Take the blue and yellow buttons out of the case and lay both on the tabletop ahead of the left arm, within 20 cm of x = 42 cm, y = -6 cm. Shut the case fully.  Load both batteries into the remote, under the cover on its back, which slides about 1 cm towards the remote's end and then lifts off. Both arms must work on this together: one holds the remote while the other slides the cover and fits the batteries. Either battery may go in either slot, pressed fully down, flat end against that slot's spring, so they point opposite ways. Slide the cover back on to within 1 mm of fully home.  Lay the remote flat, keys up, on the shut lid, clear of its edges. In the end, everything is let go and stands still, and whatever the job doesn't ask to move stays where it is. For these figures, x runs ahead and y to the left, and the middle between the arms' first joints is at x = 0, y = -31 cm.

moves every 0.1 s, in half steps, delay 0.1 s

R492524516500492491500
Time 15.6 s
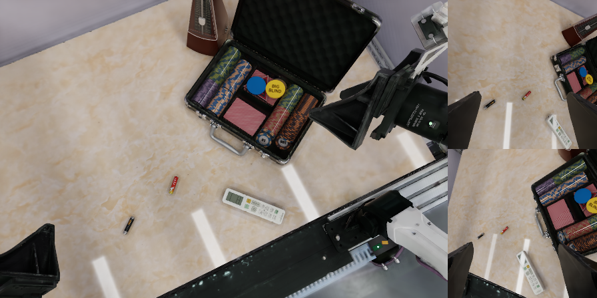C578 R539607293428538558568553551094 L432609243476541588576452544094

R484550530502486483500
R477564538502480477500
R474576545504476473492
R473566547509472476492
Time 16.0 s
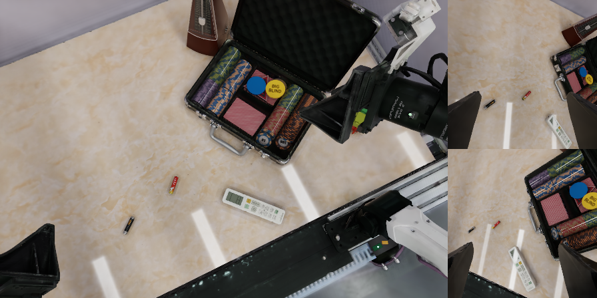C578 R536618297429549551571548552092 L432609243476541588576452544094

R475556543512472479494
R475552543515470478495
R473554547515470478500
R472554544512470479500
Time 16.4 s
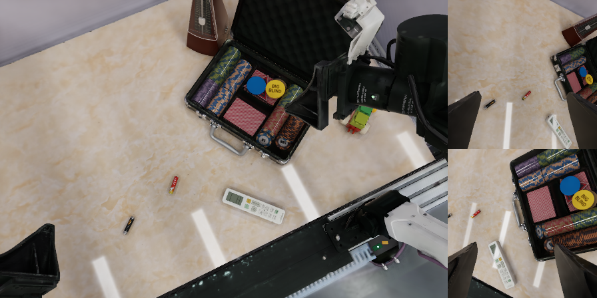C578 R533629304431558543570538561082 L432609243476541588576452544094

R471558546512470479500
R471558546513468477500
R470550543514470480500
R467552546512468479492
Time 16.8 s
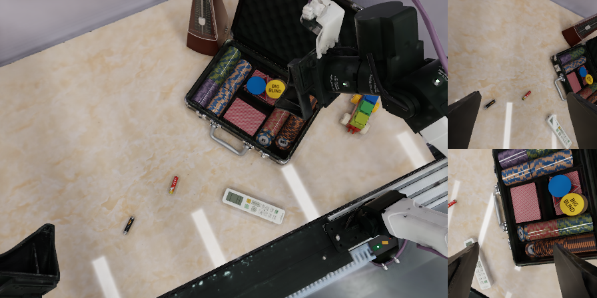C578 R531640310435567536568530567082 L432609243476541588576452544094

R465546550514468480492
R466536552518470482494
R465540554518470480495
R467544555518468477500
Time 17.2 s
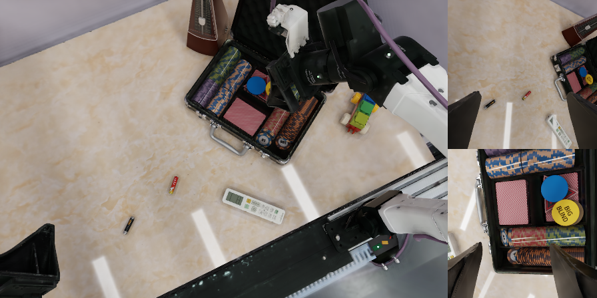C578 R527653316440576526560522577073 L432609243476541588576452544094

R468540553517470479500
R469546556515470478500
R470546552513472477500
R470542550512472479500
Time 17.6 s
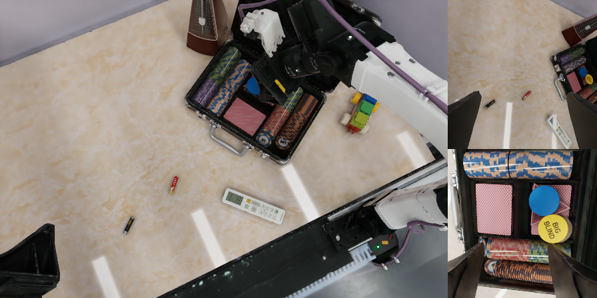C578 R524662322446582520553514584070 L432609243476541588576452544094

R476526535511478485500
R483522527509482486492
R486514524508484488492
R481512526508484488494
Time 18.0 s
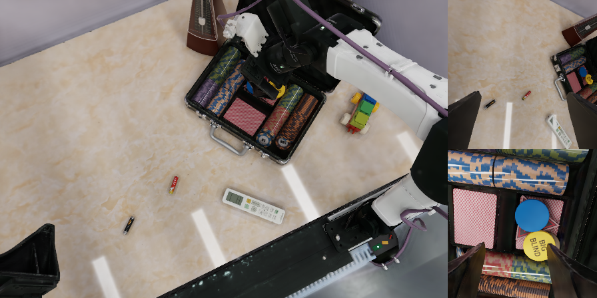C578 R521669328452586518545507589063 L432609243476541588576452544094

R484516519505486489500
R489514510503488488500
R489508508503488490500
R489504508503490493500
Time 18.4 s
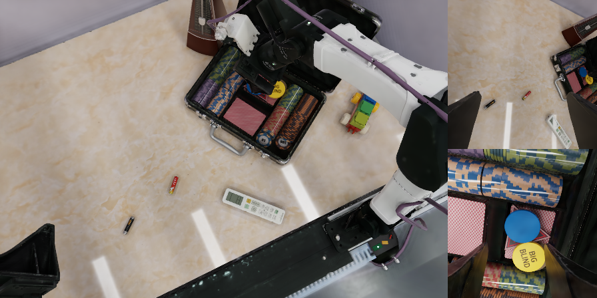C578 R520673331455588517542504591063 L432609243476541588576452544094

R489504508503490493500
R490508506502490492500
R490504506501492494500
R489500504502492496500
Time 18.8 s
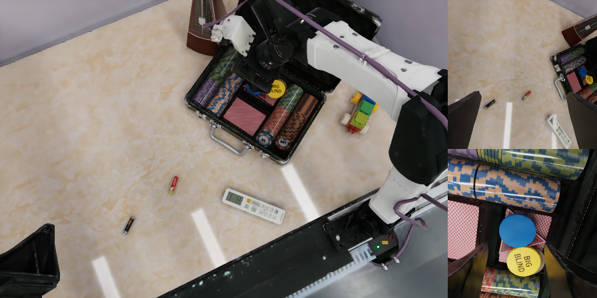C578 R519675333458589516539502592063 L432609243476541588576452544094

R494494499
R492490498
R492490498
R493490497
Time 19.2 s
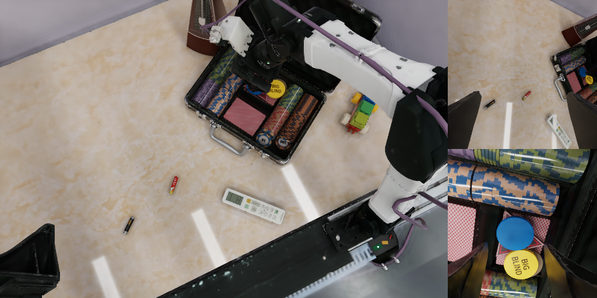C578 R519676333458589516538501593063 L432609243476541588576452544094

R493492497
R496496498
hold
hold
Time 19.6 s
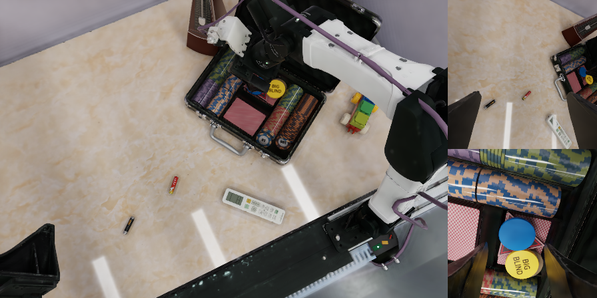C578 R518675333458589516536501593063 L432609243476541588576452544094

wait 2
R504510500
R505518498
R509526500
R512536499
R511542496
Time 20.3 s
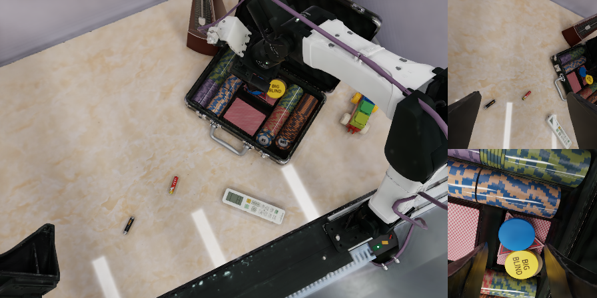C578 R518675333458589516536500593063 L432609243476541588576452544094

R508544497
R504540502
R503536504
R505534504
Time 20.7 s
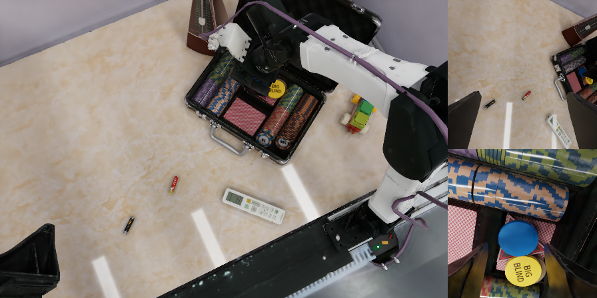C578 R519680332459590515535501593063 L432609243476541588576452544094

R505532503
R506530501
R507528499
R507524499
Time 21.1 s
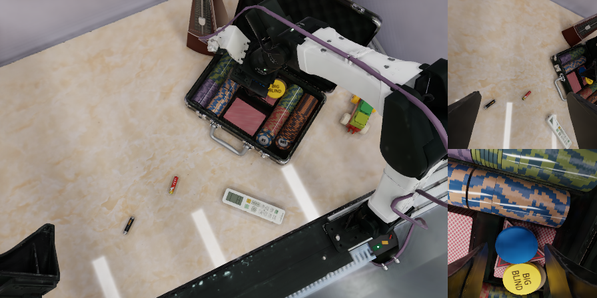C578 R518682333458590516535500593063 L432609243476541588576452544094

R507520499
R507518499
R508516497
R508516497
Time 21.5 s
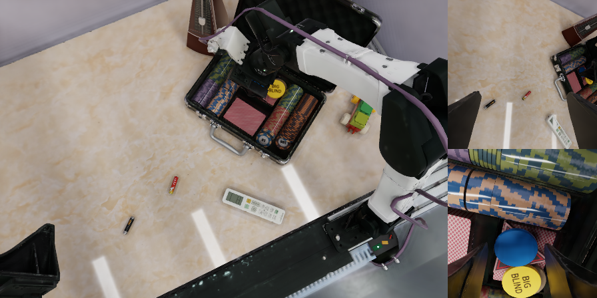C578 R518683333458589516535500593063 L432609243476541588576452544094

R509516495
R508514497
R504508500
hold
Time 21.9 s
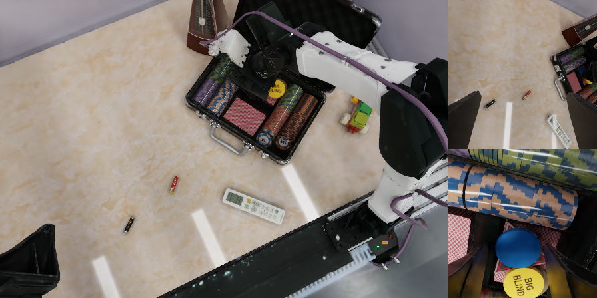C578 R519685332459590515535501593063 L432609243476541588576452544094

hold
hold
hold
hold
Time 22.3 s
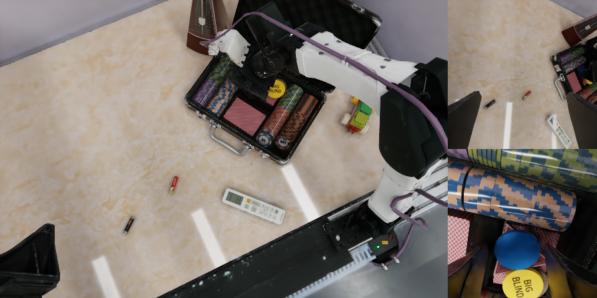C578 R519685332458589516536500593063 L432609243476541588576452544094

R501500498498502499494
R501500498498502499494
R499500497498500499488
R499500497498500499488
R501500498498500499488
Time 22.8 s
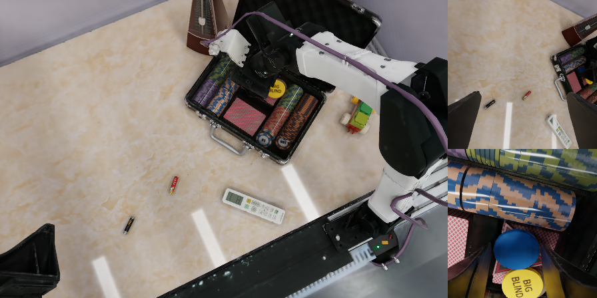C578 R519685332458589516536500593052 L432609243476541588576452544094

R501500498500500500488
R501500498500500500488
R501500498500500500494
R501500498500500500494
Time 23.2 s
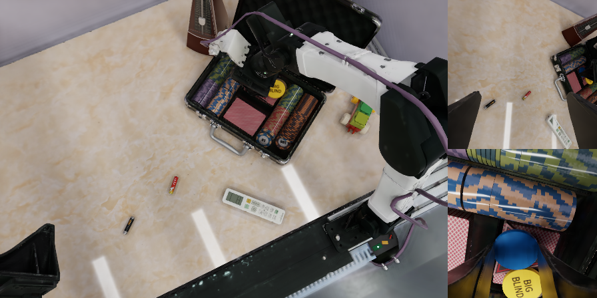C578 R519685332458589516536500593047 L432609243476541588576452544094

R501460498500500500494
R501420498500500500504
R482402482
R459390469504498502500
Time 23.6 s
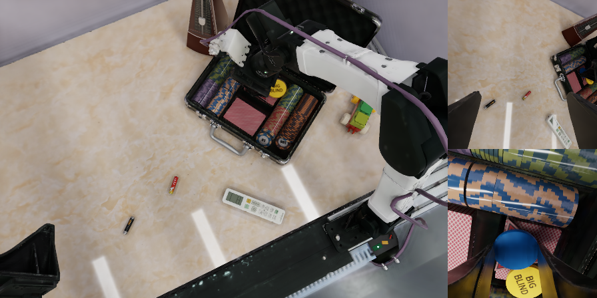C578 R519683332459590514536502593047 L432609243476541588576452544094

R442410450505498503500
R428432432505496503500
R423450430505496504500
R445458454505502504500
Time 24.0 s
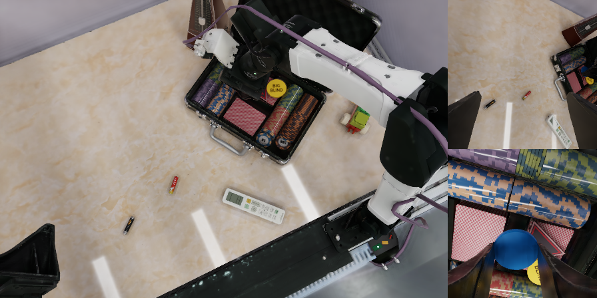C578 R511675324460591511532502595047 L432609243476541588576452544094

R446458461506504505500
R441458461508504506500
R428458450508502506500
R433456459509500509500
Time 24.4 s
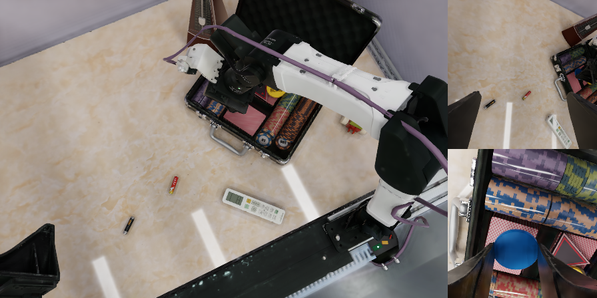C578 R504675316461592510531503595047 L432609243476541588576452544094

R431460463509502509500
R432468465507504508500
R421472460507502508500
R429476464507500508500
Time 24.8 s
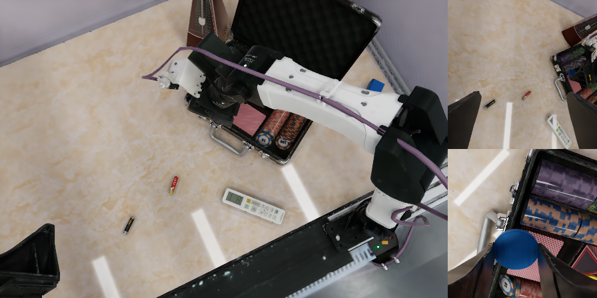C578 R496673309460591510529502596047 L432609243476541588576452544094

R428488461506500505500
R430492462505502504500
R416492458506502505500
R431488464505502507500
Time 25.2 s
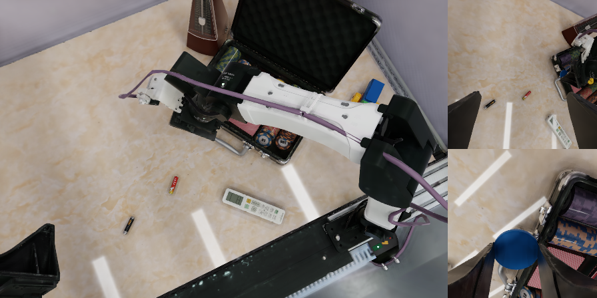C578 R487674301460591510527502596047 L432609243476541588576452544094

R430492462505502507500
R429494464505504507500
R413496463505502507500
R426494465505502507500
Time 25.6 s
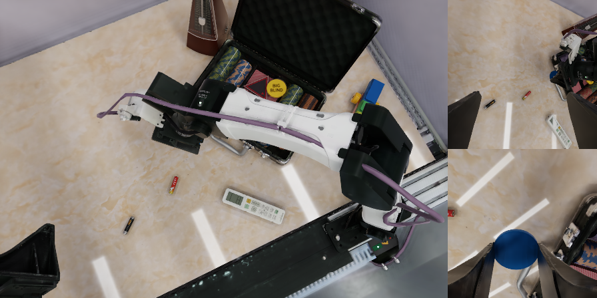C578 R478676294460591509525502597047 L432609243476541588576452544094

R428496461504500506500
R430498460504502506500
R416498458505502507500
R432498461505502504500
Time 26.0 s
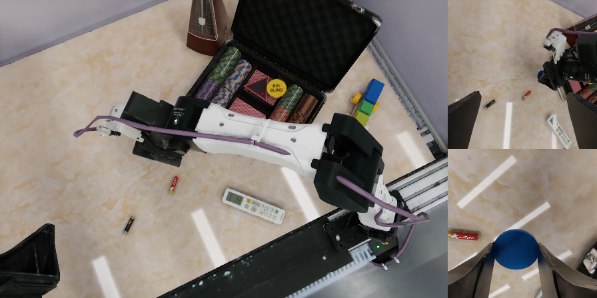C578 R468678288459591508523502597047 L432609243476541588576452544094

R435504455505500504500
R437506456
R430506460505502504500
R441526465505502504500
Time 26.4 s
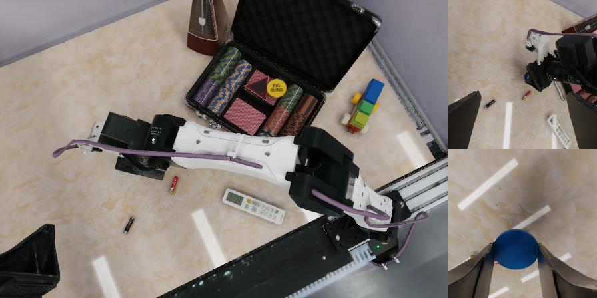C578 R457682281458590508521501598047 L432609243476541588576452544094

R460546472
R477544487
R480536499504504506500
R484520501504504506500
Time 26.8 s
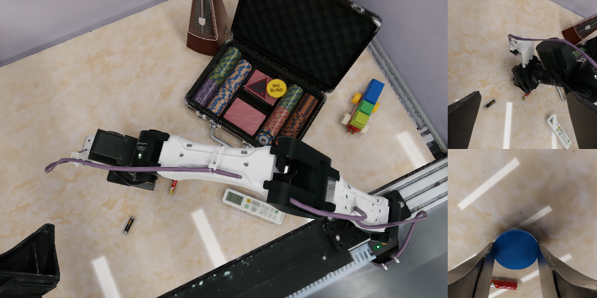C578 R454689277459591507520501598047 L432609243476541588576452544094

R484506501505502507500
R485504499504502506518
R487504498504502506518
R489504499503502504515
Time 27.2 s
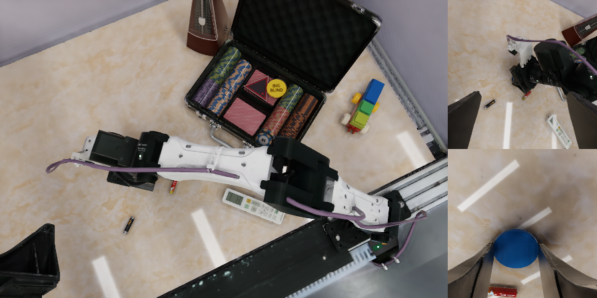C578 R453690278458591508521501598056 L432609243476541588576452544094

R492504498
R495504497
R495504497
R497504496
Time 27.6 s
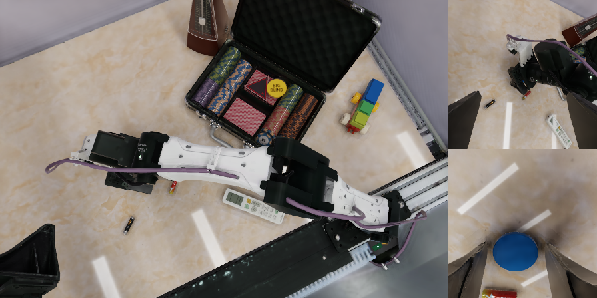C578 R452690278457590509522500598064 L432609243476541588576452544094

R499466497
R499428497
R517404506
R534386516
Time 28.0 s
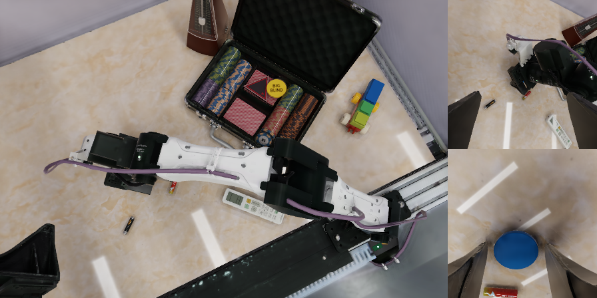C578 R452688278458590509522500598064 L432609243476541588576452544094

R567406527
R587410541
R592412553501498507500
R560420551503498512500
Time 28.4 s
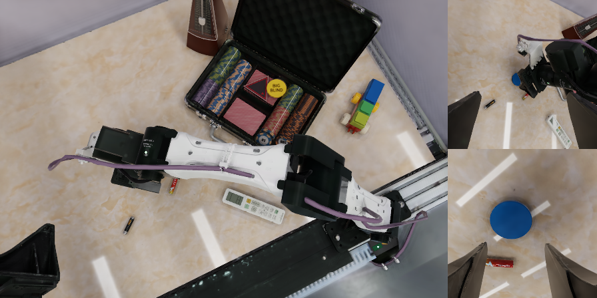C578 R461683279462592509523500597064 L432609243476541588576452544094

R551428547502496514500
R549434541502494514500
R567440541501492512500
R549436532502492514500
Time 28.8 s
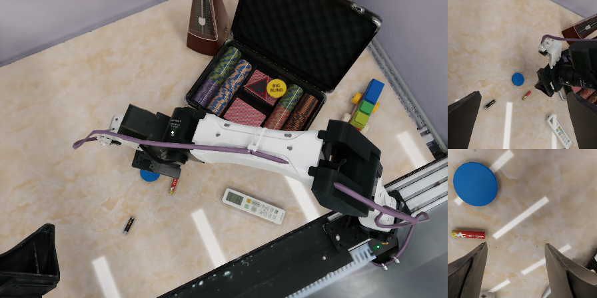C578 R474680286464593509524500597064 L432609243476541588576452544094

R547432545503494517500
R549434546503494517500
R565442549502494514500
R550446539503494512500
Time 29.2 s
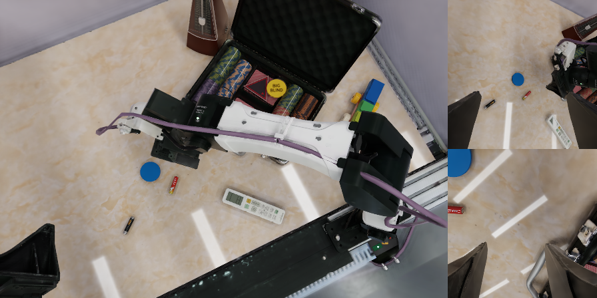C578 R481677291462592510525500597064 L432609243476541588576452544094

R548446543503494512500
R551448542503494512500
R567454545501494512500
R552454536503494512500
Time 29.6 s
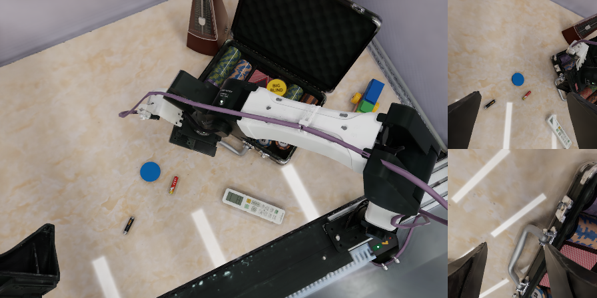C578 R492676298463592510526500596064 L432609243476541588576452544094

R550454544505496513500
R550458544505494513500
R562462547503496512500
R549462541501496512500
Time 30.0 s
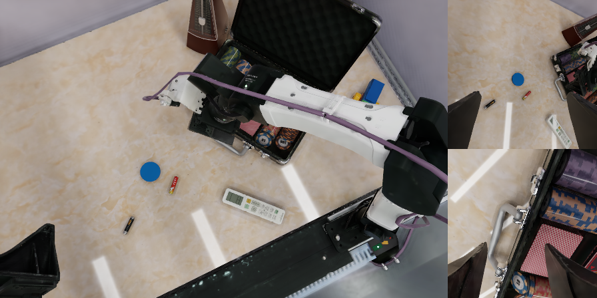C578 R500675304462592511528500596064 L432609243476541588576452544094

R549462546503498512500
R548464543503496512500
R562470547504496511500
R548466539504496511500
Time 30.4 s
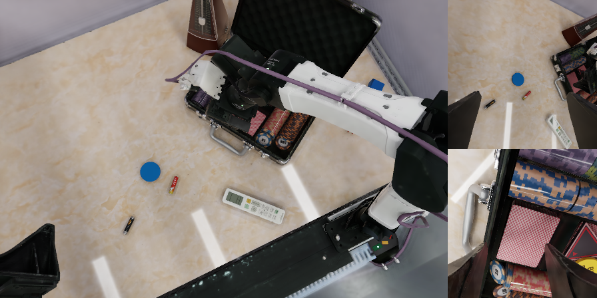C578 R509676311462592512531501595064 L432609243476541588576452544094

R549466546506496512500
R547468545506496512500
R554472548503496512500
R546470542504498511500
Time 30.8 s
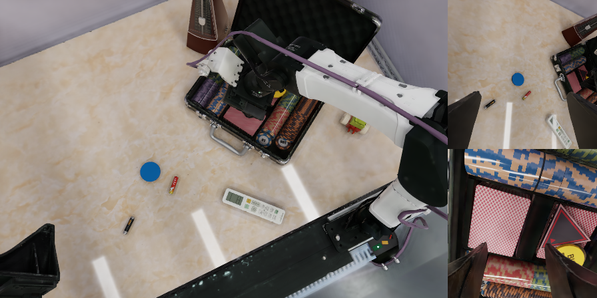C578 R517677318463592513534501594064 L432609243476541588576452544094

R540470537506496512500
R530472525504494511500
R525474521504494511500
R525474521504494511500
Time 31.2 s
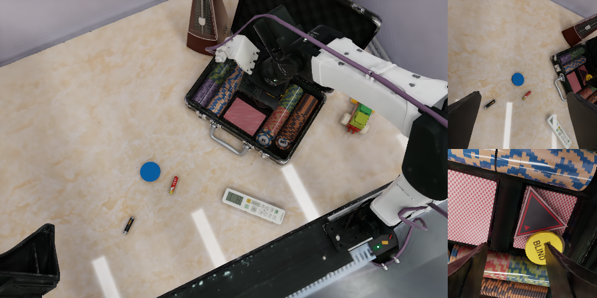C578 R524677324462591514537501593064 L432609243476541588576452544094

R524474520503496508500
R517474515503494508500
R514476513503494508500
R514476513502494510500
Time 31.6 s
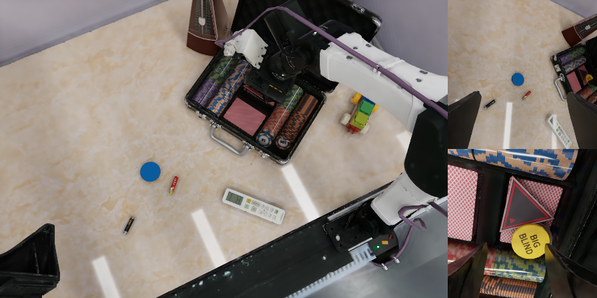C578 R528677327462591516538500593064 L432609243476541588576452544094

R514476513500496509500
R514478513500496509500
R507478508501496507500
R502478505501494507500
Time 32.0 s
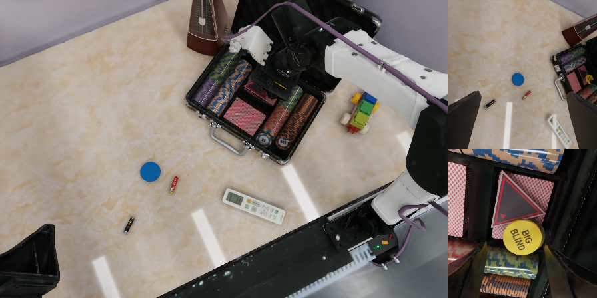C578 R531677329462591516539500592064 L432609243476541588576452544094

R499478502501494507500
R499478502501494507500
R499478502501494507500
R499478502501494507500
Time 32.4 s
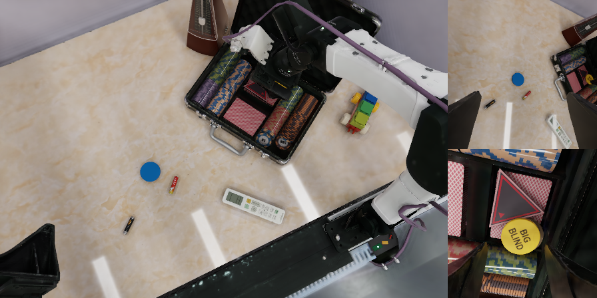C578 R531677329461591516538500592064 L432609243476541588576452544094

R499478502501496507500
R499478502500496504500
R497480501
R496480503
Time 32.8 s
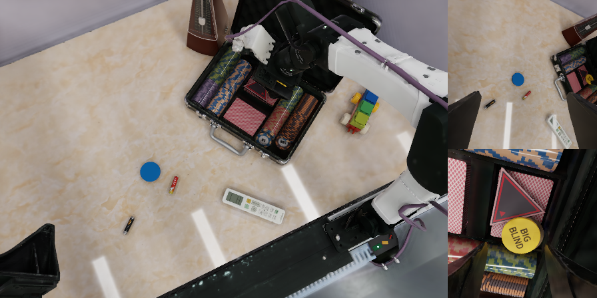C578 R531676329459590514536502593064 L432609243476541588576452544094

R496486503
R500490500
R499494502
R499496502
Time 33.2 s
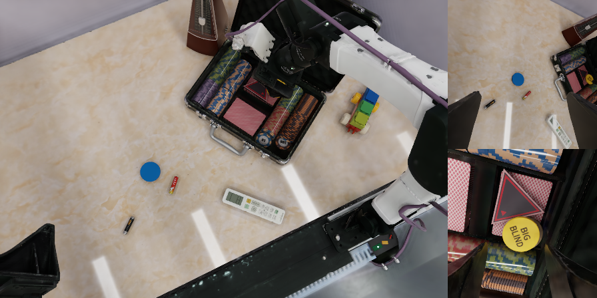C578 R531675329459590514535501593064 L432609243476541588576452544094

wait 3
R503508504
R506516505
R509524509
R513532511
R510540507
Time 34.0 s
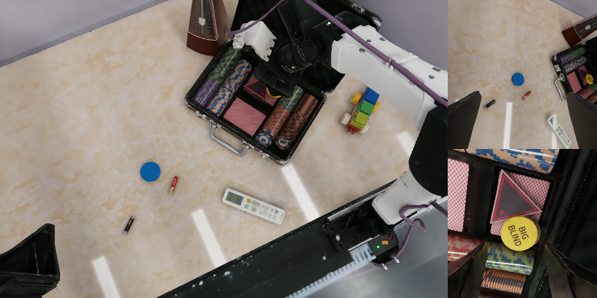C578 R531674330458590516536501593064 L432609243476541588576452544094

R506550501
R503554493
R503556490
R503558490
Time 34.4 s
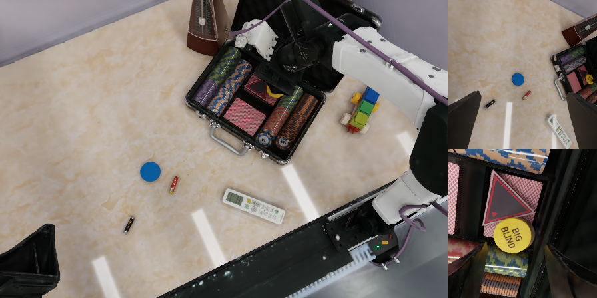C578 R532676332458589518536499593064 L432609243476541588576452544094

R503558490495500497500
R503556490493500497500
R503556490493500497500
R503550490493500497500
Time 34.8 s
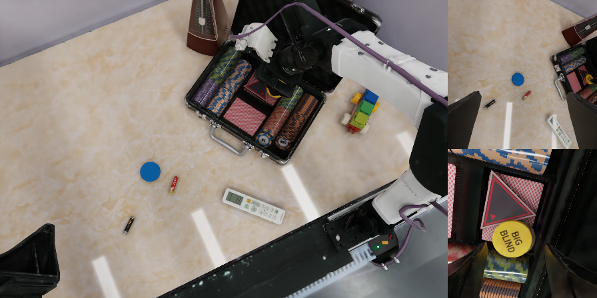C578 R532678332457588519536498593064 L432609243476541588576452544094

R503548488493500497500
R503546488491500496500
R503544488491500496500
R504544487491500496500
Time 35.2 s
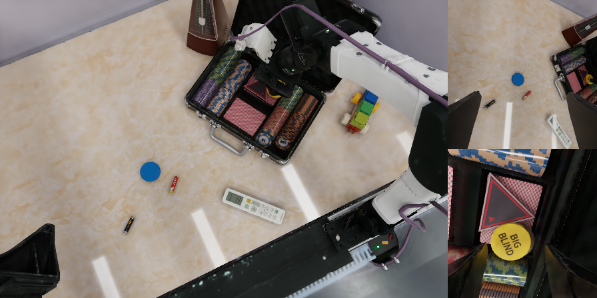C578 R531679332457588519536498593064 L432609243476541588576452544094

R504542487491500496500
R504540487491500496500
R504540487491500496500
R504528487493500497494
R504514487493500497494
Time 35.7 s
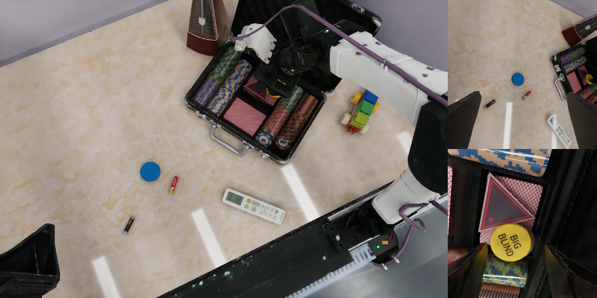C578 R531679332457588519536498593063 L432609243476541588576452544094

R505502485491500496492
R504484487493500497500
R503480490495500497500
R500476496
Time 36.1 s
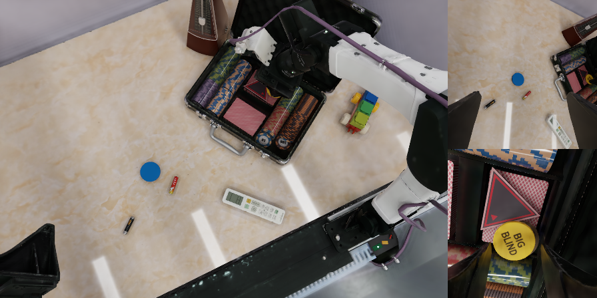C578 R532680331458589516536500593055 L432609243476541588576452544094

R500478500
R500480500
R499488502
R496498503
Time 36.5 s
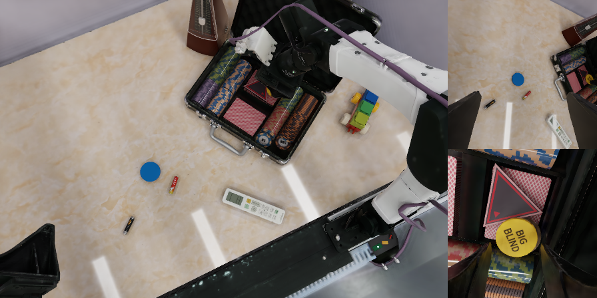C578 R533680330459590515536501593055 L432609243476541588576452544094

R496504503
R496510503
R498516504
R500522500
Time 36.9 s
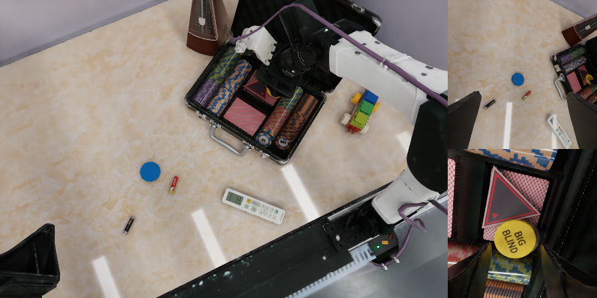C578 R532680331458590516536500593055 L432609243476541588576452544094

R501526498
R500528496
R500526496
R499520497
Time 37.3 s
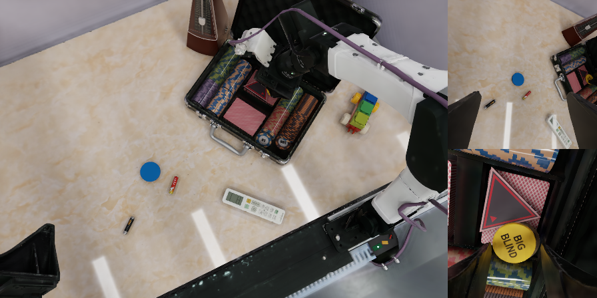C578 R532682331458589517536500593055 L432609243476541588576452544094

R499514497
R500512496
R500512496
R503512495
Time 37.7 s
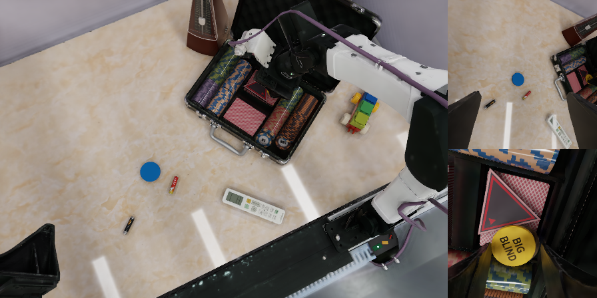C578 R532683331458589517536499593055 L432609243476541588576452544094

R502510496
R502508496
hold
hold
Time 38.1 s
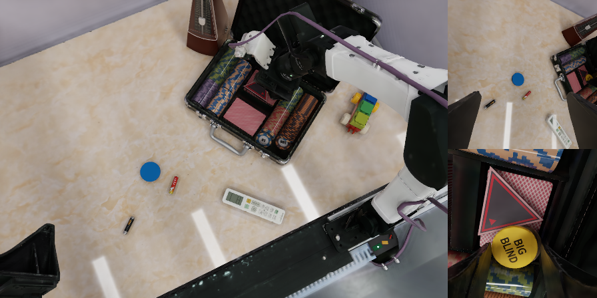C578 R532684330459590516536500593055 L432609243476541588576452544094

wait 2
R500498500499500502494
R500498500499500502494
R498498499500500500488
R498500499500500500488
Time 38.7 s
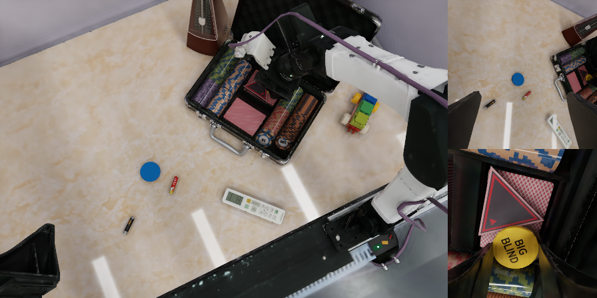C578 R532684330458589516536500593049 L432609243476541588576452544094

R498500499500500500488
R502500501500500500488
R500500500500500500494
R500500500500500500494
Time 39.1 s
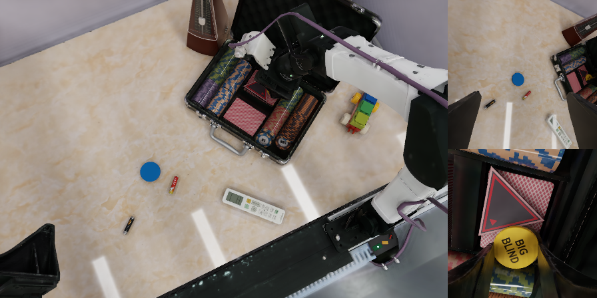C578 R532684330458589516536501593048 L432609243476541588576452544094

R500464500500500500494
R500428500500500500504
R500430500
R499436502
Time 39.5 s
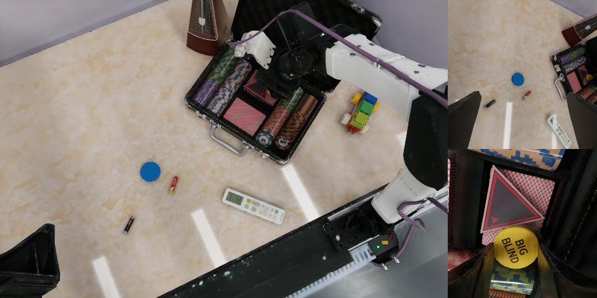C578 R532682330459590515536502593048 L432609243476541588576452544094

R503454499
R503464499
R498464504
R497464505505500503500
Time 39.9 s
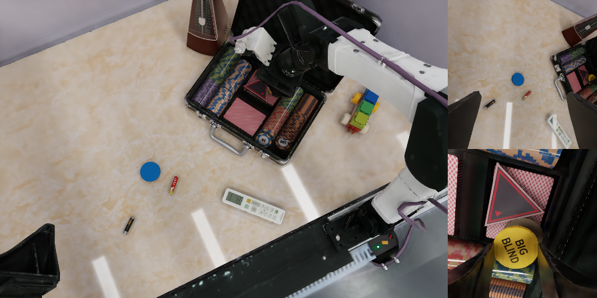C578 R533680329460591513536503593048 L432609243476541588576452544094

R497464507507500503500
R497472507505500503500
R498488504
hold
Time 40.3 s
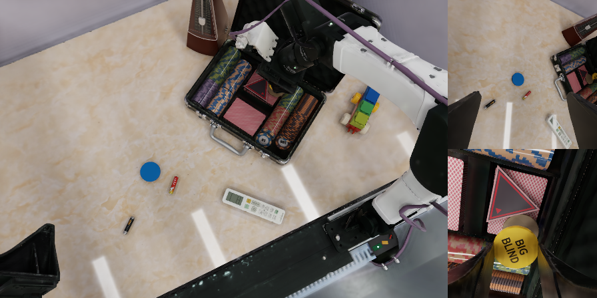C578 R532674331458589516536500593048 L432609243476541588576452544094

R501508498
R501508498
R503508499
R500508500
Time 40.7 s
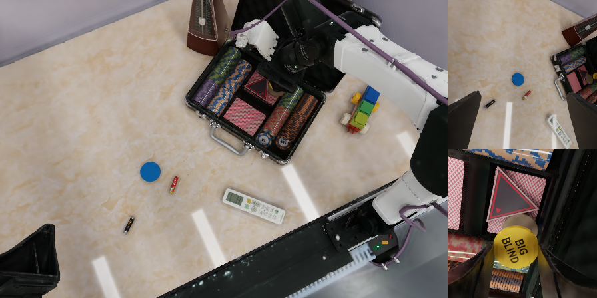C578 R532674330458589516536501593048 L432609243476541588576452544094

R500508500
R500508500
R500508500
R500508500
R500508500
R500508500
R500506500
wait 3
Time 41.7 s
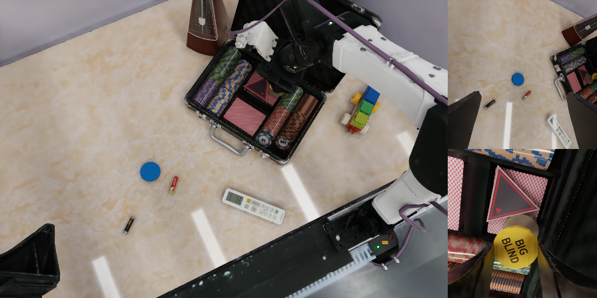C578 R532675330458590515536501593048 L432609243476541588576452544094

hold
R486476493
R471454486
R444454473
R424460464
R420476455
R422484454
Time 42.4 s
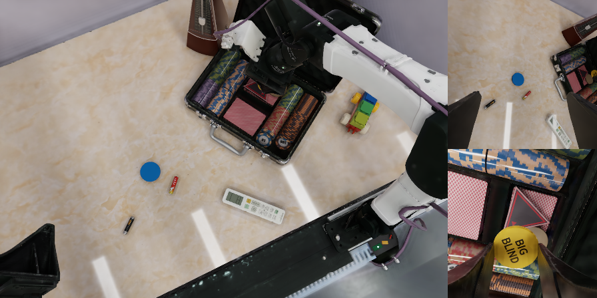C578 R521671326457589514533501594048 L432609243476541588576452544094

R423488461501506498500
R426492465501508498500
R423496466502508496500
R419496470504508497500
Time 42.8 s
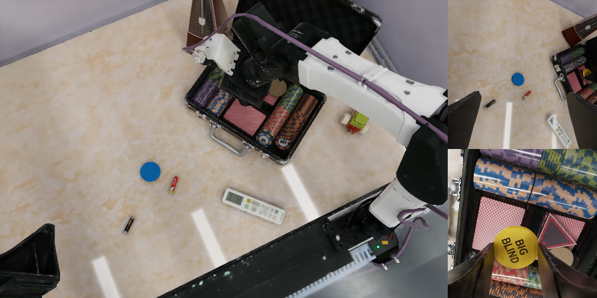C578 R509670318458590512532502595048 L432609243476541588576452544094

R415494473504508500500
R415498473504508500500
R415500475504508500500
R416500477504508500500
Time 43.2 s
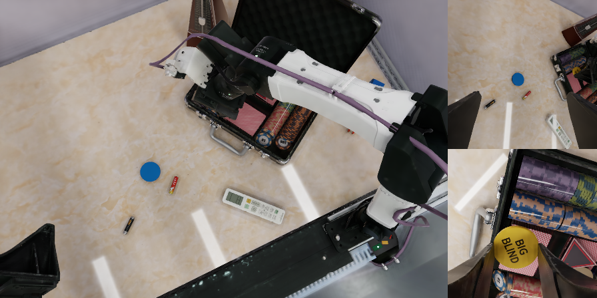C578 R498671313458590512532502595048 L432609243476541588576452544094

R414502476504508500500
R415504475504508500500
R416506475504506500500
R419512475503506499500
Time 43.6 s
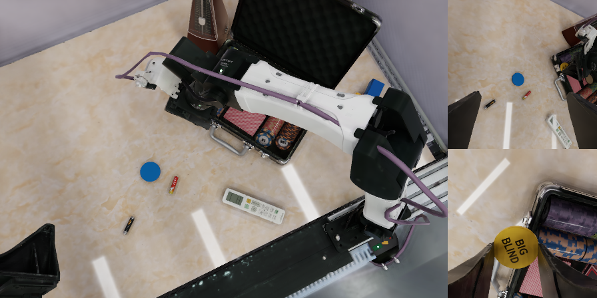C578 R484672308457590513532502595048 L432609243476541588576452544094

R422514474504506497500
R424516474504506497500
R423516472504506497500
R423516472502506496500
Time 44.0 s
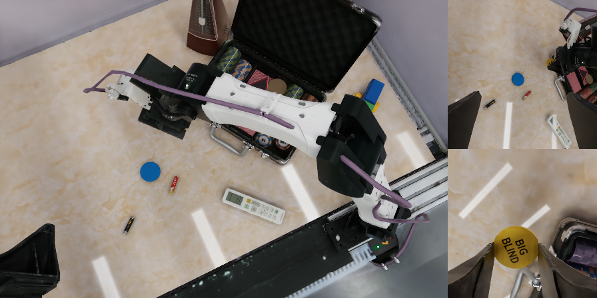C578 R470676304457589513532502595048 L432609243476541588576452544094

R423516472502506496500
R427524472502506496500
R432532470503506495500
R454528476503506495500
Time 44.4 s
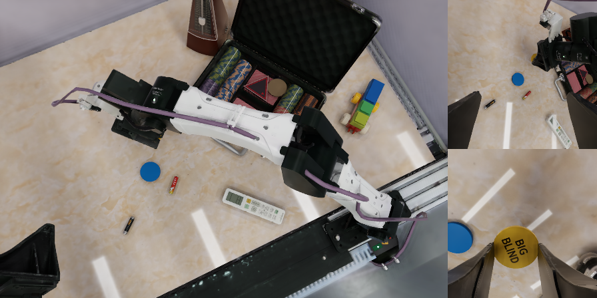C578 R456679299456589513532502595048 L432609243476541588576452544094

R474540485503506493500
R496550494503506493500
R503542504504506495500
R500538504505504498500
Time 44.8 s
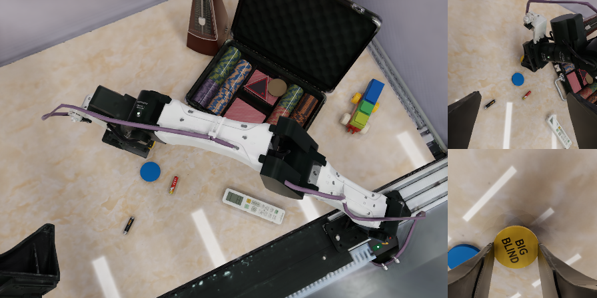C578 R451687296458590512533502594048 L432609243476541588576452544094

R500526504504504500500
R497516505506504501500
R497508505506504501517
R500506504504504500517
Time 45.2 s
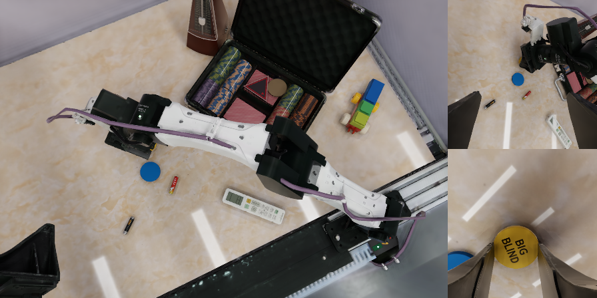C578 R451690296458590513533502594050 L432609243476541588576452544094

R501506503504504500514
R501506503
R501504503
R504504502
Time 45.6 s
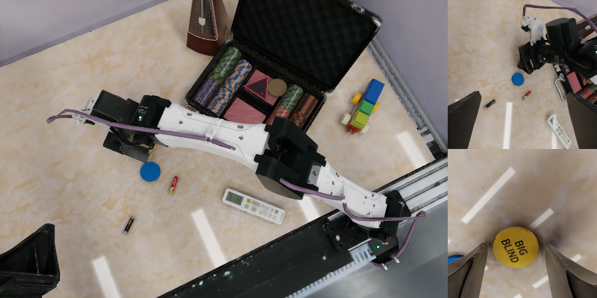C578 R451690296458590514534501594064 L432609243476541588576452544094

R504502502
R504464502
R504426502
R521394501
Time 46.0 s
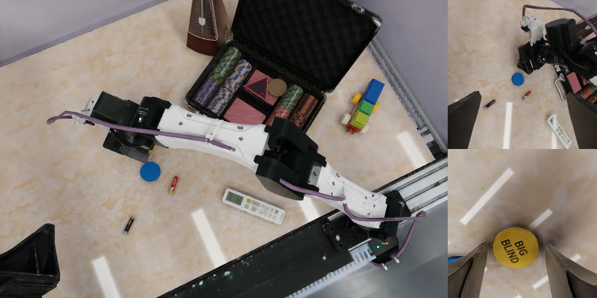C578 R451689296458590515534500594064 L432609243476541588576452544094

R535374501501502503500
R584386496502504501500
R618378494505506504500
R591390499506506510500
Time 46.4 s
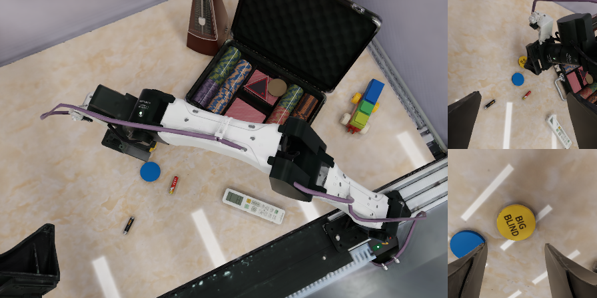C578 R457680294461591514534500594064 L432609243476541588576452544094

R573376515511508523500
R568384524512508526500
R607404513509508518500
R618394512509508518500
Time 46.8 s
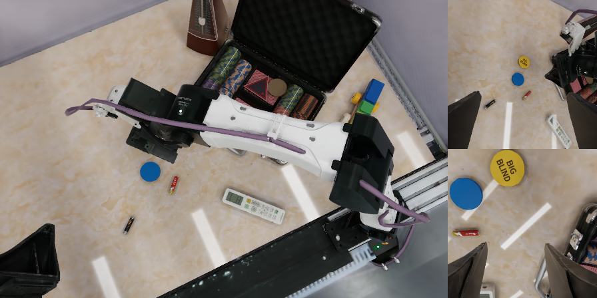C578 R473667293458589517537500593064 L432609243476541588576452544094

R614380512512508521500
R613378510512506521500
R602398509511504519500
R597420506507502512500
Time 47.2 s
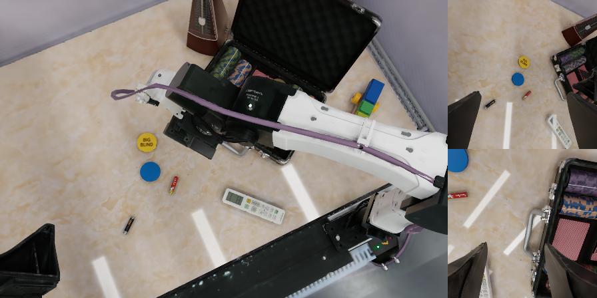C578 R491652294452585523543499590064 L432609243476541588576452544094

R592440502504500506500
R567462499
R570464498502498501500
R575462501
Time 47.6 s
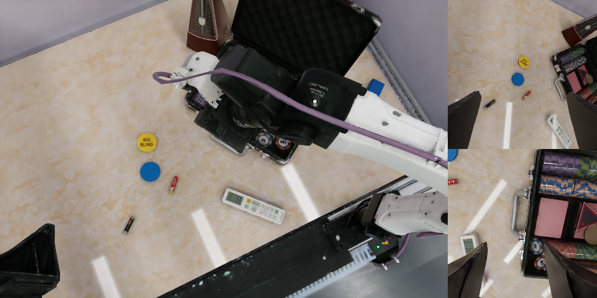C578 R503642295449581529547498588064 L432609243476541588576452544094

R591456504501498503500
R573458504
R573460504502496505500
R573468504500494504500
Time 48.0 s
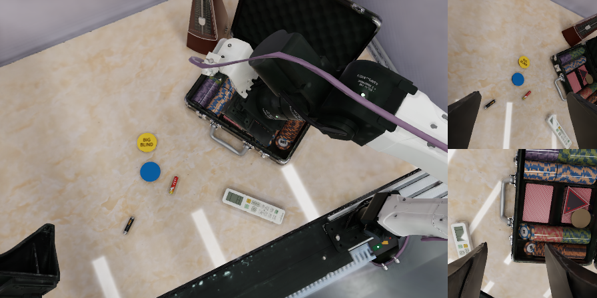C578 R514636298448579532550498587064 L432609243476541588576452544094

R586470510500494504500
R569472509
R567470508502492505500
R566474510500490504500
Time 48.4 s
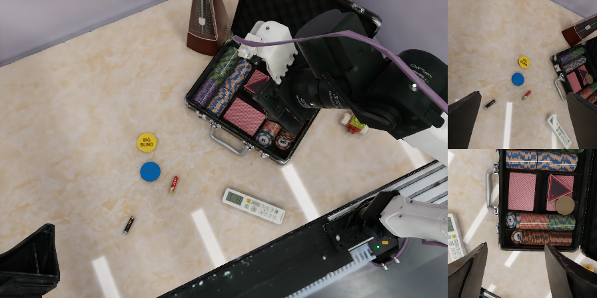C578 R524633302448578534553498585064 L432609243476541588576452544094

R578474517500492504500
R563478512501492503500
R557474510504490506500
R557470514505488509500
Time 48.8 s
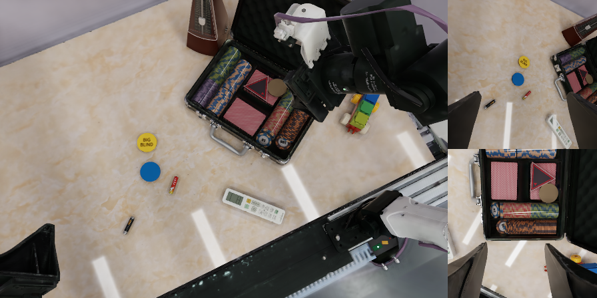C578 R536632307449578536555498583064 L432609243476541588576452544094

R570464525504490511500
R557466521505492509500
R548460516506486510500
R544462519506484510500
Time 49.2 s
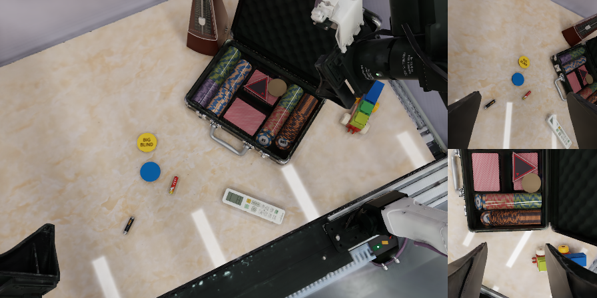C578 R547630312448577538558499582064 L432609243476541588576452544094

R559462530506488512500
R548470525505490509500
R542474524504486511500
R540472523506486512500
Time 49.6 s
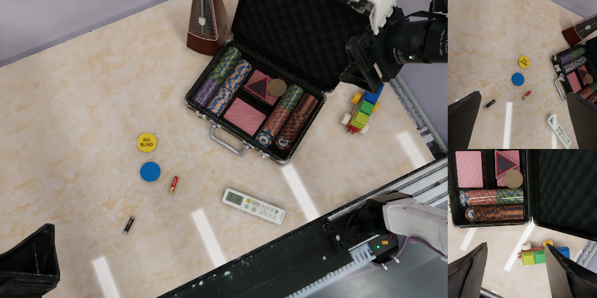C578 R557627318448575540560499580064 L432609243476541588576452544094

R552466536507488514500
R542470529506490512500
R534472530506488512500
R533472533506486512500
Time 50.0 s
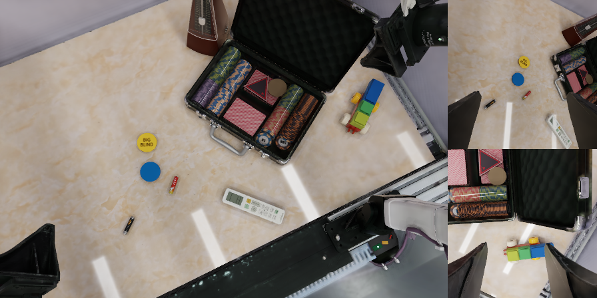C578 R567625325446573542560499580064 L432609243476541588576452544094

R545468546507490512500
R536474537506492512500
R527478535506490512500
R517478530505488513500
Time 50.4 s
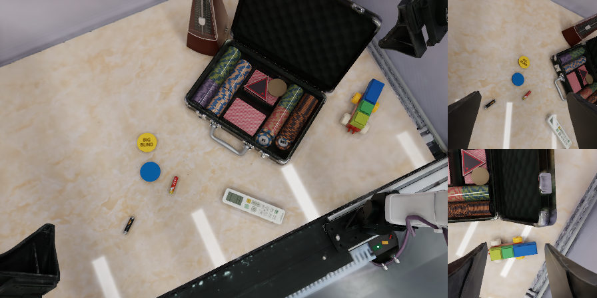C578 R575624333445572543561499579064 L432609243476541588576452544094

R518472537507490512500
R521476535506492512500
R511480523504492511500
R506478516504492511500
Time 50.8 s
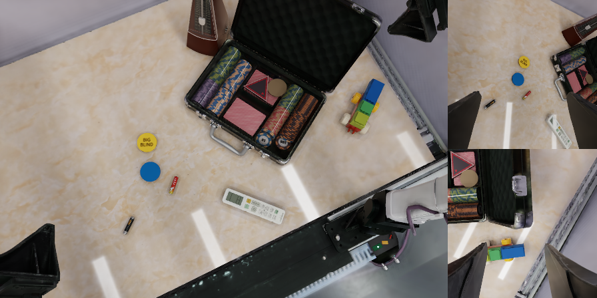C578 R579623340444570544561499580064 L432609243476541588576452544094

R502480510504492511500
R501478507504492511500
R501480507502494510500
R501480507502494510500
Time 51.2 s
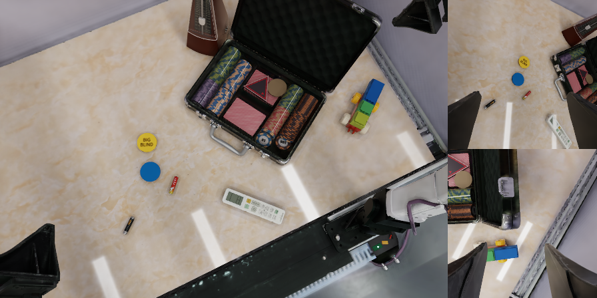C578 R581623343443570544560499580064 L432609243476541588576452544094

R501482507502494510500
R501482507502494510500
R497482501502492510500
R495482497502492510500
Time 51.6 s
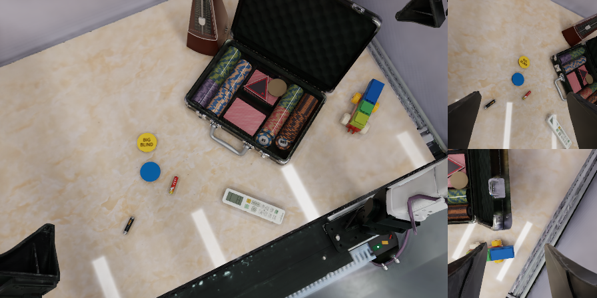C578 R583623346443570544560499580064 L432609243476541588576452544094

R491484491502492510500
R491482491502494510500
R491482491503494508500
R491482491503494508500
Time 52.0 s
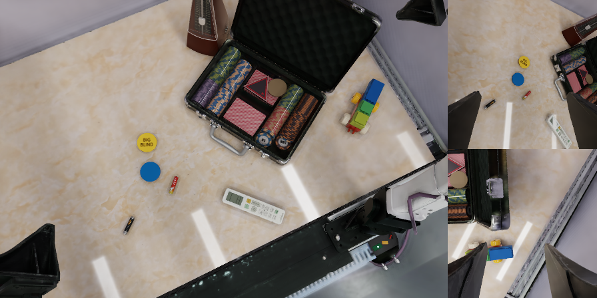C578 R583623346443570543560500580064 L432609243476541588576452544094

R493484492503496508500
R494490495501496507500
R495496496
R498498499
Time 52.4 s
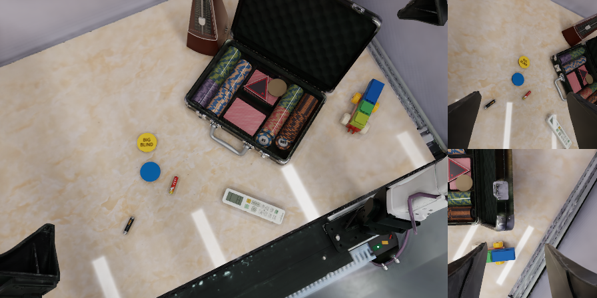C578 R582621345439567542558501582064 L432609243476541588576452544094

hold
hold
hold
hold
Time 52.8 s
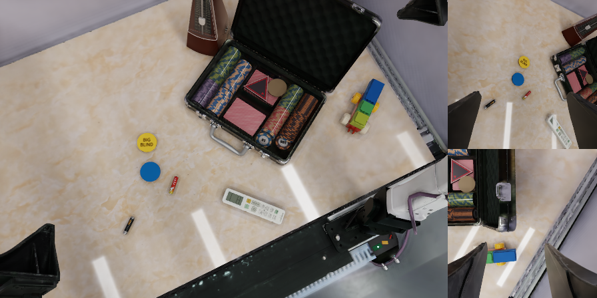C578 R582621345438567542557501582064 L432609243476541588576452544094

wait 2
R485522504500502496500
R470544508497502492500
R456566508494502490500
R448566511495502487500
R449558513501504485500
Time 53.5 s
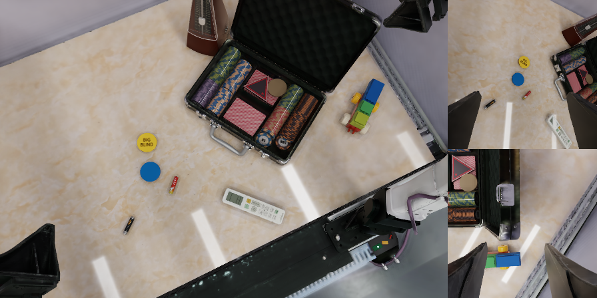C578 R578629345438569537556506582064 L432609243476541588576452544094

R456554514504506482500
R467540513505508485500
R476526513507508486500
R483500498513508486500
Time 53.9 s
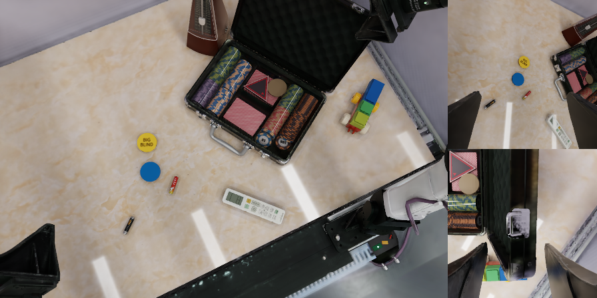C578 R569640346441574534555506583064 L432609243476541588576452544094

R482486482517506484500
R472472458523504480500
R464460445526502477500
R458464435530502474500
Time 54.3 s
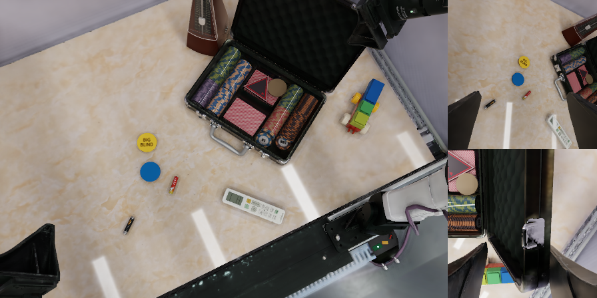C578 R566640343446575537555499583064 L432609243476541588576452544094

R454470429530502474500
R470482452523506480500
R471492455523506480500
R472502456524510478500
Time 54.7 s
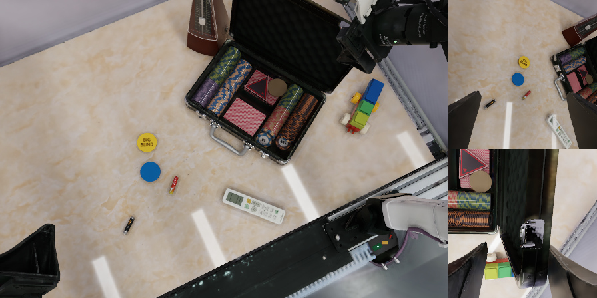C578 R559635332451575544551483585064 L432609243476541588576452544094

R475510459519510478500
R470510446521508479500
R475510450525512476500
R483516461523514480500
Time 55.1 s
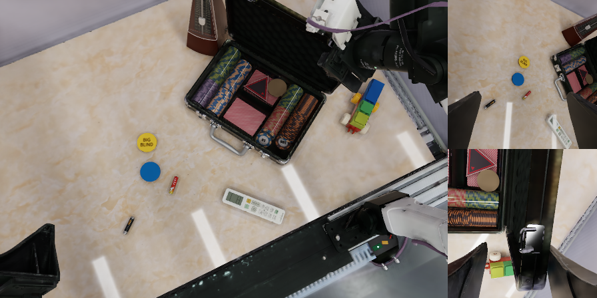C578 R552637322458576550545469584064 L432609243476541588576452544094

R480518455526514479500
R483520461530518479500
R487518472529518481500
R482520469531516482500
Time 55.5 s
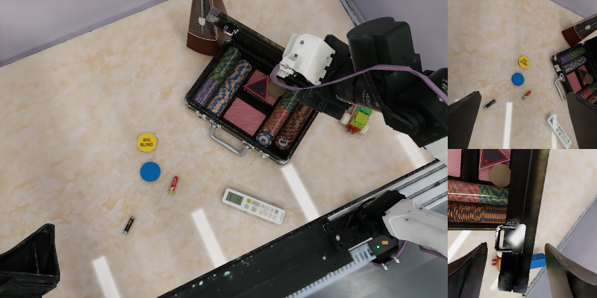C578 R546641313464577553539460583064 L432609243476541588576452544094

R485522475535520482500
R492516485534522485500
R488524479536520484500 L518510504500514504500
R491526482540524486500 L539520507500528509500
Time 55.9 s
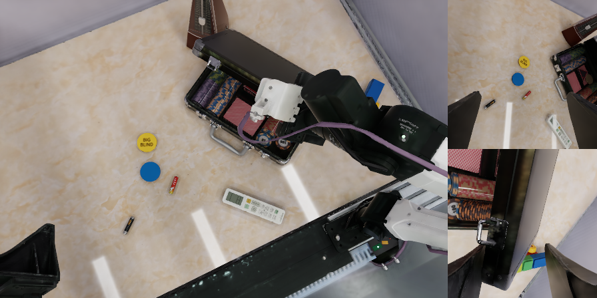C578 R541648304471576558530450581064 L432609243476541588576452544094

R494522490538524490500 L539522507501530512500
R491532487537522487500 L550526511502540514500
R491536491542524487500 L554522513503544517500
R496526498538524490500 L545516513505536513500
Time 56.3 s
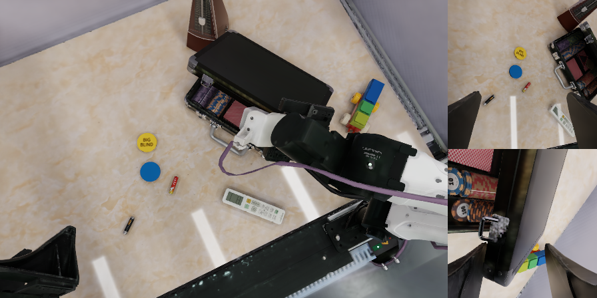C578 R538655298478573565525440576064 L437613244486542590583455534094

R495532496538520490500 L553518514506542516494
R497528501541522493500 L556520513507544517494
R498534499544520492500 L564526515507552519494
R496542498545518490500 L571528514506558520500
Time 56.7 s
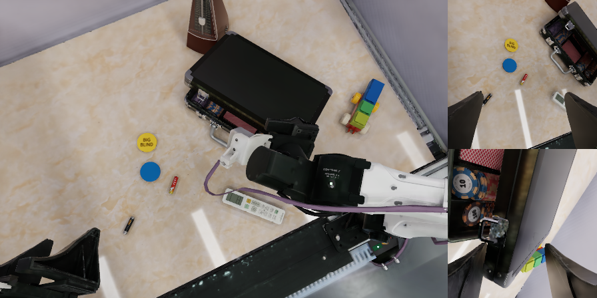C578 R535665294488568573518430569064 L446618246503542591591461515088

R497534501543516494500 L570528516508558521500
R499528502542516496500 L572530517508558521500
R500506504538514500500 L574534518506560520495
R500490504531512506500 L574536518506558520495
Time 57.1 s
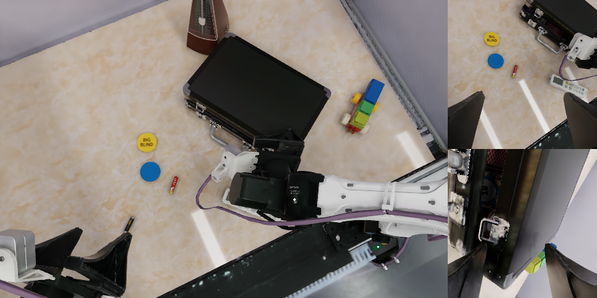C578 R534673292495562578513423562064 L455622247521542588595468492086

R493474492526510510500 L572534517506558520495
R483472476522510510500 L571534514507558519500
R472468460521508508500 L571534514507558519500
R467468453518506509500 L571534514507558519500
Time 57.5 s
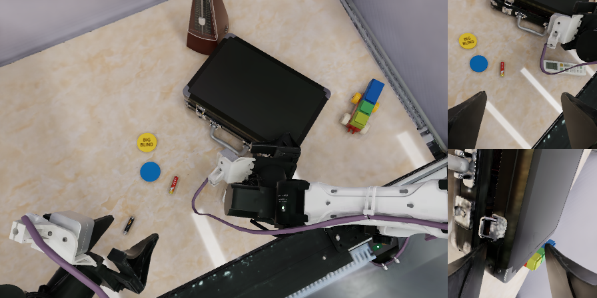C578 R532673289497558581514420558064 L466627249540545580591477467081

R481450462515510516500 L572536512507560519495
R494430475512512521500 L573536510507560519495
R508406497508516530500 L569534509509558518495
R513390511503516539500 L568530506510558516500
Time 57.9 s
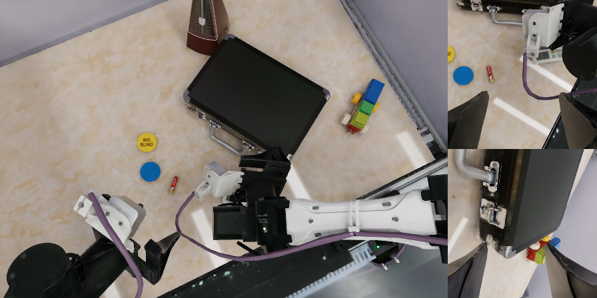C578 R526668282495558581521421558064 L477636252557552564579484441076

R515404514504514537500 L551514505510546511500
R518418533501514540500 L553510505511546510500
R520436552496516540500 L558508508511550510500
R522448575494516544500 L571508510512556512495
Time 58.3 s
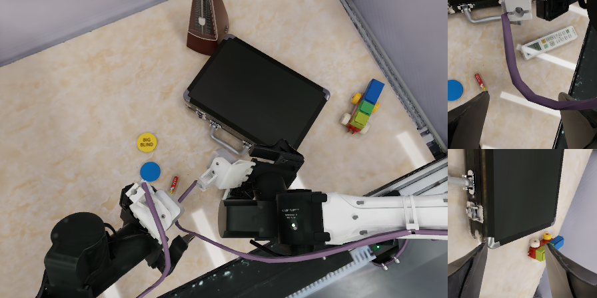C578 R526656284488560579538429559064 L484641252565556552568489428075

R517450586494516550500 L575510509512560512495
R511460587493512552500 L572512508510560511495
R506468585492508549500 L569514504508560511500
R500472584491506551500 L566520501506560512500
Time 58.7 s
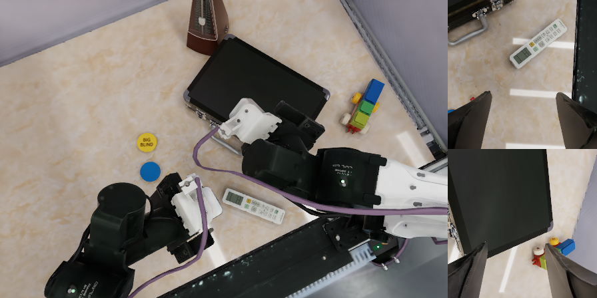C578 R531649299482562576563448558064 L495646255572561534545496411069

R498468583493504552500 L567524494505562513500
R493468574491504556500 L564530491502562514500
R490468566493504556500 L561534489500562513500
R484470548492506558500 L555538487498562513500
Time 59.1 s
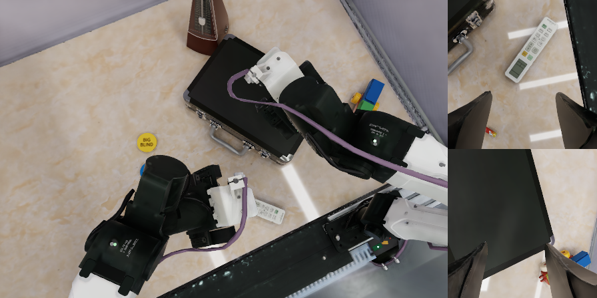C578 R534647310474564572575466557064 L504651257573566517522501403069

R481468535493506561500 L551542482498562513500
R478468523494510564500 L548546479498562514500
R481470517493512565500 L544548477496562513500
R483476512492514563500 L541550475494558513500
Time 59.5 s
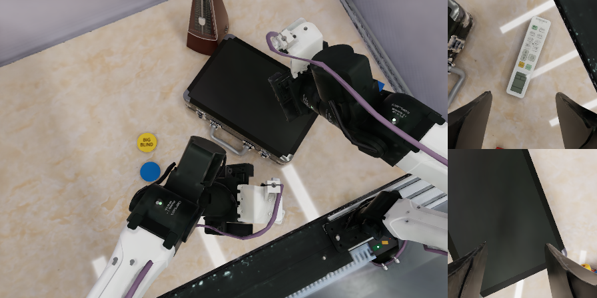C578 R533645316461561569582490556064 L512660258569573498495503400069

R486482511491514556500 L532548475495552511500
R487482509495512548500 L522540473493544510500
R488482507498512541500 L517532475493532505500
R490482506501510536500 L514522480494520504500
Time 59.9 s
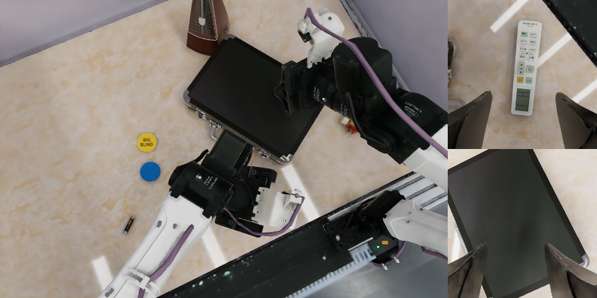C578 R532644317451557566585514550064 L519669257561577482470502405069

R492480507501510529500 L511518481493512501500
R493480510503510526500 L510516483493508501500
R496482509504510524500 L510514485493506501500
R497486510503510521500 L511516487493506501500
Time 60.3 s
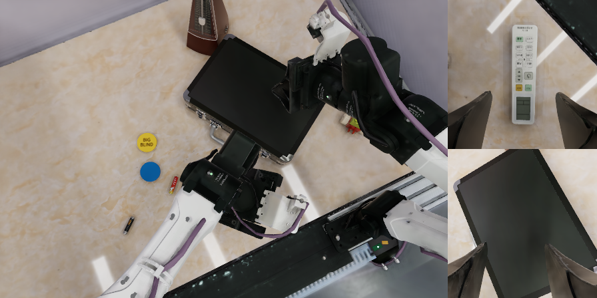C578 R532643317447554566584523548064 L520672256560578479466501406069

R500486509504510520500 L511516490495506502500
R499484511504510520500 L511518490495506502500
R500486509506510516500 L509512491496504500500
R500486509507508512500 L505504494
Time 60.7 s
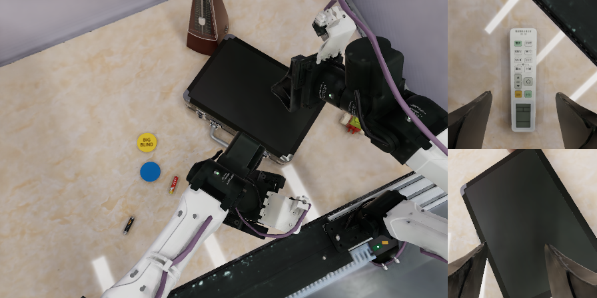C578 R531643317445552565584529546064 L522674256559578477464500407069

R501486507508508511500 L503500495
R500486509509508509500 L500500491
R503486508509508509500 L500500491
R503488508508508506500 L498500490495502502500
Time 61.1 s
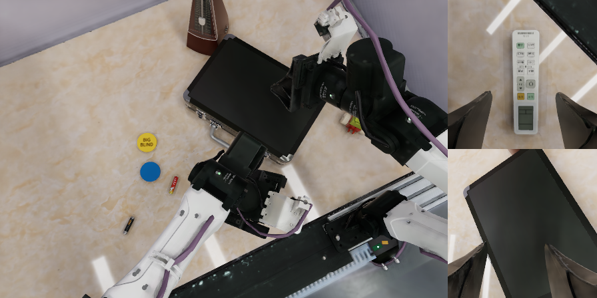C578 R531643317444550566583532546064 L522675256559578478464501407069

R500488509507506503500 L499500488495502502500
R502494510504504502500 L498500490495502502500
R502500505 L500498491
R504504502 L501498494
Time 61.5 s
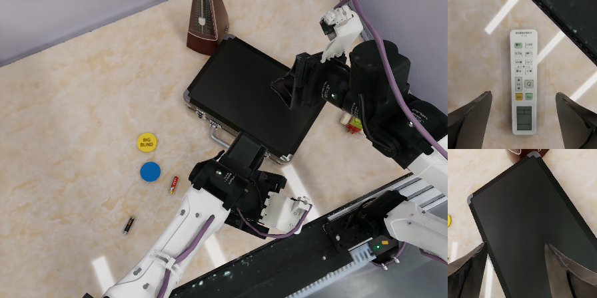C578 R531641318444547569583533545064 L522675255558578477464500407069

R502506501 L502498496
R503506499 L502498496
R501506498
R501506498
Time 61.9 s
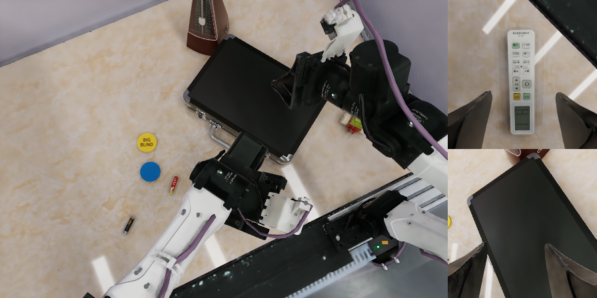C578 R531641318444546569583533545064 L522675255558578476463498407069

R501506498
R501506498
R501506498
R501506498
R501506498
R501506498
R501506498
R501504498
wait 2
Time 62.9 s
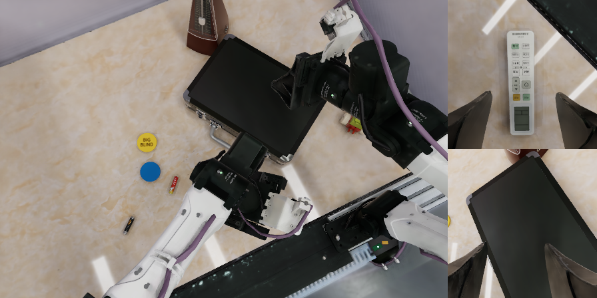C578 R531641318445547569583533545064 L522675255558578476463498407069

hold
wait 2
L506510501
L513522500
L521534499
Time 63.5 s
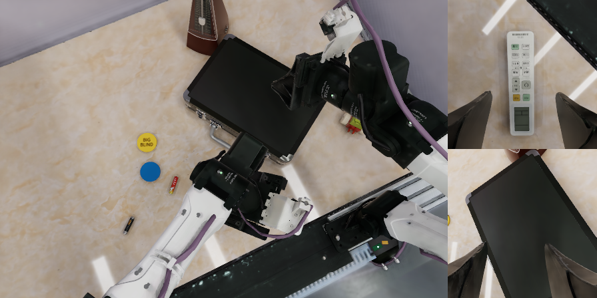C578 R531642318445548568583533544064 L522675255558578476463499407069

L523542498500496500500
L514558498
L504566495496494503500
L496562498496494503500
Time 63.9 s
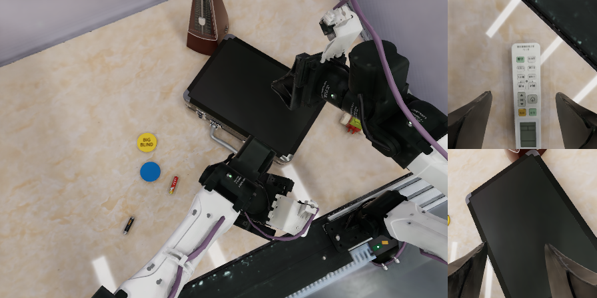C578 R531642318445548568583533544064 L526679255559577476462501408069

L494556499496494503500
L494548499
L494542499
L492538498
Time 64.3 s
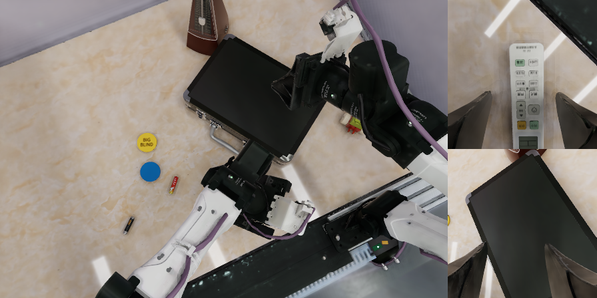C578 R531642318445548568583533544064 L527686255559577476462500407069

L491532496
L489526495496496503500
L489522495496496503500
L487520494496496505500
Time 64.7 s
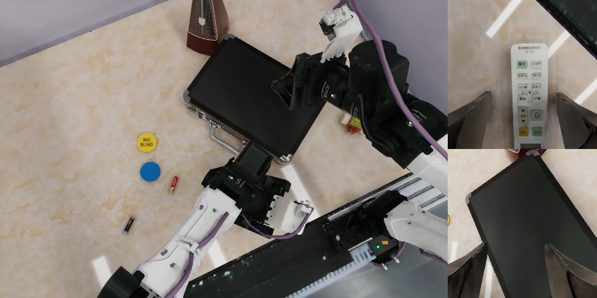C578 R531642318445548568583533544064 L527688255560577477462501407069

L488520492496496505500
L488520492496496505500
L488520492496496505460
L488516492496496505460
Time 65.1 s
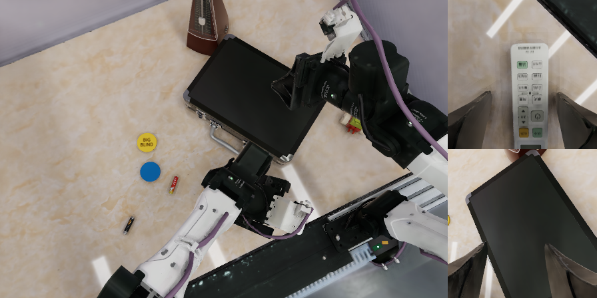C578 R531642318445548568583533544064 L527689255560577477463501407064

L493512497498498504463
L492512498498498504485
L492512498498500504485
L492512498500500504485
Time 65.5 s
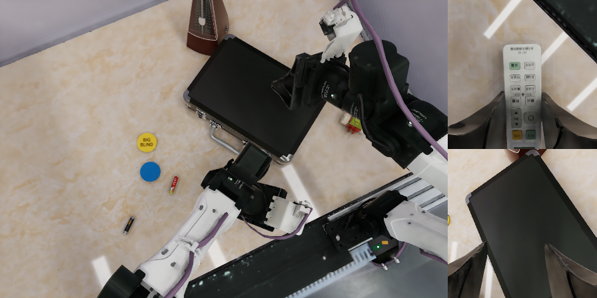C578 R531642318445548568583533544064 L527689254560576476463500407036

L493500497
L495488497
L495488497
L492488498
L492488498
L492488498
L492488498
L492488498
L496488500
L496488500
L495488502
L496490503
L498490504
L502490505
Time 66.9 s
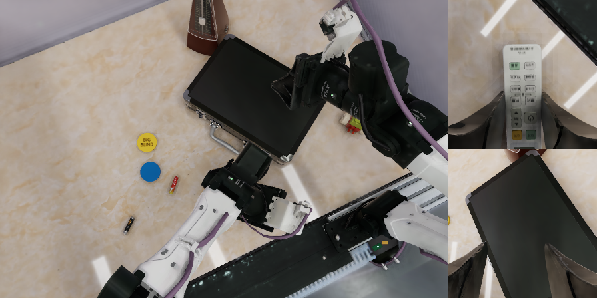C578 R531642318445548568583533544064 L526689254558577475463498407036

L502490505
L505492507
L505492507
L507492508
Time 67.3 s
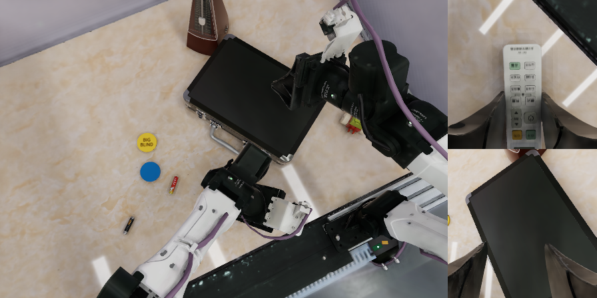C578 R531642318445548568583533544064 L525688253557578475464497407036

L507492508
L506494505
L506494505
L506494505
L506494505
L507494503
L506494505
L506494505
L505496504
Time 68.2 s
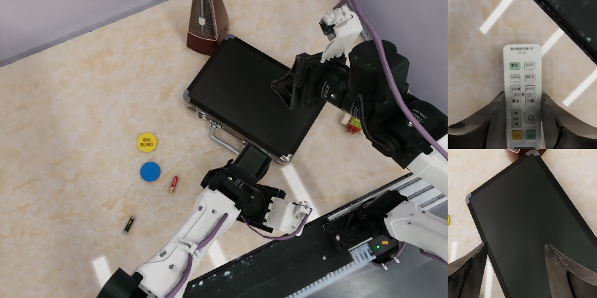C578 R531642318445548568583533544064 L525688254557578476464498407036

L505498503
L504498500
hold
hold
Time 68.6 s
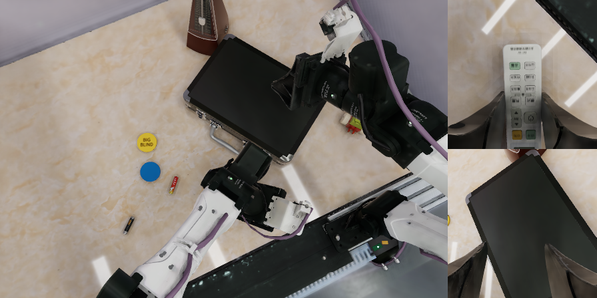C578 R531642318445548568583533544064 L525688254558578476464499407036

L501470498497498496490
L500440500497496496490
L499412497495494496490
L496420494495494497490
L488434488485482495490
L481454484474468490490
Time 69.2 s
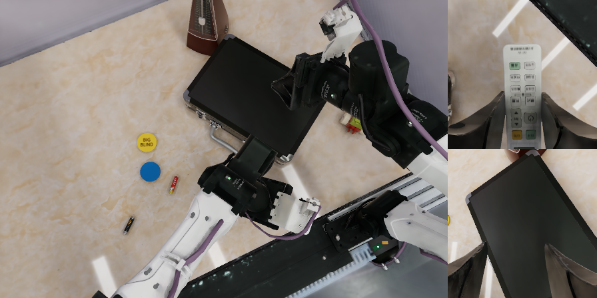C578 R531642318445548568583533544064 L528675257562576481465505407036

L473462487467458486490
L471462491466450484490
L470466497466450479490
L474470503467450477490
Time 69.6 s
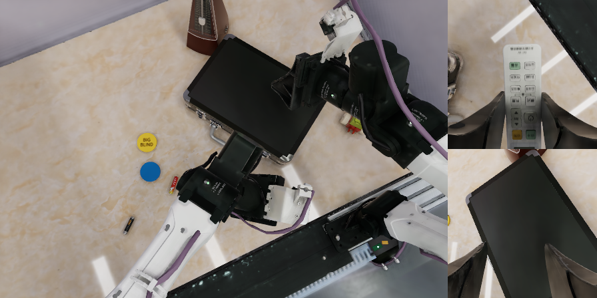C578 R531642318445548568583533544064 L524666257570570487483499402036

L473476509468450474490
L470482517468450474490
L468486520469452472490
L470486526472452471490
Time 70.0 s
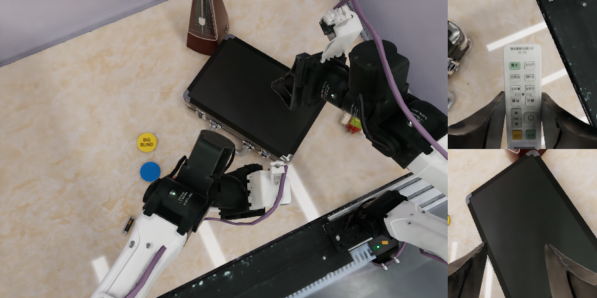C578 R531641318445548568583533544064 L519659260579561499507489401036

L468488529473454469490
L468490529474454467490
R489502486494502513500 L469490532474454466490
R477502469487502527500 L468492534474454466490
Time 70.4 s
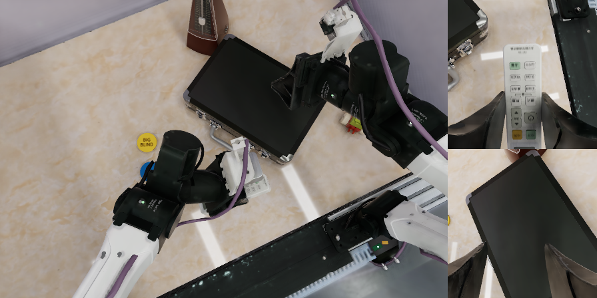C578 R531641318445548568583533544064 L513656264585551513528476407036

R469502454481502540506 L468490535477456465490
R461508442477502549506 L467490537477456465490
R456512435473498551507 L466490539480456464490
R451512435470498552500 L464490538480456464490
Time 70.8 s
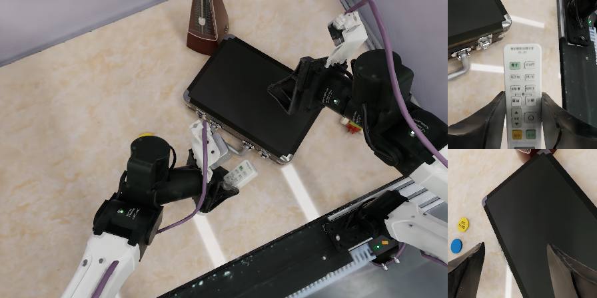C578 R529641314440543568579548540070 L507654269587540528543462418036

R452510437470498554505 L464488538481456462490
R451506436471500555500 L463486540482456463490
R453504435471500557505 L460486541483454461490
R454502438471500555500 L460486543485452462490
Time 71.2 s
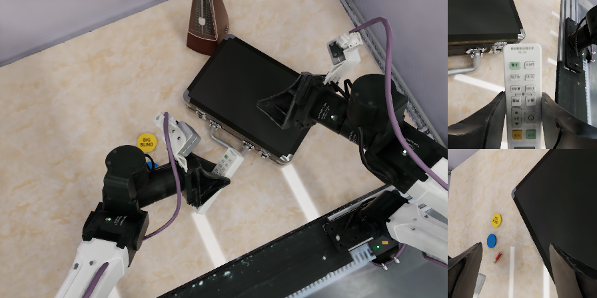C578 R523642305431536563565569532075 L501652274586529542551446433036

R457500442471502555500 L456486545485450462490
R458498444471504555500 L453484548485450462490
R462500446471504555505 L449484551485450462490
R464498450471506555505 L447490550484448459490
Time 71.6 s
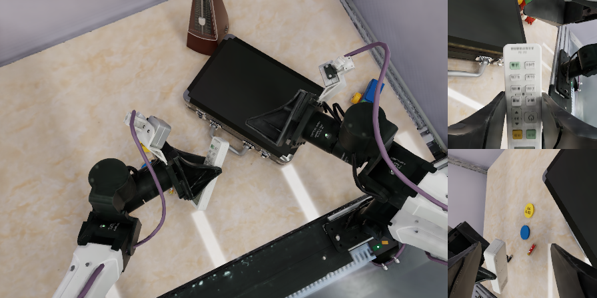C578 R516643296422526557546586523078 L496649278581519556552433448036

R466494455473508556500 L447496550482448458490
R466492455472510558500 L446504547480448457490
R466492459472510558500 L445508551479450457490
R467494462472512558500 L441510549479448457490
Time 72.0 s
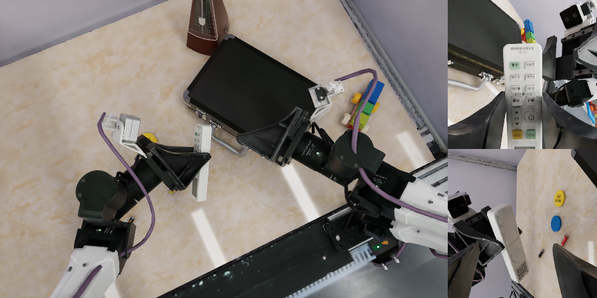C578 R510643287418515555525596511082 L490645284571509570548421462036

R461488479478512547500 L438510550480448455490
R456480494486512538500 L437508548481448456490
R472472507492510530500 L436508549482450454490
R489468508498508523500 L434510550482450454490
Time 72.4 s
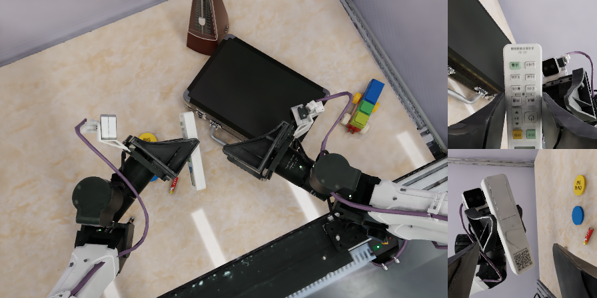C578 R502647283417509555511599500082 L484643289558504582537410478036

R498460504499506520500 L436510551483450452490
R500468500501504516500 L437512554483450452490
R501480498499502511500 L449510555483450452490
R502486496498502508500 L461508554487452454490
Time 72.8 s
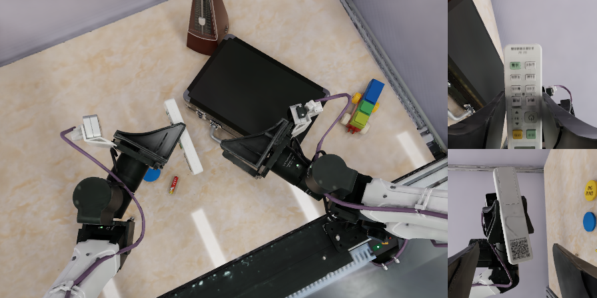C578 R501644284419503558504600500082 L478642295542501591521403492036

R500494496 L473504547491460463490
R502500496 L486500542498468472490
L490496535501476480490
L491498533502478486490
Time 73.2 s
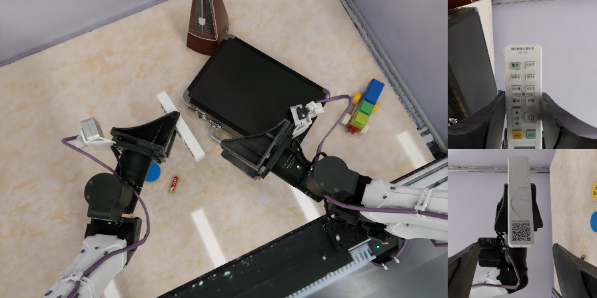C578 R501642284419501558501600499082 L477643300529503596506400501036

L494502531503482488490
R501504498 L497506530503482490490
R501506498 L500510529502484492490
R501506498 L497508525502484492490
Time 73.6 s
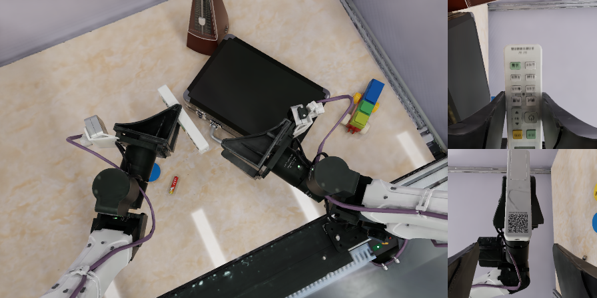C578 R501642284419501559500600499082 L478643303525502597502400501036

R501506498 L492506521503486495490
R501506498 L488508516503488495490
R501506498 L487510514502488496490
R501508498 L487512514502490496490
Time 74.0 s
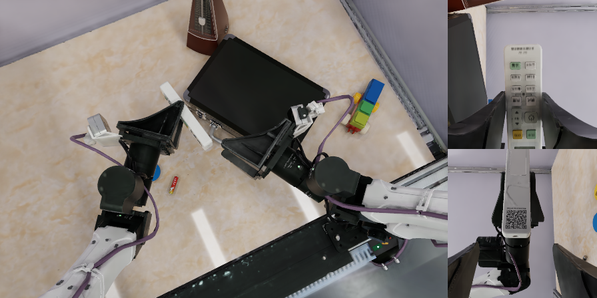C578 R501641284419500559500600499082 L479642304524501597501400501036

R501508498 L487512514502490496490
R500508500 L490510511501492498490
R500508500 L492500507503494499490
R500508500 L496490503505496498490
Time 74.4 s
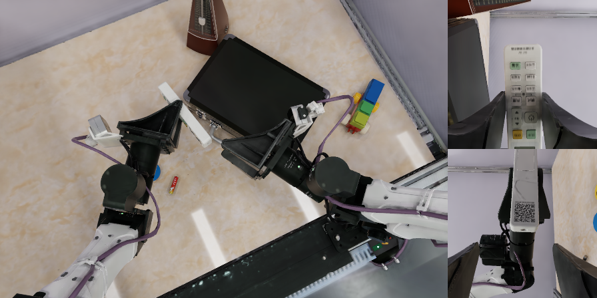C578 R501641284419500559500600499082 L477645305520503598500400503036

R500508500 L499488502
R500508500 L503494499
R500506500
R500506500 L503506499
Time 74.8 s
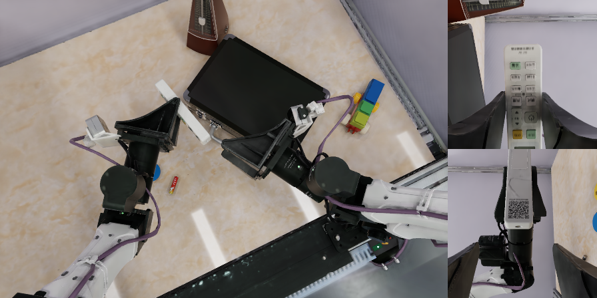C578 R501642284419501559500600499082 L477643306519499598499400499036

R500506500 L503506499
R500504500 L503506499
L501504498
L501504498
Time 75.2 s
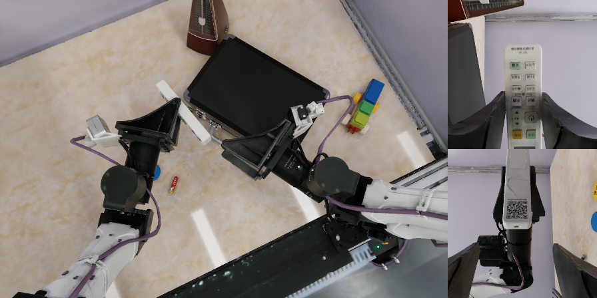C578 R501642283419502559501600499082 L477643306519499598499400500036

L500504500
L500504500
L500504500
hold
hold
L500504500
L500504500
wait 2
R483500516504494500500
R468500529505490498500
R466496528506490501500
R460466528509492509500
R458446518510492516500
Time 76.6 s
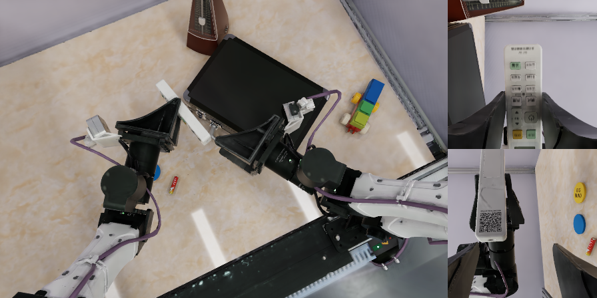C578 R498649287418509557508600497082 L477643306519499598499400500036

R458448522510494516500
R465454521509496513500
R473460520507498512500
R475458519508498511500
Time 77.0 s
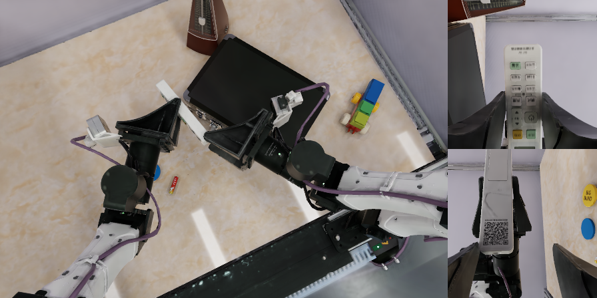C578 R494648289417507555507600498082 L477643306519500598499400500036

R477458520507498512500
R477460520508498511500
R480464519506500510500
R481464516506500510500
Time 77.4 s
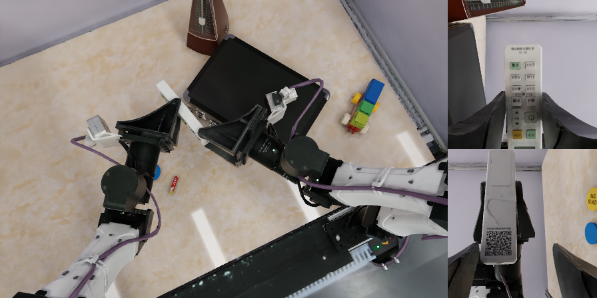C578 R491647290417506555506600498082 L477643306519500598499400500036

R484464515506500510500
R487466514506500510500
R489466513506500510500
R492466512506500510500
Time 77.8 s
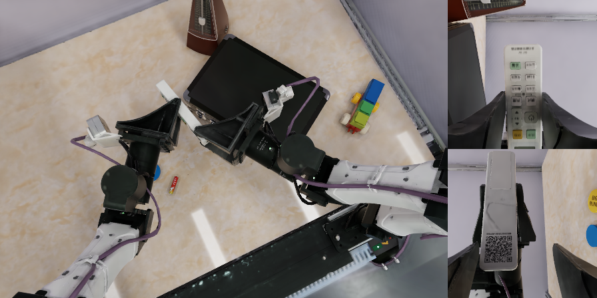C578 R489647291417506555506600498082 L477643306519500598499400500036

R493464510506500510500
R493464510506500510460
R494466508506500510460
R497476505505498507460
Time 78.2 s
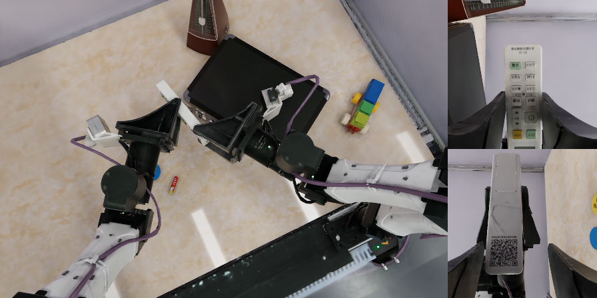C578 R489645292417504555504600500057 L477643306519500598499400500036

R499490502503498504477
R500498500500498500481
R500498500500500500485
R500498500500500500486
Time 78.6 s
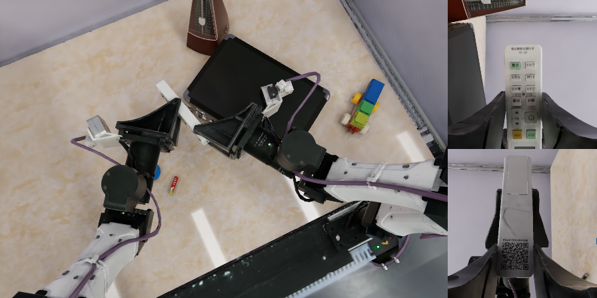C578 R488643292416501555502600501036 L477643306518500598499400500036

R500498500500500500486
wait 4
L500500500499500502525
L500500500499500502525
L500500500499500502522
hold
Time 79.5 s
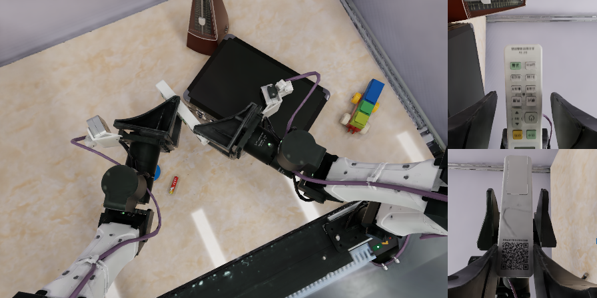C578 R488643292416501555502600501036 L477643306518500598499400500059

hold
hold
hold
L480498477
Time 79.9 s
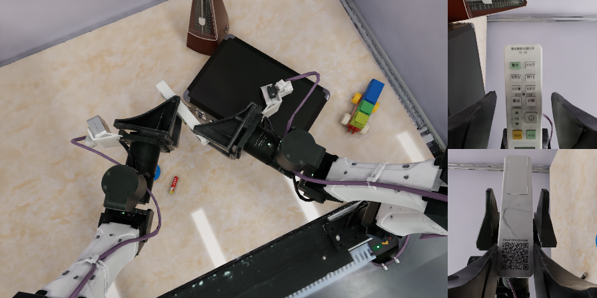C578 R488643292416502555503600501036 L477644306518501598499400501060

L459496456
L451496441
R515506510511498490490 L437498437494502504500
R530516521523496480490 L439500442488504506500
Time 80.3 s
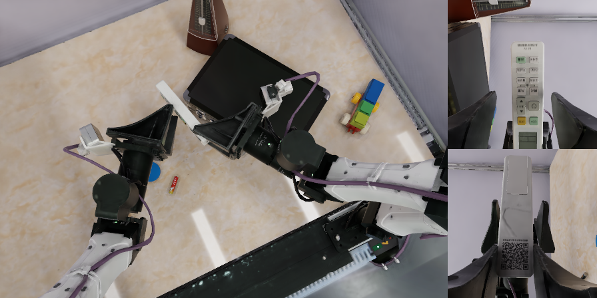C578 R488643292416502554503600501036 L472644301518502598500400503060

R539530521534494470490 L460504459488506506500
R542548509539490461490 L483514470489506504500
R535568479539486455490 L502528481489506504500
R531584459539484450490 L507534486488506501500
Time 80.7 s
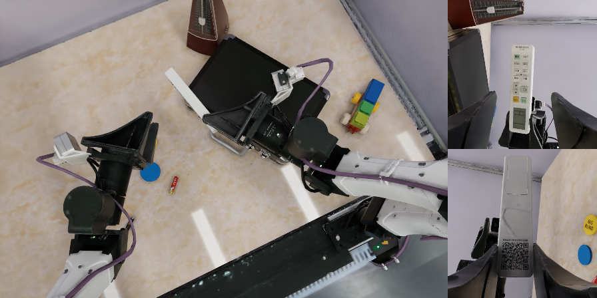C578 R494642298417501555512598517035 L465641297518503598501400503060

R525586448539486450490 L502528486491504500500
R521584446539488450490 L502524487493502501500
R518578440540488453490 L501518489
R518576440540490453490 L498508495
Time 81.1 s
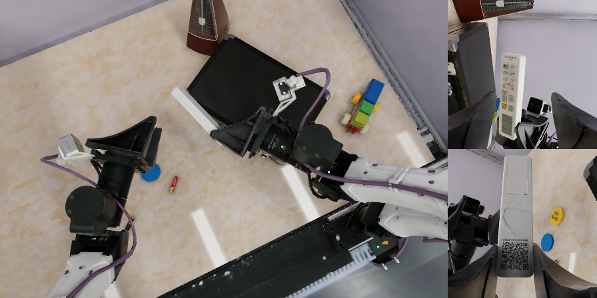C578 R497650292414508550529588537035 L466644295520508598502400507060

R520576445541494451490 L485506495486502507490
R522576450541496451490 L471512495473506514490
R524576454543498452490 L469522492462508519486
R527580457544498450490 L474526494456508523493
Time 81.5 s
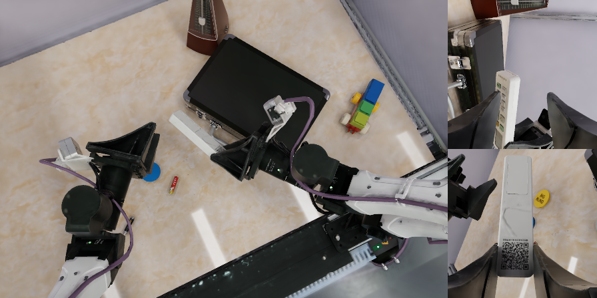C578 R497656283412513547541572556035 L464647293521517596505401516049

R528584460544500450490 L501536494451512523488
R529582463544500450490 L519550487447512523492
R530582466544500450490 L527554484444510524488
R530590470545502448490 L533550482443510526492
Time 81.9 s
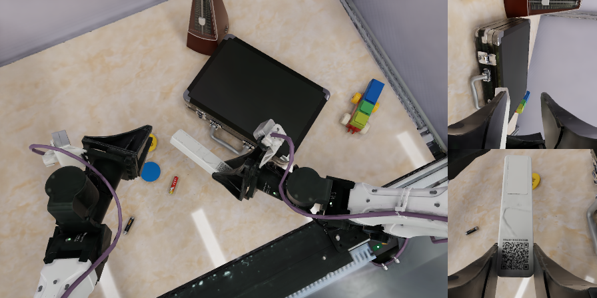C578 R497663275413519546549551571035 L462651292522539590517408536036

R532598475546502446490 L536542484445508527488
R534600481546502446490 L531542486444506529492
R533594491545502453490 L527556484441504530488
R528584498544502459490 L527566480439502531492
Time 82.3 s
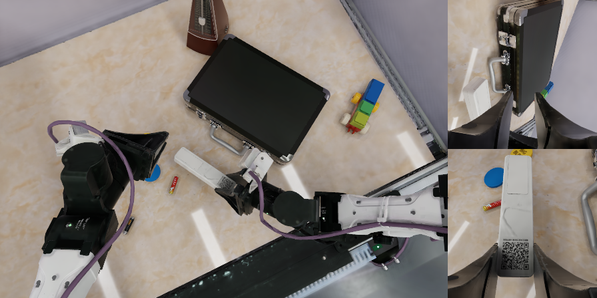C578 R499674269417529547554523581035 L470654291524560577529420553022

R524584505534504470490 L526568475438502532489
R523584507525504481490 L524560474439502531493
R518554509515504492490 L519554474441502531492
R517524506511504501490 L518554471442502532500
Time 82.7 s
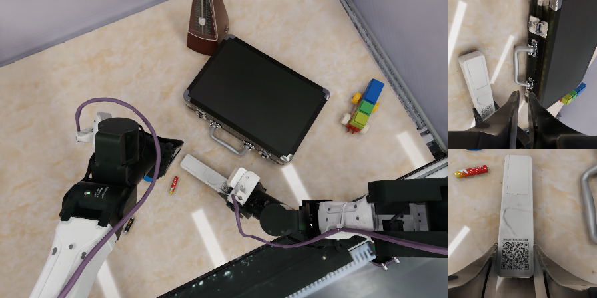C578 R500687269421534551555502583035 L476661289518580557540441570008

R520510501505504498490 L516554466442504534494
R521512501 L516556461440504533500
R522518500503504495490 L513552460442504534500
R522518500503502495490 L506546459447504532500
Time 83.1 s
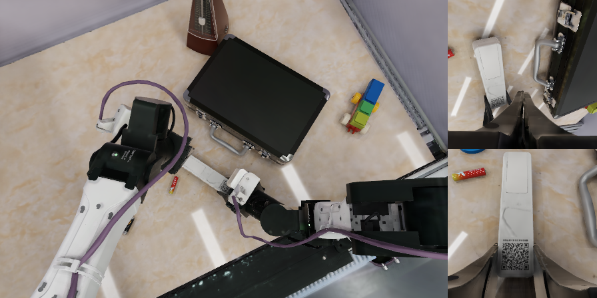C578 R500687269421531552556501583035 L482667287511593535549464579000

R521518499503502495490 L500540458453502529500
R513512500 L495532460462500524500
R509510500 L494526466470500521500
R509510500 L494522471474498521500
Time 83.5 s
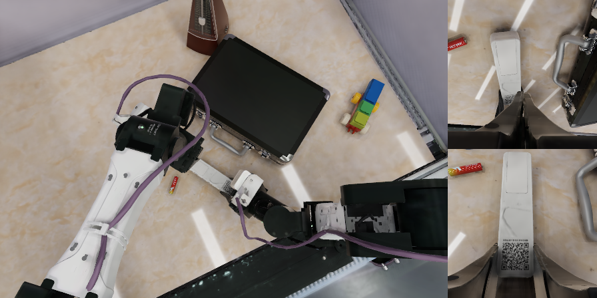C578 R501688269421531554556500583035 L484672284503599517555484582000

R507510499 L498522477478498518500
R506510501 L501522480478498518500
R504510500 L500522482478498518500
R504510500 L495518487483498516500
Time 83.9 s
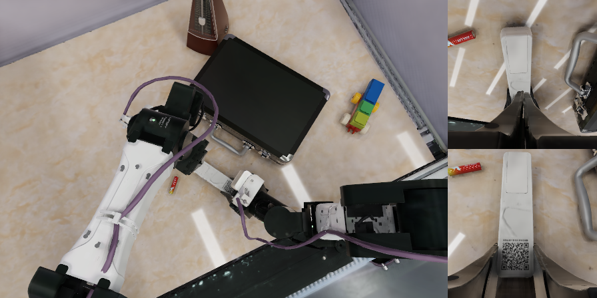C578 R502688269422531554557500582035 L486674282499600509557493582000

R504510500 L493512488487496514500
R504510500 L489508486490496511500
R504510500 L489506490492494512500
R504510500 L490506493495494511500
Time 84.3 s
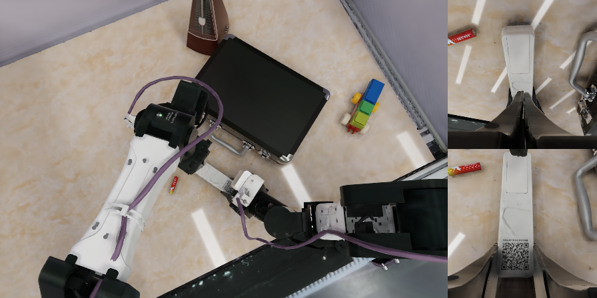C578 R502688269422531554557500582035 L486675281498600505558497582000

R504510500 L489506495495494511500
R504508500 L491506496496496509500
R504510500 L495506497497498507500
R504510500 L497504496
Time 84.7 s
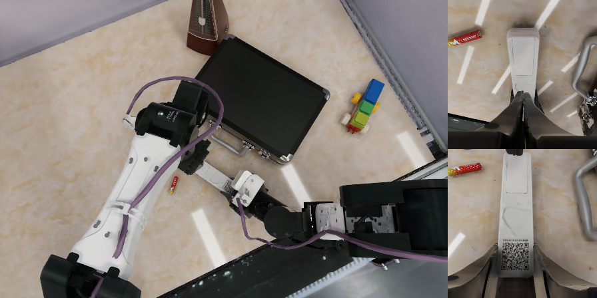C578 R501688269422531554557500582035 L485675280494600504556500583000

R504510500
R504508500
R504508500
R504508500
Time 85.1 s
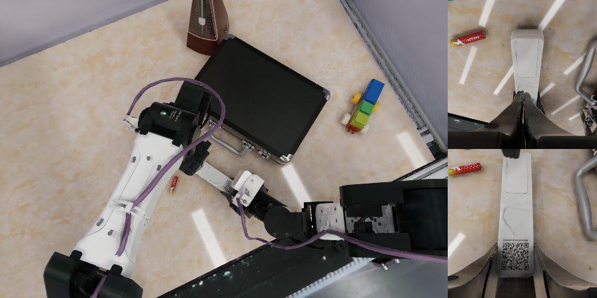C578 R501688269422531554557500582035 L485676280492600503556502583000

R504508500 L504528502
R504508500 L508558502
R504508500 L508570502
R505508498 L506572496
R504508497 L504560500
R504508497 L503566504
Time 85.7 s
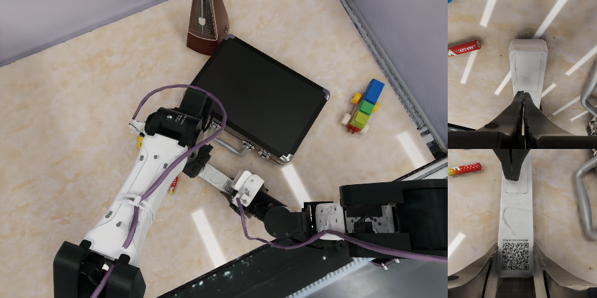C578 R501688269422531554557500582035 L486683279492600501556504583000

R504508500 L503580504
R504508500 L502570501
R504508500 L501562498
R504508497 L501562498
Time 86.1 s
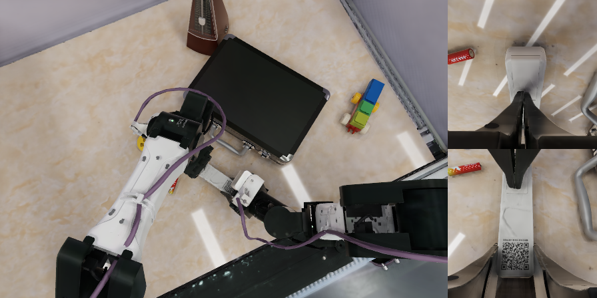C578 R502688269422531554557500582035 L486686280493600503556502583000

R504508497 L501562498
R504508497 L492562503
R504508500 L485562508
R504508500 L479560512
R504508500 L477560516
R504508497 L470560521
R504508497 L464560525
R504508497 L458560528
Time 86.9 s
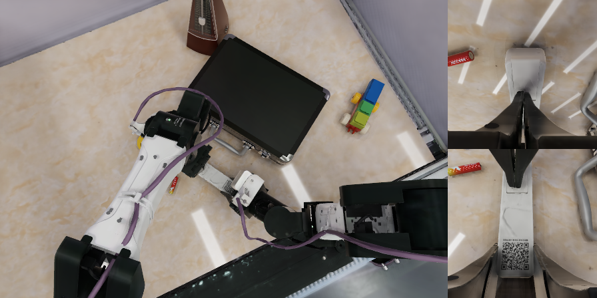C578 R502688269422531554557500582035 L486686280495600502557501582000

R504508500 L451560532501498507500
R504508500 L445558536505498509500
R504508500 L438558541506496512500
R504508497 L441558540507496514500
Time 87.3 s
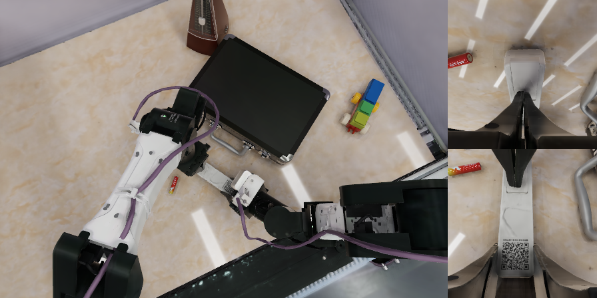C578 R501688269422531554557500582035 L485686281500600500557500582000

R504508497 L435558542507496514500
R504508497 L435556544507498517500
R504508500 L431556547509496518500
R504508500 L426556549509496518500
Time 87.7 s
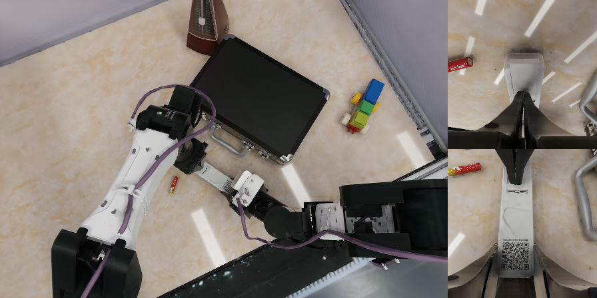C578 R501688269422531554557500582035 L485687281501600498558501582000

R504508500 L422556551511494519500
R504508497 L419556552511494519500
R504508497 L433558543508496520500
R504508497 L442558532508500520500
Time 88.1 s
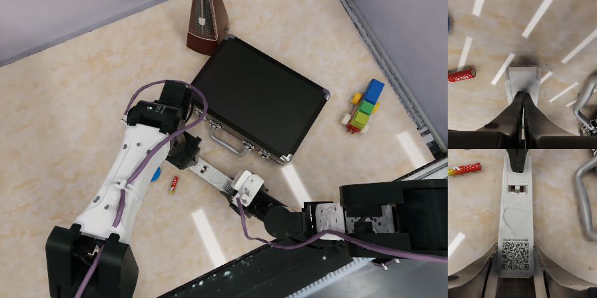C578 R501688269422531554557500582035 L481686284502600499556500583000

R504508500 L445558531508498520500
R504508500 L445558531508498520500
R505508498 L445558531508498520500
R504508497 L445556531508498520500
R504508497 L445556531508498520500
R504508500 L445556531508498520500
R504508500 L468536516508498520500
R505508498 L490514502508498520500
R504508497 L490484502508498520500
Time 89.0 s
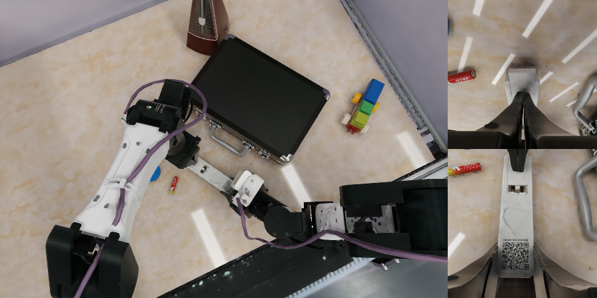C578 R501688269422531554557500582035 L481686284501600499557500582000

R504508497 L488456503507498519500
R504508500 L479454508504498511519
R504508500 L473454514501498503519
R504508500 L471470510498498495540
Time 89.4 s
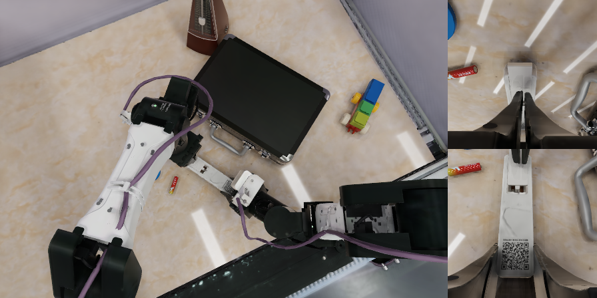C578 R501688269422531554557500582035 L481682286495600503556501583018

R504508497 L463486507493500492524
R504508497 L464506505489500490529
R504508497 L474520503490502489513
R504508500 L490530497492504489509
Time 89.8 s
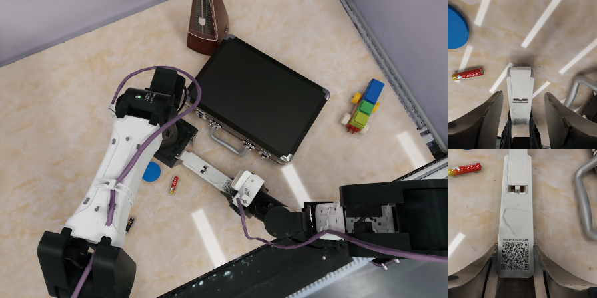C578 R501688269422531554557500582035 L475681289496600501554501584054

R504508500 L499530493494506490500
R504508500 L503528495495506491500
R504508497 L502530492495506493500
R504508497 L502536492496504494500
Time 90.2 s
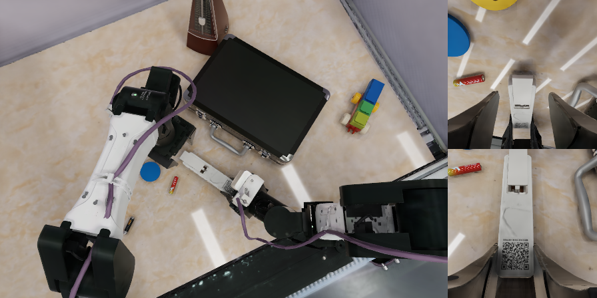C578 R501688269422530554557500582035 L475682289497600500554502584054

R504508497 L500534491496504494500
R504508500 L500532491496504494500
R504508500 L500528496498504495500
R504508500 L500524496498504495500
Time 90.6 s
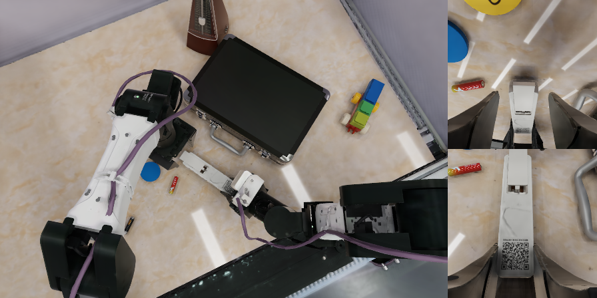C578 R501688269422530554557500582035 L475685288497600499554502584054

R504508497 L499524493496504494500
R504508497 L499520493496504494500
R504508497 L500520491496504494500
R505508498 L500518491496504494500
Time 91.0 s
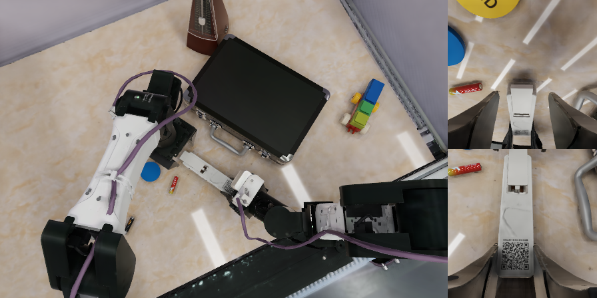C578 R501688269422530554557500582035 L475685289497600500555502584054

R504508500 L498518490495504496500
R504508500 L497514492495502496500
R505508498 L498508499
R504508497 L500504500
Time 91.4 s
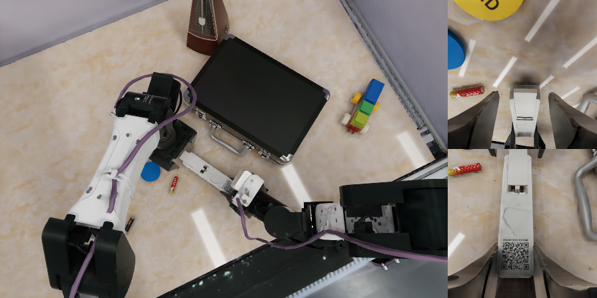C578 R501688269421530554557500582035 L475687288499600498556502583054

R504508497
R505508498
R505508498
R504508500 L501500498500500500460
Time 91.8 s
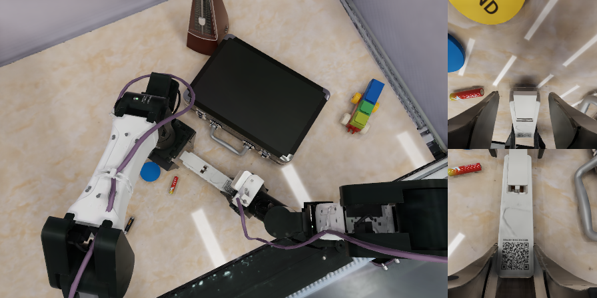C578 R501688269421530554557500582035 L475688288500600498556502583054

R504508500 L501500498500500500460
R505508498 L501500498500500500468
R504508497 L503498495498500499489
R504508497 L503498495497500501489
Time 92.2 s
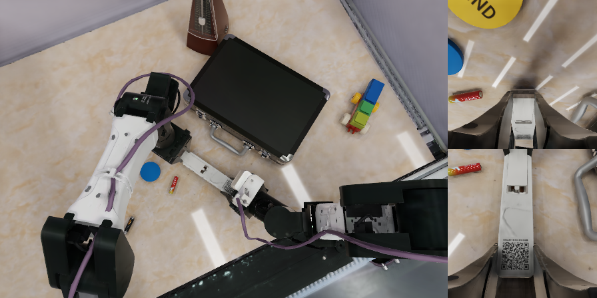C578 R501688269422530554557500582035 L475688289500600499556501583022

R503506499 L502498496499500502489
R503506499 L500476496
R503506499 L499454497
R503506499 L499438493
R503506499 L499422488
R503506499 L501432461
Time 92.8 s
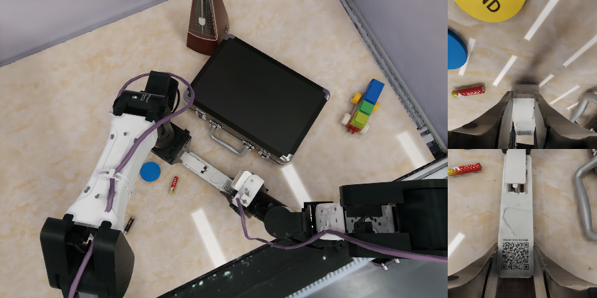C578 R501688269421530554557500582035 L474686287499600497556503583022

R503506499 L504440440505500498490
R503504499 L505446449508500497490
R503504499 L512454452512500497490
R503504499 L515466460515498496490
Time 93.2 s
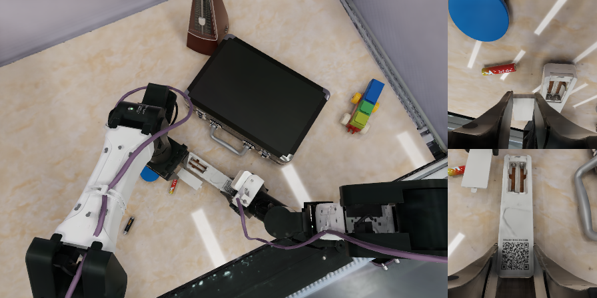C578 R501688269421530554557500582035 L474681277499600493557507582022

R503504499 L512496452511498496490
R503504499 L512508466512496497490
R503504499 L512526499515496496490
R503504499 L511542519518496495490
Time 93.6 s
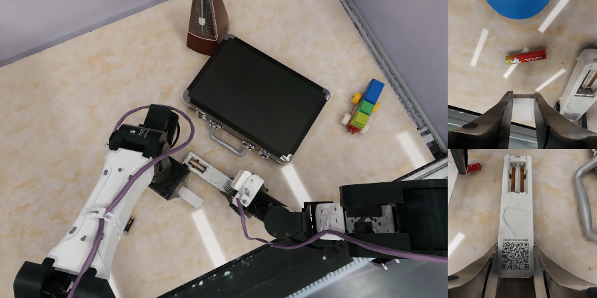C578 R501688269421530554557500582035 L474684266499599489557510582022

R503504499 L510542529518496495490
R503504499 L510542529517498497490
R503504499 L509528528514498498490
R503506499 L508522524510498498490
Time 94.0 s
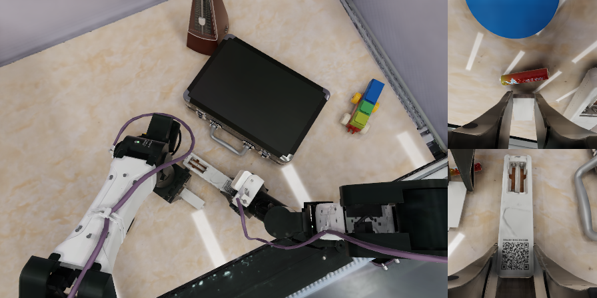C578 R501688269421530554557500582035 L475691267500600494557505582022

R503506499 L508512520507498499490
R503504499 L508512520507498499490
R503504499 L508512521507498499519
R503506499 L508512520507498499519
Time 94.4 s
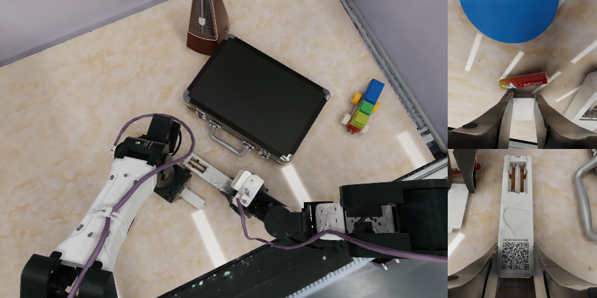C578 R501688269421530554557500582035 L475691267500600494557505582023

R503506499 L508512521507498499516
R503506499 L509514522510496498500
R503504499 L509514522510496498500
R503504499 L508514521510496498500
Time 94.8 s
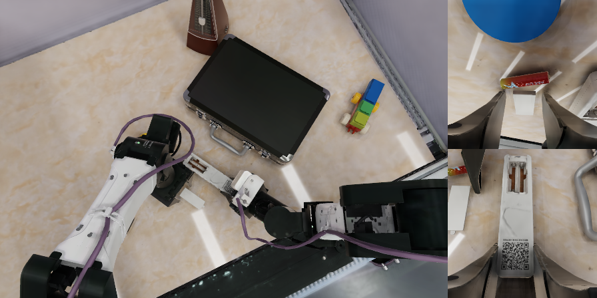C578 R501688269421530554557500582035 L474691266500600493557506582039

R503504499 L509514522510496498500
R503506499 L509476522510496498500
R503504499 L509438522510496498500
R503506499 L507422523510506498500
R503504499 L507408528510516498500
R503506499 L503418526510530498500
R503504499 L500434518508544497500
R503504499 L497450512507552499500
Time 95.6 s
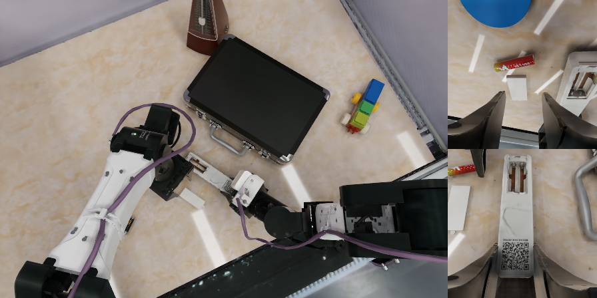C578 R501688269421530554557500582035 L475684269500600495562504579039

R503504499 L495458511505558498500
R503504499 L495464515505560498500
R503504499 L496470518505560498500
R503504499 L494480517504560500496
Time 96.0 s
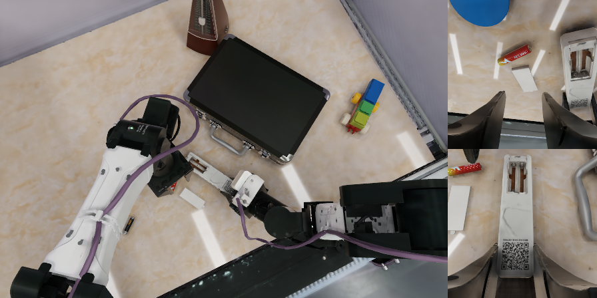C578 R501688269421530554557500582035 L474679271500600497581502559039

R503504499 L493486514503562499500
R503504499 L492488516504562500495
R503506499 L495488520504562500500
R503506499 L494490522504562500500
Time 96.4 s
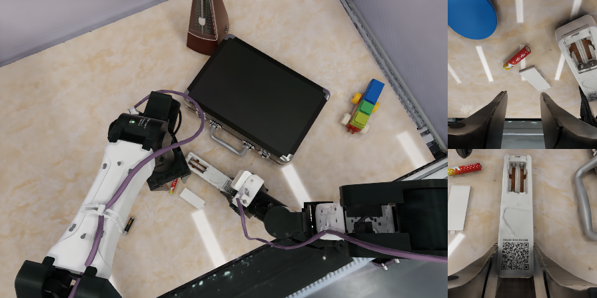C578 R501688269421530554557500582035 L473679271500600496592502538035

R503504499 L496492522505562498500
R503504499 L494496522505562498500
R503504499 L495496520505562498500
R503504499 L496496522507562499500
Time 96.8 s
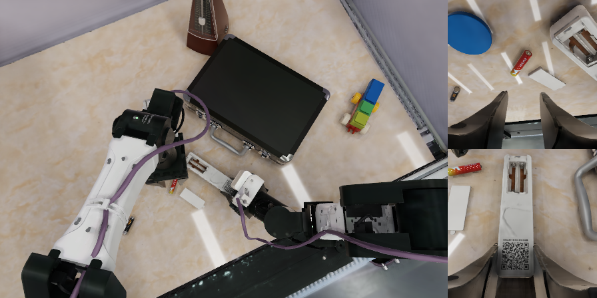C578 R501688269422530554557500582035 L471680272499600495600501509034

R503504499 L499496526507562499500
R503504499 L498498528509556500500
R503506499 L496500531509548500500
R503506499 L496502531509542500500
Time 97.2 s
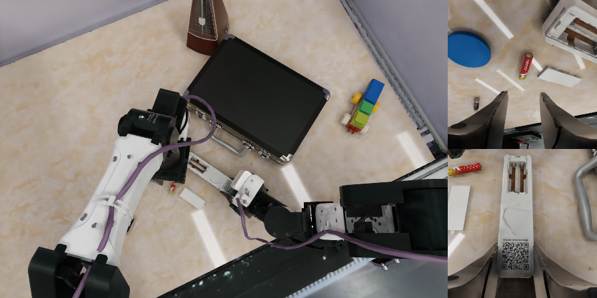C578 R501688269422530554557500582035 L470682272499600494599500484034

R503504499 L497500530509530500500
R503504499 L500496529510520498500
R503506499 L504490529512512499500
R503504499 L504490529512506499500
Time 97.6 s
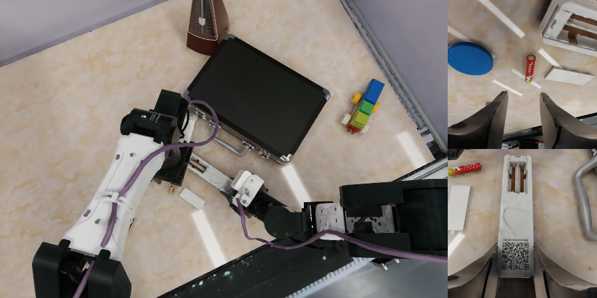C578 R501688269421530554557500582035 L470683272499600493596500473034

R503504499 L505490527512504499500
R503504499 L505490527512504499500
R503504499 L506490525510502498500
R503504499 L504490520509502500500
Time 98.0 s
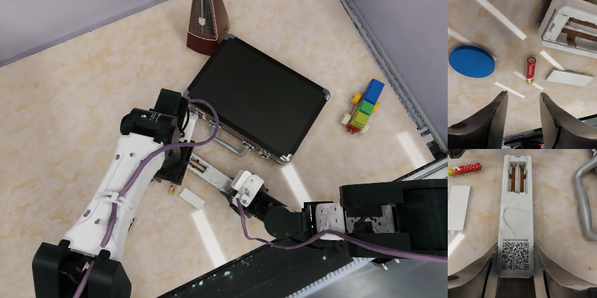C578 R501688269422530554557500582035 L470683273499600495596500472034

R503504499 L503494512
R503504499
R503504499
R503504499
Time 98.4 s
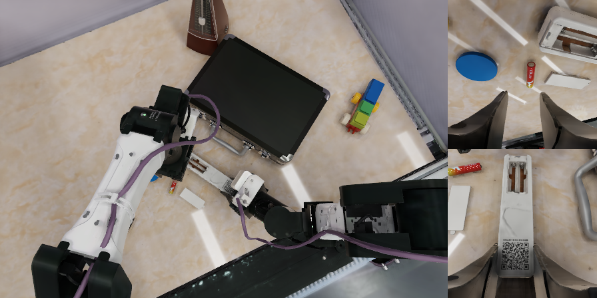C578 R501688269422531554557500582035 L470682276499600498596500471034

R503506499
R503506499 L504508497503500499500
R503504499 L511516496508502497500
R503504499 L516524494512502494493
R503504499 L518530486513504495493
R503504499 L511522490513502495495
R503506499 L507510503514500493500
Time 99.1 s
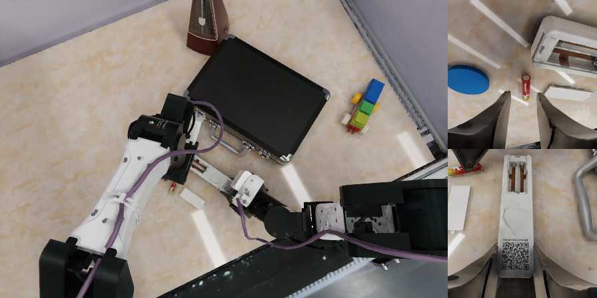C578 R501688269422531554557500582035 L472688274499600500595500469028

R503504499 L502504510513498495500
R503504499 L499504506511498496500
R503504499 L496508498506498496500
R503504499 L496508494
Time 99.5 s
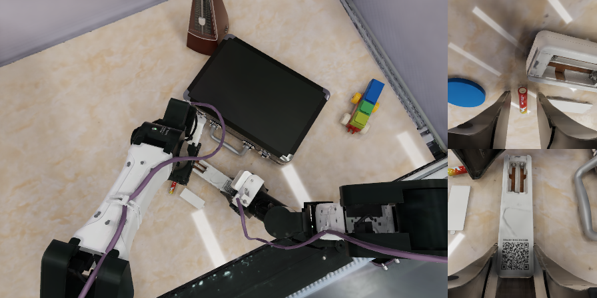C578 R501688269422531554557500582035 L473690275501600505595501468028

R503504499 L496504494
R503504499 L499504493
R503504499 L496508494
R503504499 L496508494
R503504499 L496508494
R503504499 L499508493
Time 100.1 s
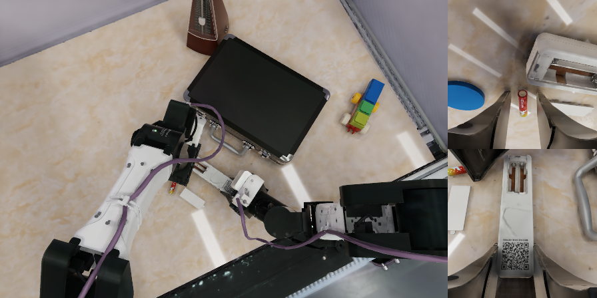C578 R501688269422531554557500582035 L473691275501600505595501468028

R503504499 L498508495
R503506499 L498508495
R503504499 L496508494
R503504499 L496508494
R503504499 L496508494
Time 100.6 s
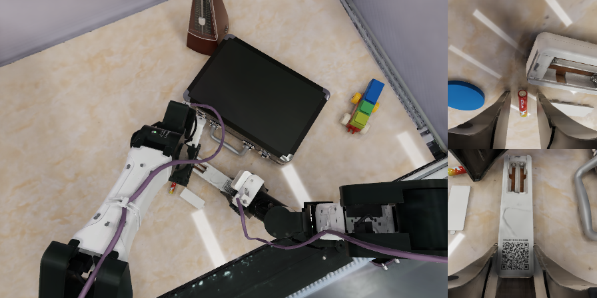C578 R501688269422531554557500582035 L473691275501600506595501468028

R503506499 L496508494500498500473
R503504499 L496508494500498500473
R503504499 L496508494500498500483
R503504499 L497508492497498501492
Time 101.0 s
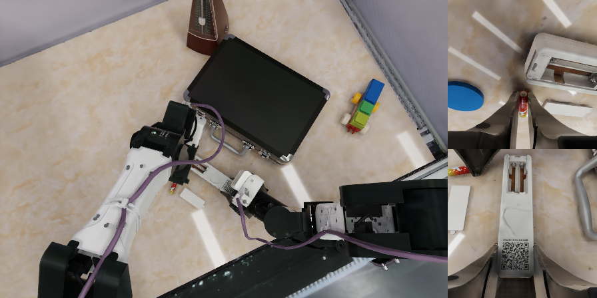C578 R501688269422531554557500582035 L474691276502600507595500468009

R503504499 L497508492497498501492
R503504499 L497508492497498501492
R503504499 L497476492499492502492
R503504499 L496444494501486503492
R503504499 L496434494505472504492
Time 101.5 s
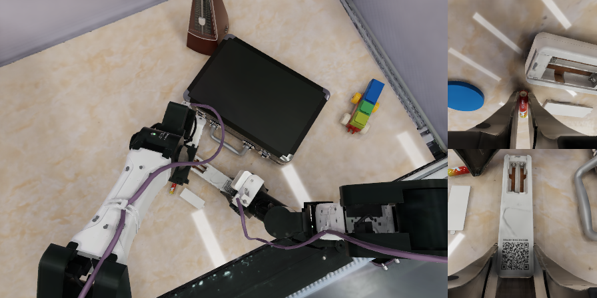C578 R501688269422531554557500582035 L473691275502600508595500469009

R503504499 L497426496509458504492
R503504499 L502420505516450503492
R503504499 L504422511521444503492
R503504499 L504428511520442505492
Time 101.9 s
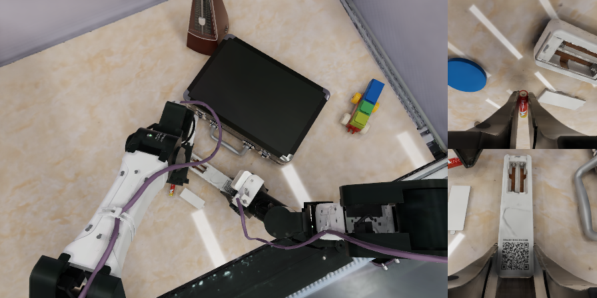C578 R501688269422531554557500582035 L472686275498599510599503484009

R503504499 L505434509518442504492
R503504499 L507438508517442506492
R503504499 L508436511518442504492
R503504499 L512434517522440506492
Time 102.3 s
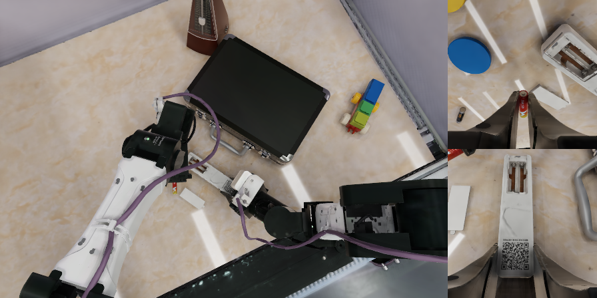C578 R501688269422531554557500582035 L473682275492599515599507509009

R503504499 L511432523523440507492
R503504499 L514434527523440507492
R503504499 L516438527523440507492
R503504499 L514450527522438506492
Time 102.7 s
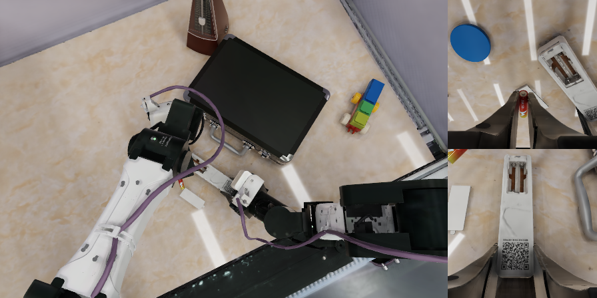C578 R501688269422531554557500582035 L475677278485597520594508534009

R503504499 L512466526521438508492
R503506499 L509484522518438509492
R503504499 L508500520515438510492
R503504499 L506514516514440509492
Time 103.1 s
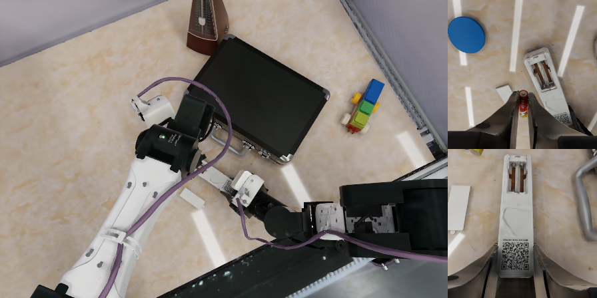C578 R501688269422531554557500582035 L478674282476594525579504561009

R503504499 L502516514515440510492
R503504499 L497506512514454509492
R503504499 L496502509512466508492
R503504499 L492502507507476508492
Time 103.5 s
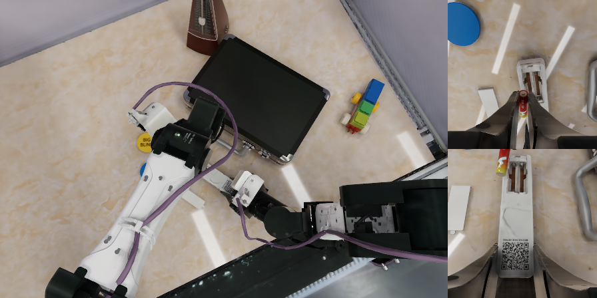C578 R501688269422531554557500582035 L479677283470592523566502575009

R503506499 L491506505505480507492
R503504499 L492512503503484508492
R503504499 L493516501503484508492
R503504499 L494516499503488508492
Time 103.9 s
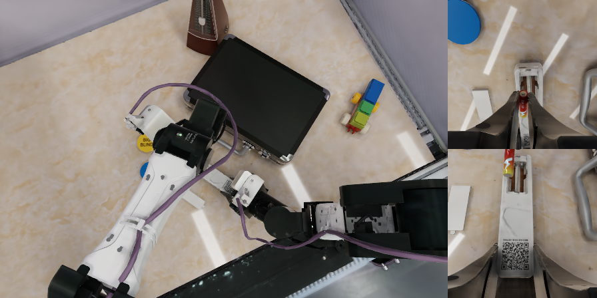C578 R501688269422531554557500582035 L479678284468592524559500580009

R503504499 L495512497501490507492
R503504499 L493508497500494509492
R503504499 L494506499498494508492
R503504499 L492504498498496508492
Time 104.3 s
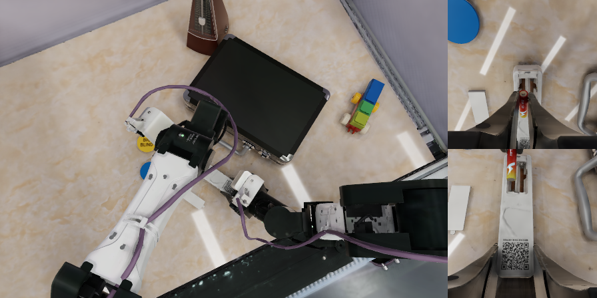C578 R501688269422531554557500582035 L479679284467591524557500582009

R503504499 L493504497498496508492
R503504499 L495500497499498506492
R503504499 L496494498
R503504499 L496494498
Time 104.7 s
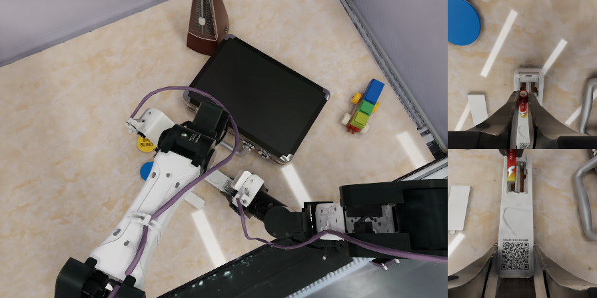C578 R501688269422531554557500582035 L479681284464590523556501583009

R503504499 L497494501
R503504499 L499494502
R503504499 L501496503
R503504499 L501496503
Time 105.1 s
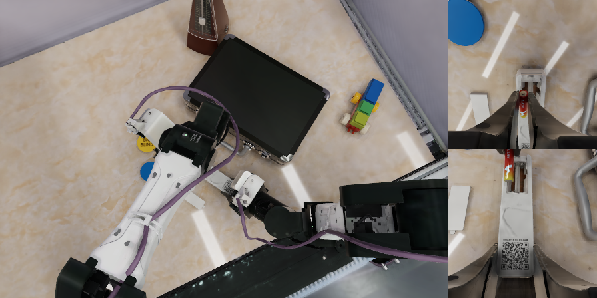C578 R501688269422531554557500582035 L478680283463590523556502583009

R503504499
R503504499
R503506499
R503504499 L502502505
R503504499 L500506509501498498492
R503504499 L500512509
R503504499 L500518504
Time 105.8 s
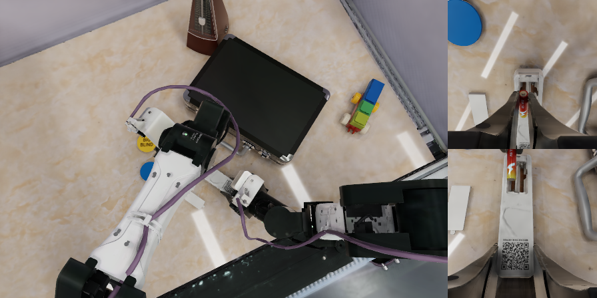C578 R501688269422531554557500582035 L478680284463590523556501583009

R503504499 L502520501
R503504499 L500522500
R503504499 L500526500
R503504499 L499526497
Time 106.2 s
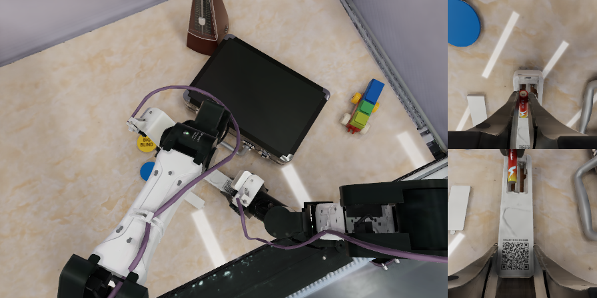C578 R501688269422531554557500582035 L479681284463590523556502583009

R503504499 L498524495
R503504499 L497524492
R503504499 L497522492
R503504499 L497522492
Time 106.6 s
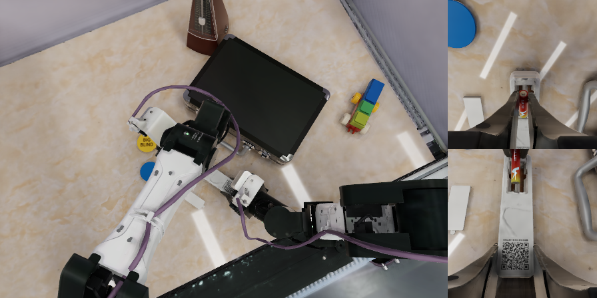C578 R501688269422531554557500582035 L479682285464590524556500583009

R503504499 L497522492
R503504499 L497518492
R503504499 L498512495
R503504499
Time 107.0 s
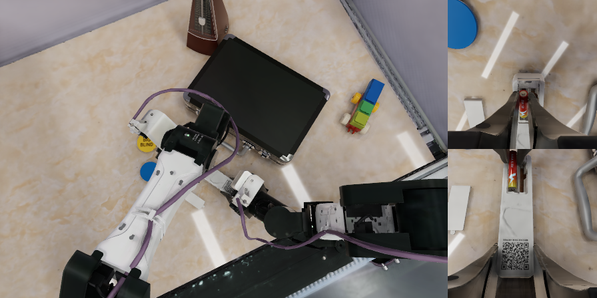C578 R501688269422531554557500582035 L478684284463590523556502583009

R503504499
R503504499
R503504499
R503506499 L501498498498500499514
R503504499 L501498498498500499508
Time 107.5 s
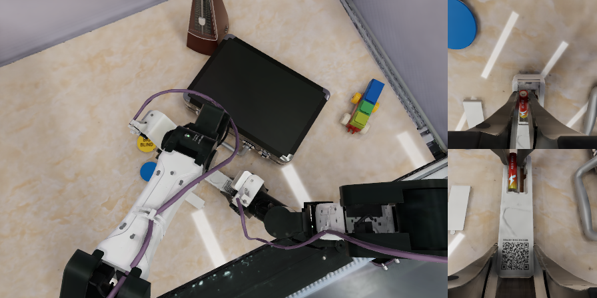C578 R501688269422531554557500582035 L478684284463590523555502583009

R503504499 L501498498498500499507
R503504499
R503504499 L499498497
R503504499
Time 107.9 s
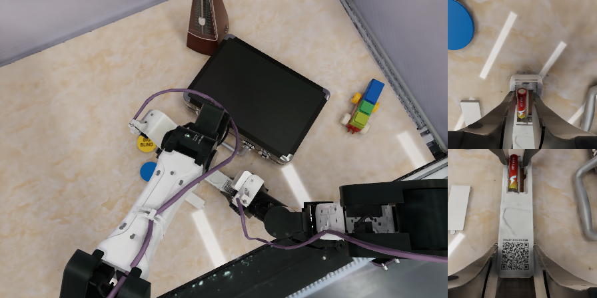C578 R501688269422531554557500582035 L479684284463590523555501583017

R503504499
R503504499 L498492499
R503504499 L496488500501500503500
R503504499 L490488506505500507500
R503504499 L484488515508502511500
R503504499 L482488520514502513500
R503504499 L479488521513502515500
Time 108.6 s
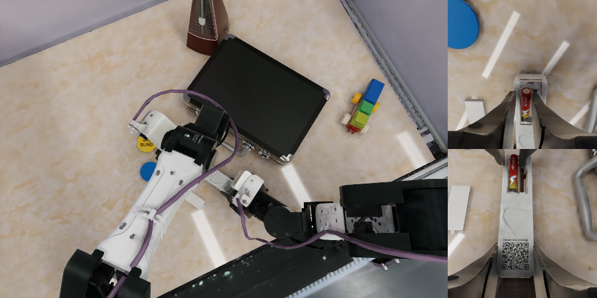C578 R501688269422531554557500582035 L478684284462590522555502583017

R503504499 L476492522514502518500
R503504499 L476496522514502518500
R503506499 L475500524516502519500
R503504499 L480500519513502515500
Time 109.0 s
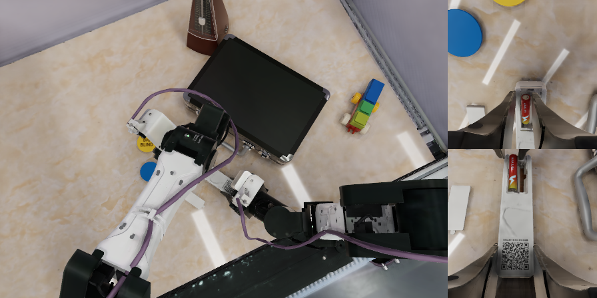C578 R501688269422531554557500582035 L476684285458587525555502584017

R503504499 L484500515510504511500
R503504499 L489496515509504509500
R503504499 L491496514507504508500
R503504499 L491496514507502508500
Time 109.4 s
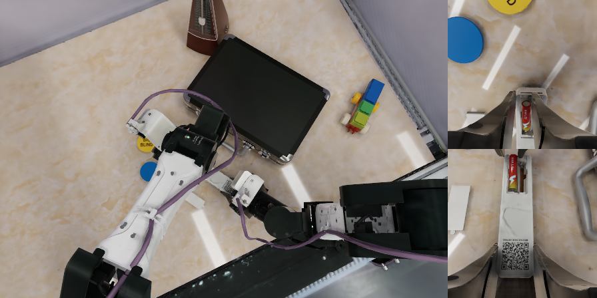C578 R501688269422531554557500582035 L475684286456586526555503584017

R503504499 L491496514507502508500
R503504499 L493496510508502506500
R503504499 L495498506505502504500
R503504499
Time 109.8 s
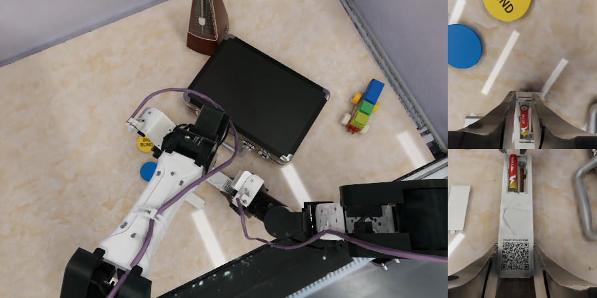C578 R501688269422531554557500582035 L474685287454584529555502583017

R503504499 L500492504
R503504499 L503492504
R503504499 L504494502
R503504499 L504494502
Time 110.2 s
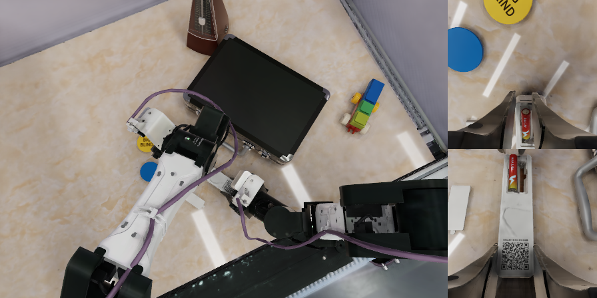C578 R501688269422531554557500582035 L473685287453583529556502583017

R503504499 L504494502
R503504499 L504494502
R503504499 L504494502
R503504499 L504494502
R503504499 L504494502
R503504499 L504494502
R503504499 L504494502
R503504499 L504494502
R503504499 L502494501
R503504499 L502496501
R503504499
R503504499
R503504499 L500498500500500500490
R503504499 L500498500500500500490
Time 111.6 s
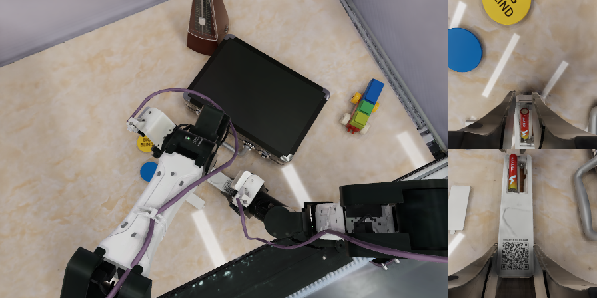C578 R501688269422531554557500582035 L473684287453583530556502583015

R503504499 L500498500500500500494
R503504499
R503504499
R503504499
R503504499 L510502494
R503504499 L517504488
R503504499 L524508483
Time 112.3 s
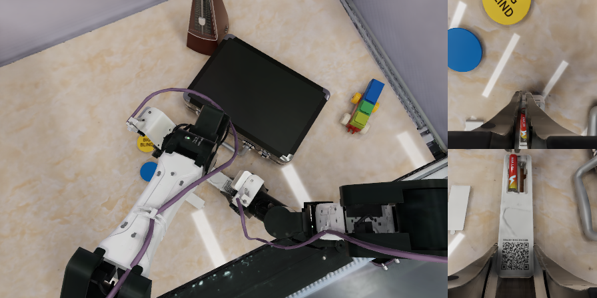C578 R501688269422531554557500582035 L474684287453583530556502583004

R503504499 L528510478
R503504499 L528512474
R503504499 L525514472
R503504499 L523516471
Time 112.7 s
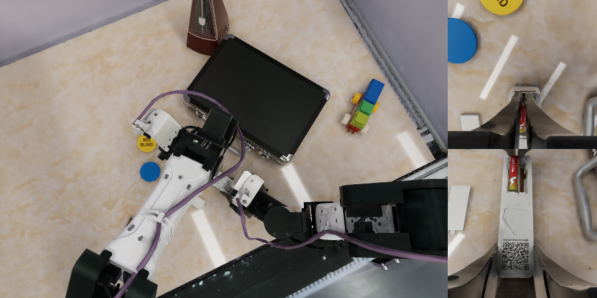C578 R501688269422531554557500582035 L476684287452582532556500583004

R503504499 L527522466495500497500
R503504499 L529528463491500496500
R503504499 L532532460489502495500
R503504499 L534536456487502494496
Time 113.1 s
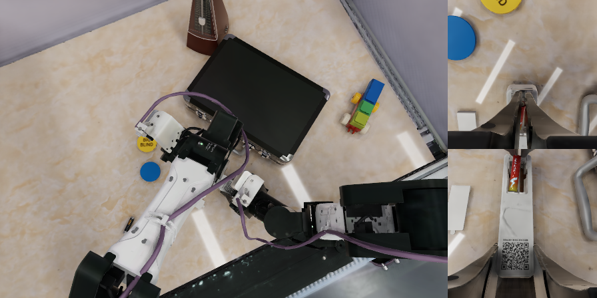C578 R501688269422531554557500582035 L478683287450580534554498584004

R503504499 L536540453487504494500
R503504499 L537544451486504493500
R503504499 L536546448484504492500
R503504499 L536546448482504491500
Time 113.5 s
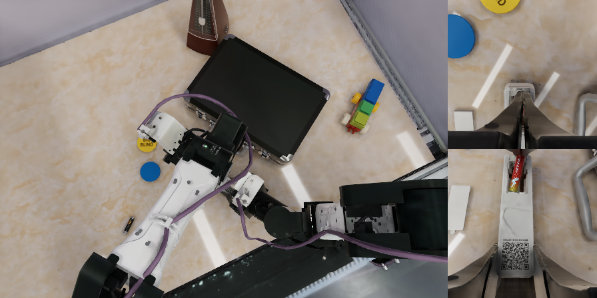C578 R501688269422531554557500582035 L478682287448578536553496585000

R503504499 L536548448480506490500
R503504499 L534548448478506490500
R503504499 L534548448478508490500
R503504499 L532548447476508491500
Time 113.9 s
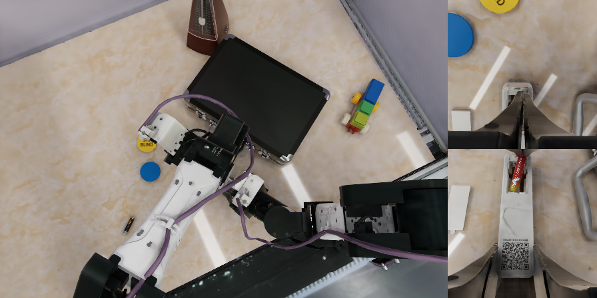C578 R501688269422531554557500582035 L479682287448577537553495585000

R503504499 L533548445476508491500
R503504499 L533548445476508491500
R503504499 L533548445476508491500
R503504499 L530550441475508492500
R503504499 L526552437472508493500
R503504499 L524554432469508494500
R503504499 L521556428469508494500
R503504499 L520558425467508495500
R503504499 L519560423467508495500
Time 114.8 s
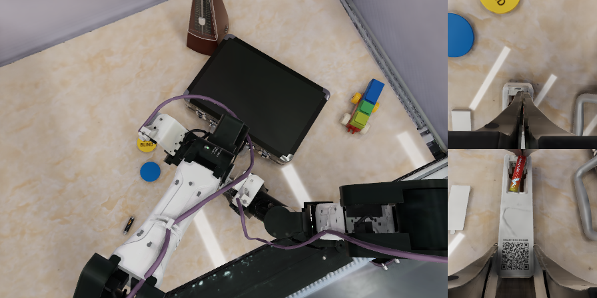C578 R502688269422531554557500582035 L478682287448577537553495585000

R503504499 L521560424465508494500
R503504499 L520562421465508494500
R503504499 L523560424466508493500
R503504499 L525560425466508493500
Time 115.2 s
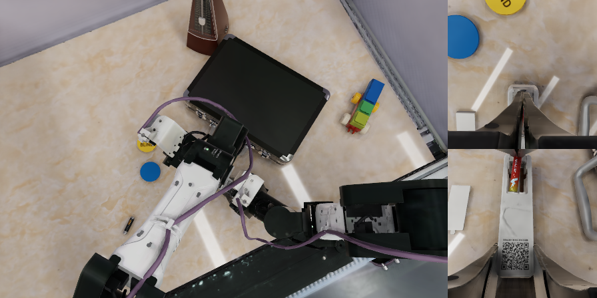C578 R502688269422531554557500582035 L477683286446576536552497585000

R503504499 L527556429467508491500
R503504499 L531554431468508489500
R503504499 L531556431468508489500
R503504499 L530554432468506489500
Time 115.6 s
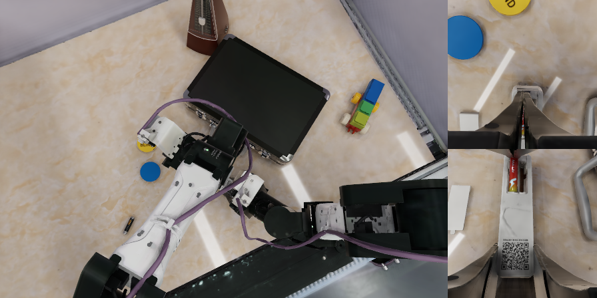C578 R502688269422531554557500582035 L477683285445576535552498585000

R503504499 L530554432469508490500
R503504499 L532554433469508490500
R503504499 L532554433469508490500
R503504499 L532554433469508490500
R503504499 L535558432467506486500
R503504499 L536564431466506484500
R503504499 L536566431464506483500
R503504499 L536568431464506483500
R503504499 L536572431463506485500
R503504499 L536574431461506484500
R503504499 L536574431461506484500
R503504499 L536574431461506484500
R503504499 L536574431461506484500
R503504499 L536574431461506484500
R503504499 L536574431461506484500
R503504499 L536574431461506484500
R503504499 L536574431463506485500
R503504499 L536574431463506485500
R503504499 L536578429460504481500
R503504499 L537582427459504480500
R503504499 L537584427459504480500
R503504499 L539586428459504480500
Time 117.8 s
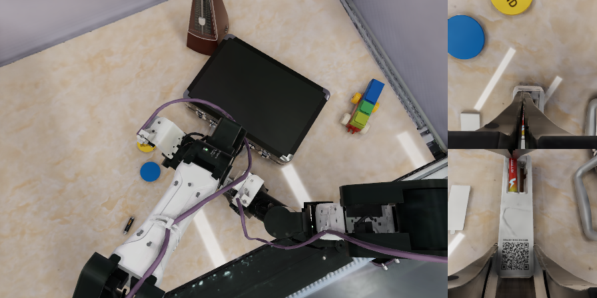C578 R502688269422531554557500582035 L476683285446577535552498585000

R503504499 L540588426459504480500
R503504499 L540592426457504479500
R503504499 L540590426459504480500
R503504499 L540588426459504480500
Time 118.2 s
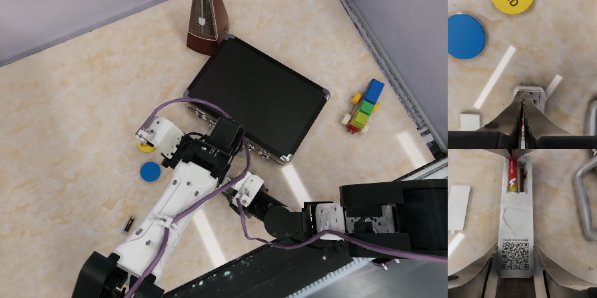C578 R502688269422531554557500582035 L476684285446577534552498586000

R503504499 L540588426458506482500
R503504499 L540588426458506482500
R503504499 L540588426458506482500
R503504499 L540586426459506480500
R503504499 L540586426459506480500
R503504499 L540588426459504480500
R503504499 L544588428459504478500
R503504499 L544588430459504478500
R503504499 L545588429459506478514
R503504499 L544588430459506478507
R503504499 L544588430459506478507
R503504499 L540588426459506480500
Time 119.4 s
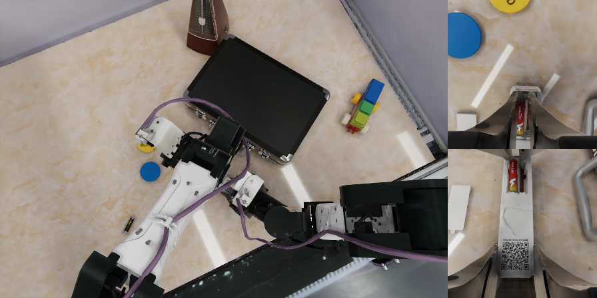C578 R501688269421531554556500583035 L476684285447578534551498586006

R503506499 L543588430459506478500
R503504499 L543588430459506480500
R503504499 L543588430459506480500
R503504499 L543588430459506480495
R503504499 L543588430459506480495
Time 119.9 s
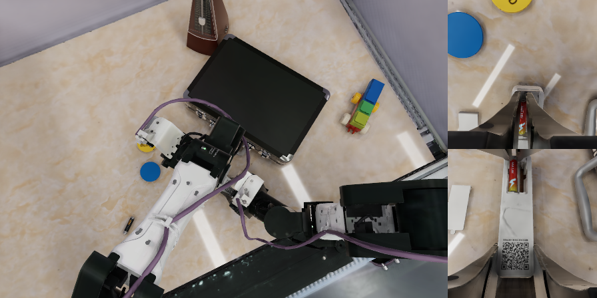C578 R501688269421531554556500583035 L476684285447578534551498586004

R503504499 L543588430460506481500
R503504499 L540586430460506481500
R503504499 L540588430460506481500
R503506499 L540588430460506481500
R503504499 L540588430460506481500
R503504499 L540588430460506481500
R503504499 L540588430460506481500
R503504499 L540588430460506481500
R503504499 L540586430460506481500
R503504499 L540588430460506481500
R503506499 L540588430460506481500
R503504499 L540586430460506481500
R503504499 L524552458471504486500
R503504499 L508516484482502491500
R503506499 L497480496484502492500
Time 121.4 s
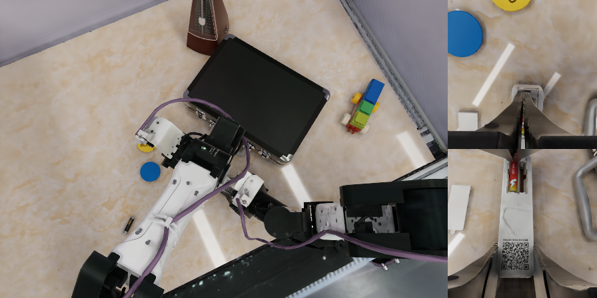C578 R501688269421531554556500583035 L477684285448579533551498586000

R503506499 L489446508488502497500
R503504499 L475438501489512499514
R503504499 L462440486488520501506
R503504499 L449466458484534501507
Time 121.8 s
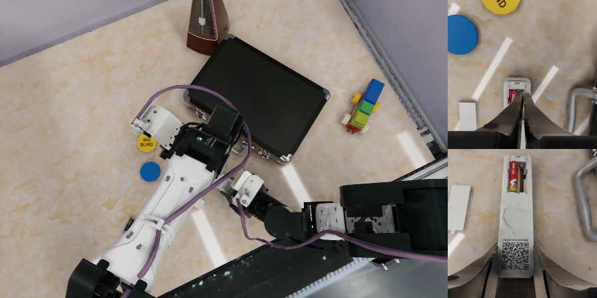C578 R501688269421531554556500583035 L478676288452581533553497585005

R503504499 L450484443481546502500
R503504499 L451506435479554501506
R503506499 L461514448481560498505
R503506499 L465516457484562497508
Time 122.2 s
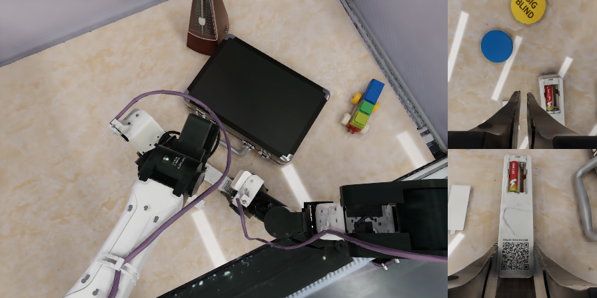C578 R501688269421531554556500583035 L469669279457583535567503574008

R503504499 L468516460487564496505
R503504499 L470516461487564494507
R503504499 L471518459487564494500
R503506499 L471524459487566494507
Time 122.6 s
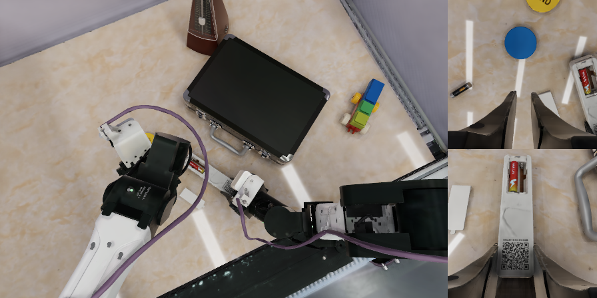C578 R501688269421531554556500583035 L462668271468586540584506554016

R503504499 L471528459489566495505
R503506499 L472534458487568494508
R503506499 L473534458489568495505
R503504499 L475538459490568493507
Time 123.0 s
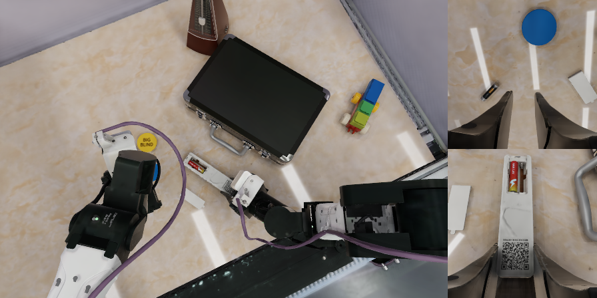C578 R501688269421531554556500583035 L455670262482589541596507526026

R503504499 L476540457490568493500
R503506499 L477544460490568493505
R503506499 L477544460490568493500
R503504499 L481544462491568491500
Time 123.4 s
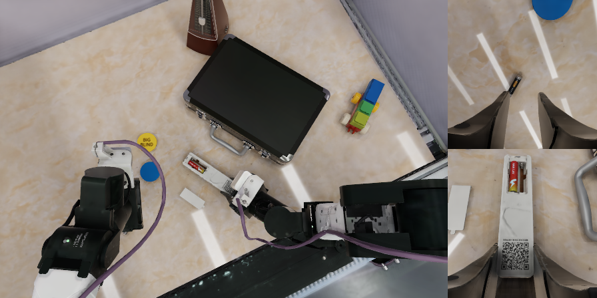C578 R501688269421531554556500583035 L449672256492592539600507503031

R503504499 L486542464491562491500
R503504499 L491538472494556490500
R503506499 L497536474494546490500
R503506499 L501536474494538490500
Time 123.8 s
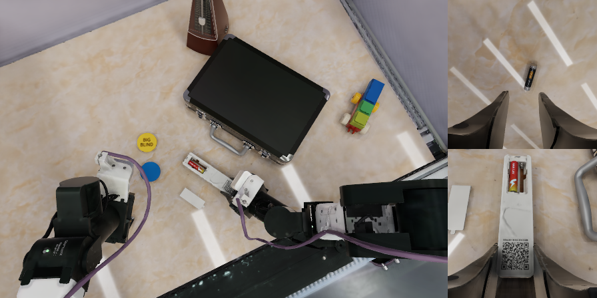C578 R501688269421531554556500583035 L444675251503593536598505480032

R503506499 L504534473494530490500
R503504499 L504532473494526490500
R503504499 L504530473494524490500
R503506499 L503530475494522490500
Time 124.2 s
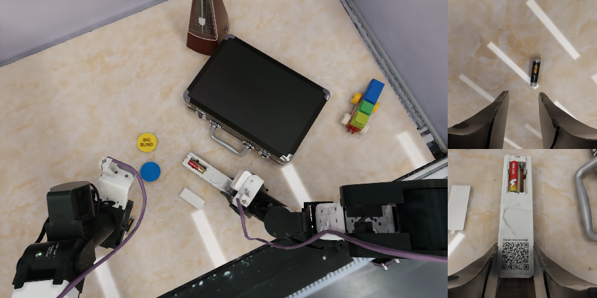C578 R501688269421531554556500583035 L442677249507593535594505467032

R503506499 L506532474494520490500
R503504499 L509530477494516490500
R503506499 L511528481494512490500
R503506499 L514524485495508491500
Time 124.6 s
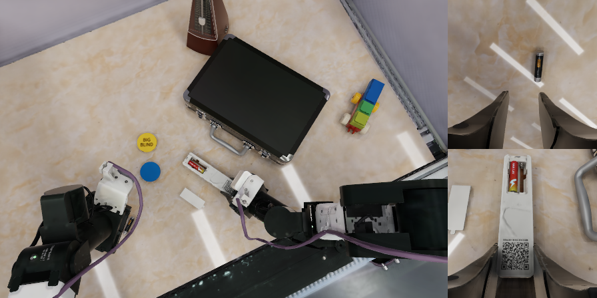C578 R501688269421531554556500583035 L441678248509594534593504462032

R503504499 L515524487495506491500
R503506499 L515524487494506490500
R503506499 L515524487494506490500
R503506499 L514522489495504491500
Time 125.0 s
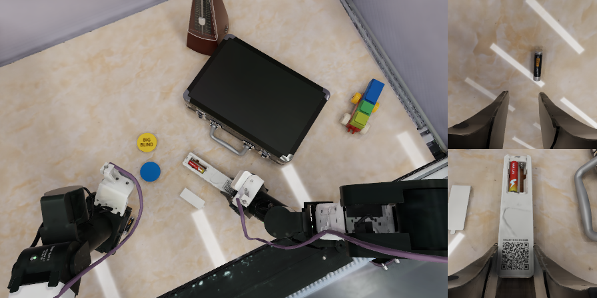C578 R501688269421531554556500583035 L442678247510594533592504461032

R503504499 L510518494496502494500
R503504499 L504512500
R503504499 L499504506
R503504499 L498500508
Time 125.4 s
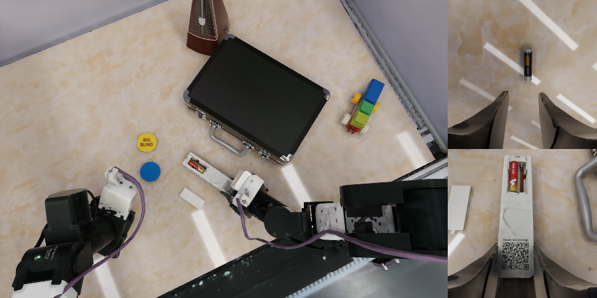C578 R501688269421531554556500583035 L443681245514594530591499459032

R503506499 L497498505
R503506499 L498498504
R503506499
R503504499
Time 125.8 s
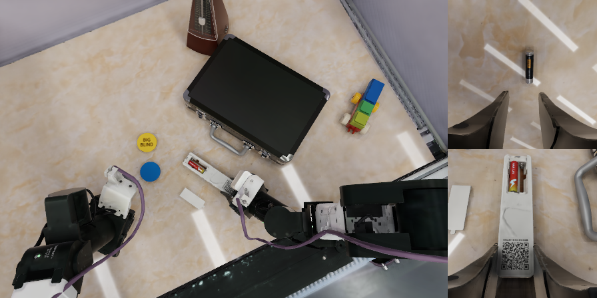C578 R501688269421531554556500583035 L443681246514594531591500459032

R503504499
R503506499 L504508500
R503506499 L510516498
R503506499 L514524498
R503504499 L516530494498496499500
R503504499 L512534497
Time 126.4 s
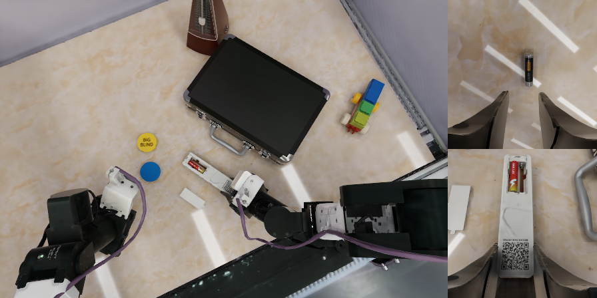C578 R501688269421531554556500583035 L444683246514594531591500459032

R503506499 L506532501
R503506499 L501528503
R503506499 L501524503
R503506499 L499522502
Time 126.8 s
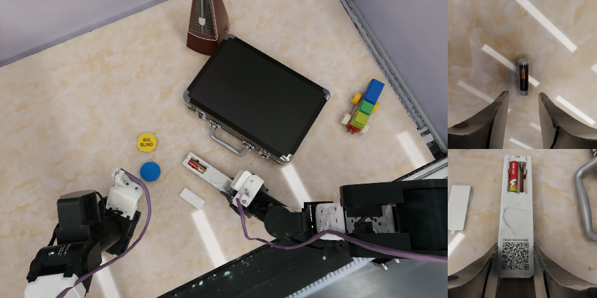C578 R501688269421531554556500583035 L445687245515594531591499460032

R503506499 L499522502
R503504499 L499516502
R503506499 L502514501
R503506499 L502512501
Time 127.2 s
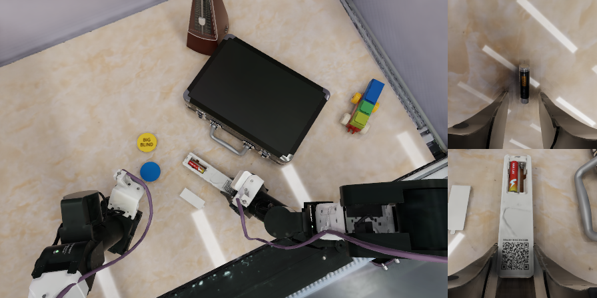C578 R501688269421531554556500583035 L445690245515594531591499460032

R503506499 L502512501
R503504499 L500512500
R503506499 L500512500
R503506499 L500512500
R503506499 L502512501
R503504499 L503512499
R503504499 L503512499
R503504499 L500512500
R503506499 L500512500501498503468
R503504499 L500512500501498503468
R503506499 L504512497499498502480
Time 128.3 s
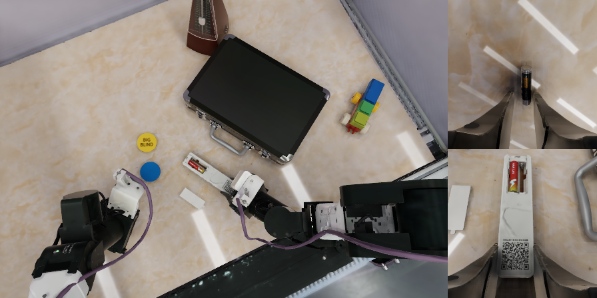C578 R501688269421531554556500583035 L444690246514593533592500460009

R503504499 L502512492497498501492
R503506499 L502512492497498501492
R503504499 L502512492497498501492
R503504499 L503472493496490500492
R503506499 L503430495493482501492
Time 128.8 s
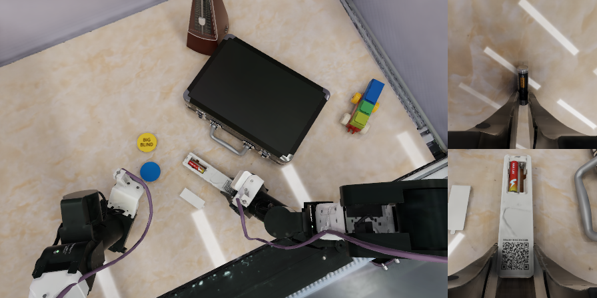C578 R501688269421531554556500583035 L444690246514593533592500460009

R503506499 L515412505487468498492
R503506499 L525398521487456498492
R503506499 L540418532487446498492
R503506499 L549444528481440498492
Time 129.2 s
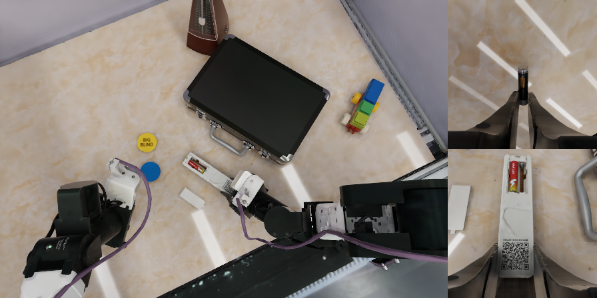C578 R501688269421531554556500583035 L447680250512594532596497470009

R503504499 L554468526475436497492
R503506499 L553474532477432498492
R503506499 L553472538480432499492
R503506499 L554468544482430500492
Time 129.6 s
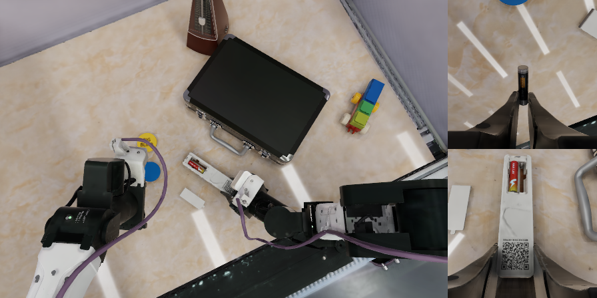C578 R501688269421531554556500583035 L457676255508597525600493495009

R503506499 L555470546483432498492
R503504499 L555474546482432500492
R503504499 L555480542482432500492
R503504499 L554484539481432502492
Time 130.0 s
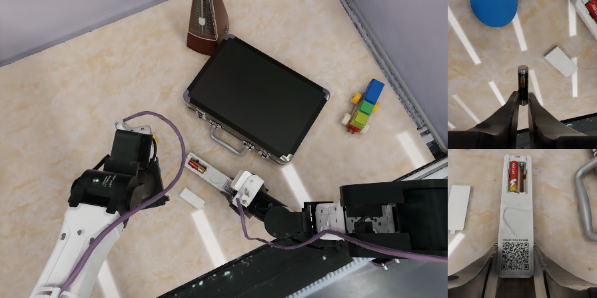C578 R501688269421531554556500583035 L466674264505598518597491523009

R503506499 L556488540483434503492
R503506499 L554492539483434503492
R503504499 L554494539483434503492
R503506499 L553494538483434503492
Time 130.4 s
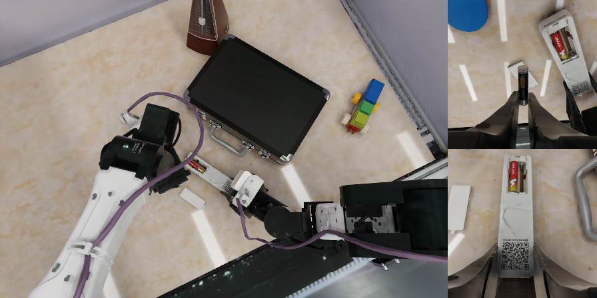C578 R501688269421531554556500583035 L476675272503599511586492550009

R503504499 L533492523487450505492
R503504499 L529492518487454505492
R503506499 L525494512487460505492
R503506499 L529494518487462505492
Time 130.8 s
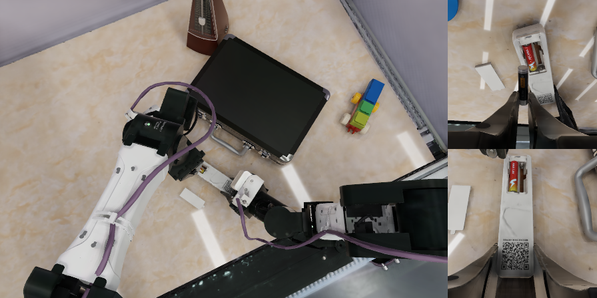C578 R501688269421531554556500583035 L483676278502600506572494569009

R503506499 L523496511489470504492
R503504499 L515500501491476505492
R503504499 L506502492492480503492
R503506499 L505502494494484504492
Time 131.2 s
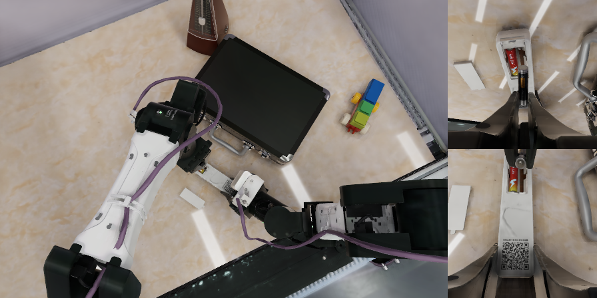C578 R501688269421531554556500583035 L487679282501600503562497578009

R503506499 L504506495494488504492
R503504499 L505512494494490504492
R503506499 L505512494494490504492
R503506499 L504510495494490504492
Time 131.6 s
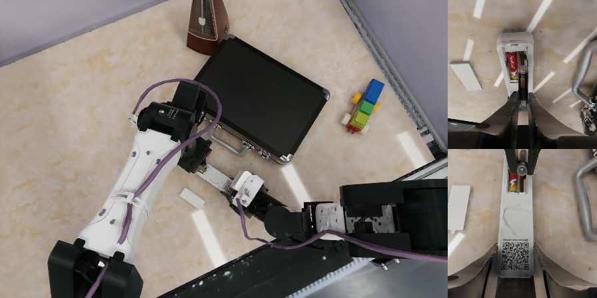C578 R501688269421531554556500583035 L487681281501600501559499581009

R503506499 L504506495496492503492
R503504499 L503502495496494503492
R503504499 L503496495
R503506499 L502496492
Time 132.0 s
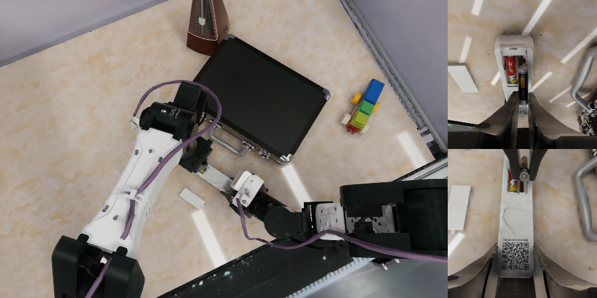C578 R501688269421531554556500583035 L488682282501600500556499583009

R503506499 L502496492
R503504499 L502496492
R503504499 L500496491
R503506499 L499496493
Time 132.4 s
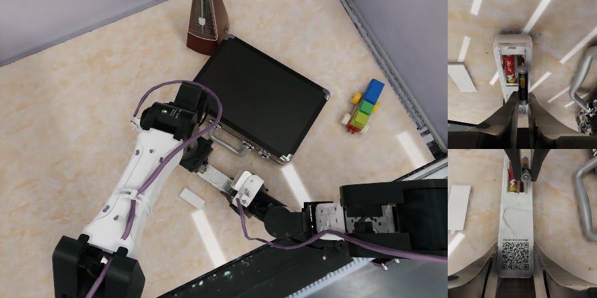C578 R501688269421531554556500583035 L488682282501600500556499583009

R503506499 L497496496
R503504499 L495496497
R503504499 L496496498
R503504499 L497496501
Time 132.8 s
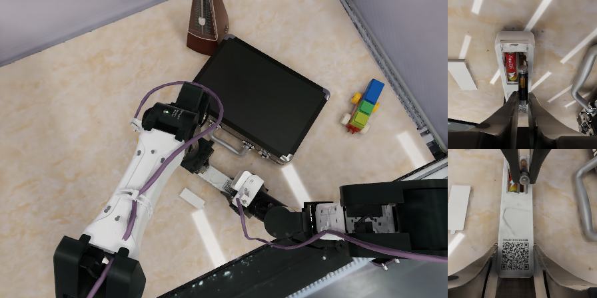C578 R501688269421531554556500583035 L488682281501600499555500583009

R503504499 L498496504
R503504499 L497496505
R503506499 L499496506
R503504499 L499498506
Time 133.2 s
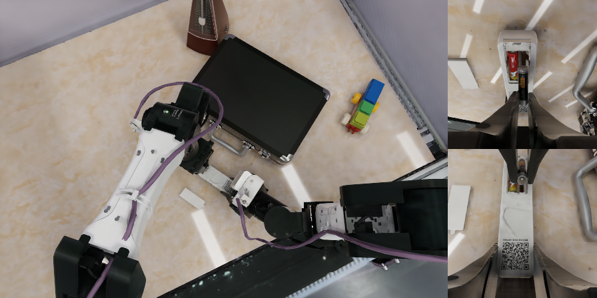C578 R501688269421531554556500583035 L488682281501600499555501583009

R503506499 L498498504
R503506499
R503506499
R503504499
R503506499 L498504499
R503504499 L497506496502502501492
R503504499 L497512496
R503504499 L497518496
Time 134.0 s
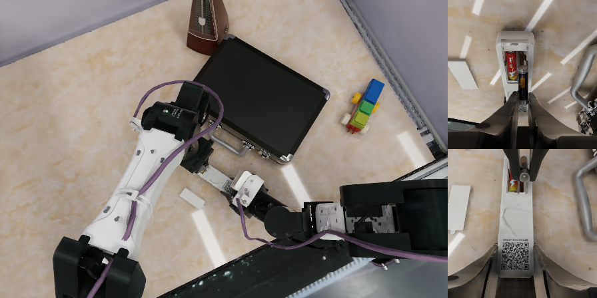C578 R501688269421531554556500583035 L488682281500600500555500583009

R503506499 L496522494
R503504499 L498526495
R503504499 L499528497
R503506499 L499524497
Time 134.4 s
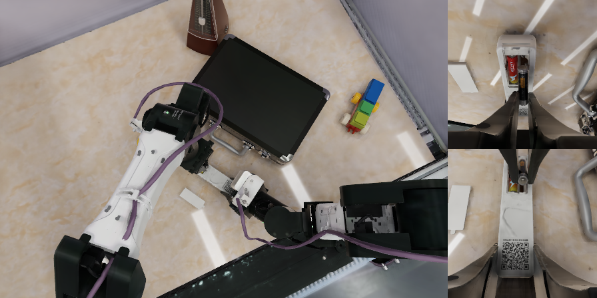C578 R501688269421531554556500583035 L488683281500600500555500583009

R503504499 L500520496
R503504499 L498520495
R503504499 L497518492
R503504499 L497518492
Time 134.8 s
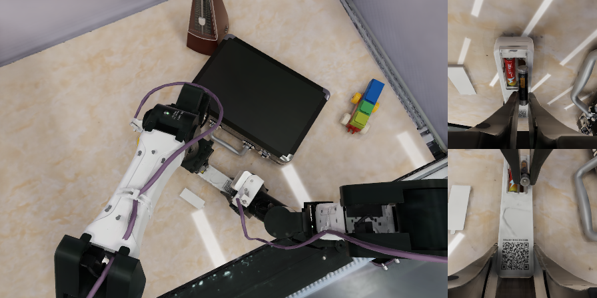C578 R501688269421531554556500583035 L488683282500600501555499583009

R503506499 L497518492
R503506499 L498514495
R503504499 L499508497
R503504499 L499504497
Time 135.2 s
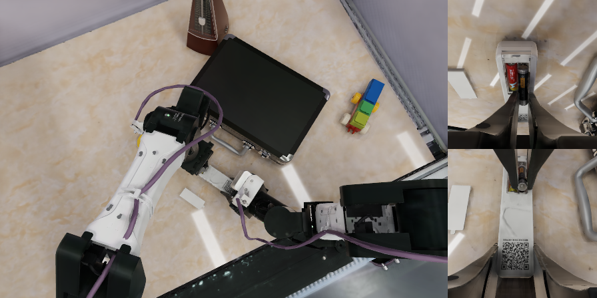C578 R501688269421531554556500583035 L488685281500600500555500583009

R503504499
R503504499
R503506499
R503504499 L499500497499502502514
R503504499 L499500497500502500508
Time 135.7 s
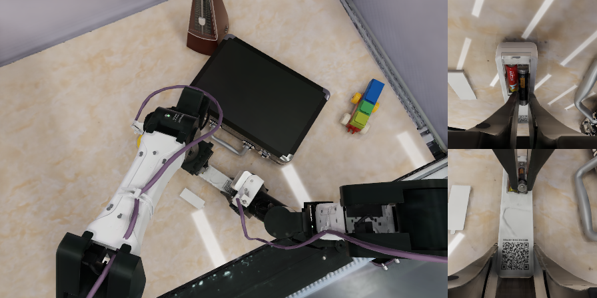C578 R501688269421531554556500583035 L488686281500600500555500583009

R503504499 L499500497500502500507
R503504499
R503506499
R503504499 L501496503
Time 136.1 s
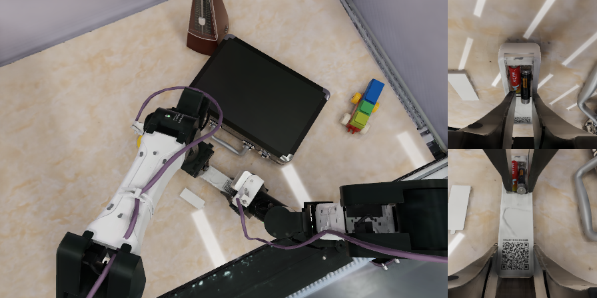C578 R501688269421531554556500583035 L487686280499600500556501583017

R503506499 L501496503
R503504499 L504490502
R503504499 L504486500
R503506499 L513486495500498500500
R503506499 L519488493
R503504499 L521488492
R503504499 L520488492500498500500
R503506499 L517492493
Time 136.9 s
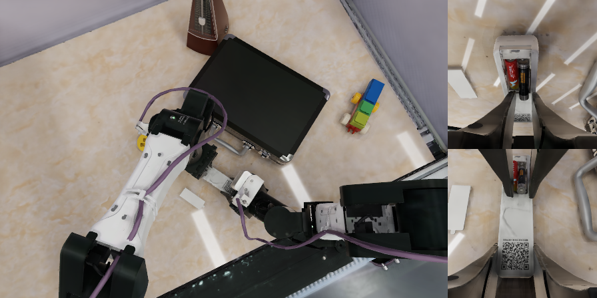C578 R501688269421531554556500583035 L490686279499600500558501582017

R503506499 L514494493498494499500
R503504499 L515498492498494499500
R503504499 L512498493498494499500
R503504499 L508498493498494499500
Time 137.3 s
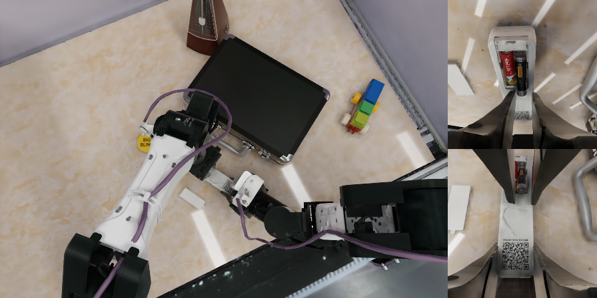C578 R501688269421531554556500583035 L492686279499600500558501581017

R503504499 L505498494498494499500
R503504499 L504498495498494499500
R503506499 L504496497498494499500
R503504499 L504496497498494499500
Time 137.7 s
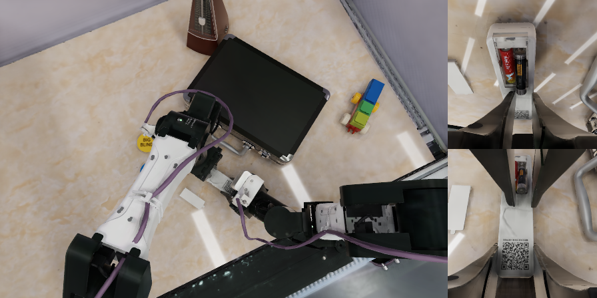C578 R501688269421531554556500583035 L492686278499600499558501582017

R503504499 L504498497
R503504499 L504498497
R503504499 L504496497
R503506499 L502498496
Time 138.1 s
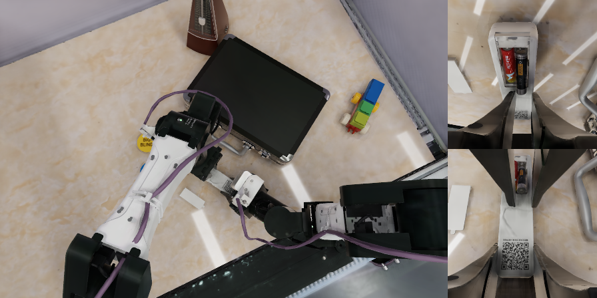C578 R501688269421531554556500583035 L492686278499600499556501583017

R503504499 L502498496
R503504499 L502498496
R503504499 L502498496
R503504499
R503504499
R503504499
R503504499 L501498498500502500490
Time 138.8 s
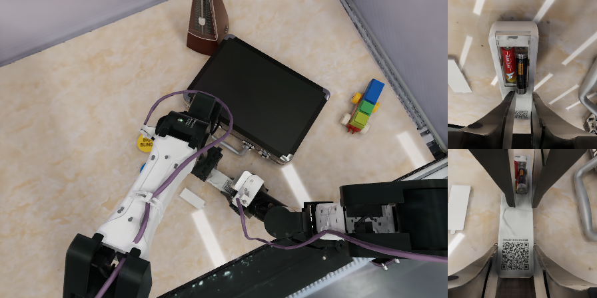C578 R501688269421531554556500583035 L492686278499600499555501583017

R503504499 L498498499500502500490
R503506499 L498498499500500500494
R503504499
R503504499 L498498504
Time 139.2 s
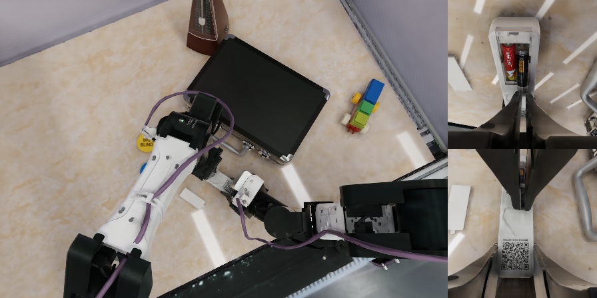C578 R501688269421531554556500583035 L493686278500600498556502583004

R503506499 L498498504
R503504499 L494510504
R503504499 L490524506
R503504499 L481524511
R503504499 L477526516
R503504499 L466526519
R503504499 L459526525
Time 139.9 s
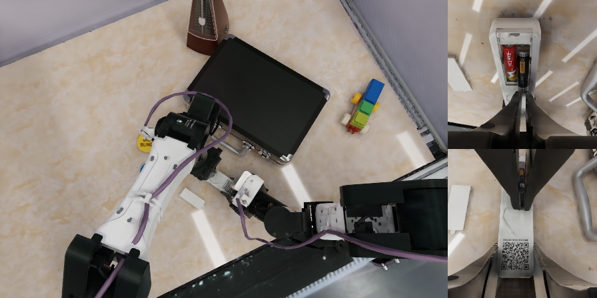C578 R501688269421531554556500583035 L492686278501600498556501583004

R503504499 L456528528
R503506499 L459528529502502505500
R503504499 L456528532503502508500
R503504499 L456528532502500510500
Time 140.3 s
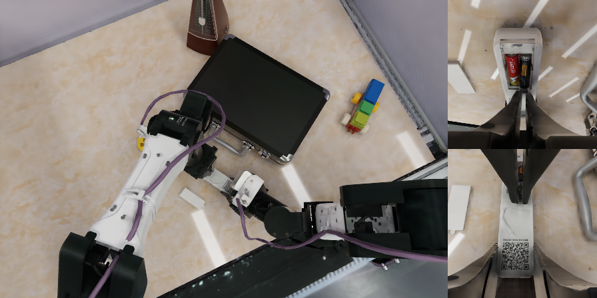C578 R501688269421531554556500583035 L491686278505600497557500582004

R503504499 L452528535503498512496
R503504499 L448528539505498513500
R503506499 L443528541504498515500
R503504499 L443528539504498515500
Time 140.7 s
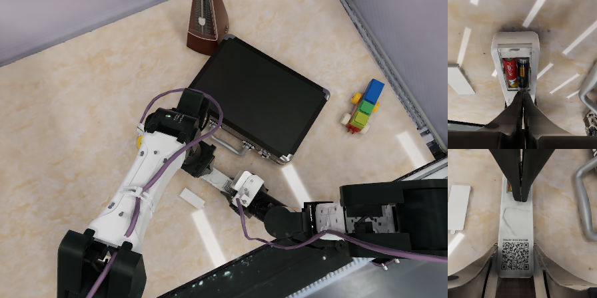C578 R501688269421531554556500583035 L490686279506600496557500582000

R503504499 L447528537504498515500
R503504499 L459526529505498513500
R503504499 L474524523504500511500
R503504499 L477524520504502511500
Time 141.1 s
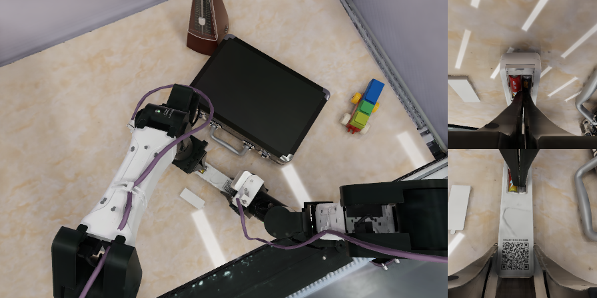C578 R501688269421531554556500583035 L486687281505600497556500583000

R503504499 L479524521504502511500
R503504499 L479524521504502511500
R503504499 L480524519504500511500
R503504499 L480524519504498511500
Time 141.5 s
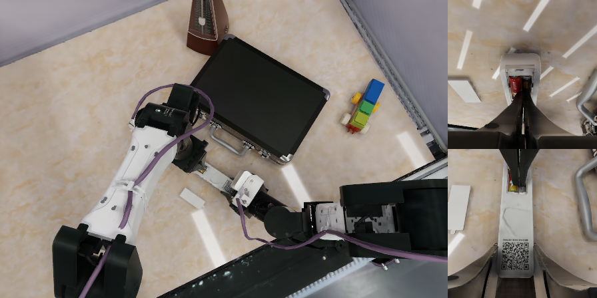C578 R501688269421531554556500583035 L486687281504600496557501582000

R503504499 L480524519504498511500
R503504499 L480524519504498511500
R503504499 L470524521505498509500
R503504499 L460526523505498509500
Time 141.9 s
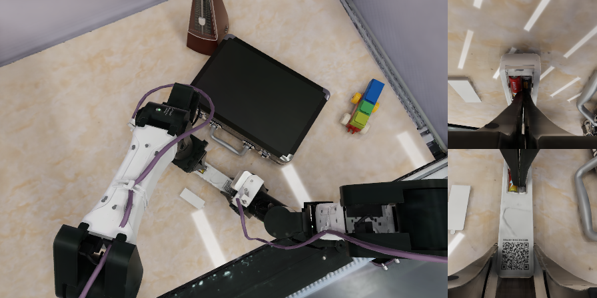C578 R501688269421531554556500583035 L486687281504600496557501582000

R503504499 L458526522505498509500
R503504499 L454528522505498509500
R503504499 L452532521506496512500
R503504499 L456532519504498511500
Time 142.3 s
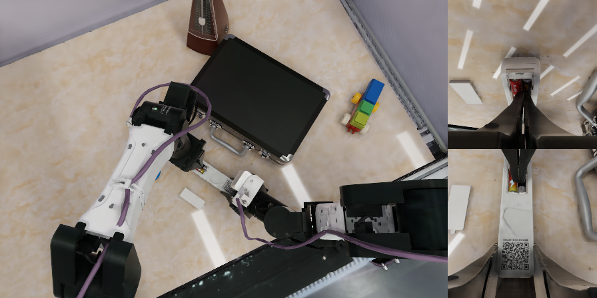C578 R501688269421531554556500583035 L484687282505600497557500582000

R503504499 L463538513503498512500
R503504499 L469542509503498512500
R503504499 L476548504503498512500
R503504499 L477550502501498512500
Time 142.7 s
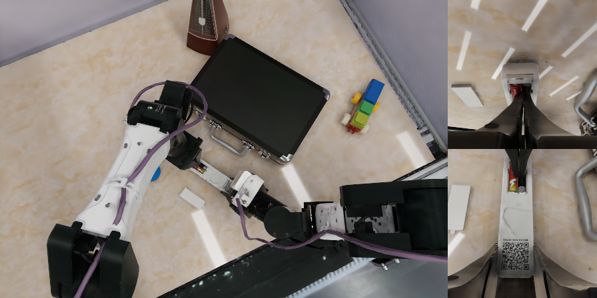C578 R501688269421531554556500583035 L483687283506600497557499582000

R503504499 L477550502501498512500
R503504499 L477550502500498513500
R503504499 L477550502500498513500
R503504499 L477550502500498513500
R503504499 L477550502500498513500
R503504499 L477550502500498513500
R503504499 L477550502500498513500
R503504499 L477550502500498513500
R503504499 L484518501500498513500
R503504499 L491488500500498513500
R503504499 L485478499500496513500
R503504499 L480470499500498513500
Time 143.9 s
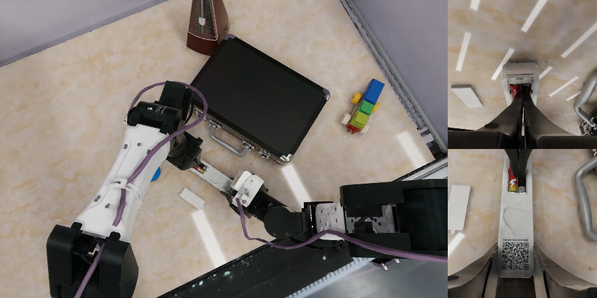C578 R501688269421531554556500583035 L483687283504600498557499582000

R503504499 L487474498499496506500
R503504499 L496478498
R503504499 L500480500
R503504499 L504482502
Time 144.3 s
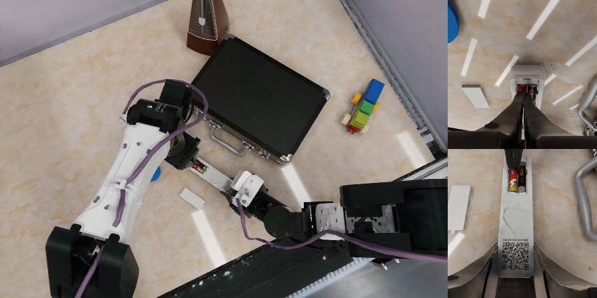C578 R501688269421531554556500583035 L480686283499600498557503582000

R503506499 L505482504
R503504499 L505482504
R503504499 L505482504
R503504499 L505486504
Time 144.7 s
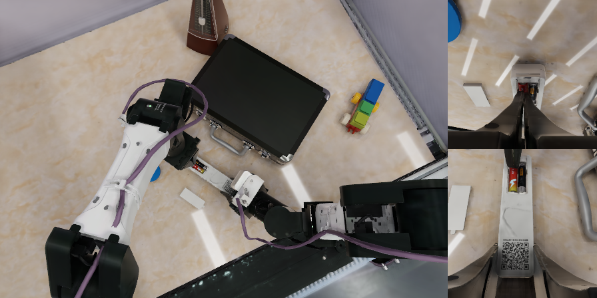C578 R501688269421531554556500583035 L480685283499600498557503582000

R503504499 L504488502
R503504499 L504490502
R503504499 L504492500
R503506499 L504492500
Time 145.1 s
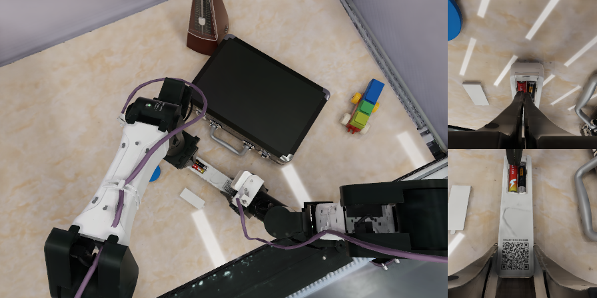C578 R501688269421531554556500583035 L480684283499600498556503583000

R503506499 L504492500
R503506499 L502494501
R503504499 L502494501
R503504499 L502494501
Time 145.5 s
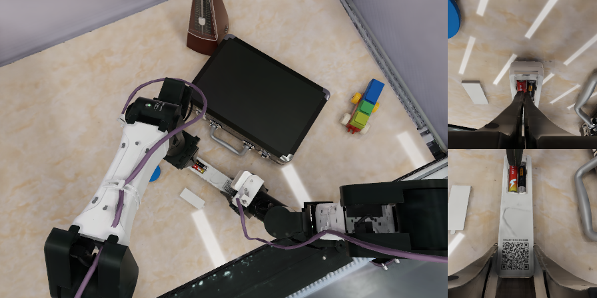C578 R501688269421531554556500583035 L481684283500600498556502583000

R503504499 L500494500
R503504499
R503506499
R503506499
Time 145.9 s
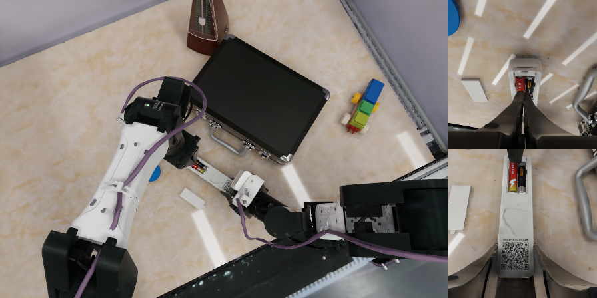C578 R501688269421531554556500583035 L481683284500600499556501583000

R503506499 L500504500
R503504499 L500504500
R503504499 L498504499
R503506499 L500504500
R503506499 L500504500
R503504499 L499514497
R503504499 L499522497
R503504499 L497534496
R503506499 L498542495
R503506499 L498546495
R503506499 L498536499
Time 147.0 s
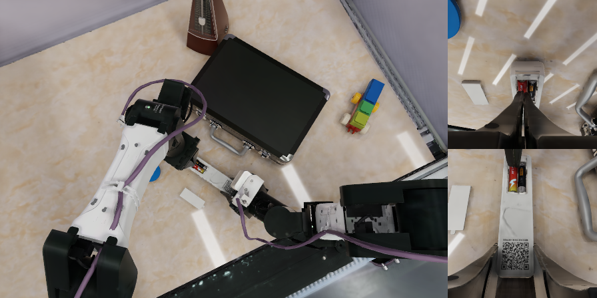C578 R501688269421531554556500583035 L480685283500600498556501583000

R503504499 L498538499
R503504499 L498540499
R503504499 L497544496
R503506499 L498548495
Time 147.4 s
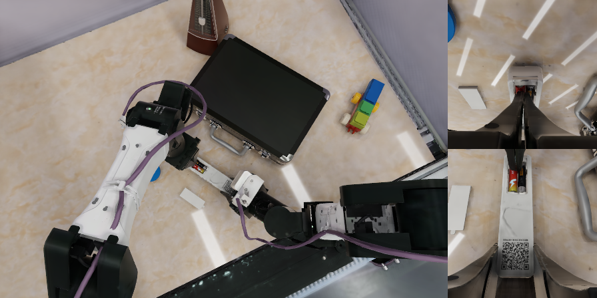C578 R501688269421531554556500583035 L481686284500600500556500583000

R503504499 L496552494
R503504499 L495550496
R503504499 L495548496
R503504499 L495546496
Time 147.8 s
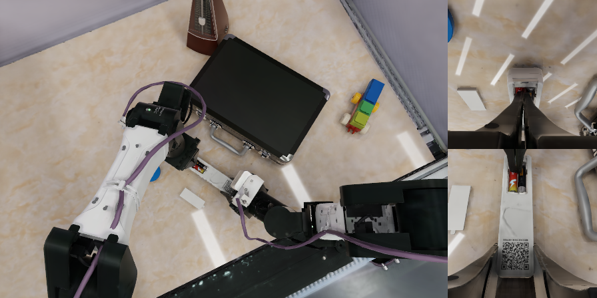C578 R501688269421531554556500583035 L481687283501600500556500583000

R503506499 L495546496
R503504499 L495546496
R503504499 L495546496
R503504499 L495546496
R503506499 L495546496
R503506499 L497522496
R503504499 L500496500
R503504499 L500462500
R503504499 L499430502
R503504499 L493428477496502503519
R503504499 L485442448494502504519
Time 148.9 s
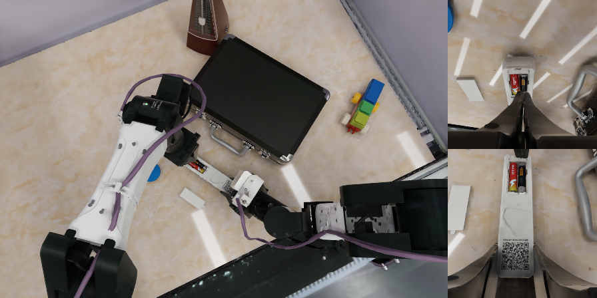C578 R501688269421531554556500583035 L481680286502600501555498583001

R503504499 L480476426491502505538
R503504499 L478498425492502503523
R503506499 L481518438494502504515
R503504499 L489524464
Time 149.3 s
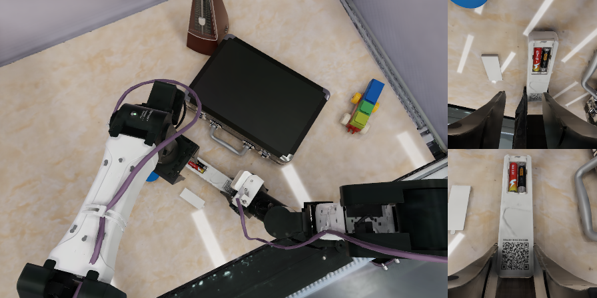C578 R501688269421531554556500583035 L478674274501600497555502583040

R503504499 L493528481
R503504499 L494526490
R503506499 L493526488
R503506499 L494524488
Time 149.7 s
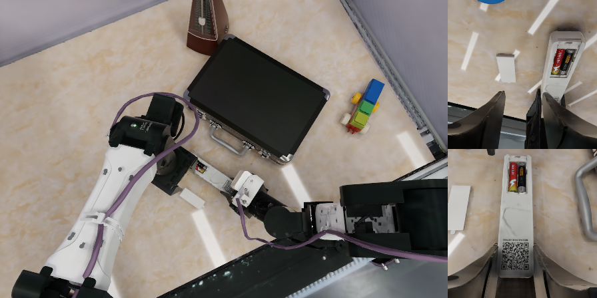C578 R501688269421531554556500583035 L478677271500600496555503583040

R503506499 L495520493
R503506499 L495520493
R503504499 L494522490
R503504499 L494520490
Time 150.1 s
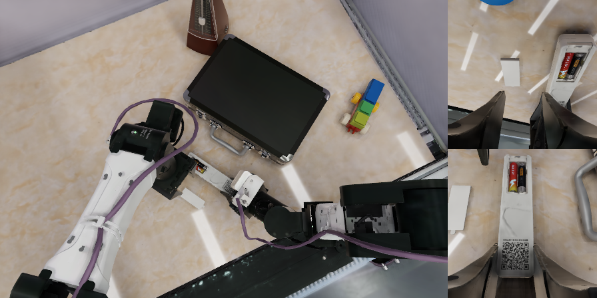C578 R501688269421531554556500583035 L477679270501600496555503583040

R503504499 L494514495
R503504499 L496510500
R503504499 L496508500
R503504499 L496508498
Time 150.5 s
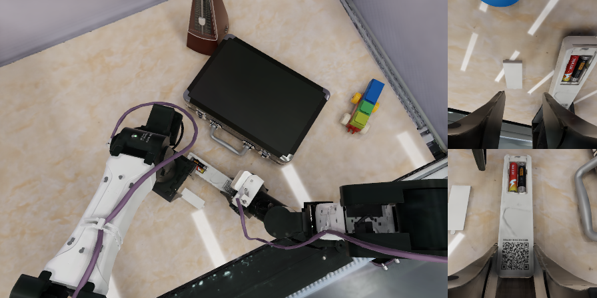C578 R501688269421531554556500583035 L477681269501600497555502583040

R503506499 L495508497
R503504499 L495508497
R503506499 L496504500
R503506499 L496502500
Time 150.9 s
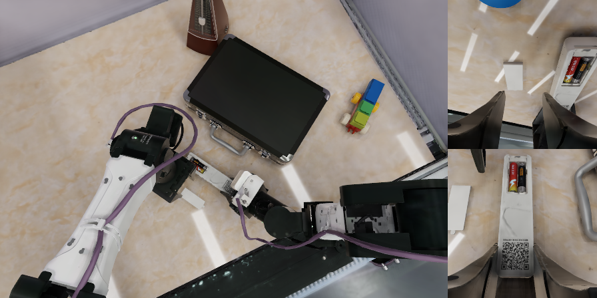C578 R501688269421531554556500583035 L477681269501600497556502583040

R503506499
R503504499
R503504499
R503506499
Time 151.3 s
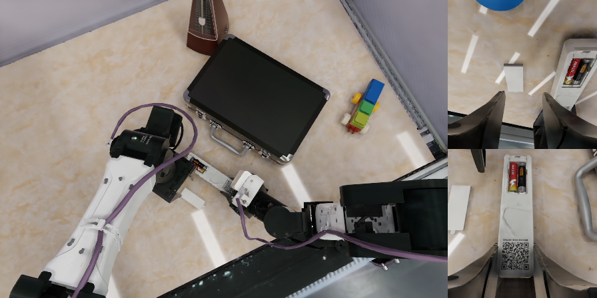C578 R501688269421531554556500583035 L477681269500600498556502583040

R503504499
R503504499
R503504499 L497510492498500499507
R503504499 L495518487498500499507
R503504499 L492526480498500499508
R503506499 L493528481
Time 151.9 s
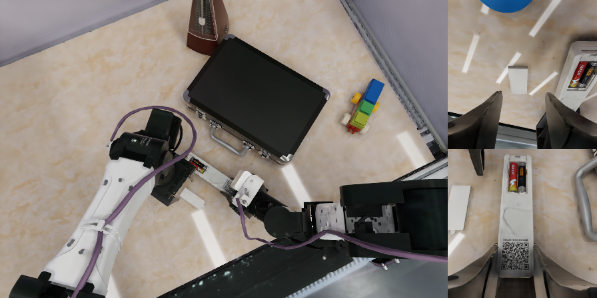C578 R501688269421531554556500583035 L476683267500600496556503583047

R503504499 L497528492
R503504499 L503528504
R503504499 L506524512
R503504499 L506524512
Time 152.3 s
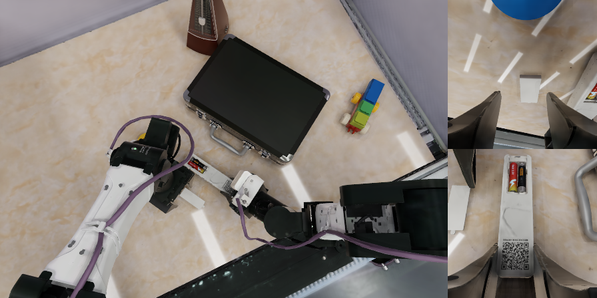C578 R501688269421531554556500583035 L475687265500600496556504583049

R503504499 L504528506
R503504499 L503532504
R503506499 L504528502
R503504499 L503528499
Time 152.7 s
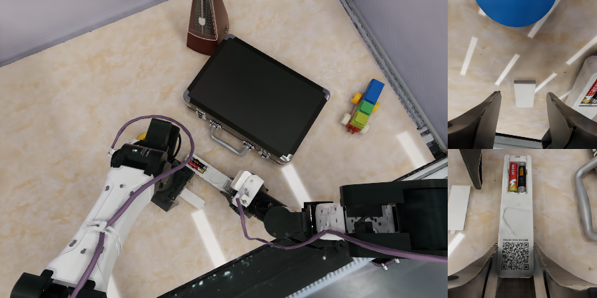C578 R501688269421531554556500583035 L475688266500600499556501583049

R503504499 L503532499
R503504499 L502532496
R503506499 L503528495
R503506499 L503528495493500501500
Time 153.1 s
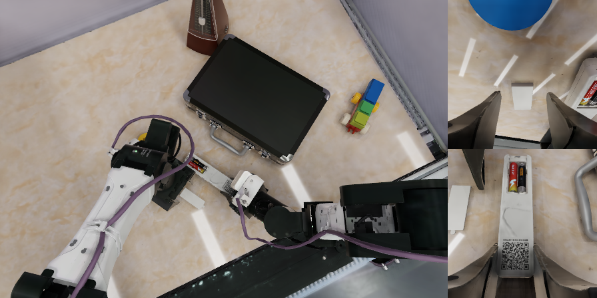C578 R501688269421531554556500583035 L475689266501600500556499583049

R503504499 L501528494493500501500
R503504499 L501526494493500501500
R503504499 L501526494493500501500
R503506499 L501524494493500501500
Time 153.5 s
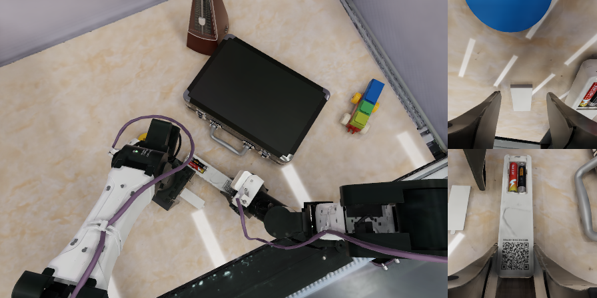C578 R501688269421531554556500583035 L475690266500600500556500583049

R503506499 L501516494
R503506499 L502506496
R503504499 L502506496497500501494
R503504499 L502506496497500501494
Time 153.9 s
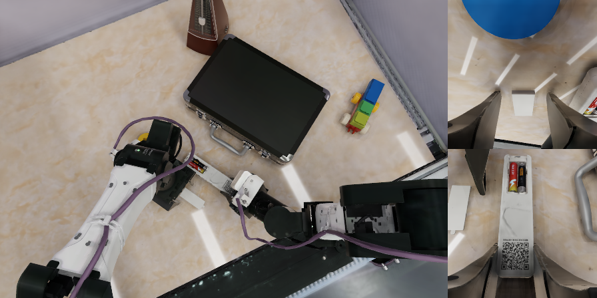C578 R501688269421531554556500583035 L475691266500600498556501583049

R503504499 L502506496497500501488
R503504499 L500506496497500501488
R503506499 L500506496497500501488
R503504499 L500506496497500501488
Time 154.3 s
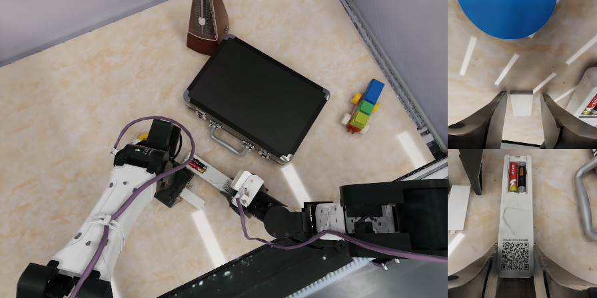C578 R501688269421531554556500583035 L475691266501600499556501583034

R503506499 L500506496497500501488
R503504499 L498506495497500501488
R503504499 L498506495496500503488
R503504499 L498506495496500503488
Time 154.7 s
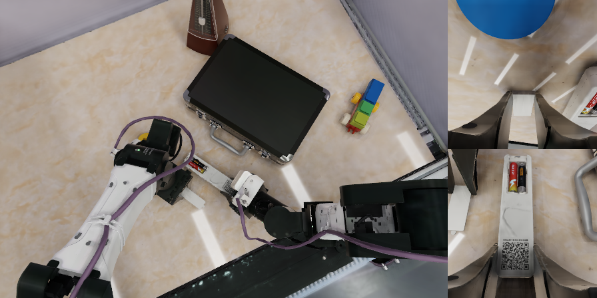C578 R501688269421531554556500583035 L475691267501600499556500583023

R503504499 L498506495496500503494
R503504499 L498506495497500501494
R503506499 L499506497499500502494
R503504499 L499506497499500502504
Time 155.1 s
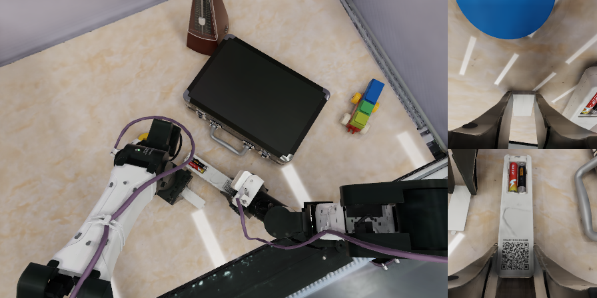C578 R501688269421531554556500583035 L475691267501600499556500583023

R503504499 L500506496
R503504499 L498506495
R503506499 L498506495
R503504499 L496506494
R503504499 L496506494
R503504499 L498506495
R503504499 L498470495
R503504499 L498434495
R503504499 L498406513499496502500
R503506499 L500380533
R503506499 L501396567507496499500
R503504499 L499428577504496500500
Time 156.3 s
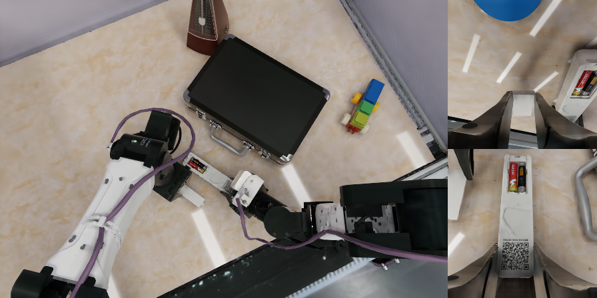C578 R501688269421531554556500583035 L476682269500600498556502583023

R503504499 L492466563
R503504499 L489490550495496502500
R503504499 L491488542
R503506499 L494478546503498499500
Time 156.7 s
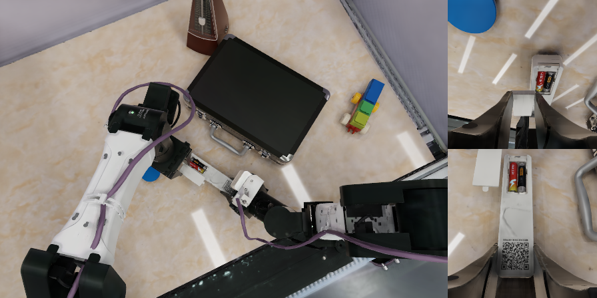C578 R501688269421531554556500583035 L476680280499600497554503584023

R503504499 L495474547507498499500
R503504499 L493474537505498498500
R503504499 L494480526
R503504499 L495486520
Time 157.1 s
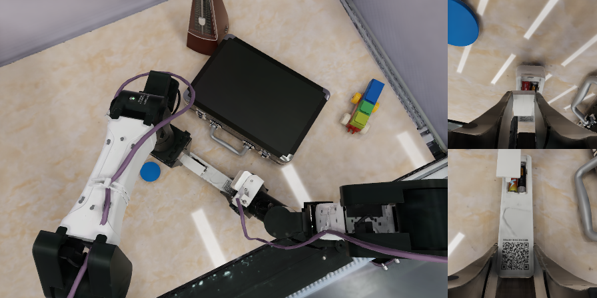C578 R501688269421531554556500583035 L475681285499600497553503584023

R503506499 L496490513
R503504499 L498490514505500498500
R503504499 L498492517507500499500
R503504499 L498492519508500497500
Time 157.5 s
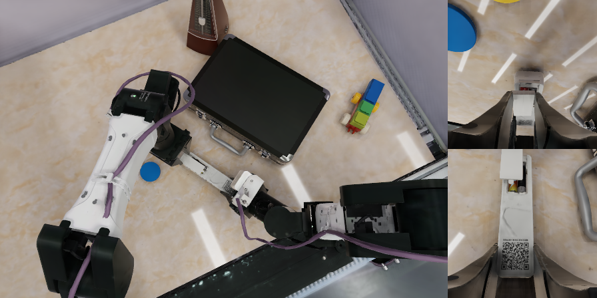C578 R501688269421531554556500583035 L475683286499600495553505585023

R503504499 L498488517508500497500
R503504499 L497484516508500497500
R503504499 L498484514508500497500
R503504499 L498484514507500499500
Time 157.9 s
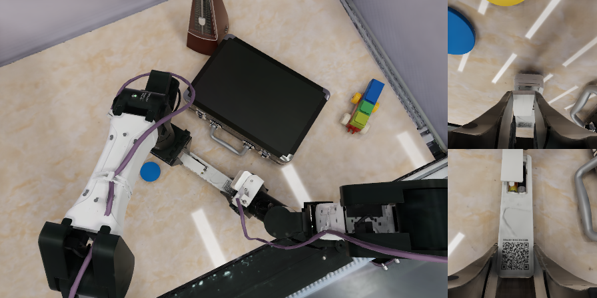C578 R501688269421531554556500583035 L475684286499600495553505585023

R503504499 L498484513507500499500
R503504499 L498484513507500499500
R503506499 L499484511507500499500
R503504499 L499484511505500498500
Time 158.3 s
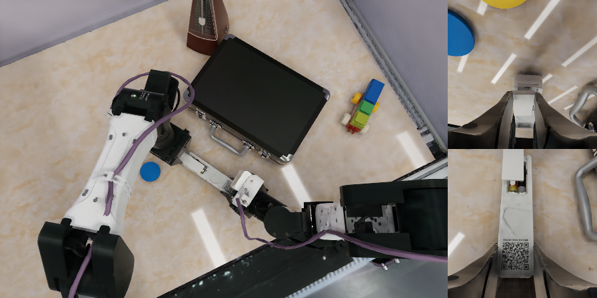C578 R501688269421531554556500583035 L475684287499600496553504585023

R503504499 L500484509
R503504499 L501484507
R503504499 L503486504
R503506499 L502490501
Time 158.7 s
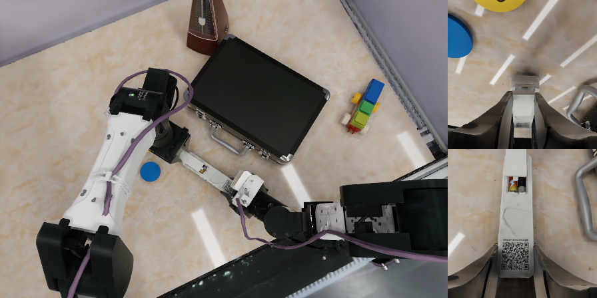C578 R501688269421531554556500583035 L474683288499600497553502585023

R503504499 L502492501
R503504499 L503492499
R503506499 L502492501
R503504499 L502492501
R503504499 L502492501
R503504499 L502492501
R503504499 L502494501
R503506499 L502494501
R503504499
R503504499
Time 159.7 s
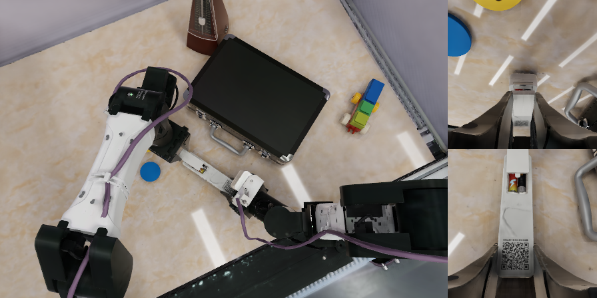C578 R501688269421531554556500583035 L475682288500600499553501585023

R503504499
R503504499
R503504499 L500504496
R503504499 L498508495501502498500
R503504499 L498514495
R503504499 L499522493
R503504499 L497530492
R503504499 L497534492
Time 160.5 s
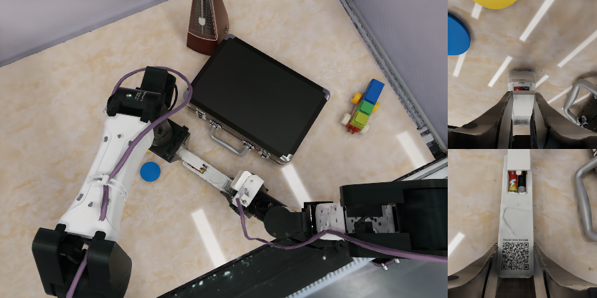C578 R501688269421531554556500583035 L475681289500600501554499584023

R503504499 L497534492
R503506499 L497530492
R503504499 L496528489
R503504499 L497528488493500501500
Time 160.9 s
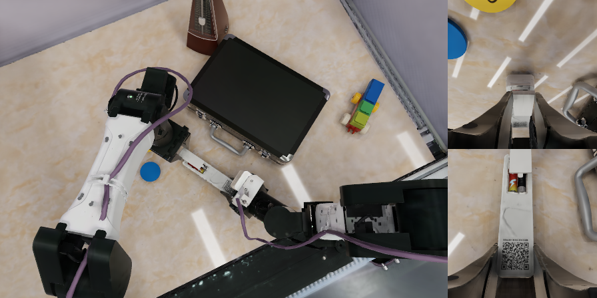C578 R501688269421531554556500583035 L475682289501600502554498584023

R503504499 L495528487493500501500
R503506499 L495528487493500501500
R503504499 L496526489493500501500
R503504499 L496518494
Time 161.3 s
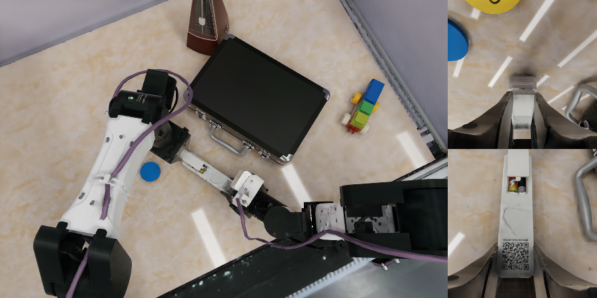C578 R501688269421531554556500583035 L475684288500600500554500584023

R503504499 L499512497
R503504499 L499512497
R503504499 L499512497
R503506499 L500512496
R503504499 L500512496
R503504499 L499510497
R503504499 L501506498
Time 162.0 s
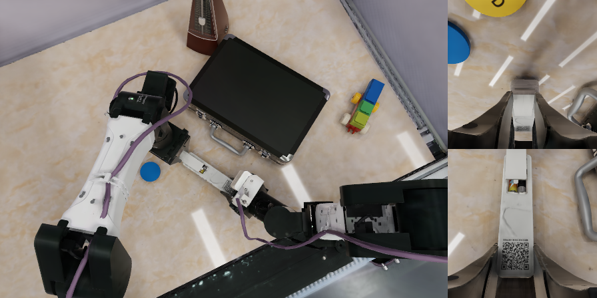C578 R501688269421531554556500583035 L474685288500600499554501584023

R503506499
R503504499
R503504499
R503504499
R503504499
R503504499 L501498503
R503504499 L504498506500502500500
R503504499 L504498506
R503504499 L503496508
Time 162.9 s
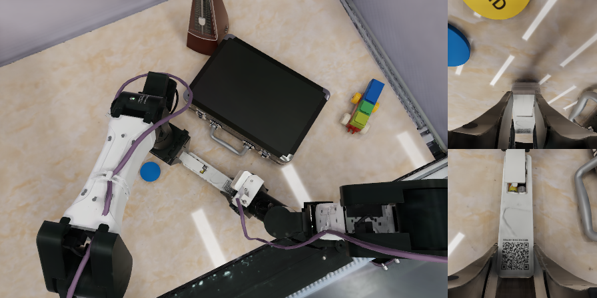C578 R501688269421531554556500583035 L474686287500600498554501584022

R503504499 L502494510
R503506499 L503494508
R503504499 L503494508
R503506499 L501492507
R503504499 L501492507
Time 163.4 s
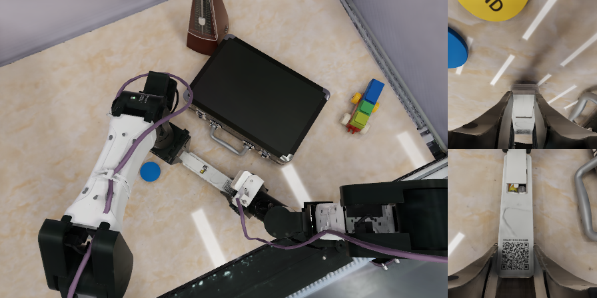C578 R501688269421531554556500583035 L475686288500600498554501584022

R503504499 L501494503
R503504499
R503506499
R503504499
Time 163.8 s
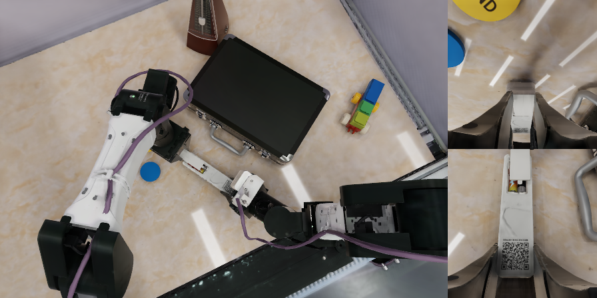C578 R501688269421531554556500583035 L475685289501600499554500584022

R503504499
R503504499
R503504499 L499502497
R503504499 L498502495
R503504499 L498502495
R503504499 L500504496
R503504499 L500502496
R503504499 L498502495
R503504499 L498502495
R503504499 L497502496
R503504499
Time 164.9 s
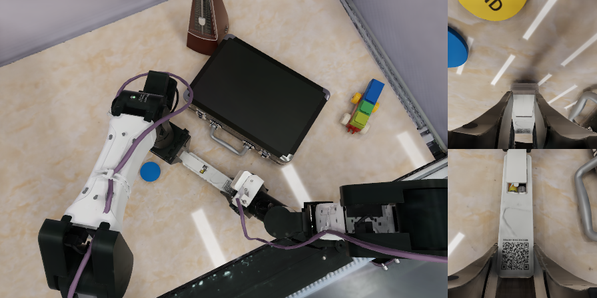C578 R501688269421531554556500583035 L474686287500600497554502584022

R503504499 L499496502
R503504499 L499496502
R503504499 L499496502
R503504499 L499496502
R503504499 L500496500
R503504499 L502496501
R503504499 L499496502
R503504499 L499496502
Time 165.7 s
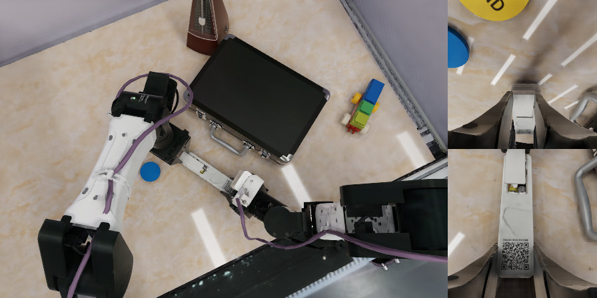C578 R501688269421531554556500583035 L474686287500600498554502584022

R503504499 L499496502
R503504499 L500496500
R503504499 L499496502
R503504499 L499496502
R503504499 L499496502
R503504499 L502496501
R503504499 L500496500
R503504499 L499496502
R503504499
R503504499
R503504499 L503496504
R503504499 L504496506503502499500
R503504499 L503496508
R503504499 L501496507
R503506499 L501496507
R503504499 L501498507
R503504499 L502498505
R503504499 L502496505
R503504499 L502496505
R503504499 L502498505
R503504499 L502498505
R503504499 L502498505
R503504499 L500498504
R503504499
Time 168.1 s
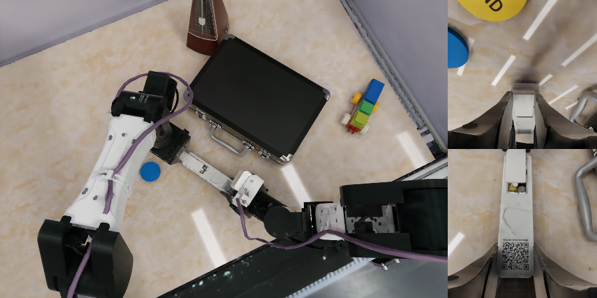C578 R501688269421531554556500583035 L474686288500600499555501583022

R503504499
R503504499
R503504499
R503504499
R503504499 L502502501
R503504499
R503504499
R503504499
R503504499
R503504499
R503504499
R503504499
R503504499
R503504499 L501502498
R503504499 L502502496
R503504499 L502502496
R503504499
R503504499
R503504499
R503504499
R503504499
R503504499
R503504499
R503504499
R503504499
R503504499
R503504499
R503504499
R503504499 L499502497
R503504499
R503504499
R503504499
R503504499 L501500498
R503504499 L504500497
R503504499
R503504499
R503504499
R503504499
R503504499
R503504499
R503504499
R503504499
R503504499 L500500500500500500514
R503504499 L500500500500500500512
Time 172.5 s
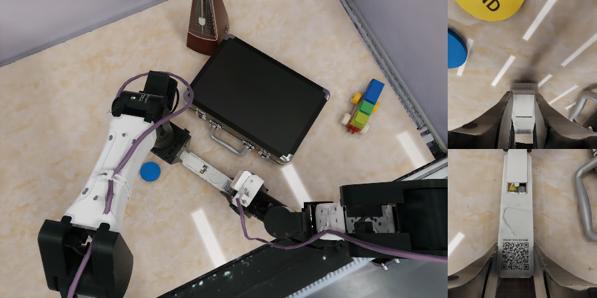C578 R501688269421531554556500583035 L475686288500600499555501583023

R503504499 L500498500500500500510
R503504499
R503504499
R503504499
R503504499
R503504499
R503504499
R503504499
R503504499
R503504499
R503504499
R503504499
R503504499 L488508512
R503504499 L476516522
R503504499 L469520527
R503504499 L466524530499502502500
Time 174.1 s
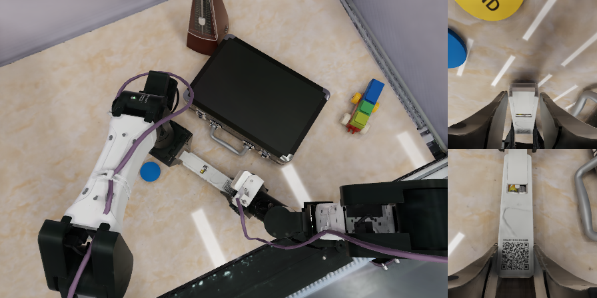C578 R501688269421531554556500583035 L474686289500600499555500583035

R503504499 L469530523
R503504499 L478536509494504504500
R503504499 L487536500492504503475
R503504499 L489532499494504504475
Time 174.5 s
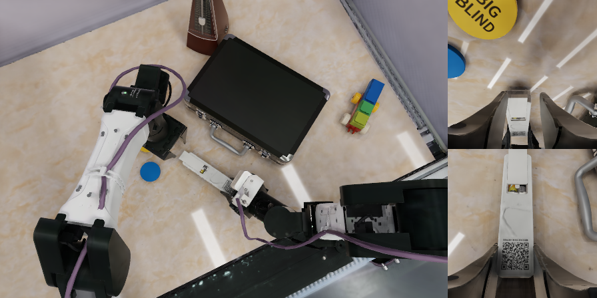C578 R501688269421531554556500583035 L472685292501600502554498584031

R503504499 L489530499494504504483
R503504499 L489530499494504504500
R503504499 L490528497494502504500
R503504499 L491518500
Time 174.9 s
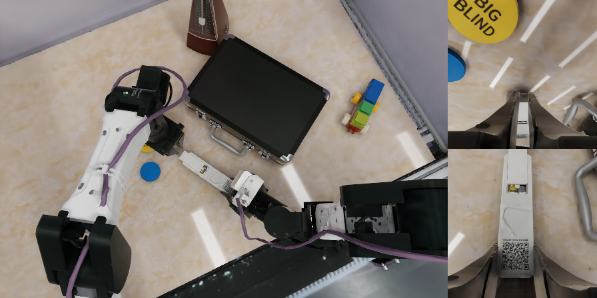C578 R501688269421531554556500583035 L472687292501600500555500583009

R503504499 L491504505
R503504499 L499496502
R503504499 L511494496
R503504499 L519496487
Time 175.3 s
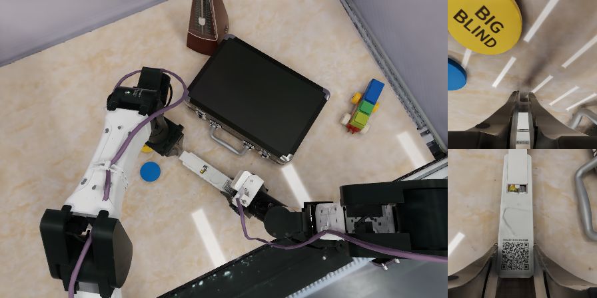C578 R501688269421531554556500583035 L471689292500600499556501583009

R503504499 L527496482
R503504499 L529496476
R503504499 L536492475
R503504499 L531486482
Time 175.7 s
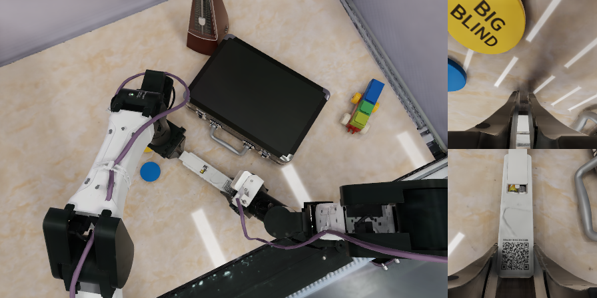C578 R501688269421531554556500583035 L472691290499600497556503583009

R503504499 L528482483
R503504499 L526482483
R503504499 L529482481
R503504499 L533482478
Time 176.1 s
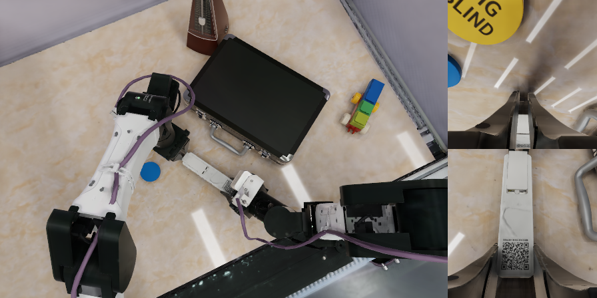C578 R501688269421531554556500583035 L474691289498600498556503583009

R503504499 L538482476
R503504499 L540482472
R503504499 L538482476501498494500
R503504499 L535482477499498493500
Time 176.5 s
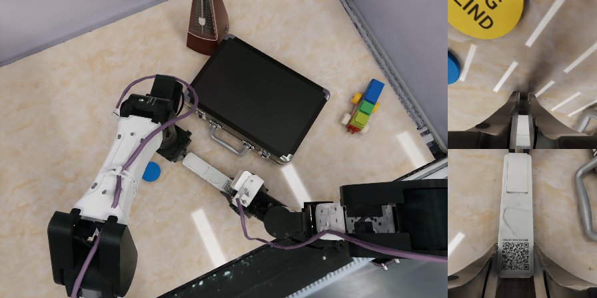C578 R501688269421531554556500583035 L475691289495600500556503583009

R503504499 L532482480500498491500
R503504499 L532482480500498491500
R503504499 L532482480500498491500
R503504499 L532482480497498492500
R503504499 L529482481497500492500
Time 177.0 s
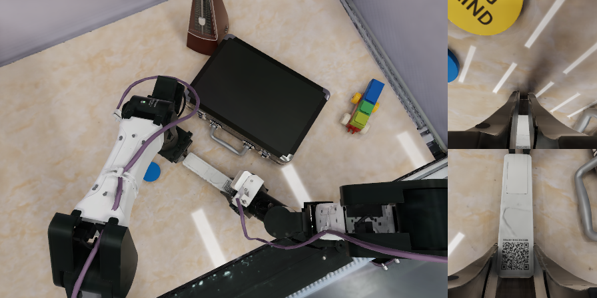C578 R501688269421531554556500583035 L475691289495600501555502583009

R503504499 L529484481497500492500
R503504499 L529486481495502491500
R503504499 L529486481495502491500
R503504499 L529486481495502491500
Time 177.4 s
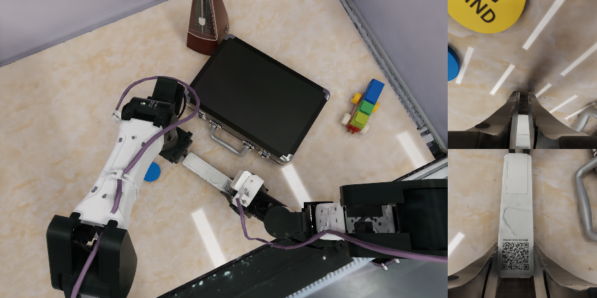C578 R501688269421531554556500583035 L475691289494600502554502584010

R503504499 L529486481495502491500
R503504499 L517490488495502491500
R503504499 L509494495494504490500
R503504499 L503496499494504490500
R503504499 L503496499494504490500
R503504499 L496496503494504490500
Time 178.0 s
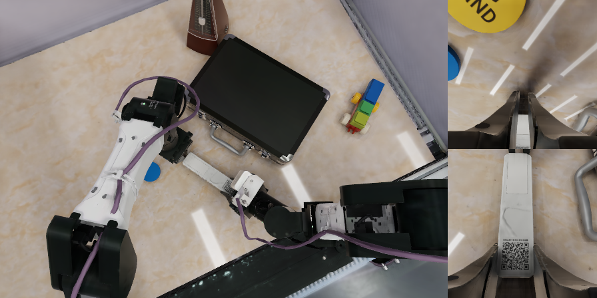C578 R501688269421531554556500583035 L475691289494600502554501584010

R503504499 L493496505495502491500
R503504499 L488496507495502491500
R503504499 L481500511496502494500
R503504499 L476500513495502496500
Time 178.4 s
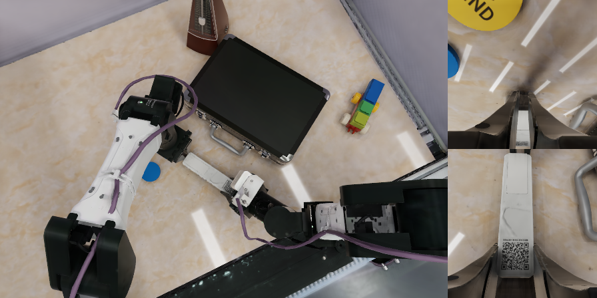C578 R501688269421531554556500583035 L475690289497600501554500584010

R503504499 L475502515
R503504499 L476506513
R503504499 L473514509
R503504499 L472520509496502505500
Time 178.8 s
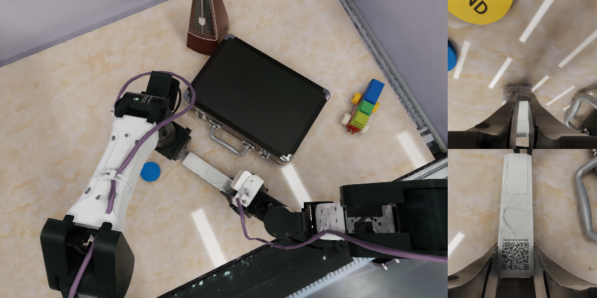C578 R501688269421531554556500583035 L476687290501600501555498583010

R503504499 L472520509496502505500
R503504499 L473520509496502505500
R503504499 L473522509496502505500
R503504499 L474520508
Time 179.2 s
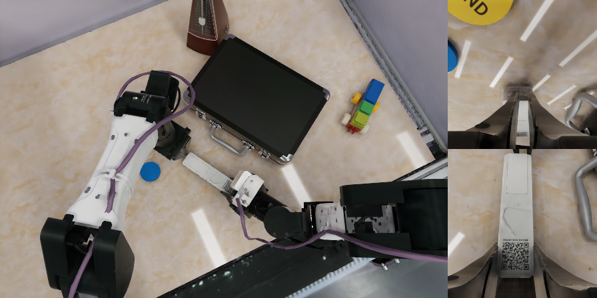C578 R501688269421531554556500583035 L475687290501600501556499583010

R503504499 L480514504
R503504499 L489504504
R503504499 L497498505
R503504499 L499496506
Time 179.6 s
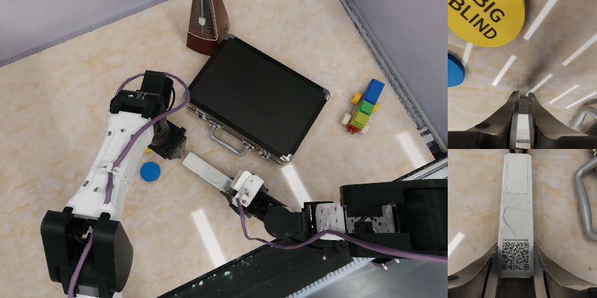C578 R501688269421531554556500583035 L473690290501600499556501583010

R503504499
R503504499
R503504499
R503504499
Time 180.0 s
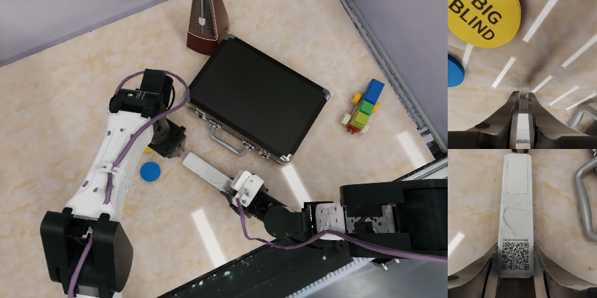C578 R501688269421531554556500583035 L472689291500600499556501583010

R503504499
R503504499
R503504499 L501476498
R503504499 L501452498
R503504499 L505434494502498501491
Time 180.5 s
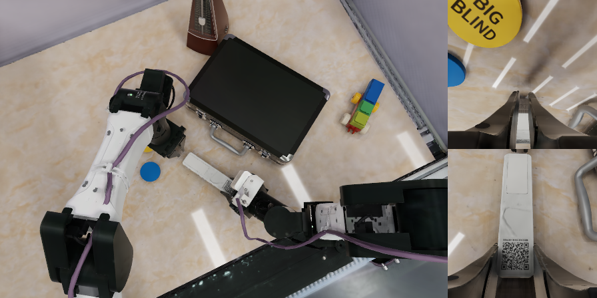C578 R501688269421531554556500583035 L472688291499600499556501583010

R503504499 L507428490502498501491
R503504499 L523450471504498506500
R503504499 L539462461506498510500
R503504499 L548476461513498511500
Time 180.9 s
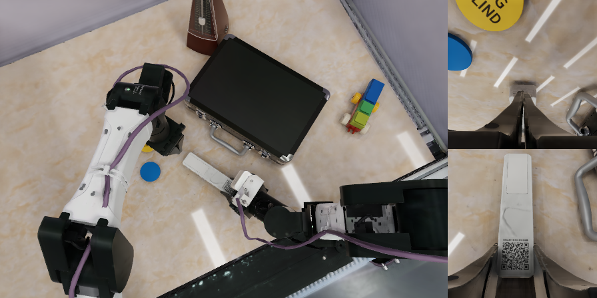C578 R501688269421531554556500583035 L473683289497600498557504582000

R503504499 L548488465515496510500
R503504499 L528506487515494505500
R503504499 L509520504514492502500
R503504499 L498522514513492500500
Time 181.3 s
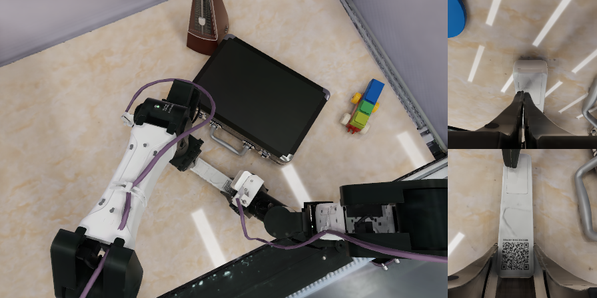C578 R501688269421531554556500583035 L481685282492600498559506581000

R503504499 L494520513512492499500
R503504499 L495524511511492501500
R503504499 L494530513509492500500
R503504499 L495536511508492502500
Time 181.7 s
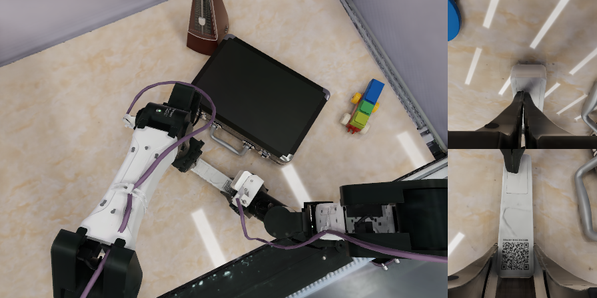C578 R501688269421531554556500583035 L481686282492600501559504581000

R503504499 L494542513506492501500
R503504499 L494548513506492501500
R503504499 L494552513506492501500
R503504499 L494558513506492501500
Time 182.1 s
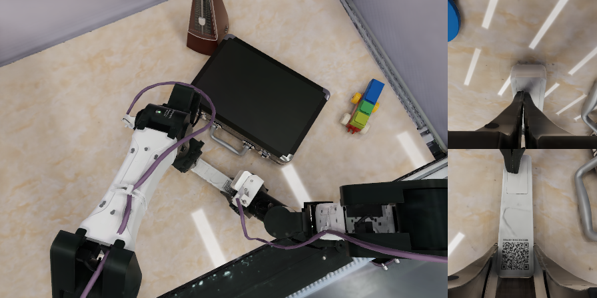C578 R501688269421531554556500583035 L481686283493600501559503581000

R503504499 L494558513506492501500
R503504499 L494556513504492500500
R503504499 L495556511504492502500
R503504499 L494556513504492502500
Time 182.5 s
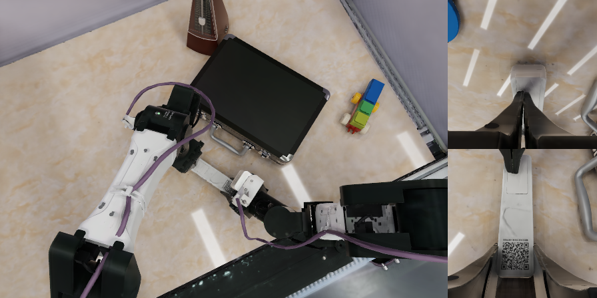C578 R501688269421531554556500583035 L481686283493600502559502581000

R503504499 L494556513504492502500
R503504499 L494556513504492502500
R503504499 L495556511504492502500
R503504499 L494556513504492502500
R503504499 L494556513504492502500
R503504499 L497536507504492502500
R503504499 L498514504504492502500
R503504499 L499490502504492502500
R503504499 L500466500504492502500
R503504499 L488444506504492502500
R503504499 L479422516504494500500
R503504499 L480430515504494500500
R503504499 L482452505
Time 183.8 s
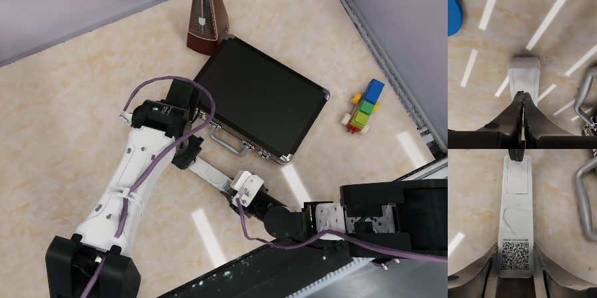C578 R501688269421531554556500583035 L480679286493600505557500582000

R503504499 L485480490
R503504499 L488488488
R503504499 L493488492
R503504499 L494488495
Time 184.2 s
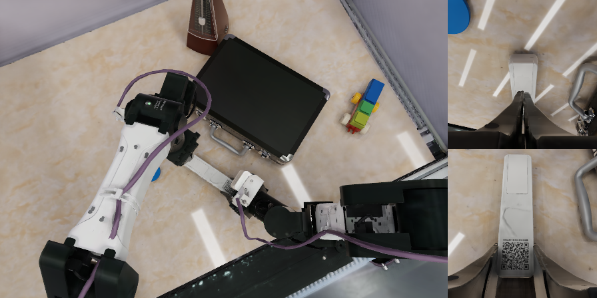C578 R501688269421531554556500583035 L479678285492600504556501583000

R503504499 L493488497
R503504499 L495488497
R503504499 L495488497
R503504499 L496490498
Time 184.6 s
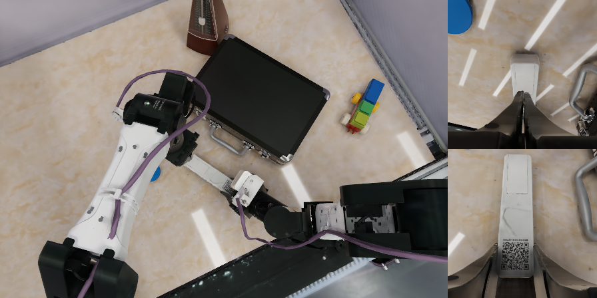C578 R501688269421531554556500583035 L479677285492600503556502583000

R503504499 L499494497
R503504499
R503504499 L501504498
R503506499 L501506498
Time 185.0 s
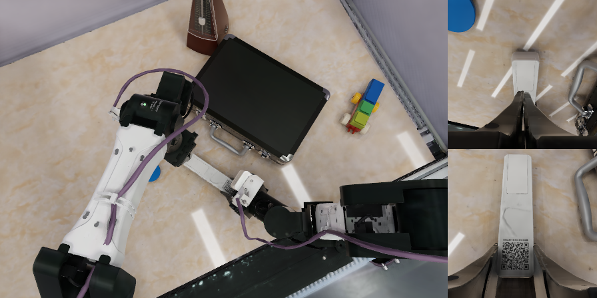C578 R501688269421531554556500583035 L478676285492600505556500583000

R503504499
R503504499
R503504499
R503504499
R503504499 L495492502515496496514
R503506499 L488480501530490492509
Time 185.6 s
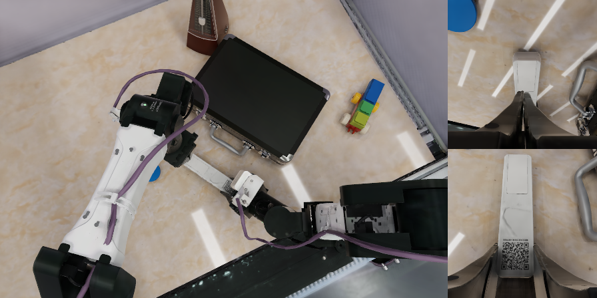C578 R501688269421531554556500583035 L478676284492600504556501583000

R503506499 L483466503545486488517
R503504499 L485446526561482485507
R503504499 L489440546568480484516
R503504499 L492448549568478484510
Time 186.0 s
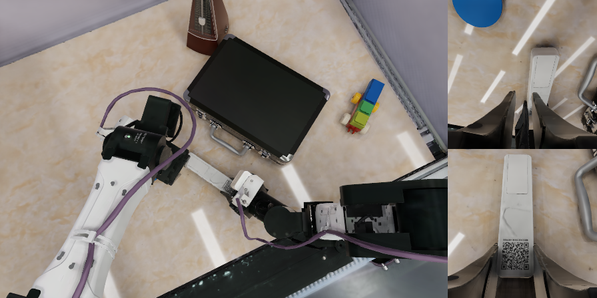C578 R501688269421531554556500583035 L474673278495598517551488585019

R505474503491502505490 L491456547566478483515
R506446505486506511490 L489456546566480483509
R507446503486506511490 L495460548551484487506
R500438504478510523490 L495450553553484486510
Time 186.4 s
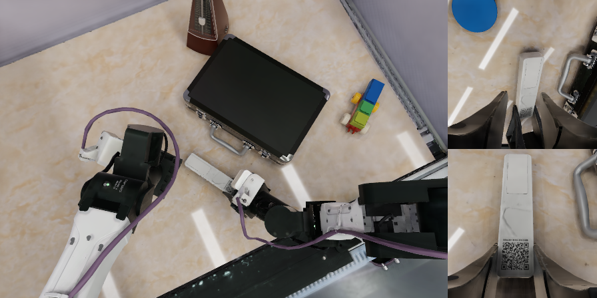C578 R504687269423535553556499583035 L472669277498592540542464584035

R486426507470514539490 L495448553556484485510
R479410512464518552490 L491450538561482485516
R474396517460520561490 L487440536565480485509
R465388521459520567490 L491426547570480485515
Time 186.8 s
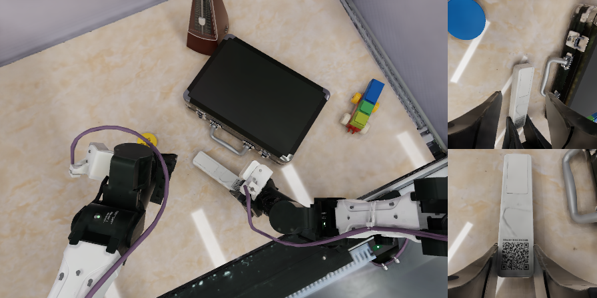C578 R507684270425540553560509579035 L470666278499582557534447578050

R462382524459520571490 L494422550570480483510
R459382529461518572490 L500420551570480483516
R458378531462518575490 L504420546570480483510
R454374536463516578490 L513418546571480481514
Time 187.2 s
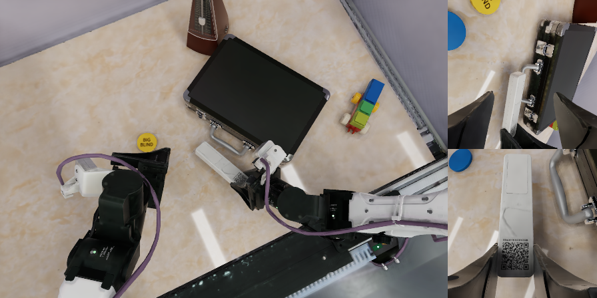C578 R508679273425539554566532568035 L467661279496565576523427564068

R452368539465516578490 L521414543573480482509
R451364543466514581490 L529412545574480480507
R447358546467514582490 L532412544576480481500
R445362536480510575490 L523422540561484483500
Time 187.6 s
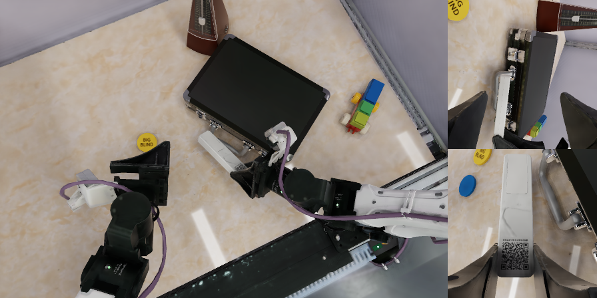C578 R508676279425539554566554552035 L469656282492544589514412545080

R444364524492504567490 L515440534544488488500
R443356530493504570490 L516444527544488486500
R445360531498506565490 L516452523536490489500
R449360533504506562490 L514468518528494491500
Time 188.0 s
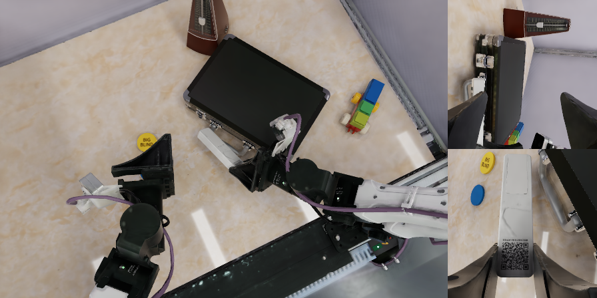C578 R507675281424539552563566541035 L471650285487527595508404528080

R449366524511504556490 L512472512520498492500
R448358535503506563490 L519464516532494489500
R449360538506506563490 L521472512528496491500
R450360536506506561490 L519480511523498493500
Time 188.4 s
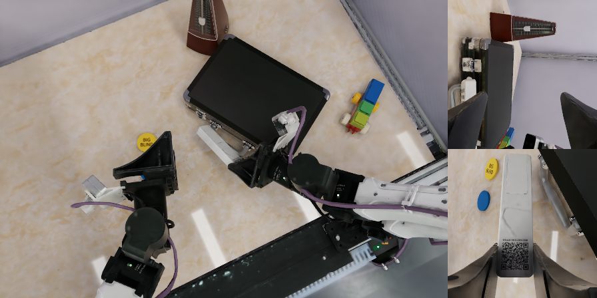C578 R507673282424538552560571536035 L472648286484519597505402520080

R451364528513504557490 L512476508517500493500
R449354538506506565490 L524460514527496491500
R451356538507506563490 L527468513523498493500
R452358539510506562490 L523472513520498494500
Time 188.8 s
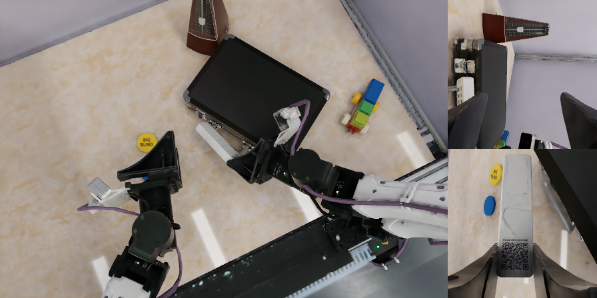C578 R506672284423537552558576530035 L474648287483514597504401515080

R455360529515504556490 L517474510516500494500
R455364525517502552490 L511470510516500494500
R454354540508508562490 L527466513523498493500
R454356540510508562490 L527470513520500494500
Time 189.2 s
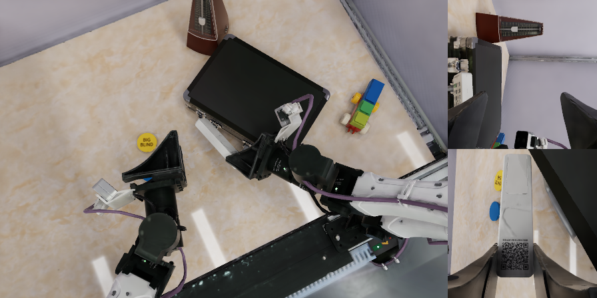C578 R505671285423536552555579527035 L475647287481510598502401511080

R459364538513506557490 L525474512518500495500
R464372538505506558490 L515466511515500496500
R462370546496508564490 L510462511515500496500
R454358554487510574490 L510470511512502497500
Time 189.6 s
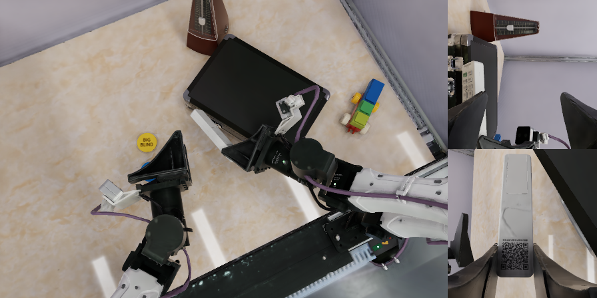C578 R503666289422530554547586521035 L477647287480507598501400508080

R458362542495508566490 L512472512512502499500
R456356537496506569490 L511478510510502498500
R451358523495506571490 L508486506507502499500
R448360517494506573490 L506494501
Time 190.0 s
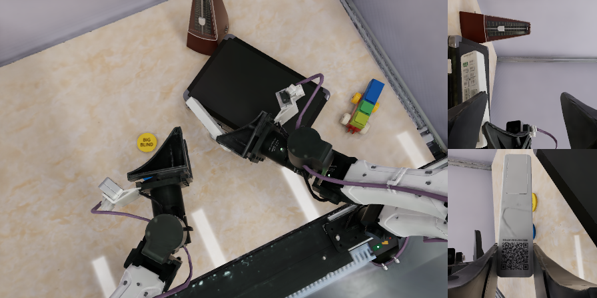C578 R499661294421526555534594505035 L478644289480502598500400502080

R449366509497506567490 L504498500
R454368503502506561490 L504502500
R459370498508506557490 L503504499
R464374501510508554490 L503504499
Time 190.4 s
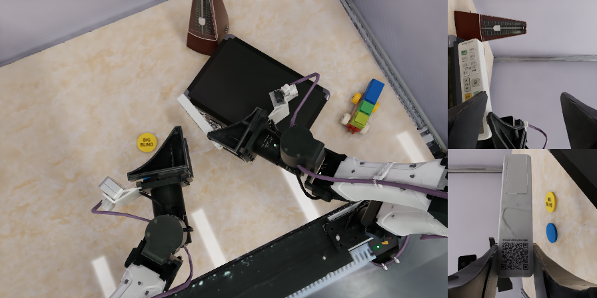C578 R495658293419523554524597495035 L478643289480501598500400501080

R470382503512508550490
R471386504512508548490
R471384504512508548490
R473384505513506546490
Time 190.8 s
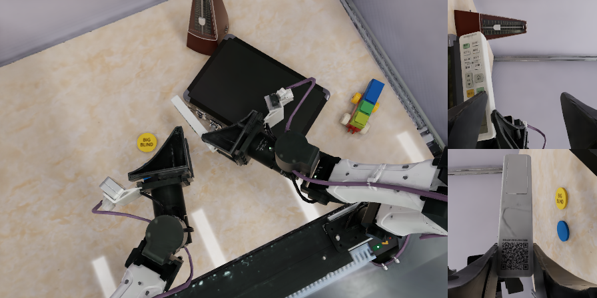C578 R492657292419521555519598492035 L478643289481501598500400501080

R478386505514506544490
R482386509517506544490
R484390510518506542490
R485392508518504542490
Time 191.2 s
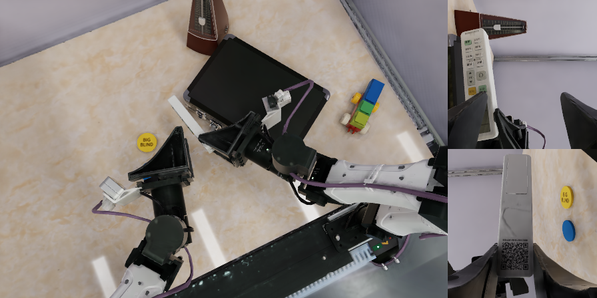C578 R490656291419519555517598491035 L478643289481501598500400501080

R485392508517504539490
R485392508517504539490
R488396507517504539490
R493408505517502535490
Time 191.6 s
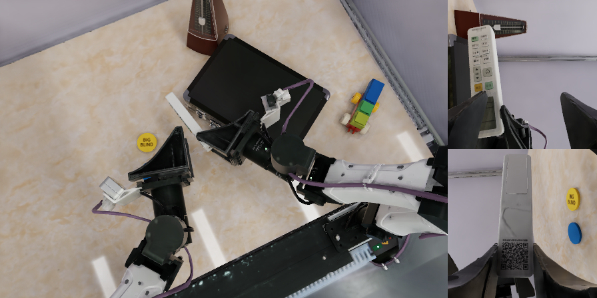C578 R489653292419516556514599492035 L478643289481501598500400501080

R498424504513502528490
R499440502511502523490
R500450500508500520490
R500458500507500517490
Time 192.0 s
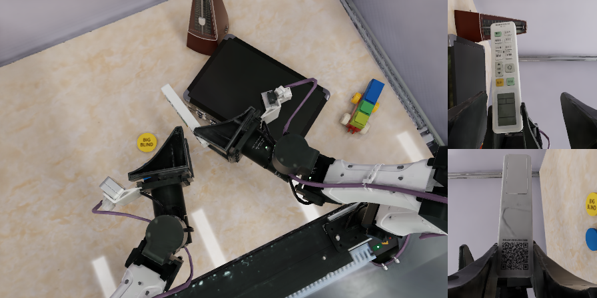C578 R488647293419507558506600495035 L478643289481501598500400501080

R501470498506498512490
R501482498504498506490
R501494498
hold
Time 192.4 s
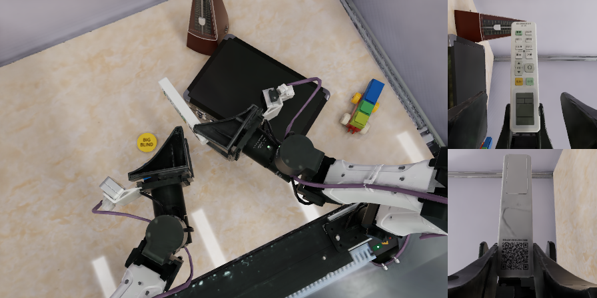C578 R488642293419500558499600498035 L478643289481501598500400501080

R500508500
R500508500
R500508500
R500508500
R500508500
R500508500
R500508500
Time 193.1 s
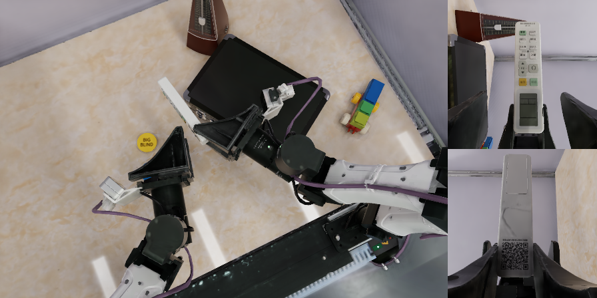C578 R488642292418499558498600498035 L478643289481502598500400502080

R500508500
R500506500
R500504500
hold
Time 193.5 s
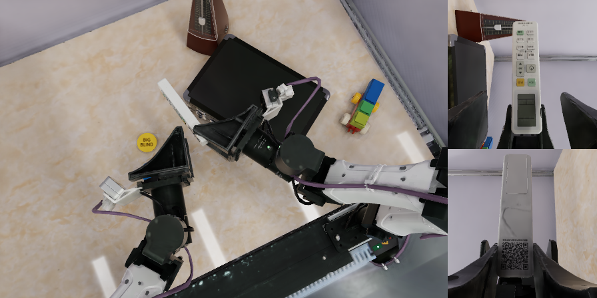C578 R488643292418501557499600498035 L478643289481502598500400502080

hold
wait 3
L496500522497502501500
L494500546497504501500
L494498546
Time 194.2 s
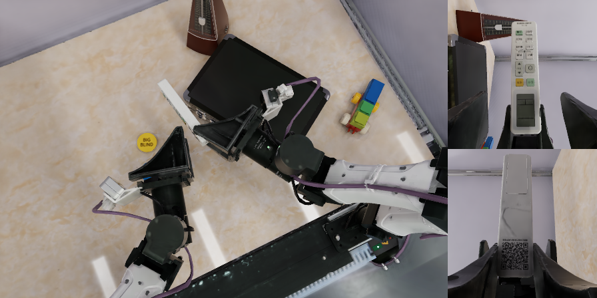C578 R488643292418501557500600498035 L478644290481502598500400503080

L494494550
L495492542
L497490543
L495490538
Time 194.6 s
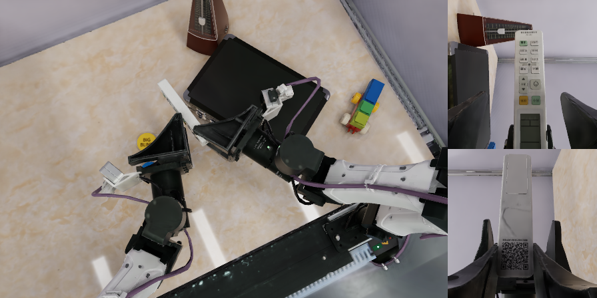C578 R488643292418501557500600498035 L477645296481504598501400504080

L495490533
L496490527
L496488527
L494488526
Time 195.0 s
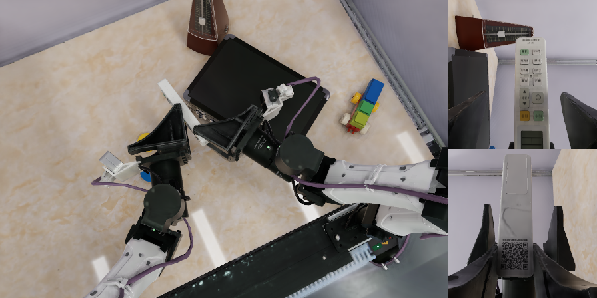C578 R488643292418501557500600498035 L477645301482504598501400505080

L494486526
L494488522
L496488518
L497488516
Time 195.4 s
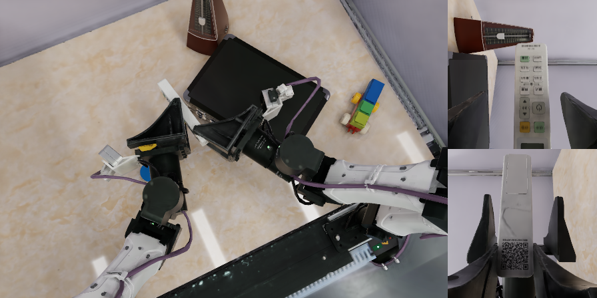C578 R488643292418501557500600498035 L476645303482504598501400505080

L496486513
L496486513
L495486511
L496486509
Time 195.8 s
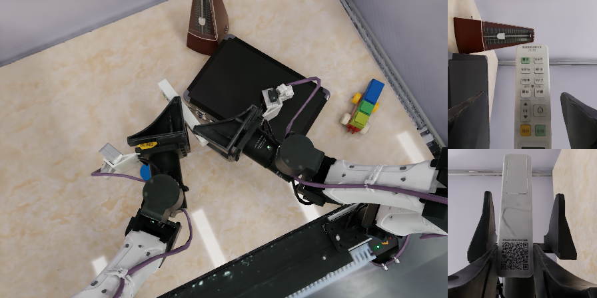C578 R488643292418501557500600498035 L477646304482505598501400505080

L496486509504502497460
L496486509504502497460
L497488507503500499460
L496494503502500501478
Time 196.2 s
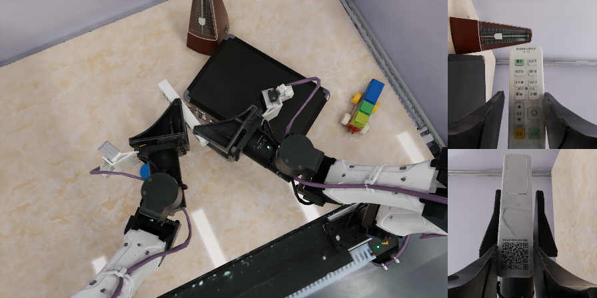C578 R488643292418502557500600498035 L476644305483504598500400504040

L500498500500500500483
L500500500500500500485
L500500500500500500485
L500498500500500500485
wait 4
R500496500501500503528
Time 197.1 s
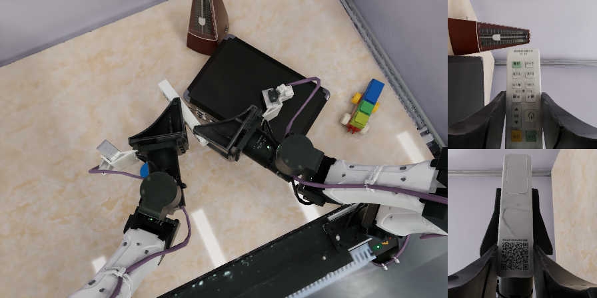C578 R488643292418502557500600498035 L476644305483503598500400503036

R500498500501500503528
R500498500499500502524
R500512500 L500492500
R498516499496500494500 L500492500
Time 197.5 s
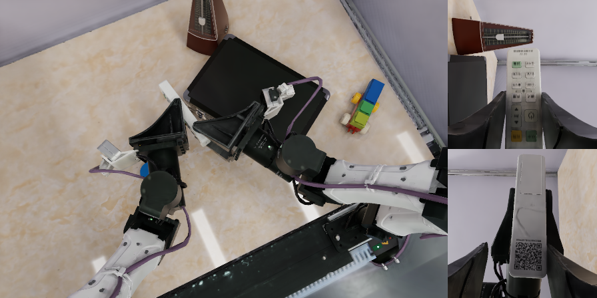C578 R488641292418498557497600499062 L476645305483505598501400505036

R500516500496500494500 L500492500
R500516500496500494500 L500492500
R529516496496502494500 L500492500
R558514490 L500492500
R569514486 L500492500
R585516490 L498494499
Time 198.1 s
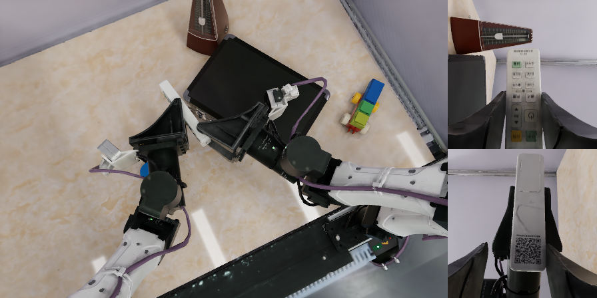C578 R494640291419498558497600499062 L477644305484504599500400504036

R586518492 L496498500
R575526492496496494500 L496502498
R573528504494502490500 L496502498
R568530515490508489500 L496502498
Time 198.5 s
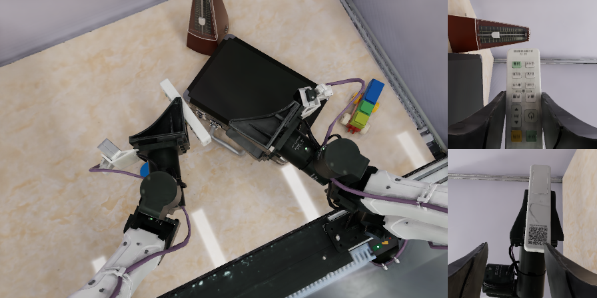C578 R505635292421493560493600502063 L477644305484503599499400503036

R575532525489516486500 L496502498
R579530529489520486500 L506506505495500511490
R578538531485520484500 L519508511492504521490
R575550534482520482500 L527510517489506528490
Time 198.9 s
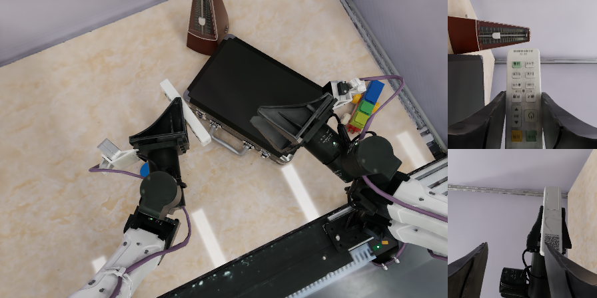C578 R518629297428489568490599506063 L477644305484504599502400504036

R574554535480520482500 L536510522484508532490
R570554534479520483500 L542518523481510535490
R569550533478520485500 L546530520478512536490
R568540535479520488500 L549536519477512538490
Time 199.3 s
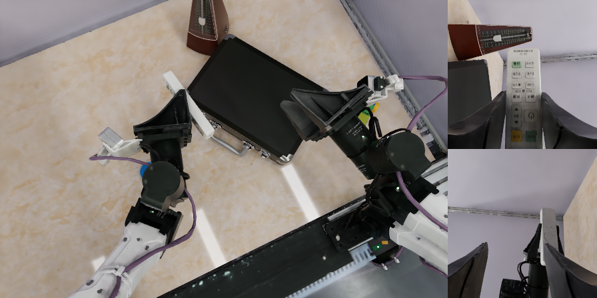C578 R531627303439490578493600507063 L479642309484505599515401507036

R569530536480520490500 L549540517477512540490
R569520537482518491500 L549538519477512538490
R569508537485518495500 L549534519477512538490
R567504536487516496500 L547532518477512538490
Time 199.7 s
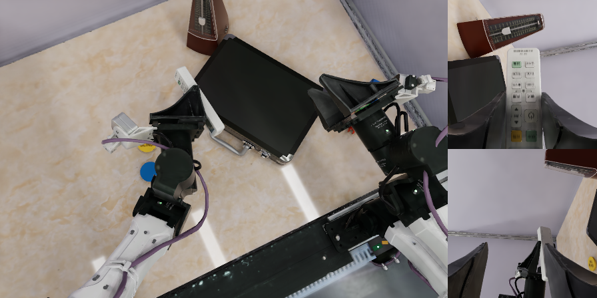C578 R545627310452494587496600504063 L484644312487510599531406514036

R564502533487516498500 L546532515477512538490
R539508521487508498500 L551536518475514543490
R513516511489500499500 L557540521475514548490
R492520503489494499500 L560542522472516553490
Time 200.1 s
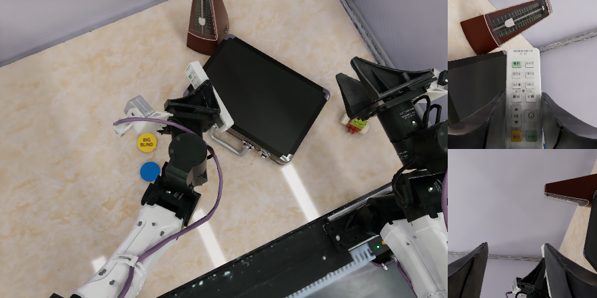C578 R556624315463495593497600505063 L490645315490515598547414518036

R490522502489494499500 L559546521471514555490
R492522503489494499500 L555548520469514556490
R492520503491496500500 L550550520471512557490
R495516502491496500500 L548554516468512558490
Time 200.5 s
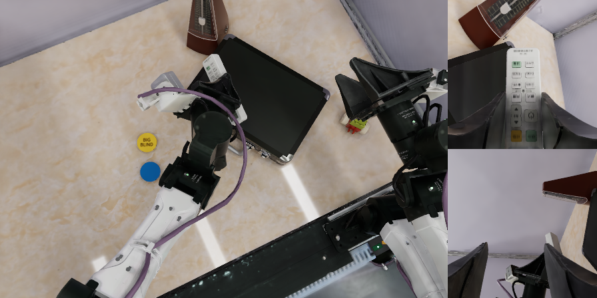C578 R555625315461498592498600502063 L499647321492523597569431522036

R497508501 L546558515470512559490
L545560513468512558490
L541562511470512559490
L538564509469512560490
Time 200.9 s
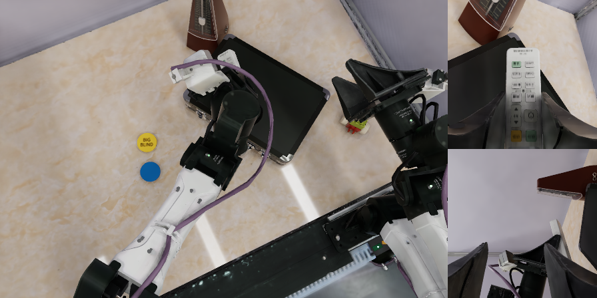C578 R555627315460500591498600499063 L506651325492531595583450523036

L535566506469512560490
L533568505469510560490
L531568504470510559490
L527570500473508551490
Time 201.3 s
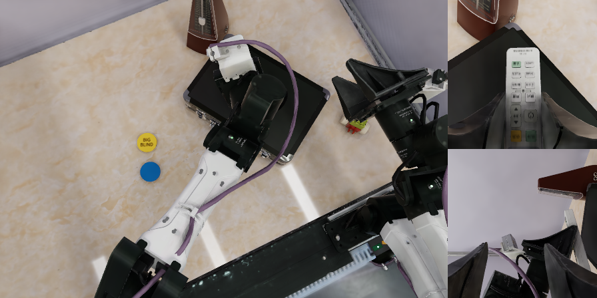C578 R555626315460500591498600499063 L512657330489538592594474522036

L520570496477506544490
L513564491481504535490
L507548490485502526490
L503538490490500517490
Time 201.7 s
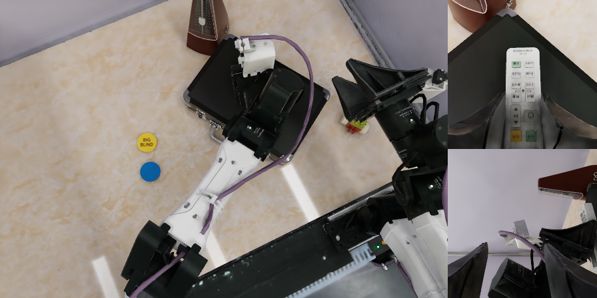C578 R555626315460500591498600499063 L516666331486544589598494519036

L503530490495500511490
L504526491497498507490
L504530491
L504536491
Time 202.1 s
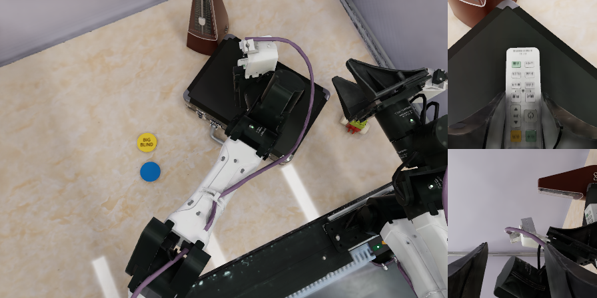C578 R555626315460500591498600499063 L516668331485545588598499518036

L506536492
L506536492
L504538491
L504534491
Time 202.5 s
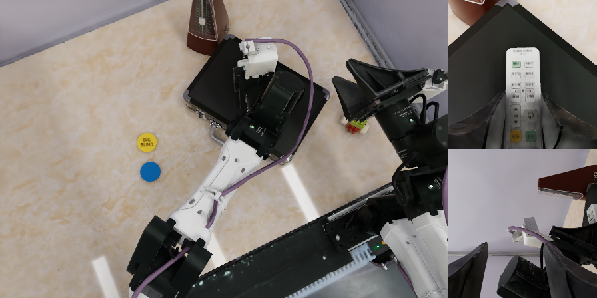C578 R555626315460500591498600499063 L516669331484546588598499518036

L504532491
L503534488
L503534488
L503532488
L503532488
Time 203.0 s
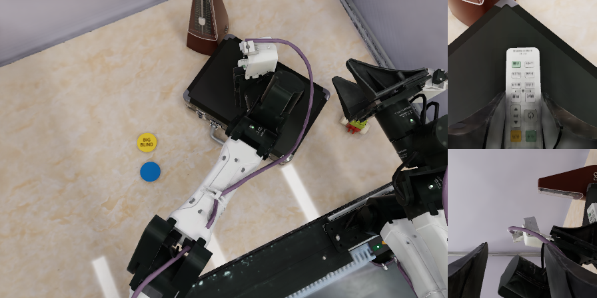C578 R555626315460500591498600499063 L516670331484545588598498518036

L503532488
L503524490
L502520492
L502520492
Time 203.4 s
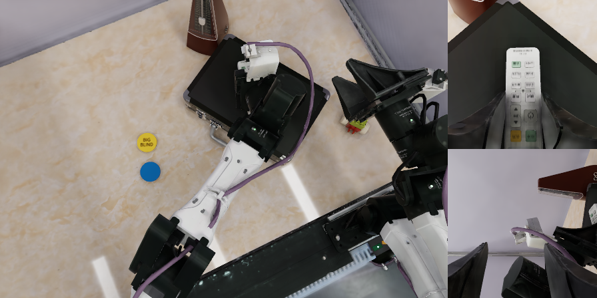C578 R555626315460500591498600499063 L516671331482544588598500520036

L502522492496502500490
L502520492495502502490
L502518492495502502490
L502518492493504501490
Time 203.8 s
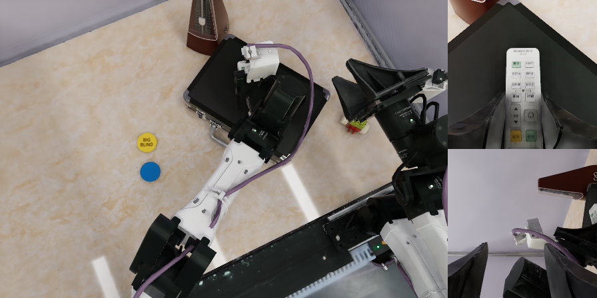C578 R555626315460500591498600499063 L516671331482543589598499520036

L502520492491504500490
L500510496496502500490
L497502501500500500490
L497504501500498500523
L497504501500500500523
L499502502500500500521
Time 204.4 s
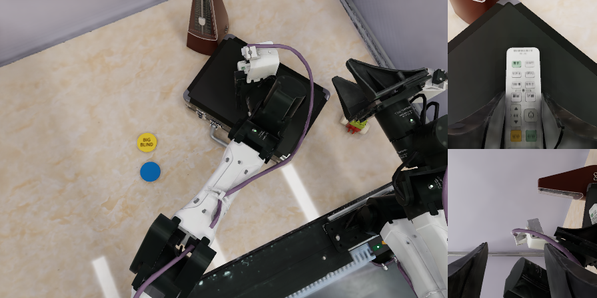C578 R555626315460500591498600499063 L516671331481542589598500521046

hold
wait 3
L502468496
L502438492
L505408480
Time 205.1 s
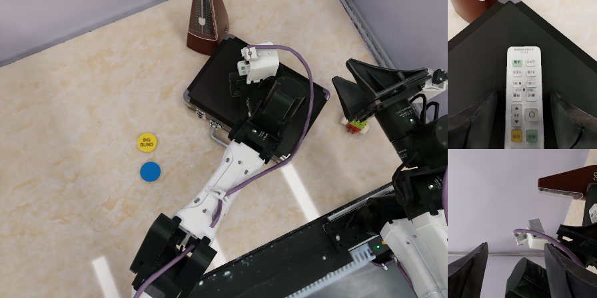C578 R555626315460500591498600499062 L516672331481542589598500521058

L506378469
L511350450
L508352460507500495500
L506356478514498489500
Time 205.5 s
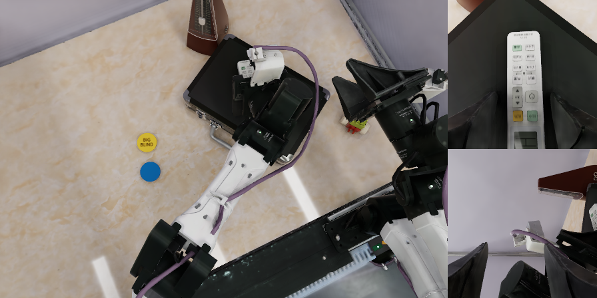C578 R555626315460500591498600499062 L517670325481549585598506518058

L501338474519494487500
L496360485519494487500
L493368492519492487500
L491376500521492488500
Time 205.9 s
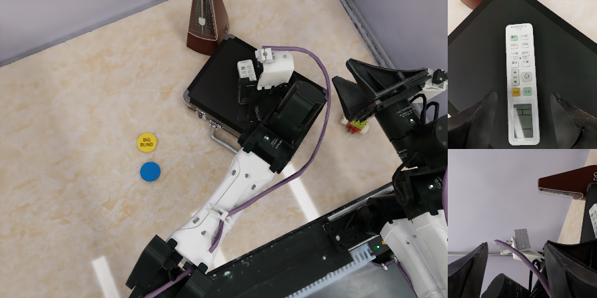C578 R555626315460500591498600499062 L519663321482550585598507516058

L491388505521492488500
L490394506521492488500
L491392509521492488500
L491394509521492488500
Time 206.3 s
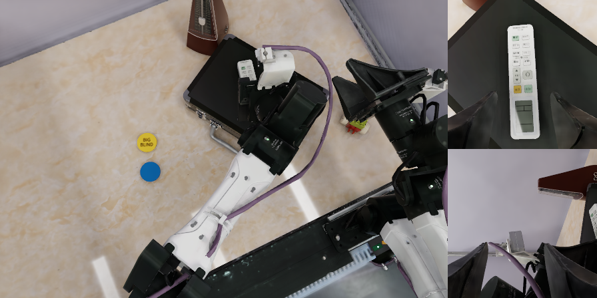C578 R555626315460500591498600499062 L519661320482550585598506517058

L494410508519494489500
L496442505512496493500
L496484503
L502516505
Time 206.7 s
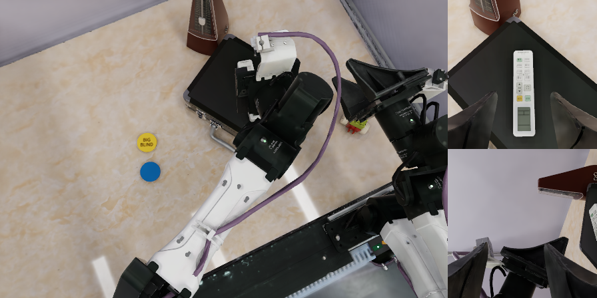C578 R555626315460500591498600499062 L518646321482542589598499520058

L505530504
L503530504
L505528504
L505528504
L505528503
L504526502
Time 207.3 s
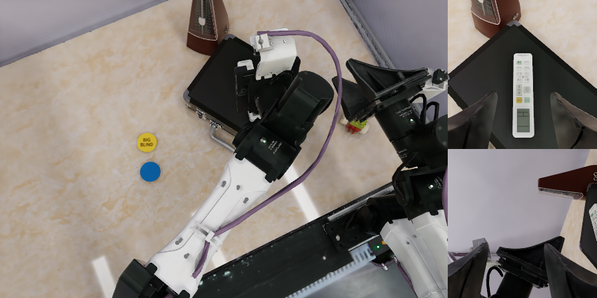C578 R555626315460500591498600499062 L518645321482542589598498521058

L503518499
L503506499
hold
hold
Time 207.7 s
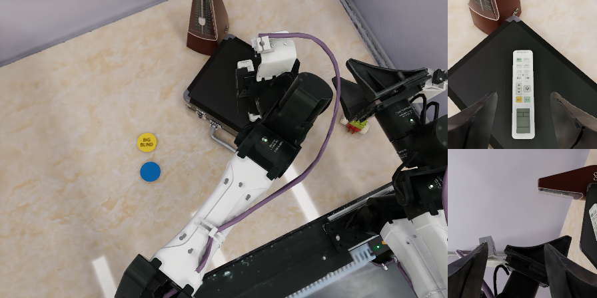C578 R555626315460500591498600499062 L518648321482543589598499520058

hold
hold
hold
hold
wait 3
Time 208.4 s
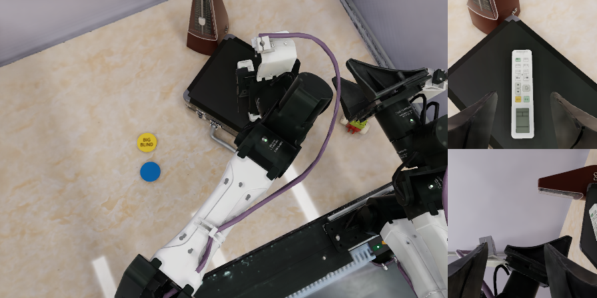C578 R555626315460500591498600499062 L519648321482543589598499520058

hold
hold
hold
hold
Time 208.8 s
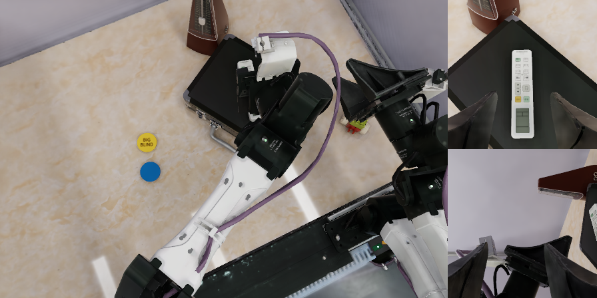C578 R555626315460500591498600499062 L519648321482543589598499520058

done
